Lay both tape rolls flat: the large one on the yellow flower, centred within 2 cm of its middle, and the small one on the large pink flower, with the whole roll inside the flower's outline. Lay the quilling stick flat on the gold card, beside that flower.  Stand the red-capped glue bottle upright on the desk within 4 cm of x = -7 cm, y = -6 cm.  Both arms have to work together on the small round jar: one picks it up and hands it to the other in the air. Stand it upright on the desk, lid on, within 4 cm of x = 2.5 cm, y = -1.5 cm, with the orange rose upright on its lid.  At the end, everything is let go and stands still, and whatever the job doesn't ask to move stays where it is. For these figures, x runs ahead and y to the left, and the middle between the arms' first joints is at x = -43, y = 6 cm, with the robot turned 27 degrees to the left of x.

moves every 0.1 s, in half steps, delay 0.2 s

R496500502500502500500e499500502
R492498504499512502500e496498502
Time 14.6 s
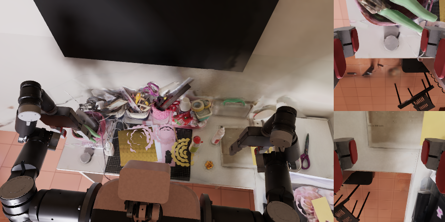C561 R602758338500600502600500495105e622705312 L395756356503600500599498490105e370704334

R479500510498524506500e492498504
R464502514499534509500e489500505
R455502518495540511500e484498509
R447500522494546513500e481498511
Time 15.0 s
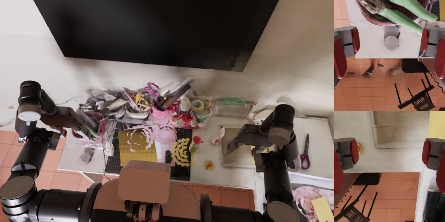C561 R597758339496600501598504482106e620705313 L395756356503600500599498489105e370704334

R440500525493554514500e479498510
R437500526490556515500e476498511
R436500527487558513500e473496511
R437500530485558512500e473496511
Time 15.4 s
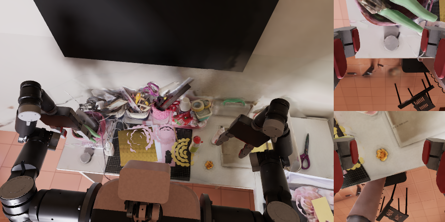C561 R583759344485599499584512447106e615706315 L395756356503600500599498489105e370704334

R438500528486558510500e473496511
R442500529486556510500e474498509
R448500528484552509500e476496508
R454500522484546506500e478494507
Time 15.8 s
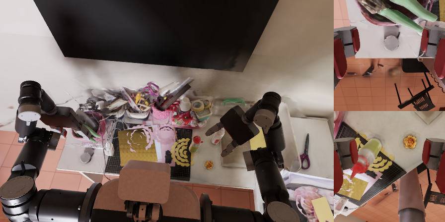C561 R568759350474597497551511414106e609706317 L395756356503600500599498489105e370704334

R462498521487540506500e481496507
R472500517489534505500e485498504
R481500511492524502500e491498503
R491500506494514501500e496496502
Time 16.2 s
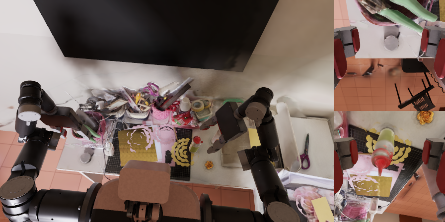C561 R557760355468595496519503402106e604705319 L395756356503600500599498489106e370704334

R502498504e500498500
R506498502
R506498502
R506500502
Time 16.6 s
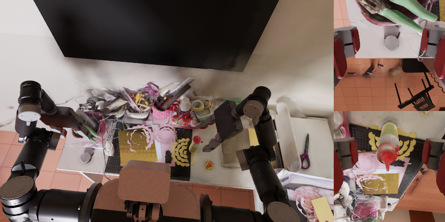C561 R554760356466594496511500401106e603705319 L395756356503600500599498489106e370704334

R507500500
R507498500
R504498501
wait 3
R496510499501500498485
R491520499501500498485
R488524497500500500484
R488522497499500502487
R491524496500500500496
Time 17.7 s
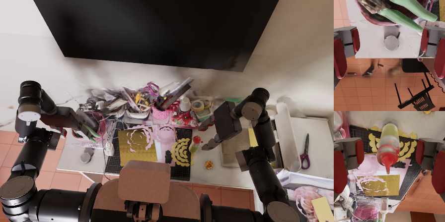C561 R554762356466594497510500400080e602707319 L395756356503600500599498489106e370704334

R491524496
R489524498
R491524499
R492524497
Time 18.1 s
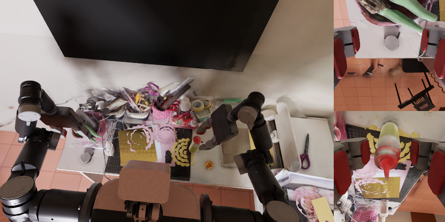C561 R551767356466594497509500400070e602711318 L395756356503600500599498489106e370704334

R491524496
R491524499
R491524499
R491522499
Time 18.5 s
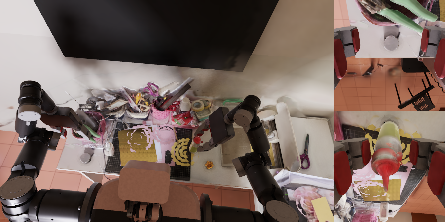C561 R550772356466594497509500400069e601715316 L395756356503600500599498489106e370704334

R494520498
R494516498
R494514498
R497508498499498502475
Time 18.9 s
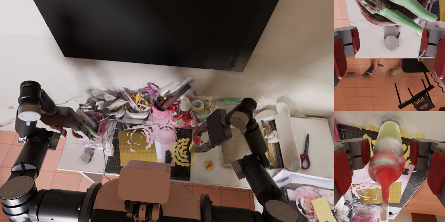C561 R548777356466594497509500400069e601718315 L395756356503600500599498489106e370704334

R498502499500498500475
hold
hold
R500500500500500500505
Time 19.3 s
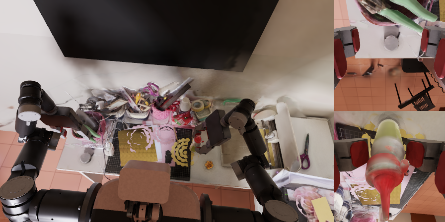C561 R547778356466594497510500401038e600719315 L395756356503600500599498489106e370704334

R500500500500500500505
hold
hold
hold
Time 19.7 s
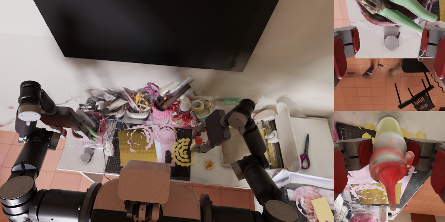C561 R547778356466594497510500401043e600718315 L395756356503600500599498489106e370704334

hold
R500490500
R500480500
R501476498
R502476497
R502476494
R503476492
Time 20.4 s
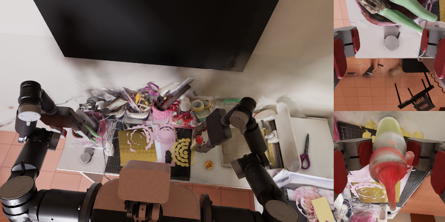C561 R547775355467594497510500401043e600716316 L395756356503600500599498489106e370704334

R503476492
R503478492
R503478492
R501478491
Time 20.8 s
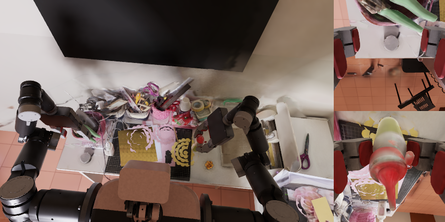C561 R548770353467594497510500401043e600714317 L395756356503600500599498489106e370704334

R501486496
R500496500
hold
hold
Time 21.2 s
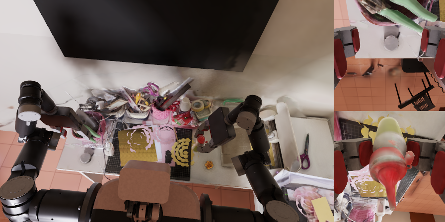C561 R548766352467594497510500401043e600713317 L395756356503600500599498489106e370704334

hold
R501502488500492500500e506500499
R508508452501466498500e518504495
R518516411503438499500e533510491
R530522383501422498500e540512486
R544524373498420499500e540510486
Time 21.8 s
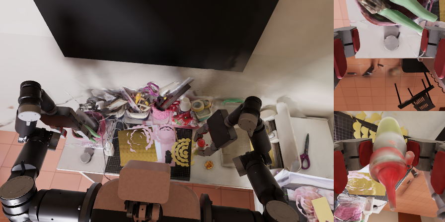C561 R549767344467594491529501404043e602713317 L395756356503600500599498489106e370704334

R545518389497430501500e535510487
R533512428497456501500e522504493
R512504474498484499500e508500498
R502502497
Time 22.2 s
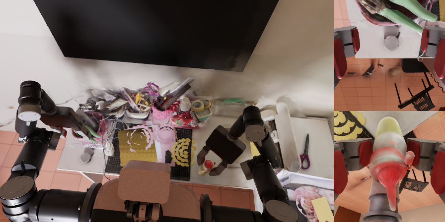C561 R557771320476594475575501433043e610715314 L395756356503600500599498489106e370704334

hold
hold
hold
R500510500
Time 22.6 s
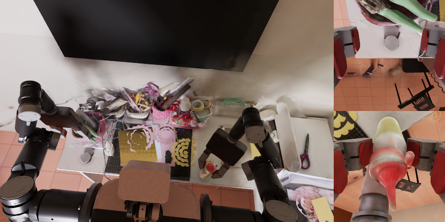C561 R558771318478594474578500437043e611716314 L395756356503600500599498489106e370704334

R500520500
R501524498
R501524498
R500518500
R500512500
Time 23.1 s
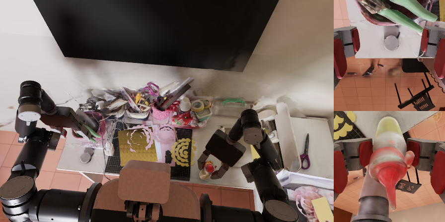C561 R558775318478594474577500437043e611718313 L395756356503600500599498489106e370704334

R500510500
R500510500
R501506498500500500540
R501502498500500500540
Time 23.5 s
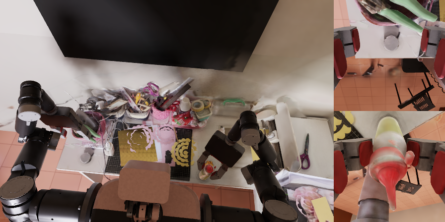C561 R558778318478594474577500437043e611720312 L395756356503600500599498489106e370704334

R500500500500500500511
hold
hold
hold
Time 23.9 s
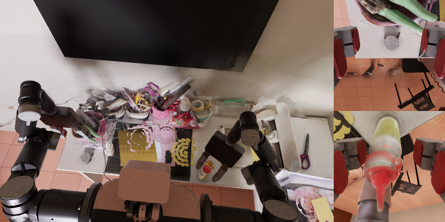C561 R558779318478594474578500437078e611721311 L395756356503600500599498489106e370704334

hold
hold
hold
hold
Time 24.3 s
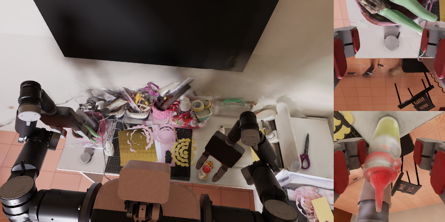C561 R558779318478594474578500437080e611721311 L395756356503600500599498489106e370704334

hold
hold
R506490506
R509480511
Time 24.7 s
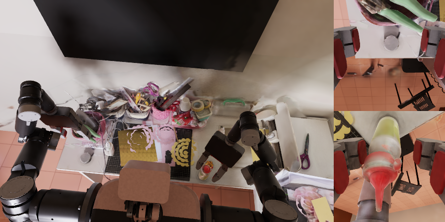C561 R558779318478594474578500437080e611721311 L395756356503600500599498489106e370704334

R510478514
R510478514
R510478514
R512480515
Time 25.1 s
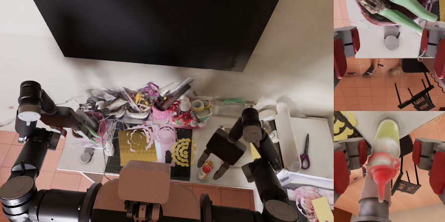C561 R560775320478594474578500437079e611717313 L395756356503600500599498489106e370704334

R513482516
R513482516
R515482517
R515484517
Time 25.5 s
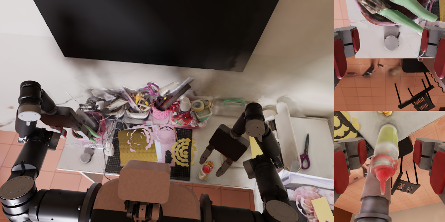C561 R562771323478594474578500437080e612713314 L395756356503600500599498489106e370704334

R515484517
R513484516
R515484517
R515484517
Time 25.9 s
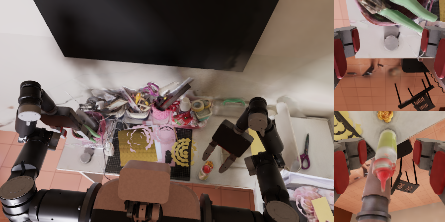C561 R565767327478594474578500437080e613709316 L395756356503600500599498489106e370704334

R508490510
R502498504
hold
hold
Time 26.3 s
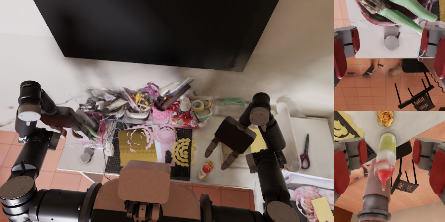C561 R568765329478594474578500437079e613706316 L395756356503600500599498489106e370704334

hold
hold
hold
hold
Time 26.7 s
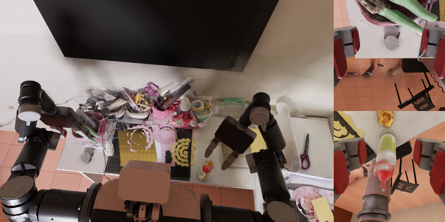C561 R568765330478594474578500437081e613706316 L395756356503600500599498489106e370704334

hold
hold
hold
hold
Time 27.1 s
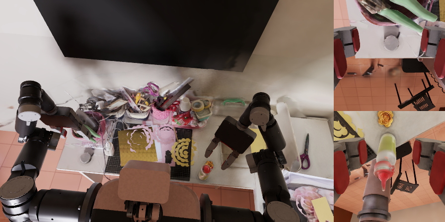C561 R568765330478594474578500437080e613706316 L395756356503600500599498489106e370704334

hold
R491498511500508500500e497500501
R471494543502528504500e493496503
R451488585504550508500e488494504
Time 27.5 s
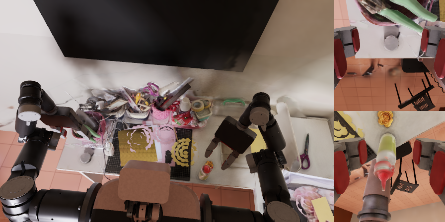C561 R568765330478594474577500436079e613705317 L395756356503600500599498489106e370704334

R441482621505570511500e480492508
R443476650504584515500e477490509
R457474666502588516500e474486509
R474474673501588517500e469484511
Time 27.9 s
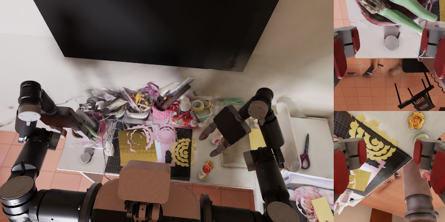C561 R557762352464593490541506409081e609704318 L395756356503600500599498489106e370704334

R494474664501584517500e470486509
R512480645497576515500e474486507
R519484616498562513500e477486506
R519490583499546509500e483494503
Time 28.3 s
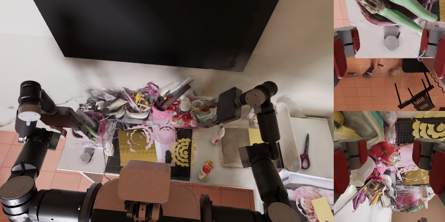C561 R554757389455588518475507403079e604701320 L395756356503600500599498489106e370704334

R512496547499526504500e489496502
R502498516501508503500e496500499
hold
hold
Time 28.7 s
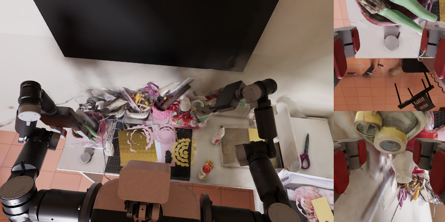C561 R557755404457585531448505415079e600699321 L395756356503600500599498489106e370704334

hold
hold
hold
hold
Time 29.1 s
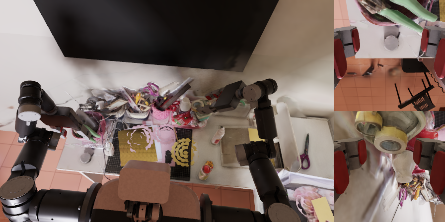C561 R557755404457585531448505415081e600699321 L395756356503600500599498489106e370704334

hold
hold
hold
hold
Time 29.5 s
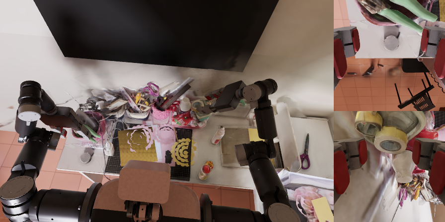C561 R557755404457585531448505415079e600699321 L395756356503600500599498489106e370704334

hold
hold
hold
hold
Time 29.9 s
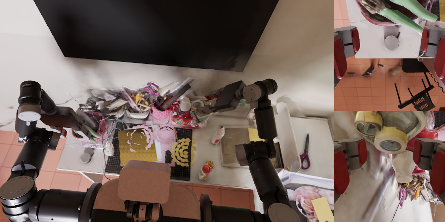C561 R557755404457585531448505415079e600699321 L395756356503600500599498489106e370704334

hold
hold
hold
hold
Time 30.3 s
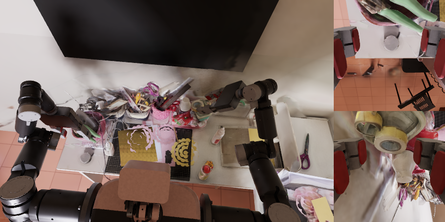C561 R557755404457585531448505415081e600699321 L395756356503600500599498489106e370704334

hold
hold
hold
hold
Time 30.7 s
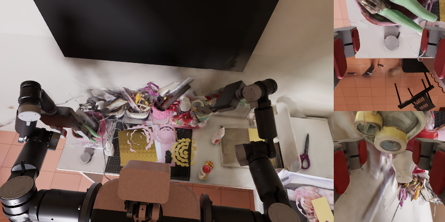C561 R557755404457585531448505415080e600699321 L395756356503600500599498489106e370704334

hold
hold
hold
hold
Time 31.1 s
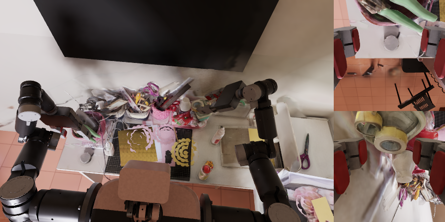C561 R557755404457585531448505415079e600699321 L395756356503600500599498489106e370704334

hold
hold
hold
hold
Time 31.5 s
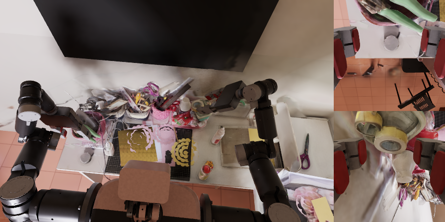C561 R557755404457585531448505415081e600699321 L395756356503600500599498489106e370704334

hold
hold
hold
hold
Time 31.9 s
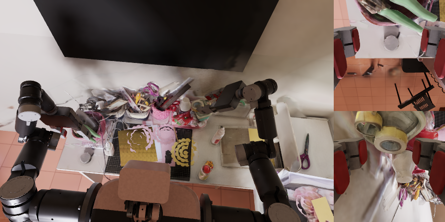C561 R557755404457585531448505415079e600699321 L395756356503600500599498489106e370704334

hold
hold
hold
hold
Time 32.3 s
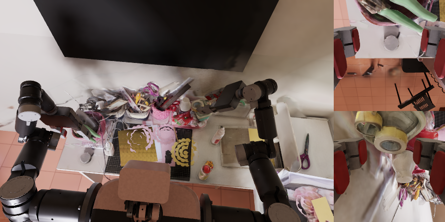C561 R557755404457585531448505415079e600699321 L395756356503600500599498489106e370704334

hold
hold
hold
hold
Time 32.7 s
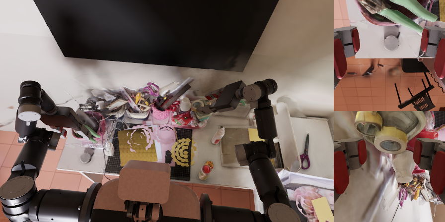C561 R557755404457585531448505415081e600699321 L395756356503600500599498489106e370704334

hold
hold
hold
hold
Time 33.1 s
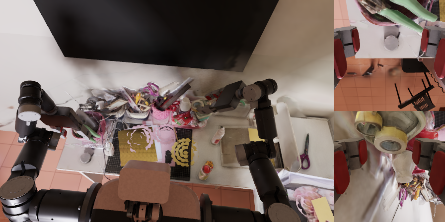C561 R557755404457585531448505415080e600699321 L395756356503600500599498489106e370704334

hold
hold
hold
hold
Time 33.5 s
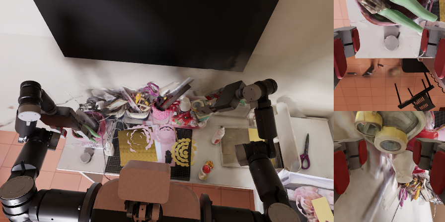C561 R557755404457585531448505415079e600699321 L395756356503600500599498489106e370704334

hold
hold
hold
hold
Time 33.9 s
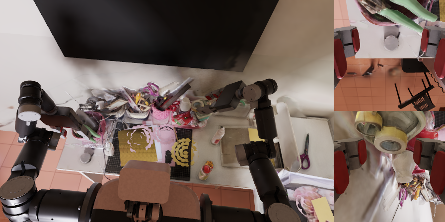C561 R557755404457585531448505415081e600699321 L395756356503600500599498489106e370704334

hold
hold
R493508503500500500506 L501508491497502501500
R486516507500500500505 L502516482494504501500
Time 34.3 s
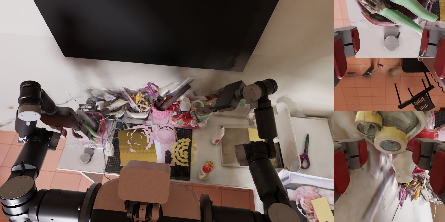C561 R557755404457585531448505415079e600699321 L395756356503600500599498489106e369704334

R483518508 L503518481493506503500e474494492
R484518506500500500505 L502518482493506503500e465488491
R486520507500500500507 L494518479492504504495
R486522507 L499518480493504503495
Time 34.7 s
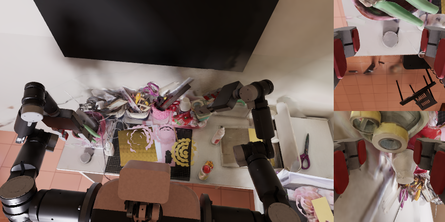C561 R554757406457585531447504415084e599700321 L396759352502600497599498486106e367704333

R487522508 L503518481494506501500e480496494
R487522508 L503518481493506503500e477490494
R491518506 L498520482493504503500
R492516504 L499520480493504503500
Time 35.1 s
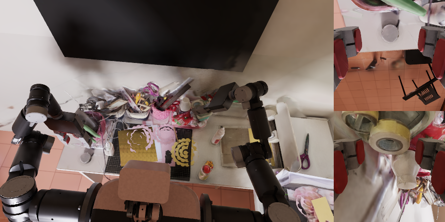C561 R551762408457585531447504415087e597702321 L396763348500600492598499482099e364704332

R493512503 L501520481494504501496
R495510504 L503522485496504502500e487504494
R495510504 L502524487e486504493
R496508502 L495524489499502502500
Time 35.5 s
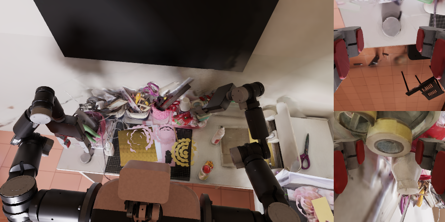C561 R549765409457585531447504415087e596702321 L396767344497599487598500479092e363705331

R497504501500500500481 L498526492500502500495
R498504499498500499481 L500526493503502499494
R500502500498500499506 L499526494
L499526494
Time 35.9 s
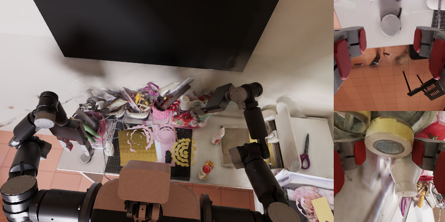C561 R548766409457585531447504415068e596702321 L396773342497599487597500478084e361708329

L501522496
L499518497501500498500
R502490497 L498516499
R506478494 L498516499
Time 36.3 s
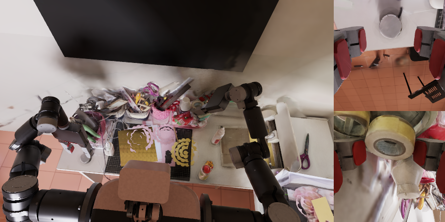C561 R549767409457585531447504416067e595702321 L396778341497599488597500477085e360712327

R507476493 L501514498
R507478493 L500512500
R503486495 L500508500e491494496
R501486496 L500508500e489494498
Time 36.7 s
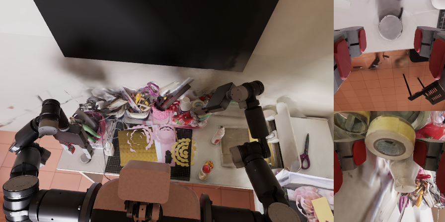C561 R549763408457585530447504415067e596701321 L396781342498599489597500478085e359714326

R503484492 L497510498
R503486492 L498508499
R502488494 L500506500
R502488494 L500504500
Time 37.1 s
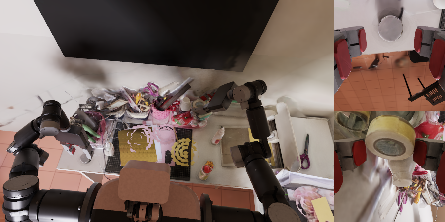C561 R550760406457585531447504415067e596701321 L396783342498599489597500478085e358714325

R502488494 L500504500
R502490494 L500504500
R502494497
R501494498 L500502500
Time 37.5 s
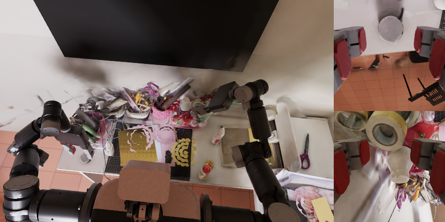C561 R550758405457585531447504415068e597701321 L396783342498599489597500477085e358714325

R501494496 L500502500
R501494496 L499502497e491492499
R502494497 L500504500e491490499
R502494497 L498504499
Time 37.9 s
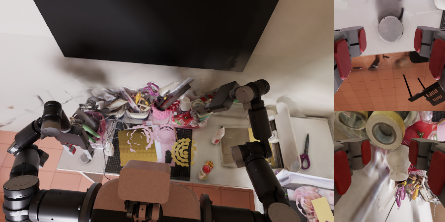C561 R550756404457585531447504415065e597701321 L396784342498599489597500477085e358715325

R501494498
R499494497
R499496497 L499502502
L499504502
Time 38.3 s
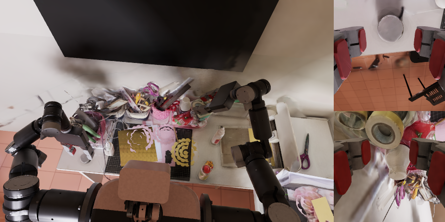C561 R550755403457585531447504415067e597701321 L396785341498599488597500477085e356714324

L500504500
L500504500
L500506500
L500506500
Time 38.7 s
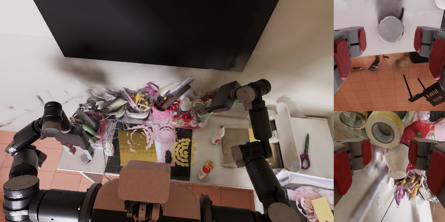C561 R550754403457585531447504415065e597700321 L396785342498599489597500477085e356714324

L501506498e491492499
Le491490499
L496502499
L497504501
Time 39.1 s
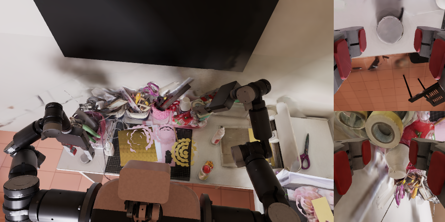C561 R550754403457585531447504415067e597700321 L396786341498599488597500477085e356714324

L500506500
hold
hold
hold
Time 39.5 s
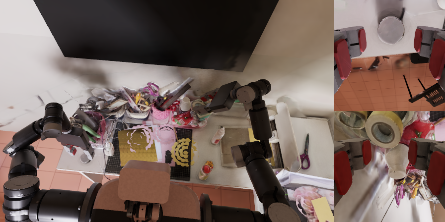C561 R550754403457585531447504415065e597700321 L396787341497599489597500478085e355713324

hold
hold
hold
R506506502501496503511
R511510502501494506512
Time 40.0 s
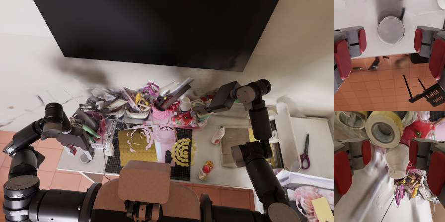C561 R550754403457585531447504415067e597701321 L396787341497599489597500478085e355714324

R512508503501496506500
R511508502501496506513
R511510502499496504512
R511510502499496504500
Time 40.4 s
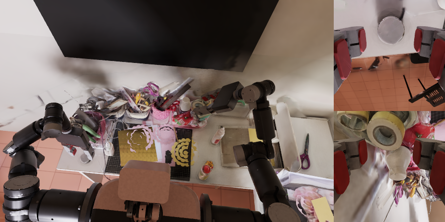C561 R552756403453583530450503413082e600701320 L396787341497599489597500478085e355714323

R509508501499496504500
R505506503
R502506504501498503505
R501508503501498503506
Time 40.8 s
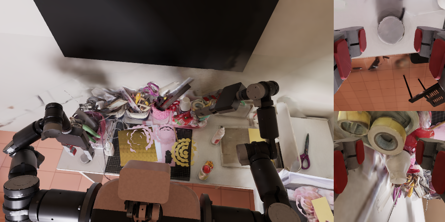C561 R554758404450582528453501412087e602700320 L396787341497599489597500477085e355714323

R501508503
R499506502
R499504502
hold
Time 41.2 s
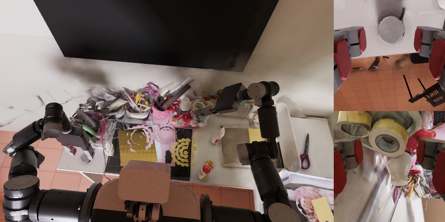C561 R554759404448581527454500411093e603699320 L396787341497599489597500477085e355714323

R500504500
R499504502
R497504501
R497504501
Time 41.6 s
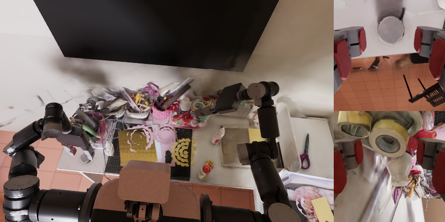C561 R554760405448581528453500412092e603699320 L396787341497599489597500477085e355714323

R499504502
R497504501
R496504502
R497504501
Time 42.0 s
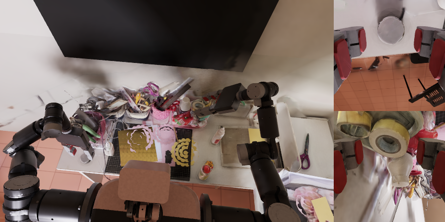C561 R554761405448581528453500412092e602700320 L396787341497599489597500477085e355714323

R497504501
R499504502
hold
hold
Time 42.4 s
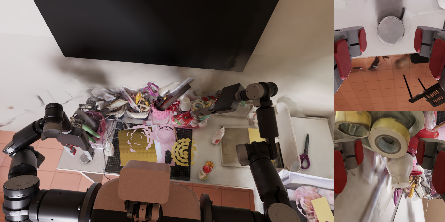C561 R553761405448581528453500412091e602700320 L396787341497599489597500477085e355714323

hold
hold
hold
hold
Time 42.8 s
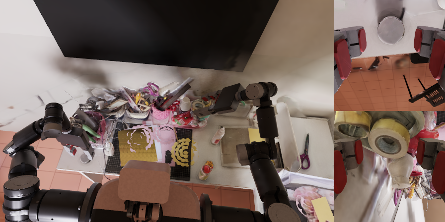C561 R553762405448581528453500412091e602700320 L396787341497599489597500477085e355714323

hold
hold
hold
hold
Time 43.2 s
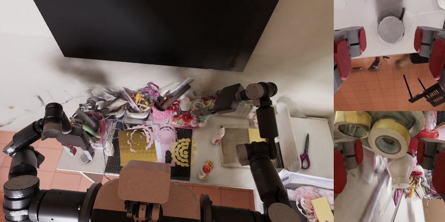C561 R553762405448581528453500412091e602700320 L396787341497599489597500477085e355714323

hold
hold
hold
hold
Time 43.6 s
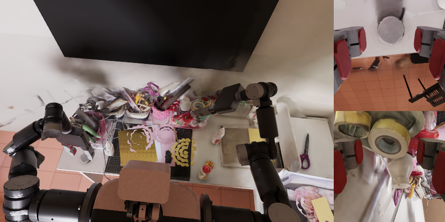C561 R553762405448581528453500412092e602700320 L396787341497599489597500477085e355714323

hold
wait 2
R493508503
R487516506
R487516506
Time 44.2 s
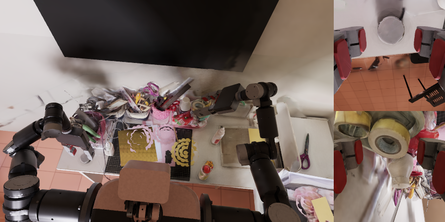C561 R553762406448581528453500412092e602700320 L396787341497599489597500477085e355714323

R491514506
R493512503
R493508503
R495508504
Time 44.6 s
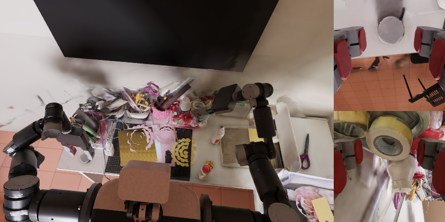C561 R551765407448581528454501411092e601700320 L396787341497599489597500477085e355714323

R496508502
R497504501499498502472
R498502499499498502472
hold
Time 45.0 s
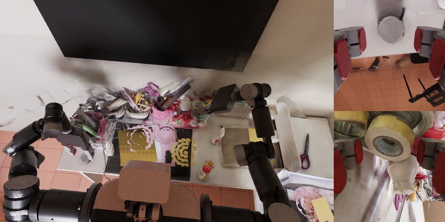C561 R549766408447580528454501411082e600700321 L396787341497599489597500477085e355714323

R500502500500500500506
hold
R500500500500502500507
hold
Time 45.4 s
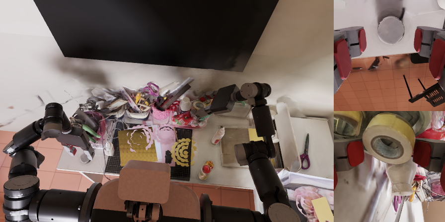C561 R549767407447580527454500411061e600699321 L396787341497599489597500477085e355714323

R500502500500500500506
hold
R500498500500500500505
hold
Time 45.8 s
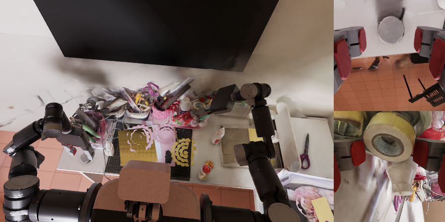C561 R549767408447580528454500411063e600700321 L396787341497599489597500477085e355714323

R500500500500500500505
hold
hold
hold
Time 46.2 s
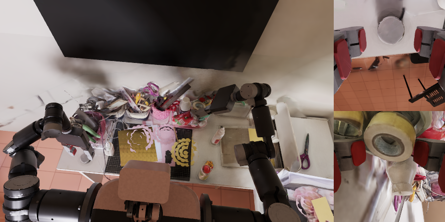C561 R549767408447580527454500411063e600699321 L396787341497599489597500477085e355714323

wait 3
R501488498
R502476497
R503474495
R503474495
R503476492
R502476489
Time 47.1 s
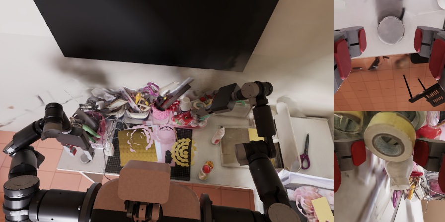C561 R549764406448581527454500411062e600699321 L396787341497599489597500477085e355714323

R502476489
R503478488
R504478486
R504478486
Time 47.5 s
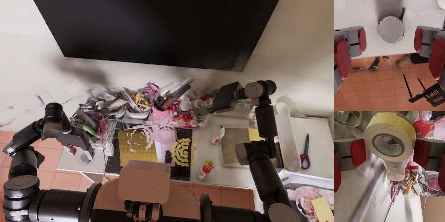C561 R550757404447581527455500411063e601699321 L396787341497599489597500477085e355714323

R502488494
hold
hold
hold
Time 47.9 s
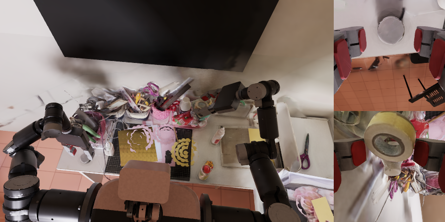C561 R551754402448581527455500411063e602699320 L396787341497599489597500477085e355714323

R501496503503498499500e504502498
R504490508511494495500e518506495
R505486511517488492500e534512492
R497492501521480490500e549514487
R481506475522472488500e558518481
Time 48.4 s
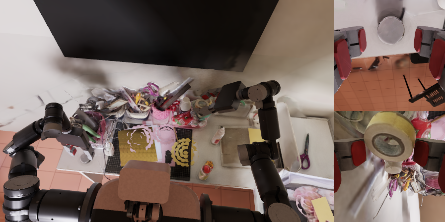C561 R551753403448580529456504410063e603700320 L396787341497599489597500477085e355714323

R460532437516462487500e560518478
R446558394506456487500e560512475
R441576355497454491500e557512473
R446586329489456495500e552510472
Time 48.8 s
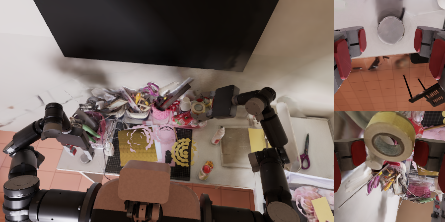C561 R543755394447580528482521404062e616703316 L396787341497599489597500477085e355714323

R455578326485462497500e544508474
R474562351484470499500e532504481
R489536408488482499500e517502489
R496514466496494499500e504500498
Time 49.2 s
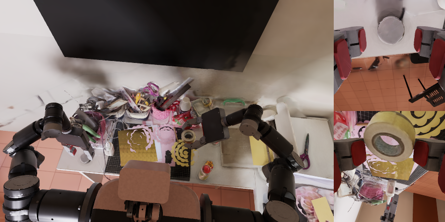C561 R532771358444583504513514402062e626705311 L396787341497599489597500477085e355714323

R499502494
hold
hold
hold
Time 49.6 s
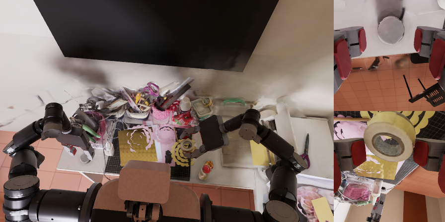C561 R531774350444583498518511402062e628706309 L396787341497599489597500477085e355714323

R499512502 L503510499
R499524502 L504520498
R500526500 L502524497499500502496
R499528502e489532495 L502526497
R499528502e486536496 L501526498
R496526499 L501526498
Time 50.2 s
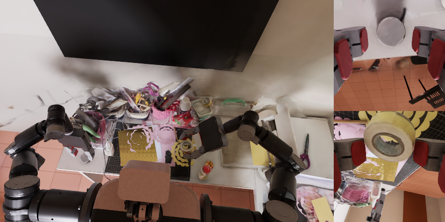C561 R531779351444583498519511402062e628708309 L396791341497599489597501478078e355716323

R497528501 L501522498500500500505
R497528501 L501518498
R499528502 L498514499
R499526502e487528494 L498510499e491496496
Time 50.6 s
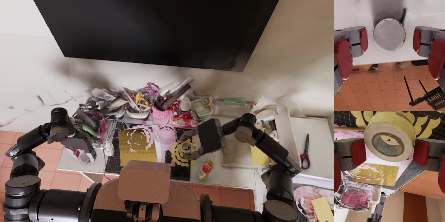C561 R531785351444583499518511402062e626714307 L397796341497599489597500477080e355719321

R498526499e486530493 L500508500e491494499
R496528499 L498508499
R499524502 L500506500500500500474
R500518500 L500502500500500500474
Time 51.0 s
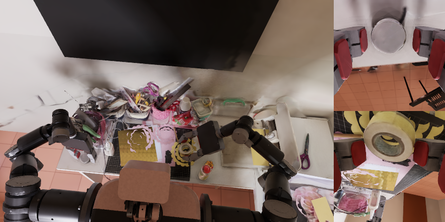C561 R531791351444583498519510402062e624718306 L397798341497599488597500477080e355719320

R500514500
R500512500
R498508499500500500525 L500500500500500500506
R500502500501500498525e493508500
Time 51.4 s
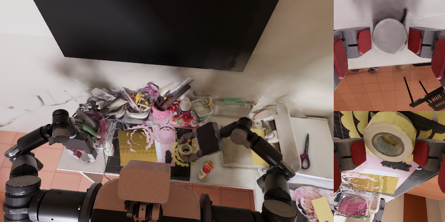C561 R531795352444583498518511402062e624720305 L397799341497599489597500477051e354719320

R500500500500500500506
hold
hold
hold
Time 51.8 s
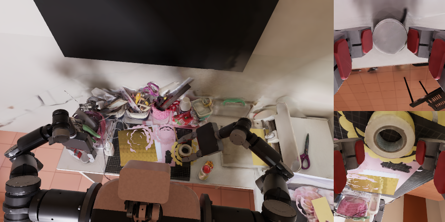C561 R530795352444583499519511402083e623722305 L397799341497599489597500477053e354719320

hold
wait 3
L500488500
L500476500
R502488501 L501474503
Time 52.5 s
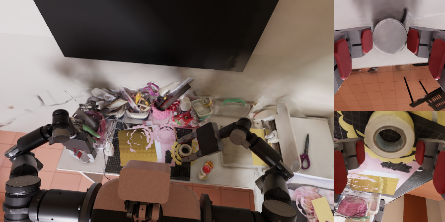C561 R530795352444583499518511402084e623722305 L397799341497599488597500477053e354719320

R503478499 L501474503e494476508
R503474499 L500474500e492474509
R502472501 L499472502
R503474502501502498500 L501472503
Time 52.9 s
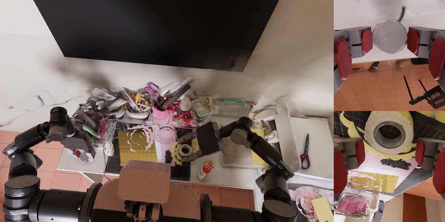C561 R530793351444583498519511402084e623721305 L397794341497599488597500477053e354716322

R505474503 L502474501
R505474503500504500500 L500486500
R506474502497506501500
R508476503498508499490
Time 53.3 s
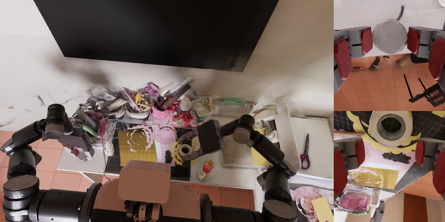C561 R531787352445583499518511402084e624718307 L397788341497599488597501477053e354711324

R508476506500510500490
R509476504500508500500
R511476505500510500500 Le493488500
R510476507500510500500 Le491486499
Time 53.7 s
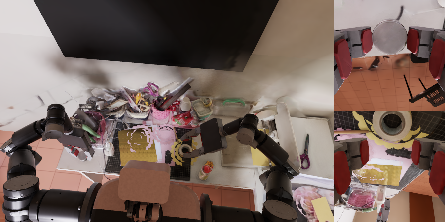C561 R533782352445583502511509401072e626716306 L397788341497599488597500477053e354711324

R509478504498510499500
R505486503498506499500
R505488503500504500500
R505482503500508500500
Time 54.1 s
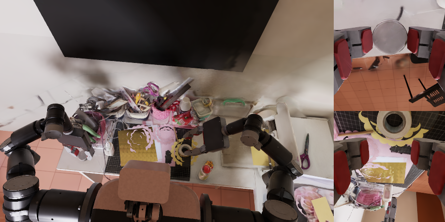C561 R534777353445583505504509400073e628714306 L397788341497599489597500477053e353710324

R507484504500506500500
R506486502500504500500
R506486502500506500500
R505488503500506500500 Le493486500
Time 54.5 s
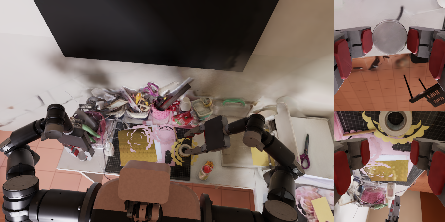C561 R535774354445583507500508400071e629712306 L397788341497599489597500477053e353710324

R505490503500506500500 Le493486500
R503490502
R503492502498504499500
R503492502
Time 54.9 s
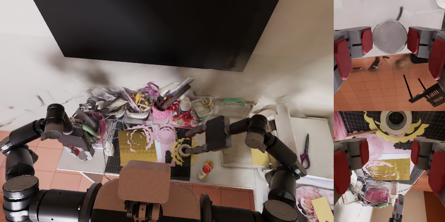C561 R536771354446583509496508400074e630711305 L397788341497599489597500477053e352708324

R503492502500502500500
R503492502500504500500
R502494501
R502496501
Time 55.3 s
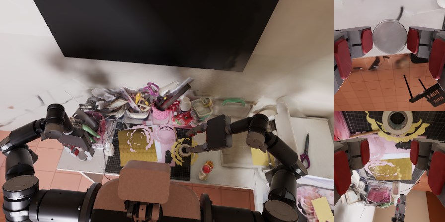C561 R537770354446584510494508400071e630710306 L397788341497599489597500477053e352708324

R502496501500502500500
R502494501
R502494501500502500500
R503496502
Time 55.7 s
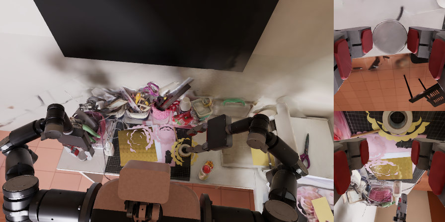C561 R537768355446584510492507401074e631710306 L397788341497599489597500477053e352708324

R502496501500502500500
R502496501
R503496499500504500500
R502496501
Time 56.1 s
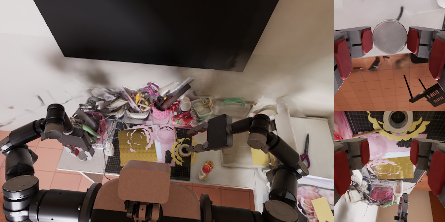C561 R538767355446584511491507401072e631709306 L397788341497599489597500477053e352708324

R502496501
R502496501
R502496501500502500500
R502496501
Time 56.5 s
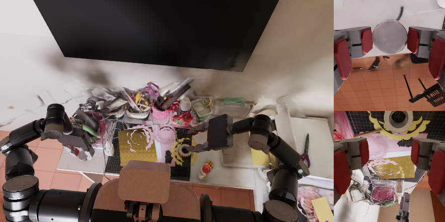C561 R538766355447584512490508401073e632709305 L397788341497599489597500477053e352708324

Re506490499
Re504490501
hold
hold
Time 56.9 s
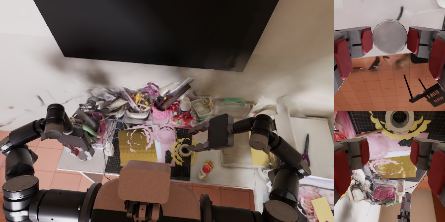C561 R539766355447584513489508401073e632708305 L397788341497599489597500477053e352708324

hold
hold
hold
hold
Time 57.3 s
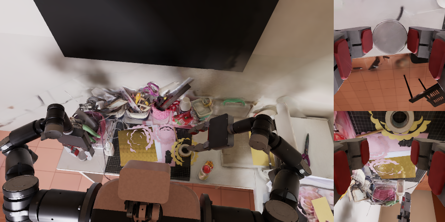C561 R539766355447584513489508401072e632708305 L397788341497599489597500477053e352708324

hold
R503498517500506500500e495500504
R513490559501520498500e481500514
R524480608502536497500e466502526
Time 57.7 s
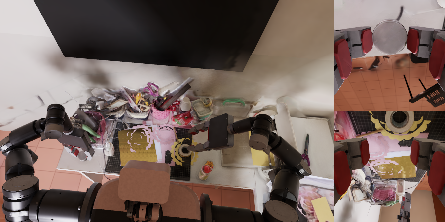C561 R539766356447584513488508401073e632708306 L397788341497599489597500477053e352708324

R537472643503550499500e452502533
R549466653500560500500e440500537
R558468644496568502500e428494539
R558470625495570504500e425490537
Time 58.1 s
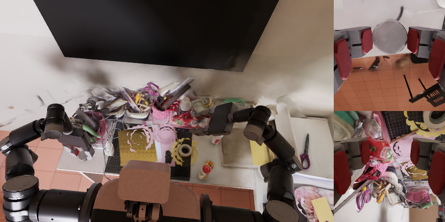C561 R547762381455585529457509410072e624708311 L397788341497599489597500477053e352708324

R557480595491566503500e422486534
R550488565489558502500e425482527
R535492538489548502500e433482521
R526498519492536502500e451486513
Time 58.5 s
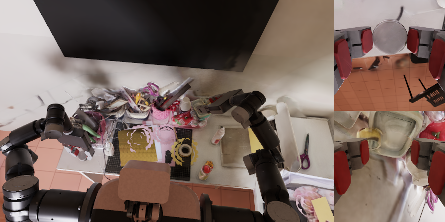C561 R559757404472586543421504439073e610706318 L397788341497599489597500477053e352708324

R512500508496520499500e471492507
R502500501497506501500e489494502
hold
hold
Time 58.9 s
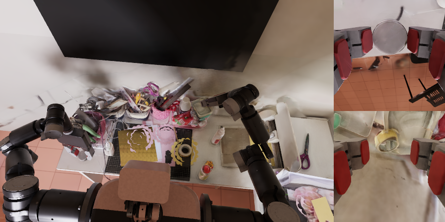C561 R565756410483589543407500464072e599703321 L397788341497599489597500477053e352708324

hold
hold
hold
hold
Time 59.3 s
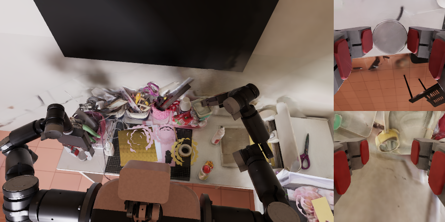C561 R566756410483589543407500464074e599703321 L397788341497599489597500477053e352708324

R498508506500506500500 L505490503
R497518512500510500500 L507478507
R497522515500510500496 L509474508
R498522513500510500500 L508476506
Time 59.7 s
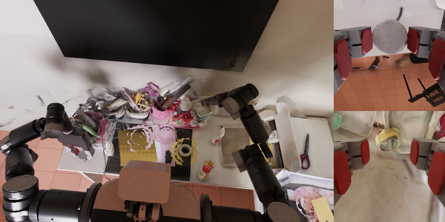C561 R565757411484589544406499467071e598703321 L397786341497599488597500477053e353707325

R497522512500508500500 L508476506
R495522511500506500500 L510476507
R496522509 L510474507
R498524511 L510474507
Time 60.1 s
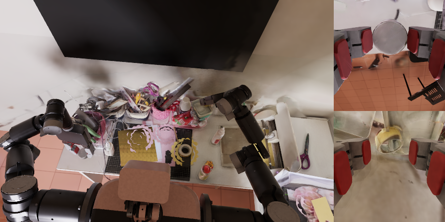C561 R565762414487588545404499474068e596705321 L399781342497599488597501477053e355704327

R499520509 L510476507
R498514506 L510476507
R498512506 L509474508
R499510504 L507474507
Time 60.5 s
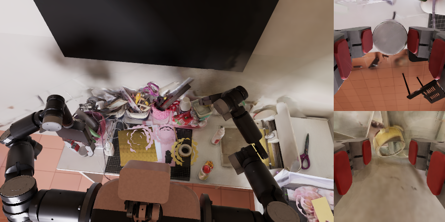C561 R564766416487588545403499475066e595706321 L401776343497599488597501477053e357700330

R498510503 L508476506
R499512504 L510476507
R500500500 L500500500
R500500500 L500500500
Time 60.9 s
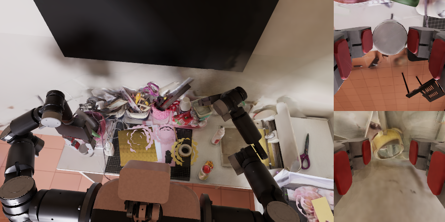C561 R564768416487588545403499475067e595707320 L402770345497599488597501477053e359697331

R500506507 L502494501
L502496501
hold
hold
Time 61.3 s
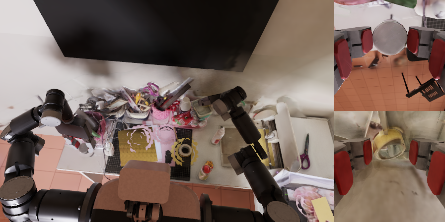C561 R564768416488589545403499475066e594706320 L403770345497599488597501477053e360696332

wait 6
R498500499500500500494 L505490503
R497498498500500500494 L508478506
R497500498500500500491 L508474506
R498502499500500500492 L510476507e524500511
R500504500 L510476507e528504512
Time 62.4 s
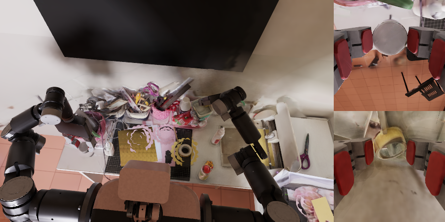C561 R563768417487588545403499475056e594706320 L404767345497599488597501477053e362694333

R500502500500500500493 L513476506
R500502500500500500494 L510474507
R500502500500500500506 L510474507
L510476507e531502511
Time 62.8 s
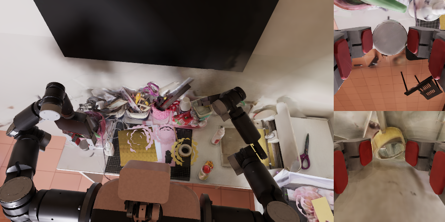C561 R563768416488589545403499475045e594707320 L406761347497599488597501477053e366693335

L508476506e534506511
R497492498500500500506 L513474506
R492484497 L510474507
R492482497 L510474507
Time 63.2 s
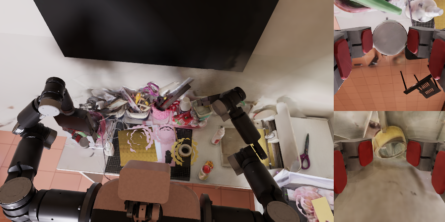C561 R563768417488588545403499475043e594707320 L407757348497599488597501477053e371692337

R492480497 L510476507e526492508
R494478494 L510476507e527494506
R496476492 L511476505
R499482494 L506486502
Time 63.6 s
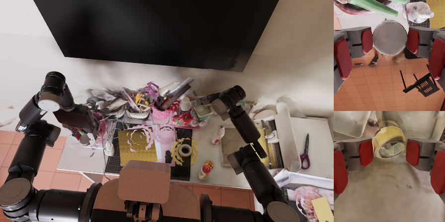C561 R562765416488588545403500475044e593705321 L409750349497599488597501477053e376688338

R499488497 L502496501
R499490497
R499492497
R499492497
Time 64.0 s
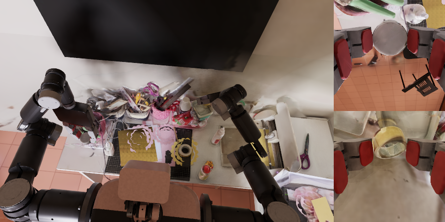C561 R561761414488589545403500474044e593703321 L410748350497599488597501478053e378687338

R499494497
R499496497
R499496497 Le509508501
R501494498 Le509508501
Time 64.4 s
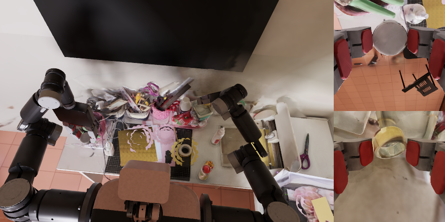C561 R561760414488588545403500474044e593703321 L410748350497599488597501478053e378687339

R500494500
R498496499
R499496497
R501496498
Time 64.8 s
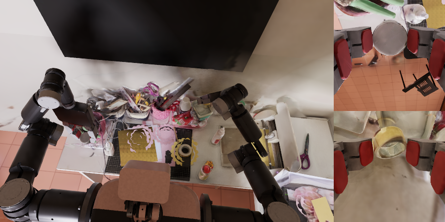C561 R561759414488588545403500474044e593703322 L410748350497599489597501477053e378687339

R501496498
R499494497
R498496499
R498496499
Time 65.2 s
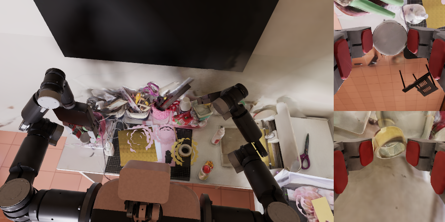C561 R561758413488588545403500474044e593702322 L410748350497599488597501477053e379687339

R501496498
hold
hold
hold
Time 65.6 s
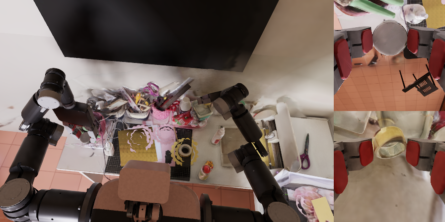C561 R561757413488588545403500474044e593702322 L410748350497599488597501477053e379687339

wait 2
R495498497501498503500e504504498
R483498489501494506500e512512496
R472500477502486508500e523520494
R463498466502480511500e531528489
R457496452502476511500e538532487
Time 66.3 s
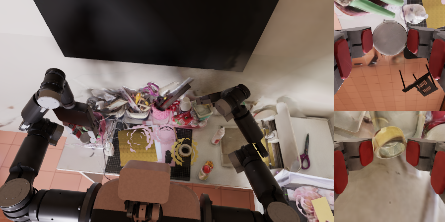C561 R558756411483588545405497470044e595704321 L410748350497599488597501477053e379687339

R455496438505472511500e543534483
R457496428506470509500e545536479
R460498420504468508500e543530478
R467498420504470505500e539526478
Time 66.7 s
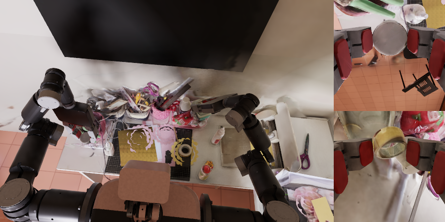C561 R548755399467584543413490452044e603711318 L410748350497599488597501477053e379687339

R476500424503474502500e532522481
R481500439503480502500e524516485
R491502463502488501500e514510490
R499502487e505502496
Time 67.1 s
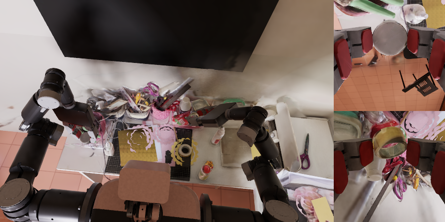C561 R541754383455581537425489434044e611716314 L410748350497599488597501477053e379687339

hold
hold
hold
hold
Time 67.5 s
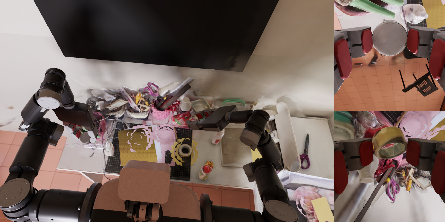C561 R541754379454581535428489431044e612717313 L410748350497599488597501477053e379687339

R490504501500498500500e497500501
R463512497498492503500e488502504
R428524493496484507500e476504508
R398536490494478508500e466504511
R379544487494474508500e458504513
R367550483496474509500e451504513
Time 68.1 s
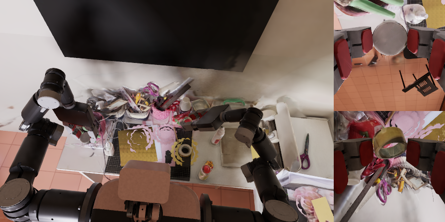C561 R530758379448580530435485426044e609718313 L410748350497599488597501477053e379687339

R361554482498474511500e447504511
R362558480501474510500e443502510
R371558481503476509500e442500507
R384558483504480508500e443498506
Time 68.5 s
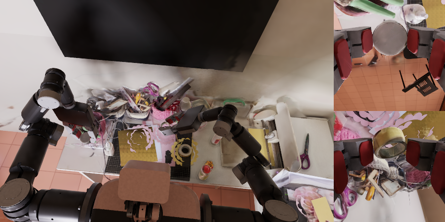C561 R500769376437576517452480414044e598718316 L410748350497599488597501477053e379687339

R402556488507484504500e447498503
R419550492508486503500e451496501
R436540496508490503500e460496499
R455528499506494502500e472498498
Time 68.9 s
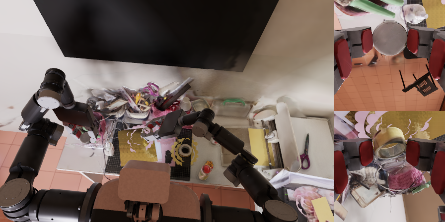C561 R476781373432572511467483407044e587718317 L410748350497599488597501477053e379687339

R477516499504496501500e484498499
R491506499e496500499
hold
hold
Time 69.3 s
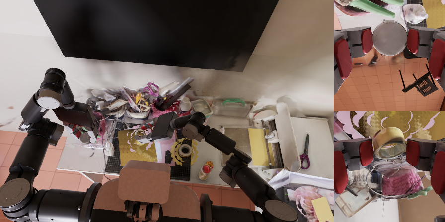C561 R468786373430571511471486405044e582717317 L410748350497599488597501477053e379687339

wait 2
R500510500
R498520499
R498522499
R498522499e481522485
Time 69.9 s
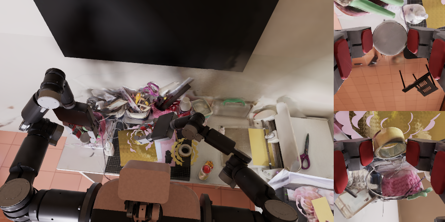C561 R468788372430571511471486405044e581718316 L410748350497599488597501477053e379687339

R498518499e479524484
R495514497
R498512499
R498512499
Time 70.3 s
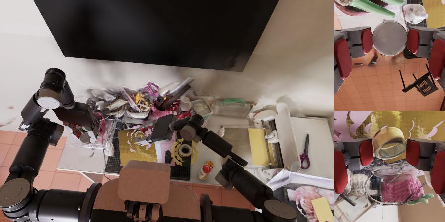C561 R468792372430571511471486405044e578722314 L410748350497599488597501477053e379687339

R498506499500500500527
R500502500500500500527
R500500500500500500506
hold
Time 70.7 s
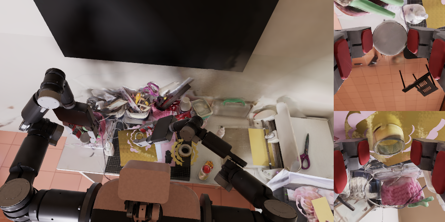C561 R467794372430571511471486405062e578722314 L410748350497599488597501477053e379687339

hold
hold
hold
hold
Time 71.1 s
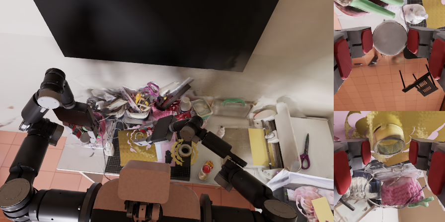C561 R467794372430571511471486405066e578722314 L410748350497599488597501477053e379687339

hold
hold
hold
R502490501
R502480501
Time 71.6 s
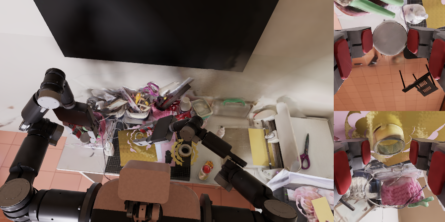C561 R467794372430571511471486405067e578722314 L410748350497599488597501477053e379687339

R500474500
R500474500e497502498
R498476496506498502505e501518491
R494478491511498502500
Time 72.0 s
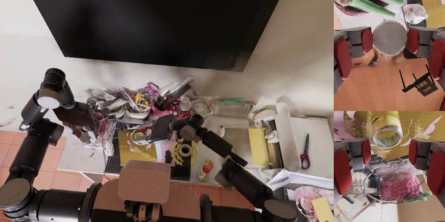C561 R467790372430571511471486405067e579722314 L410748350497599488597501477053e379687339

R496484485515496503506
R495488482519494503507
R494488479519494503507
R494488479520494506507e502556453
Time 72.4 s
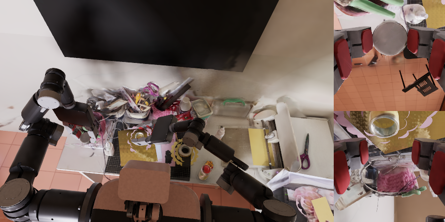C561 R466785370429568516474495404075e581728311 L410748350497599488597501477053e379687339

R494490479520494506506e493560445
R491490477518496505508
R494494487511498502500
R501502496
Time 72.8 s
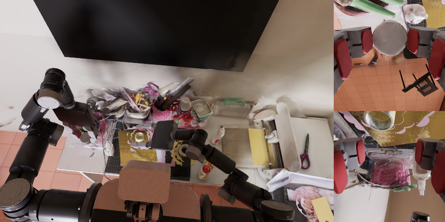C561 R465782366425562523478509403085e583738303 L410748350497599488597501477053e379687339

hold
hold
hold
hold
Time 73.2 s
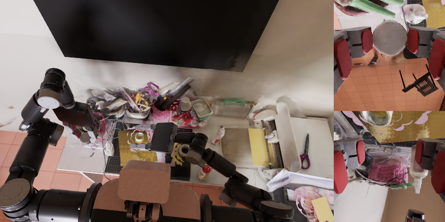C561 R465781365425561524478512403086e583740300 L410748350497599488597501477053e379687339

hold
hold
hold
hold
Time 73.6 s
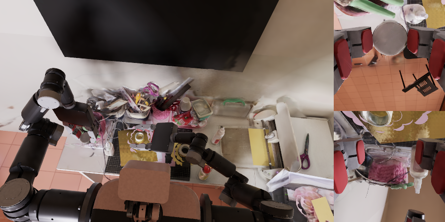C561 R465781365425561524478512403087e583740300 L410748350497599488597501477053e379687339

L516504501498498499500e506500502
L560518504495498497500e530498506
L609536513494500494500e557496509
L638552524499498494500e577494508
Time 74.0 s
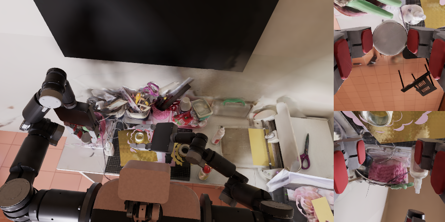C561 R465782365425561524478512403085e583740300 L414749350498599487598499478053e381687339

L642562539504498498500e589490504
L633566553512500501500e593488497
L610562562519502503500e585488492
L579546558519504503500e567490489
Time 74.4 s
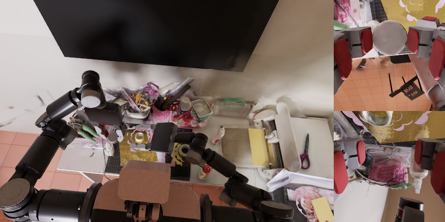C561 R465782365425561524478512403085e583740300 L443761358502599489598496480053e396686340

L547526538512502503500e542492492
L516508513e519496496
hold
hold
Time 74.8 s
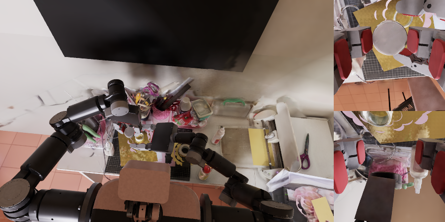C561 R465782365425561524478512403086e583740300 L458769368500600500598500478053e409684339

hold
hold
hold
hold
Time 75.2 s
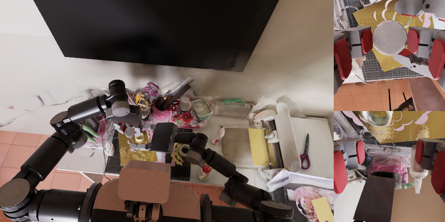C561 R465782365425561524478512403087e583740300 L459769368500600500598500478053e410684339

hold
hold
hold
hold
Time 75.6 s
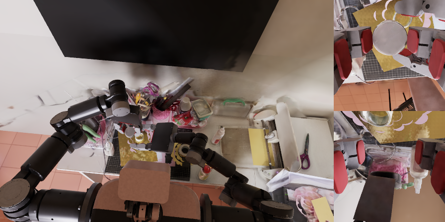C561 R465782365425561524478512403086e583740300 L459769368500600500598500478053e410684339

hold
hold
hold
hold
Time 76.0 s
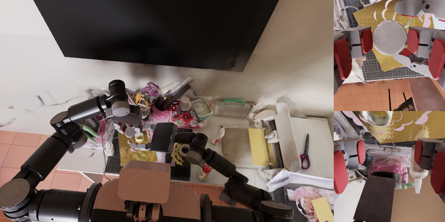C561 R465782365425561524478512403085e583740300 L459769368500600500598500478053e410684339

hold
hold
hold
hold
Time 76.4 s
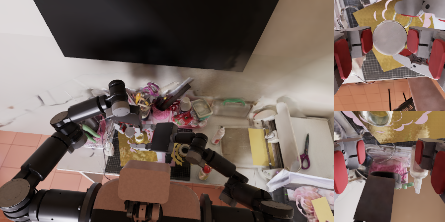C561 R465782365425561524478512403085e583740300 L459769368500600500598500478053e410684339

hold
hold
hold
hold
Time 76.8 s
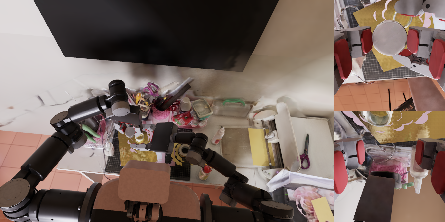C561 R465782365425561524478512403087e583740300 L459769368500600500598500478053e410684339

hold
hold
hold
hold
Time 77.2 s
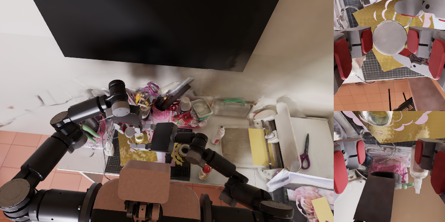C561 R465782365425561524478512403086e583740300 L459769368500600500598500478053e410684339

hold
hold
hold
hold
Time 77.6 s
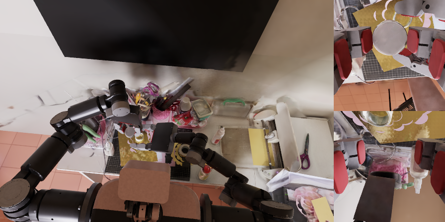C561 R465782365425561524478512403085e583740300 L459769368500600500598500478053e410684339

hold
hold
hold
hold
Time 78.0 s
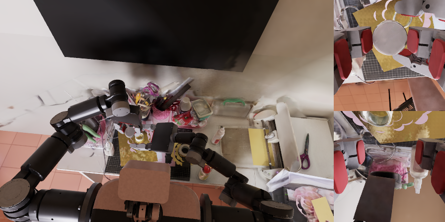C561 R465782365425561524478512403086e583740300 L459769368500600500598500478053e410684339

hold
hold
hold
hold
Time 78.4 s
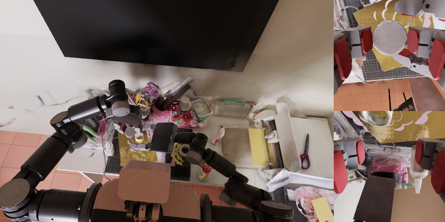C561 R465782365425561524478512403087e583740300 L459769368500600500598500478053e410684339

hold
hold
hold
hold
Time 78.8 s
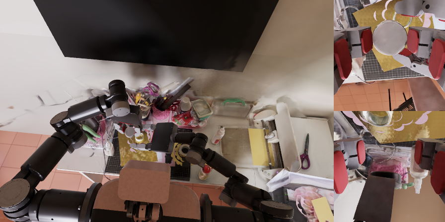C561 R465782365425561524478512403086e583740300 L459769368500600500598500478053e410684339

hold
hold
hold
hold
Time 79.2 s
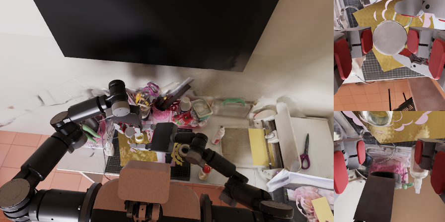C561 R465782365425561524478512403085e583740300 L459769368500600500598500478053e410684339

hold
hold
hold
hold
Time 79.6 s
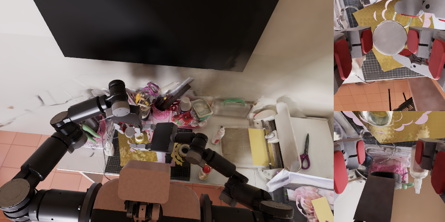C561 R465782365425561524478512403086e583740300 L459769368500600500598500478053e410684339

hold
hold
hold
hold
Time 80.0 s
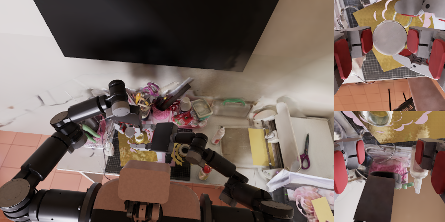C561 R465782365425561524478512403087e583740300 L459769368500600500598500478053e410684339

hold
hold
hold
hold
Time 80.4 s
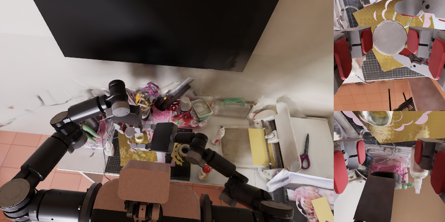C561 R465782365425561524478512403085e583740300 L459769368500600500598500478053e410684339

hold
hold
hold
hold
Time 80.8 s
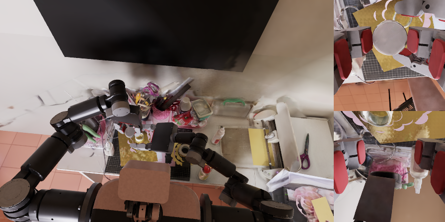C561 R465782365425561524478512403085e583740300 L459769368500600500598500478053e410684339

hold
hold
hold
hold
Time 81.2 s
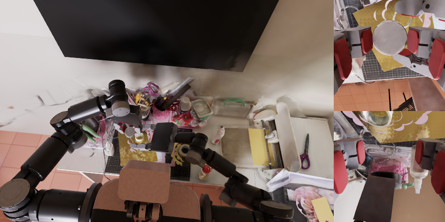C561 R465782365425561524478512403086e583740300 L459769368500600500598500478053e410684339

R493490500
R486482503
R484478506
R485478504e466496497 Le512530496
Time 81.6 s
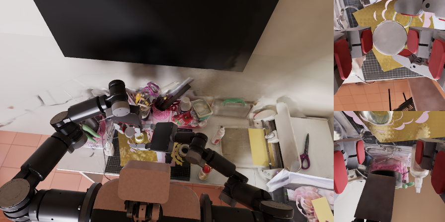C561 R464780365425561525478512403087e582740300 L459769368500600500598500478053e410685339

R483476503e463498494 Le515536496
R482474502 L505502496
R485476504
R485478504
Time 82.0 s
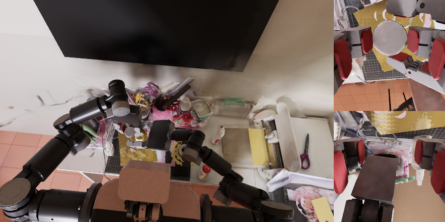C561 R460776366425561524479512403086e577738301 L459769368500600500598500478053e411688338

R486476503 Le520536492
R487476501 Le523536491
R487476501 L505502496
R487476501
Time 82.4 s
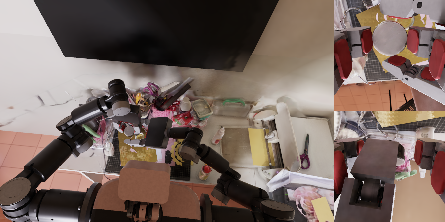C561 R458771367425561525479512403085e574735303 L458768369499600501598501478053e413690338

R492484502
R497494501500500500465
R500500500500500500466 Le508514496
Le507512497
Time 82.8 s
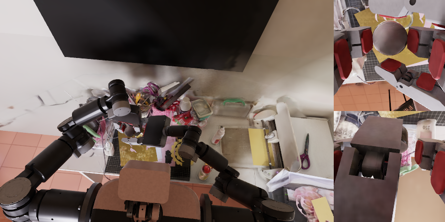C561 R456767367425561525479513403072e572733305 L458768368499600501598501478053e414691337

hold
hold
hold
L500500500500500500533
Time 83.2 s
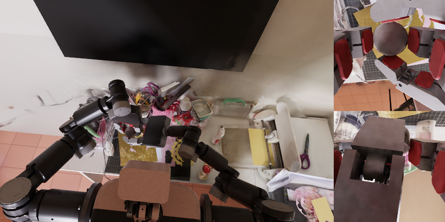C561 R456767367425562524478512403052e572733305 L459768368499600500597501478053e415692337

L500500500500500500533
L500500500500500500508
hold
hold
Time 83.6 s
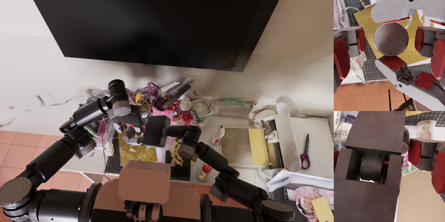C561 R456768367425562524478512403052e572733305 L458768368500600501598501478082e415693337

hold
hold
hold
hold
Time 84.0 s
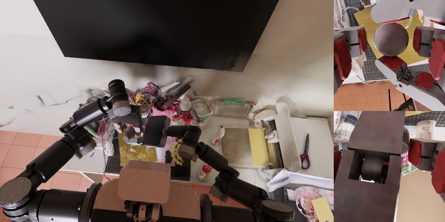C561 R456768367425562524478512403052e572733305 L458768368500600500598501478082e415692337

hold
L500490500
L500482500
L500484500
L502486501
L502484501
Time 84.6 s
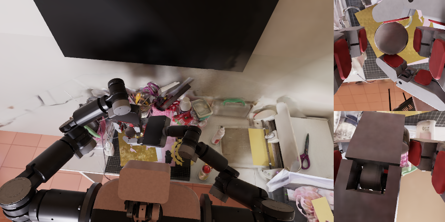C561 R456768367425562524478512403052e572733305 L458767368499600500598501478082e415691337

L500484500
L500490500
L500490500
L500488500
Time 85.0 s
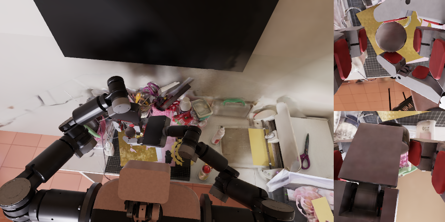C561 R456768367425562524478512403052e572733305 L458764368499600500598501478082e416689337

L500488500e509502497
L499490502e509502497
L502492501
L500496500
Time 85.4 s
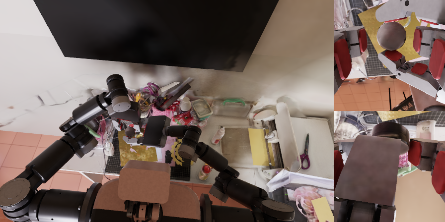C561 R456768367425562524478512403052e572733305 L458761368499600501598501478082e417688336

L500496500500500500487
L500494500500500500487
L500492500
L500494500
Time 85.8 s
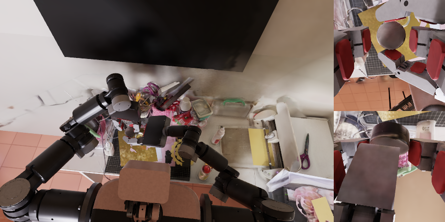C561 R456768367425562524478512403052e572733305 L458760368499600500598501478067e417687336

L500494500
L500494500
hold
L500498500500500500486
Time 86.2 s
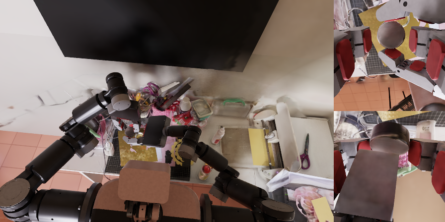C561 R456768367425562524478512403052e572733305 L458759368499600500598501478066e418686336

L500496500500500500488
L500494500
L500494500
L500496500
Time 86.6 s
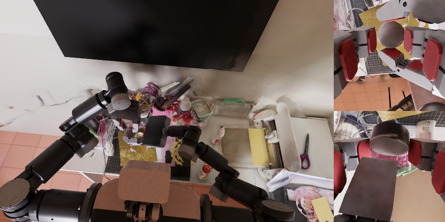C561 R456768367425562524478512403052e572733305 L458758368499600500598501478050e418685336

L502496501
L500494500
L500494500
hold
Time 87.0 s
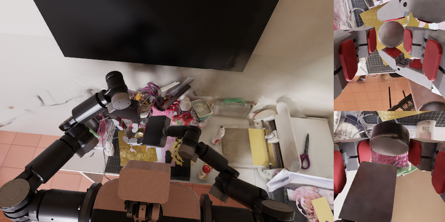C561 R456768367425562524478512403052e572733305 L458757368499600500598501478051e418684336

hold
hold
hold
hold
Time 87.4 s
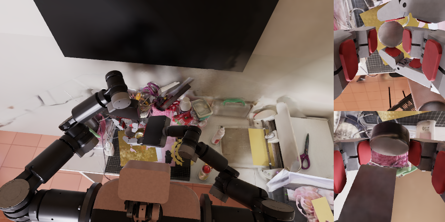C561 R456768367425562524478512403052e572733305 L458756368499600500598501478048e418684335

hold
hold
hold
L500500500500500500505
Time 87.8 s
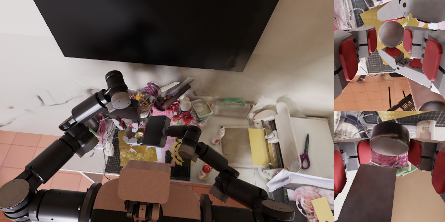C561 R456768367425562524478512403052e572733305 L458756368499600500598501478048e418684335

hold
hold
hold
hold
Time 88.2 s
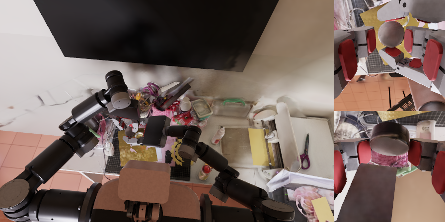C561 R456768367425562524478512403052e572733305 L458756368499600500598501478052e418684335

hold
L500500500500500500505
hold
hold
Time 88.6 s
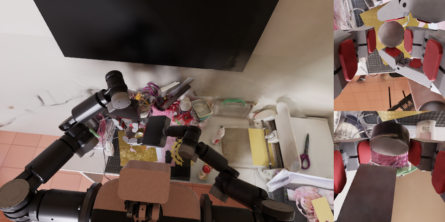C561 R456768367425562524478512403052e572733305 L458756368499600500598501478052e418684335

hold
hold
L500500500500500500505
hold
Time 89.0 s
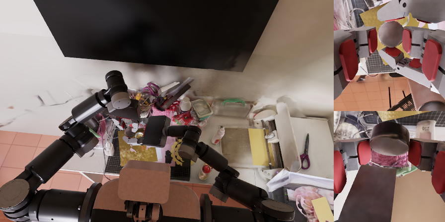C561 R456768367425562524478512403052e572733305 L458756368499600500598501478049e418684335

hold
hold
hold
hold
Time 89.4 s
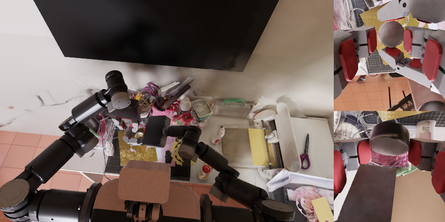C561 R456768367425562524478512403052e572733305 L458756368499600500598501478049e418684335

L500500500500500500505
hold
hold
hold
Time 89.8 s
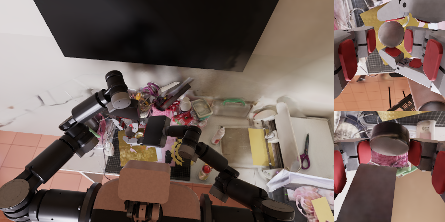C561 R456768367425562524478512403052e572733305 L458756368499600500598501478052e418684335

hold
L500500500500500500505
hold
hold
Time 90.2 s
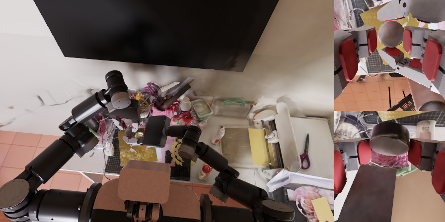C561 R456768367425562524478512403052e572733305 L458756368499600500598501478051e418684335

hold
hold
hold
L500500500500500500505
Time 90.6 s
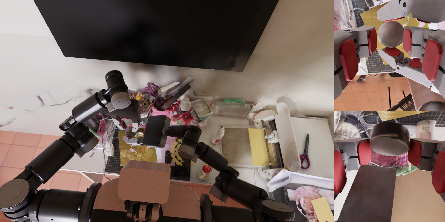C561 R456768367425562524478512403052e572733305 L458756368499600500598501478048e418684335

hold
hold
hold
hold
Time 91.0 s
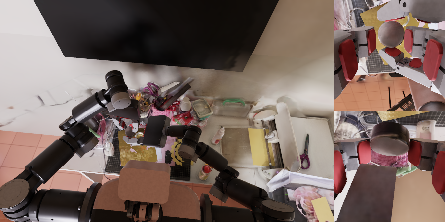C561 R456768367425562524478512403052e572733305 L458756368499600500598501478052e418684335

hold
hold
hold
hold
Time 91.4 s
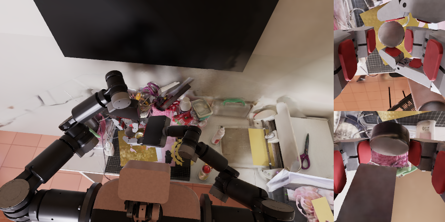C561 R456768367425562524478512403052e572733305 L458756368499600500598501478052e418684335

hold
L500500500500500500505
hold
hold
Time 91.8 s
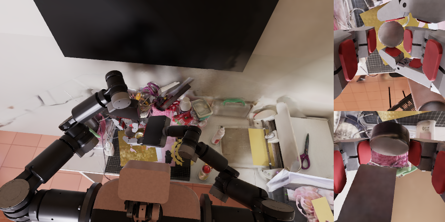C561 R456768367425562524478512403052e572733305 L458756368499600500598501478052e418684335

hold
hold
L500500500500500500505
hold
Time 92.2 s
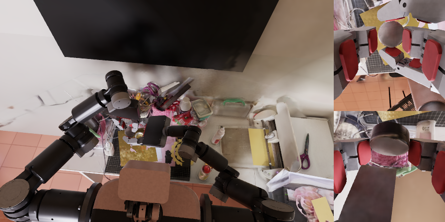C561 R456768367425562524478512403052e572733305 L458756368499600500598501478049e418684335

hold
hold
hold
L500500500500500500505
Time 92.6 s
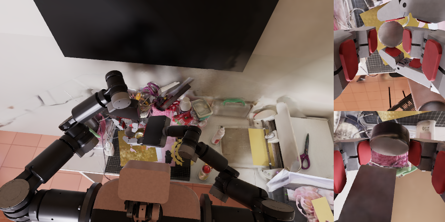C561 R456768367425562524478512403052e572733305 L458756368499600500598501478047e418684335

hold
hold
hold
hold
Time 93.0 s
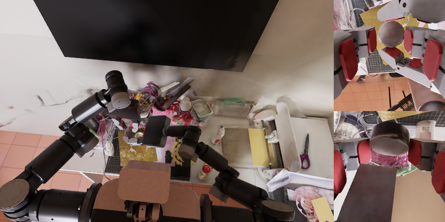C561 R456768367425562524478512403052e572733305 L458756368499600500598501478049e418684335

L500500500500500500505
hold
hold
hold
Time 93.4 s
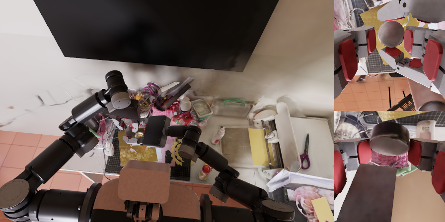C561 R456768367425562524478512403052e572733305 L458756368499600500598501478052e418684335

hold
hold
L500500500500500500505
L500500500500500500505
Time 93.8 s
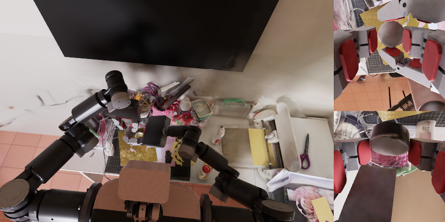C561 R456768367425562524478512403052e572733305 L458756368499600500598501478048e418684335

hold
hold
hold
hold
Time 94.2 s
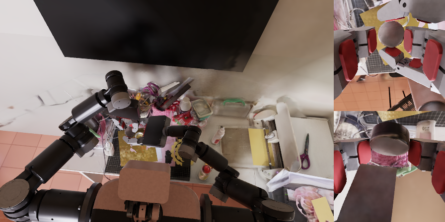C561 R456768367425562524478512403052e572733305 L458756368499600500598501478049e418684335

L500500500500500500505
hold
hold
hold
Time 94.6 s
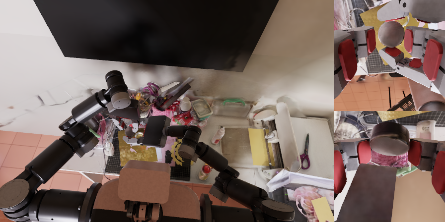C561 R456768367425562524478512403052e572733305 L458756368499600500598501478053e418684335

hold
hold
L500500500500500500505
hold
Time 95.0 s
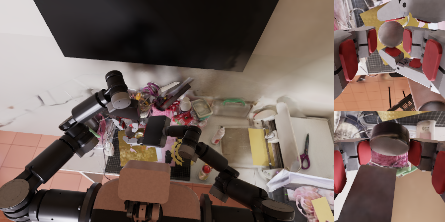C561 R456768367425562524478512403052e572733305 L458756368499600500598501478050e418684335

hold
hold
hold
L500500500500500500505
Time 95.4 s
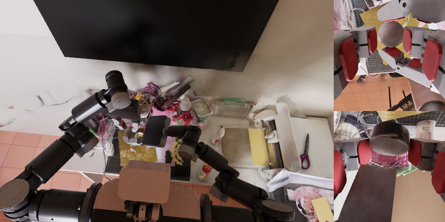C561 R456768367425562524478512403052e572733305 L458756368499600500598501478048e418684335

hold
hold
hold
hold
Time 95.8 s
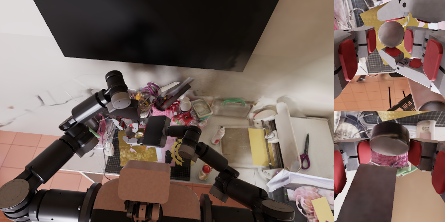C561 R456768367425562524478512403052e572733305 L458756368499600500598501478051e418684335

hold
L500500500500500500505
hold
hold
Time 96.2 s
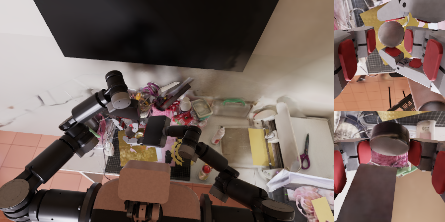C561 R456768367425562524478512403052e572733305 L458756368499600500598501478053e418684335

hold
hold
L500500500500500500505
hold
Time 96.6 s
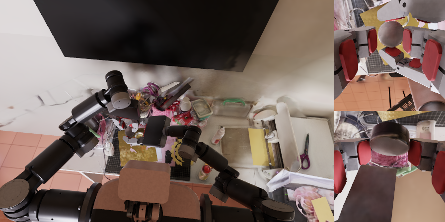C561 R456768367425562524478512403052e572733305 L458756368499600500598501478050e418684335

hold
hold
hold
L500500500500500500505
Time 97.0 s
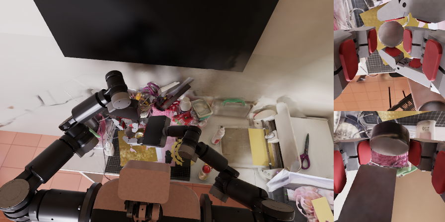C561 R456768367425562524478512403052e572733305 L458756368499600500598501478048e418684335

hold
hold
hold
hold
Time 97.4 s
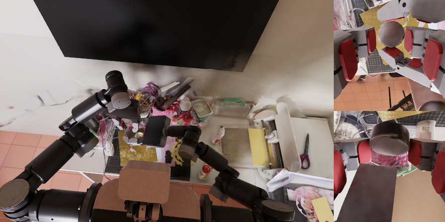C561 R456768367425562524478512403052e572733305 L458756368499600500598501478052e418684335

hold
hold
hold
hold
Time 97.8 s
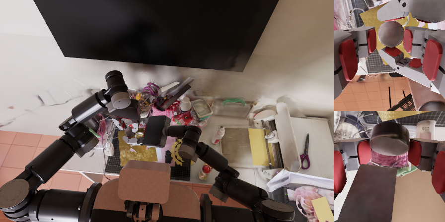C561 R456768367425562524478512403052e572733305 L458756368499600500598501478052e418684335

hold
hold
hold
hold
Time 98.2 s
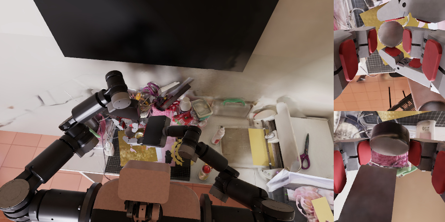C561 R456768367425562524478512403052e572733305 L458756368499600500598501478048e418684335

hold
hold
hold
hold
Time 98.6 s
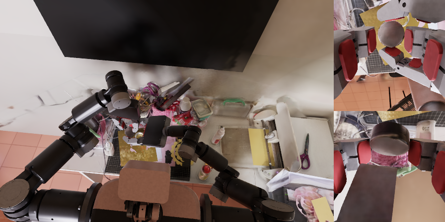C561 R456768367425562524478512403052e572733305 L458756368499600500598501478051e418684335

hold
hold
hold
hold
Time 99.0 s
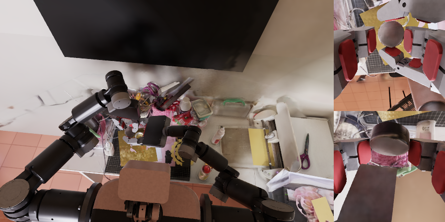C561 R456768367425562524478512403052e572733305 L458756368499600500598501478052e418684335

hold
hold
L500500500500500500505
hold
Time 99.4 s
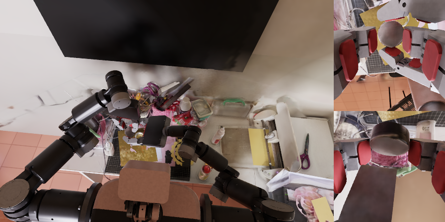C561 R456768367425562524478512403052e572733305 L458756368499600500598501478050e418684335

hold
hold
hold
L500500500500500500505
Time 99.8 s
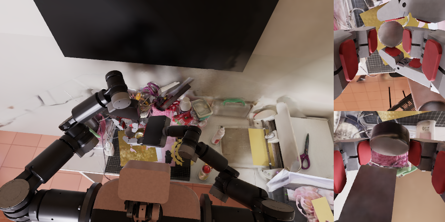C561 R456768367425562524478512403052e572733305 L458756368499600500598501478048e418684335

hold
hold
hold
hold
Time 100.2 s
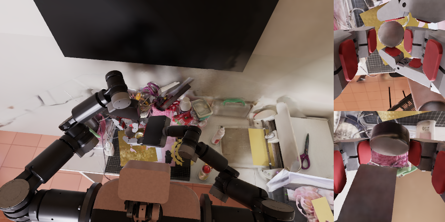C561 R456768367425562524478512403052e572733305 L458756368499600500598501478050e418684335

L500500500500500500505
hold
hold
hold
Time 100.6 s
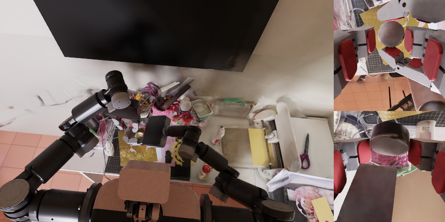C561 R456768367425562524478512403052e572733305 L458756368499600500598501478052e418684335

hold
L500500500500500500505
hold
hold
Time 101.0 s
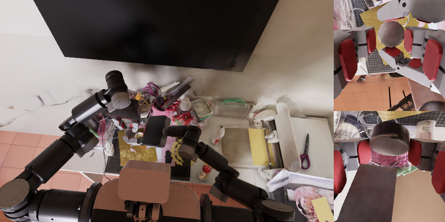C561 R456768367425562524478512403052e572733305 L458756368499600500598501478053e418684335

hold
hold
L500500500500500500505
hold
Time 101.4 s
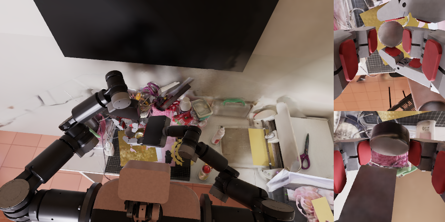C561 R456768367425562524478512403052e572733305 L458756368499600500598501478049e418684335

hold
hold
hold
hold
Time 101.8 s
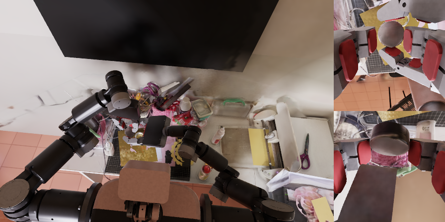C561 R456768367425562524478512403052e572733305 L458756368499600500598501478049e418684335

L500500500500500500505
hold
hold
hold
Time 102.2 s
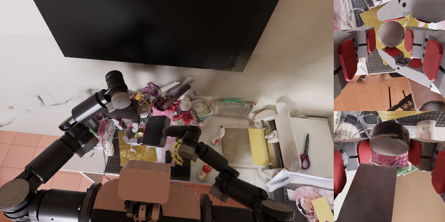C561 R456768367425562524478512403052e572733305 L458756368499600500598501478052e418684335

hold
L500500500500500500505
hold
hold
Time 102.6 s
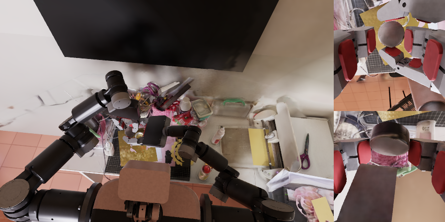C561 R456768367425562524478512403052e572733305 L458756368499600500598501478053e418684335

hold
L500500500500500500505
hold
hold
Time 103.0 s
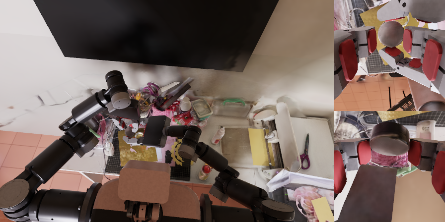C561 R456768367425562524478512403052e572733305 L458756368499600500598501478051e418684335

hold
hold
L500500500500500500505
hold
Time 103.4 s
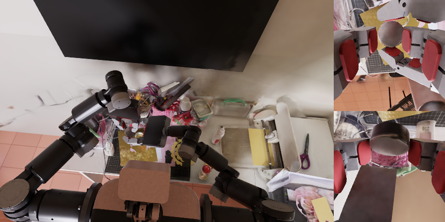C561 R456768367425562524478512403052e572733305 L458756368499600500598501478048e418684335

R507502500e503502499
R531506501494502501500e510510492
R560510504489504502500e519520486
R586514504487506506500e528528480
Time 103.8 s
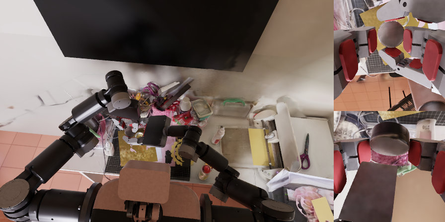C561 R457767367425561524478512403052e573734304 L458756368499600500598501478048e418684335

R607516502487506506500e534534470 L498500499500500500505
R626520498488506504500e537534467 L500500500
R635520492491506506500e538536461
R641522483495506504500e537534455
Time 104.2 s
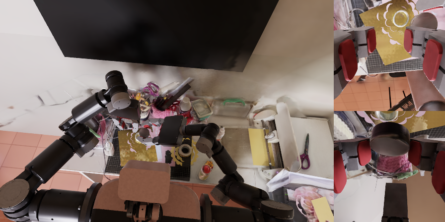C561 R478771367424561521475502403052e579740299 L458756368499600500598501478052e418684335

R638522477497506501500e534530456
R626522473e529524460 L500500500500500500505
R607518473504504498500e524520463 L500500500500500500505
R580516477505504496500e518516469
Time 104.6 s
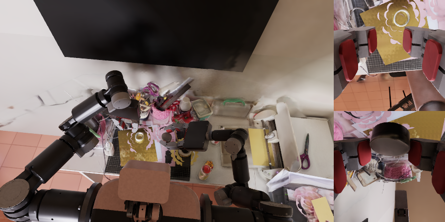C561 R504775364423561521472498404052e586746291 L458756368499600500598501478049e418684335

R546510485e511508483
R516502494e505502496
hold
hold
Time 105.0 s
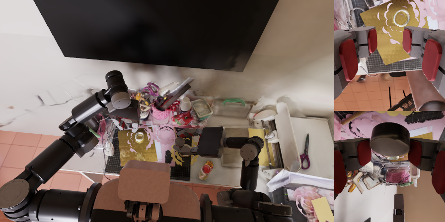C561 R522778358425562524470500405052e590749285 L458756368499600500598501478048e418684335

hold
hold
hold
hold
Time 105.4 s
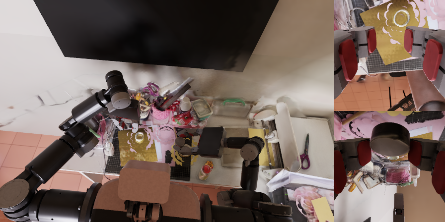C561 R522778358425562524470501405052e590749285 L458756368499600500598501478050e418684335

L500500500500500500505
hold
hold
hold
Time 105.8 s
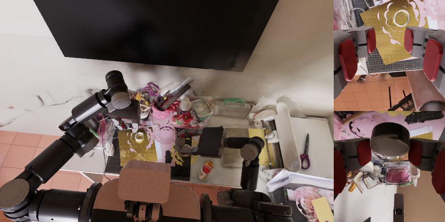C561 R522778358425562524470501405052e590749285 L458756368499600500598501478052e418684335

hold
hold
L500500500500500500505
hold
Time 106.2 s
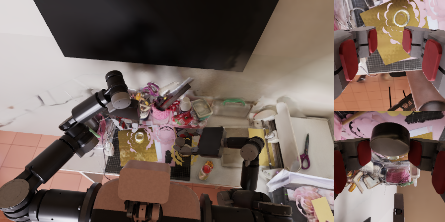C561 R522778358425562524470501405052e590749285 L458756368499600500598501478047e418684335

hold
hold
hold
L500500500500500500505
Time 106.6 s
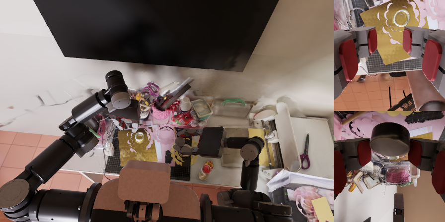C561 R522778358425562524470501405052e590749285 L458756368499600500598501478048e418684335

hold
hold
hold
hold
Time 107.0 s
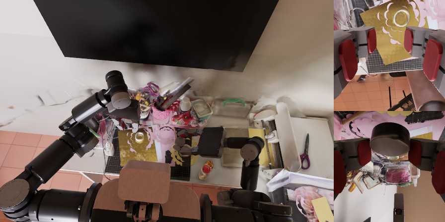C561 R522778358425562524470501405052e590749285 L458756368499600500598501478052e418684335

hold
hold
hold
hold
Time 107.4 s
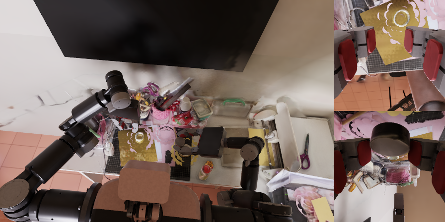C561 R522778358425562524470501405052e590749285 L458756368499600500598501478053e418684335

hold
hold
L500500500500500500505
hold
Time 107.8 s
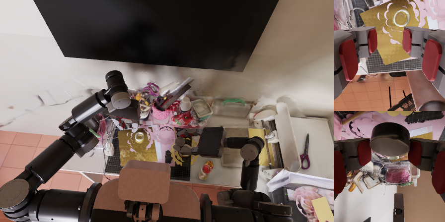C561 R522778358425562524470501405052e590749285 L458756368499600500598501478050e418684335

hold
hold
hold
L500502500500500500505
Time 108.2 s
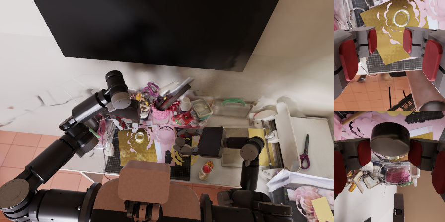C561 R522778358425562524470501405052e590749285 L458756368499600500598501478048e418684335

hold
hold
hold
hold
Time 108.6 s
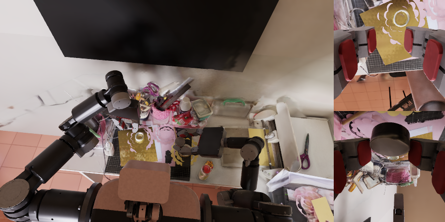C561 R522778358425562524470501405052e590749285 L458756368499600500598501478051e418684335

hold
L500500500500500500505
hold
hold
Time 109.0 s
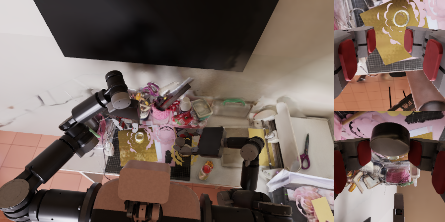C561 R522778358425562524470501405052e590749285 L458756368499600500598501478053e418684335

hold
hold
hold
hold
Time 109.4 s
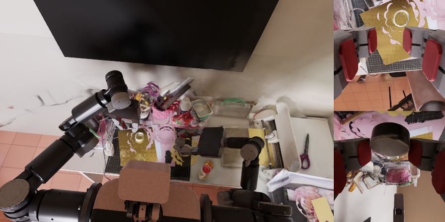C561 R522778358425562524470501405052e590749285 L458756368499600500598501478048e418684335

hold
hold
hold
hold
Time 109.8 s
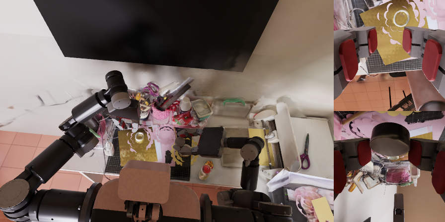C561 R522778358425562524470501405052e590749285 L458756368499600500598501478048e418684335

hold
hold
hold
hold
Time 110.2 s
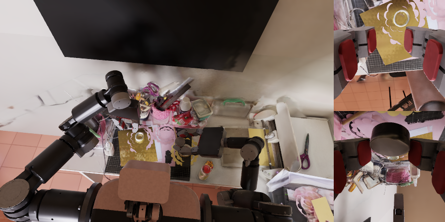C561 R522778358425562524470501405052e590749285 L458756368499600500598501478050e418684335

L500500500500500500505
hold
hold
hold
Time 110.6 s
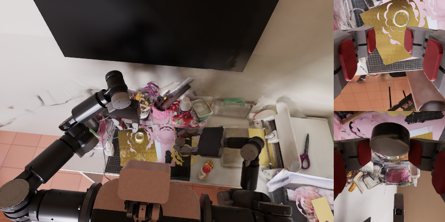C561 R522778358425562524470501405052e590749285 L458756368499600500598501478053e418684335

hold
hold
L499498502500500500505
hold
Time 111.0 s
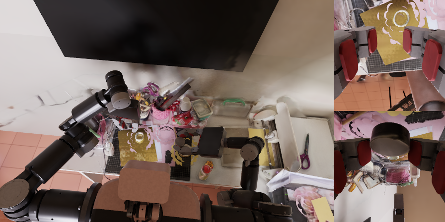C561 R522778358425562524470501405052e590749285 L458756368499600500598501478051e418684335

hold
hold
hold
hold
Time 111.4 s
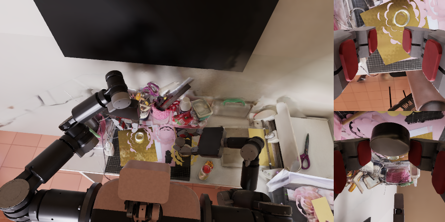C561 R522778358425562524470501405052e590749285 L458756368499600500598501478047e418684335

hold
hold
hold
hold
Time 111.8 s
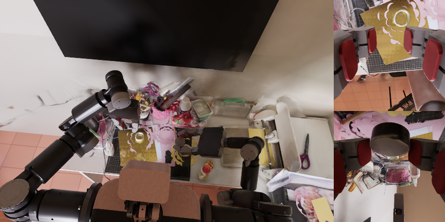C561 R522778358425562524470501405052e590749285 L458756368499600500598501478050e418684335

hold
hold
hold
hold
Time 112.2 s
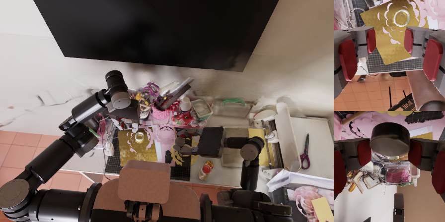C561 R522778358425562524470501405052e590749285 L458756368499600500598501478053e418684335

hold
hold
hold
hold
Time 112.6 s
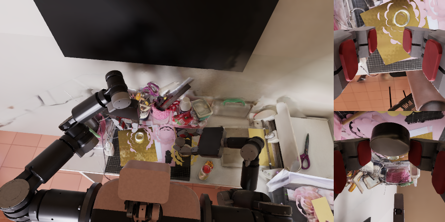C561 R522778358425562524470501405052e590749285 L458756368499600500598501478050e418684335

hold
hold
hold
hold
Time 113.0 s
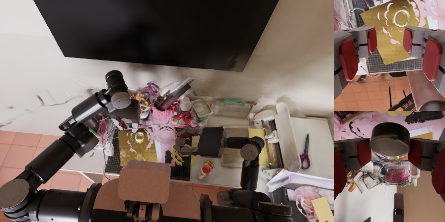C561 R522778358425562524470501405052e590749285 L458756368499600500598501478049e418684335

hold
hold
hold
hold
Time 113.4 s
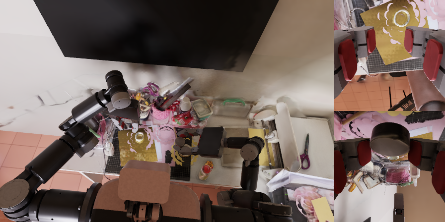C561 R522778358425562524470501405052e590749285 L458756368499600500598501478053e418684335

hold
hold
hold
hold
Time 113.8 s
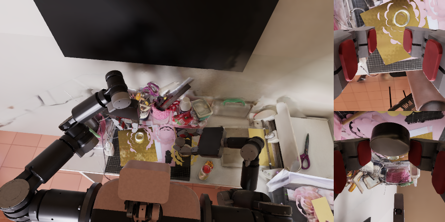C561 R522778358425562524470501405052e590749285 L458756368499600500598501478051e418684335

hold
hold
L500500500500500500505
hold
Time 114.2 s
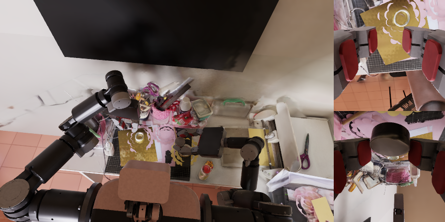C561 R522778358425562524470501405052e590749285 L458756368499600500598501478050e418684335

hold
hold
hold
L500500500500500500505
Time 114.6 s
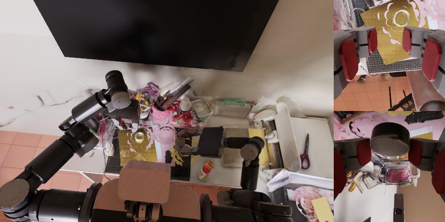C561 R522778358425562524470501405052e590749285 L458756368499600500598501478047e418684335

hold
hold
hold
hold
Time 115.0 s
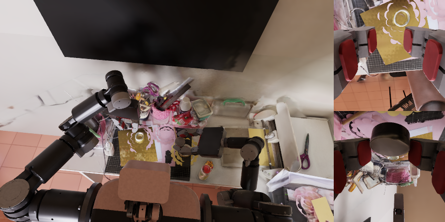C561 R522778358425562524470501405052e590749285 L458756368499600500598501478049e418684335

L500500500500500500505
hold
hold
hold
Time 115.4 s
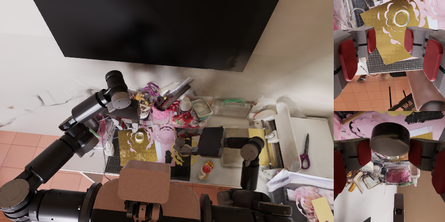C561 R522778358425562524470501405052e590749285 L458756368499600500598501478051e418684335

hold
hold
hold
hold
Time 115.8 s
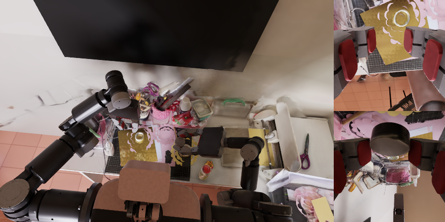C561 R522778358425562524470501405052e590749285 L458756368499600500598501478052e418684335

hold
hold
hold
hold
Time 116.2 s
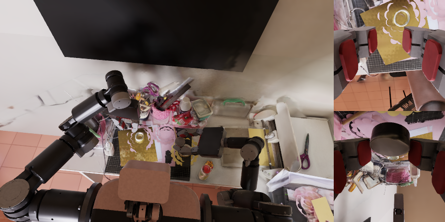C561 R522778358425562524470501405052e590749285 L458756368499600500598501478048e418684335

hold
hold
hold
L500500500500500500505
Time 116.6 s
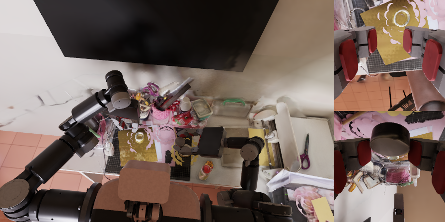C561 R522778358425562524470501405052e590749285 L458756368499600500598501478048e418684335

hold
hold
hold
hold
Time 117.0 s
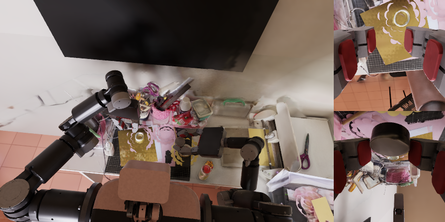C561 R522778358425562524470501405052e590749285 L458756368499600500598501478052e418684335

hold
L500500500500500500505
hold
hold
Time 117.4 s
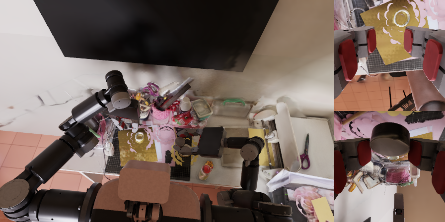C561 R522778358425562524470501405052e590749285 L458756368499600500598501478052e418684335

hold
hold
hold
hold
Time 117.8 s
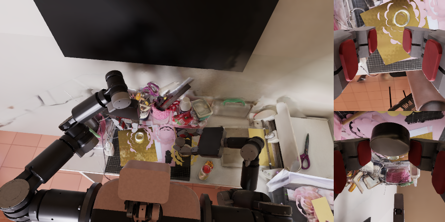C561 R522778358425562524470501405052e590749285 L458756368499600500598501478048e418684335

hold
hold
hold
hold
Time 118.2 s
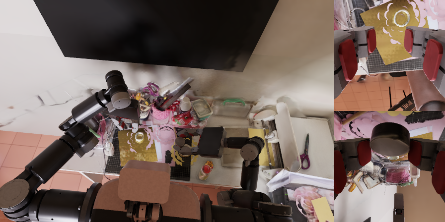C561 R522778358425562524470501405052e590749285 L458756368499600500598501478051e418684335

hold
L500500500500500500505
hold
hold
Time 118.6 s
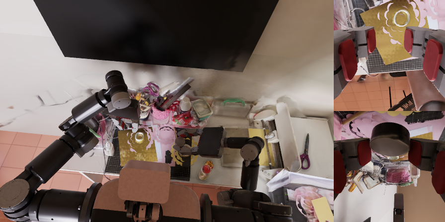C561 R522778358425562524470501405052e590749285 L458756368499600500598501478053e418684335

hold
hold
hold
L500500500500500500505
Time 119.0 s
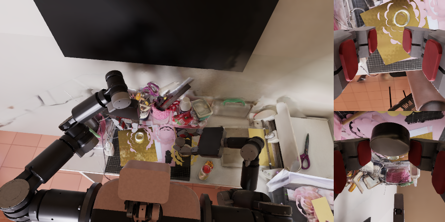C561 R522778358425562524470501405052e590749285 L458756368499600500598501478048e418684335

hold
hold
hold
hold
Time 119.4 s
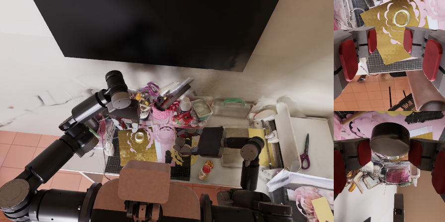C561 R522778358425562524470501405052e590749285 L458756368499600500598501478049e418684335

L500500500500500500505
hold
hold
hold
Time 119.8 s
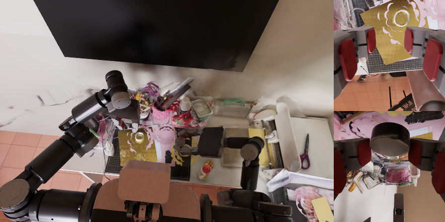C561 R522778358425562524470501405052e590749285 L458756368499600500598501478052e418684335

hold
L500500500500500500505
hold
hold
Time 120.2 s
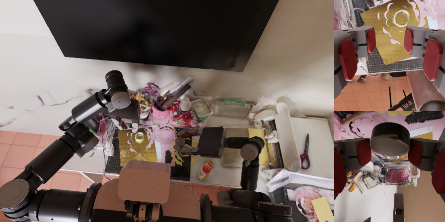C561 R522778358425562524470501405052e590749285 L458756368499600500598501478053e418684335

hold
hold
L500500500500500500505
hold
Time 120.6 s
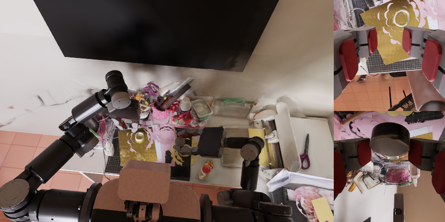C561 R522778358425562524470501405052e590749285 L458756368499600500598501478049e418684335

hold
hold
hold
L500502500500500500505
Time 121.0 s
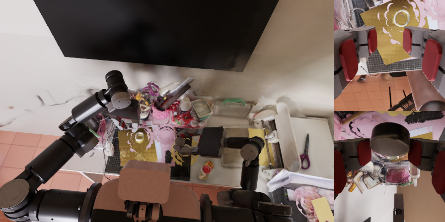C561 R522778358425562524470501405052e590749285 L458756368499600500598501478047e418684335

L500500500
hold
hold
hold
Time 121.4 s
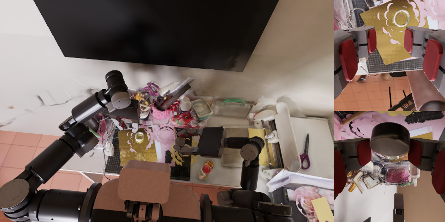C561 R522778358425562524470501405052e590749285 L458756368499600500598501478050e418684335

L501500498500500500505
hold
hold
hold
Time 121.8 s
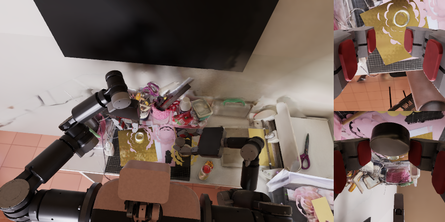C561 R522778358425562524470501405052e590749285 L458756368499600500597501478053e418684335

hold
hold
L500500500500500500505
hold
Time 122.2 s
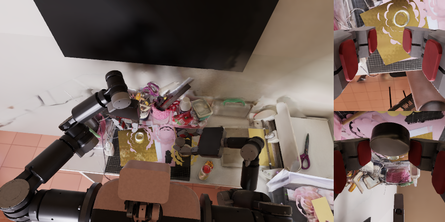C561 R522778358425562524470501405052e590749285 L458756368499600500597501478050e418684335

hold
hold
hold
L500500500500500500505
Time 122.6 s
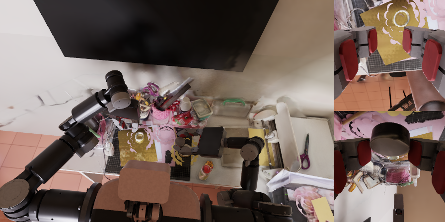C561 R522778358425562524470501405052e590749285 L458756368499600500598501478047e418684335

hold
hold
hold
L500500500500500500505
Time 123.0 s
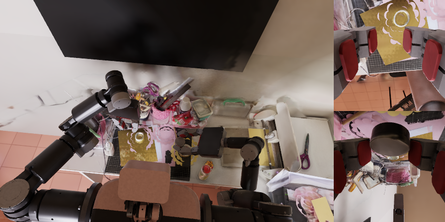C561 R522778358425562524470501405052e590749285 L458756368499600500598501478047e418684335

hold
hold
hold
hold
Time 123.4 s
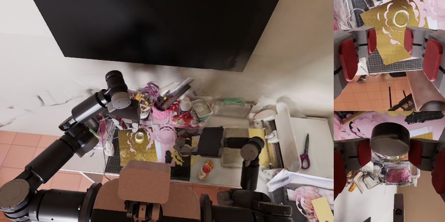C561 R522778358425562524470501405052e590749285 L458756368499600500598501478050e418684335

L500500500500500500505
hold
hold
hold
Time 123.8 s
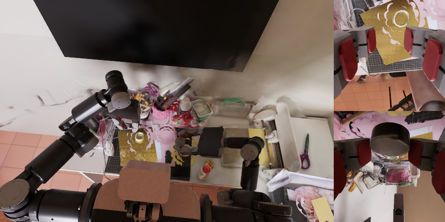C561 R522778358425562524470501405052e590749285 L458756368499600500598501478052e418684335

hold
hold
L500500500500500500505
hold
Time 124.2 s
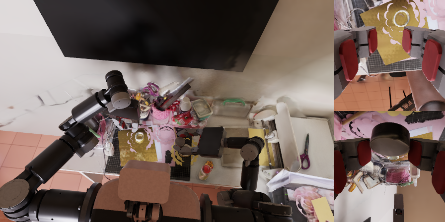C561 R522778358425562524470501405052e590749285 L458756368499600500598501478049e418684335

hold
hold
hold
hold
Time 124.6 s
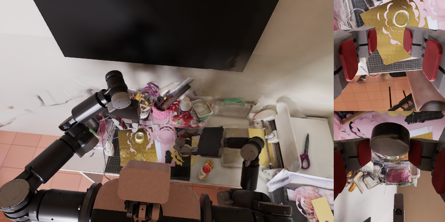C561 R522778358425562524470501405052e590749285 L458756368499600500598501478048e418684335

L500500500500500500505
hold
hold
hold
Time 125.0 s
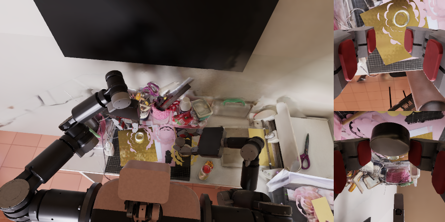C561 R522778358425562524470501405052e590749285 L458756368499600500598501478052e418684335

hold
hold
L500500500500500500505
L500500500
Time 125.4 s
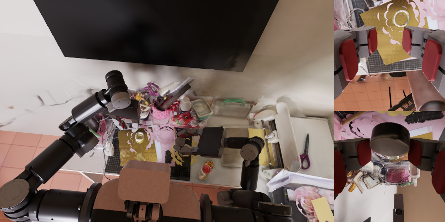C561 R522778358425562524470501405052e590749285 L458756368499600500598501478050e418684335

hold
hold
hold
L500500500500500500505
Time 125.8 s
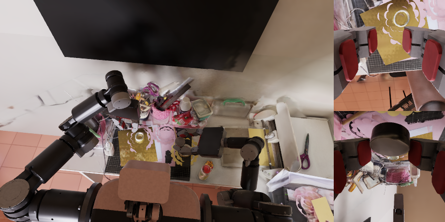C561 R522778358425562524470501405052e590749285 L458756368499600500597501478047e418684335

hold
hold
hold
hold
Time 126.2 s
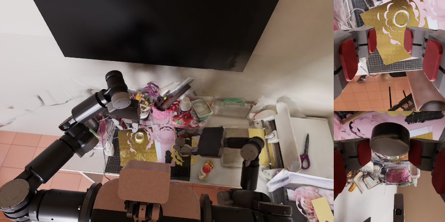C561 R522778358425562524470501405052e590749285 L458756368499600500597501478050e418684335

L500500500500500500505
L500500500
hold
hold
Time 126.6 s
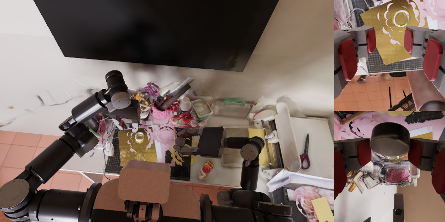C561 R522778358425562524470501405052e590749285 L458756368499600500597501478052e418684335

hold
L500500500500500500505
hold
hold
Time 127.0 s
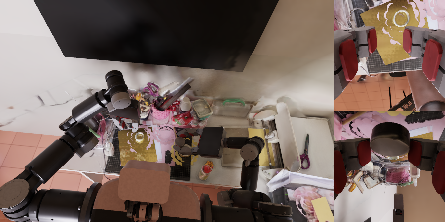C561 R522778358425562524470501405052e590749285 L458756368499600500597501478050e418684335

hold
hold
hold
L500500500500500500505
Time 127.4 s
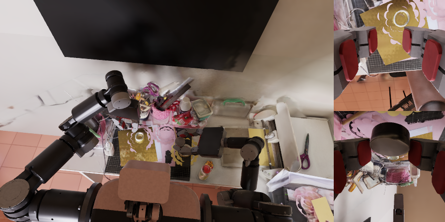C561 R522778358425562524470501405052e590749285 L458756368499600500597501478047e418684335

hold
hold
hold
hold
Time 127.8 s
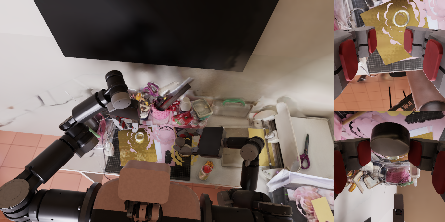C561 R522778358425562524470501405052e590749285 L458756368499600500597501478049e418684335

L499500502500500500506
L500500500
hold
hold
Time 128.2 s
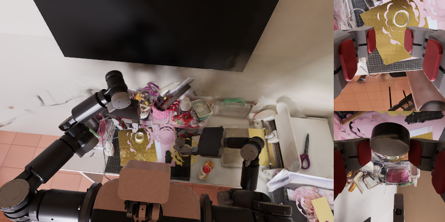C561 R522778358425562524470501405052e590749285 L458756368499600500597501478052e418684335

hold
L500500500500500500505
hold
R511500498 L488500499
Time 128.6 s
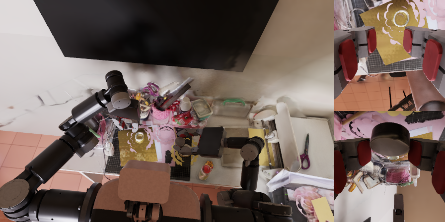C561 R522778358425562524470501405052e590749285 L458756368499600500597501478050e418684335

R523498494 L477498499
R526496493500502500500 L473496497
R526496493 L473496497
R526496493500502500500 L475498498
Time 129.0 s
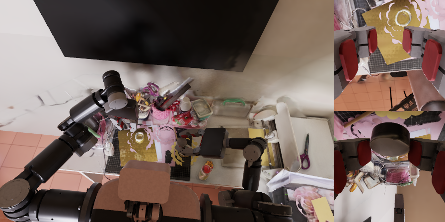C561 R525778358425561524470500405052e592750284 L456755368500600501597501477048e416685336

R526498493 L475498498
R526498493500502500500e499500497 L475496498
R526496493500504500500e497500498 L475496498
R523494494 L475496498e496520499
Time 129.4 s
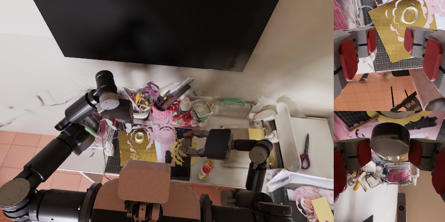C561 R531777356425562525468500405052e594750283 L450755367500600501597501477050e412688338

R524498492 L475496498500500500505e498522499
R526498493500502500500 L476498496
R526496493 L473498497
R526496493501502498500 L475498498
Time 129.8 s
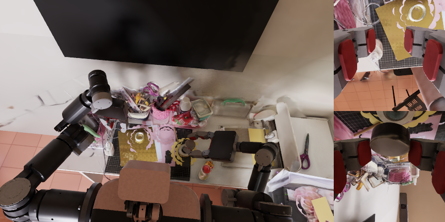C561 R536777354425561526467500406052e595750282 L444754367499600501597501477052e410691338

R528498494e499498502 L475496498
R526500493500502500500e497498501 L473496497500500500505
R525498495 L475496498
R524504492500502500500 L475496498
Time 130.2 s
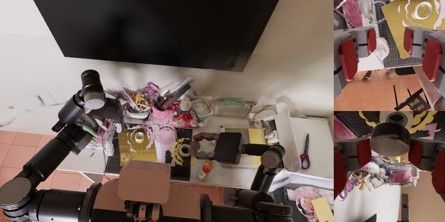C561 R542776353426562528465501406052e597750282 L439753366500600501597501477052e407693338

R526508493 L475496498
R524512492 L473498497
R523514494498502499500 L475498498
R519516493e494502494 L475496498
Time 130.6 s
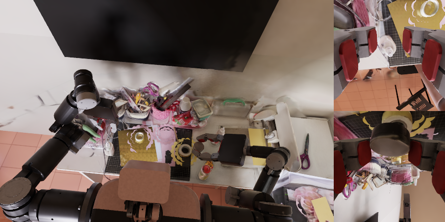C561 R547777351426561529464501407052e599750280 L433752365499600500597501477049e404694339

R516518494e491504492 L475496498
R515520496 L475496498
R515524496 L473496497
R512524496 L475498498e467498502
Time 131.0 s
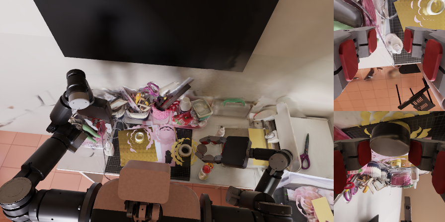C561 R552781350427562528464501407052e599750279 L427751365499600500597501477049e400695339

R511524495 L475498498500500500505e464494503
R507514497 L481498499
R507512497 L486498500
R509518497e489502495 L479496498
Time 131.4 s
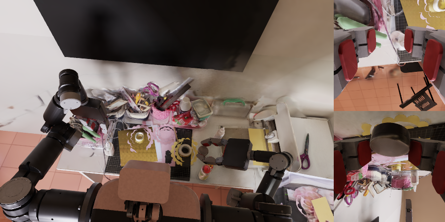C561 R554785349427562528464500407052e600751276 L422751364500600500597500477051e395695340

R507516497e487502498 L485498497
R504512498 L487498498500498500505e471492500
R507514497 L484498499e466488501
R505514496 L481498499
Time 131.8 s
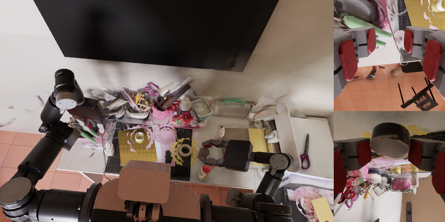C561 R556789348427563528464500407052e599751276 L419750364500600500597501477052e393695340

R504510498 L490498501
R503510499 L491498499
R501510498 L489498498500500500505
R501512498 L488498499e477492499
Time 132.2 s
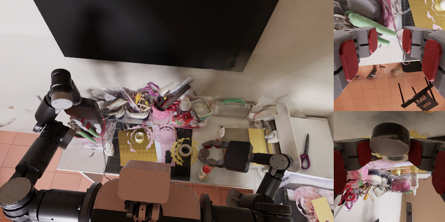C561 R557791348427562528464500407052e599752274 L416750363499600500598501478049e388694340

R503512499 L488500499e475490498
R501508498 L488500499
R500508500e487502501 L491498499
R500508500e487500501 L493498500500500500505
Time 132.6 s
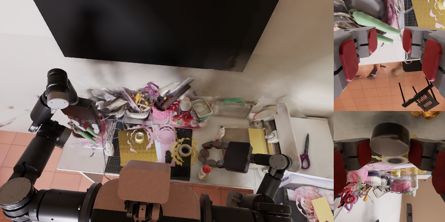C561 R557793348427562528464500407052e599752273 L414750363499600500598500478047e384693339

R500504500 L493500500
R500504500 L494500498
R500506500 L496498499
R500506500 L496498499e484492499
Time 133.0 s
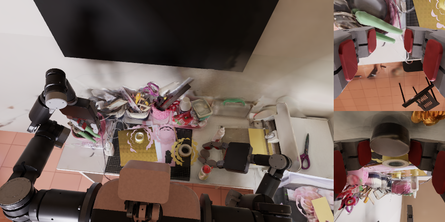C561 R558795348427562529464500407052e598752274 L412750363499600500598501478050e383692339

R500504500 L496500499500500500505e482492498
R500504500 L493500500
R500504500 L496500499
R501504498 L496500499
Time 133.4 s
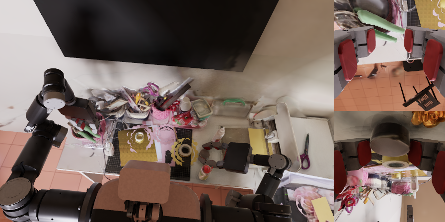C561 R557796348427562529464500407052e598752273 L411749363499600500598500478053e381691339

R500504500
R500504500 L500500500500500500505
R500504500
R500506500
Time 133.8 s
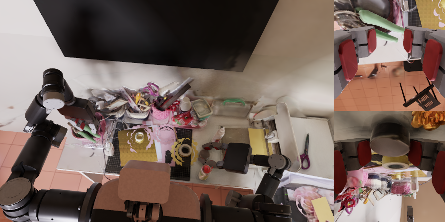C561 R558797348427562529464500407052e598752273 L410749363499600500598501478052e380691339

R500506500
hold
R500500500500500500530
R500500500500502500530
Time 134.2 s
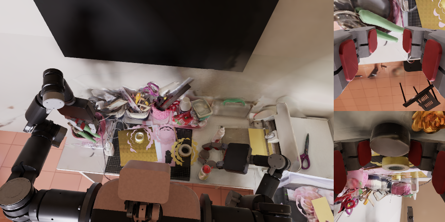C561 R558798348427562529464500407052e598752273 L410749363499600500598501478048e380691339

R500500500502500501509
hold
Re492500504
Re491500506
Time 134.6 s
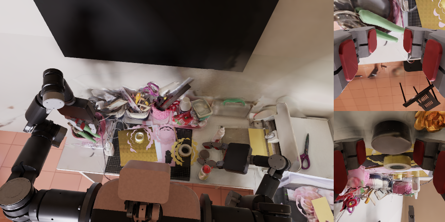C561 R558797349427561530463501407077e598752272 L410749363499600500598501478050e380691339

L500500500500500500505
hold
hold
hold
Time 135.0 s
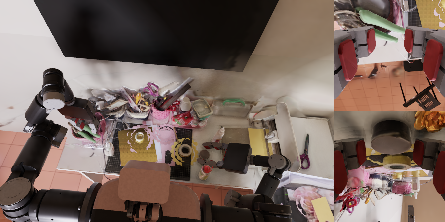C561 R558797348427561530463501407077e597752273 L410749363499600500598501478052e380691339

hold
hold
hold
hold
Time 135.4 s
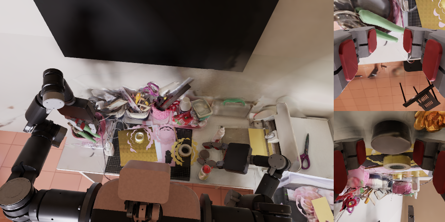C561 R558797348427561530463501407077e597752273 L410749363499600500598501478051e380691339

hold
hold
hold
L500500500500500500505
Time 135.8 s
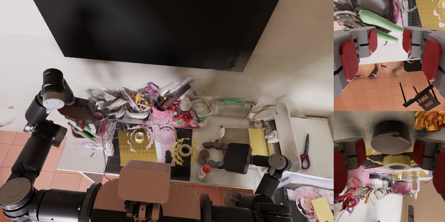C561 R558797348427561530463501407077e597752273 L410749363499600500598501478048e380691339

hold
hold
hold
hold
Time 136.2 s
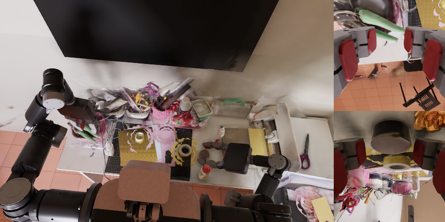C561 R558797348427561530463501407077e597752273 L410749363499600500598501478051e380691339

L500500500500500500505
hold
hold
hold
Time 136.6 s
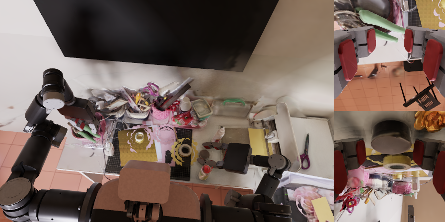C561 R558797348427561530463501407077e597752273 L410749363499600500598501478052e380691339

hold
L500500500500500500505
hold
hold
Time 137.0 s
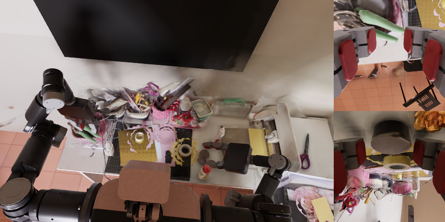C561 R558797348427561530463501407077e597752273 L410749363499600500598501478052e380691339

hold
hold
L500500500500500500505
hold
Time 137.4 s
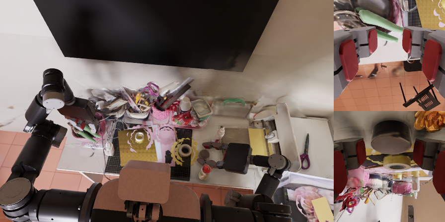C561 R558797348427561530463501407077e597752273 L410749363499600500598501478049e380691339

hold
hold
hold
L500500500500500500505
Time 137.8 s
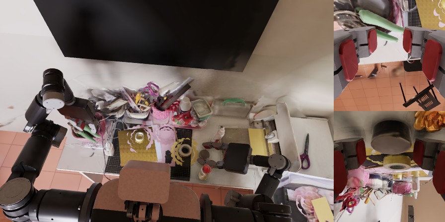C561 R558797348427561530463501407077e597752273 L410749363499600500598501478048e380691339

hold
hold
hold
hold
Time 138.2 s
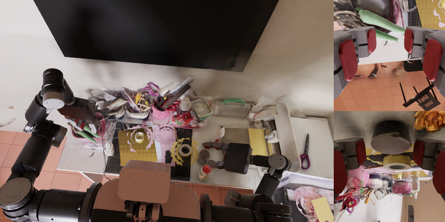C561 R558797348427561530463501407077e597752273 L410749363499600500598501478052e380691339

L500500500500500500505
hold
hold
hold
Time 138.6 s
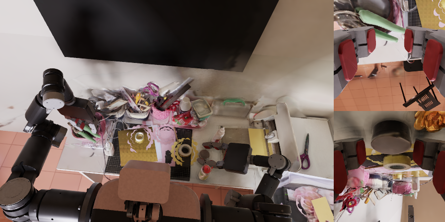C561 R558797348427561530463501407077e597752273 L410749363499600500598501478053e380691339

hold
hold
L500500500500500500505
hold
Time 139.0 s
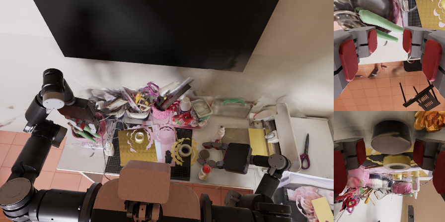C561 R558797348427561530463501407077e597752273 L410749363499600500598501478050e380691339

hold
hold
hold
hold
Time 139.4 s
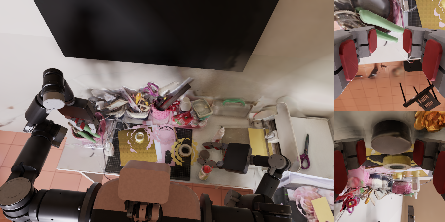C561 R558797348427561530463501407077e597752273 L410749363499600500598501478048e380691339

hold
hold
hold
hold
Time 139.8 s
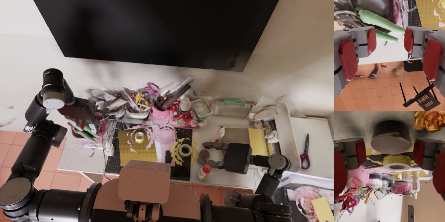C561 R558797348427561530463501407077e597752273 L410749363499600500598501478051e380691339

L500500500500500500505
hold
hold
hold
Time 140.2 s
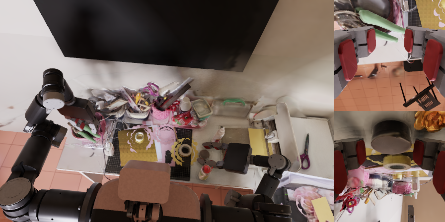C561 R558797348427561530463501407077e597752273 L410749363499600500598501478052e380691339

hold
L500500500500502500505
hold
hold
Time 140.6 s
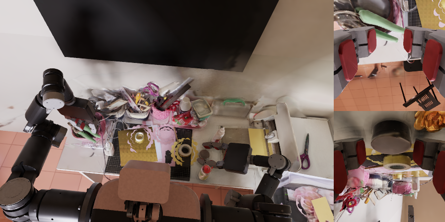C561 R558797348427561530463501407077e597752273 L410749363499600500598501478052e380691339

hold
hold
L500500500500500500505
hold
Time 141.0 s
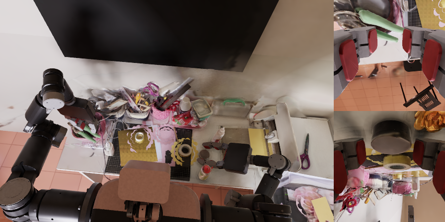C561 R558797348427561530463501407077e597752273 L410749363499600500597501478049e380691339

hold
hold
hold
L500500500500500500506
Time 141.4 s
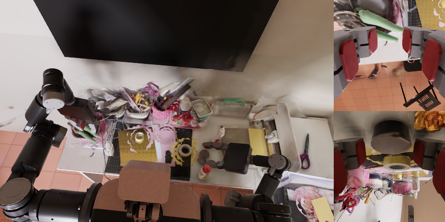C561 R558797348427561530463501407077e597752273 L410749363499600500597501478047e380691339

hold
hold
hold
hold
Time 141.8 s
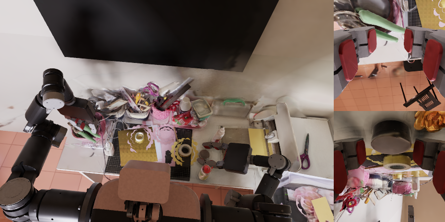C561 R558797348427561530463501407077e597752273 L410749363499600500597501478050e380691339

L500500500500500500505
hold
hold
hold
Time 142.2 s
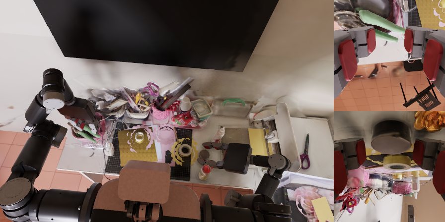C561 R558797348427561530463501407077e597752273 L410749363499600500597501478052e380691339

hold
L500500500500500500505
hold
hold
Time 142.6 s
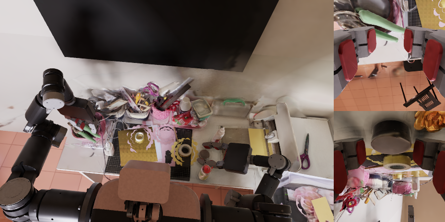C561 R558797348427561530463501407077e597752273 L410749363499600500597501478052e380691339

hold
hold
hold
L500500500500500500505
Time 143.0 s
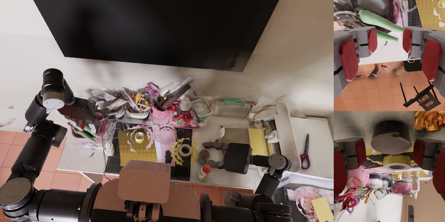C561 R558797348427561530463501407077e597752273 L410749363499600500597501478047e380691339

hold
hold
hold
hold
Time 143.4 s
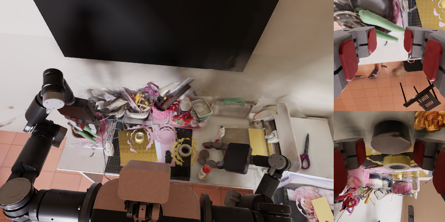C561 R558797348427561530463501407077e597752273 L410749363499600500597501478049e380691339

L500500500500500500505
hold
hold
hold
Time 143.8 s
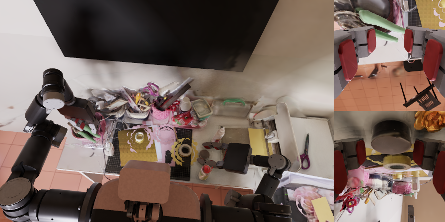C561 R558797348427561530463501407077e597752273 L410749363499600500597501478052e380691339

hold
hold
L500500500500500500505
hold
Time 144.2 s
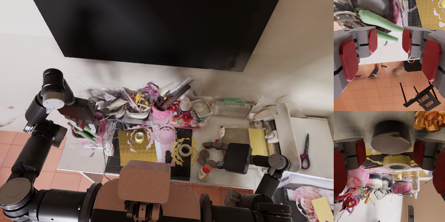C561 R558797348427561530463501407077e597752273 L410749363499600500597501478048e380691339

hold
hold
hold
L500500500500500500506
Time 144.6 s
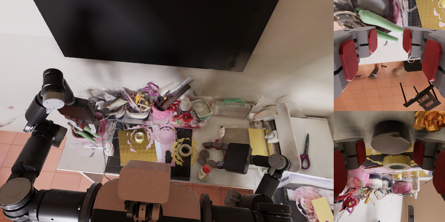C561 R558797348427561530463501407077e597752273 L410749363499600500597501478047e380691339

hold
hold
hold
L500500500500500500505
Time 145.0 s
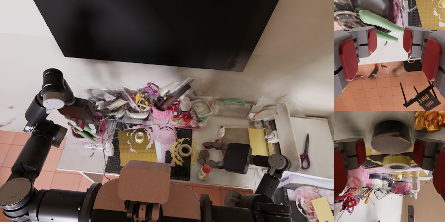C561 R558797348427561530463501407077e597752273 L410749363499600500597501478048e380691339

hold
hold
hold
hold
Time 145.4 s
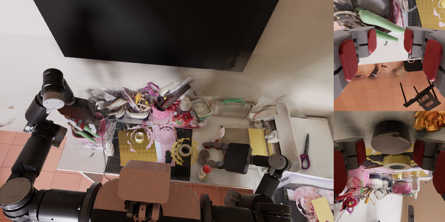C561 R558797348427561530463501407077e597752273 L410749363499600500597501478050e380691339

L500500500500500500505
L500500500500500500505
hold
hold
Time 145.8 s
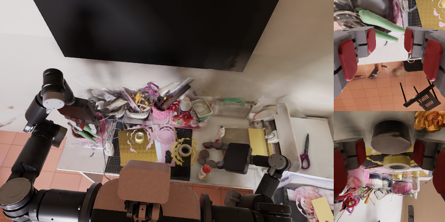C561 R558797348427561530463501407077e597752273 L410749363499600500597501478053e380691339

hold
hold
L498500499500500500505
hold
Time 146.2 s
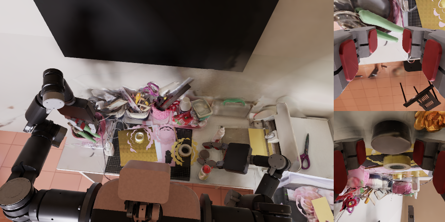C561 R558797348427561530463501407077e597752273 L410749363499600500597501478049e380691339

hold
hold
hold
hold
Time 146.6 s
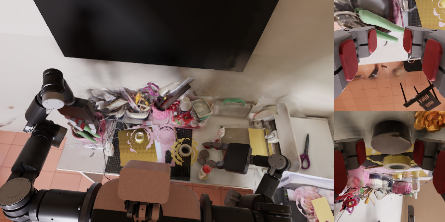C561 R558797348427561530463501407077e597752273 L410749363499600500597501477048e380691339

L500500500500500500505
hold
hold
hold
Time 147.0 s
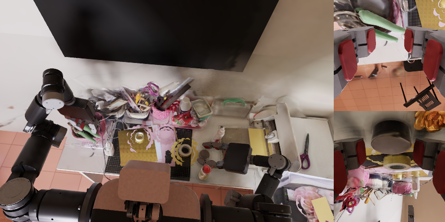C561 R558797348427561530463501407077e597752273 L410749363499600500597501477052e380691339

hold
hold
hold
hold
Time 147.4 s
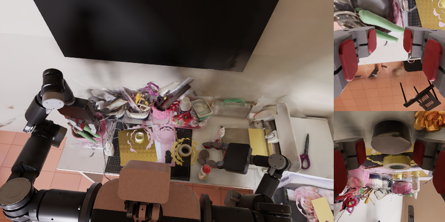C561 R558797348427561530463501407077e597752273 L410749363499600500597501477051e380691339

hold
hold
hold
hold
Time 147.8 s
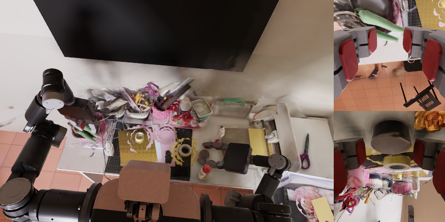C561 R558797348427561530463501407077e597752273 L410749363499600500597501477048e380691339

hold
hold
hold
hold
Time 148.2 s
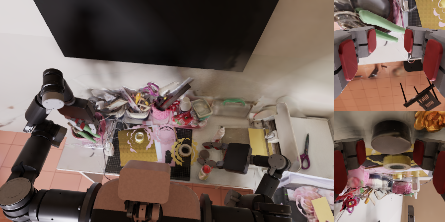C561 R558797348427561530463501407077e597752273 L410749363499600500597501477051e380691339

hold
hold
hold
hold
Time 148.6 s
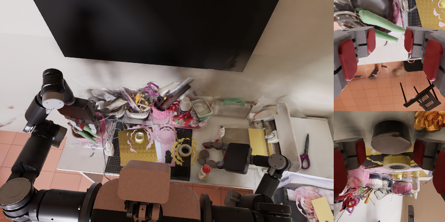C561 R558797348427561530463501407077e597752273 L410749363499600500597501477053e380691339

hold
hold
hold
hold
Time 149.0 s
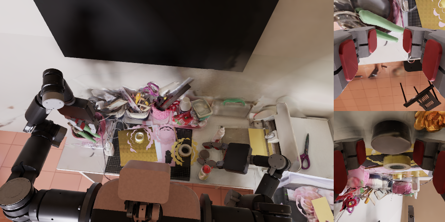C561 R558797348427561530463501407077e597752273 L410749363499600500597501477051e380691339

hold
hold
hold
hold
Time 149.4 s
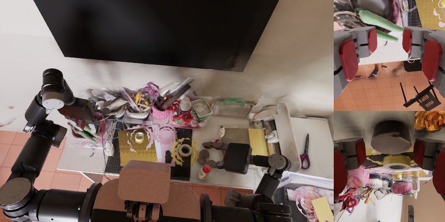C561 R558797348427561530463501407077e597752273 L410749363499600500597501477048e380691339

hold
hold
hold
hold
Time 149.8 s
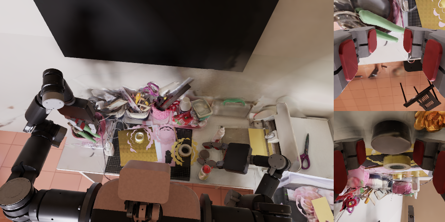C561 R558797348427561530463501407077e597752273 L410749363499600500597501477049e380691339

hold
hold
hold
hold
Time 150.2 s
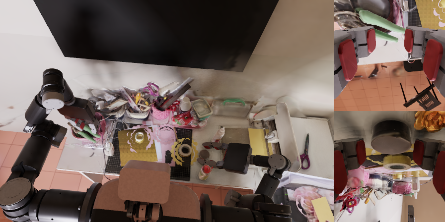C561 R558797348427561530463501407077e597752273 L410749363499600500597501477052e380691339

hold
hold
hold
hold
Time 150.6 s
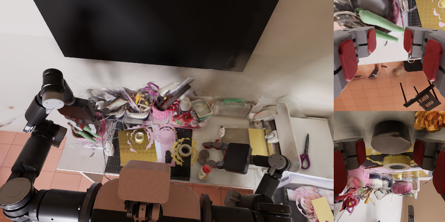C561 R558797348427561530463501407077e597752273 L410749363499600500597501477052e380691339

hold
hold
hold
hold
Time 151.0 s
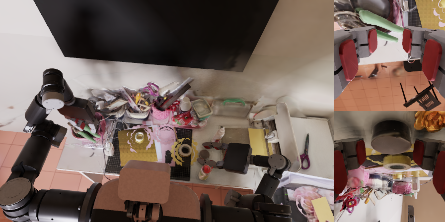C561 R558797348427561530463501407077e597752273 L410749363499600500597501477048e380691339

hold
hold
hold
hold
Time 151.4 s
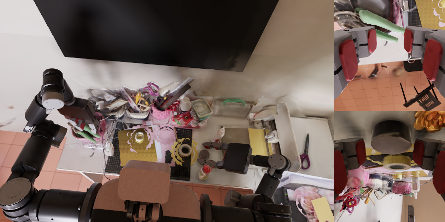C561 R558797348427561530463501407077e597752273 L410749363499600500597501477049e380691339

L500500500500500500505
hold
hold
hold
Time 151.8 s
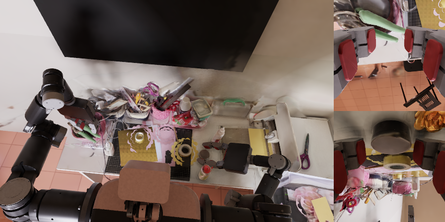C561 R558797348427561530463501407077e597752273 L410749363499600500597501477051e380691339

L500500500500500500505
hold
hold
hold
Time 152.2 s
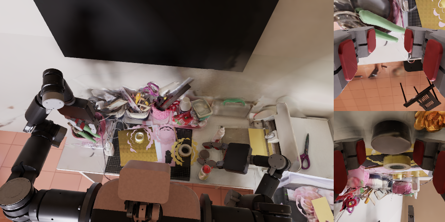C561 R558797349427561530463501407077e597752273 L410749363499600500597501477052e380691339

hold
L500500500500500500505
hold
hold
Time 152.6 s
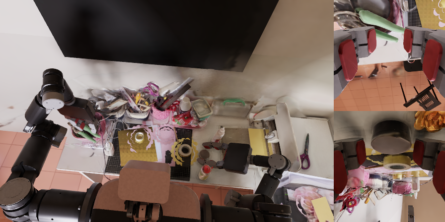C561 R558797349427561530463501407077e597752273 L410749363499600500597501477052e380691339

hold
R501490498497500493500
R502478497494500487500 L500500500500500500505
R500474500494500487500 L500500500500500500505
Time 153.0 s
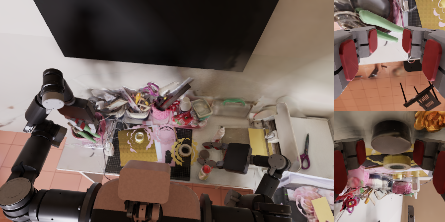C561 R558797348428562529463500407078e597752274 L410749363499600500597501477048e380691339

R501472503496500488500
R503472499495498482500
R504472498494498479500
R507478497492496476482
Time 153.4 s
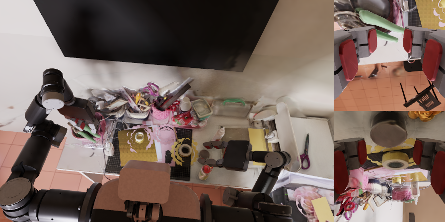C561 R558792347435571525463499407080e595750279 L410749363499600500597501477048e380691339

R509486497492494473482e474472560
R511488498493494471500e471468558
R508486498491494470500
R511488498491494470500
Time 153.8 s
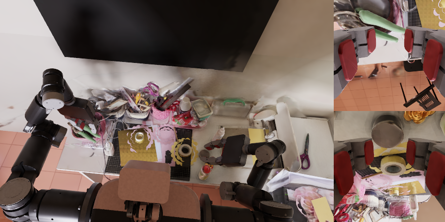C561 R561789346450584518466500406058e592745290 L410749363499600500597501477052e380691339

R511490495490494472500
R511492495492490473500 L500500500500500500505
R511492495493488474500
R508494496496482478500
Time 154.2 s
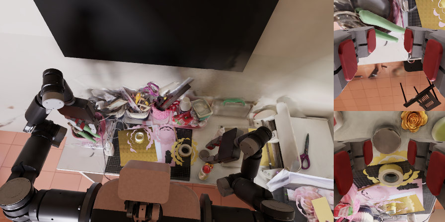C561 R563787345469595510471500404062e589739300 L410749363499600500597501477053e380691339

R505496496497474483500
R505500496498470492500
R504502498501470496500 L500500500500500500505
R504504498501470496500
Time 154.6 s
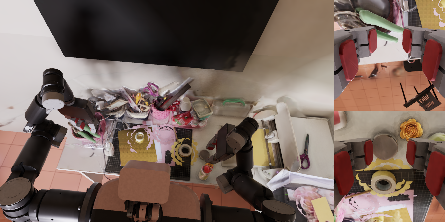C561 R564786343482598503486500401059e587734306 L410749363499600500597501477050e380691339

R502504497499470497500e533490508
R502504497499470497500e536490507
R505504496502470497500
R504502498502470497500
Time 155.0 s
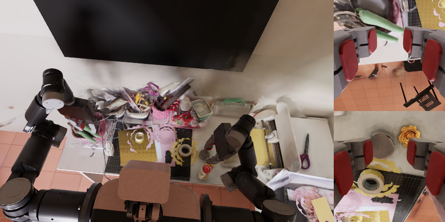C561 R564786343484599499511500401061e592732308 L410749363499600500597501477048e380691339

R504502498499470497500 L500500500500500500505
R502504497499470497500
R502504497501470496500
R502504497501470496500e522486507
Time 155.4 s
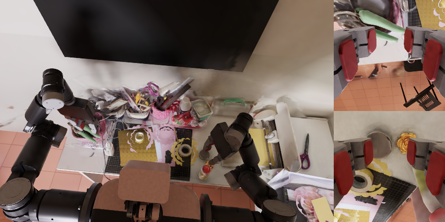C561 R565787342487599496534501406060e595729309 L410749363499600500597501477050e380691339

R502502497501470498500e522486507
R508502496501470498500 L500500500500500500505
R502504497499470497500
R502504494499470497500
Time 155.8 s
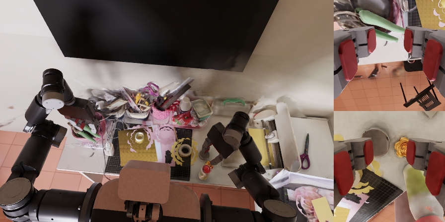C561 R565788341490599494556501417060e599727310 L410749363499600500597501477052e380691339

R503504492501470498500
R504504491500468500500
R502504489498468499500 L500500500500500500505
R502502494498484499500
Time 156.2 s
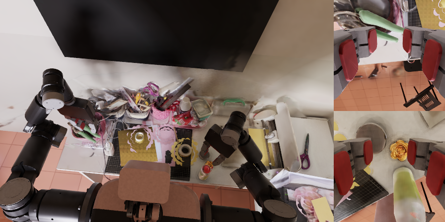C561 R565789340493599493572500430061e600726311 L410749363499600500597501477048e380691339

R502502494499488502500
R503504492499480502500
R503504492500480500500 L500500500500500500505
R501504491500484500500 L500500500500500500505
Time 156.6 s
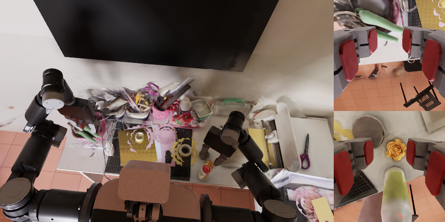C561 R566789338494599491583500444059e601725312 L410749363499600500597501477047e380691339

R501504491498484499500
R502502494498484499500
R502502494499486502500
R502502494499488502500
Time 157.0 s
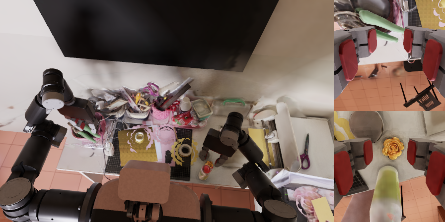C561 R566790336495599489591500458061e602725312 L410749363499600500597501477049e380691339

R501502496500488500500
R501502496500490500500
R501502496500490500500
R501502496500490500500
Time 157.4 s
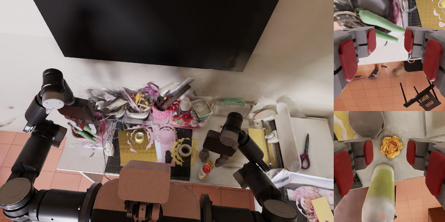C561 R566790335496599488594500467059e602724312 L410749363499600500597501477051e380691339

R501502496498492499500 L500500500500500500505
hold
R499500497500494500500
R501500496499490502500
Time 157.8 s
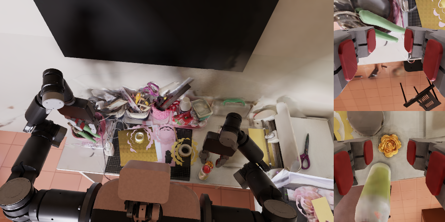C561 R567791335497599488596500473061e602724312 L410749363499600500597501477053e380691339

R501502496499490502500
R501502496500490500500
R501502496500490500500
R502502497500492500500
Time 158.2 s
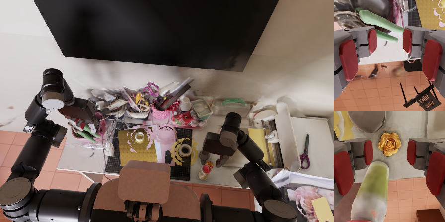C561 R566791334497599487598500479060e603724312 L410749363499600500597501477050e380691339

R502502497500494500500
hold
hold
L500500500500500500505
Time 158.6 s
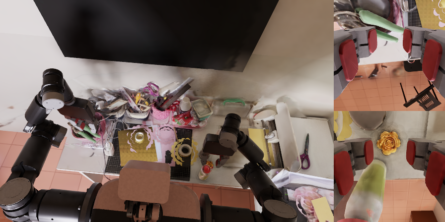C561 R567791333498599487599500485059e603724312 L410749363499600500597501477048e380691339

hold
hold
hold
hold
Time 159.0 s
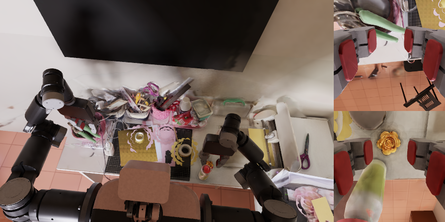C561 R567791333498599487599500485061e603724312 L410749363499600500597501477050e380691339

L500500500500500500505
hold
hold
hold
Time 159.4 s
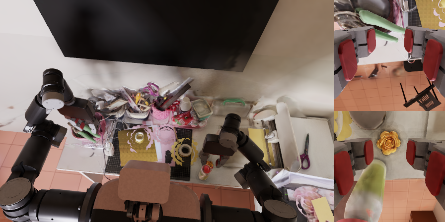C561 R567791333498599487599500485059e603724312 L410749363499600500597501477053e380691339

hold
L500500500500500500505
hold
hold
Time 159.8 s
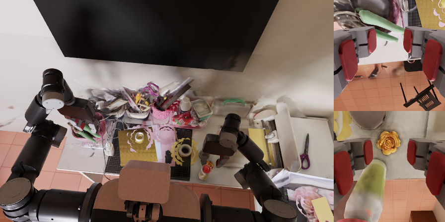C561 R567791333498599487599500485061e603724312 L410749363499600500597501477050e380691339

hold
hold
L500500500500500500506
hold
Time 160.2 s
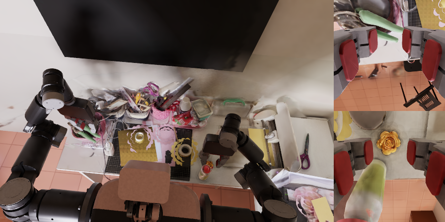C561 R567791333498599487599500485060e603724312 L410749363499600500597501477048e380691339

hold
hold
hold
hold
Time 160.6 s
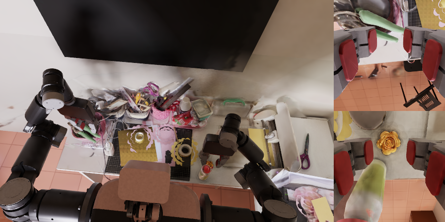C561 R567791333498599487599500485060e603724312 L410749363499600500597501477048e380691339

hold
hold
hold
hold
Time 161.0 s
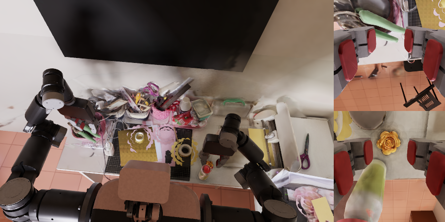C561 R567791333498599487599500485061e603724312 L410749363499600500597501477053e380691339

L500500500500500500506
hold
hold
hold
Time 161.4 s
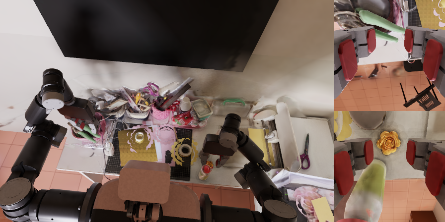C561 R567791333498599487599500485059e603724312 L410749363499600500597501477052e380691339

hold
hold
hold
hold
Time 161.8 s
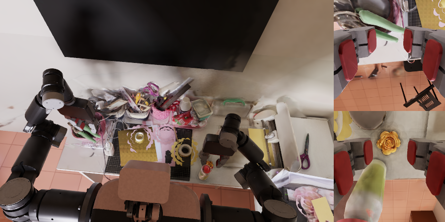C561 R567791333498599487599500485061e603724312 L410749363499600500597501477052e380691339

hold
hold
hold
hold
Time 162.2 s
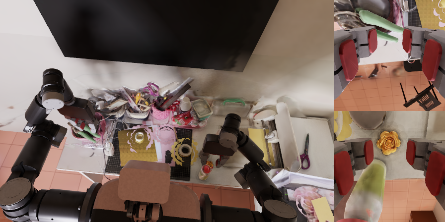C561 R567791333498599487599500485059e603724312 L410749363499600500597501477048e380691339

hold
hold
hold
hold
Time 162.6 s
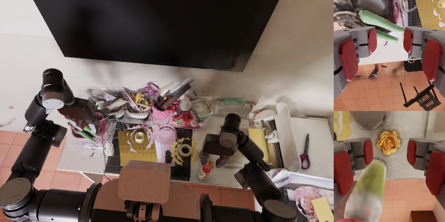C561 R567791333498599487599500485061e603724312 L410749363499600500597501477049e380691339

hold
hold
hold
hold
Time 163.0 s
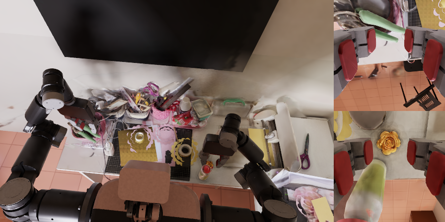C561 R567791333498599487599500485060e603724312 L410749363499600500597501477051e380691339

hold
hold
hold
hold
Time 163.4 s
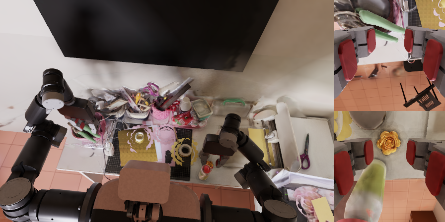C561 R567791333498599487599500485060e603724312 L410749363499600500597501477053e380691339

hold
hold
hold
hold
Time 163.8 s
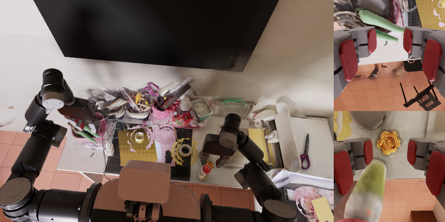C561 R567791333498599487599500485061e603724312 L410749363499600500597501477052e380691339

hold
hold
hold
hold
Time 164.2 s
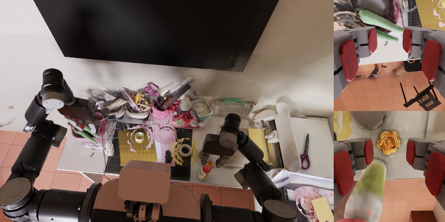C561 R567791333498599487599500485059e603724312 L410749363499600500597501477048e380691339

hold
hold
hold
hold
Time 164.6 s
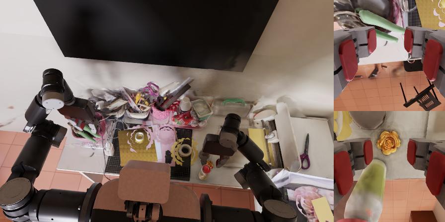C561 R567791333498599487599500485061e603724312 L410749363499600500597501477052e380691339

hold
hold
hold
hold
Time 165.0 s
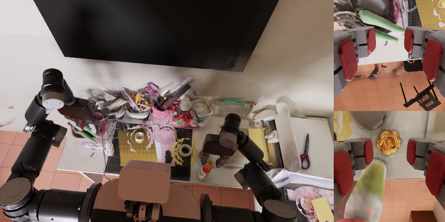C561 R567791333498599487599500485059e603724312 L410749363499600500597501477053e380691339

hold
hold
hold
hold
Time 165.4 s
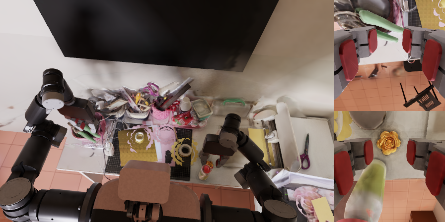C561 R567791333498599487599500485060e603724312 L410749363499600500597501477049e380691339

hold
hold
hold
L500500500500500500505
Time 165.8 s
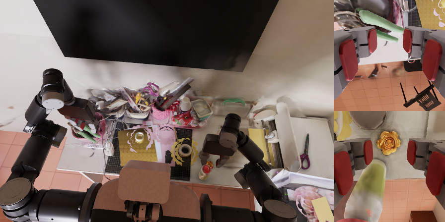C561 R567791333498599487599500485061e603724312 L410749363499600500597501477048e380691339

hold
hold
hold
hold
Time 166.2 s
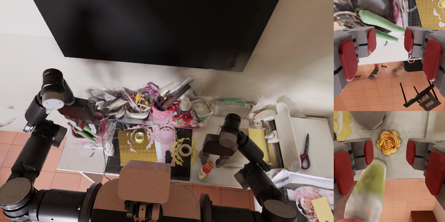C561 R567791333498599487599500485059e603724312 L410749363499600500597501477052e380691339

L500500500500500500505
hold
hold
hold
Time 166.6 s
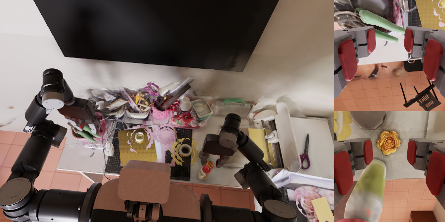C561 R567791333498599487599500485061e603724312 L410749363499600500597501477052e380691339

hold
L500500500500500500505
hold
hold
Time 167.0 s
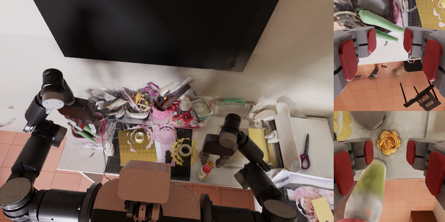C561 R567791333498599487599500485059e603724312 L410749363499600500597501477052e380691339

hold
hold
R498504496 L500500500500500500505
R497510493
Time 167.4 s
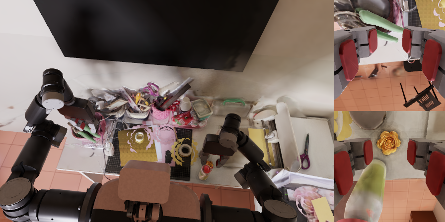C561 R567791333498599487599500485061e603724312 L410749363499600500597501477049e380691339

R499510494
R499508494
R499508494
R499510497 L500500500500500500505
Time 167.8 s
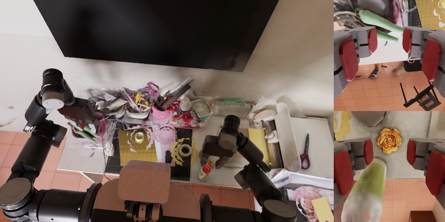C561 R566793332498599487599500486060e603726311 L410749363499600500597501477047e380691339

R499508497
R499506497
R499506497
R499506497
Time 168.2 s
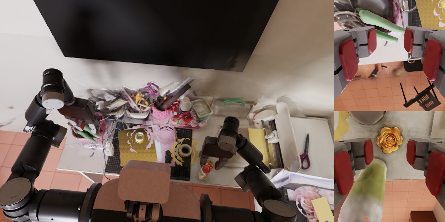C561 R566795331498599487599500486060e603727310 L410749363499600500597501477050e380691339

R500506500 L500500500500500500506
R500504500
R501504498
R500506500
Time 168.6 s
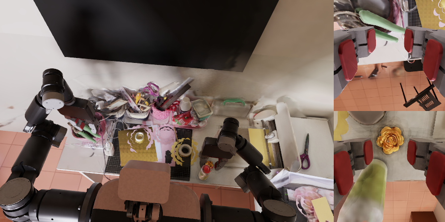C561 R566796331498599487599501485061e603727310 L410749363499600500597501477052e380691339

R500506500
L500500500500500500505
R500504500
R500506500
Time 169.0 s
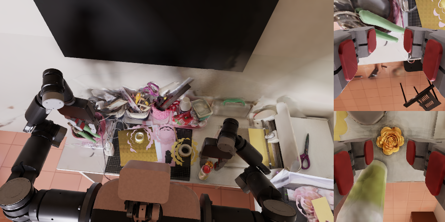C561 R566797331498599487599501485059e604728309 L410749363499600500597501477052e380691339

R500506500
R500504500
R501504498 L500500500500500500505
L500500500500500500505
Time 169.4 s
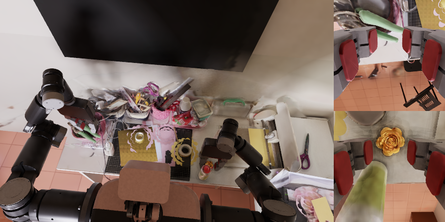C561 R566798331497599487599501485061e604728309 L410749363499600500597501477047e380691339

hold
hold
hold
hold
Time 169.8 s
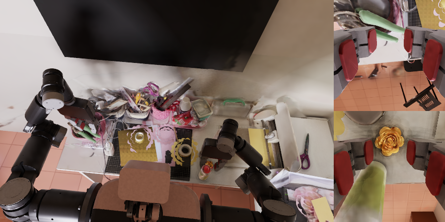C561 R566798331498599487599500485059e604729309 L410749363499600500597501477049e380691339

L500500500500500500505
hold
hold
hold
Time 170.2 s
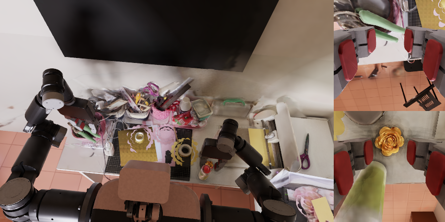C561 R566798331498599487599500485061e604729309 L410749363499600500597501477051e380691339

hold
L500500500500500500505
hold
hold
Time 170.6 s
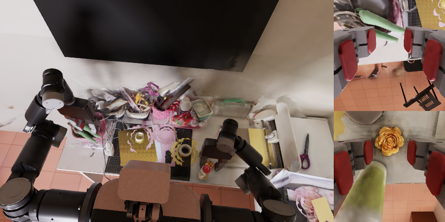C561 R566798331498599487599500485061e604729309 L410749363499600500597501477052e380691339

hold
hold
L500500500500500500505
hold
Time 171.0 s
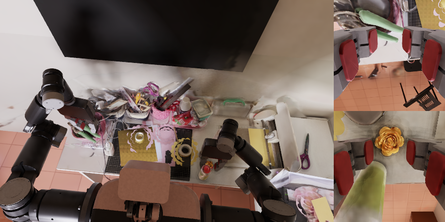C561 R566798331498599487599500485059e604729309 L410749363499600500597501477048e380691339

hold
hold
hold
hold
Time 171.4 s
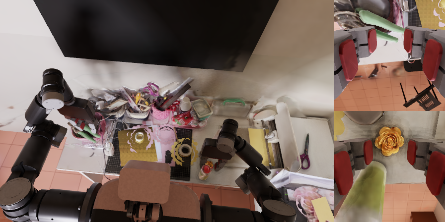C561 R566798331498599487599500485061e604729309 L410749363499600500597501477049e380691339

L500500500500500500505
L500500500500500500505
hold
hold
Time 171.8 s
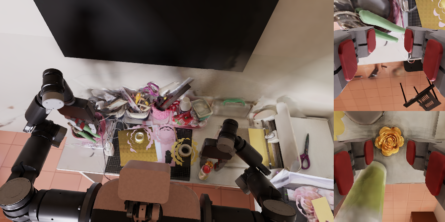C561 R566798331498599487599500485059e604729309 L410749363499600500597501477053e380691339

hold
hold
L500500500500500500505
hold
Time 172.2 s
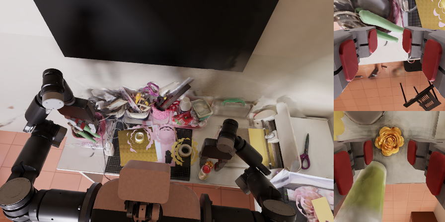C561 R566798331498599487599500485061e604729309 L410749363499600500597501477047e380691339

hold
hold
hold
L500500500500500500505
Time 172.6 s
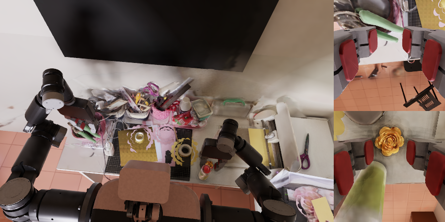C561 R566798331498599487599500485058e604729309 L410749363499600500597501477047e380691339

hold
hold
hold
hold
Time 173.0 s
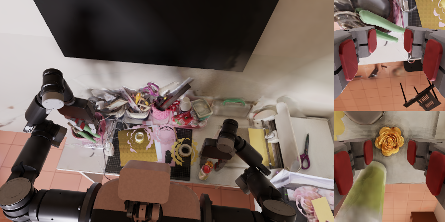C561 R566798331498599487599500485061e604729309 L410749363499600500597501477049e380691339

L500500500500500500505
hold
hold
hold
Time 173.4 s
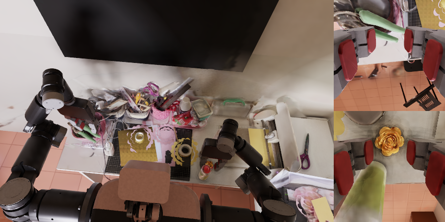C561 R566798331498599487599500485059e604729309 L410749363499600500597501477052e380691339

hold
L500500500500500500505
L500500500500500500505
hold
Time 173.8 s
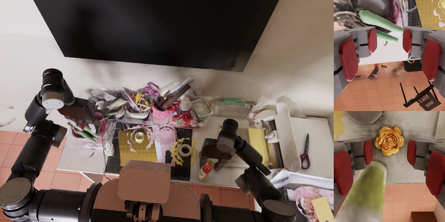C561 R566798331498599487599500485061e604729309 L410749363499600500597501477050e380691339

hold
hold
hold
L500500500500500500505
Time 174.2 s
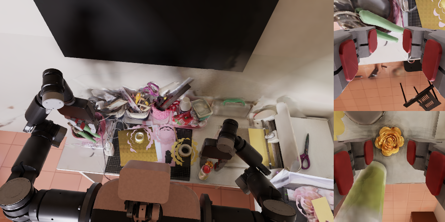C561 R566798331498599487599500485060e604729309 L410749363499600500597501477048e380691339

hold
hold
hold
hold
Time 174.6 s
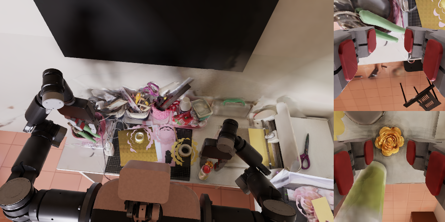C561 R566798331498599487599500485060e604729309 L410749363499600500597501477051e380691339

hold
hold
hold
hold
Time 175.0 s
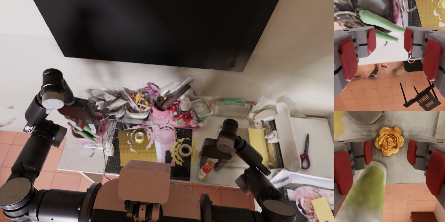C561 R566798331498599487599500485061e604729309 L410749363499600500597501477052e380691339

hold
hold
hold
hold
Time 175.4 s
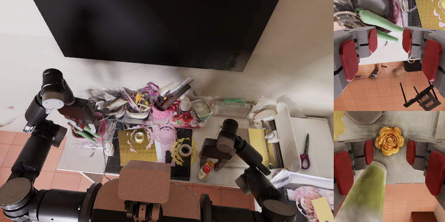C561 R566798331498599487599500485059e604729309 L410749363499600500597501477047e380691339

hold
hold
hold
L500500500500500500505
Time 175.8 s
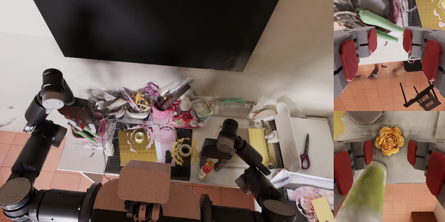C561 R566798331498599487599500485061e604729309 L410749363499600500597501477048e380691339

hold
hold
hold
hold
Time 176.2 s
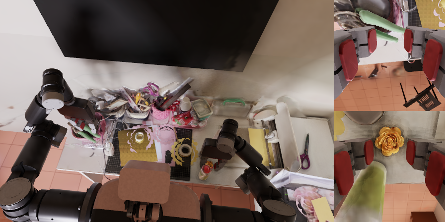C561 R566798331498599487599500485059e604729309 L410749363499600500597501477049e380691339

L500500500500500500505
hold
hold
hold
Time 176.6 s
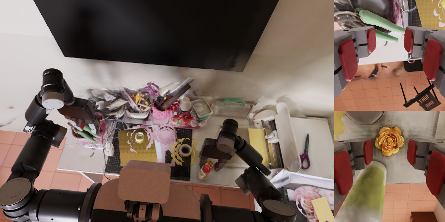C561 R566798331498599487599500485062e604729309 L410749363499600500597501477051e380691339

hold
L500500500500500500505
hold
hold
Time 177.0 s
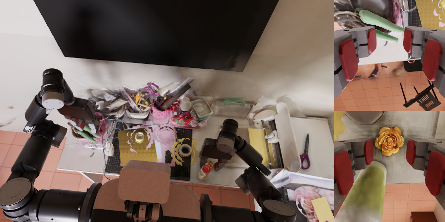C561 R566798331498599487599500485059e604729309 L410749363499600500597501477052e380691339

hold
hold
L500500500500500500505
L500500500500500500505
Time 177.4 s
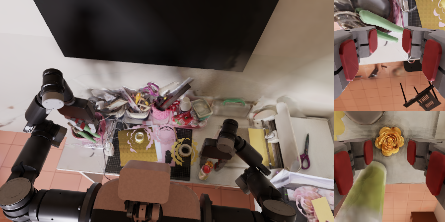C561 R566798331498599487599500485061e604729309 L410749363499600500597501477048e380691339

hold
hold
hold
hold
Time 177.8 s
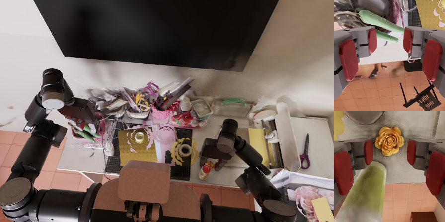C561 R566798331498599487599500485060e604729309 L410749363499600500597501477049e380691339

L500500500500500500505
hold
hold
hold
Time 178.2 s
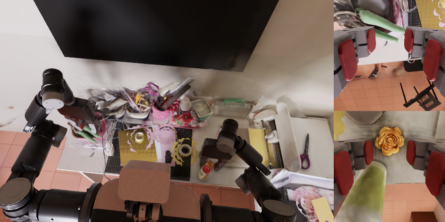C561 R566798331498599487599500485060e604729309 L410749363499600500597501477052e380691339

hold
hold
hold
hold
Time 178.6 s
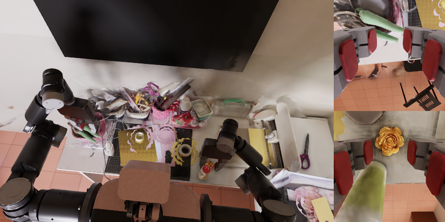C561 R566798331498599487599500485061e604729309 L410749363499600500597501477051e380691339

hold
hold
hold
L501500498500500500505
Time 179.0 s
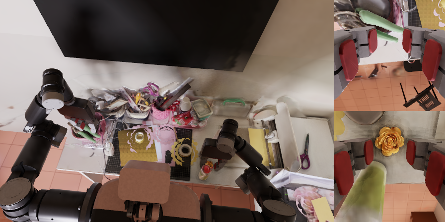C561 R566798331498599487599500485059e604729309 L410749363499600500597501477048e380691339

hold
hold
hold
hold
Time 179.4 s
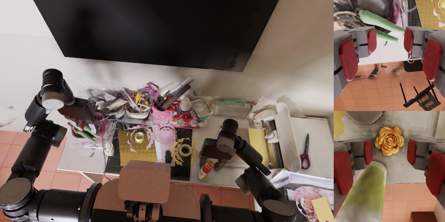C561 R566798331498599487599500485061e604729309 L410749363500600500597501478051e380691339

L500500500500500500505
hold
R499504502500500500487
R499508502500500500488
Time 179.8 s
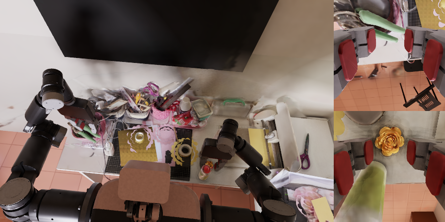C561 R566798331498599487599500485059e604729309 L410749363500600500597501477052e380691339

R500510500
R501508498 L500500500500500500505
R501506498
R503506499
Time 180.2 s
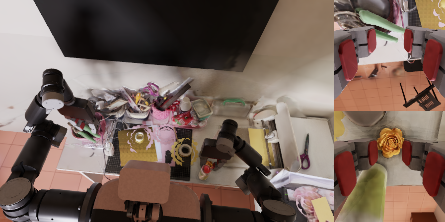C561 R565800331497599487599501485045e604729308 L410749363500600500597501477052e380691339

R500504500500500500483
R504504501500500500483
R503498499500500500506
L500500500500500500505
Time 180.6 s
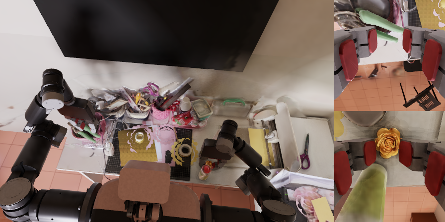C561 R566800331497599487599501485032e604729308 L410749363500600500597501477048e380691339

hold
R500500500500500500505
hold
hold
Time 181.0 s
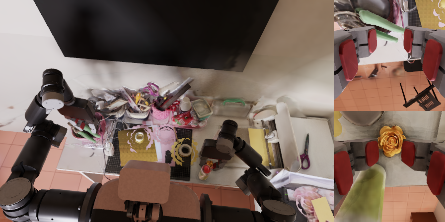C561 R566800331498599487599500485030e604729308 L410749363500600500597501477049e380691339

R500492500 L500500500500500500505
R500484500
R499480502
R499476502
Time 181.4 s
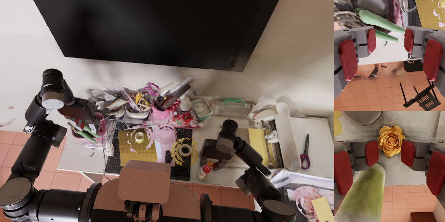C561 R566799331498599487599500486029e604729308 L410749363500600500597501477052e380691339

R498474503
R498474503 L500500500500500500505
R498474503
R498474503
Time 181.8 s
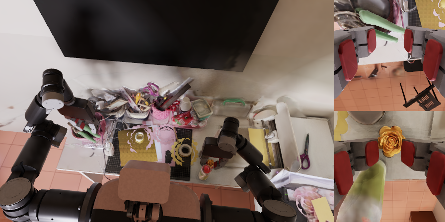C561 R566794331498599487599500486029e603727310 L410749363499600500597501477052e380691339

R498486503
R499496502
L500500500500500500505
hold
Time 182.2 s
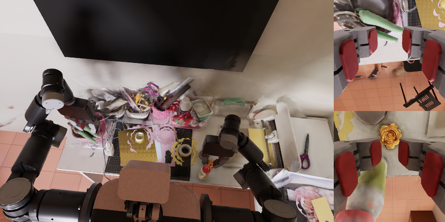C561 R566790331498599487599500486031e602724312 L410749363500600500597501477049e380691339

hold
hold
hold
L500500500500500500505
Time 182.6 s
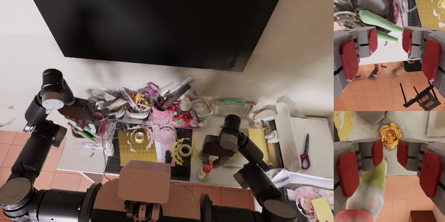C561 R566790331498599487599500486028e602724312 L410749363500600500597501477047e380691339

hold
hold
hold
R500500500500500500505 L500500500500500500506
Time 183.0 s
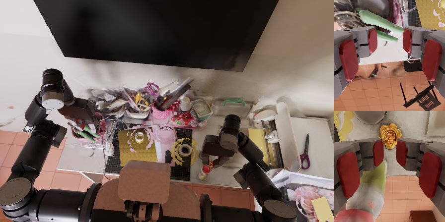C561 R566790331498599487599500486026e602724312 L410749363500600500597501477047e380691339

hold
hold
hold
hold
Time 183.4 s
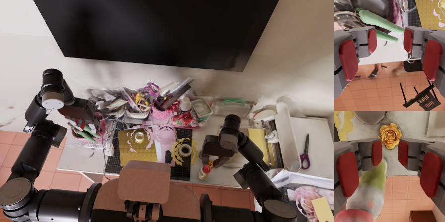C561 R566790331498599487599500486029e602724312 L410749363500600500597501477049e380691339

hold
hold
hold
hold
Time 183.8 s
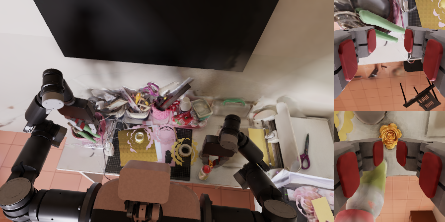C561 R566790331498599487599500486029e602724312 L410749363500600500597501477051e380691339

hold
hold
hold
hold
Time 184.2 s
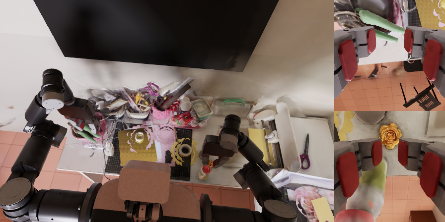C561 R566790331498599487599500486029e602724312 L410749363500600500597501477053e380691339

hold
hold
L500500500500500500505
hold
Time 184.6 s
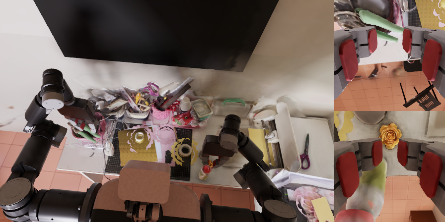C561 R566790331498599487599500486031e602724312 L410749363499600500597501477050e380691339

hold
hold
hold
L500500500500500500506
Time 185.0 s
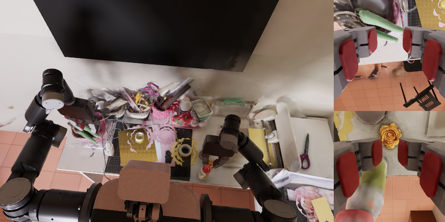C561 R566790331498599487599500486029e602724312 L410749363499600500597501477047e380691339

hold
R500500500500500500505
hold
L500500500500500500505
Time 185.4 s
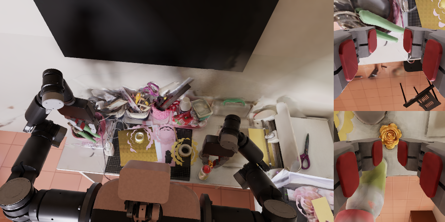C561 R566790331498599487599500486031e602724312 L410749363499600500597501477048e380691339

hold
hold
hold
hold
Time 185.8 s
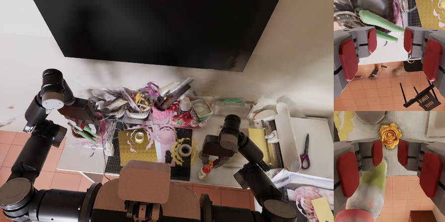C561 R566790331498599487599500486029e602724312 L410749363499600500597501477049e380691339

L500500500500500500505
hold
hold
hold
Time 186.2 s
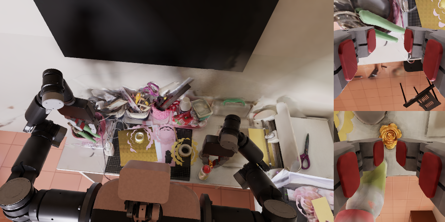C561 R566790331498599487599500486027e602724312 L410749363499600500597501477052e380691339

hold
L500500500500500500505
hold
hold
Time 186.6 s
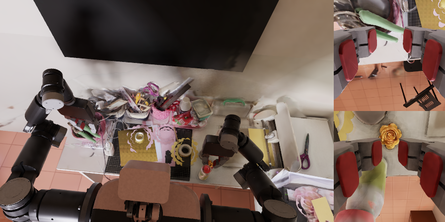C561 R566790331498599487599500486031e602724312 L410749363499600500597501477051e380691339

hold
hold
L500500500500500500505
hold
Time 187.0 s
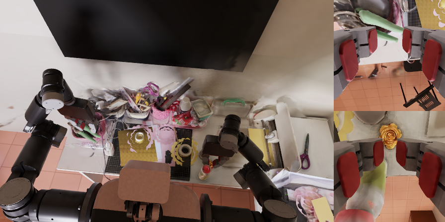C561 R566790331498599487599500486027e602724312 L410749363499600500597501477048e380691339

hold
hold
hold
hold
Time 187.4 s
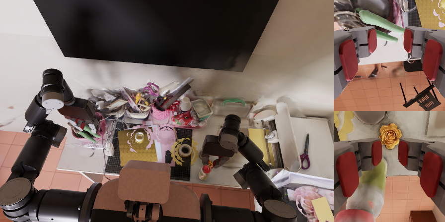C561 R566790331498599487599500486032e602724312 L410749363499600500597501477049e380691339

L500500500500500500505
hold
hold
hold
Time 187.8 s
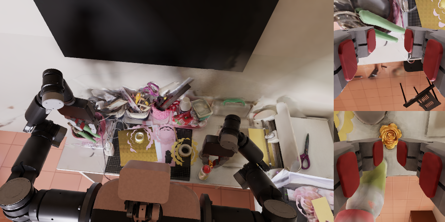C561 R566790331498599487599500486027e602724312 L410749363499600500597501477052e380691339

hold
L499500502500500500505
hold
hold
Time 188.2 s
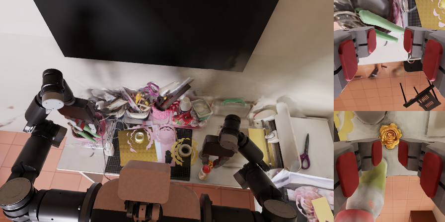C561 R566790331498599487599500486032e602724312 L410749363499600500597501477051e380691339

hold
hold
L500500500500500500505
hold
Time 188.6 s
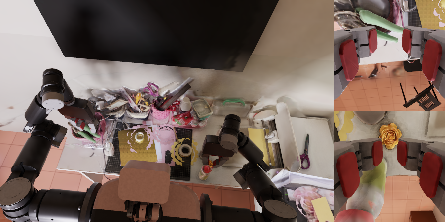C561 R566790331498599487599500486028e602724312 L410749363499600500597501477049e380691339

R500500500500500500505
hold
hold
L500500500500500500505
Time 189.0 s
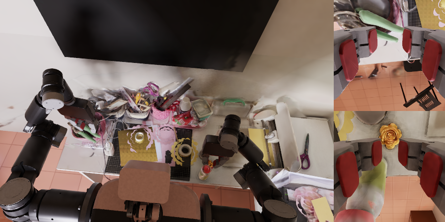C561 R566790331498599487599500486032e602724312 L410749363499600500597501477047e380691339

hold
hold
hold
hold
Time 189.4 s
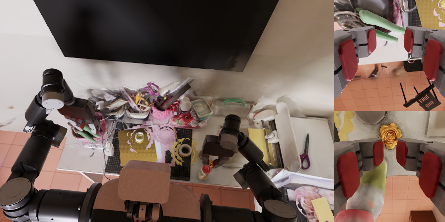C561 R566790331498599487599500486026e602724312 L410749363499600500597501477051e380691339

hold
L500500500500500500505
hold
hold
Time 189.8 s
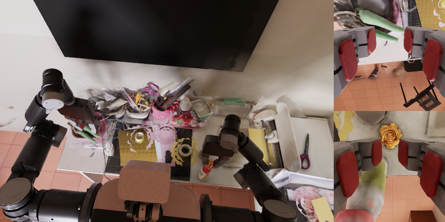C561 R566790331498599487599500486031e602724312 L410749363499600500597501477052e380691339

hold
hold
L500500500500500500505
hold
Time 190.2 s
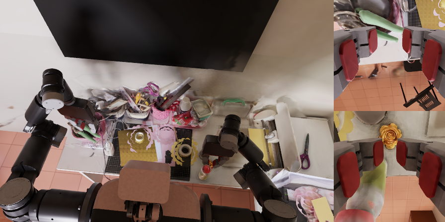C561 R566790331498599487599500486026e602724312 L410749363499600500597501477047e380691339

hold
hold
hold
hold
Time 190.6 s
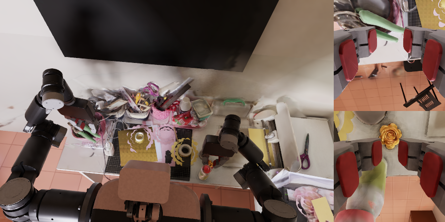C561 R566790331498599487599500486031e602724312 L410749363499600500597501477048e380691339

L500500500500500500505
hold
hold
R500500500500500500505
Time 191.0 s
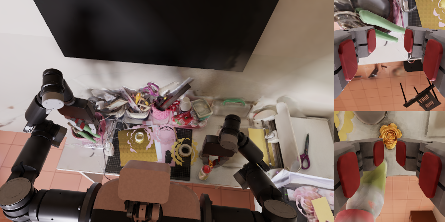C561 R566790331498599487599500486025e602724312 L410749363499600500597501477052e380691339

hold
L500500500500500500505
hold
hold
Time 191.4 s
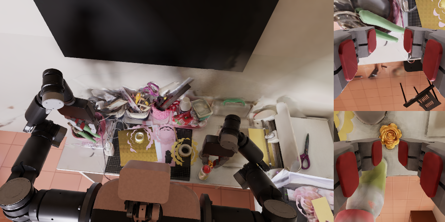C561 R566790331498599487599500486031e602724312 L410749363499600500597501477052e380691339

hold
hold
L500500500500500500505
hold
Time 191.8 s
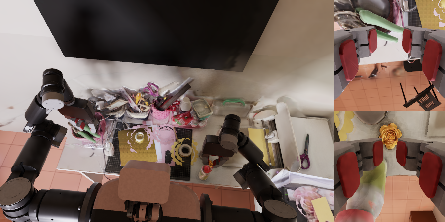C561 R566790331498599487599500486026e602724312 L410749363499600500597501477048e380691339

hold
hold
hold
hold
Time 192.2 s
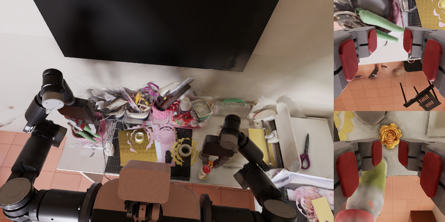C561 R566790331498599487599500486032e602724312 L410749363499600500597501477048e380691339

hold
hold
hold
hold
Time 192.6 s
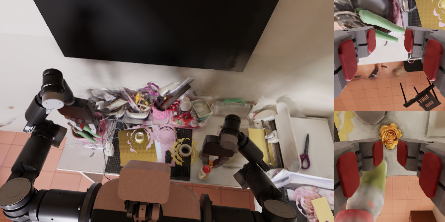C561 R566790331498599487599500486027e602724312 L410749363499600500597501477052e380691339

hold
L500500500500500500505
hold
hold
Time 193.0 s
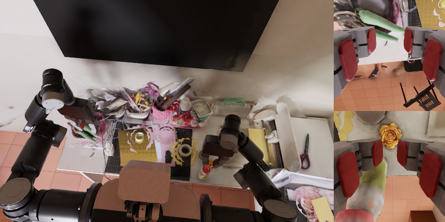C561 R566790331498599487599500486029e602724312 L410749363499600500597501477052e380691339

hold
hold
L500500500500500500505
hold
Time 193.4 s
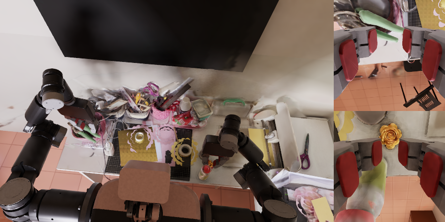C561 R566790331498599487599500486031e602724312 L410749363499600500597501477050e380691339

hold
hold
hold
L500500500500500500505
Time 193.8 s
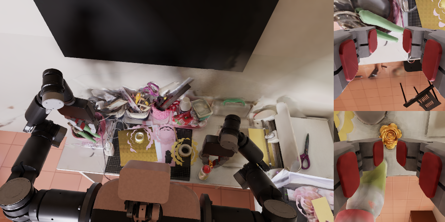C561 R566790331498599487599500486029e602724312 L410749363499600500597501477047e380691339

hold
hold
hold
hold
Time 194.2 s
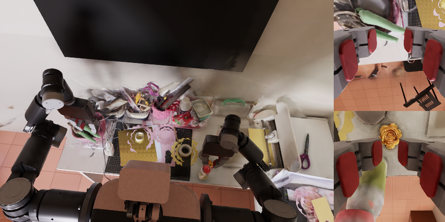C561 R566790331498599487599500486030e602724312 L410749363499600500597501477049e380691339

L500500500500500500505
hold
hold
hold
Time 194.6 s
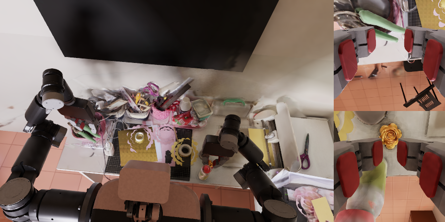C561 R566790331498599487599500486030e602724312 L410749363499600500597501477052e380691339

hold
L500500500500500500505
hold
R501508503503494499534
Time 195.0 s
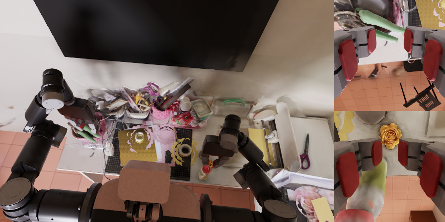C561 R566790331498599487599500486030e602724312 L410749363499600500597501477052e380691339

R501514506506486499535
R502510504503490499508
R503510502504488501500 L500500500500500500505
R503512502507484500500 L500500500500500500505
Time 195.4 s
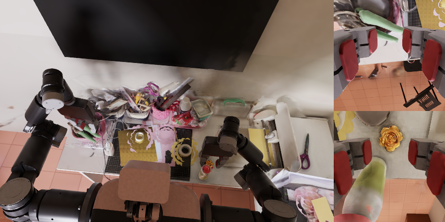C561 R566791332498599489600501491062e603725311 L410749363499600500597501477048e380691339

R502512501508484498500
R502512501506490499500
R500510500
R500510500500498500500
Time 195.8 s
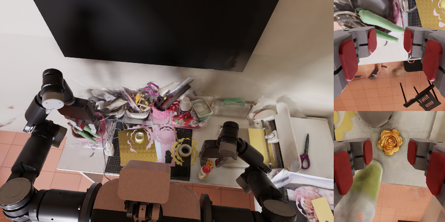C561 R566794333500600494600500502063e604727310 L410749363499600500597501477049e380691339

R502508501 L500500500500500500505
R502508501500498500500
R500508500e490514493
R501504498e487516491
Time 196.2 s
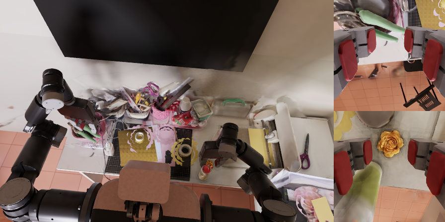C561 R566795333499600495600501503062e605728309 L410749363499600500597501477051e380691339

R498504499
R498506499 L500500500500500500505
R500506500
R500504500
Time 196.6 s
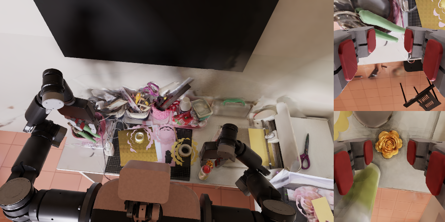C561 R567797333500600495600500504061e603730308 L410749363499600500597501477052e380691339

R500504500
R500504500 L500500500500500500505
R501506498e492510494 L500500500500500500505
R500506500e490512493
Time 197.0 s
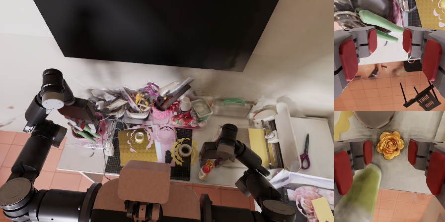C561 R566798333500600495600501504063e603730308 L410749363499600500597501477050e380691339

R498504499
R498504499
R500504500
R500504500
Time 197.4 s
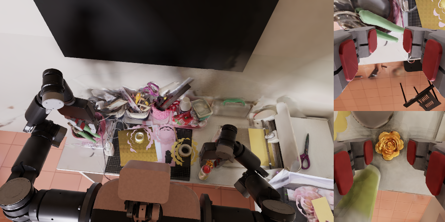C561 R566799333500600495600500504061e602732307 L410749363499600500597501477049e380691339

hold
hold
hold
hold
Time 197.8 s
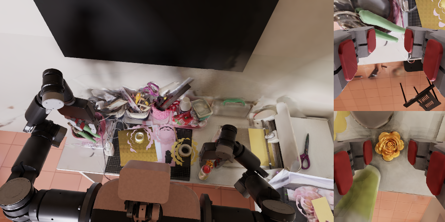C561 R566799333500600495600500504063e602732306 L410749363499600500597501477052e380691339

hold
L500500500500500500505
hold
hold
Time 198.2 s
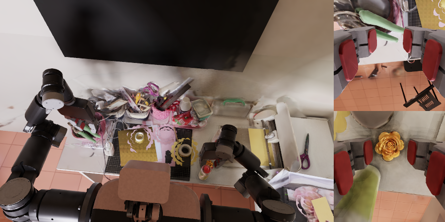C561 R566799333500600495600500504061e602732306 L410749363499600500597501477051e380691339

hold
hold
hold
L500500500500500500505
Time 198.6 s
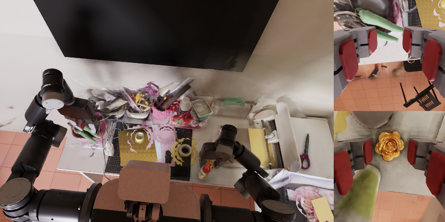C561 R566799333500600495600500504063e602732306 L410749363499600500597501477048e380691339

hold
hold
hold
hold
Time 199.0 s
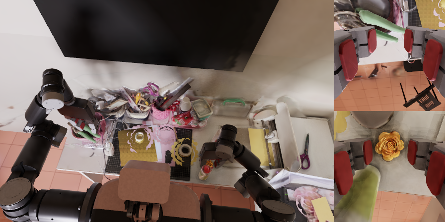C561 R566799333500600495600500504062e602732306 L410749363499600500597501477050e380691339

hold
hold
hold
hold
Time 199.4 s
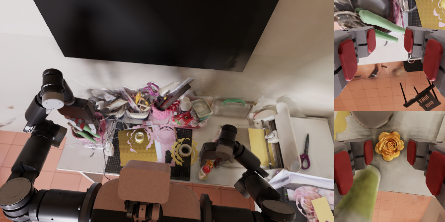C561 R566799333500600495600500504061e602732306 L410749363499600500597501477053e380691339

hold
hold
hold
hold
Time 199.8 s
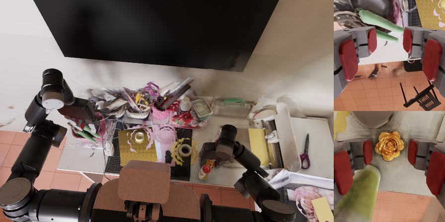C561 R566799333500600495600500504063e602732306 L410749363499600500597501477051e380691339

hold
hold
hold
L500500500500500500505
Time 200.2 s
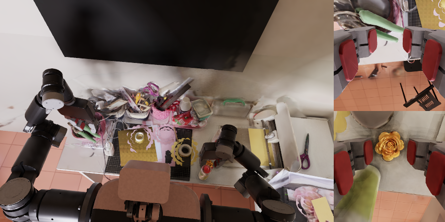C561 R566799333500600495600500504061e602732306 L410749363499600500597501477048e380691339

hold
hold
hold
hold
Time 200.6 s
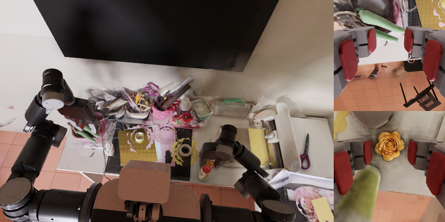C561 R566799333500600495600500504063e602732306 L410749363499600500597501477050e380691339

L500500500500500500505
hold
hold
hold
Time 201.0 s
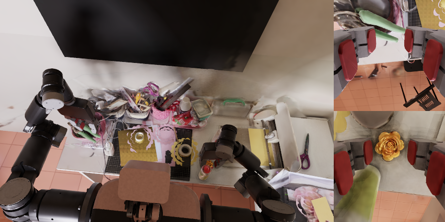C561 R566799333500600495600500504062e602732306 L410749363499600500597501477051e380691339

L500500500500500500505
hold
hold
hold
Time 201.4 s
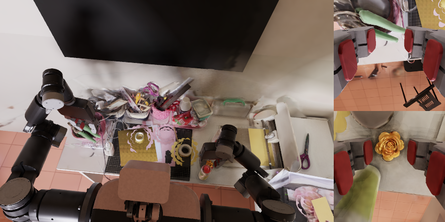C561 R566799333500600495600500504062e602732306 L410749363499600500597501477053e380691339

hold
L500500500500500500505
hold
hold
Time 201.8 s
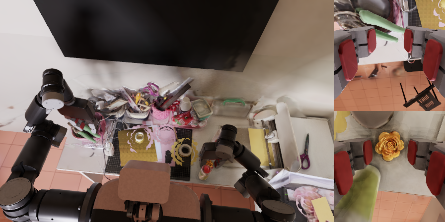C561 R566799333500600495600500504062e602732306 L410749363499600500597501477052e380691339

hold
hold
L500500500500500500505
hold
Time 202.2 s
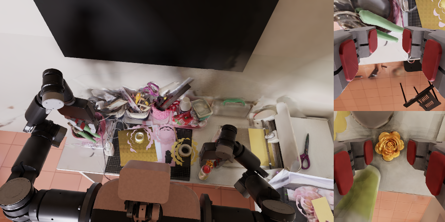C561 R566799333500600495600500504061e602732306 L410749363499600500597501477048e380691339

hold
hold
hold
hold
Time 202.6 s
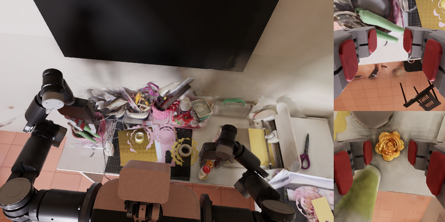C561 R566799333500600495600500504063e602732306 L410749363499600500597501477048e380691339

L500500500500500500505
hold
hold
hold
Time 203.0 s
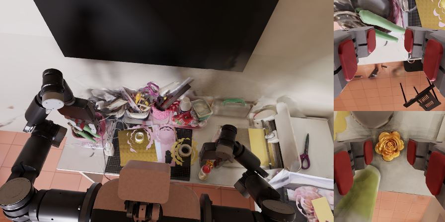C561 R566799333500600495600500504061e602732306 L410749363499600500597501477052e380691339

hold
L500500500500500500505
hold
hold
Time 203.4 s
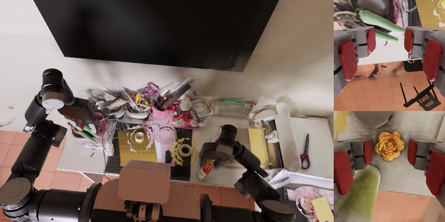C561 R566799333500600495600500504063e602732306 L410749363499600500597501477053e380691339

hold
hold
hold
hold
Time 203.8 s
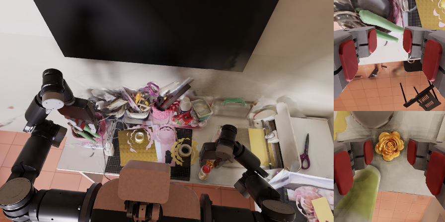C561 R566799333500600495600500504061e602732306 L410749363499600500597501477051e380691339

hold
hold
hold
L500500500500500500505
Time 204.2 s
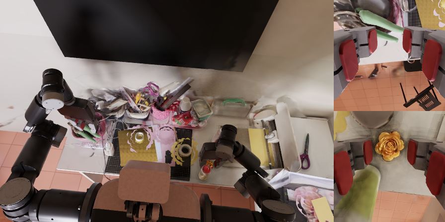C561 R566799333500600495600500504062e602732306 L410749363499600500597501477048e380691339

hold
hold
hold
hold
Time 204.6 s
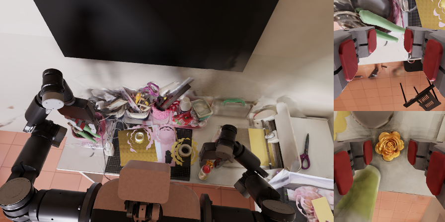C561 R566799333500600495600500504062e602732306 L410749363499600500597501477050e380691339

hold
hold
hold
hold
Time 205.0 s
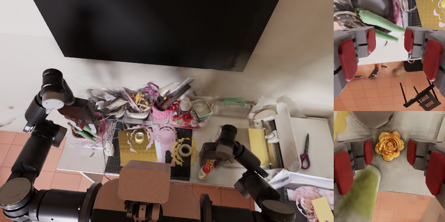C561 R566799333500600495600500504061e602732306 L410749363499600500597501477053e380691339

hold
hold
L500500500500500500505
hold
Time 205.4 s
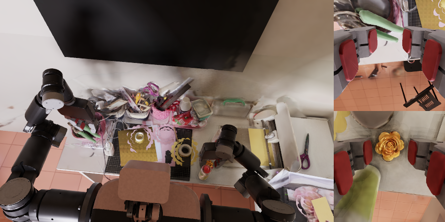C561 R566799333500600495600500504063e602732306 L410749363499600500597501477049e380691339

hold
hold
hold
L500500500500500500505
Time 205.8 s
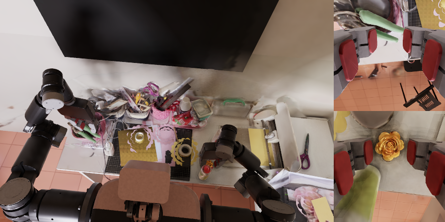C561 R566799333500600495600500504061e602732306 L410749363499600500597501477048e380691339

R500502500
R500504500
R500504500
hold
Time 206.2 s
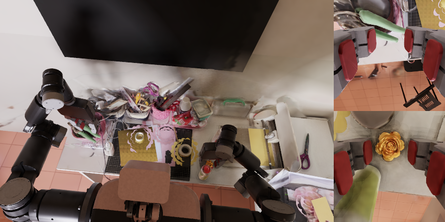C561 R566799333500600495600501504063e602732306 L410749363499600500597501477050e380691339

R500504500 L500500500500500500505
R500506500
R500506500
R503506499e493510493
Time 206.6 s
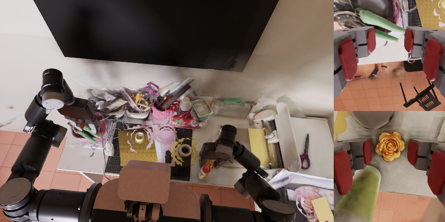C561 R566800333500600495600501503061e602732306 L410749363499600500597501477053e380691339

R500500500
R500500500 L500500500500500500505
R504496505 L500500500500500500505
R502492501
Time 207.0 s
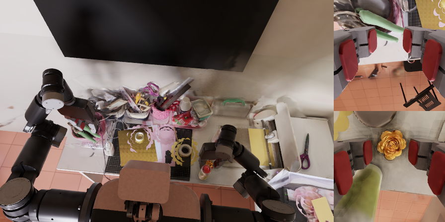C561 R565799333499600495600501504062e602732306 L410749363499600500597501477049e380691339

hold
hold
hold
hold
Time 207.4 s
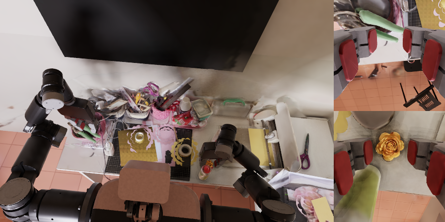C561 R566799333500600495600500504061e602732307 L410749363499600500597501477048e380691339

hold
hold
hold
hold
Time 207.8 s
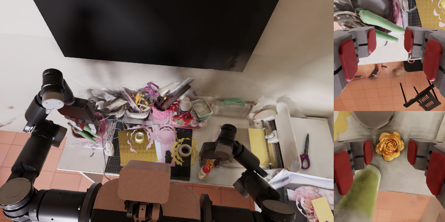C561 R566799333500600495600500504062e602732307 L410749363499600500597501477051e380691339

hold
hold
hold
hold
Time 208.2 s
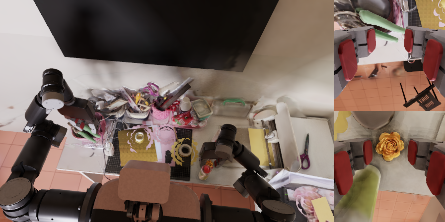C561 R566799333500600495600500504062e602732307 L410749363499600500597501477053e380691339

hold
hold
hold
hold
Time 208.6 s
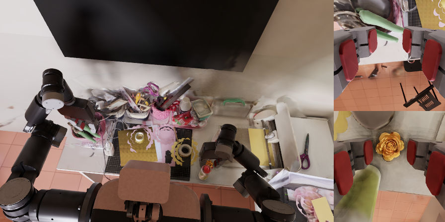C561 R566799333500600495600500504061e602732307 L410749363499600500597501477049e380691339

hold
hold
hold
hold
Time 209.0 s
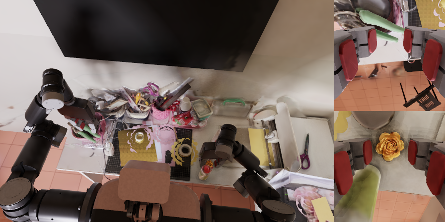C561 R566799333500600495600500504063e602732307 L410749363499600500597501477049e380691339

hold
hold
hold
hold
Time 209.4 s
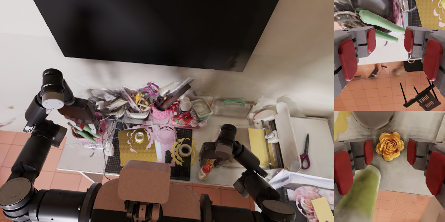C561 R566799333500600495600500504061e602732307 L410749363499600500597501477052e380691339

hold
hold
hold
hold
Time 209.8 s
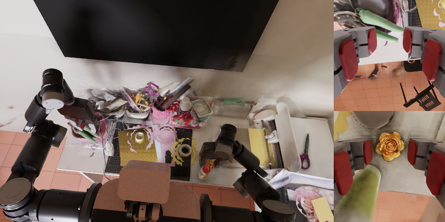C561 R566799333500600495600500504063e602732307 L410749363499600500597501477051e380691339

hold
hold
hold
hold
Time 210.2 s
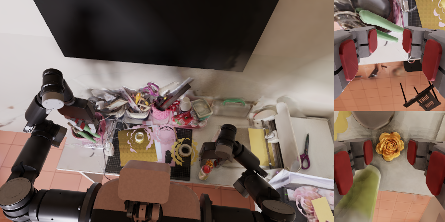C561 R566799333500600495600500504061e602732307 L410749363499600500597501477048e380691339

hold
hold
hold
hold
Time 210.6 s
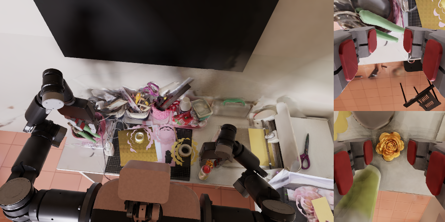C561 R566799333500600495600500504062e602732307 L410749363499600500597501477049e380691339

hold
hold
hold
hold
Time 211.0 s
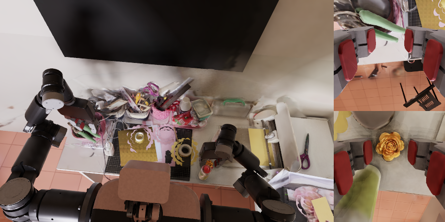C561 R566799333500600495600500504062e602732307 L410749363499600500597501477052e380691339

hold
hold
hold
hold
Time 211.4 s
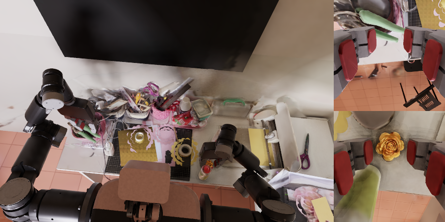C561 R566799333500600495600500504061e602732307 L410749363499600500597501477052e380691339

hold
hold
hold
L500500500500500500505
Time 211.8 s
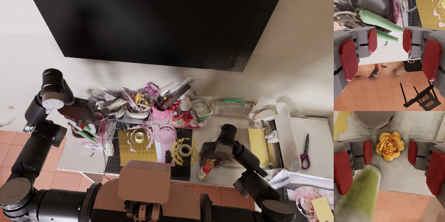C561 R566799333500600495600500504063e602732307 L410749363499600500597501477048e380691339

hold
hold
hold
hold
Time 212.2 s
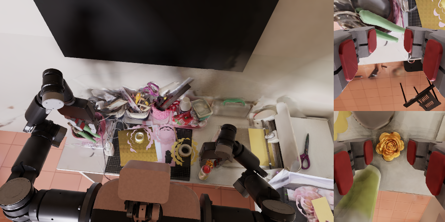C561 R566799333500600495600500504061e602732307 L410749363499600500597501477049e380691339

L500500500500500500505
hold
hold
hold
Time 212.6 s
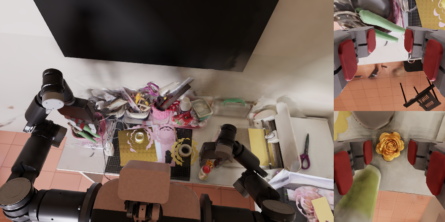C561 R566799333500600495600500504063e602732307 L410749363499600500597501477052e380691339

hold
L500500500500500500505
hold
hold
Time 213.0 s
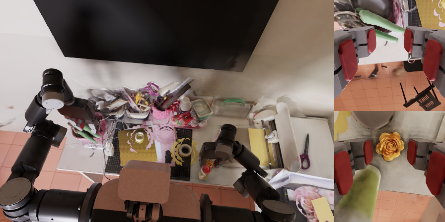C561 R566799333500600495600500504061e602732307 L410749363499600500597501477052e380691339

hold
hold
L500500500500500500506
hold
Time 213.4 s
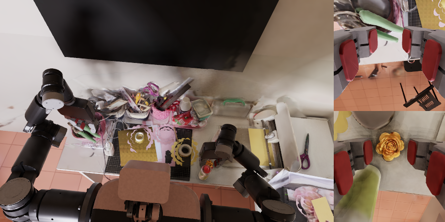C561 R566799333500600495600500504062e602732307 L410749363499600500597501477048e380691339

hold
hold
hold
hold
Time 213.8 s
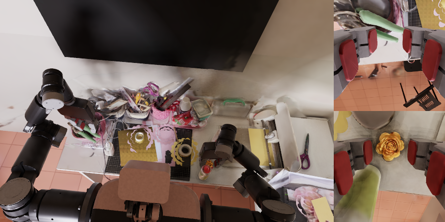C561 R566799333500600495600500504062e602732307 L410749363499600500597501477048e380691339

hold
hold
hold
hold
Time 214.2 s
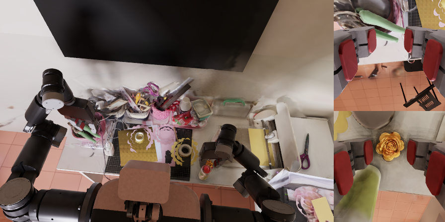C561 R566799333500600495600500504061e602732307 L410749363499600500597501477050e380691339

L500500500500500500505
hold
hold
hold
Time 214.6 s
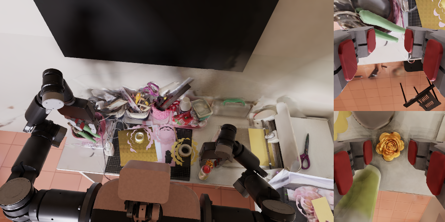C561 R566799333500600495600500504063e602732307 L410749363499600500597501477052e380691339

hold
L500500500500500500505
hold
hold
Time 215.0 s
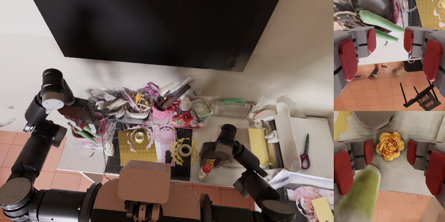C561 R566799333500600495600500504061e602732307 L410749363499600500597501477052e380691339

R500502500502500501500
R500504500
R501504498500498500500 L500500500500500500505
R501504498
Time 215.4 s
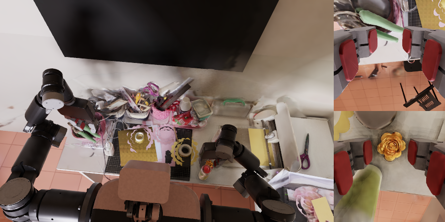C561 R566799333499600495600501504063e602732307 L410749363499600500597501477050e380691339

R500504500
R500504500
hold
R500504500e493510493 L500500500500500500505
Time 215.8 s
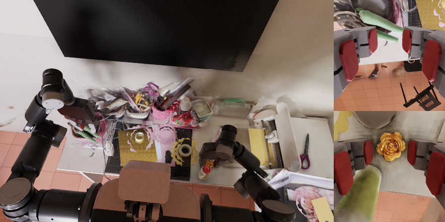C561 R566799333499600495600501505061e602733306 L410749363499600500597501477047e380691339

R500504500502500501487e491512492
R498504499502500501485
hold
R498502499
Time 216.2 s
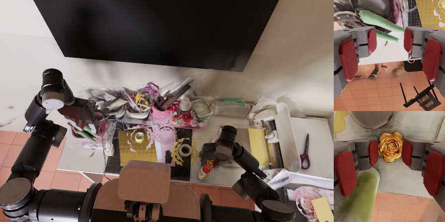C561 R566800333500600496600500505044e601734305 L410749363499600500597501477049e380691339

R498502499500500500483 L500500500500500500505
R500502500500500500483
R500502500500500500506
hold
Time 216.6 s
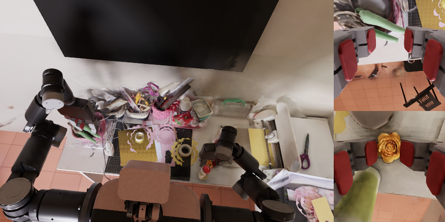C561 R566800333500600496600501504031e601734305 L410749363499600500597501477052e380691339

hold
L500500500500500500505
L501500498500500500505
hold
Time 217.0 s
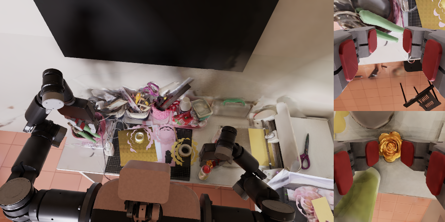C561 R566801333500600496600501504029e601734305 L410749363499600500597501477048e380691339

hold
hold
L500500500500500500505
hold
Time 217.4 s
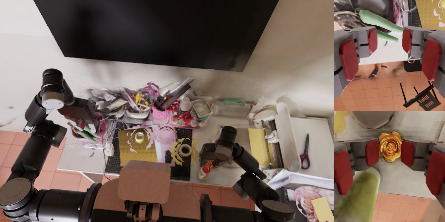C561 R566801333500600496600501504029e601734305 L410749363499600500597501478049e380691339

hold
hold
hold
hold
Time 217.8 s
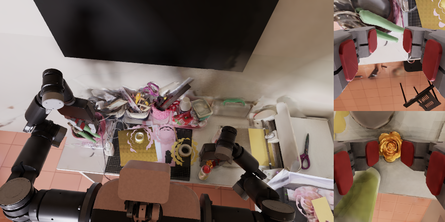C561 R566801333500600496600501504029e601734305 L410749363499600500597501478048e380691339

L500500500500500500505
hold
hold
hold
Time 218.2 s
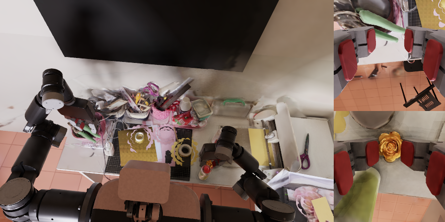C561 R566801333500600496600501504029e601734305 L410749363499600500597501478052e380691339

hold
L500500500500500500505
hold
hold
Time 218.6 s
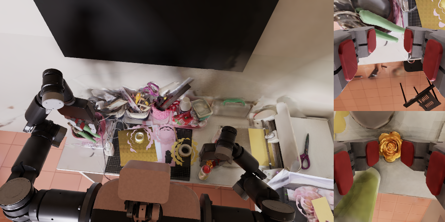C561 R566801333500600496600501504029e601734305 L410749363499600500597501478052e380691339

hold
hold
hold
hold
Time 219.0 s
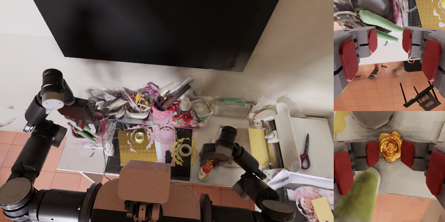C561 R566801333500600496600501504029e601734305 L410749363499600500597501478048e380691339

hold
hold
hold
L500500500500500500505
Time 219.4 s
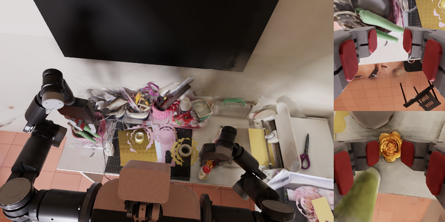C561 R566801333500600496600501504029e601734305 L410749363499600500597501478048e380691339

hold
hold
hold
hold
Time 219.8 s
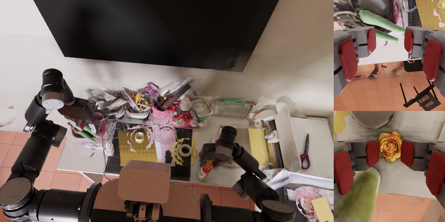C561 R566801333500600496600501504029e601734305 L410749363499600500597501478051e380691339

hold
hold
hold
hold
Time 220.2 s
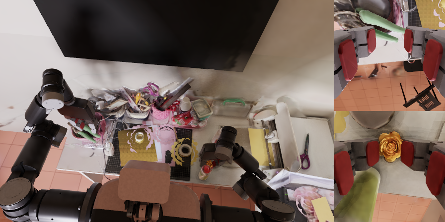C561 R566801333500600496600501504029e601734305 L410749363499600500597501478052e380691339

hold
hold
hold
hold
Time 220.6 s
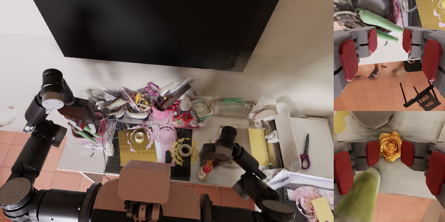C561 R566801333500600496600501504029e601734305 L410749363499600500597501478048e380691339

hold
hold
hold
hold
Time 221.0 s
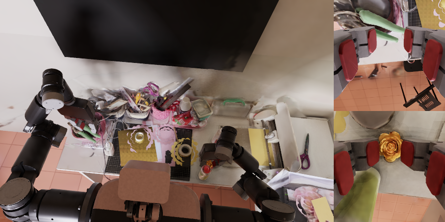C561 R566801333500600496600501504029e601734305 L410749363499600500597501478050e380691339

hold
hold
hold
hold
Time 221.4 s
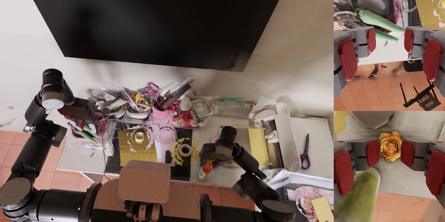C561 R566801333500600496600501504029e601734305 L410749363499600500597501478053e380691339

hold
hold
hold
hold
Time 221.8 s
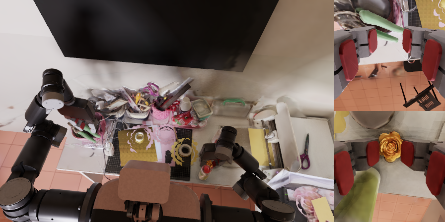C561 R566801333500600496600501504029e601734305 L410749363499600500597501478048e380691339

hold
hold
hold
hold
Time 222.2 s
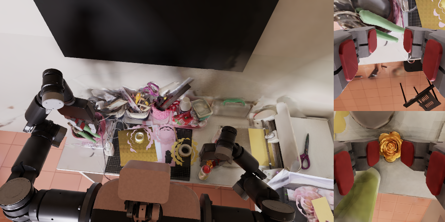C561 R566801333500600496600501504029e601734305 L410749363499600500597501478049e380691339

hold
hold
hold
hold
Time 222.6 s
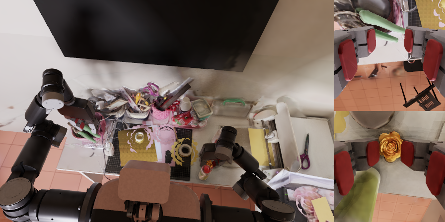C561 R566801333500600496600501504029e601734305 L410749363499600500597501478052e380691339

hold
L500500500500500500505
hold
hold
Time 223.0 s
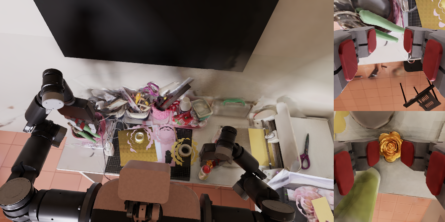C561 R566801333500600496600501504029e601734305 L410749363499600500597501478052e380691339

hold
hold
hold
L500500500500500500505
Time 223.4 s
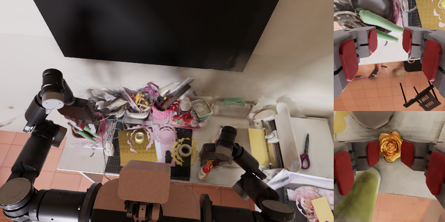C561 R566801333500600496600501504029e601734305 L410749363499600500597501478048e380691339

hold
hold
hold
hold
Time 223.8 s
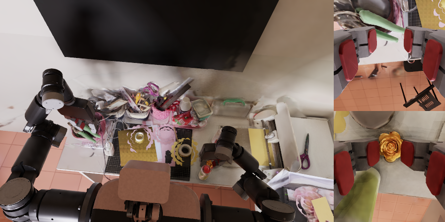C561 R566801333500600496600501504029e601734305 L410749363499600500597501478051e380691339

L500500500500500500505
hold
hold
hold
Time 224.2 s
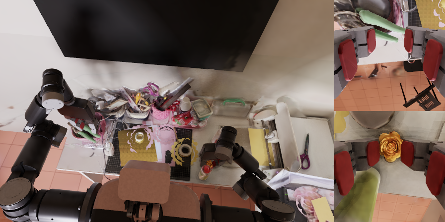C561 R566801333500600496600501504029e601734305 L410749363499600500597501478052e380691339

hold
L500500500500500500505
hold
hold
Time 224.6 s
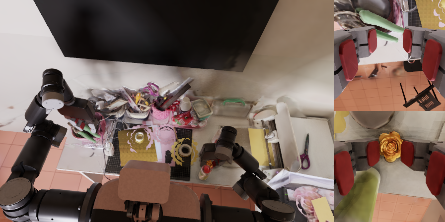C561 R566801333500600496600501504029e601734305 L410749363499600500597501478051e380691339

hold
hold
L500500500500500500505
hold
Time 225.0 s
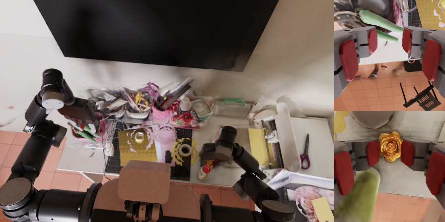C561 R566801333500600496600501504029e601734305 L410749363499600500597501478049e380691339

hold
hold
hold
L500500500500500500505
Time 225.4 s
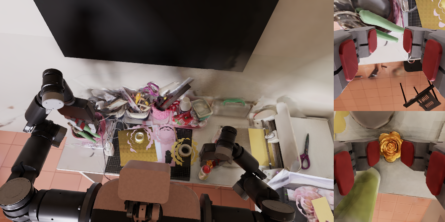C561 R566801333500600496600501504029e601734305 L410749363499600500597501478048e380691339

hold
hold
hold
hold
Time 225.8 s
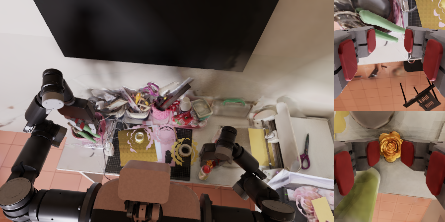C561 R566801333500600496600501504029e601734305 L410749363499600500597501478052e380691339

hold
hold
hold
hold
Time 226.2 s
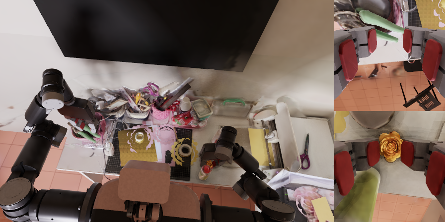C561 R566801333500600496600501504029e601734305 L410749363499600500597501478051e380691339

R500494500
R500488500
R499484502
R499480502
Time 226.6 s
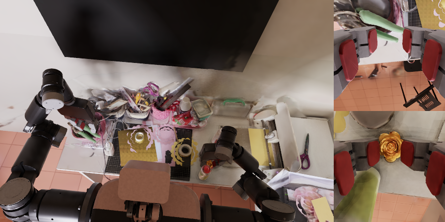C561 R566800333500600496600500504029e601734305 L410749363499600500597501478048e380691339

R499476502
R498472503
R498472503
R499472504
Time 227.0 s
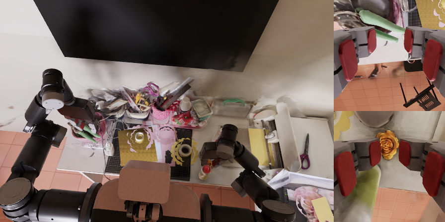C561 R566796333500600496600500505029e599732307 L410749363499600500597501478050e380691339

R501484503
R499496502
hold
hold
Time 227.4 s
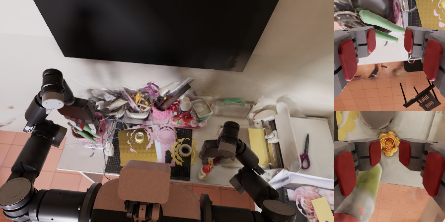C561 R566791334500600496600500505029e598730309 L410749363499600500597501478053e380691339

hold
hold
hold
hold
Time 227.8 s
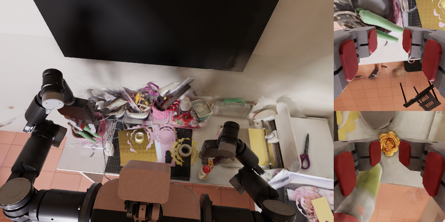C561 R566791334500600496600500505029e598730309 L410749363499600500597501478049e380691339

hold
hold
hold
hold
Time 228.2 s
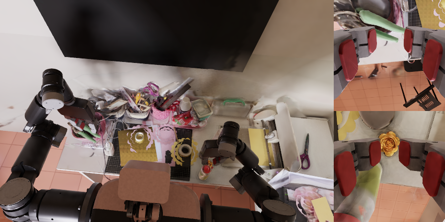C561 R566791334500600496600500505029e598730309 L410749363499600500597501478050e380691339

hold
hold
hold
hold
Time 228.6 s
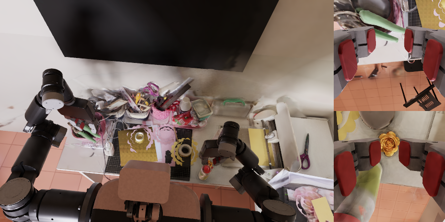C561 R566791334500600496600500505029e598730309 L410749363499600500597501478053e380691339

hold
hold
L500500500498500499505
hold
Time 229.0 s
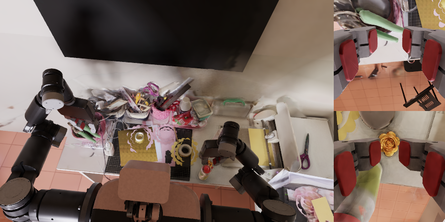C561 R566791334500600496600500505029e598730309 L410749363499600500597501478049e380691339

hold
hold
hold
L500500500500500500505
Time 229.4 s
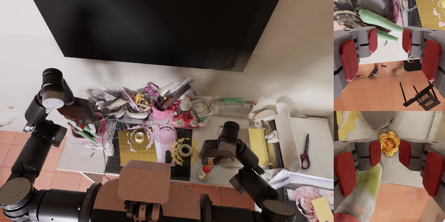C561 R566791334500600496600500505029e598730309 L410749363500600500597500478047e380691339

hold
hold
hold
hold
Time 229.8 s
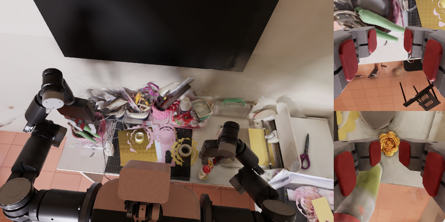C561 R566791334500600496600500505029e598730309 L410749363500600500597500478049e380691339

L500500500500500500505
hold
hold
hold
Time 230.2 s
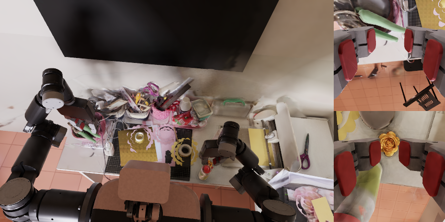C561 R566791334500600496600500505029e598730309 L410749363500600500597500478052e380691339

hold
hold
L500500500500500500505
hold
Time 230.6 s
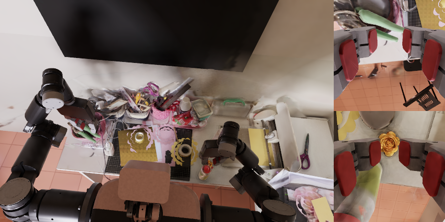C561 R566791334500600496600500505029e598730309 L410749363500600500597500478049e380691339

hold
hold
hold
hold
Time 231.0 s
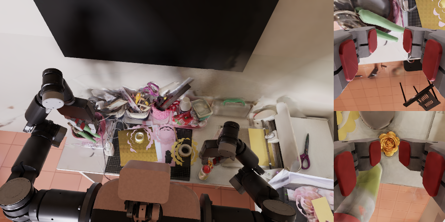C561 R566791334500600496600500505029e598730309 L410749363500600500597500478048e380691339

L500500500500500500505
hold
hold
hold
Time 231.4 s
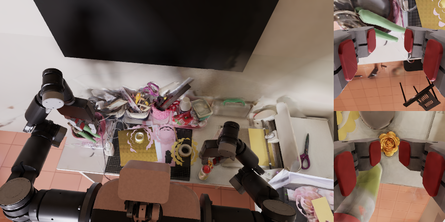C561 R566791334500600496600500505029e598730309 L410749363500600500597500478052e380691339

hold
L500500500500500500505
hold
hold
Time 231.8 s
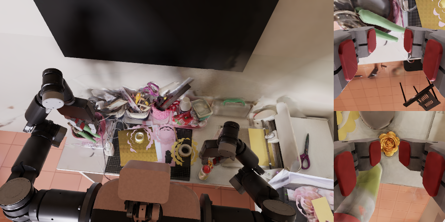C561 R566791334500600496600500505029e598730309 L410749363500600500597500478051e380691339

hold
hold
L500502500500500500505
hold
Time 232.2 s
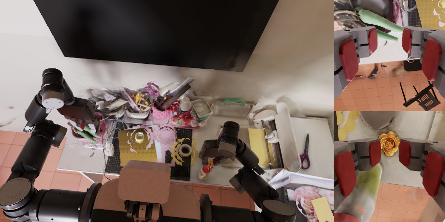C561 R566791334500600496600500505029e598730309 L410749363500600500597500478048e380691339

hold
hold
hold
L500500500500500500505
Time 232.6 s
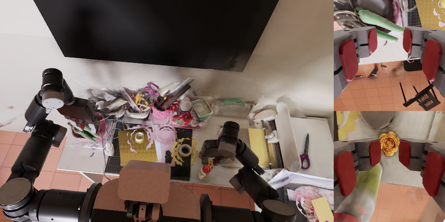C561 R566791334500600496600500505029e598730309 L410749363500600500597500478048e380691339

L500500500500500500505
hold
hold
hold
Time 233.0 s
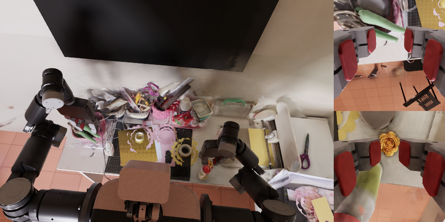C561 R566791334500600496600500505029e598730309 L410749363500600500597500478051e380691339

hold
L498500499500500500505
hold
hold
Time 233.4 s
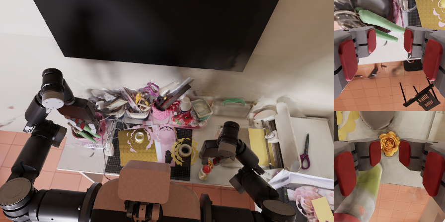C561 R566791334500600496600500505029e598730309 L410749363500600500597500478052e380691339

hold
hold
L500500500500500500505
hold
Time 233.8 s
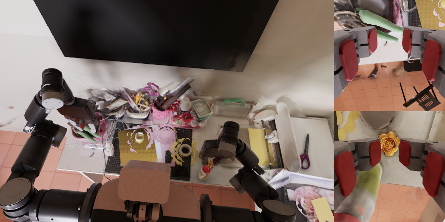C561 R566791334500600496600500505029e598730309 L410749363500600500597500478049e380691339

hold
hold
hold
L500500500500500500505
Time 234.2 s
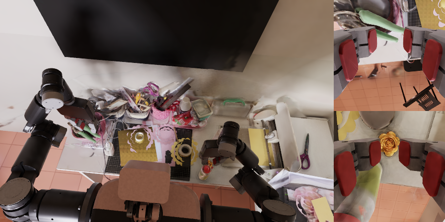C561 R566791334500600496600500505029e598730309 L410749363500600500597500478048e380691339

hold
hold
hold
hold
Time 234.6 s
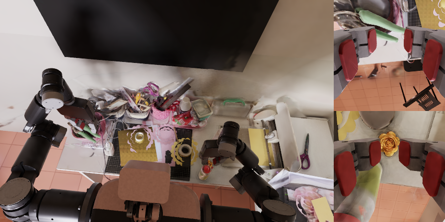C561 R566791334500600496600500505029e598730309 L410749363500600500597500478050e380691339

L500500500500500500505
hold
hold
hold
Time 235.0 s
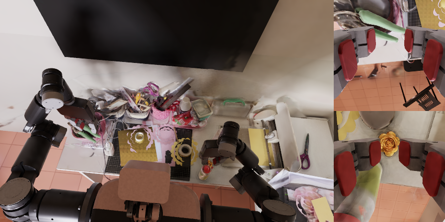C561 R566791334500600496600500505029e598730309 L410749363500600500597500478052e380691339

hold
L500500500500500500505
hold
hold
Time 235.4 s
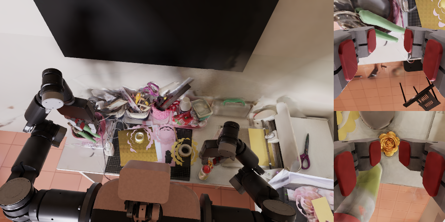C561 R566791334500600496600500505029e598730309 L410749363500600500597500478052e380691339

hold
hold
L500500500500500500505
hold
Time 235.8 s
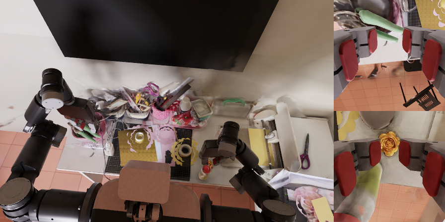C561 R566791334500600496600500505029e598730309 L410749363500600500597500478049e380691339

hold
hold
hold
hold
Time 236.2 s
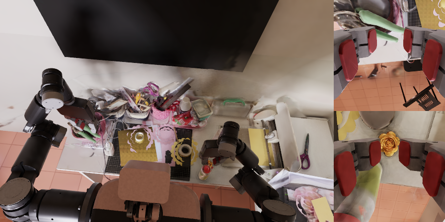C561 R566791334500600496600500505029e598730309 L410749363500600500597500478049e380691339

L500500500500500500505
hold
hold
hold
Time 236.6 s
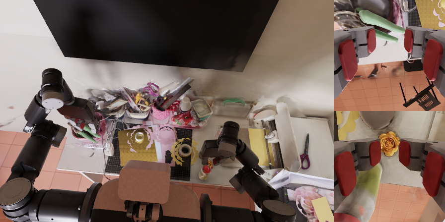C561 R566791334500600496600500505029e598730309 L410749363500600500597500478052e380691339

hold
L500500500500500500505
hold
hold
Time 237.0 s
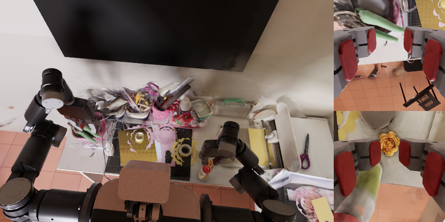C561 R566791334500600496600500505029e598730309 L410749363500600500597500478051e380691339

hold
hold
L500500500500500500505
hold
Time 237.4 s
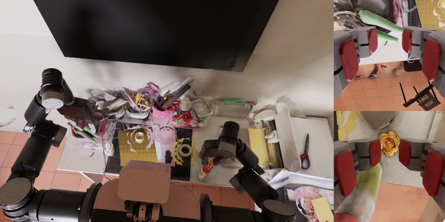C561 R566791334500600496600500505029e598730309 L410749363500600500597500478048e380691339

hold
hold
hold
hold
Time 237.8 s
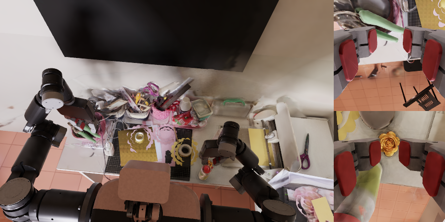C561 R566791334500600496600500505029e598730309 L410749363500600500597500478048e380691339

R500508500502502501529 L500500500500500500505
R498514499503504499529
R501514498503504499507
R500508500
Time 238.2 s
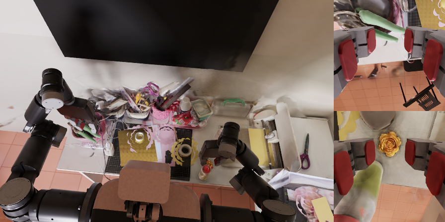C561 R566792334499600497600501503054e598731308 L410749363500600500597500478052e380691339

R501508498
R500510500503502499500
R500512500 L500500500500500500505
R499510497500502500500
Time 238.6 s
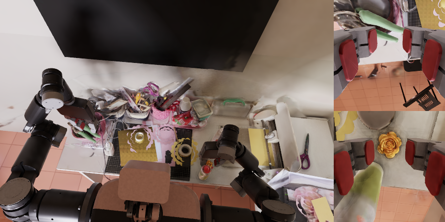C561 R566794334499600498600501502055e599732307 L410749363500600500597500478050e380691339

R501508498500504500500
R500508500
R500508500
R500506500 L500500500500500500505
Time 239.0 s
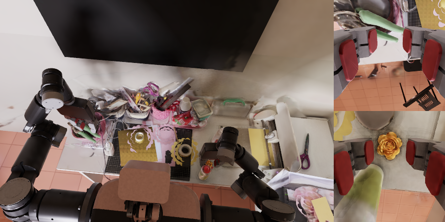C561 R566796333499600499600501500057e599734306 L410749363500600500597500478047e380691339

R500506500
R500504500
R501504498
R500506500
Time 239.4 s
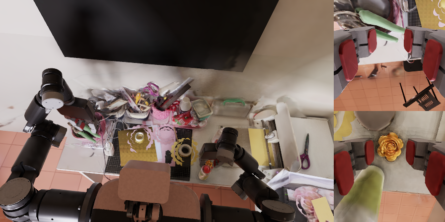C561 R565797334499600499600501499057e600734305 L410749363500600500597500478049e380691339

R502506501 L500500500500500500506
hold
R500504500
R500504500e491510492
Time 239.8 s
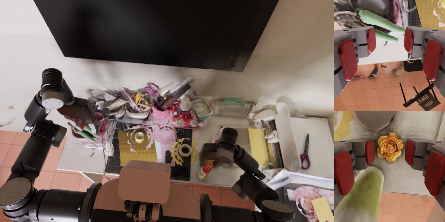C561 R565798334499600499600501499055e600735305 L410749363500600500597500478051e380691339

R501504498e490510493
R498504499 L500500500500500500505
R500504500
R500504500
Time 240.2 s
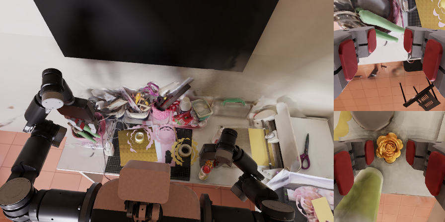C561 R566799333499600499600501499057e599736304 L410749363500600500597500478052e380691339

hold
hold
L500500500500500500505
L500500500500500500505
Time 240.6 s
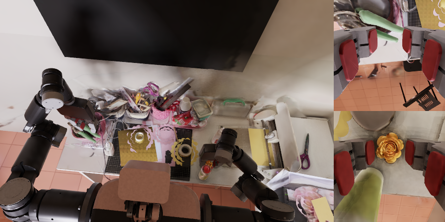C561 R565800333499600499600501499055e599736304 L410749363500600500597500478048e380691339

hold
hold
hold
L500500500500500500505
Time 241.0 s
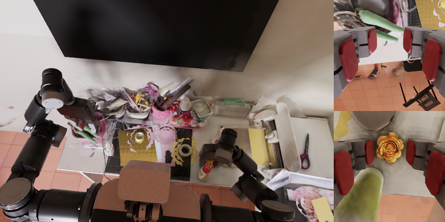C561 R565800333499600499600501499057e599736304 L410749363500600500597500478048e380691339

hold
hold
hold
hold
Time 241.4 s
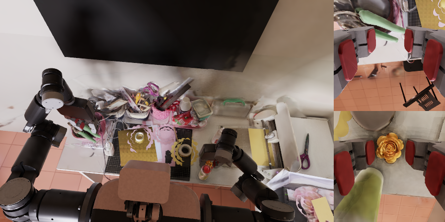C561 R565800333499600499600501499056e599736304 L410749363500600500597500478052e380691339

hold
L500500500500500500505
hold
hold
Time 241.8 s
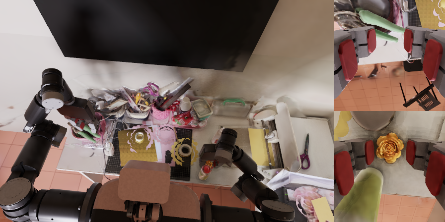C561 R565800333499600499600501499056e599736304 L410749363500600500597500478052e380691339

hold
hold
L500500500500500500505
hold
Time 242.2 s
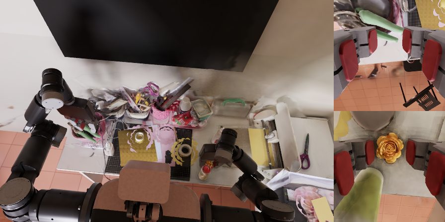C561 R565800333499600499600501499057e599736304 L410749363500600500597500478049e380691339

hold
hold
hold
L500500500500500500505
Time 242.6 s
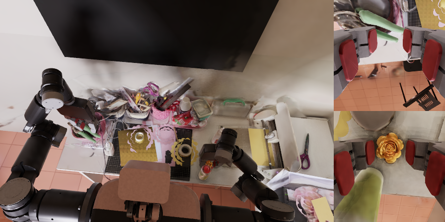C561 R565800333499600499600501499055e599736304 L410749363500600500597500478048e380691339

hold
hold
hold
hold
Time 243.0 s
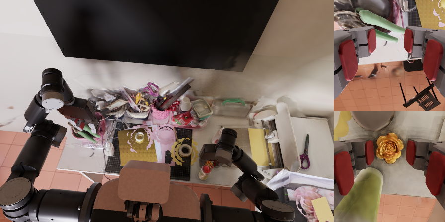C561 R565800334499600499600501499057e599736304 L410749363500600500597500478052e380691339

hold
hold
hold
hold
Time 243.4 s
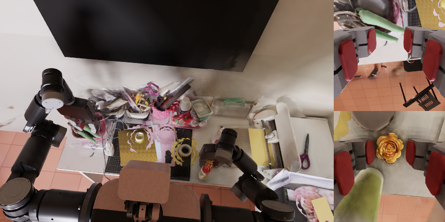C561 R565800334499600499600501499057e599736304 L410749363500600500597500478052e380691339

hold
hold
hold
hold
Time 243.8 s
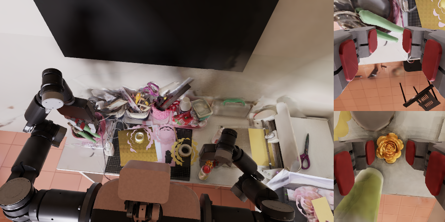C561 R565800334499600499600501499055e599736304 L410749363500600500597500478048e380691339

hold
hold
hold
L500500500500500500505
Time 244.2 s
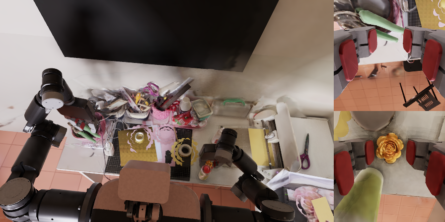C561 R565800334499600499600501499057e599736304 L410749363500600500597500478048e380691339

hold
hold
hold
hold
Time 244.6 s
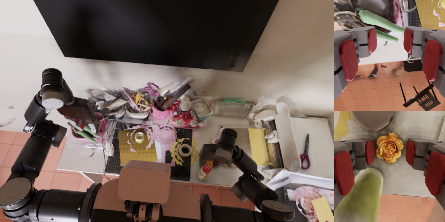C561 R565800334499600499600501499056e599736304 L410749363500600500597500478049e380691339

L500500500500500500505
hold
hold
hold
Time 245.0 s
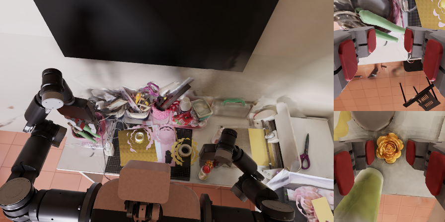C561 R565800334499600499600501499055e599736304 L410749363500600500597500478051e380691339

hold
hold
L500500500500500500505
hold
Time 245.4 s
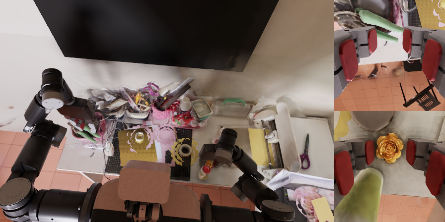C561 R565800334499600499600501499057e599736304 L410749363500600500597500478050e380691339

hold
hold
hold
L500500500500500500505
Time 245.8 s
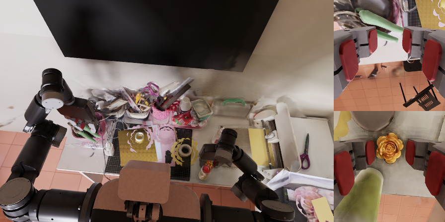C561 R565800334499600499600501499055e599736304 L410749363500600500597500478047e380691339

hold
hold
hold
hold
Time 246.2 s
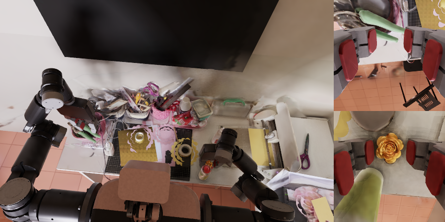C561 R565800334499600499600501499057e599736304 L410749363500600500597500478049e380691339

L500500500500500500505
hold
hold
hold
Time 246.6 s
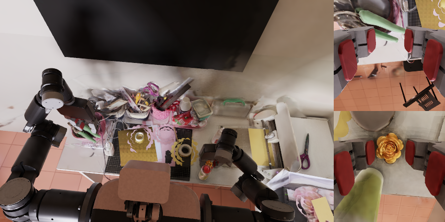C561 R565800334499600499600501499055e599736304 L410749363500600500597500478052e380691339

hold
L498500499499500502505
hold
hold
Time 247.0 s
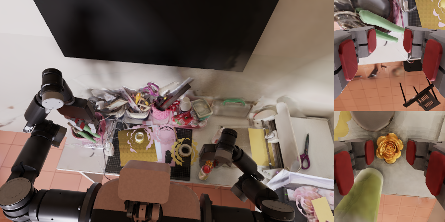C561 R565800334499600499600501499057e599736304 L410749363500600500598500478052e380691339

hold
hold
L500500500500500500505
hold
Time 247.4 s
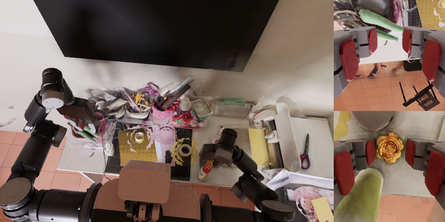C561 R565800334499600499600501499055e599736304 L410749363500600499598500478049e380691339

hold
hold
hold
L500500500500500500505
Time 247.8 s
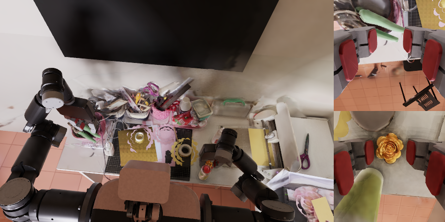C561 R565800334499600499600501499057e599736304 L410749363500600499598500478048e380691339

hold
hold
hold
hold
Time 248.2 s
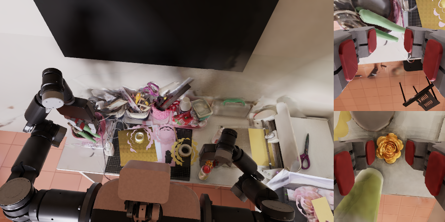C561 R565800334499600499600501499055e599736304 L410749363500600499598500478050e380691339

L500500500500500500505
hold
hold
hold
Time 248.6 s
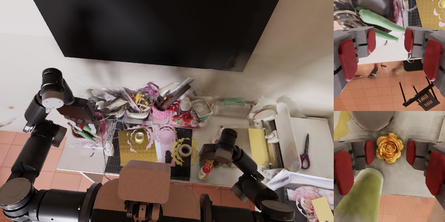C561 R565800334499600499600501499057e599736304 L410749363500600499598500478052e380691339

hold
R500502500 L500500500500500500505
hold
hold
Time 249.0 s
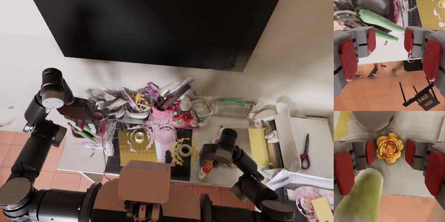C561 R566800334499600499600501499055e599736304 L410749363500600499598500478052e380691339

hold
R500502500
L500500500500500500505
hold
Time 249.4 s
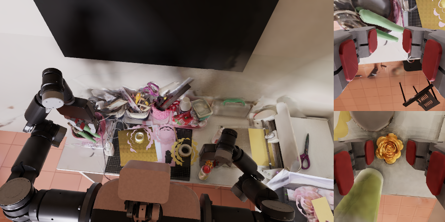C561 R566800334499600499600501499056e599736304 L410749363500600499598500478047e380691339

R500502500e490508493
Re490508493
hold
R500500500500500500500 L500500500500500500505
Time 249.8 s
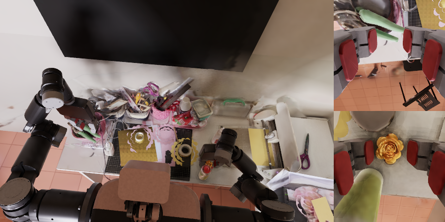C561 R565800333499600499600501500055e598737303 L410749363500600499598500478048e380691339

L500500500500500500505
hold
hold
hold
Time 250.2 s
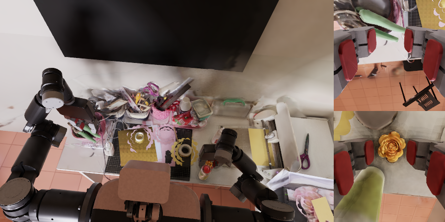C561 R565800333499600499600501500057e598737303 L410749363500600499598500478051e380691339

hold
hold
hold
hold
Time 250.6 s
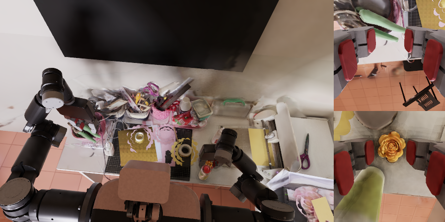C561 R565800333499600499600501500056e598737303 L410749363500600499598500478053e380691339

hold
hold
L500500500500500500505
hold
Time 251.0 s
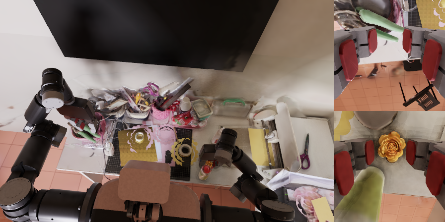C561 R565800333499600499600501500056e598737303 L410749363500600499598500478050e380691339

hold
hold
hold
hold
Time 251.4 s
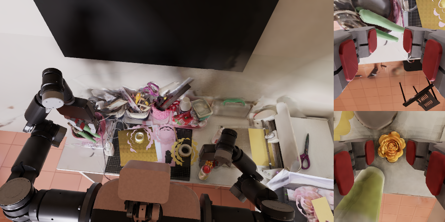C561 R565800333499600499600501500056e598737303 L410749363500600499598500478049e380691339

hold
hold
hold
hold
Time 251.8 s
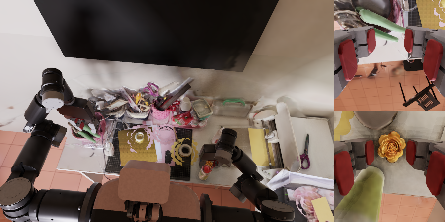C561 R565800333499600499600501500056e598737303 L410749363500600499598500478052e380691339

hold
L500500500500500500505
hold
hold
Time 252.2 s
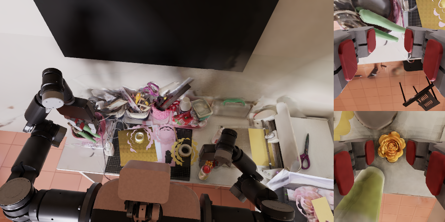C561 R565800333499600499600501500056e598737303 L410749363500600499598500478053e380691339

hold
hold
hold
hold
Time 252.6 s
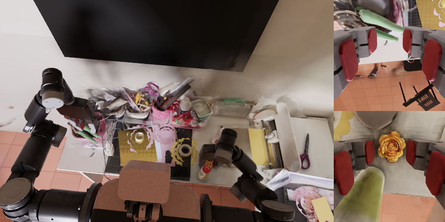C561 R565800333499600499600501500056e598737303 L410749363500600499598500478051e380691339

hold
hold
L502500501500500500505
hold
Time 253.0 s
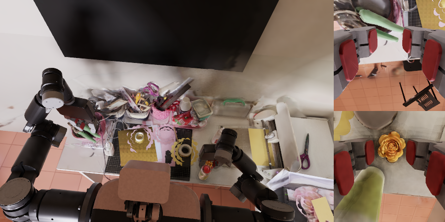C561 R565800333499600499600501500056e598737303 L410749363500600499598500478049e380691339

hold
hold
hold
L500500500500500500505
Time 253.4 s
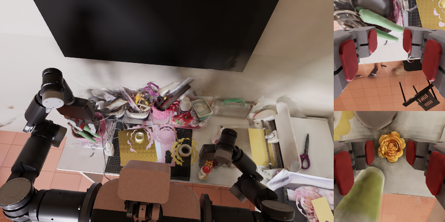C561 R565800333499600499600501500056e598737303 L410749363500600499598500478048e380691339

hold
hold
hold
hold
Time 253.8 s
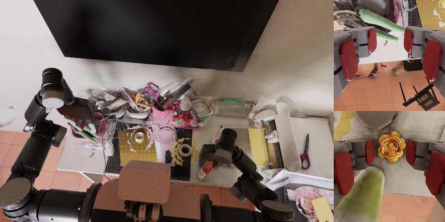C561 R565800333499600499600501500056e598737303 L410749363500600499598500478049e380691339

L500500500500500500505
hold
hold
hold
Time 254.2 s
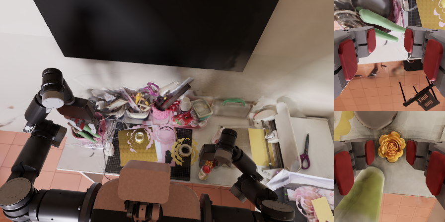C561 R565800333499600499600501500056e598737303 L410749363500600499598500478052e380691339

hold
L500500500500500500505
hold
hold
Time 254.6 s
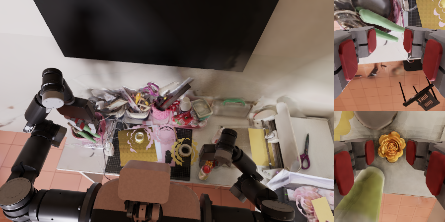C561 R565800333499600499600501500056e598737303 L410749363500600499598500478052e380691339

hold
hold
hold
L500500500500500500505
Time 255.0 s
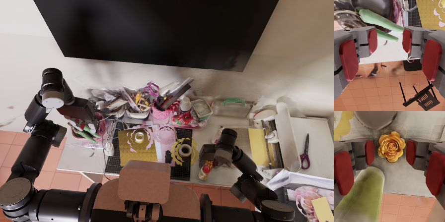C561 R565800333499600499600501500056e598737303 L410749363500600499598500478047e380691339

hold
hold
hold
hold
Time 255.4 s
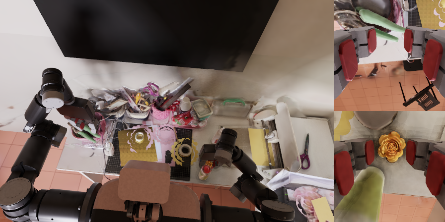C561 R565800333499600499600501500056e598737303 L410749363500600499598500478050e380691339

L500500500500500500505
L500500500500500500505
hold
hold
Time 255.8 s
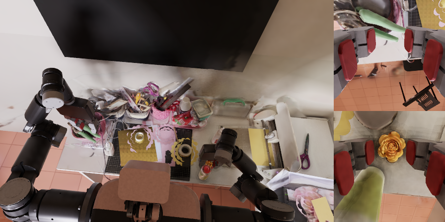C561 R565800333499600499600501500056e598737303 L410749363500600499598500478053e380691339

hold
hold
L500500500500500500505
hold
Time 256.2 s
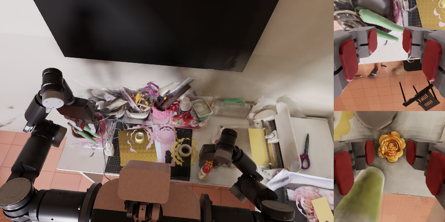C561 R565800333499600499600501500056e598737303 L410749363500600499598500478049e380691339

hold
hold
hold
hold
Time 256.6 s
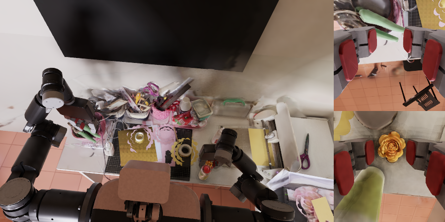C561 R565800333499600499600501500056e598737303 L410749363500600499598500478049e380691339

hold
hold
hold
hold
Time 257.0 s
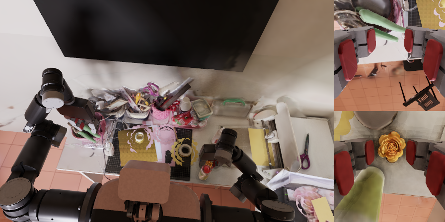C561 R565800333499600499600501500056e598737303 L410749363500600499598500478053e380691339

hold
hold
hold
hold
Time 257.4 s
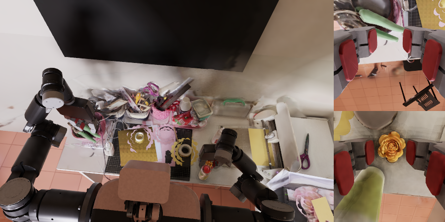C561 R565800333499600499600501500056e598737303 L410749363500600499598500478050e380691339

hold
hold
hold
L500500500500500500505
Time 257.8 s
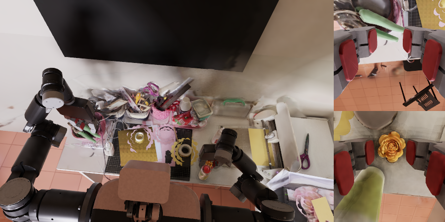C561 R565800333499600499600501500056e598737303 L410749363500600499598500478048e380691339

hold
hold
hold
hold
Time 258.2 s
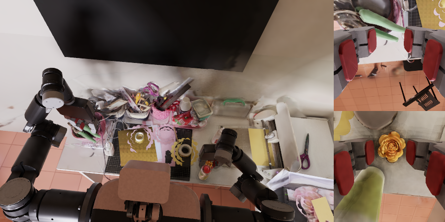C561 R565800333499600499600501500056e598737303 L410749363500600499598500478050e380691339

hold
hold
hold
hold
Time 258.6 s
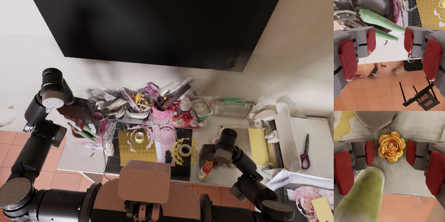C561 R565800333499600499600501500056e598737303 L410749363500600499598500478053e380691339

hold
hold
L500500500500500500505
hold
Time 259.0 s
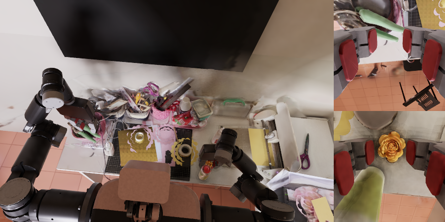C561 R565800333499600499600501500056e598737303 L410749363500600499598500478050e380691339

hold
hold
hold
hold
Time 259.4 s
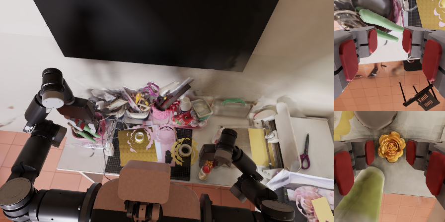C561 R565800333499600499600501500056e598737303 L410749363500600499598500478047e380691339

hold
hold
hold
hold
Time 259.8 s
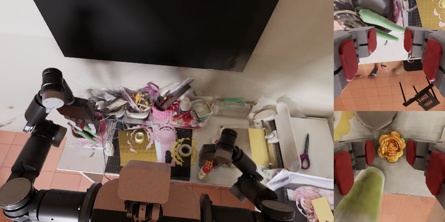C561 R565800333499600499600501500056e598737303 L410749363500600499598500478051e380691339

hold
hold
hold
hold
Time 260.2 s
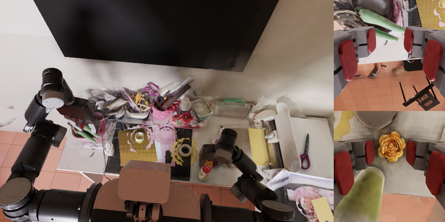C561 R565800333499600499600501500056e598737303 L410749363500600499598500478053e380691339

hold
hold
L500500500500500500505
hold
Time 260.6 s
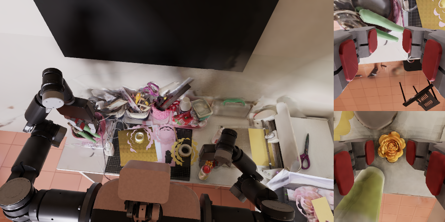C561 R565800333499600499600501500056e598737303 L410749363500600499598500478049e380691339

hold
R502500501500502500500
R503500502501506498500
R504500501499506497500
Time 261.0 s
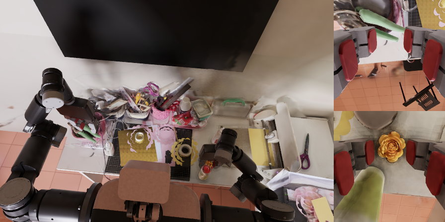C561 R565800333499600499600501500056e598737303 L410749363500600499598500478049e380691339

R503502499500504500500
hold
hold
R500502500498500499494
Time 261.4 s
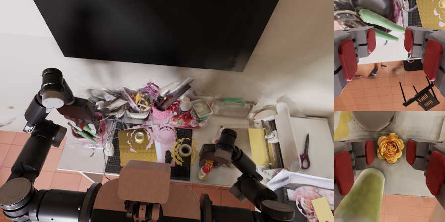C561 R565800334499600499600501497056e598737303 L410749363500600499598500478052e380691339

R500502500498500499494
L500500500500500500505
R500502500
hold
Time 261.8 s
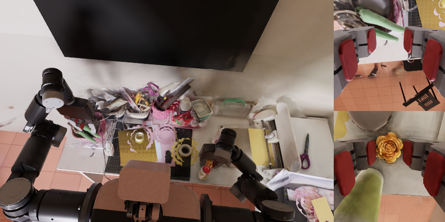C561 R566800333500600499600500497048e598737303 L410749363500600499598500478052e380691339

hold
hold
hold
hold
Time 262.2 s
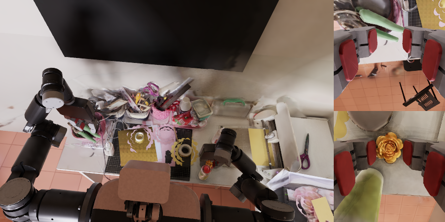C561 R566800333500600499600500497048e598737303 L410749363500600499598500478048e380691339

hold
hold
hold
hold
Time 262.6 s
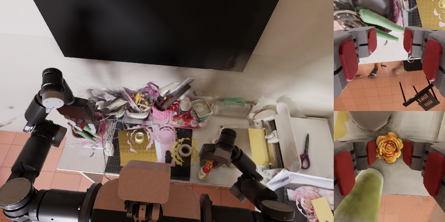C561 R566800333500600499600500497048e598737303 L410749363500600499598500478049e380691339

L500500500500500500505
hold
hold
hold
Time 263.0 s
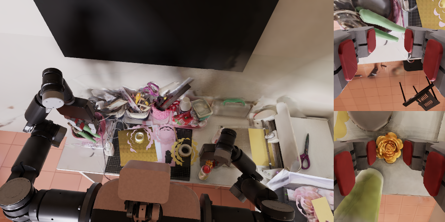C561 R566800333500600499600500497048e598737303 L410749363500600499598500478053e380691339

hold
L500500500500500500505
hold
hold
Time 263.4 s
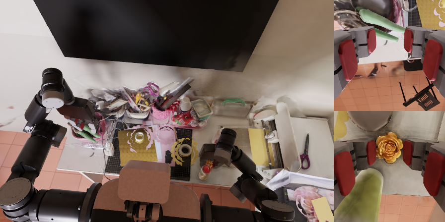C561 R566800333500600499600500497048e598737303 L410749363500600499598500478052e380691339

hold
hold
L500500500500500500505
hold
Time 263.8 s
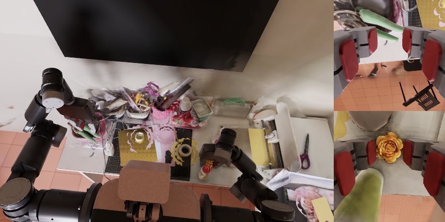C561 R566800333500600499600500497048e598737303 L410749363500600499598500478050e380691339

hold
hold
L500500500500500500505
hold
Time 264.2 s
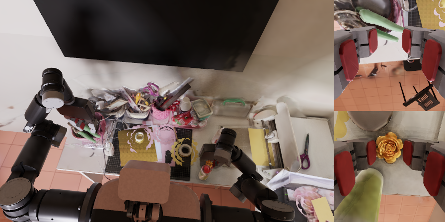C561 R566800333500600499600500497048e598737303 L410749363500600499598500478048e380691339

hold
hold
hold
hold
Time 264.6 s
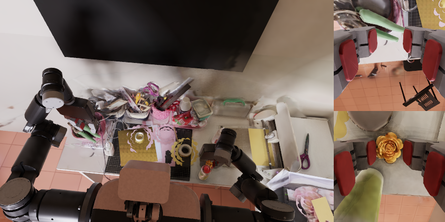C561 R566800333500600499600500497048e598737303 L410749363500600499598500478048e380691339

L500500500500500500505
hold
hold
hold
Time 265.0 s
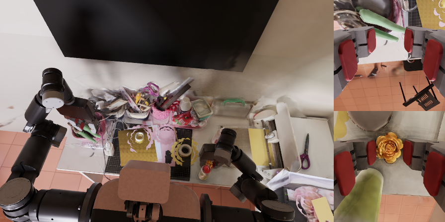C561 R566800333500600499600500497048e598737303 L410749363500600499598500478052e380691339

hold
L500500500500500500505
hold
hold
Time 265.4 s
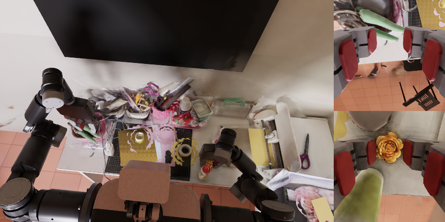C561 R566800333500600499600500497048e598737303 L410749363500600499598500478051e380691339

hold
hold
hold
L500500500500500500505
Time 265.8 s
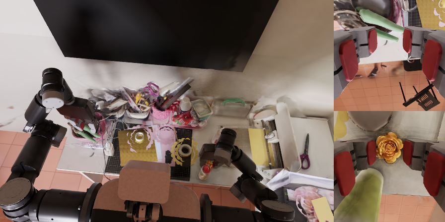C561 R566800333500600499600500497048e598737303 L410749363500600499598500478048e380691339

hold
hold
hold
hold
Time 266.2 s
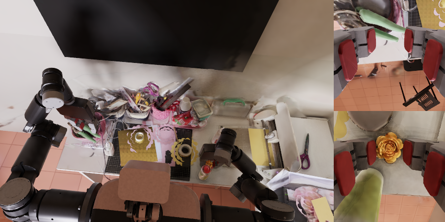C561 R566800333500600499600500497048e598737303 L410749363500600499598500478052e380691339

hold
hold
hold
hold
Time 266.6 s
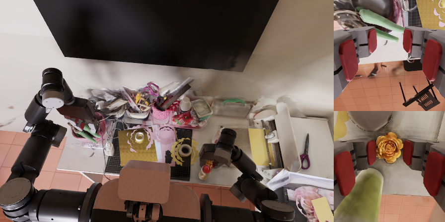C561 R566800333500600499600500497048e598737303 L410749363500600499598500478051e380691339

hold
hold
L500500500500500500505
hold
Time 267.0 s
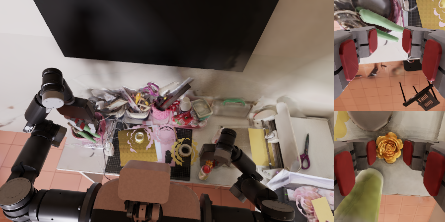C561 R566800333500600499600500497048e598737303 L410749363500600499598500478049e380691339

hold
hold
hold
L500500500500500500505
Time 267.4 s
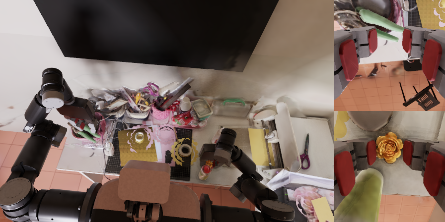C561 R566800333500600499600500497048e598737303 L410749363500600499598500478047e380691339

hold
hold
hold
hold
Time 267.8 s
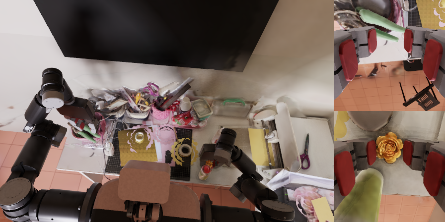C561 R566800333500600499600500497048e598737303 L410749363500600499598500478049e380691339

L500500500500500500505
hold
hold
hold
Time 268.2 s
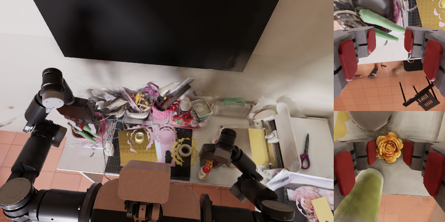C561 R566800333500600499600500497048e598737303 L410749363500600499598500478052e380691339

hold
L500500500500500500505
R500500500502502501491
R499500502502502501491
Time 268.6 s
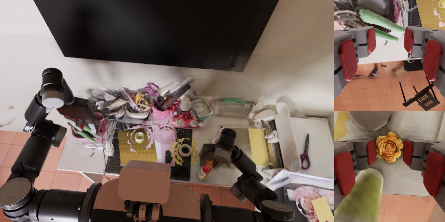C561 R566800333500600499600500497048e598737303 L410749363500600499598500478052e380691339

R500502500
L500500500500500500505
L500500500500500500505
hold
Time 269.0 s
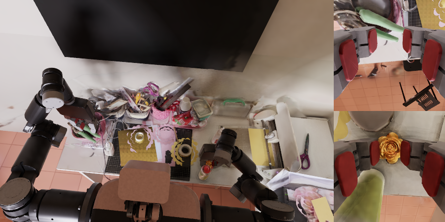C561 R565800333499600499600501496039e598737303 L410749363500600499598500478050e380691339

hold
hold
hold
L500500500500500500505
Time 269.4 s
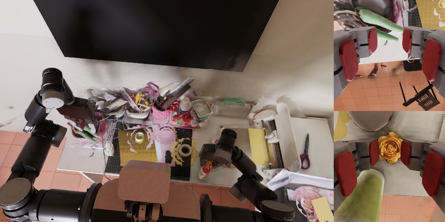C561 R565800333500600499600500496040e598737303 L410749363500600499598500478047e380691339

hold
hold
hold
hold
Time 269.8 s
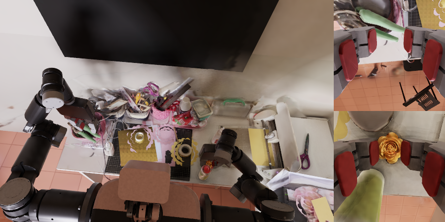C561 R565800333499600499600501496040e598737303 L410749363500600499598500478049e380691339

L500500500500500500505
hold
hold
hold
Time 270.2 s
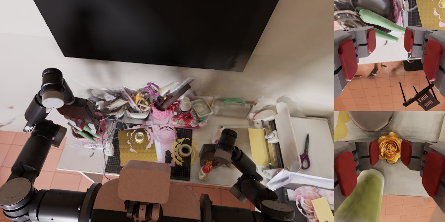C561 R565800333499600499600501496040e598737303 L410749363500600499598500478052e380691339

hold
L500500500500500500505
hold
hold
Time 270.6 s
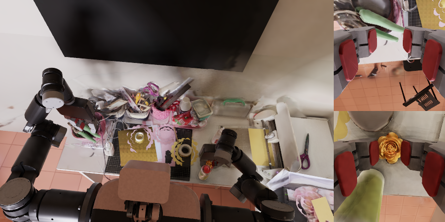C561 R565800333499600499600501496040e598737303 L410749363500600499598500478051e380691339

hold
hold
hold
L500500500500500500505
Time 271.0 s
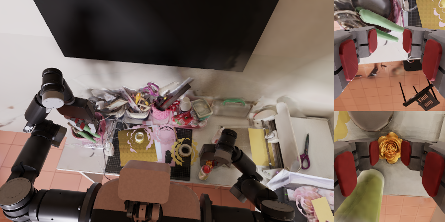C561 R565800333499600499600501496040e598737303 L410749363500600499598500478048e380691339

hold
hold
hold
hold
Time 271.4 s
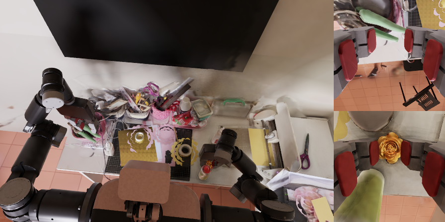C561 R565800333499600499600501496040e598737303 L410749363500600499598500478052e380691339

hold
hold
hold
hold
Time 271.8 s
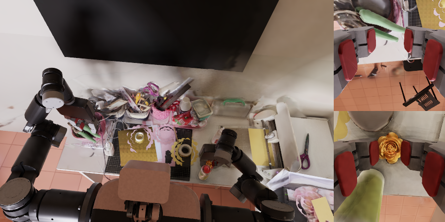C561 R565800333499600499600501496040e598737303 L410749363500600499598500478053e380691339

hold
hold
L500500500500500500505
hold
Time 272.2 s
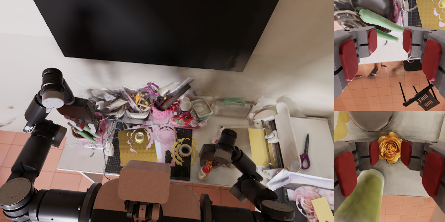C561 R565800333499600499600501496040e598737303 L410749363500600499598500478048e380691339

hold
hold
hold
L500500500500500500505
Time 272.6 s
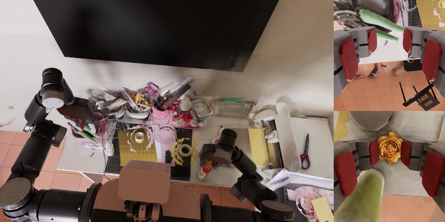C561 R565800333499600499600501496040e598737303 L410749363500600499598500478049e380691339

hold
hold
hold
hold
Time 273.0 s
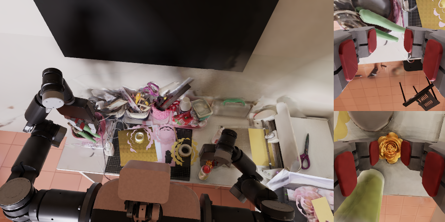C561 R565800333499600499600501496040e598737303 L410749363500600499598500478050e380691339

hold
hold
hold
hold
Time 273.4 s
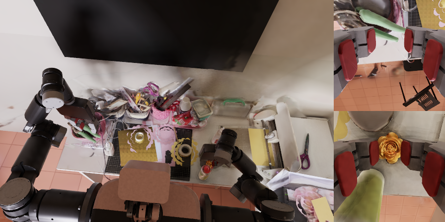C561 R565800333499600499600501496040e598737303 L410749363500600499598500478053e380691339

hold
hold
L500500500500500500505
hold
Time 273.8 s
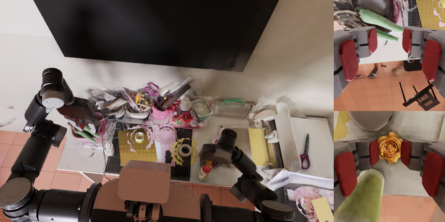C561 R565800333499600499600501496040e598737303 L410749363500600499598500478049e380691339

hold
hold
hold
hold
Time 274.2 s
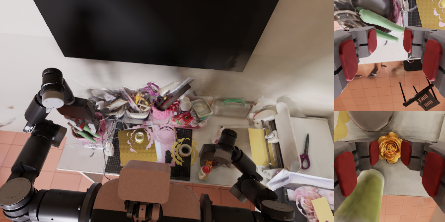C561 R565800333499600499600501496040e598737303 L410749363500600499598500478048e380691339

hold
hold
hold
hold
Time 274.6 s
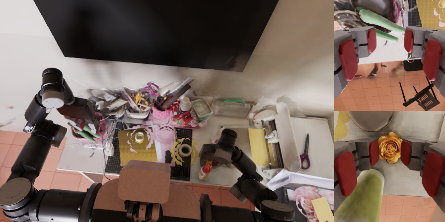C561 R565800333499600499600501496040e598737303 L410749363500600499598500478050e380691339

L500500500500500500505
hold
hold
hold
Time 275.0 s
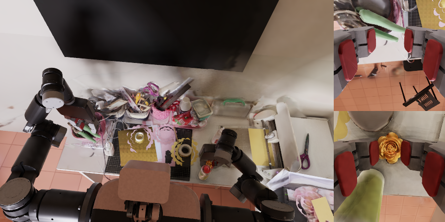C561 R565800333499600499600501496040e598737303 L410749363500600499598500478052e380691339

hold
L498500499500500500505
L500500500500500500505
hold
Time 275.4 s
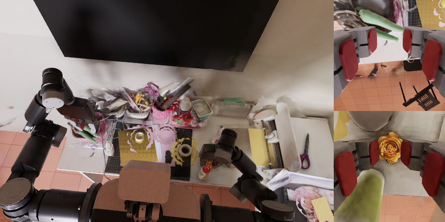C561 R565800333499600499600501496040e598737303 L410749363500600499598500478050e380691339

hold
hold
hold
L500500500500500500505
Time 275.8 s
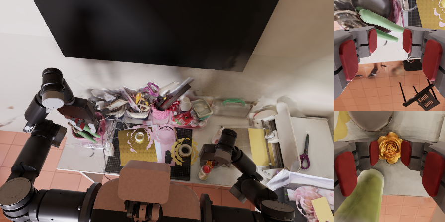C561 R565800333499600499600501496040e598737303 L410749363500600499598500478048e380691339

hold
hold
hold
hold
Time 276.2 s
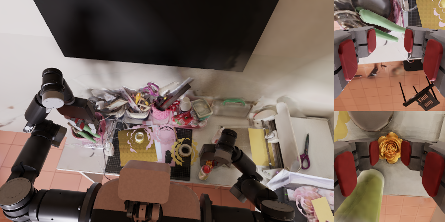C561 R565800333499600499600501496040e598737303 L410749363500600499598500478051e380691339

hold
L500500500500500500505
hold
hold
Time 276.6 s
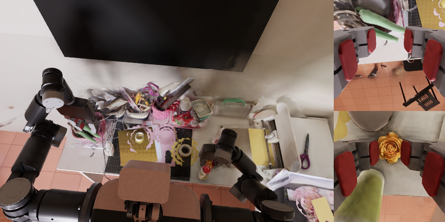C561 R565800333499600499600501496040e598737303 L410749363500600499598500478052e380691339

hold
hold
R500502500 L500500500500500500505
hold
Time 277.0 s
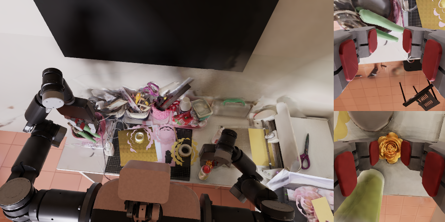C561 R565800333499600499600501496040e598737303 L410749363500600499598500478050e380691339

hold
hold
hold
hold
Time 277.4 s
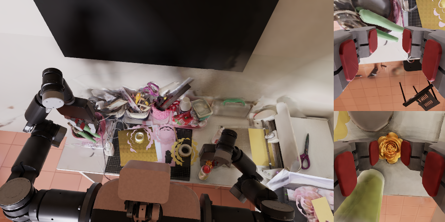C561 R565800334499600499600501495040e598737303 L410749363500600499598500478048e380691339

hold
hold
hold
L500500500500500500505
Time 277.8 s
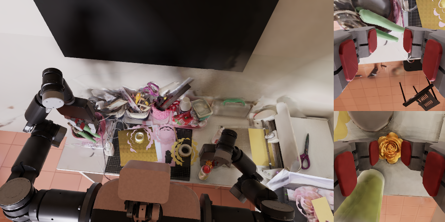C561 R565800334499600500600501495040e598737303 L410749363500600499598500478048e380691339

hold
hold
hold
hold
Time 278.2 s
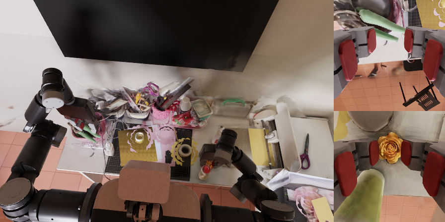C561 R565800334499600500600501495040e598737303 L410749363500600499598500478051e380691339

hold
L500500500500500500505
hold
hold
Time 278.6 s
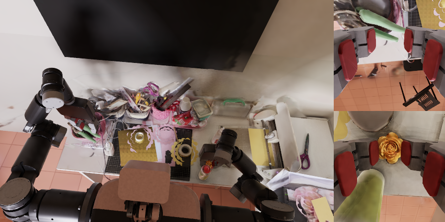C561 R565800334499600500600501495040e598737303 L410749363500600499598500478052e380691339

hold
hold
L500500500500500500505
hold
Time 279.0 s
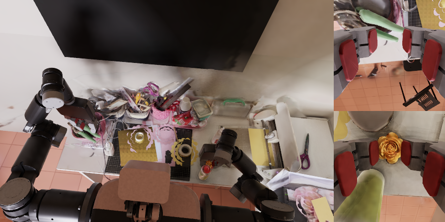C561 R565800334499600500600501495040e598737303 L410749363500600499598500478049e380691339

hold
hold
L500500500500500500505
L500500500500500500505
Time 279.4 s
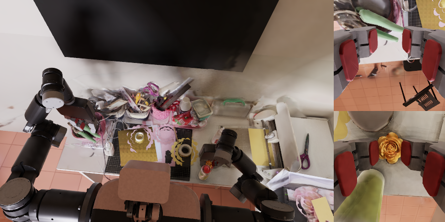C561 R565800334499600500600501495040e598737303 L410749363500600499598500478047e380691339

hold
hold
hold
L500500500500500500505
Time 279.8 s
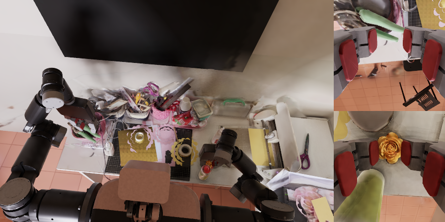C561 R565800334499600500600501495040e598737303 L410749363500600499598500478048e380691339

hold
hold
hold
hold
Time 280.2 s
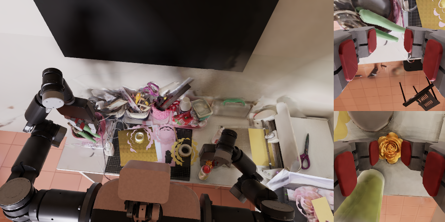C561 R565800334499600500600501495040e598737303 L410749363500600499598500478050e380691339

L500500500500500500505
hold
hold
hold
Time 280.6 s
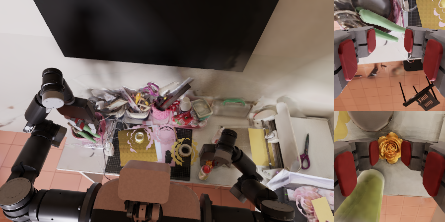C561 R565800334499600500600501495040e598737303 L410749363500600499598500478052e380691339

hold
L500500500500500500505
hold
hold
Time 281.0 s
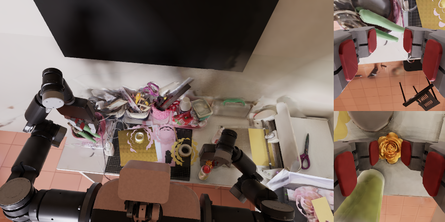C561 R565800334499600500600501495040e598737303 L410749363500600499598500478051e380691339

hold
hold
L500500500500500500505
hold
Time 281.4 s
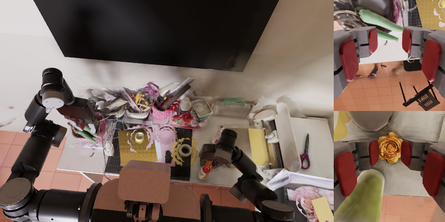C561 R565800334499600500600501495040e598737303 L410749363500600499598500478048e380691339

hold
hold
hold
hold
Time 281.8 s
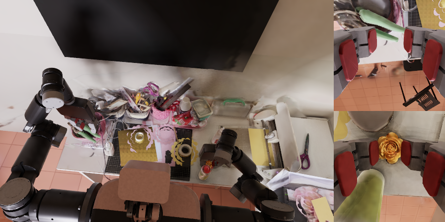C561 R565800334499600500600501495040e598737303 L410749363500600499598500478049e380691339

L500500500500500500505
hold
hold
hold
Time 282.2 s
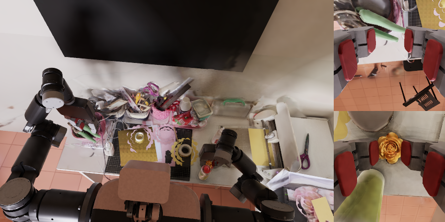C561 R565800334499600500600501495040e598737303 L410749363500600499598500478053e380691339

hold
hold
hold
hold
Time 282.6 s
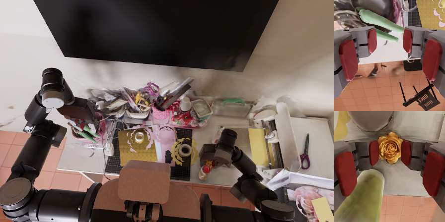C561 R565800334499600500600501495040e598737303 L410749363500600499598500478051e380691339

hold
hold
hold
hold
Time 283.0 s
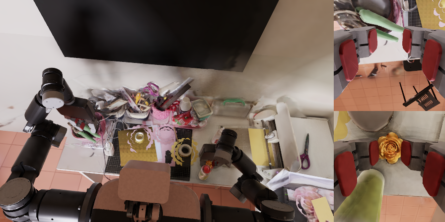C561 R565800334499600500600501495040e598737303 L410749363500600499598500478049e380691339

hold
hold
hold
hold
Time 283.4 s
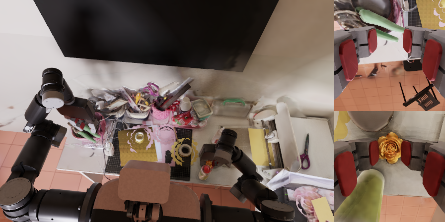C561 R565800334499600500600501495040e598737303 L410749363500600499598500478048e380691339

hold
hold
hold
R500500500500498500493
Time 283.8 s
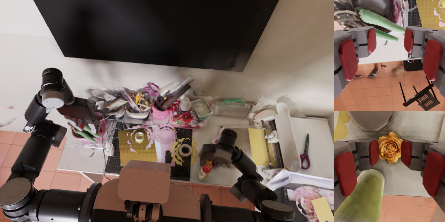C561 R565800334499600500600501495040e598737303 L410749363500600499598500478051e380691339

R500500500500498500493
R500500500500500500507
hold
hold
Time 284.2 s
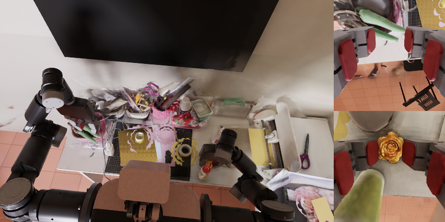C561 R565800334499600500600501496034e598737303 L410749363500600499598500478053e380691339

hold
L500500500500500500505
hold
hold
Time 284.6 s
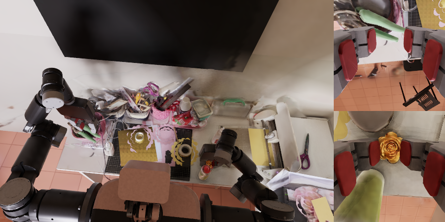C561 R565800334499600500600501496033e598737303 L410749363500600499598500478052e380691339

hold
hold
L500500500500500500505
hold
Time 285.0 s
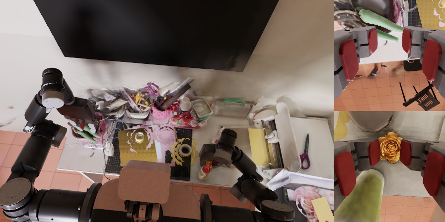C561 R565800334499600500600501496033e598737303 L410749363500600499598500478049e380691339

hold
hold
hold
L500500500500500500505
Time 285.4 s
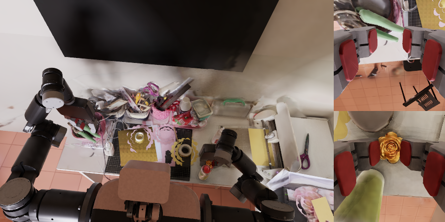C561 R565800334499600500600501496033e598737303 L410749363500600499598500478047e380691339

hold
hold
hold
hold
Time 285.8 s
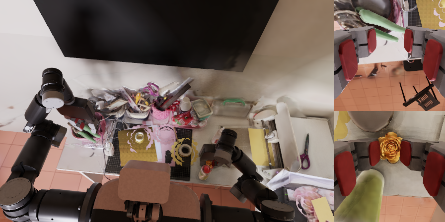C561 R565800334499600500600501496033e598737303 L410749363500600499598500478051e380691339

L500500500500500500505
L500500500500500500505
hold
hold
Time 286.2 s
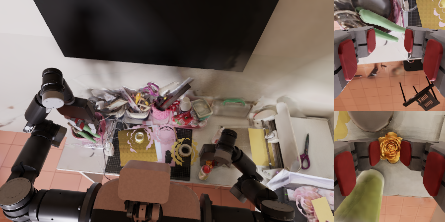C561 R565800334499600500600501496033e598737303 L410749363500600499598500478053e380691339

hold
hold
hold
hold
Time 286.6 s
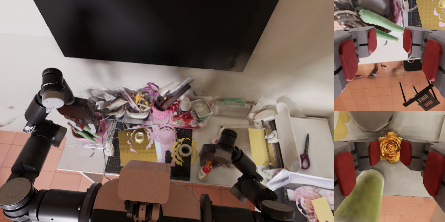C561 R565800334499600500600501496033e598737303 L410749363500600499598500478051e380691339

hold
hold
hold
hold
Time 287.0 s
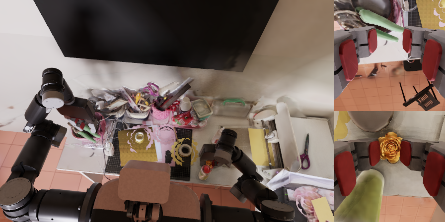C561 R565800334499600500600501496033e598737303 L410749363500600499598500478048e380691339

hold
hold
hold
L500500500500500500505
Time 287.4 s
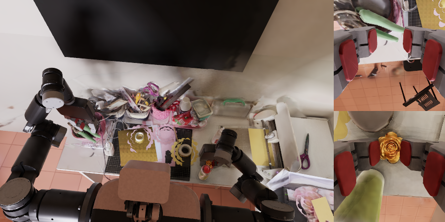C561 R565800334499600500600501496033e598737303 L410749363500600499598500478048e380691339

hold
hold
hold
hold
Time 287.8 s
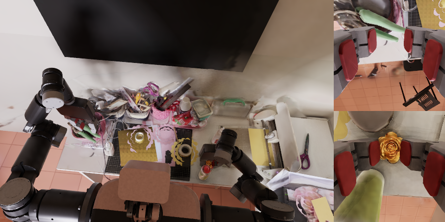C561 R565800334499600500600501496033e598737303 L410749363500600499598500478050e380691339

L500500500500500500505
L500500500500500500505
hold
hold
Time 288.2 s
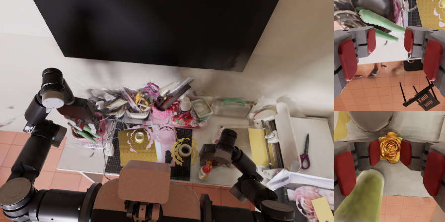C561 R565800334499600500600501496033e598737303 L410749363500600499598500478053e380691339

hold
hold
hold
hold
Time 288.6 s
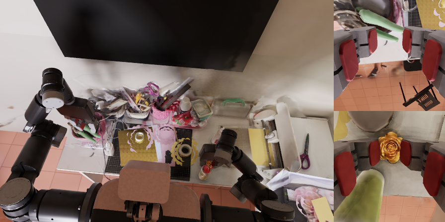C561 R565800334499600500600501496033e598737303 L410749363500600499598500478047e380691339

hold
hold
hold
hold
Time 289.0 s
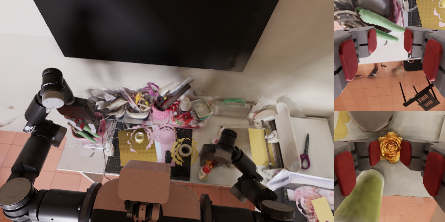C561 R565800334499600500600501496033e598737303 L410749363500600499598500478049e380691339

L500500500500500500505
hold
hold
hold
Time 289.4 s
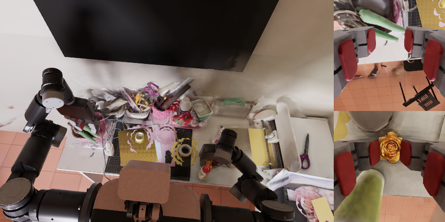C561 R565800334499600500600501496033e598737303 L410749363500600499598500478052e380691339

hold
hold
hold
hold
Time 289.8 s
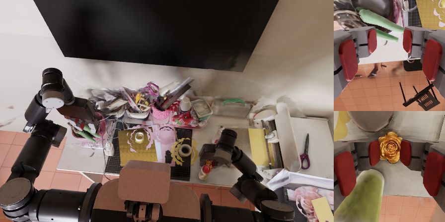C561 R565800334499600500600501496033e598737303 L410749363500600499598500478051e380691339

hold
hold
hold
L500500500500500500505
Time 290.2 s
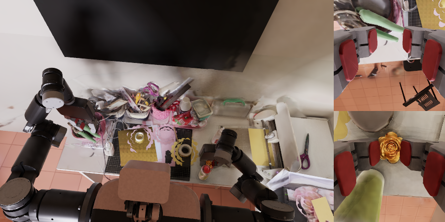C561 R565800334499600500600501496033e598737303 L410749363500600499598500478047e380691339

hold
hold
hold
R500500500500500500495
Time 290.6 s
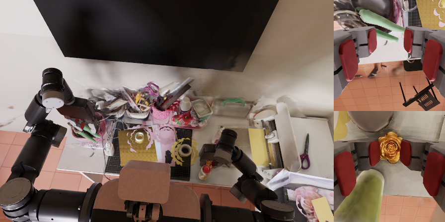C561 R565800334499600500600501496033e598737303 L410749363500600499598500478049e380691339

R500500500500500500495 L500500500500500500505
R500500500500500500506
hold
hold
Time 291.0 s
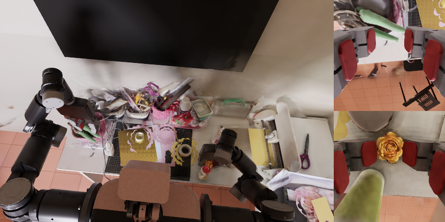C561 R565800334499600500600501496027e598737303 L410749363500600499598500478052e380691339

hold
L500500500500500500505
hold
hold
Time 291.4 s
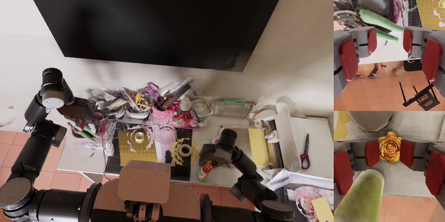C561 R565800334499600500600501496026e598737303 L410749363500600499598500478049e380691339

hold
hold
hold
L500500500500500500505
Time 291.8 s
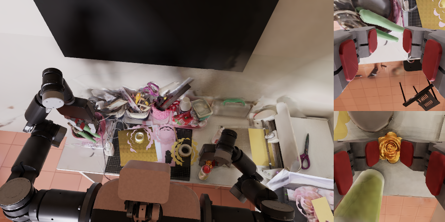C561 R565800334499600500600501496026e598737303 L410749363500600499598500478048e380691339

hold
hold
hold
hold
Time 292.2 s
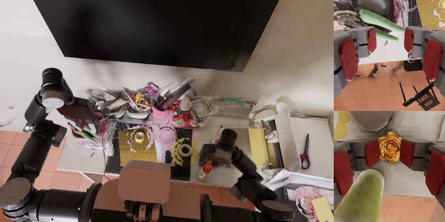C561 R565800334499600500600501496026e598737303 L410749363500600499598500478050e380691339

hold
L500500500500500500505
hold
hold
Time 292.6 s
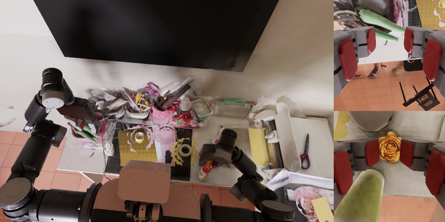C561 R565800334499600500600501496026e598737303 L410749363500600499598500478053e380691339

hold
hold
hold
hold
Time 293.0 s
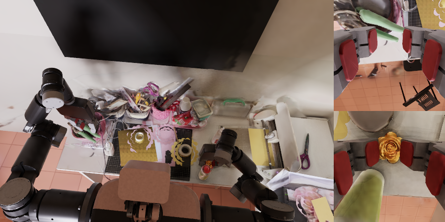C561 R565800334499600500600501496026e598737303 L410749363500600499598500478048e380691339

hold
hold
hold
hold
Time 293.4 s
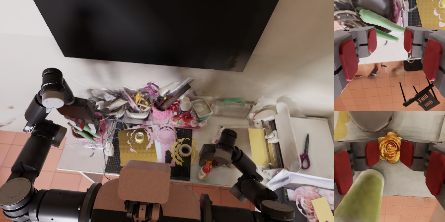C561 R565800334499600500600501496026e598737303 L410749363500600499598500478049e380691339

L500500500500500500505
hold
hold
hold
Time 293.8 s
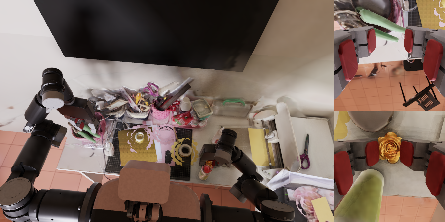C561 R565800334499600500600501496026e598737303 L410749363500600499598500478051e380691339

hold
L500500500500500500505
hold
hold
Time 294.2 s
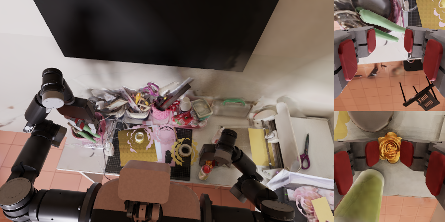C561 R565800334499600500600501496026e598737303 L410749363500600499598500478053e380691339

hold
hold
hold
hold
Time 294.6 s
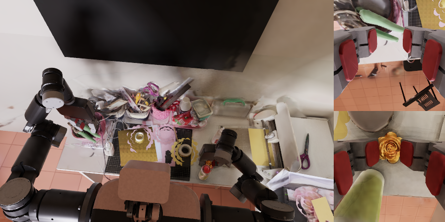C561 R565800334499600500600501496026e598737303 L410749363500600499598500478050e380691339

hold
hold
hold
L500500500500500500505
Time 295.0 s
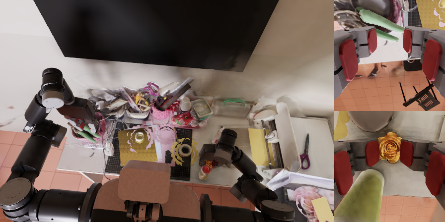C561 R565800334499600500600501496026e598737303 L410749363500600499598500478048e380691339

hold
hold
hold
hold
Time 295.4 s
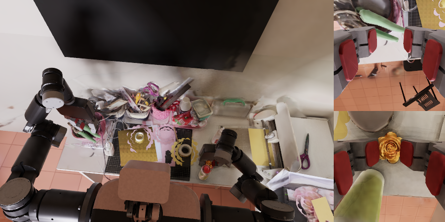C561 R565800334499600500600501496026e598737303 L410749363500600499598500478048e380691339

hold
hold
hold
hold
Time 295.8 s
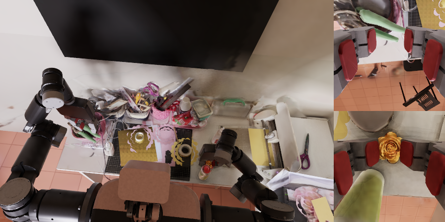C561 R565800334499600500600501496026e598737303 L410749363500600499598500478051e380691339

hold
L500500500500500500505
hold
hold
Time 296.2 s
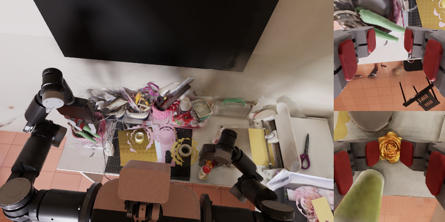C561 R565800334499600500600501496026e598737303 L410749363500600499598500478052e380691339

hold
L500500500500500500505
hold
hold
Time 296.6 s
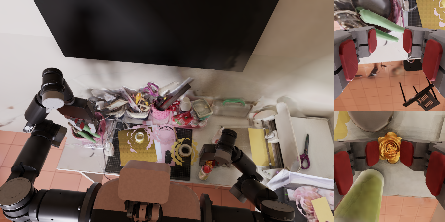C561 R565800334499600500600501496026e598737303 L410749363500600499598500478051e380691339

hold
hold
hold
L500500500500500500505
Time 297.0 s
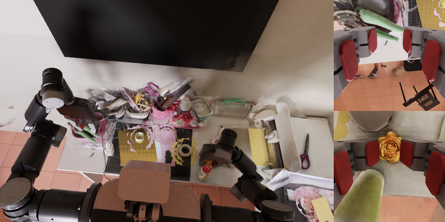C561 R565800334499600500600501496026e598737303 L410749363500600499598500478048e380691339

hold
R500496500
R500490500
R499490502
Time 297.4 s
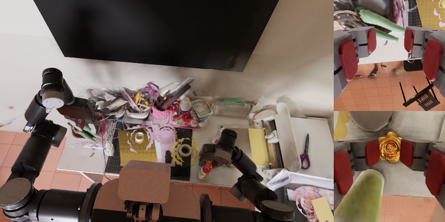C561 R565800334499600500600501496026e598737303 L410749363500600499598500478052e380691339

R497490501
R500494500
hold
hold
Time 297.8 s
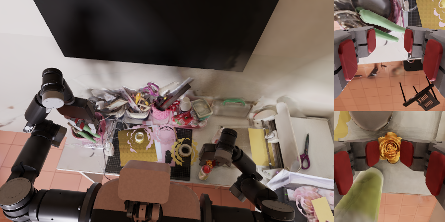C561 R566799333500600499600500496026e598736304 L410749363500600499598500478053e380691339

hold
hold
hold
hold
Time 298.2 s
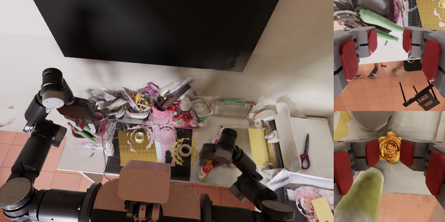C561 R566799333500600499600500496026e597736304 L410749363500600499598500478048e380691339

hold
hold
hold
hold
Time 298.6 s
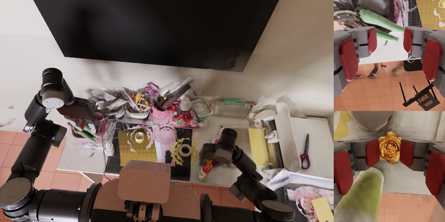C561 R566799333500600499600500496026e597736304 L410749363500600499598500478049e380691339

hold
hold
hold
hold
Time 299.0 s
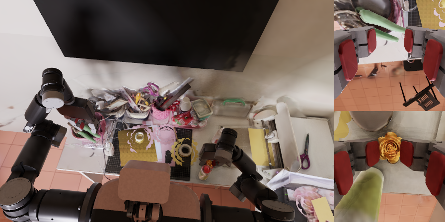C561 R566799333500600499600500496026e597736304 L410749363500600499598500478051e380691339

hold
hold
hold
hold
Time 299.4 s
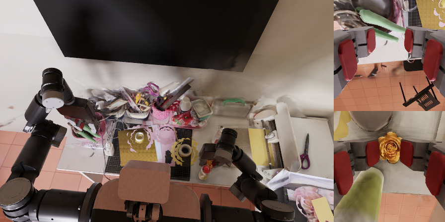C561 R566799333500600499600500496026e597736304 L410749363500600499598500478053e380691339

hold
L500500500500500500505
hold
hold
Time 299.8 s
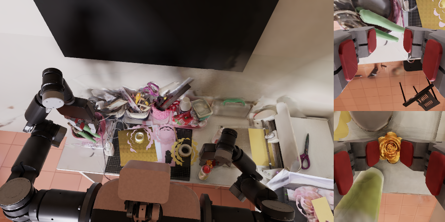C561 R566799333500600499600500496026e597736304 L410749363500600499598500478052e380691339

hold
hold
hold
hold
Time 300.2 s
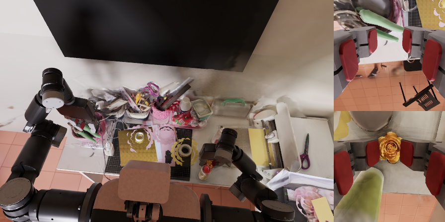C561 R566799333500600499600500496026e597736304 L410749363500600499598500478048e380691339

hold
hold
hold
hold
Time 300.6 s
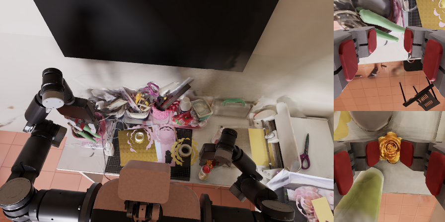C561 R566799333500600499600500496026e597736304 L410749363500600499598500478050e380691339

hold
hold
hold
hold
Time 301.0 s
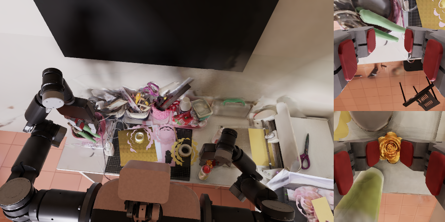C561 R566799333500600499600500496026e597736304 L410749363500600499598500478053e380691339

hold
L500500500500500500505
hold
hold
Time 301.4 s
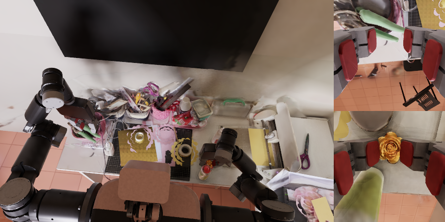C561 R566799333500600499600500496026e597736304 L410749363500600499598500478052e380691339

hold
hold
hold
hold
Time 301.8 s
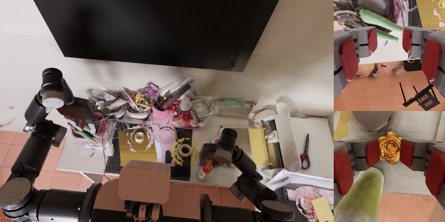C561 R566799333500600499600500496026e597736304 L410749363500600499598500478048e380691339

hold
hold
hold
hold
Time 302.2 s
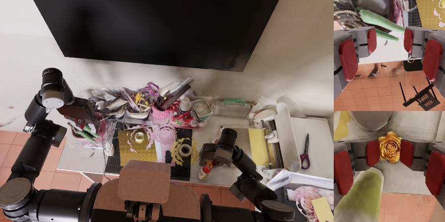C561 R566799333500600499600500496026e597736304 L410749363500600499598500478050e380691339

hold
hold
hold
hold
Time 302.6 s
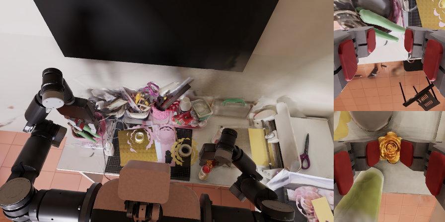C561 R566799333500600499600500496026e597736304 L410749363500600499598500478053e380691339

hold
L500500500500500500505
hold
hold
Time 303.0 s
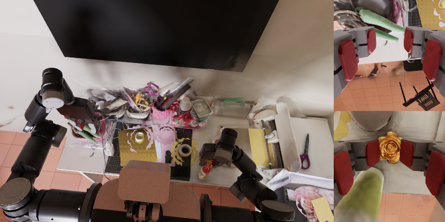C561 R566799333500600499600500496026e597736304 L410749363500600499598500478052e380691339

hold
hold
L500500500500500500505
hold
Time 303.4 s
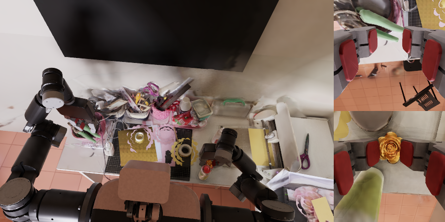C561 R566799333500600499600500496026e597736304 L410749363500600499598500478048e380691339

hold
hold
hold
hold
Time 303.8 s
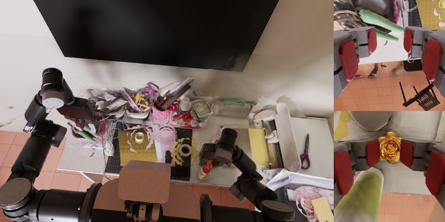C561 R566799333500600499600500496026e597736304 L410749363500600499598500478049e380691339

L500500500500500500505
hold
hold
hold
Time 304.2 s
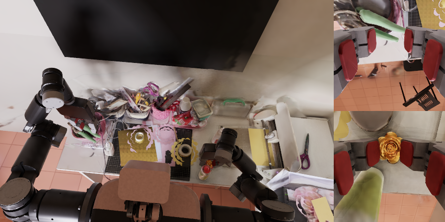C561 R566799333500600499600500496026e597736304 L410749363500600499598500478052e380691339

L500500500500500500505
L500500500500500500505
hold
hold
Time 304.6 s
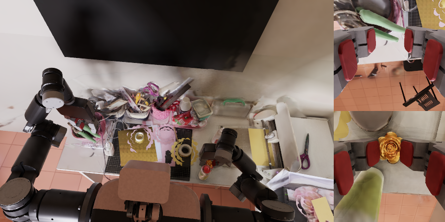C561 R566799333500600499600500496026e597736304 L410749363500600499598500478053e380691339

hold
L500500500500500500505
hold
hold
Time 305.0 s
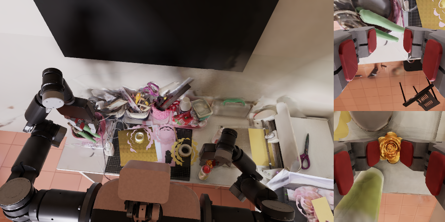C561 R566799333500600499600500496026e597736304 L410749363500600499598500478051e380691339

hold
hold
hold
hold
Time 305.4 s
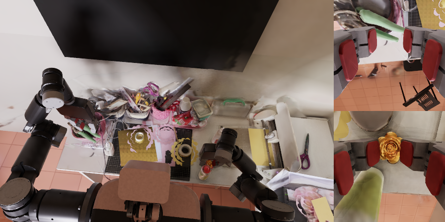C561 R566799333500600499600500496026e597736304 L410749363500600500598500478048e380691339

hold
hold
hold
hold
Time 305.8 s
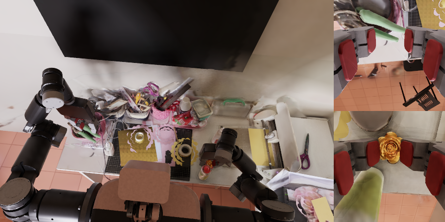C561 R566799333500600499600500496026e597736304 L410749363500600500598500478052e380691339

hold
L500500500500500500505
hold
hold
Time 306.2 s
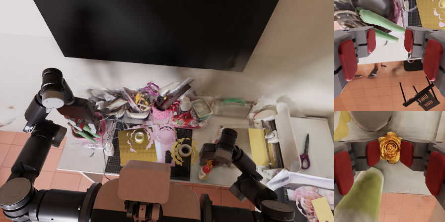C561 R566799333500600499600500496026e597736304 L410749363500600500598500478053e380691339

hold
hold
hold
hold
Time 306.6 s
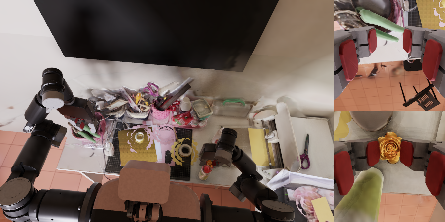C561 R566799333500600499600500496026e597736304 L410749363500600500598500478051e380691339

hold
hold
hold
L500500500500500500505
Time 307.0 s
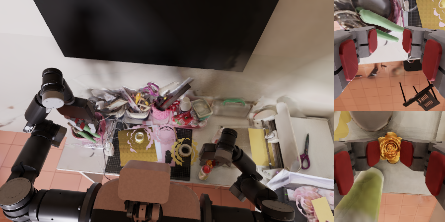C561 R566799333500600499600500496026e597736304 L410749363500600500598500478048e380691339

hold
R500490500
R499478502
R498474503
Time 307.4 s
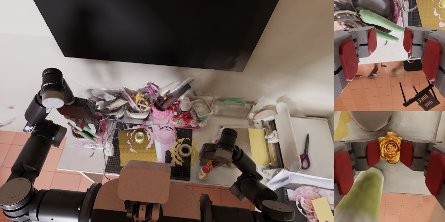C561 R566798333500600499600500496026e597736304 L410749363500600500598500478049e380691339

R498474503
R493478510
R492482516
R492490519e509476518
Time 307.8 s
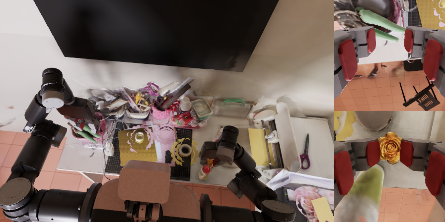C561 R566794334500600499600500496026e596734306 L410749363500600500598500478053e380691339

R490496522e512476518
R493498524
R491500525
R492500523
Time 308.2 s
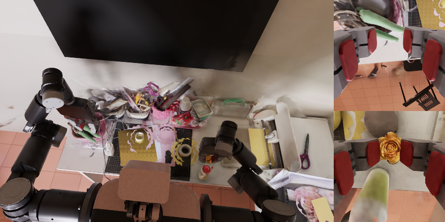C561 R563791338500600499600500496026e596729310 L410749363500600500598500478051e380691339

R492500523
R490504522
R490506522
R494510516 L500500500500500500505
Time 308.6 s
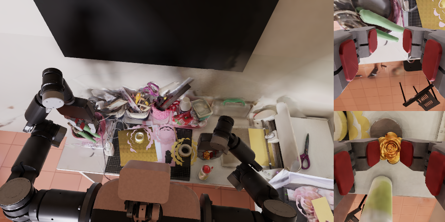C561 R561791343500600499600500496026e595726312 L410749363499600500598500478048e380691339

R497512508
R501510503
R502510501
R500506500500500500520
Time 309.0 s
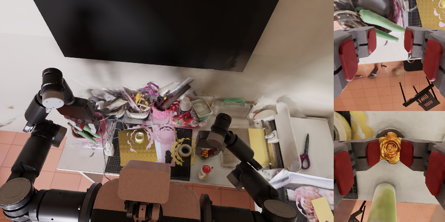C561 R560793347499600499600501496026e594725313 L410749363499600500598500478050e380691339

R500502500500500500520 L500500500500500500505
R500500500
hold
hold
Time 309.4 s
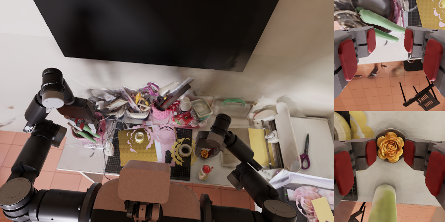C561 R560794347499600500600501496045e595726312 L410749363499600500598500478053e380691339

hold
hold
L500500500500502500505
hold
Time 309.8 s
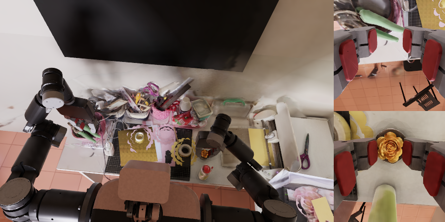C561 R560794347499600499600501496044e595726312 L410749363499600500598500478050e380691339

hold
hold
hold
hold
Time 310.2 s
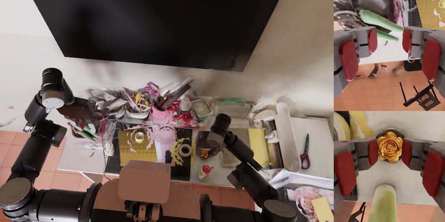C561 R560794347499600499600501496043e595726312 L410749363499600500597500478048e380691339

hold
hold
hold
hold
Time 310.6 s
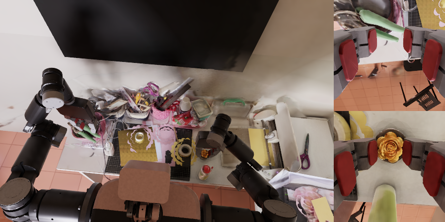C561 R560794347499600499600501496045e595726312 L410749363499600500597500478049e380691339

hold
hold
hold
hold
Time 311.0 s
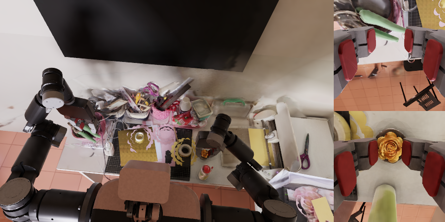C561 R560794347499600499600501496043e595726312 L410749363499600500597500478053e380691339

hold
L500500500500500500505
hold
hold
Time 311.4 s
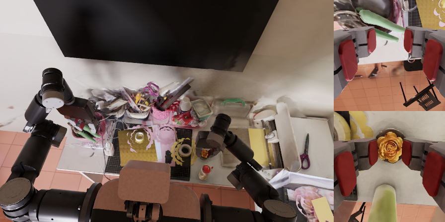C561 R560794347499600499600501496044e595726312 L410749363500600500597500478052e380691339

hold
hold
hold
L500500500500498500505
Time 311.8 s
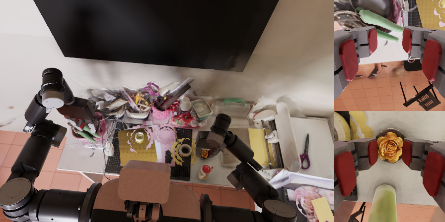C561 R560794347499600499600501496045e595726312 L410749363500600500597500478048e380691339

hold
hold
hold
hold
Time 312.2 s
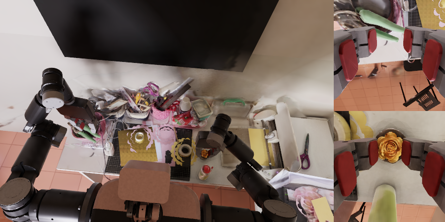C561 R560794347499600499600501496043e595726312 L410749363500600500598500478049e380691339

L500500500500500500505
hold
hold
hold
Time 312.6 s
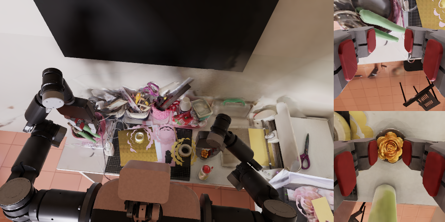C561 R560794347499600499600501496045e595726312 L410749363500600500598500478052e380691339

hold
hold
hold
hold
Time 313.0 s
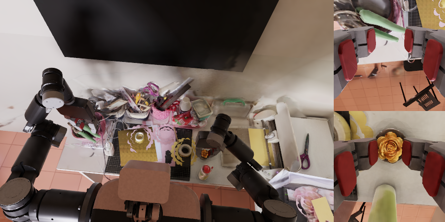C561 R560794347499600499600501496043e595726312 L410749363500600500598500478053e380691339

hold
R500498500500500500519
R500498500500500500519
R500496500
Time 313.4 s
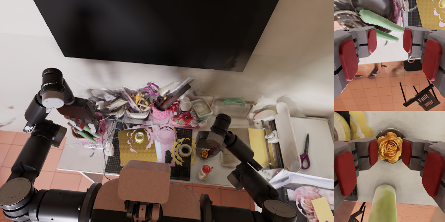C561 R560794347499600499600501496043e595726312 L410749363499600500598500478049e380691339

R500494500
R500484500
R500474500
R497472501
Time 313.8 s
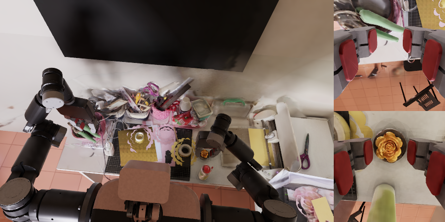C561 R560793347500600499600500496060e594725313 L410749363499600500598500478048e380691339

R496472502
R496472502
R494472501
R492474502
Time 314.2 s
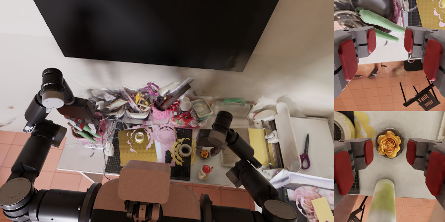C561 R560787347500600500600500497060e593722315 L410749363499600500598500478052e380691339

R492474502
R494484501
R497494501
hold
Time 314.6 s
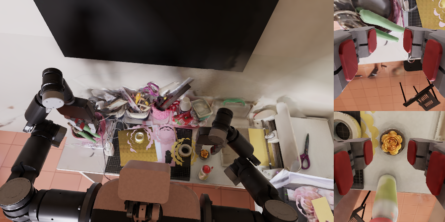C561 R559782347500600500600500497061e591719316 L410749363499600500598500478051e380691339

hold
hold
hold
hold
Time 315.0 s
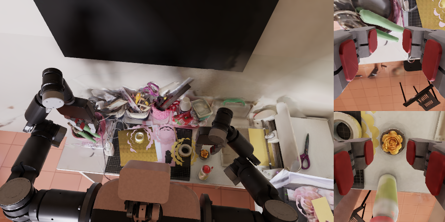C561 R558782347500600500600500497059e591719316 L410749363499600500598500478048e380691339

hold
hold
hold
L500500500500500500505
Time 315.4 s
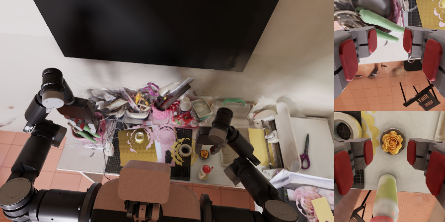C561 R558782347500600500600500497061e591719316 L410749363499600500598500478048e380691339

hold
hold
hold
hold
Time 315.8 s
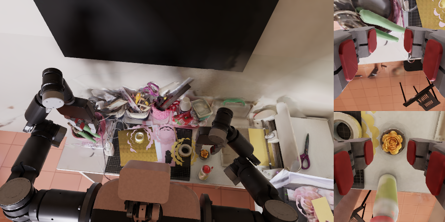C561 R558782347500600500600500497060e591719316 L410749363499600500598500478049e380691339

L500500500500500500505
hold
hold
hold
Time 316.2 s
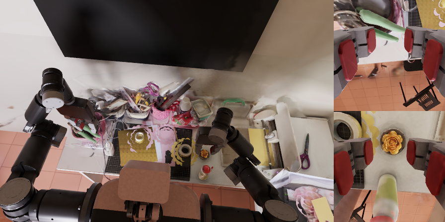C561 R558782347500600500600500497060e591719316 L410749363499600500598500478052e380691339

hold
L500500500500500500505
L500500500500500500505
hold
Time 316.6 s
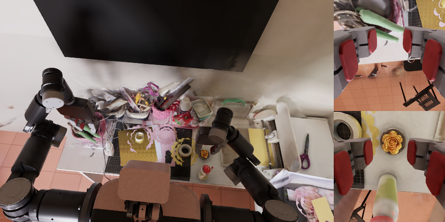C561 R558782347500600500600500497061e591719316 L410749363499600500598500478051e380691339

hold
hold
hold
L500500500500500500505
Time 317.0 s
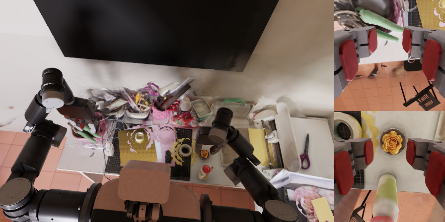C561 R558782347500600500600500497059e591719316 L410749363499600500598500478048e380691339

hold
hold
hold
hold
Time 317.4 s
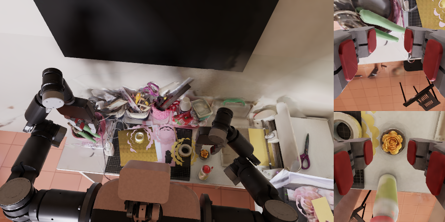C561 R558782347500600500600500497061e591719316 L410749363499600500598500478051e380691339

hold
hold
hold
hold
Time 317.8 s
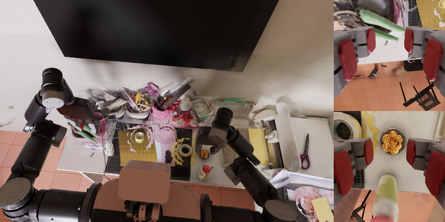C561 R558782347500600500600500497059e591719316 L410749363499600500598500478053e380691339

hold
L500500500500500500505
hold
hold
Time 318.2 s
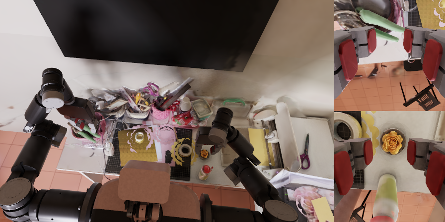C561 R558782347500600500600500497061e591719316 L410749363499600500598500478052e380691339

hold
hold
hold
L500500500500500500505
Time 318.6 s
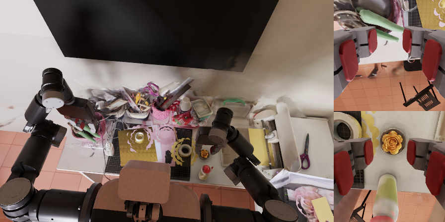C561 R558782347500600500600500497060e591719316 L410749363499600500598500478048e380691339

hold
hold
hold
hold
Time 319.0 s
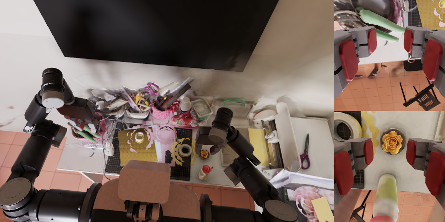C561 R558782347500600500600500497060e591719316 L410749363499600500598500478049e380691339

L500500500500500500505
hold
hold
hold
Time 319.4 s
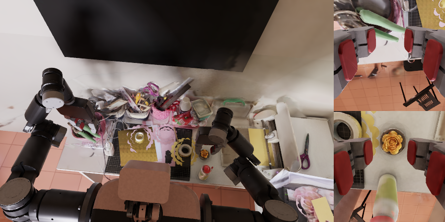C561 R558782347500600500600500497061e591719316 L410749363499600500598500478052e380691339

hold
L500500500500500500505
hold
hold
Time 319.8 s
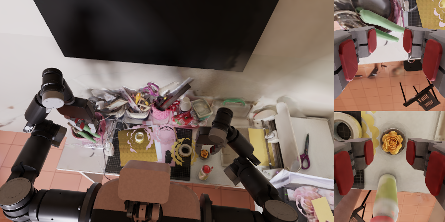C561 R558782347500600500600500497059e591719316 L410749363499600500598500478051e380691339

hold
hold
hold
L501500498500500500505
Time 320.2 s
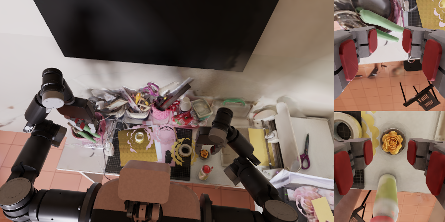C561 R558782347500600500600500497061e591719316 L410749363499600500598500478048e380691339

hold
hold
hold
hold
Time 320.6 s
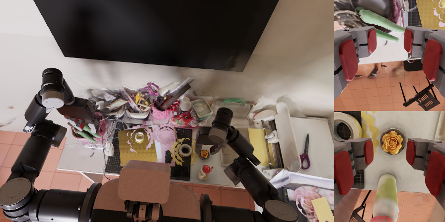C561 R558782347500600500600500497059e591719316 L410749363500600500598500478050e380691339

L500500500500500500505
hold
hold
hold
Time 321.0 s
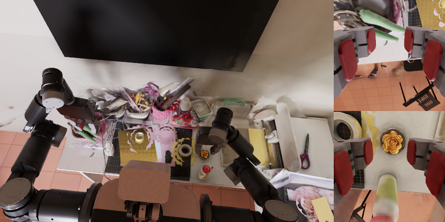C561 R558782347500600500600500497061e591719316 L410749363500600500598500478053e380691339

hold
hold
hold
hold
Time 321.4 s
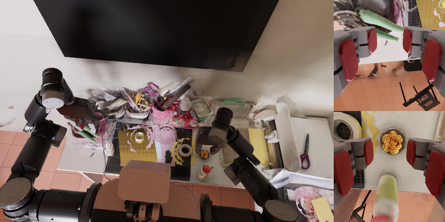C561 R558782347500600500600500497059e591719316 L410749363499600500598500478051e380691339

hold
hold
L500500500500500500505
hold
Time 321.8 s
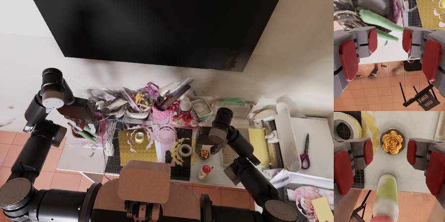C561 R558782347500600500600500497061e591719316 L410749363499600500598500478049e380691339

hold
hold
hold
L500500500500500500505
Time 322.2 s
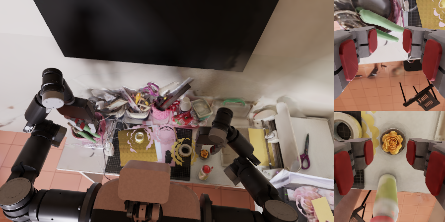C561 R558782347500600500600500497059e591719316 L410749363499600500598500478047e380691339

hold
hold
hold
hold
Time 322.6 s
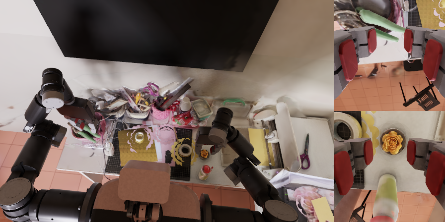C561 R558782347500600500600500497061e591719316 L410749363499600500598500478049e380691339

L500500500500500500505
hold
hold
hold
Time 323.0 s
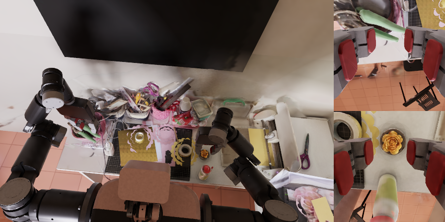C561 R558782347500600500600500497060e591719316 L410749363499600500598500478053e380691339

hold
L500500500500500500505
hold
hold
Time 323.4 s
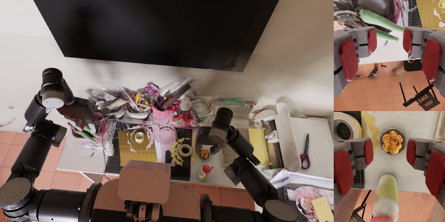C561 R558782347500600500600500497060e591719316 L410749363499600500598500478051e380691339

hold
hold
hold
L500500500500500500505
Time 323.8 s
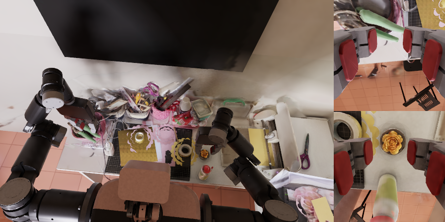C561 R558782347500600500600500497061e591719316 L410749363499600500598500478048e380691339

hold
hold
hold
hold
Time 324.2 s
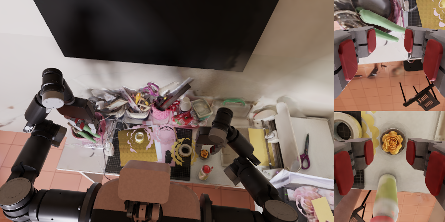C561 R558782347500600500600500497059e591719316 L410749363499600500598500478051e380691339

L500500500500500500505
hold
hold
hold
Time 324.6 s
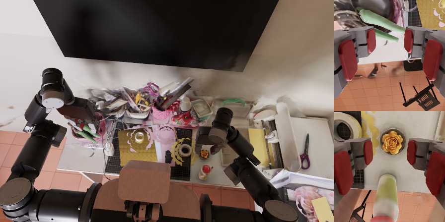C561 R558782347500600500600500497061e591719316 L410749363499600500598500478052e380691339

hold
L500500500500500500505
hold
hold
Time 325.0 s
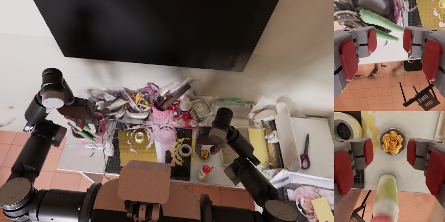C561 R558782347500600500600500497060e591719316 L410749363499600500598500478049e380691339

hold
hold
hold
L500500500500500500505
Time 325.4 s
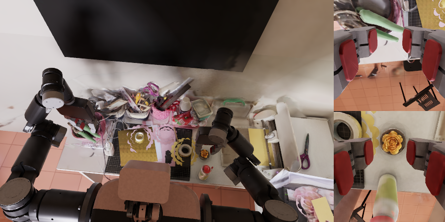C561 R558782347500600500600500497060e591719316 L410749363499600500598500478048e380691339

hold
hold
hold
hold
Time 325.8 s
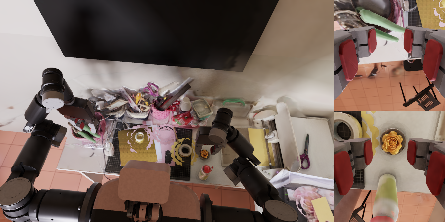C561 R558782347500600500600500497061e591719316 L410749363499600500598500478049e380691339

L500500500500500500505
hold
hold
hold
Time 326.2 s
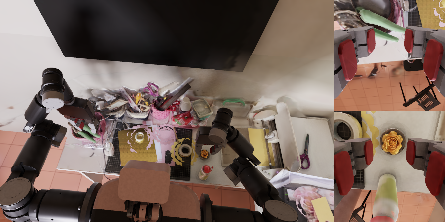C561 R558782347500600500600500497059e591719316 L410749363499600500598500478053e380691339

hold
L500500500500500500505
hold
hold
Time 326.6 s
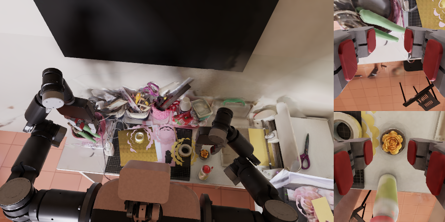C561 R558782347500600500600500497061e591719316 L410749363499600500598500478053e380691339

hold
hold
L500500500500500500505
hold
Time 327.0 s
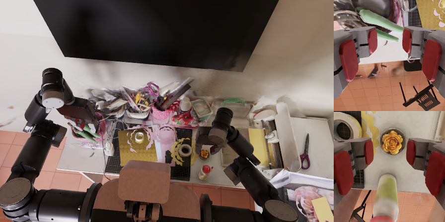C561 R558782347500600500600500497058e591719316 L410749363499600500598500478049e380691339

hold
hold
hold
L500500500500500500505
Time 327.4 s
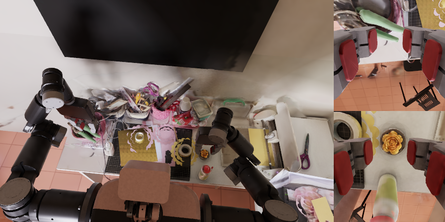C561 R558782347500600500600500497061e591719316 L410749363499600500598500478047e380691339

hold
hold
hold
hold
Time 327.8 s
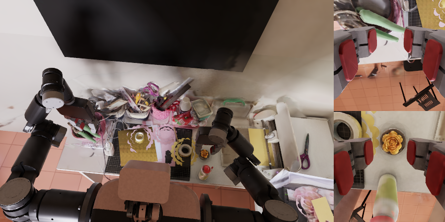C561 R558782347500600500600500497059e591719316 L410749363499600500598500478049e380691339

L500500500500500500505
hold
hold
hold
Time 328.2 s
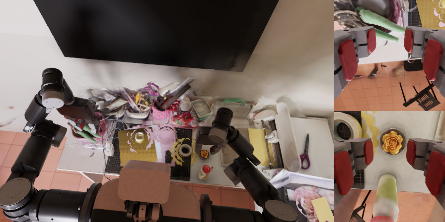C561 R558782347500600500600500497059e591719316 L410749363499600500598500478052e380691339

hold
L500500500500500500505
hold
hold
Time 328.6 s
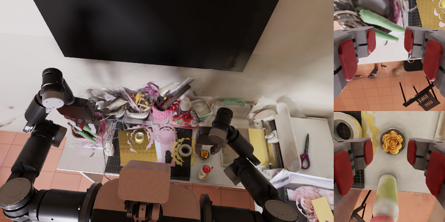C561 R558782347500600500600500497061e591719316 L410749363499600500598500478053e380691339

hold
hold
hold
hold
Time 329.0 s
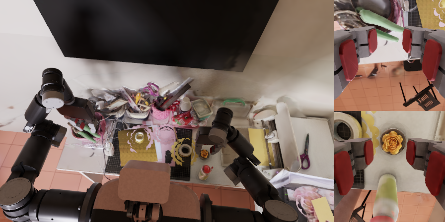C561 R558782347500600500600500497059e591719316 L410749363499600500598500478049e380691339

hold
hold
hold
hold
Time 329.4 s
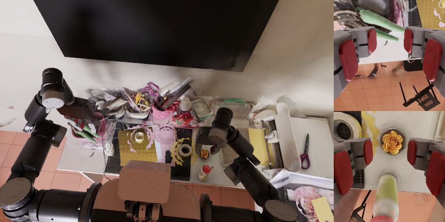C561 R558782347500600500600500497061e591719316 L410749363499600500598500478050e380691339

hold
hold
hold
hold
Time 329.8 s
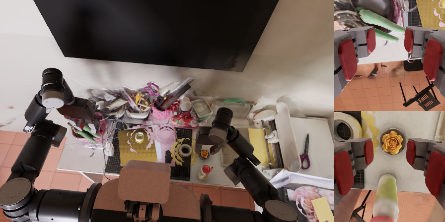C561 R558782347500600500600500497059e591719316 L410749363499600500598500478053e380691339

hold
L500500500500500500505
hold
hold
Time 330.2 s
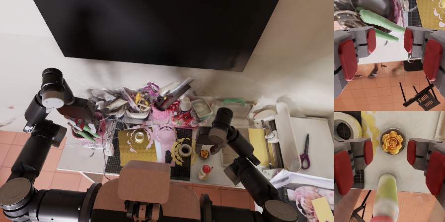C561 R558782347500600500600500497061e591719316 L410749363499600500598500478052e380691339

hold
hold
L500500500500500500505
hold
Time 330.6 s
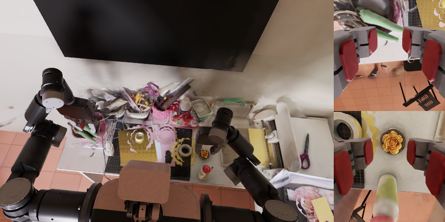C561 R558782347500600500600500497060e591719316 L410749363499600500598500478049e380691339

hold
hold
hold
L500500500500500500505
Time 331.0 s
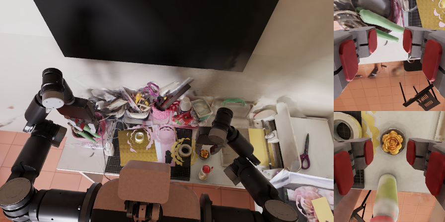C561 R558782347500600500600500497060e591719316 L410749363499600500598500478048e380691339

L500500500500500500505
hold
hold
hold
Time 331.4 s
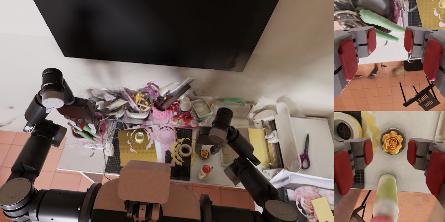C561 R558782347500600500600500497061e591719316 L410749363499600500598500478051e380691339

L500500500500500500505
hold
hold
hold
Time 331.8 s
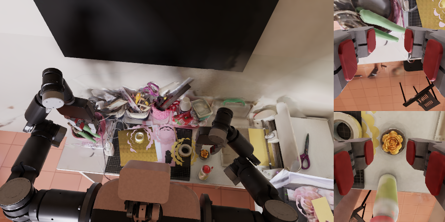C561 R558782347500600500600500497059e591719316 L410749363499600500598500478052e380691339

hold
L500500500500500500505
hold
hold
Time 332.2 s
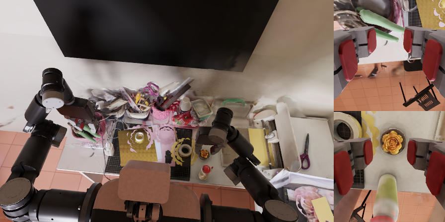C561 R558782347500600500600500497061e591719316 L410749363499600500598500478052e380691339

hold
hold
hold
L500500500500500500505
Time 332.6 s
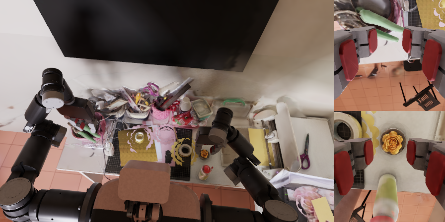C561 R558782347500600500600500497059e591719316 L410749363499600500598500478048e380691339

hold
hold
hold
hold
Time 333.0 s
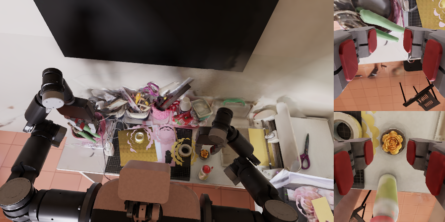C561 R558782347500600500600500497060e591719316 L410749363499600500598500478049e380691339

L500500500500500500505
hold
hold
hold
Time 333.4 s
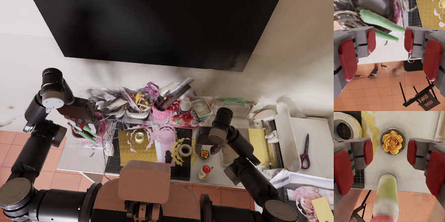C561 R558782347500600500600500497061e591719316 L410749363499600500598500478052e380691339

hold
L500500500500500500505
hold
hold
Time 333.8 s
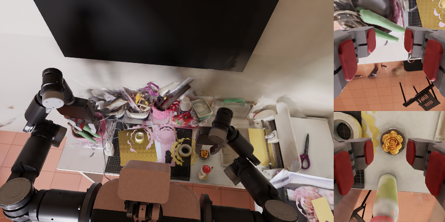C561 R558782347500600500600500497059e591719316 L410749363499600500598500478053e380691339

hold
hold
L500500500500500500505
hold
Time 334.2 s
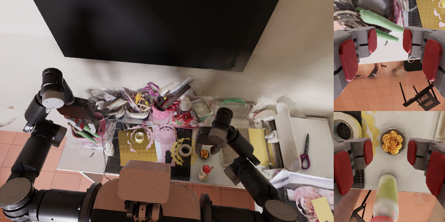C561 R558782347500600500600500497061e591719316 L410749363499600500598500478051e380691339

hold
hold
R495500504497514501500
R488500507494528501500
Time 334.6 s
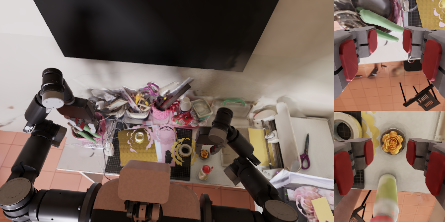C561 R558782347500600500600500497059e591719316 L410749363499600500598500478048e380691339

R486500507495530504500
R484498509495530504500
R486498507496532502496
R486498507496532502495
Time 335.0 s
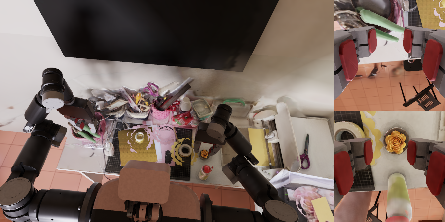C561 R556782348498600496597501477061e588717317 L410749363499600500598500478049e380691339

R486500507495530504500
R486498507495530504500
R487498508494530501500
R484498509496530502500
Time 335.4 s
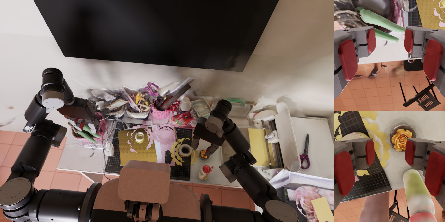C561 R553782349494600493589502454054e586716317 L410749363499600500598500478051e380691339

R486500507495530504496
R486500507495530504500
R487498508496530502500
R486498507496530502500
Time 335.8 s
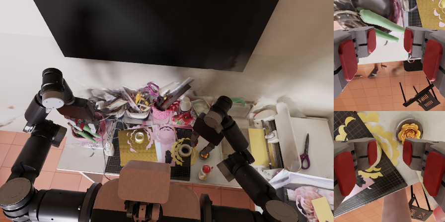C561 R550781351491599491575501434047e584715318 L410749363499600500598500478052e380691339

R484500509495530504500e506496502
R484500509497530505500e509498501
R489500509499532504496
R486500510499530504500
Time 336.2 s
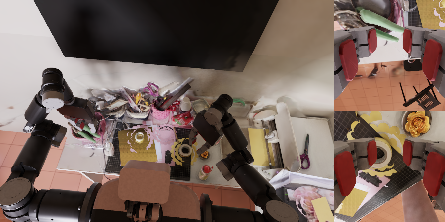C561 R546781353485599491558501418048e583714318 L410749363499600500598500478048e380691339

R485500512498530506500
R483502511500530507500
R484502509501530506500
R483502511501530506500
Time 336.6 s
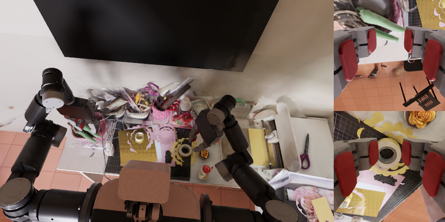C561 R544781356480598494536502407043e583717317 L410749363499600500598500478050e380691339

R483502511500530507500e508520491 L500500500500500500505
R484502509500530507500e511520491
R488502511501530506500
R485502512501530506500
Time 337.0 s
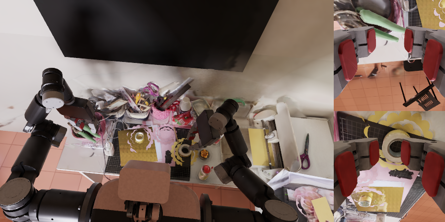C561 R540781358474597500512503401040e582721314 L410749363499600500598500478052e380691339

R483502511501530506500
R484502509500530507500 L500500500500500500505
R484500509502530508496e503522488
R484500509501530506500e506520487
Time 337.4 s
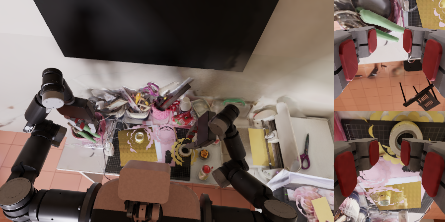C561 R537782360471595507488504401041e580725311 L410749363499600500598500478051e380691339

R492502504501516503505
R492502504501514503500
R490502508499520504500
R488500507499518504500 L500500500500500500505
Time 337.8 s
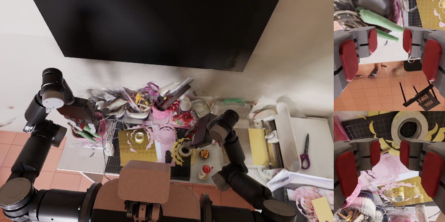C561 R535782362469594513469503405037e580729309 L410749363499600500598500478048e380691339

R489500505501518503500e509510494
R489502505502516504500e513510494
R497504505501514503500
R495502504499514502500
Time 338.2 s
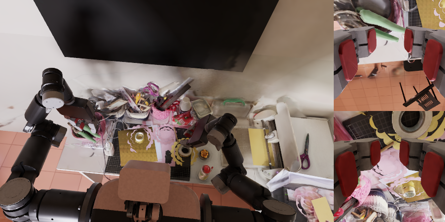C561 R532782364468593518456503410036e579731308 L410749363499600500598500478050e380691339

R492500504501512503500 L500500500500500500505
R493500503501512503500e509506497
R495500504501510503500e513504499
R498502503502508501500
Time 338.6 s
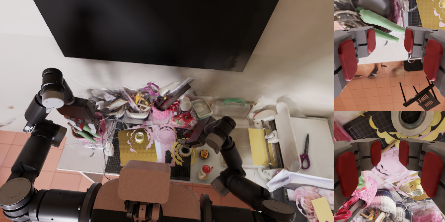C561 R531782365469593521447502415034e579733306 L410749363499600500598500478053e380691339

R496502502499508502500
R494500501499508502500
R496500502502506501500
R496500502502506501500e515502503
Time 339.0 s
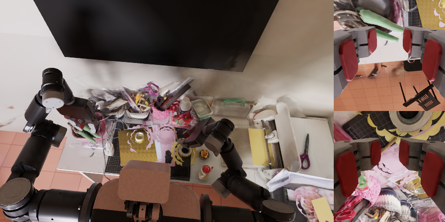C561 R530782365469592524441501419035e580733306 L410749363499600500598500478051e380691339

R496500502499508502500e517498504
R501502503500506500500
R498500503502508501500
R496500502501508503500 L500500500500500500505
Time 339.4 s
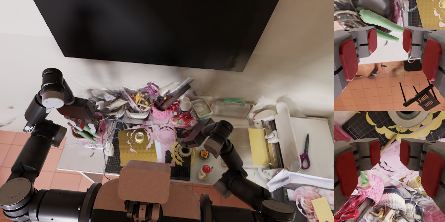C561 R529782366469592525437500422037e581734306 L410749363499600500598500478048e380691339

R494500501499506502500
R496500502500508500500
R496500502502508501500e511500502
Re515498503
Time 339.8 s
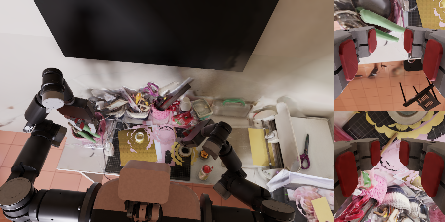C561 R529782366470591527432500426035e580735305 L410749363499600500598500478049e380691339

L500500500500500500505
hold
hold
hold
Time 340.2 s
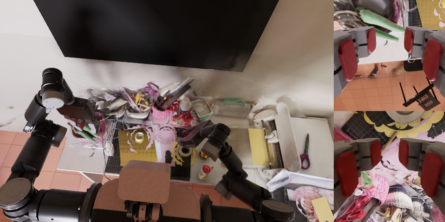C561 R528782366470591528430500428034e581735305 L410749363499600500598500478051e380691339

hold
L500500500500500500505
hold
hold
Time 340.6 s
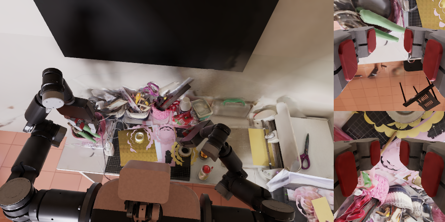C561 R528782366470591528430500428037e581735305 L410749363499600500598500478052e380691339

hold
hold
L500500500500500500505
hold
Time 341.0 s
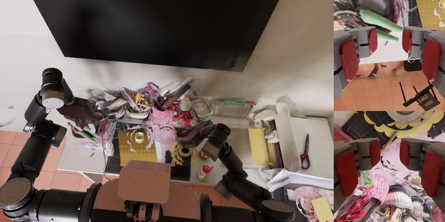C561 R528782366470591528430500428036e581735305 L410749363499600500598500478048e380691339

hold
hold
hold
hold
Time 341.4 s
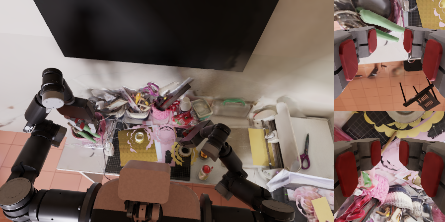C561 R528782366470591528430500428034e581735305 L410749363499600500598500478049e380691339

L500500500500500500505
hold
hold
hold
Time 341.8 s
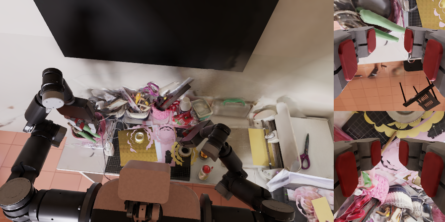C561 R528782366470591528430500428034e581735305 L410749363499600500598500478052e380691339

hold
L500500500500500500506
hold
hold
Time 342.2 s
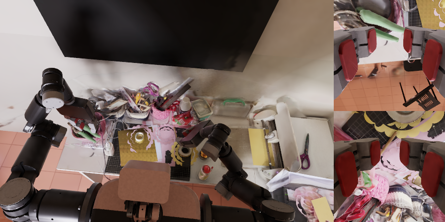C561 R528782366470591528430500428037e581735305 L410749363499600500598500478052e380691339

hold
hold
L500500500500500500505
hold
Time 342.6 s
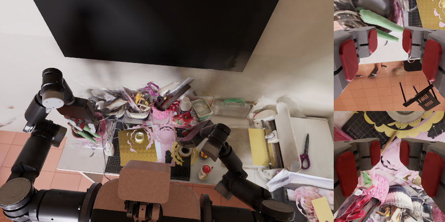C561 R528782366470591528430500428036e581735305 L410749363499600500598501478049e380691339

hold
hold
hold
hold
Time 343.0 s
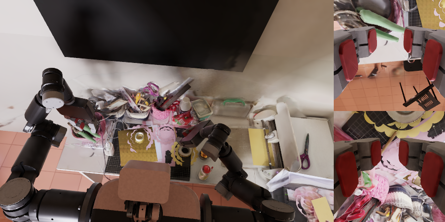C561 R528782366470591528430500428034e581735305 L410749363499600500598501478049e380691339

L500500500500500500505
hold
hold
R499504504499504502500e497500501
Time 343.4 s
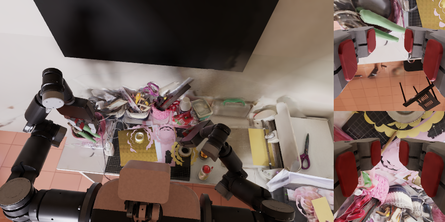C561 R528782366470591529430500428035e581735305 L410749363499600500598501478052e380691339

R497514512500516500500e495504497
R495524518501528498500e488508492 L500500500500500500505
R493530524503534499500e484512487
R487530530506540502500e482514483
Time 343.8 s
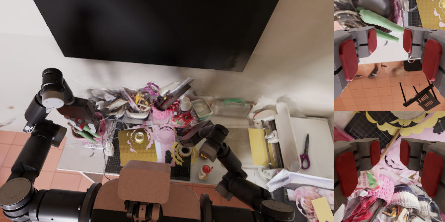C561 R528784369473591532424500435037e581736304 L410749363499600500598501478051e380691339

R482524531509540504500e481516482
R478516529514534504500e481514482
R476506525513528506500e482512483
R476502518510520507500e484508487
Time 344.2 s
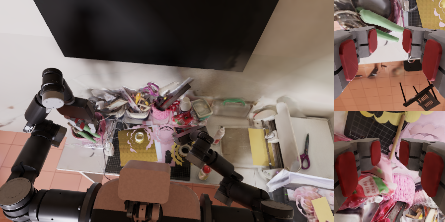C561 R525789376482588544408501461035e577738301 L410749363499600500598501478048e380691339

R482500509508512503500e491506492
R492502502e498502496
R498500499
hold
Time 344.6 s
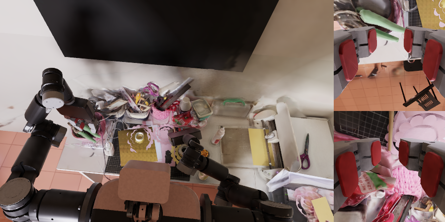C561 R520790379486584552404500473034e574740299 L410749363499600500598501478049e380691339

L500500500500500500505
hold
hold
hold
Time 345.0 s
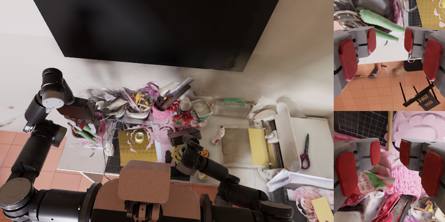C561 R520790379486584552404500473037e574740299 L410749363499600500598501478051e380691339

L500500500500500500505
hold
hold
hold
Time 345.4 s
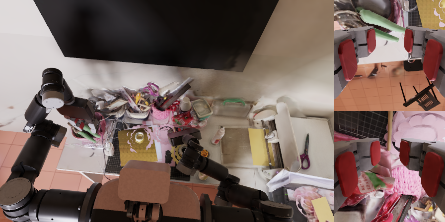C561 R520790379486584552404500473036e574740299 L410749363499600500598501478052e380691339

hold
hold
L500500500500500500505
hold
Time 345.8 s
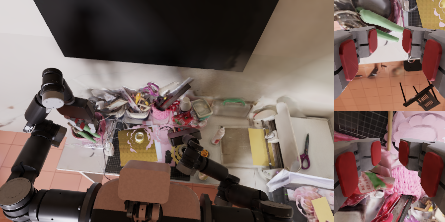C561 R520790379486584552404500473034e574740299 L410749363499600500598501478050e380691339

hold
hold
hold
L500500500500500500505
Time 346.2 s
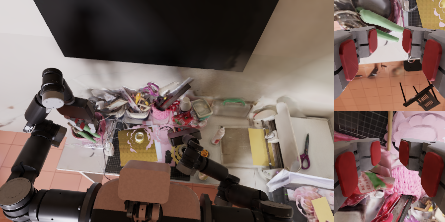C561 R520790379486584552404500473036e574740299 L410749363499600500598501478047e380691339

hold
hold
hold
hold
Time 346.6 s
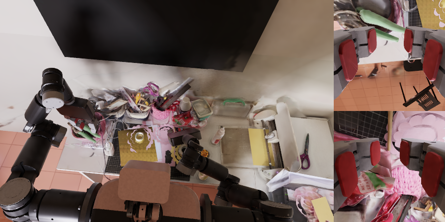C561 R520790379486584552404500473037e574740299 L410749363499600500598501478050e380691339

hold
L500500500500500500505
hold
hold
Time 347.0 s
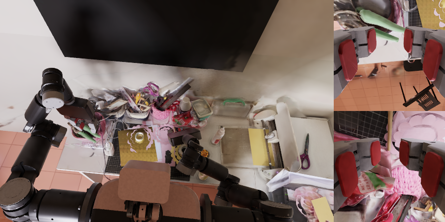C561 R520790379486584552404500473035e574740299 L410749363499600500598501478052e380691339

hold
hold
hold
L500500500500500500505
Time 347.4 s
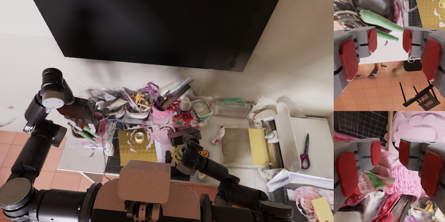C561 R520790379486584552404500473035e574740299 L410749363499600500598501478048e380691339

hold
hold
hold
hold
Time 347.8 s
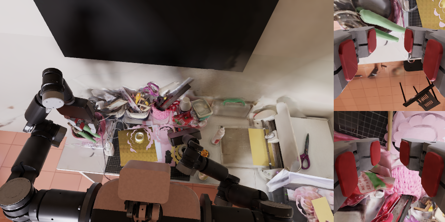C561 R520790379486584552404500473037e574740299 L410749363499600500598501478051e380691339

hold
L500500500500500500505
hold
hold
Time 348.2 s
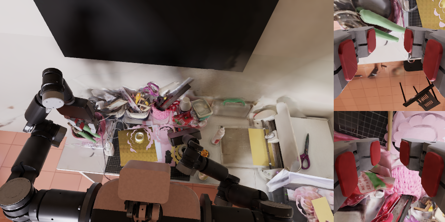C561 R520790379486584552404500473036e574740299 L410749363499600500598501478053e380691339

hold
hold
L500500500500500500505
hold
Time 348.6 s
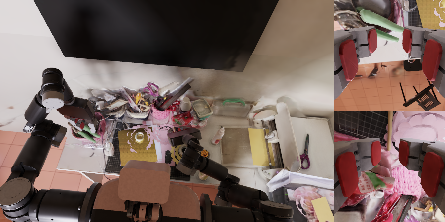C561 R520790379486584552404500473034e574740299 L410749363499600500598501478050e380691339

hold
hold
hold
L500500500500500500505
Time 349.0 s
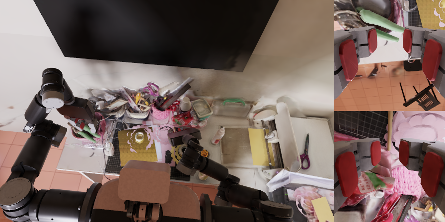C561 R520790379486584552404500473035e574740299 L410749363499600500598501478047e380691339

hold
hold
hold
hold
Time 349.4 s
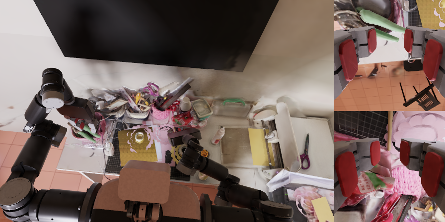C561 R520790379486584552404500473037e574740299 L410749363499600500598501478051e380691339

L500500500500500500505
hold
hold
hold
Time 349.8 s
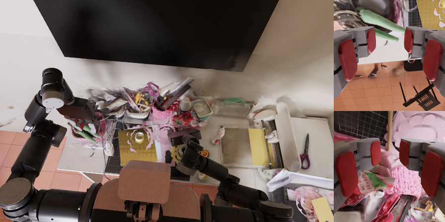C561 R520790379486584552404500473035e574740299 L410749363499600500598501478052e380691339

hold
L500500500500500500505
hold
hold
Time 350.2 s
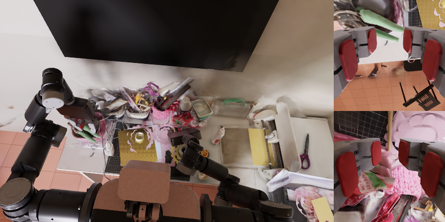C561 R520790379486584552404500473033e574740299 L410749363499600500598501478051e380691339

hold
hold
hold
L500500500500500500505
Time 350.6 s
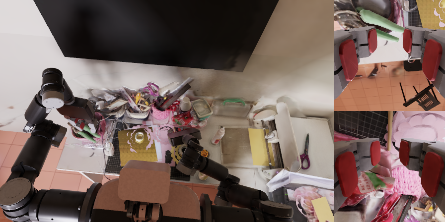C561 R520790379486584552404500473036e574740299 L410749363499600500598501478047e380691339

hold
hold
hold
hold
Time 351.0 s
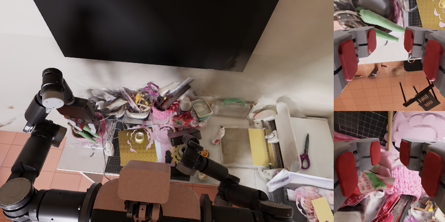C561 R520790379486584552404500473036e574740299 L410749363499600500598501478050e380691339

hold
L500502500500500500505
hold
hold
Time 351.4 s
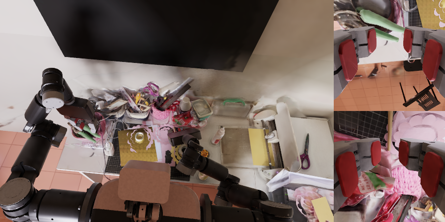C561 R520790379486584552404500473034e574740299 L410749363499600500598501478051e380691339

hold
hold
L500500500500500500506
hold
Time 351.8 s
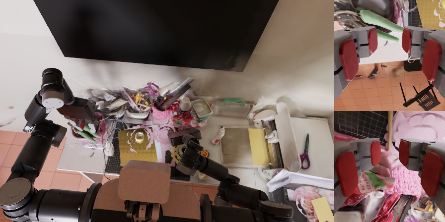C561 R520790379486584552404500473035e574740299 L410749363499600500598501478049e380691339

hold
hold
hold
L500500500500500500505
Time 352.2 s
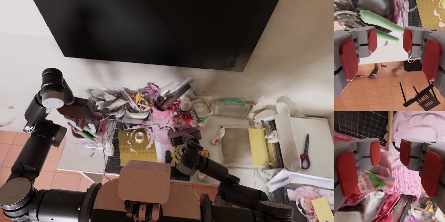C561 R520790379486584552404500473037e574740299 L410749363499600500598501478048e380691339

hold
hold
hold
hold
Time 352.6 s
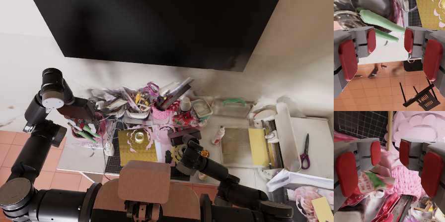C561 R520790379486584552404500473035e574740299 L410749363499600500598501478052e380691339

hold
hold
hold
hold
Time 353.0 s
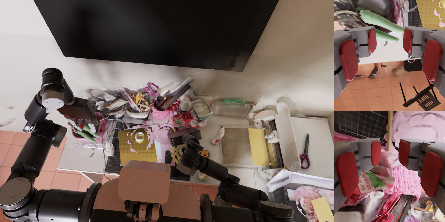C561 R520790379486584552404500473034e574740299 L410749363499600500598501478051e380691339

hold
hold
hold
L500500500500500500505
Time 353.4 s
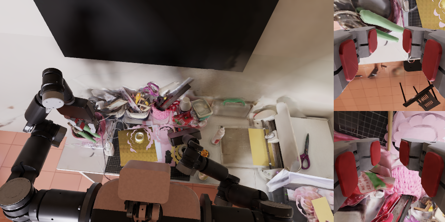C561 R520790379486584552404500473036e574740299 L410749363499600500598500478048e380691339

hold
hold
hold
hold
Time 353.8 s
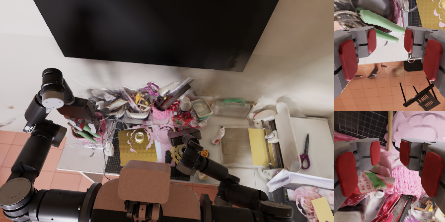C561 R520790379486584552404500473036e574740299 L410749363499600500598501478051e380691339

hold
hold
hold
hold
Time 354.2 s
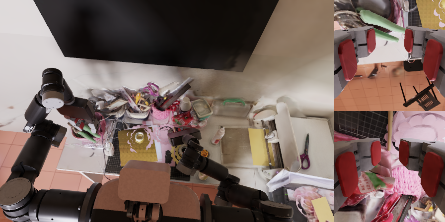C561 R520790379486584552404500473034e574740299 L410749363499600500598501478053e380691339

hold
hold
L500500500500500500505
hold
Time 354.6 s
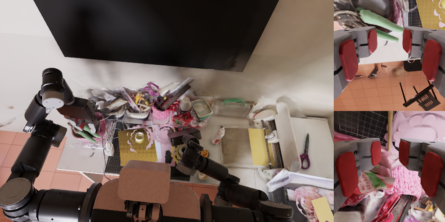C561 R520790379486584552404500473034e574740299 L410749363499600500598501478049e380691339

hold
hold
hold
hold
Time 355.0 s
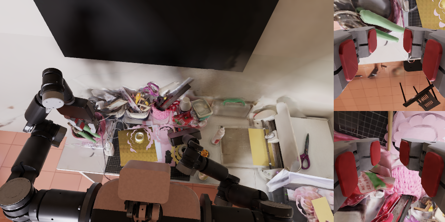C561 R520790379486584552404500473036e574740299 L410749363499600500598501478049e380691339

L500500500500500500505
hold
hold
hold
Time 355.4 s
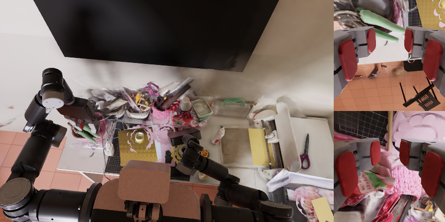C561 R520790379486584552404500473036e574740299 L410749363499600500598501478052e380691339

R501506503 L500500500500500500505
R498510506
R498508506
R499508504e483510482
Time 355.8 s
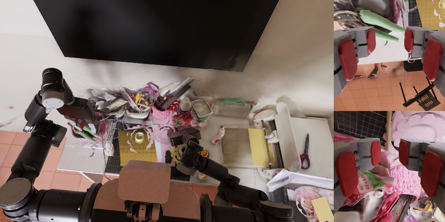C561 R520790379485584552404500473034e574740299 L410749363499600500598501478053e380691339

R499508504e479512477
R497508501
R499504502
R499504502
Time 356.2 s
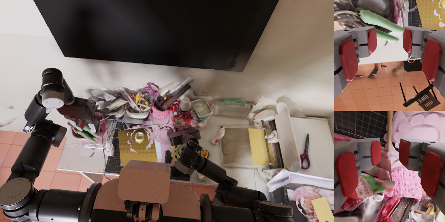C561 R520792380486584552404500473035e572741296 L410749363499600500598501478051e380691339

R499506502
R501506503e491506489
R501504503e487506487 L500500500500500500505
R498504499
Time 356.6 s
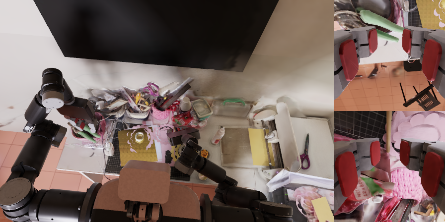C561 R519793381486584552404500473037e572742296 L410749363499600500598501478046e380691339

R500504500
R499504502
R499504502
R499504502 L500500500500500500505
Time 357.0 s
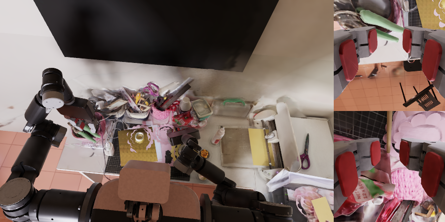C561 R519794381486584552404500473036e570742294 L410749363499600500598501478048e380691339

R500506500
R500504500
R499504502
R501504503
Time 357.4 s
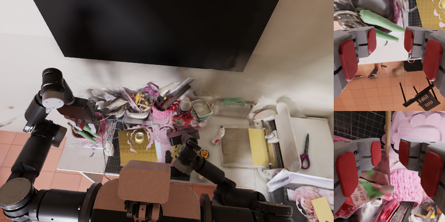C561 R519795381485584552404500473034e570742294 L410749363499600500598501478051e380691339

Re494504491 L500500500500500500505
Re494504491
hold
hold
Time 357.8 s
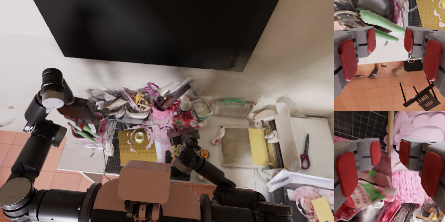C561 R520795382486584552404500473036e570743293 L410749363499600500598501478052e380691339

hold
L500500500500500500506
hold
hold
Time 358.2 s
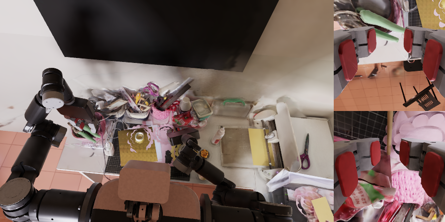C561 R519795382486584552404500473036e570743293 L410749363499600500598501478052e380691339

hold
hold
L500500500500500500505
hold
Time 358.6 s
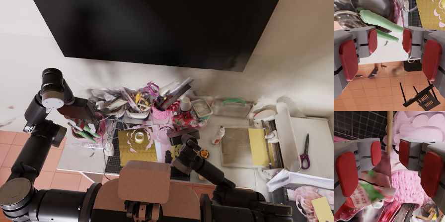C561 R519795382486584552404500473034e570743293 L410749363499600500598501478050e380691339

hold
hold
hold
L500500500500500500505
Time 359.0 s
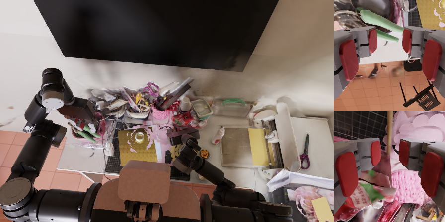C561 R519795382486584552404500473035e570743293 L410749363499600500598501478047e380691339

hold
hold
hold
hold
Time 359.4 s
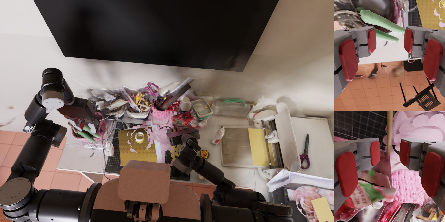C561 R519796382486584552404500473037e570743293 L410749363499600500598501478050e380691339

L500500500500500500505
hold
hold
hold
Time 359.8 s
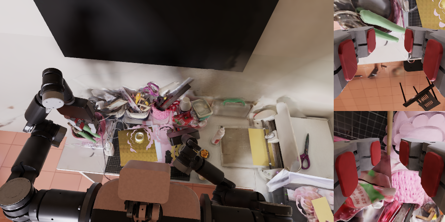C561 R519796382486584552404500473036e570743293 L410749363499600500598501478053e380691339

hold
L500500500500500500505
hold
hold
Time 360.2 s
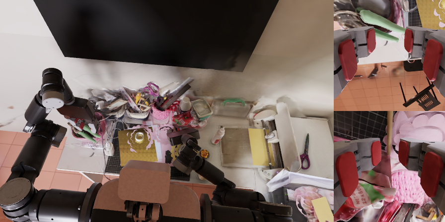C561 R519796382486584552404500473034e570743293 L410749363499600500598501478053e380691339

hold
hold
L500500500500500500505
hold
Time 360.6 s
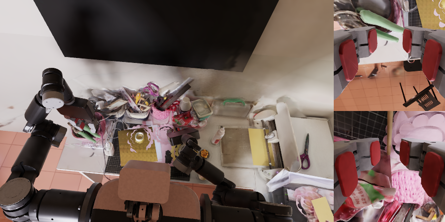C561 R519796382486584552404500473037e570743293 L410749363499600500598501478050e380691339

hold
hold
hold
L500500500500500500505
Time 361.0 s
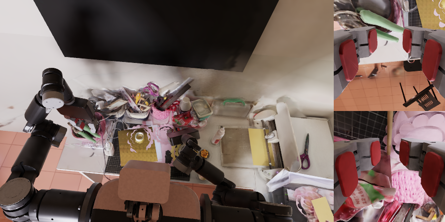C561 R519796382486584552404500473036e570743293 L410749363499600500598501478048e380691339

hold
hold
hold
hold
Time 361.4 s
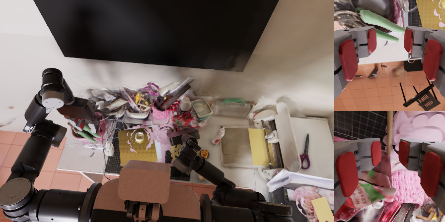C561 R519796382486584552404500473034e570743293 L410749363499600500598501478050e380691339

L500500500500500500505
hold
hold
hold
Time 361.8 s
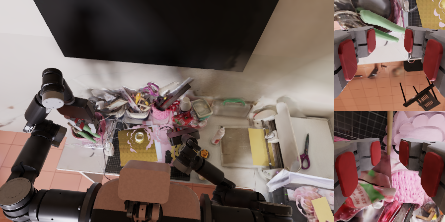C561 R519796382486584552404500473035e570743293 L410749363499600500598501478053e380691339

hold
hold
L500500500500500500505
hold
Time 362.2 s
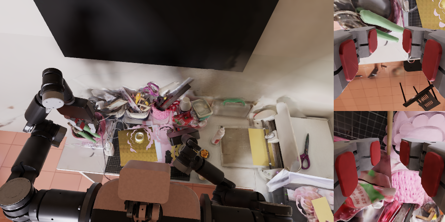C561 R519796382486584552404500473037e570743293 L410749363499600500598501478049e380691339

hold
hold
hold
L500500500500500500505
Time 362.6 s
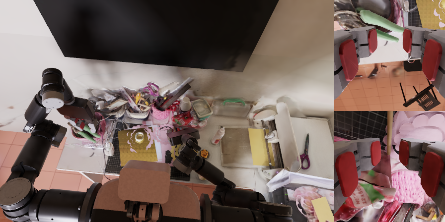C561 R519796382486584552404500473035e570743293 L410749363499600500598501478048e380691339

hold
hold
hold
hold
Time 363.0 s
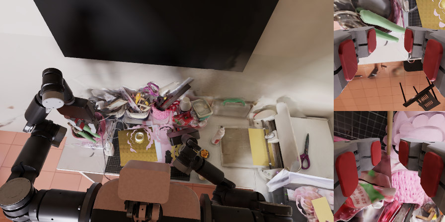C561 R519796382486584552404500473034e570743293 L410749363499600500598501478051e380691339

hold
L500500500500500500505
hold
hold
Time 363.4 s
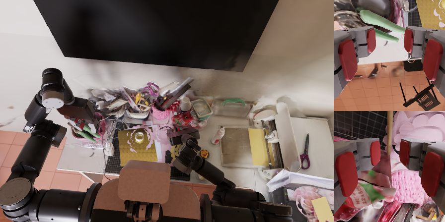C561 R519796382486584552404500473036e570743293 L410749363499600500598501478053e380691339

hold
hold
hold
hold
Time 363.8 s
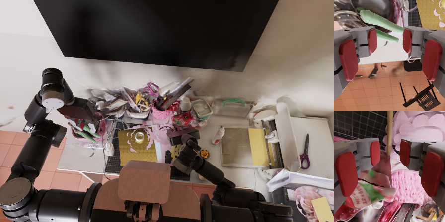C561 R519796382486584552404500473037e570743293 L410749363499600500598501478050e380691339

hold
hold
hold
L500500500500500500505
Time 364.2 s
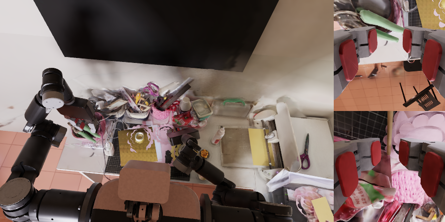C561 R519796382486584552404500473034e570743293 L410749363499600500598501478047e380691339

R501502498500500500494
R502504497500500500494
R502504497
hold
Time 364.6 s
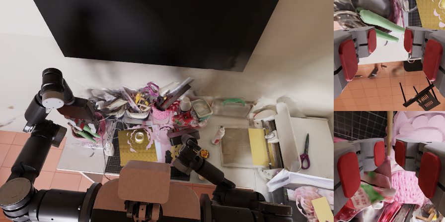C561 R519796381486584552404500473023e570743293 L410749363499600500598501478050e380691339

R501502498500500500496 L500500500500500500505
R501504498 L500500500500500500505
R502504497
R501504498
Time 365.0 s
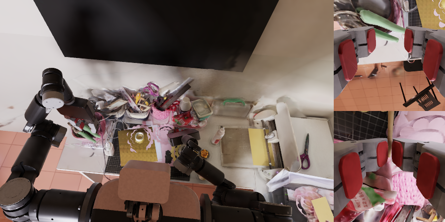C561 R520797381486584552404500474018e570743292 L410749363499600500598501478053e380691339

R500504500
hold
R500502500
L500500500500500500505
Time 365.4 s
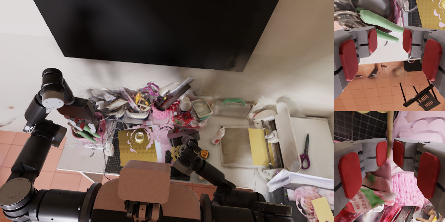C561 R520797381485584552404500473018e570744292 L410749363499600500598501478048e380691339

Re493504493
Re493502493
hold
hold
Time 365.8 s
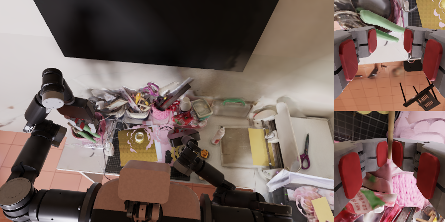C561 R520797381486584552404500473017e570744291 L410749363499600500598501478049e380691339

L500500500500500500505
hold
hold
hold
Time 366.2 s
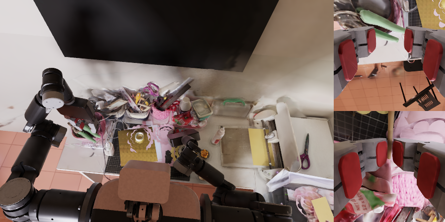C561 R520797381486584552404500473018e570744291 L410749363499600500598501478052e380691339

hold
L500500500500500500505
L500500500500500500505
hold
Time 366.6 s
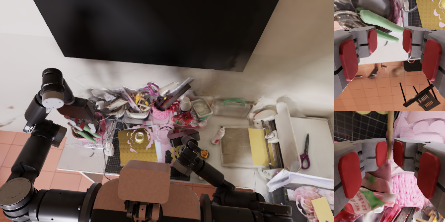C561 R520797381486584552404500473019e570744291 L410749363499600500598501478050e380691339

hold
hold
L500500500500500500505
hold
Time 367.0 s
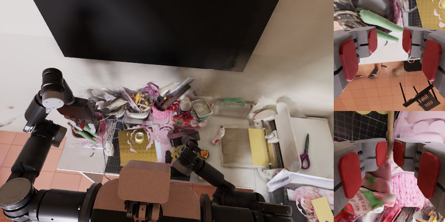C561 R520797381486584552404500473019e570744291 L410749363499600500598501478049e380691339

hold
hold
hold
L500500500500500500506
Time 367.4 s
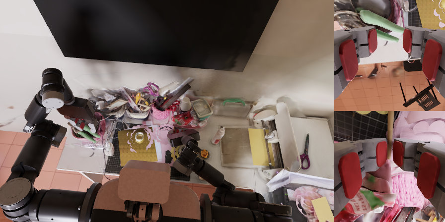C561 R520797381486584552404500473019e570744291 L410749363499600500598501478048e380691339

hold
hold
hold
hold
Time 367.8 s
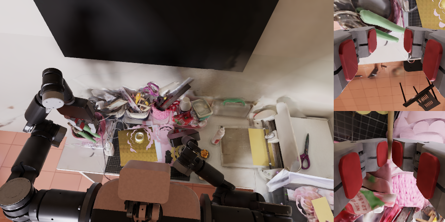C561 R520797381486584552404500473017e570744291 L410749363499600500598501478049e380691339

L500500500500500500505
hold
hold
hold
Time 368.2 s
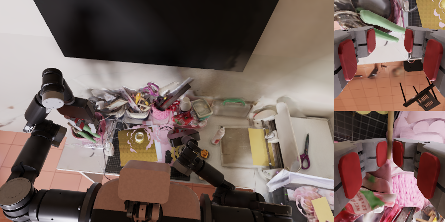C561 R520797381486584552404500473019e570744291 L410749363499600500598501478053e380691339

hold
hold
hold
hold
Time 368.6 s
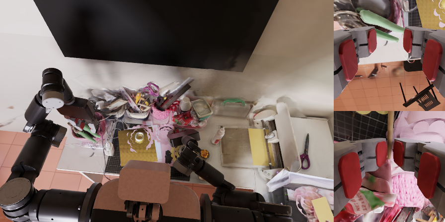C561 R520797381486584552404500473019e570744291 L410749363499600500598501478050e380691339

hold
hold
hold
L500500500500500500505
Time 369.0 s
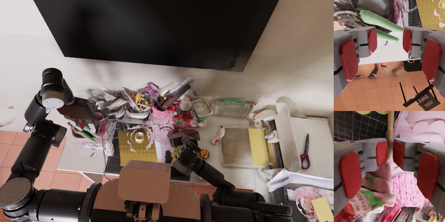C561 R520797381486584552404500473018e570744291 L410749363499600500598501478048e380691339

hold
hold
hold
hold
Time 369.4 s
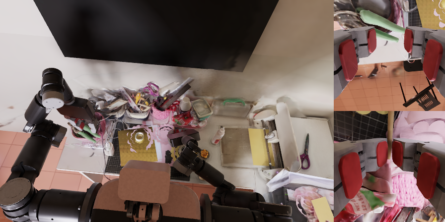C561 R520797381486584552404500473017e570744291 L410749363499600500598501478052e380691339

L500500500500500500505
hold
hold
hold
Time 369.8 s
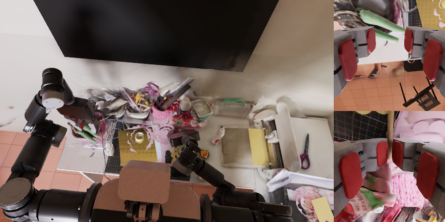C561 R520797381486584552404500473017e570744291 L410749363499600500598501478053e380691339

hold
hold
hold
hold
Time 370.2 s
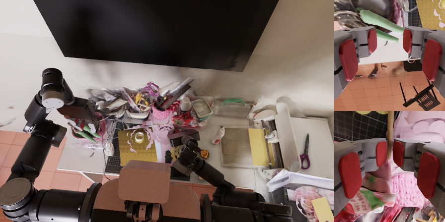C561 R520797381486584552404500473019e570744291 L410749363499600500598501478049e380691339

hold
hold
hold
hold
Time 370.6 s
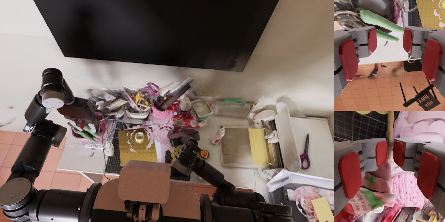C561 R520797381486584552404500473019e570744291 L410749363499600500598501478049e380691339

hold
hold
hold
hold
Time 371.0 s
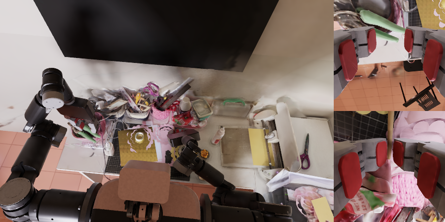C561 R520797381486584552404500473019e570744291 L410749363499600500598501478051e380691339

hold
hold
hold
hold
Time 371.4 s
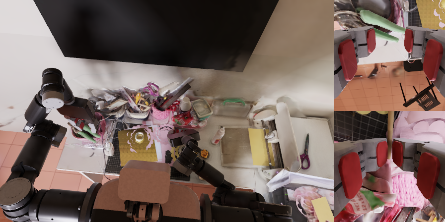C561 R520797381486584552404500473018e570744291 L410749363499600500598501478053e380691339

hold
L500500500500500500505
hold
hold
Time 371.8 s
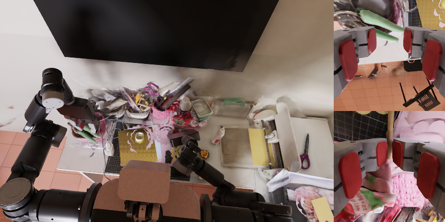C561 R520797381486584552404500473018e570744291 L410749363499600500598501478052e380691339

hold
hold
L500500500500500500505
hold
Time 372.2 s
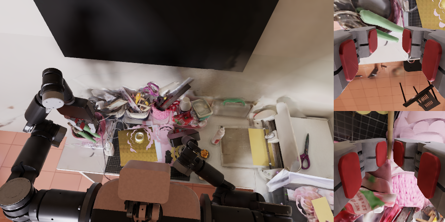C561 R520797381486584552404500473019e570744291 L410749363499600500598501478049e380691339

hold
R500502500
hold
R500502500 L500500500500500500505
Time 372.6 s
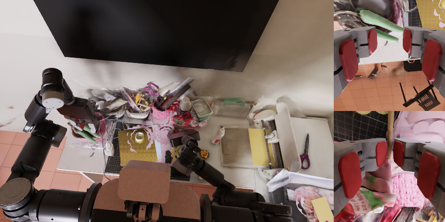C561 R520797381486584552404500473019e569744291 L410749363499600500598501478048e380691339

R500504500
hold
hold
hold
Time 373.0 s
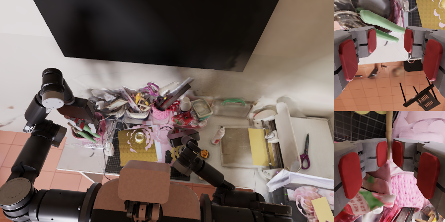C561 R520798381485584552404500473018e569744291 L410749363499600500598501478050e380691339

L500500500500500500505
hold
hold
hold
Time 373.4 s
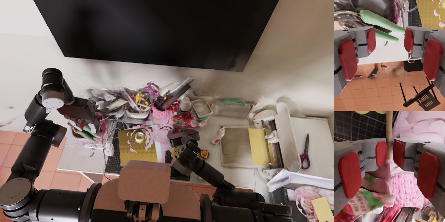C561 R520798381486584552404500473019e569744291 L410749363499600500598501478052e380691339

hold
L500500500500500500505
hold
hold
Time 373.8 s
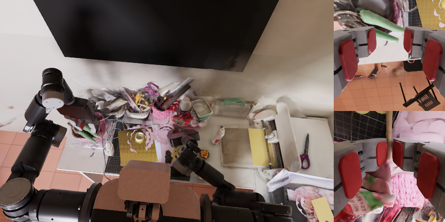C561 R520798381486584552404500473019e569744291 L410749363499600500598501478052e380691339

hold
hold
L500500500500500500505
L500500500500500500505
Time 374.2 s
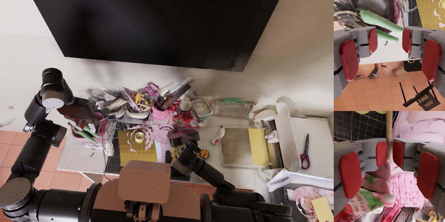C561 R520798381486584552404500473018e569744291 L410749363499600500598501478047e380691339

hold
hold
hold
L500498500500500500505
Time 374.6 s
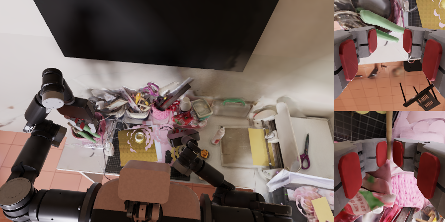C561 R520798381486584552404500473018e569744291 L410749363499600500598501478048e380691339

hold
hold
hold
hold
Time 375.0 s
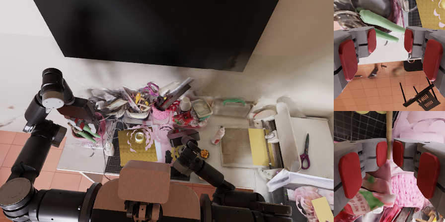C561 R520798381486584552404500473018e569744291 L410749363499600500598501478051e380691339

hold
L500500500500500500505
hold
hold
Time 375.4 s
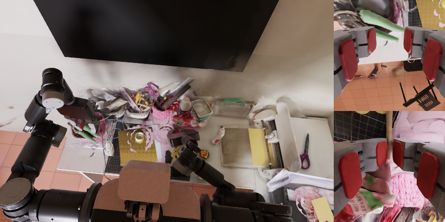C561 R520798381486584552404500473018e569744291 L410749363499600500598501478052e380691339

hold
hold
hold
L500500500500500500505
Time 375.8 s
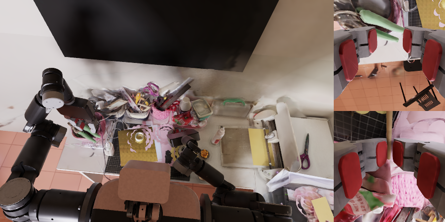C561 R520798381486584552404500473018e569744291 L410749363499600500598501478048e380691339

hold
hold
hold
hold
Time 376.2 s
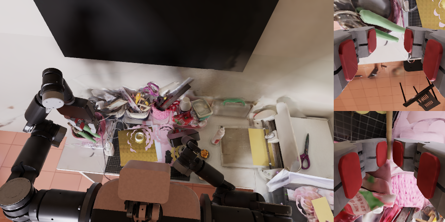C561 R520798381486584552404500473018e569744291 L410749363499600500598501478050e380691339

hold
hold
hold
hold
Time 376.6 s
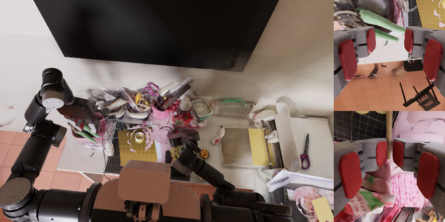C561 R520798381486584552404500473018e569744291 L410749363499600500598501478052e380691339

hold
hold
L500500500500500500505
hold
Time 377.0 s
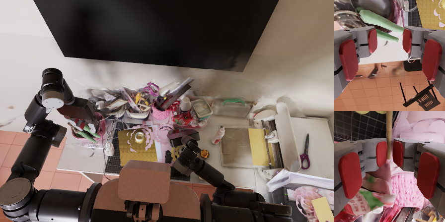C561 R520798381486584552404500473018e569744291 L410749363499600500598501478049e380691339

hold
hold
hold
hold
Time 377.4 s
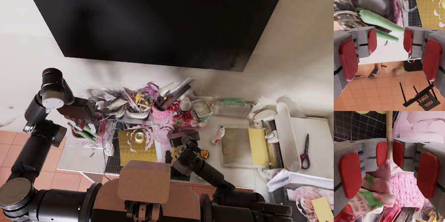C561 R520798381486584552404500473018e569744291 L410749363499600500598501478049e380691339

L500500500500500500505
hold
hold
hold
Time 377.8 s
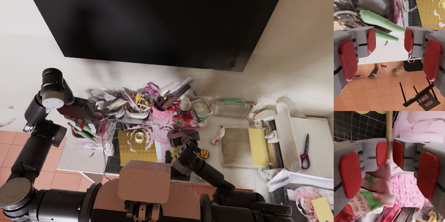C561 R520798381486584552404500473018e569744291 L410749363499600500598501478052e380691339

hold
L500500500500500500505
hold
hold
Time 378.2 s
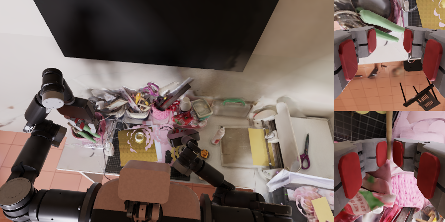C561 R520798381486584552404500473018e569744291 L410749363499600500598501478052e380691339

hold
hold
L500500500500500500505
hold
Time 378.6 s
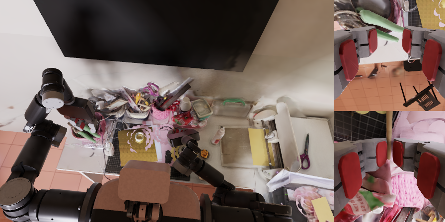C561 R520798381486584552404500473018e569744291 L410749363499600500598501478047e380691339

hold
hold
hold
hold
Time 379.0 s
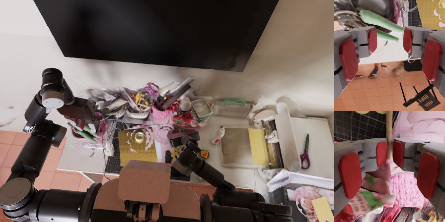C561 R520798381486584552404500473018e569744291 L410749363499600500598501478048e380691339

L500500500500500500505
hold
hold
hold
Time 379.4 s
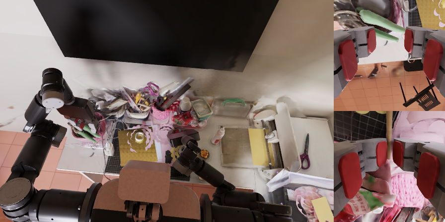C561 R520798381486584552404500473018e569744291 L410749363499600500598501478052e380691339

L500500500500500500505
hold
hold
hold
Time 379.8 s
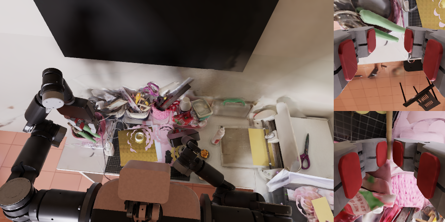C561 R520798381486584552404500473018e569744291 L410749363499600500598501478052e380691339

R500500500500500500490
R500500500500500500490 L500500500500500500505
R500502500500500500505 L500500500500500500505
R500502500500500500505
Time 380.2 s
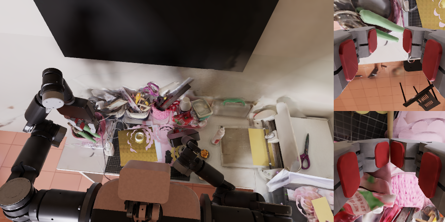C561 R520798381486584552404500473008e569744291 L410749363499600500598501478048e380691339

hold
hold
hold
L500500500500500500505
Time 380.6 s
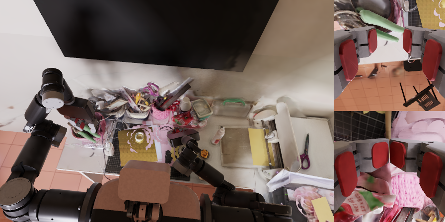C561 R520798381486584552404500473006e570744291 L410749363499600500598501478048e380691339

R500496500
R500494500
R500490500
R500488500
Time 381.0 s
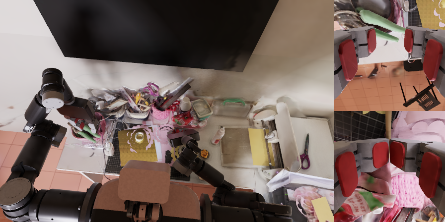C561 R520798381486584552404500473006e569744291 L410749363499600500598501478051e380691339

R499486502
R499486502
R500492500
hold
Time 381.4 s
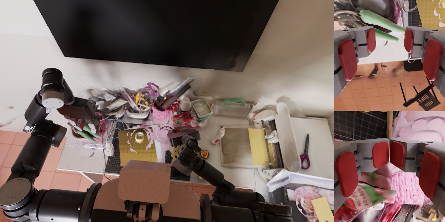C561 R520796381486584552404500473006e569744292 L410749363499600500598501478053e380691339

hold
hold
L500500500500500500505
hold
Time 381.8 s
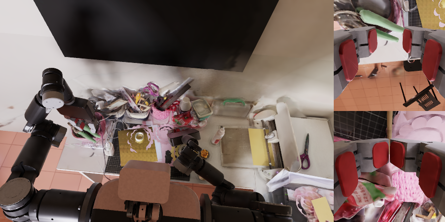C561 R520795381486584552404500473006e569743292 L410749363499600500598501478050e380691339

hold
hold
hold
L500500500500500500505
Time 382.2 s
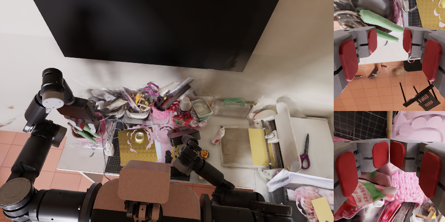C561 R520795381486584552404500473006e569743292 L410749363499600500598501478048e380691339

hold
hold
hold
hold
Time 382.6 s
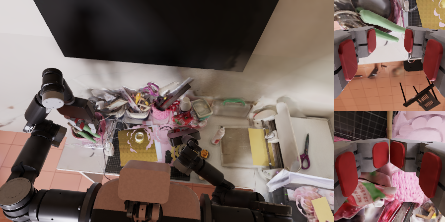C561 R520795381486584552404500473006e569743292 L410749363499600500598501478051e380691339

hold
L500500500500500500505
hold
hold
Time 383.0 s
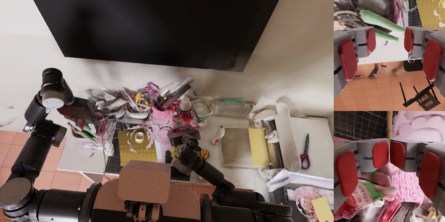C561 R520795381486584552404500473006e569743292 L410749363499600500598501478053e380691339

hold
hold
L500500500500500500505
L500500500500500500505
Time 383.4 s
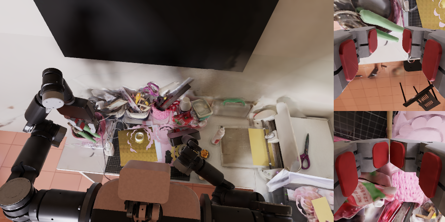C561 R520795381486584552404500473006e569743292 L410749363499600500598501478048e380691339

hold
hold
hold
hold
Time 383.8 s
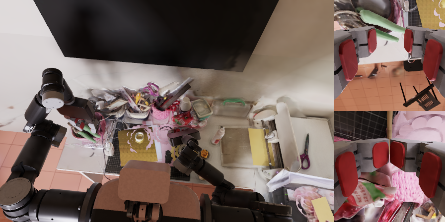C561 R520795381486584552404500473006e569743292 L410749363499600500598501478051e380691339

hold
hold
hold
hold
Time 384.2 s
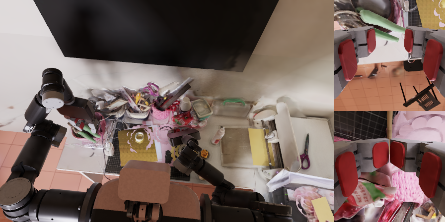C561 R520795381486584552404500473006e569743292 L410749363499600500598501478053e380691339

hold
hold
L500500500500500500505
hold
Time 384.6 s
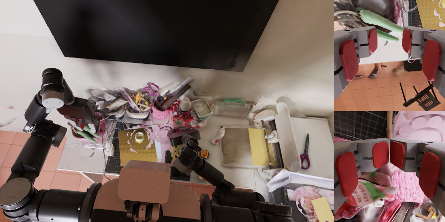C561 R520795381486584552404500473006e569743292 L410749363499600500598501478049e380691339

hold
hold
hold
hold
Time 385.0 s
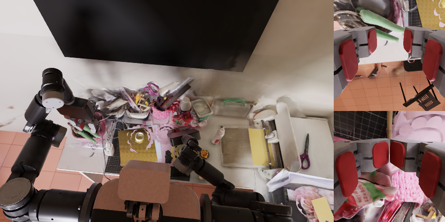C561 R520795381486584552404500473006e569743292 L410749363499600500598501478048e380691339

hold
hold
hold
hold
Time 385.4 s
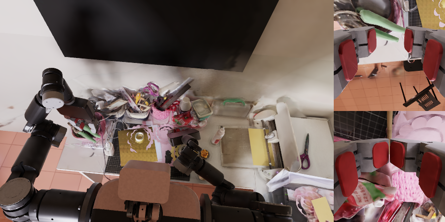C561 R520795381486584552404500473006e569743292 L410749363499600500598501478050e380691339

hold
L500500500500500500505
hold
hold
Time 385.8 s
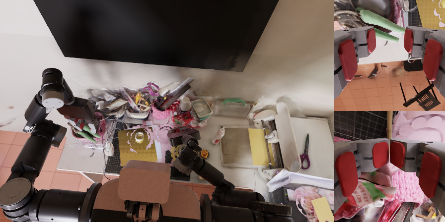C561 R520795381486584552404500473006e569743292 L410749363499600500598501478052e380691339

hold
L500500500500500500505
hold
hold
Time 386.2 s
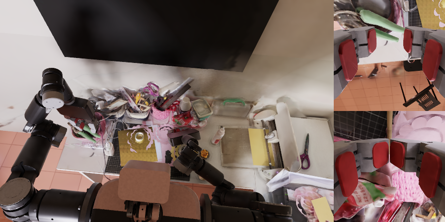C561 R520795381486584552404500473006e569743292 L410749363499600500598501478052e380691339

hold
hold
L500500500500500500505
hold
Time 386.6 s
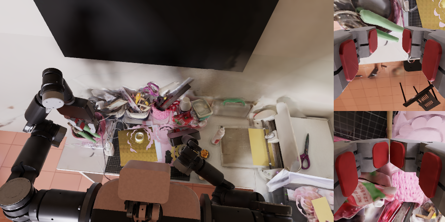C561 R520795381486584552404500473006e569743292 L410749363499600500598501478048e380691339

hold
hold
hold
hold
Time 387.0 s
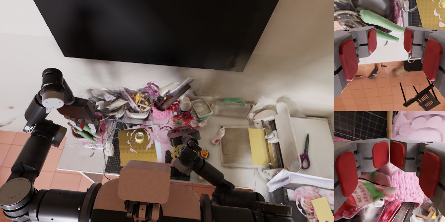C561 R520795381486584552404500473006e569743292 L410749363499600500598501478049e380691339

L500500500500500500505
hold
hold
R500502500500500500517
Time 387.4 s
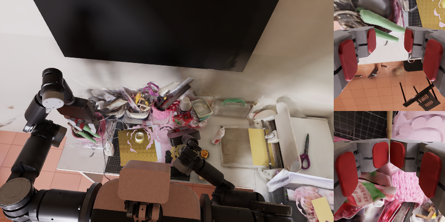C561 R520795381486584552404500473006e569743292 L410749363499600500598501478051e380691339

R500502500500500500517
R500504500 L500500500500500500505
R500506500
R500506500
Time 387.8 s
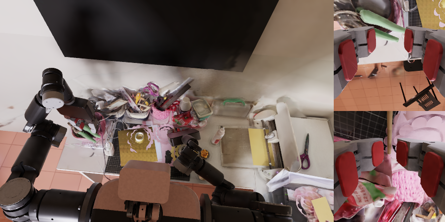C561 R520795381486584552404500473023e569743292 L410749363499600500598501478052e380691339

R500506500
R500506500 L500500500500500500506
R500506500
R500506500
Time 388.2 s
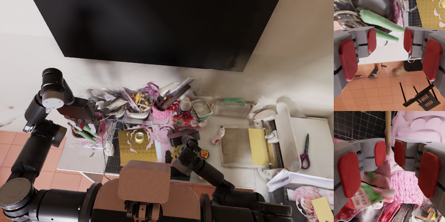C561 R519796381485584552404500473021e569744291 L410749363499600500598501478052e380691339

R500506500
R502504501
R500504500 L500500500500500500505
R501506498
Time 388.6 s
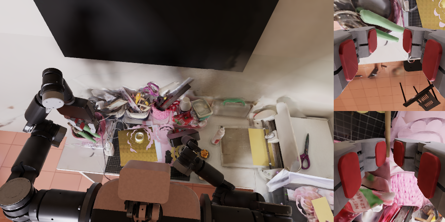C561 R519797381485584552404500473020e569744291 L410749363499600500598501478051e380691339

R501504498
R500504500
R500504500500500500492
R500502500500500500491
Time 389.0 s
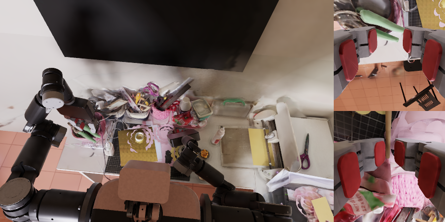C561 R520798381486584552404500473021e570744291 L410749363499600500598501478048e380691339

R502504501500500500495
hold
R500502500500500500506
R500504500500500500505
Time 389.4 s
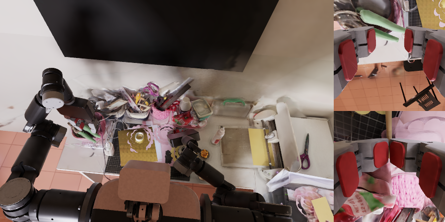C561 R520798381485584552404500473006e570745291 L410749363499600500598501478051e380691339

hold
R500500500500500500505
R500500500500500500505
R500502500500500500505
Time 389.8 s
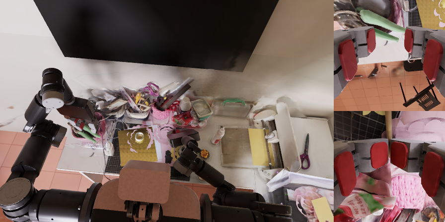C561 R520798381485584552404500473004e570745291 L410749363499600500598501478053e380691339

hold
L500500500500500500505
R500500500500500500505
R500500500500500500505
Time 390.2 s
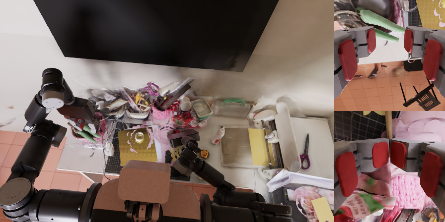C561 R520798381485584552404500473006e570745291 L410749363499600500598501478053e380691339

hold
hold
L500500500500500500505
hold
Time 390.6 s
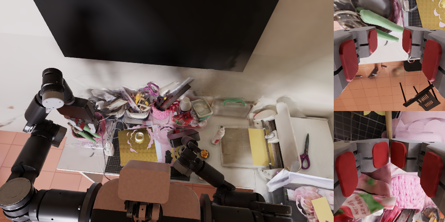C561 R520798381485584552404500473006e570745291 L410749363499600500598501478049e380691339

hold
hold
hold
L500500500500500500505
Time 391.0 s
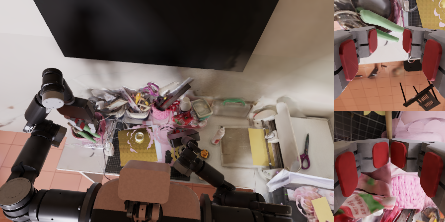C561 R520798381485584552404500473006e570745291 L410749363499600500598501478047e380691339

hold
hold
hold
L500500500500500500506
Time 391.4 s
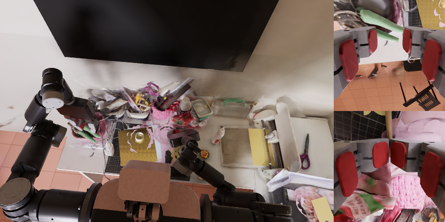C561 R520798381485584552404500473006e570745291 L410749363499600500598501478047e380691339

hold
hold
hold
hold
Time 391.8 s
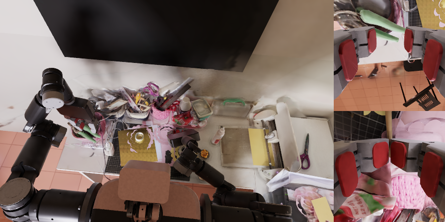C561 R520798381485584552404500473006e570745291 L410749363499600500598501478050e380691339

hold
hold
hold
hold
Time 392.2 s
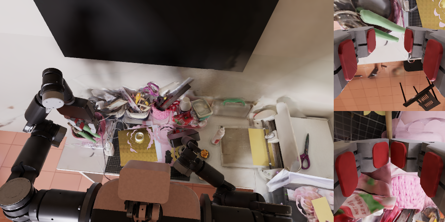C561 R520798381485584552404500473006e570745291 L410749363499600500598501478053e380691339

hold
hold
hold
hold
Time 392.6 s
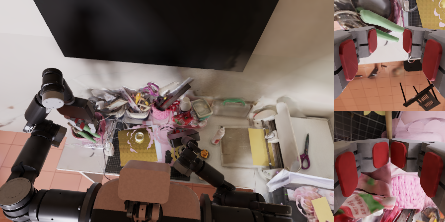C561 R520798381485584552404500473006e570745291 L410749363499600500598501478050e380691339

hold
hold
hold
hold
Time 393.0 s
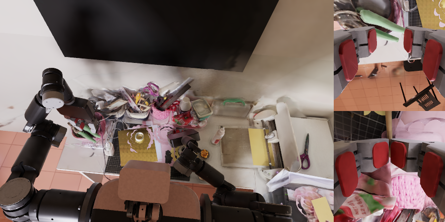C561 R520798381485584552404500473006e570745291 L410749363499600500598501478049e380691339

L500500500500500500505
hold
hold
hold
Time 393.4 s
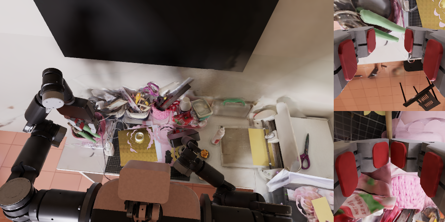C561 R520798381485584552404500473006e570745291 L410749363499600500598501478053e380691339

hold
hold
hold
hold
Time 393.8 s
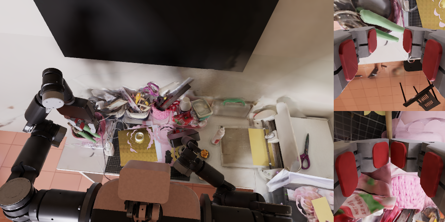C561 R520798381485584552404500473006e570745291 L410749363499600500598501478051e380691339

hold
hold
hold
L500500500500500500505
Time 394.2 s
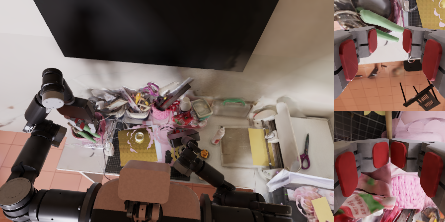C561 R520798381485584552404500473006e570745291 L410749363499600500598501478048e380691339

hold
hold
hold
hold
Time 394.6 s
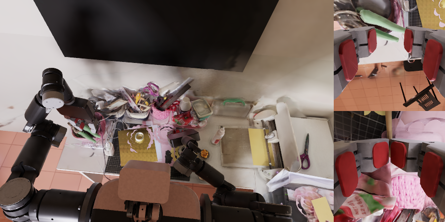C561 R520798381485584552404500473006e570745291 L410749363499600500598501478049e380691339

L500500500500500500505
hold
hold
hold
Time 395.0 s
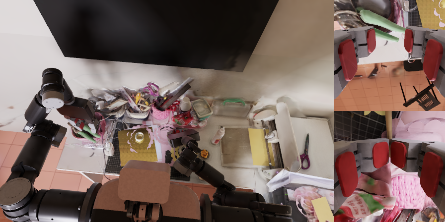C561 R520798381485584552404500473006e570745291 L410749363499600500598501478052e380691339

hold
hold
hold
hold
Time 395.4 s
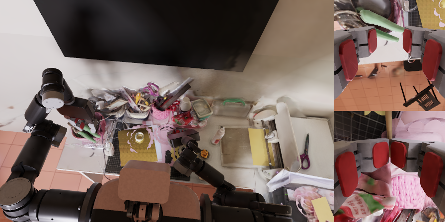C561 R520798381485584552404500473006e570745291 L410749363499600500598501478050e380691339

hold
hold
L500500500500500500505
hold
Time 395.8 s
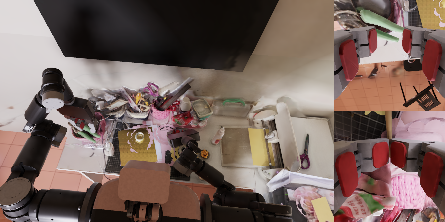C561 R520798381485584552404500473006e570745291 L410749363499600500598501478048e380691339

hold
hold
hold
hold
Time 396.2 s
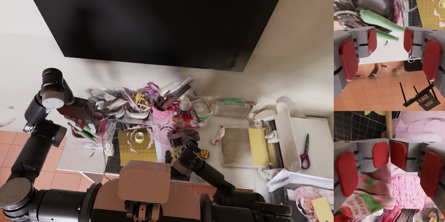C561 R520798381485584552404500473006e570745291 L410749363499600500598501478049e380691339

hold
hold
hold
hold
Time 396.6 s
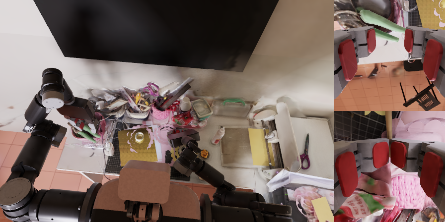C561 R520798381485584552404500473006e570745291 L410749363499600500598501478052e380691339

hold
hold
hold
hold
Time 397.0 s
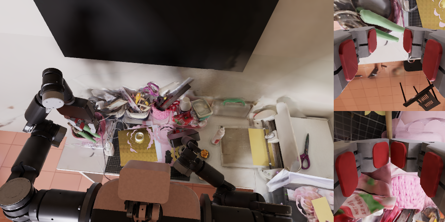C561 R520798381485584552404500473006e570745291 L410749363499600500598501478050e380691339

hold
hold
L500500500500500500505
hold
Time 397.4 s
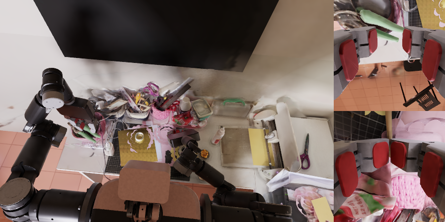C561 R520798381485584552404500473006e570745291 L410749363499600500598501478049e380691339

hold
hold
hold
L500500500500500500505
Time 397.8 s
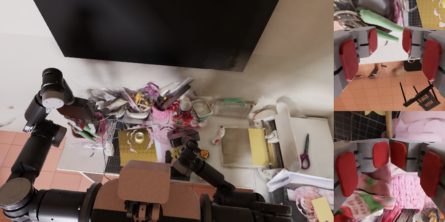C561 R520798381485584552404500473006e570745291 L410749363499600500598501478047e380691339

hold
hold
hold
hold
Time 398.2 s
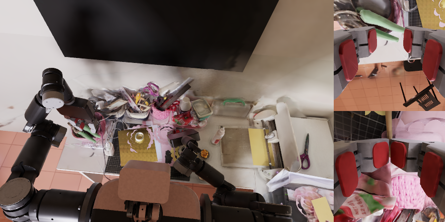C561 R520798381485584552404500473006e570745291 L410749363499600500598501478050e380691339

L500500500500500500505
hold
hold
hold
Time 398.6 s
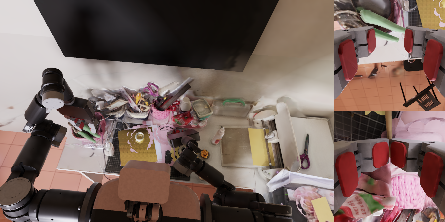C561 R520798381485584552404500473006e570745291 L410749363499600500598501478052e380691339

hold
L500500500500500500505
hold
hold
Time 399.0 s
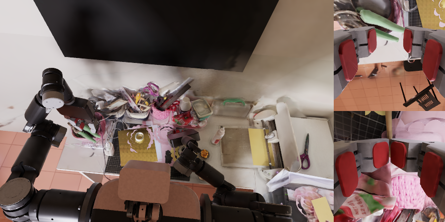C561 R520798381485584552404500473006e570745291 L410749363499600500598501478051e380691339

hold
hold
hold
L500500500500500500505
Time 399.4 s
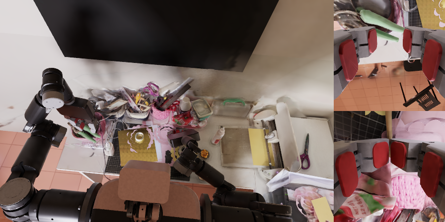C561 R520798381485584552404500473006e570745291 L410749363499600500598501478048e380691339

hold
hold
hold
hold
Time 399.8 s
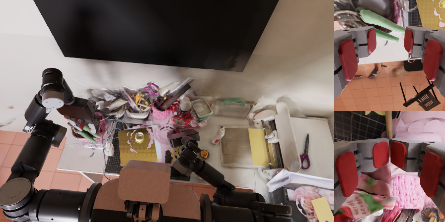C561 R520798381485584552404500473006e570745291 L410749363499600500598501478051e380691339

hold
L500500500500500500505
hold
hold
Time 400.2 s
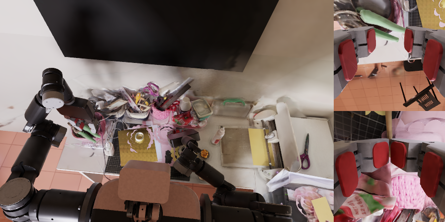C561 R520798381485584552404500473006e570745291 L410749363499600500598501478053e380691339

hold
hold
L500500500500500500505
hold
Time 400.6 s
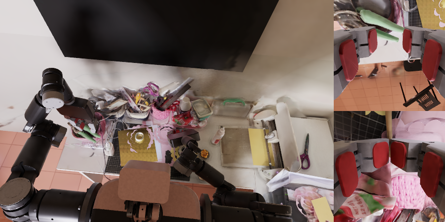C561 R520798381485584552404500473006e570745291 L410749363499600500598501478050e380691339

hold
hold
hold
L500500500500500500505
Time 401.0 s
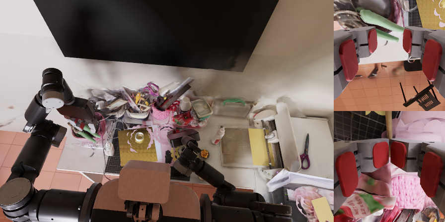C561 R520798381485584552404500473006e570745291 L410749363499600500598501478048e380691339

hold
hold
hold
hold
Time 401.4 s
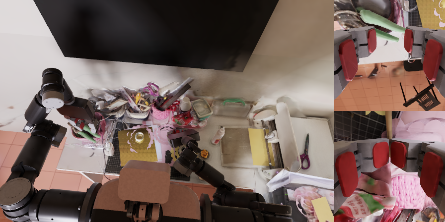C561 R520798381485584552404500473006e570745291 L410749363499600500598501478050e380691339

L500500500500500500505
hold
hold
hold
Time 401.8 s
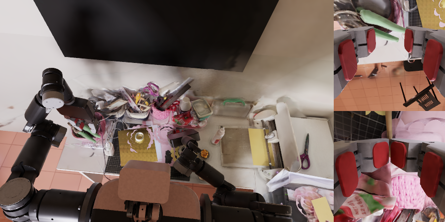C561 R520798381485584552404500473006e570745291 L410749363499600500598501478052e380691339

hold
L500500500500500500505
hold
hold
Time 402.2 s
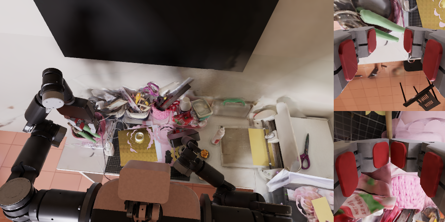C561 R520798381485584552404500473006e570745291 L410749363499600500598501478052e380691339

hold
hold
L500500500500500500505
hold
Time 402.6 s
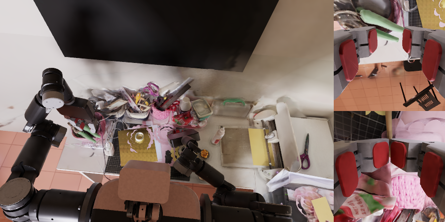C561 R520798381485584552404500473006e570745291 L410749363499600500598501478049e380691339

hold
hold
hold
hold
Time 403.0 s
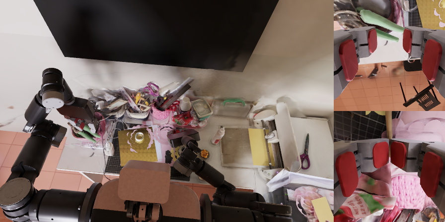C561 R520798381485584552404500473006e570745291 L410749363499600500598501478048e380691339

hold
hold
hold
hold
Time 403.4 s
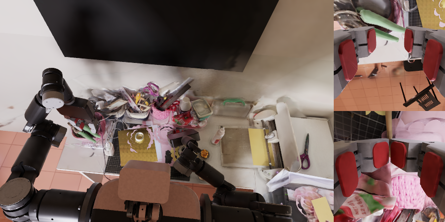C561 R520798381485584552404500473006e570745291 L410749363499600500598501478051e380691339

hold
L500500500500500500505
hold
hold
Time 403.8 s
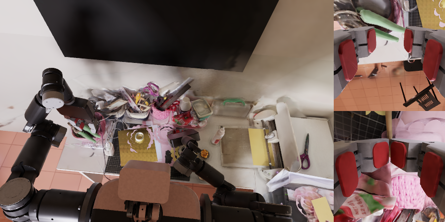C561 R520798381485584552404500473006e570745291 L410749363499600500598501478052e380691339

hold
hold
hold
hold
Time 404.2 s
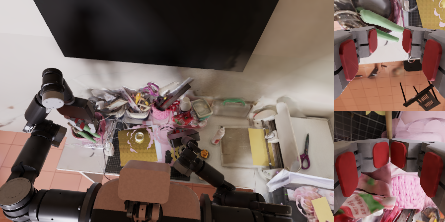C561 R520798381485584552404500473006e570745291 L410749363499600500598501478048e380691339

hold
hold
hold
L500500500500500500505
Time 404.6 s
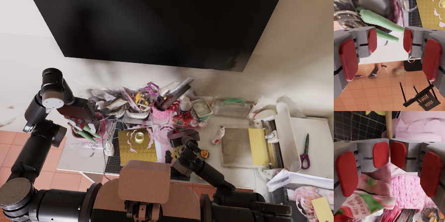C561 R520798381485584552404500473006e570745291 L410749363499600500598501478048e380691339

R500502500
hold
R500502500
hold
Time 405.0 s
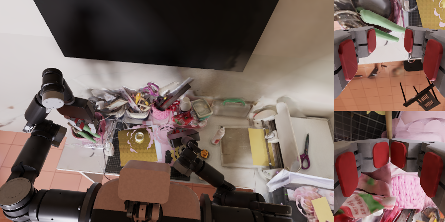C561 R520798381485584552404500473006e570745290 L410749363499600500598501478052e380691339

R500504500
hold
hold
hold
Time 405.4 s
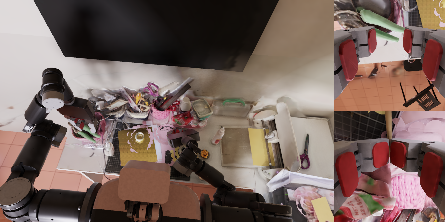C561 R520799381485584552404500473006e570745290 L410749363499600500598501478051e380691339

hold
hold
hold
hold
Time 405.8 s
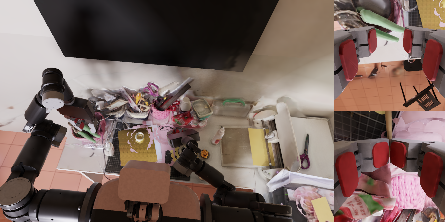C561 R520799381485584552404500473006e570745290 L410749363499600500598501478048e380691339

hold
hold
hold
hold
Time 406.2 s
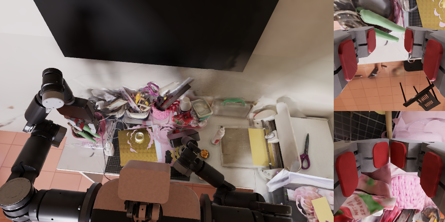C561 R520799381485584552404500473006e570745290 L410749363499600500598501478052e380691339

hold
L500500500500500500505
hold
hold
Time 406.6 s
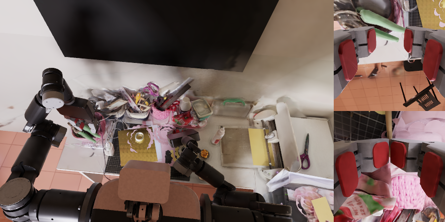C561 R520799381485584553404500473006e570745290 L410749363499600500598501478052e380691339

hold
hold
hold
L500500500500500500505
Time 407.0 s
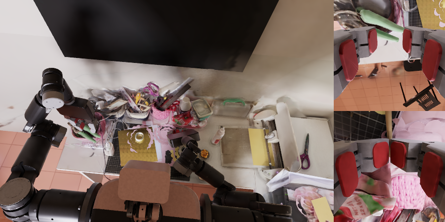C561 R520799381485584553404500473006e570745290 L410749363499600500598501478047e380691339

hold
hold
hold
hold
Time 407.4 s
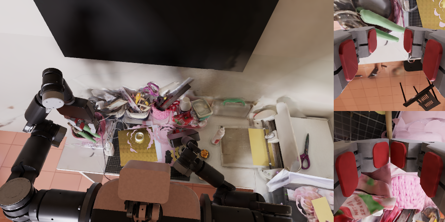C561 R520799381485584553404500473006e570745290 L410749363499600500598501478049e380691339

L500500500500500500505
hold
hold
hold
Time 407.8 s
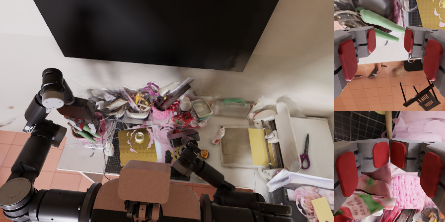C561 R520799381485584553404500473006e570745290 L410749363499600500598501478052e380691339

hold
L500500500500500500505
hold
hold
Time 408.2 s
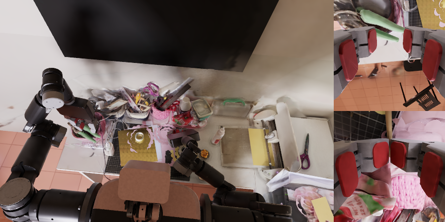C561 R520799381485584553404500473006e570745290 L410749363499600500598501478051e380691339

hold
hold
hold
L500500500500500500505
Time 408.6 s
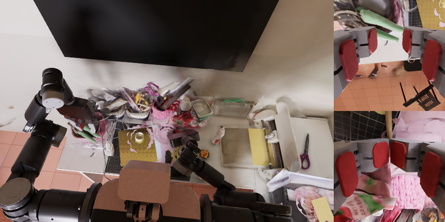C561 R520799381485584553404500473006e570745290 L410749363499600500598501478048e380691339

hold
hold
hold
L500500500500500500505
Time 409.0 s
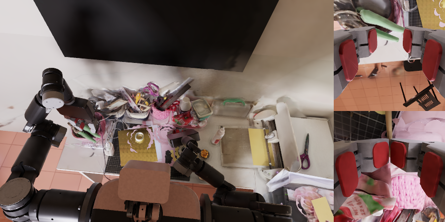C561 R520799381485584553404500473006e570745290 L410749363499600500598501478048e380691339

hold
hold
hold
hold
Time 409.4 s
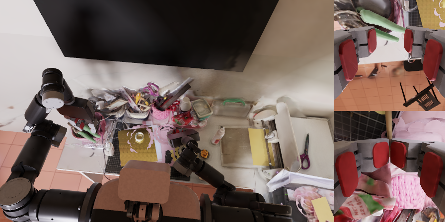C561 R520799381485584553404500473006e570745290 L410749363499600500598501478050e380691339

hold
L500500500500500500505
hold
hold
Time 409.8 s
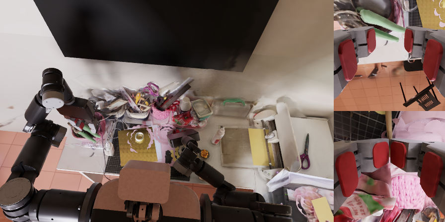C561 R520799381485584553404500473006e570745290 L410749363499600500598501478053e380691339

hold
hold
L500500500500500500505
hold
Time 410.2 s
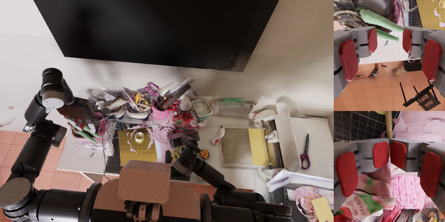C561 R520799381485584553404500473006e570745290 L410749363499600500598501478050e380691339

hold
hold
hold
L500500500500500500505
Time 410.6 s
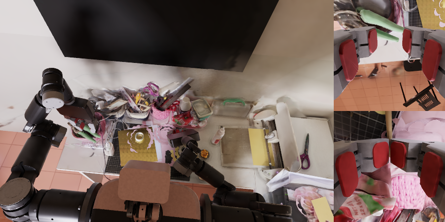C561 R520799381485584553404500473006e570745290 L410749363499600500598501478047e380691339

hold
hold
hold
hold
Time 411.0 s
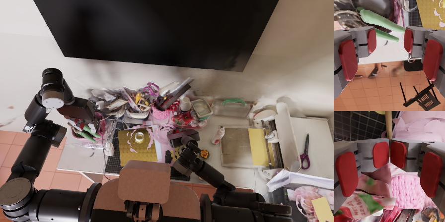C561 R520799381485584553404500473006e570745290 L410749363499600500598501478050e380691339

L500500500500500500505
hold
hold
hold
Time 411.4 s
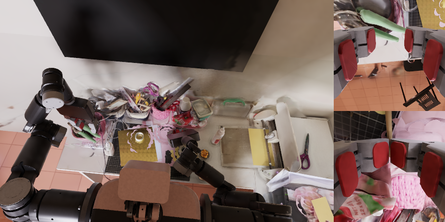C561 R520799381485584553404500473006e570745290 L410749363499600500598501478053e380691339

hold
L500500500500500500505
hold
hold
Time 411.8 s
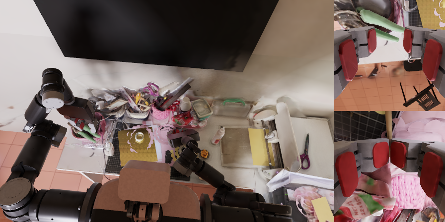C561 R520799381485584553404500473006e570745290 L410749363499600500598501478050e380691339

hold
hold
L500500500500500500505
R500498500499500502509
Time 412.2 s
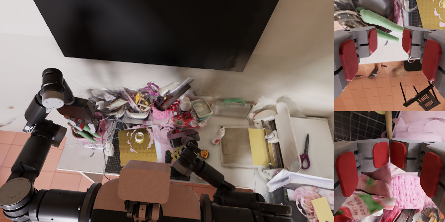C561 R520799381485584553404500473006e570745290 L410749363499600500598501478047e380691339

R500498500499500502509
R500498500500500500510
R500498500500500500508
L500500500500500500505
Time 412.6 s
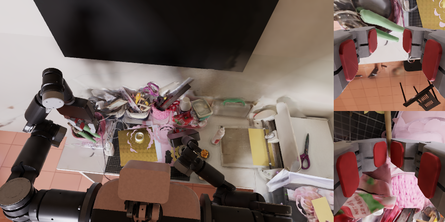C561 R519798381485584552404499473012e570745291 L410749363499600500598501478048e380691339

hold
hold
hold
hold
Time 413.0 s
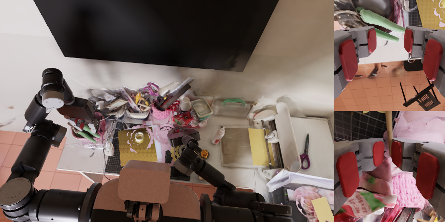C561 R520798381485584552404499473020e570745291 L410749363499600500598501478050e380691339

L500500500500500500505
hold
hold
hold
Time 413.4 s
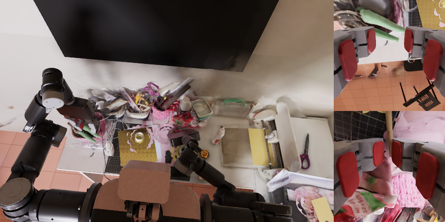C561 R520798381485584552404499473020e570745291 L410749363499600500598501478052e380691339

hold
L500500500500500500505
L500500500500500500505
hold
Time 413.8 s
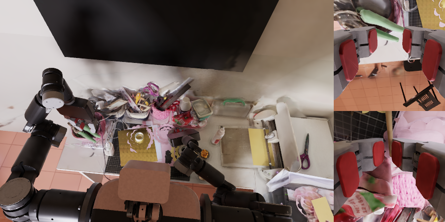C561 R520798381485584552404499473020e570745291 L410749363499600500598501478050e380691339

hold
hold
hold
hold
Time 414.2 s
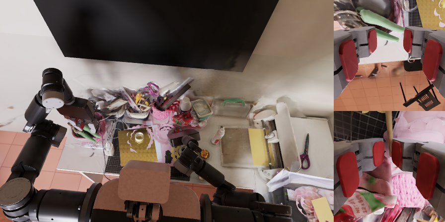C561 R520798381485584552404499473020e570745291 L410749363499600500598501478048e380691339

L500500500500500500505
hold
hold
hold
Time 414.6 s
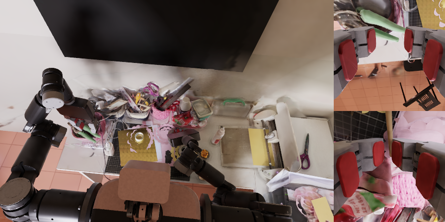C561 R520798381485584552404499473020e570745291 L410749363499600500598501478051e380691339

hold
L500500500500500500505
hold
hold
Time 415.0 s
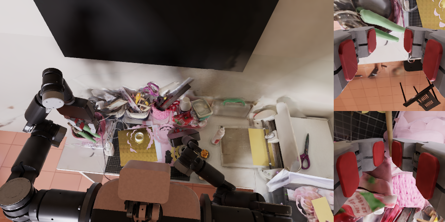C561 R520798381485584552404499473020e570745291 L410749363499600500598501478052e380691339

hold
hold
hold
L500500500500500500505
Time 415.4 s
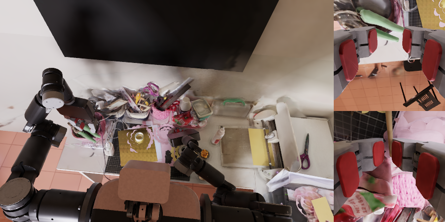C561 R520798381485584552404499473020e570745291 L410749363499600500598501478048e380691339

hold
hold
hold
hold
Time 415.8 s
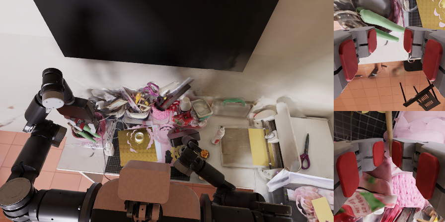C561 R520798381485584552404499473020e570745291 L410749363499600500598501478049e380691339

L500500500500500500505
hold
hold
hold
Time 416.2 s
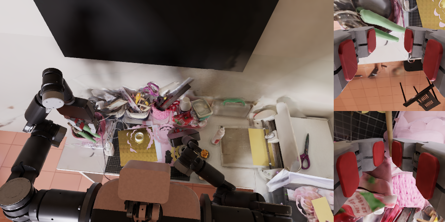C561 R520798381485584552404499473020e570745291 L410749363499600500598501478052e380691339

hold
L500500500500500500505
hold
hold
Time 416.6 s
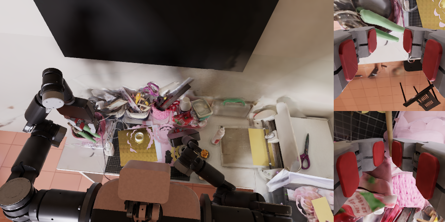C561 R520798381485584552404499473020e570745291 L410749363499600500598501478051e380691339

hold
hold
hold
L500500500500500500505
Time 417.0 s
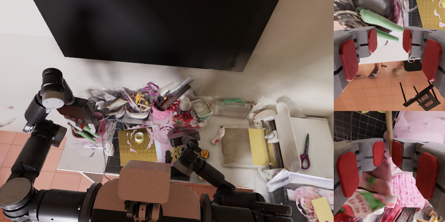C561 R520798381485584552404499473020e570745291 L410749363499600500598501478048e380691339

hold
hold
hold
hold
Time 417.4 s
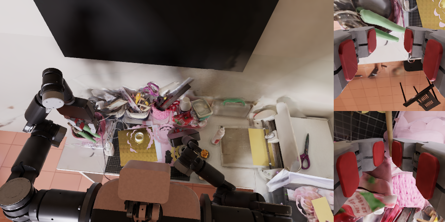C561 R520798381485584552404499473020e570745291 L410749363499600500598501478051e380691339

hold
L500500500500500500505
hold
hold
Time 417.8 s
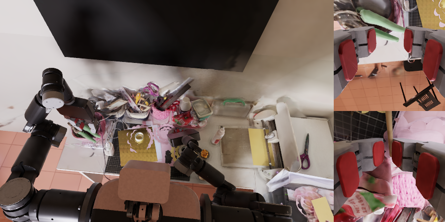C561 R520798381485584552404499473020e570745291 L410749363499600500598501478052e380691339

hold
hold
L500500500500500500505
hold
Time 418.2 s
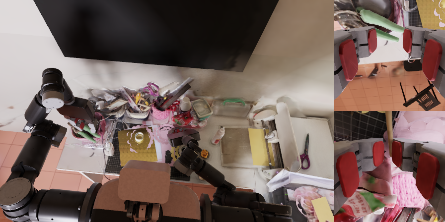C561 R520798381485584552404499473020e570745291 L410749363499600500598501478051e380691339

hold
hold
hold
hold
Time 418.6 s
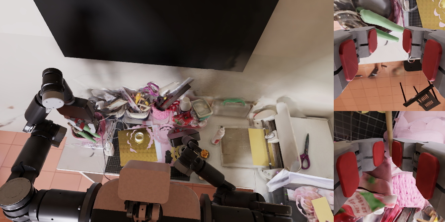C561 R520798381485584552404499473020e570745291 L410749363499600500598501478048e380691339

hold
hold
hold
hold
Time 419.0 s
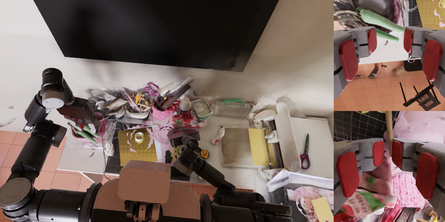C561 R520798381485584552404499473020e570745291 L410749363499600500598501478049e380691339

L500500500500500500505
hold
hold
hold
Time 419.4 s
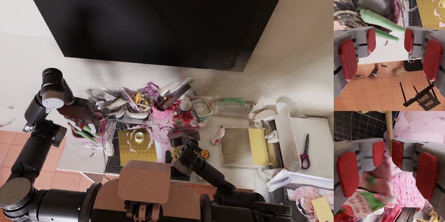C561 R520798381485584552404499473020e570745291 L410749363499600500598501478052e380691339

hold
hold
hold
hold
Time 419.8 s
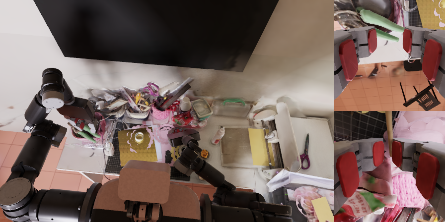C561 R520798381485584552404499473020e570745291 L410749363499600500598501478050e380691339

hold
hold
hold
L500500500500500500505
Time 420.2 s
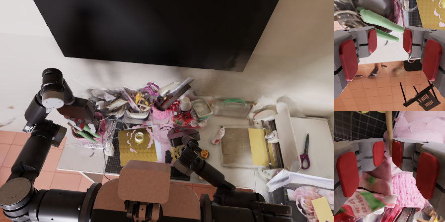C561 R520798381485584552404499473020e570745291 L410749363499600500598501478049e380691339

hold
hold
hold
hold
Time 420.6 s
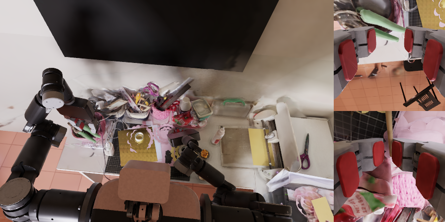C561 R520798381485584552404499473020e570745291 L410749363499600500598501478051e380691339

hold
hold
hold
hold
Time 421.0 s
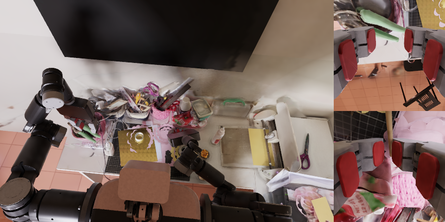C561 R520798381485584552404499473020e570745291 L410749363499600500598501478053e380691339

hold
hold
hold
hold
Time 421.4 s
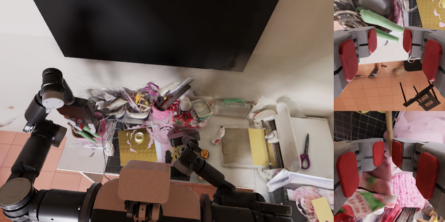C561 R520798381485584552404499473020e570745291 L410749363499600500598501478051e380691339

hold
hold
hold
hold
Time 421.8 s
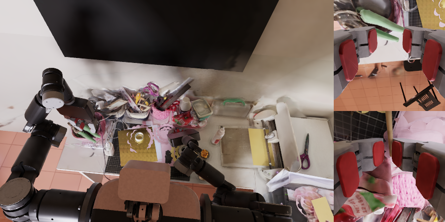C561 R520798381485584552404499473020e570745291 L410749363499600500598501478048e380691339

hold
hold
hold
hold
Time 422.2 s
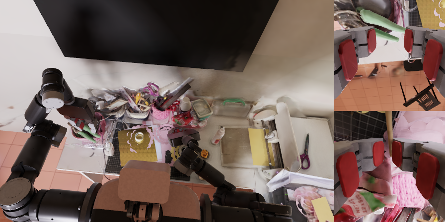C561 R520798381485584552404499473020e570745291 L410749363499600500598501478051e380691339

hold
hold
hold
hold
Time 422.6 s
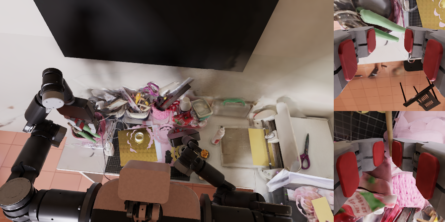C561 R520798381485584552404499473020e570745291 L410749363499600500598501478053e380691339

hold
hold
hold
hold
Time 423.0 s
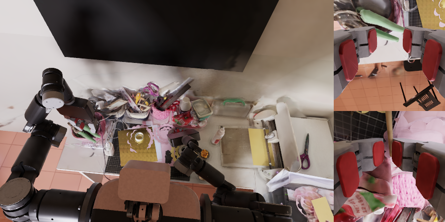C561 R520798381485584552404499473020e570745291 L410749363499600500598501478050e380691339

hold
hold
hold
hold
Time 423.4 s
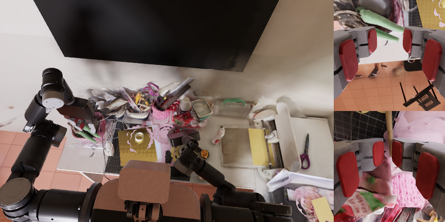C561 R520798381485584552404499473020e570745291 L410749363499600500598501478048e380691339

hold
hold
hold
hold
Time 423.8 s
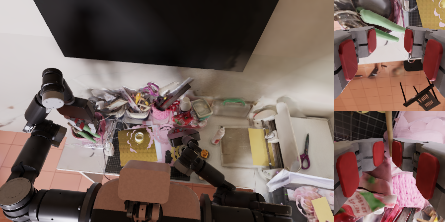C561 R520798381485584552404499473020e570745291 L410749363499600500598501478050e380691339

L500500500500500500505
hold
hold
hold
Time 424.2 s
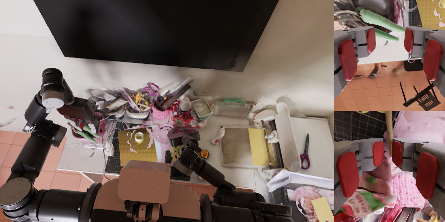C561 R520798381485584552404499473020e570745291 L410749363499600500598501478052e380691339

R498496499
R498492499 L500500500500500500505
R499490497
R501492498500498500500
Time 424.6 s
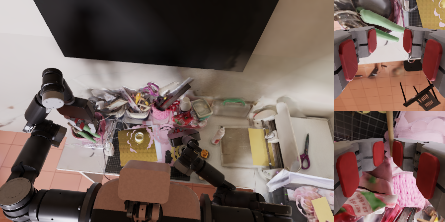C561 R520798381485584552404499474021e570745291 L410749363499600500598501478051e380691339

R501496496500494500500
R502498494
R502500494501496498500
R501500496501494498500
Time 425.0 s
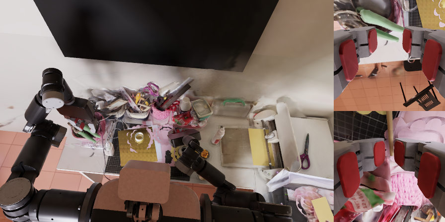C561 R520797380484584551404499471021e570745291 L410749363499600500598501478048e380691339

R501500496
R501500496500498500500
R501502498
R500504500
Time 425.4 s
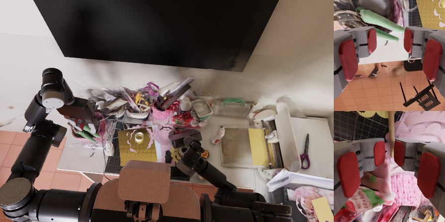C561 R521797379483584551405500469021e572745290 L410749363499600500598501478049e380691339

R500506500500498500500 L500500500500500500505
R501504498
R501504498e493504488
R500504500e491504489
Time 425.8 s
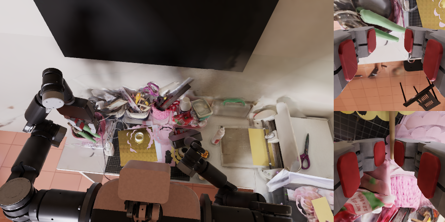C561 R521797379483584551405500468021e572746290 L410749363499600500598501478051e380691339

R498506499 L500500500500500500505
R498504499
R500504500
R500504500
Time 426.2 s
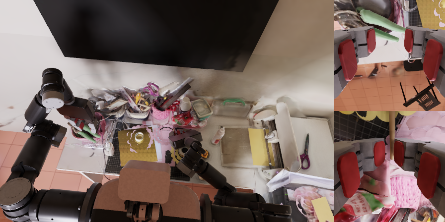C561 R521798379482584551405500467021e571746289 L410749363499600500598501478053e380691339

R500504500
R500504500
L500500500500500500505
hold
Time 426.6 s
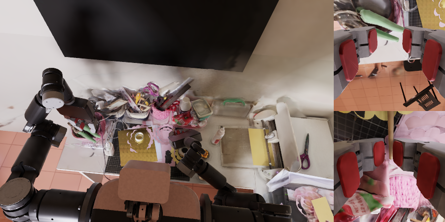C561 R520798379482584552406500467021e571746289 L410749363499600500598501478050e380691339

hold
hold
hold
L500500500500500500505
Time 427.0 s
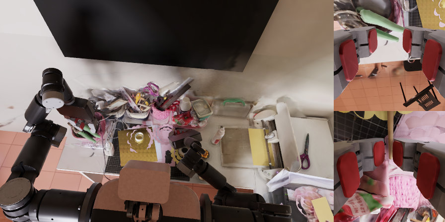C561 R520798379482584552406500467021e571746288 L410749363499600500598501478047e380691339

hold
hold
hold
hold
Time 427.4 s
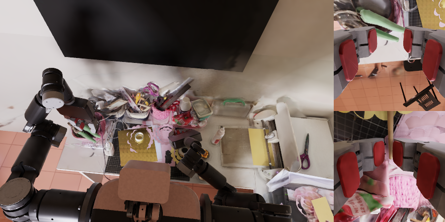C561 R520798379482584552406500467021e571746288 L410749363499600500598501478048e380691339

L500500500500500500505
hold
hold
hold
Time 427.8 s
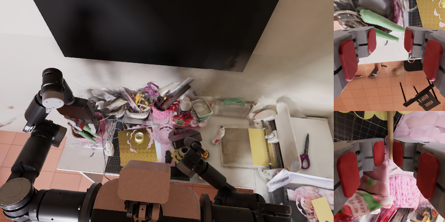C561 R520798379482584552405500467021e571746288 L410749363499600500598501478050e380691339

L500500500500500500506
hold
hold
hold
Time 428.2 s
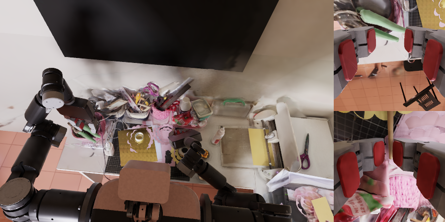C561 R520798379482584552405500467021e571746288 L410749363499600500598501478053e380691339

hold
L500500500500500500505
hold
hold
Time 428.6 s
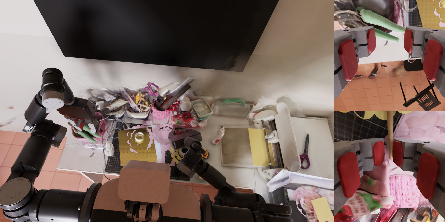C561 R520798379482584552405500467021e571746288 L410749363499600500598501478053e380691339

hold
hold
L500500500500500500505
hold
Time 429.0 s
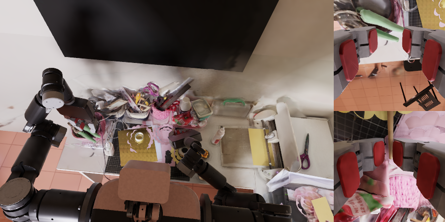C561 R520798379482584552405500467021e571746288 L410749363499600500598501478049e380691339

hold
hold
hold
L500500500500500500505
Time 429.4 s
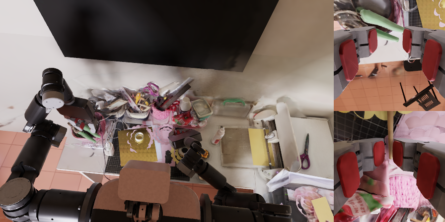C561 R520798379482584552405500467021e571746288 L410749363499600500598501478047e380691339

hold
hold
hold
hold
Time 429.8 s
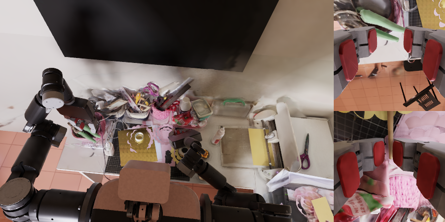C561 R520798379482584552405500467021e571746288 L410749363499600500598501478050e380691339

L500500500500500500505
hold
hold
hold
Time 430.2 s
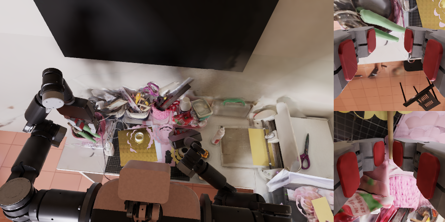C561 R520798379482584552405500467021e571746288 L410749363499600500598501478052e380691339

hold
hold
L500500500500500500505
hold
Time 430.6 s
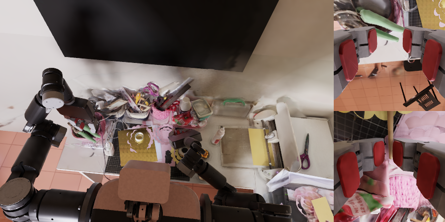C561 R520798379482584552405500467021e571746288 L410749363499600500598501478050e380691339

hold
hold
hold
L500500500500500500505
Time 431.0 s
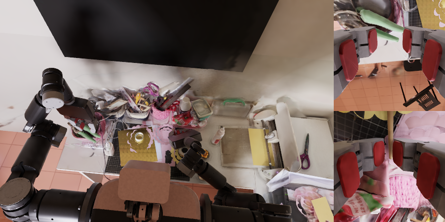C561 R520798379482584552405500467021e571746288 L410749363499600500598501478048e380691339

hold
hold
hold
hold
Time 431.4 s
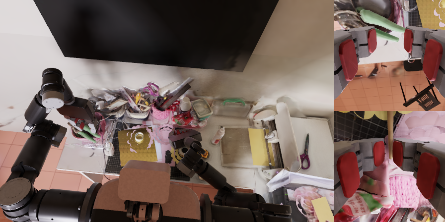C561 R520798379482584552405500467021e571746288 L410749363499600500598501478049e380691339

L500500500500500500505
hold
hold
hold
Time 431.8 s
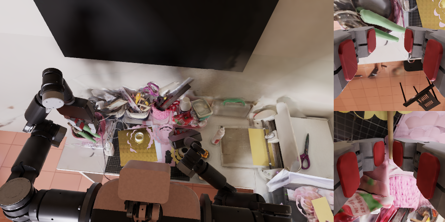C561 R520798379482584552405500467021e571746288 L410749363499600500598501478051e380691339

hold
L500500500500500500505
hold
hold
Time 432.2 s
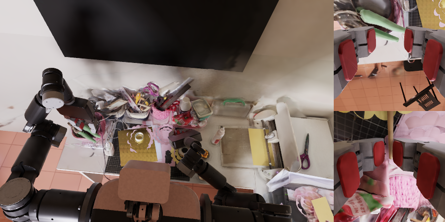C561 R520798379482584552405500467021e571746288 L410749363499600500598501478052e380691339

hold
hold
L500500500500500500506
hold
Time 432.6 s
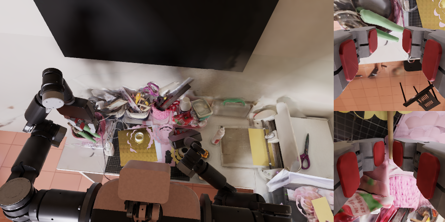C561 R520798379482584552405500467021e571746288 L410749363499600500598501478049e380691339

hold
hold
hold
hold
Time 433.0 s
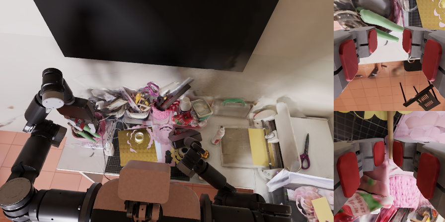C561 R520798379482584552405500467021e571746288 L410749363499600500598501478049e380691339

hold
hold
hold
hold
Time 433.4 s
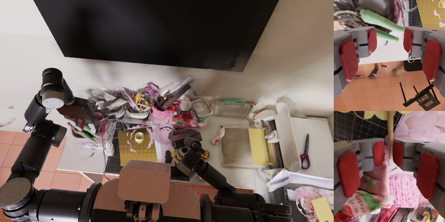C561 R520798379482584552405500467021e571746288 L410749363499600500598501478049e380691339

hold
hold
hold
hold
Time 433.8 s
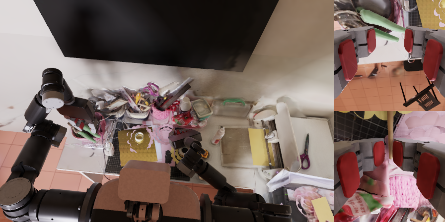C561 R520798379482584552405500467021e571746288 L410749363499600500598501478052e380691339

hold
hold
hold
hold
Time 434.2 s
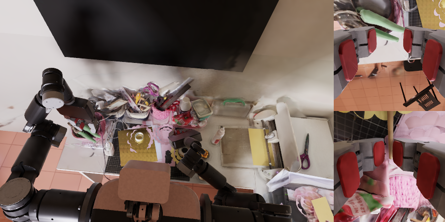C561 R520798379482584552405500467021e571746288 L410749363499600500598501478051e380691339

hold
hold
hold
L500500500500502500505
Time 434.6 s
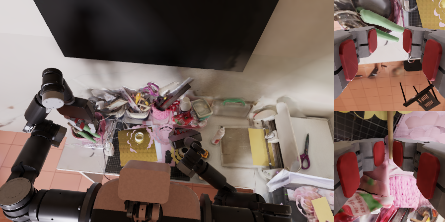C561 R520798379482584552405500467021e571746288 L410749363499600500598501478048e380691339

hold
hold
hold
hold
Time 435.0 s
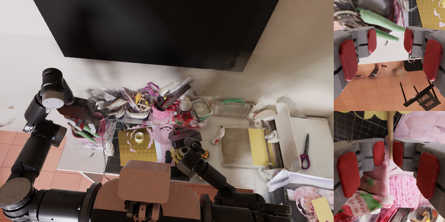C561 R520798379482584552405500467021e571746288 L410749363499600500597501478049e380691339

L500500500500500500505
hold
hold
hold
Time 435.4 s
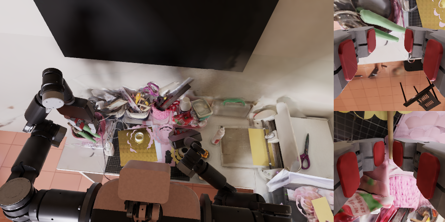C561 R520798379482584552405500467021e571746288 L410749363499600500597501478052e380691339

hold
hold
hold
hold
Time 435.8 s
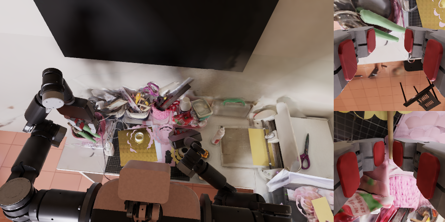C561 R520798379482584552405500467021e571746288 L410749363499600500597501478053e380691339

hold
hold
hold
hold
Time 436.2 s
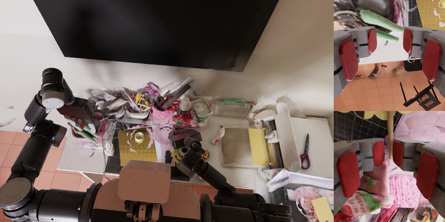C561 R520798379482584552405500467021e571747288 L410749363499600500597501478051e380691339

R500502500500500500492
R500504500500500500492
hold
hold
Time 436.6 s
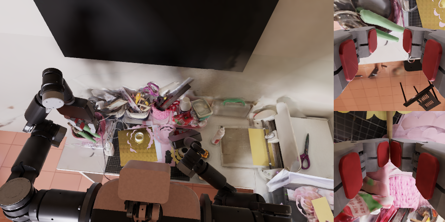C561 R520798379482584552405500467013e571747288 L410749363499600500597501478048e380691339

R500502500500500500495
R500504500500500500495
R501504498500498500505
hold
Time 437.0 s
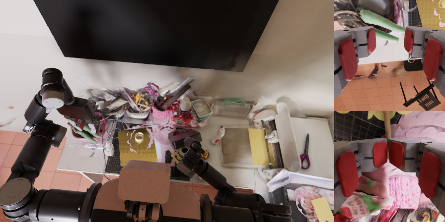C561 R520799379482584552405500467006e572747288 L410749363499600500597501478052e380691339

R500502500500500500505
L500500500500500500505
R500500500500500500506
R500500500500500500505
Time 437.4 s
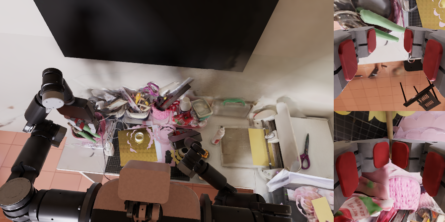C561 R520799379482584552406500467005e572747288 L410749363499600500597501478052e380691339

hold
R500502500500500500505
R500500500500500500505
L500500500500500500505
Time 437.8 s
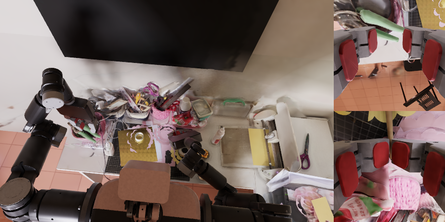C561 R520799379482584552406500467005e572747288 L410749363499600500597501478048e380691339

R500502500500500500505
R500500500500500500505
hold
R500500500500500500505
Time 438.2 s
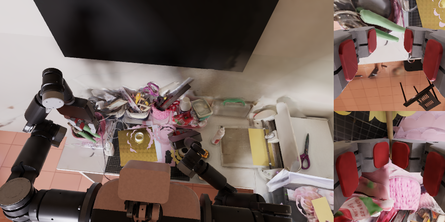C561 R520799379482584552406500467005e572747288 L410749363499600500597501478050e380691339

R500500500500500500506 L500500500500500500505
hold
hold
hold
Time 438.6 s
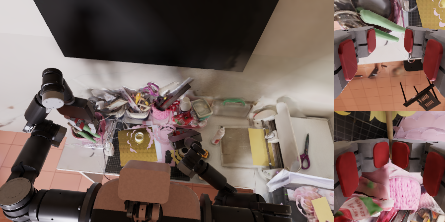C561 R520799379482584552406500467005e572747288 L410749363499600500597501478052e380691339

hold
hold
L500500500500500500505
hold
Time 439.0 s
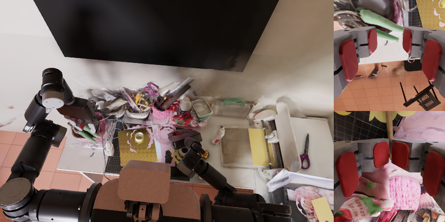C561 R520799379482584552406500467005e572747288 L410749363499600500597501478050e380691339

hold
hold
hold
L500500500500500500505
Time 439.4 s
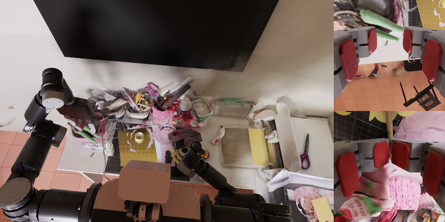C561 R520799379482584552406500467005e572747288 L410749363499600500597501478048e380691339

hold
hold
hold
hold
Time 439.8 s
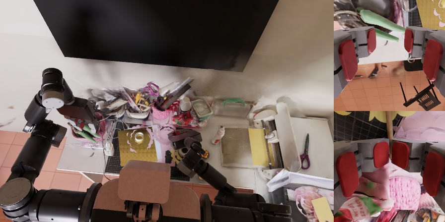C561 R520799379482584552406500467005e572747288 L410749363499600500597501478051e380691339

L500500500500500500505
hold
hold
hold
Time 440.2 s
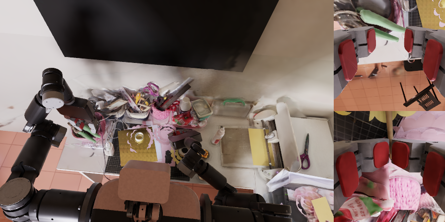C561 R520799379482584552406500467005e572747288 L410749363499600500597501478053e380691339

hold
hold
hold
hold
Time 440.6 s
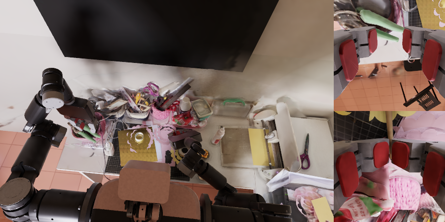C561 R520799379482584552406500467005e572747288 L410749363499600500597501478049e380691339

hold
hold
hold
hold
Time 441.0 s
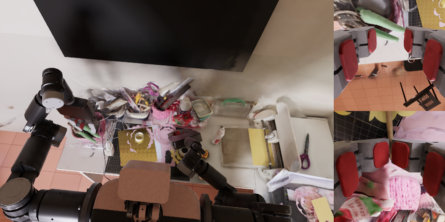C561 R520799379482584552406500467005e572747288 L410749363499600500597501478050e380691339

hold
hold
hold
hold
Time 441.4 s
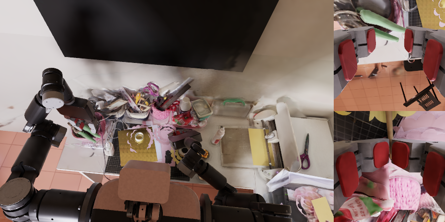C561 R520799379482584552406500467005e572747288 L410749363499600500597501478053e380691339

hold
hold
L500500500500500500505
hold
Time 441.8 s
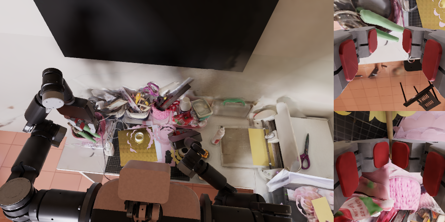C561 R520799379482584552406500467005e572747288 L410749363499600500597501478049e380691339

hold
hold
hold
hold
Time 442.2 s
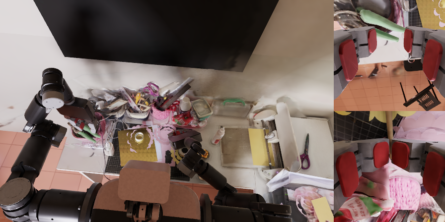C561 R520799379482584552406500467005e572747288 L410749363499600500597501478049e380691339

hold
hold
hold
hold
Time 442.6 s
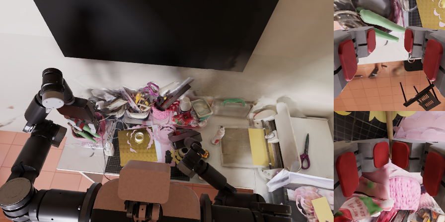C561 R520799379482584552406500467005e572747288 L410749363499600500597501478052e380691339

hold
L500500500500500500505
hold
hold
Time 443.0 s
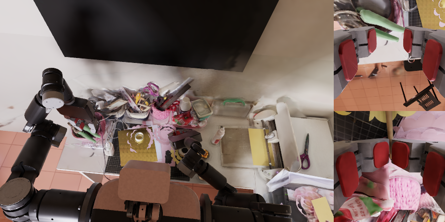C561 R520799379482584552406500467005e572747288 L410749363499600500597501478051e380691339

hold
hold
hold
L500500500500500500505
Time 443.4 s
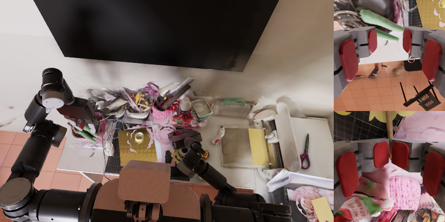C561 R520799379482584552406500467005e572747288 L410749363499600500597501478047e380691339

hold
hold
hold
hold
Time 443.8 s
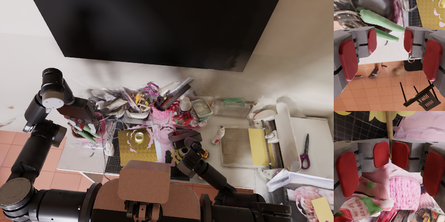C561 R520799379482584552406500467005e572747288 L410749363499600500597501478049e380691339

L500502500500500500505
hold
hold
hold
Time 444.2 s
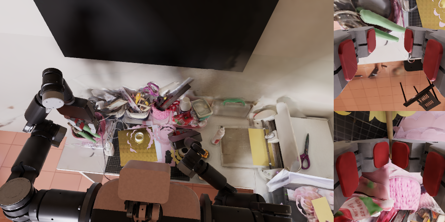C561 R520799379482584552406500467005e572747288 L410749363499600500597501478052e380691339

hold
hold
L500500500500500500505
hold
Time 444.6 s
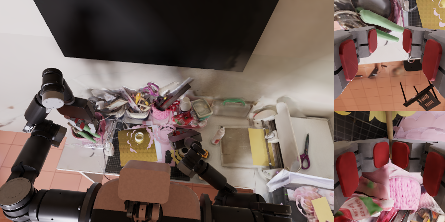C561 R520799379482584552406500467005e572747288 L410749363499600500597501478050e380691339

hold
hold
R499498502
R499496502 L500500500500500500505
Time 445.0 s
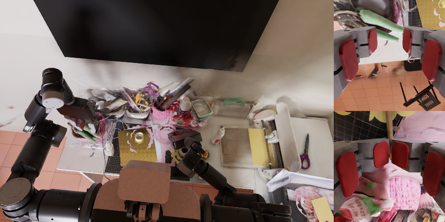C561 R520799379482584552406500467005e572747288 L410749363499600500597501478047e380691339

R499492502
R501490503
R501492503
R499490502
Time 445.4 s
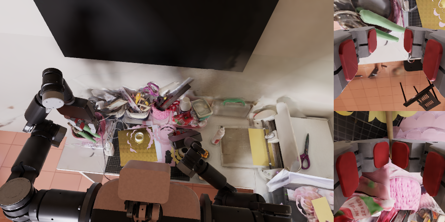C561 R521799379482584551406500467005e572747288 L410749363499600500597501478050e380691339

R497488501 L500500500500500500505
R499488502
R500492500
hold
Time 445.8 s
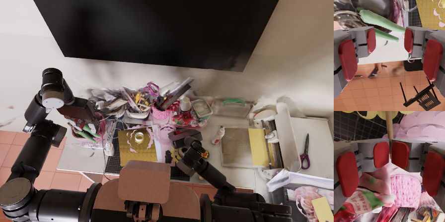C561 R521797379482584551406500467005e571746289 L410749363499600500597501478052e380691339

hold
L500500500500500500505
hold
hold
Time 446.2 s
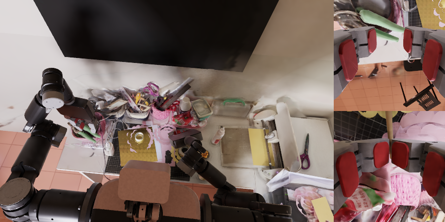C561 R521796379482584551406500467005e571746290 L410749363499600500597501478051e380691339

hold
hold
L500500500500500500505
hold
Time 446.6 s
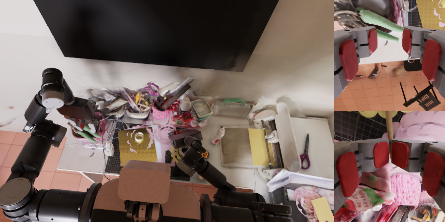C561 R521796379482584551406500467005e571746290 L410749363499600500597501478048e380691339

hold
hold
hold
L500500500500500500505
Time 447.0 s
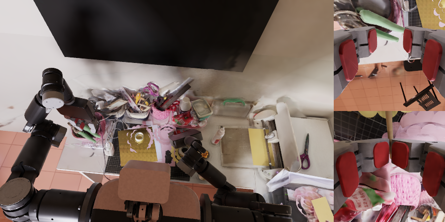C561 R521796379482584551406500467005e571746290 L410749363499600500597501478048e380691339

hold
hold
hold
hold
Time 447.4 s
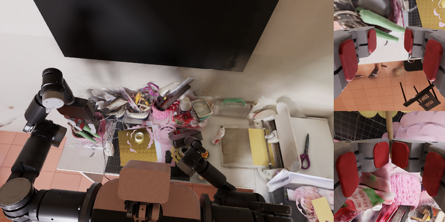C561 R521796379482584551406500467005e571746290 L410749363499600500597501478050e380691339

L500500500500500500505
hold
hold
hold
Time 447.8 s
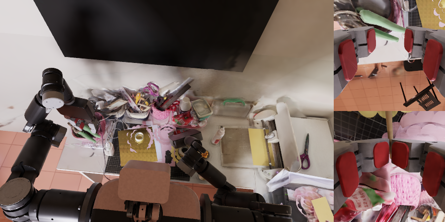C561 R521796379482584551406500467005e571746290 L410749363499600500597501478052e380691339

hold
L500500500500500500505
L500500500500500500505
hold
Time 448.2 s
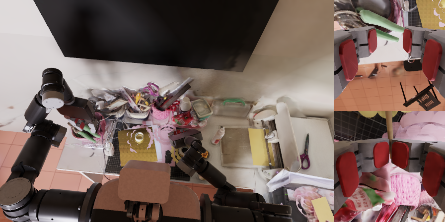C561 R521796379482584551406500467005e571746290 L410749363499600500597501478051e380691339

hold
hold
hold
hold
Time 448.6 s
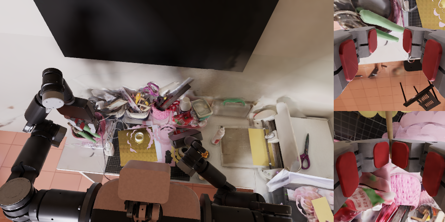C561 R521796379482584551406500467005e571746290 L410749363499600500597501478048e380691339

hold
hold
hold
hold
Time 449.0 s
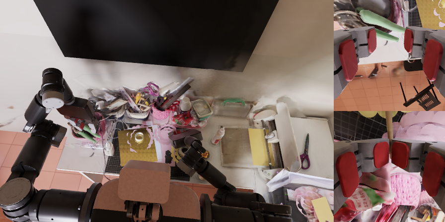C561 R521796379482584551406500467005e571746290 L410749363499600500597501478050e380691339

L500500500500500500505
hold
hold
hold
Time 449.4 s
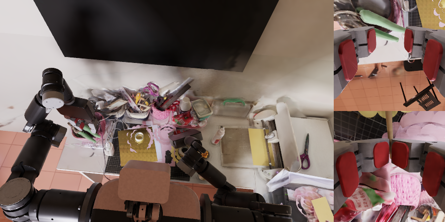C561 R521796379482584551406500467005e571746290 L410749363499600500597501478051e380691339

hold
L500500500500500500505
hold
hold
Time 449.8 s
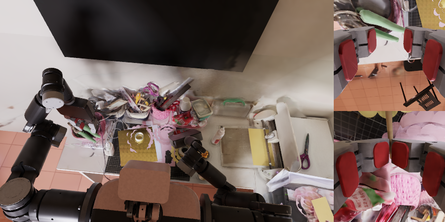C561 R521796379482584551406500467005e571746290 L410749363499600500597501478052e380691339

hold
hold
L500500500500500500505
L500500500500500500505
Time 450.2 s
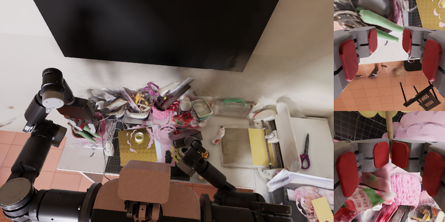C561 R521796379482584551406500467005e571746290 L410749363499600500597501478047e380691339

hold
hold
hold
hold
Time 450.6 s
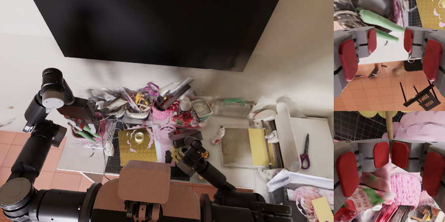C561 R521796379482584551406500467005e571746290 L410749363499600500597501478050e380691339

hold
L500500500500500500505
hold
hold
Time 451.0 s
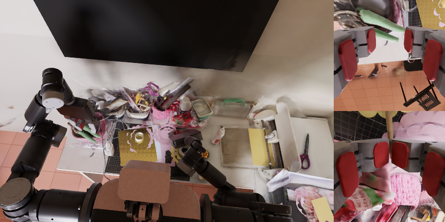C561 R521796379482584551406500467005e571746290 L410749363499600500597501478052e380691339

hold
hold
hold
hold
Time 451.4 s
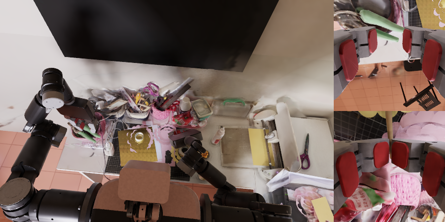C561 R521796379482584551406500467005e571746290 L410749363499600500597501478048e380691339

hold
hold
hold
hold
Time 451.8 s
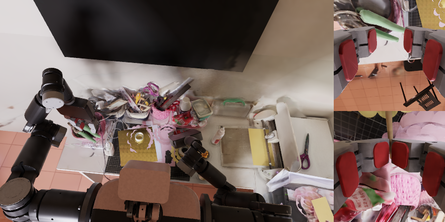C561 R521796379482584551406500467005e571746290 L410749363499600500597501478049e380691339

hold
hold
hold
hold
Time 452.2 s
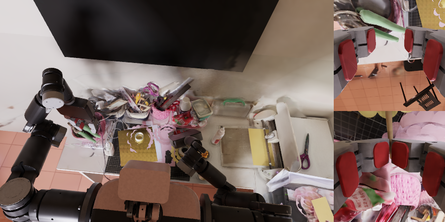C561 R521796379482584551406500467006e571746290 L410749363499600500597501478053e380691339

hold
hold
hold
hold
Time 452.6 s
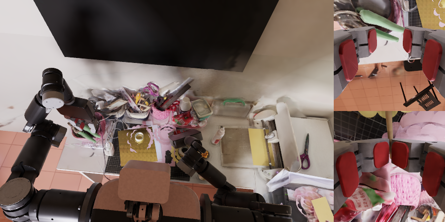C561 R521796379482584551406500467006e571746290 L410749363499600500597501478051e380691339

hold
hold
hold
L500500500500500500505
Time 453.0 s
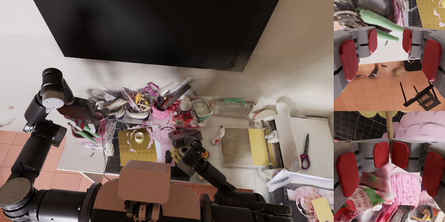C561 R521796379482584551406500467006e571746290 L410749363499600500597501478048e380691339

hold
hold
hold
hold
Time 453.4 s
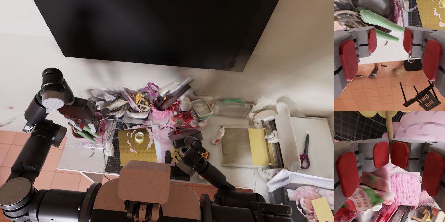C561 R521796379482584551406500467006e571746290 L410749363499600500597501478048e380691339

hold
hold
hold
hold
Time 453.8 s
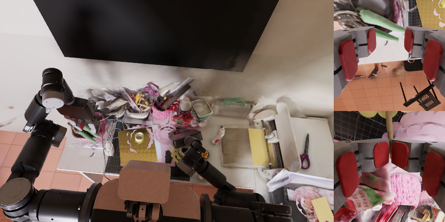C561 R521796379482584551406500467006e571746290 L410749363499600500597501478051e380691339

hold
L500500500500500500505
hold
hold
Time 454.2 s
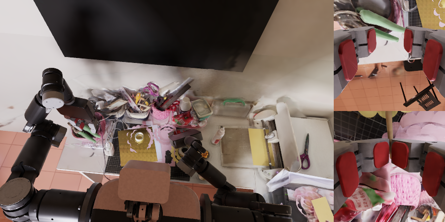C561 R521796379482584551406500467006e571746290 L410749363499600500597501478052e380691339

hold
hold
hold
L500500500500500500505
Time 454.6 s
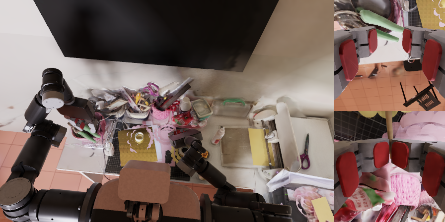C561 R521796379482584551406500467006e571746290 L410749363499600500597501478047e380691339

hold
hold
hold
hold
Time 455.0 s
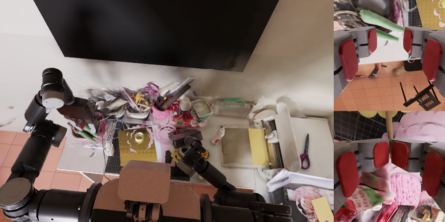C561 R521796379482584551406500467006e571746290 L410749363499600500597501478049e380691339

hold
hold
hold
hold
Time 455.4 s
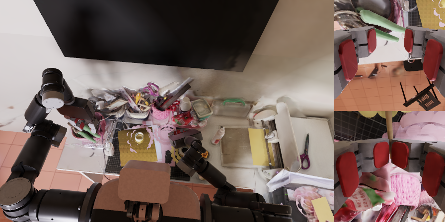C561 R521796379482584551406500467006e571746290 L410749363499600500597501478050e380691339

L500500500500500500505
R496490502
R493478503
R490476501500498500500
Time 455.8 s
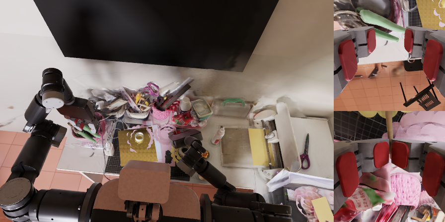C561 R521796379482584551406500467006e571745290 L410749363499600500597501478052e380691339

R488476499500496500500
R484482494500490500500 L500500500500500500505
R481488489500484500500
R481492485500482500500
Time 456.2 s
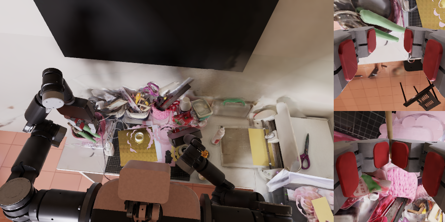C561 R518791379481584550406500465005e569743292 L410749363499600500597501478052e380691339

R482494483500482500500
R481494485499482502500e521500509
R481494485500482500500e519500511 L500500500500500500505
R483494486501482498500
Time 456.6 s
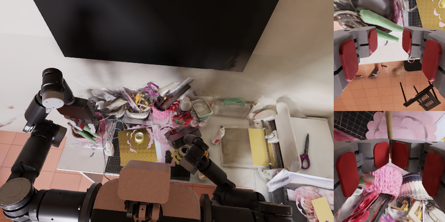C561 R514789375474584547412499452005e570743293 L410749363499600500597501478048e380691339

R481496485500482500500
R479496484499482502500
R481498485500484500500
R483498486500484500500 L500500500500500500505
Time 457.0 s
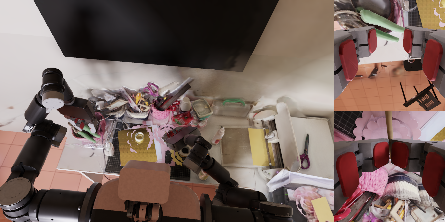C561 R509788372467584543420500440005e573743295 L410749363499600500597501478048e380691339

R481498485500484500500 L500500500500500500505
R480498487500484500500
R478500486500484500500
R480500487500484500500
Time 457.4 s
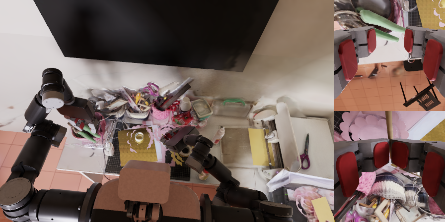C561 R505788368462584538429500430005e574742296 L410749363499600500597501478051e380691339

R480500487500484500500 L500500500500500500505
R480500487500486500500
R478502486500484500500
R478500486500484500500
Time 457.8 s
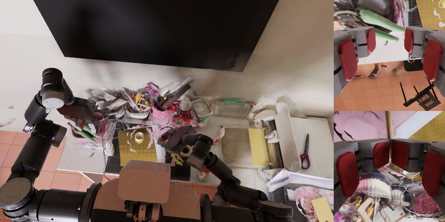C561 R500787365457584533438500422005e575741297 L410749363499600500597501478052e380691339

R480500487500486500500
R480500487500484500500
R480500487500484500500
R479500488500486500500
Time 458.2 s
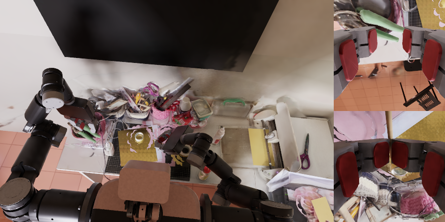C561 R496788362454584528448500415005e575740299 L410749363499600500597501478049e380691339

R479500488500484500500
R478500486500484500500
R480500487500486500500
R480500487500484500500
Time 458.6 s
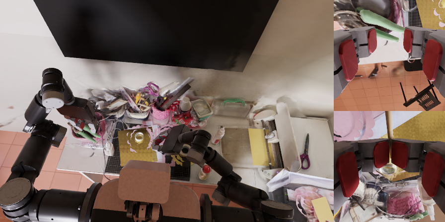C561 R491788359451584522459500409006e575738301 L410749363499600500597501478049e380691339

R480500487500484500500
R478500486500484500500
R477500487500484500500
R477500487500486500500
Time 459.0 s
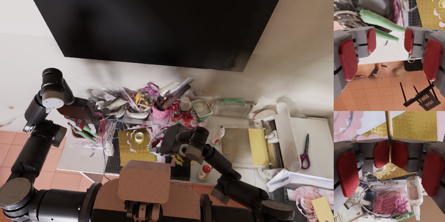C561 R487788356449584516471500404006e575736303 L410749363499600500597501478051e380691339

R480498487500486500500
R480498487500484500500e503482517
R477500487500484500500e505480518
R480502487500486500500
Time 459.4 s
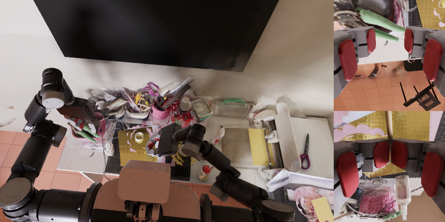C561 R482788353447584509482500402006e573733305 L410749363499600500597501478053e380691339

R482502488500488500500
R490502493500492500500
R490502493500494500500
R485504490500492500500
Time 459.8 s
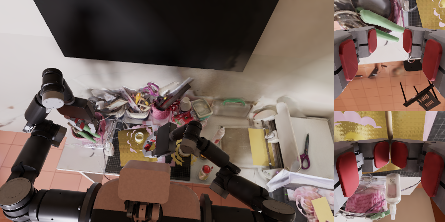C561 R478788350446584504492500400006e573729308 L410749363499600500597501478051e380691339

R487504491500492500500
R488504492
R488506492500496500500
R488504492500494500500e503490509
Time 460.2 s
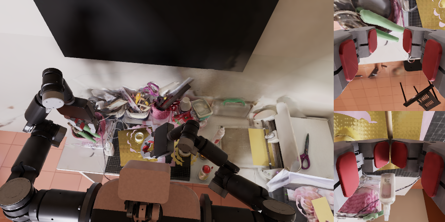C561 R475789348446584501497500400006e571728309 L410749363499600500597501478048e380691339

R492504494e504490508
R492504497500496500500
R493504496
R493504496
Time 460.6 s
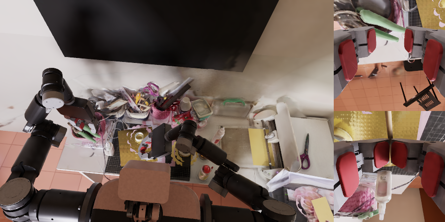C561 R472790347446584499501500400006e571726310 L410749363499600500597501478051e380691339

R493504496500498500500
R495504497
R495504497
R495502497500498500500
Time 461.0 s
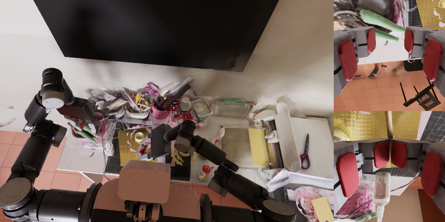C561 R471791346446584499502500400006e570726310 L410749363499600500597501478053e380691339

R497502498
R497502498
R495502497500498500500 L500500500500500500505
R497502498
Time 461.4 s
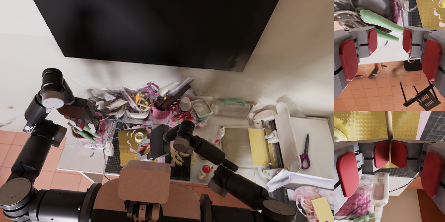C561 R470791345446584498503500400006e569726309 L410749363499600500597501478050e380691339

R497502498
R497502498
R497502498500498500500
R497502498 L500500500500500500505
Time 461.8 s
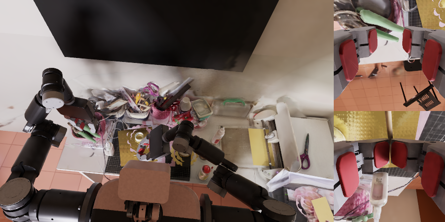C561 R470792345446584498504500400006e569725309 L410749363499600500597501478048e380691339

R497502498
R497502498500498500500
R497502498
hold
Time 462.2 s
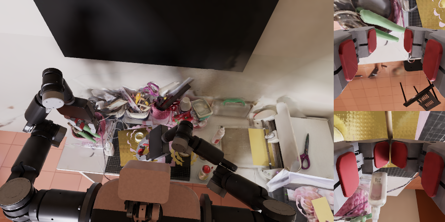C561 R469792344446584497505500400006e568725309 L410749363499600500597501478049e380691339

L500500500500500500505
hold
hold
hold
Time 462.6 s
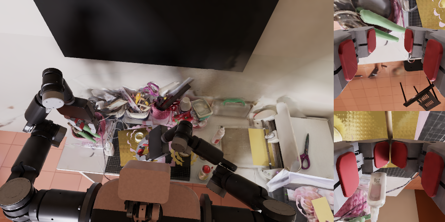C561 R469792344446584497506500400006e568725309 L410749363499600500597501478051e380691339

hold
L500500500500500500505
L500500500
hold
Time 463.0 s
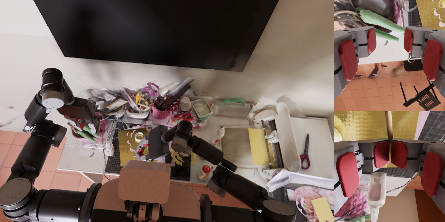C561 R469792344446584497506500400006e568725309 L410749363499600500597501478052e380691339

hold
hold
L500500500500500500505
hold
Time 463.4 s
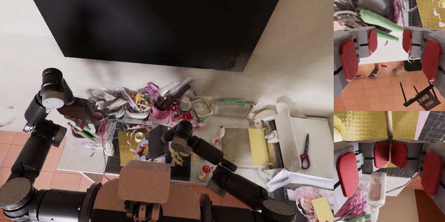C561 R469792344446584497506500400006e568725309 L410749363499600500597501478049e380691339

hold
hold
hold
L500500500500500500505
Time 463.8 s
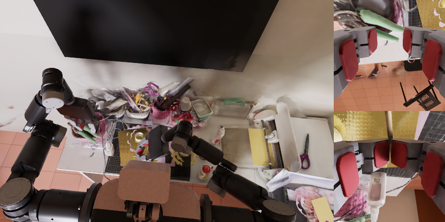C561 R469792344446584497506500400006e568725309 L410749363499600500597501478047e380691339

hold
hold
hold
hold
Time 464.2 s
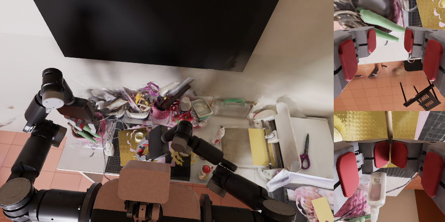C561 R469792344446584497506500400006e568725309 L410749363499600500597501478051e380691339

hold
L500500500500500500505
hold
hold
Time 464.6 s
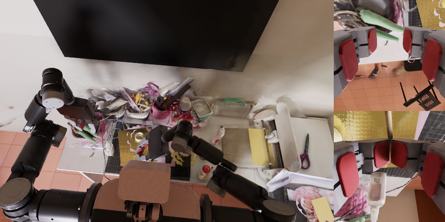C561 R469792344446584497506500400006e568725309 L410749363499600500597501478049e380691339

hold
hold
L500500500500500500505
hold
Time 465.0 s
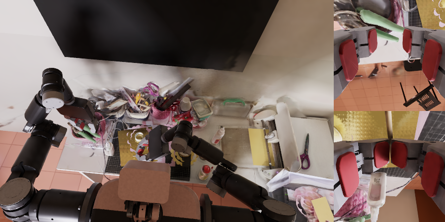C561 R469792344446584497506500400006e568725309 L410749363499600500597501478050e380691339

hold
hold
hold
hold
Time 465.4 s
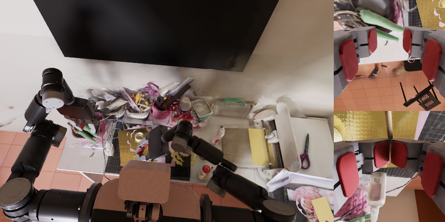C561 R469792344446584497506500400006e568725309 L410749363499600500597501478048e380691339

hold
hold
hold
hold
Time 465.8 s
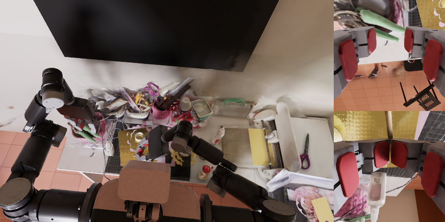C561 R469792344446584497506500400006e568725309 L410749363499600500597501478050e380691339

L500500500500500500505
hold
hold
hold
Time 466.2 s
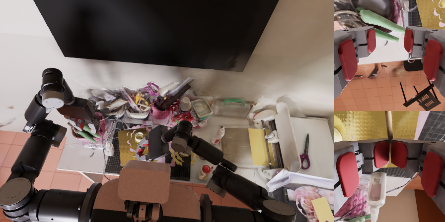C561 R469792344446584497506500400006e568725309 L410749363499600500597501478053e380691339

hold
hold
L500500500500500500505
hold
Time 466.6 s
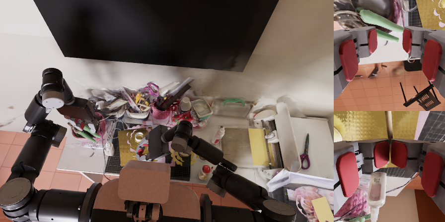C561 R469792344446584497506500400006e568725309 L410749363499600500597501478050e380691339

hold
hold
hold
L500500500500500500505
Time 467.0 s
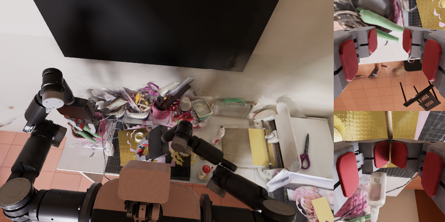C561 R469792344446584497506500400006e568725309 L410749363499600500597501478048e380691339

hold
hold
hold
hold
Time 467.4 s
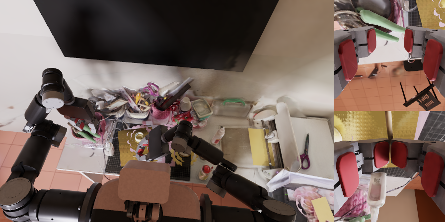C561 R469792344446584497506500400006e568725309 L410749363499600500597501478051e380691339

hold
hold
hold
hold
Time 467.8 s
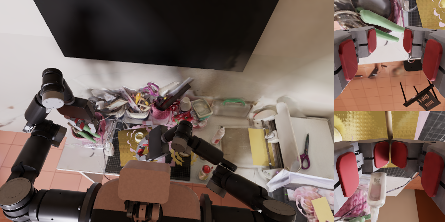C561 R469792344446584497506500400006e568725309 L410749363499600500597501478051e380691339

hold
hold
hold
L500500500500500500505
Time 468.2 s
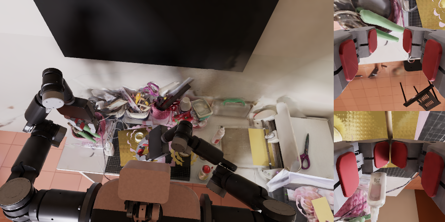C561 R469792344446584497506500400006e568725309 L410749363499600500597501478048e380691339

hold
hold
hold
hold
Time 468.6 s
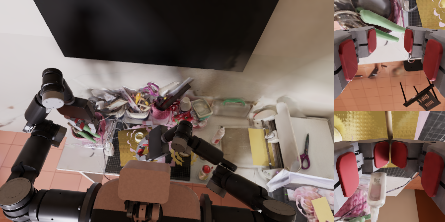C561 R469792344446584497506500400006e568725309 L410749363499600500597501478050e380691339

L500500500500500500505
L500500500500500500505
hold
hold
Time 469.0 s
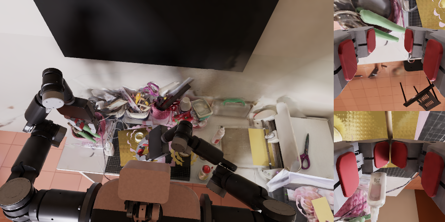C561 R469792344446584497506500400006e568725309 L410749363499600500597501478053e380691339

hold
L499500502500500500505
hold
hold
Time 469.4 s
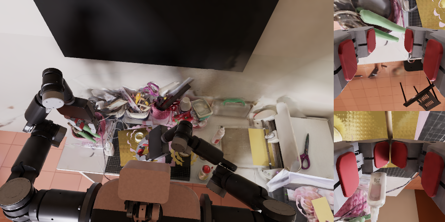C561 R469792344446584497506500400006e568725309 L410749363499600500597501478053e380691339

hold
L500500500500500500505
R498512499
R498524499
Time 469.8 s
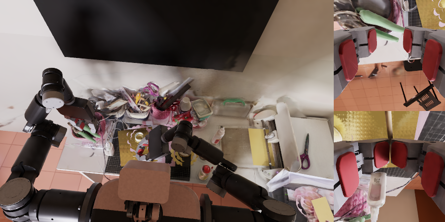C561 R469792344446584497506500400006e568725309 L410749363499600500597500477051e380691339

R501516498
R501510498
R500514500
R500512500
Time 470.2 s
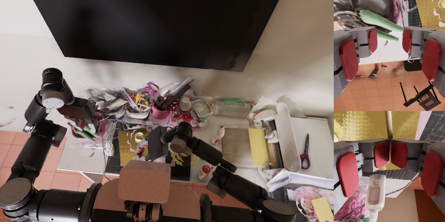C561 R468795344446584497506500400006e568726309 L410749363499600500597500477048e380691339

R503510499
R502506501500500500510
R500502500500500500510
R500498500500500500509
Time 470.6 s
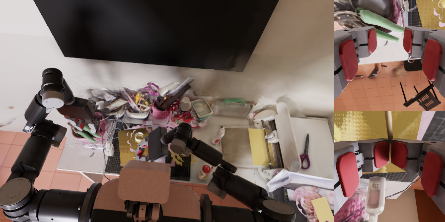C561 R468797344445584497506500400009e568727308 L410749363499600500597500477049e380691339

R500496500500500500510
R500496500
hold
R502488501
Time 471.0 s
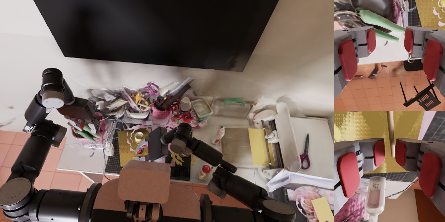C561 R468797344445584497506500400022e568727308 L410749363499600500597500477052e380691339

R504478501
R504476501
R504476501
R506476502500500500509
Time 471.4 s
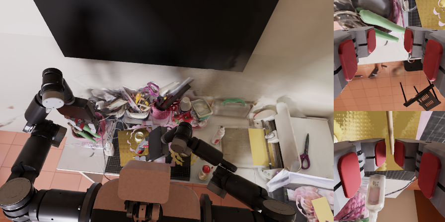C561 R468794344446584497506500400020e568726309 L410749363499600500597500477053e380691339

R509476501500500500509
R512478501500500500506
R511478502500500500507 L500500500500500500505
R511478502500500500505
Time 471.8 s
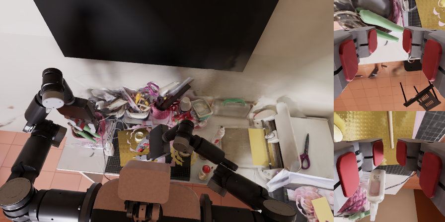C561 R470790344446584497507500400025e569725310 L410749363499600500597500477048e380691339

R513478502500500500506
R513478502500500500506
R511478502500500500506
R511478502500500500506
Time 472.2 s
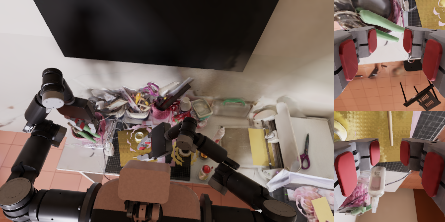C561 R472785344446584496507500400037e570723311 L410749363499600500597500477050e380691339

R513478502500500500507e518488512
R513480502500500500505e520488513
R514480504502500501506
R508488503
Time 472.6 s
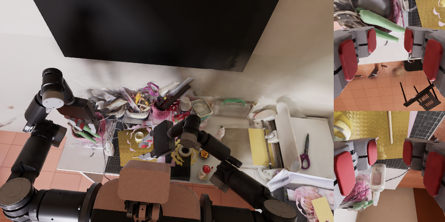C561 R475779344446584496507499400049e573721313 L410749363499600500597500477051e380691339

hold
L500500500500500500505
hold
hold
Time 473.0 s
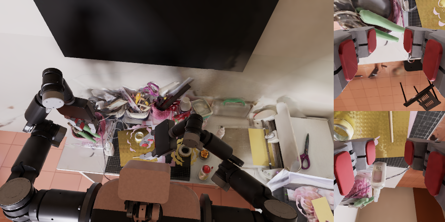C561 R476778344445584497507501400052e574720314 L410749363499600500597500477052e380691339

hold
hold
hold
hold
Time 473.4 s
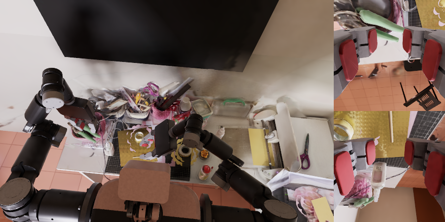C561 R476778344445584497507500400052e574720314 L410749363499600500597500477048e380691339

hold
hold
hold
hold
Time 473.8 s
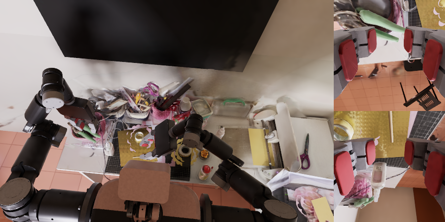C561 R476778344445584497507500400052e574720314 L410749363499600500597500477051e380691339

L500500500500500500505
hold
hold
hold
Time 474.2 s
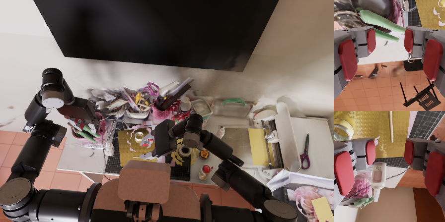C561 R476778344445584497507500400052e574720314 L410749363499600500597500477052e380691339

hold
L500500500502500501505
hold
hold
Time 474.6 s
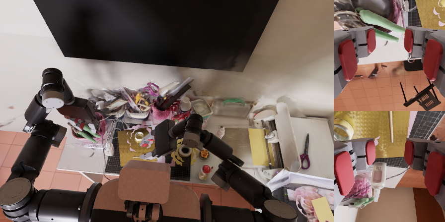C561 R476778344445584497507500400052e574720314 L410749363499600500597500478053e380691339

hold
hold
L500500500500500500505
hold
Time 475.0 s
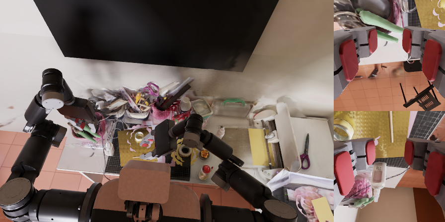C561 R476778344445584497507500400052e574720314 L410749363500600500597500478049e380691339

hold
hold
hold
L500500500500500500505
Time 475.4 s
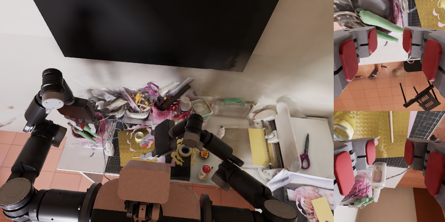C561 R476778344445584497507500400052e574720314 L410749363500600500597500478047e380691339

hold
hold
hold
hold
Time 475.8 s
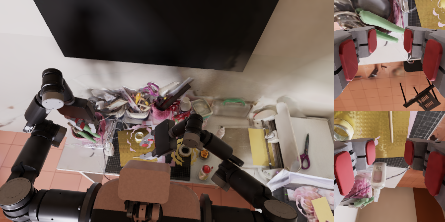C561 R476778344445584497507500400052e574720314 L410749363500600500597500478049e380691339

L500500500500500500505
L500500500500500500505
hold
hold
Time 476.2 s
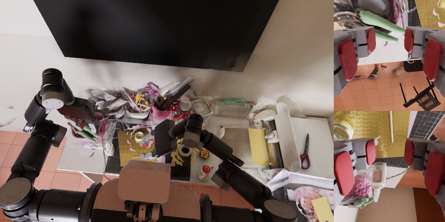C561 R476778344445584497507500400052e574720314 L410749363500600500597500478052e380691339

hold
L500500500500500500505
hold
hold
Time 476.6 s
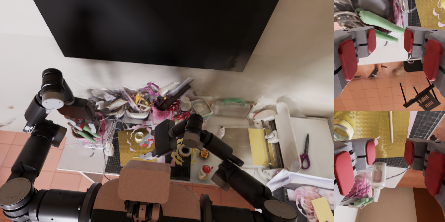C561 R476778344445584497507500400052e574720314 L410749363500600500597500478052e380691339

hold
hold
L500500500500500500505
hold
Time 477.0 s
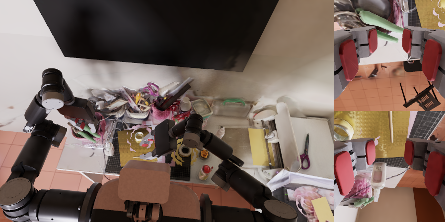C561 R476778344445584497507500400052e574720314 L410749363500600500597500478049e380691339

hold
hold
hold
L500500500500500500505
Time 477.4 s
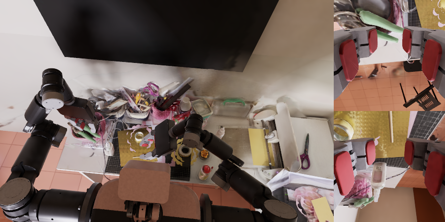C561 R476778344445584497507500400052e574720314 L410749363500600500597500478047e380691339

hold
hold
hold
hold
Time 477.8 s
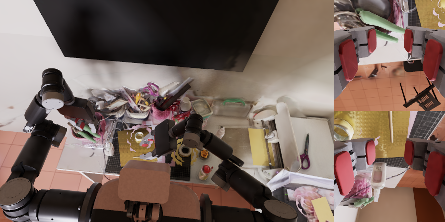C561 R476778344445584497507500400052e574720314 L410749363500600500597500478050e380691339

L500500500500500500505
L500500500500500500505
hold
hold
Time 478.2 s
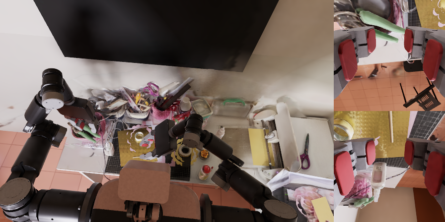C561 R476778344445584497507500400052e574720314 L410749363500600500597500478052e380691339

hold
hold
L500500500500500500505
hold
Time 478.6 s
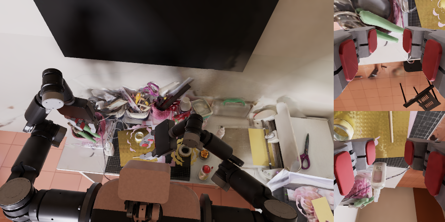C561 R476778344445584497507500400052e574720314 L410749363500600500597500478050e380691339

hold
hold
hold
hold
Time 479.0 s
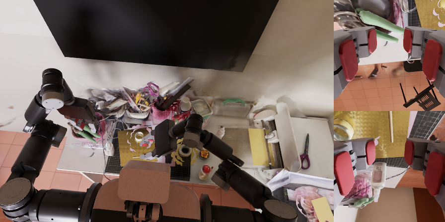C561 R476778344445584497507500400052e574720314 L410749363500600500597500478048e380691339

hold
hold
hold
hold
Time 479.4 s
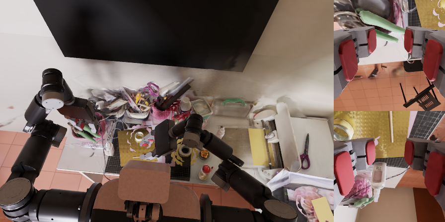C561 R476778344445584497507500400052e574720314 L410749363500600500597500478050e380691339

hold
hold
hold
hold
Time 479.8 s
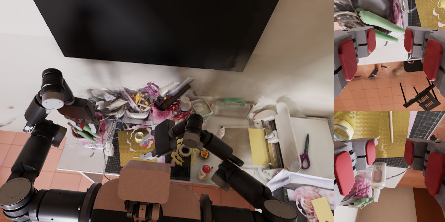C561 R476778344445584497507500400052e574720314 L410749363500600500597500478053e380691339

hold
hold
L500500500500500500505
hold
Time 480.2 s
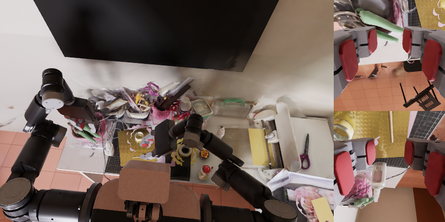C561 R476778344445584497507500400052e574720314 L410749363500600500597500478050e380691339

hold
hold
hold
L500500500500500500505
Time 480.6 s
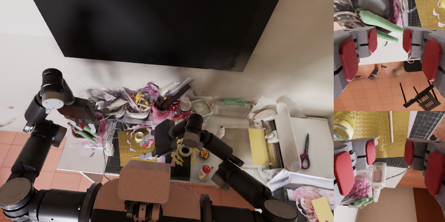C561 R476778344445584497507500400052e574720314 L410749363500600500597500478048e380691339

hold
hold
hold
hold
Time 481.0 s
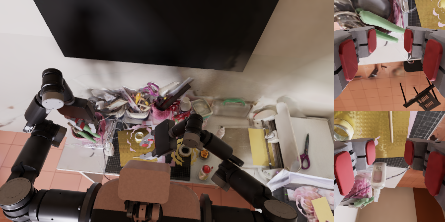C561 R476778344445584497507500400052e574720314 L410749363500600500597500478050e380691339

L500500500500500500505
L500500500500500500505
hold
hold
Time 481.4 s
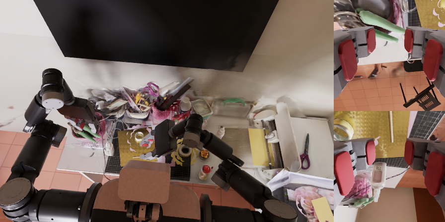C561 R476778344445584497507500400052e574720314 L410749363500600500597501478052e380691339

hold
hold
hold
hold
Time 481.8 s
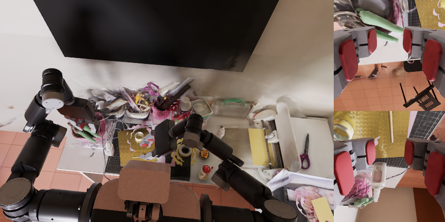C561 R476778344445584497507500400052e574720314 L410749363500600500597501478051e380691339

hold
hold
hold
hold
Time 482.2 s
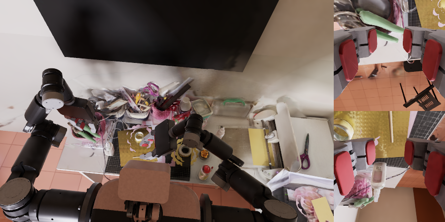C561 R476778344445584497507500400052e574720314 L410749363500600500597501478049e380691339

done
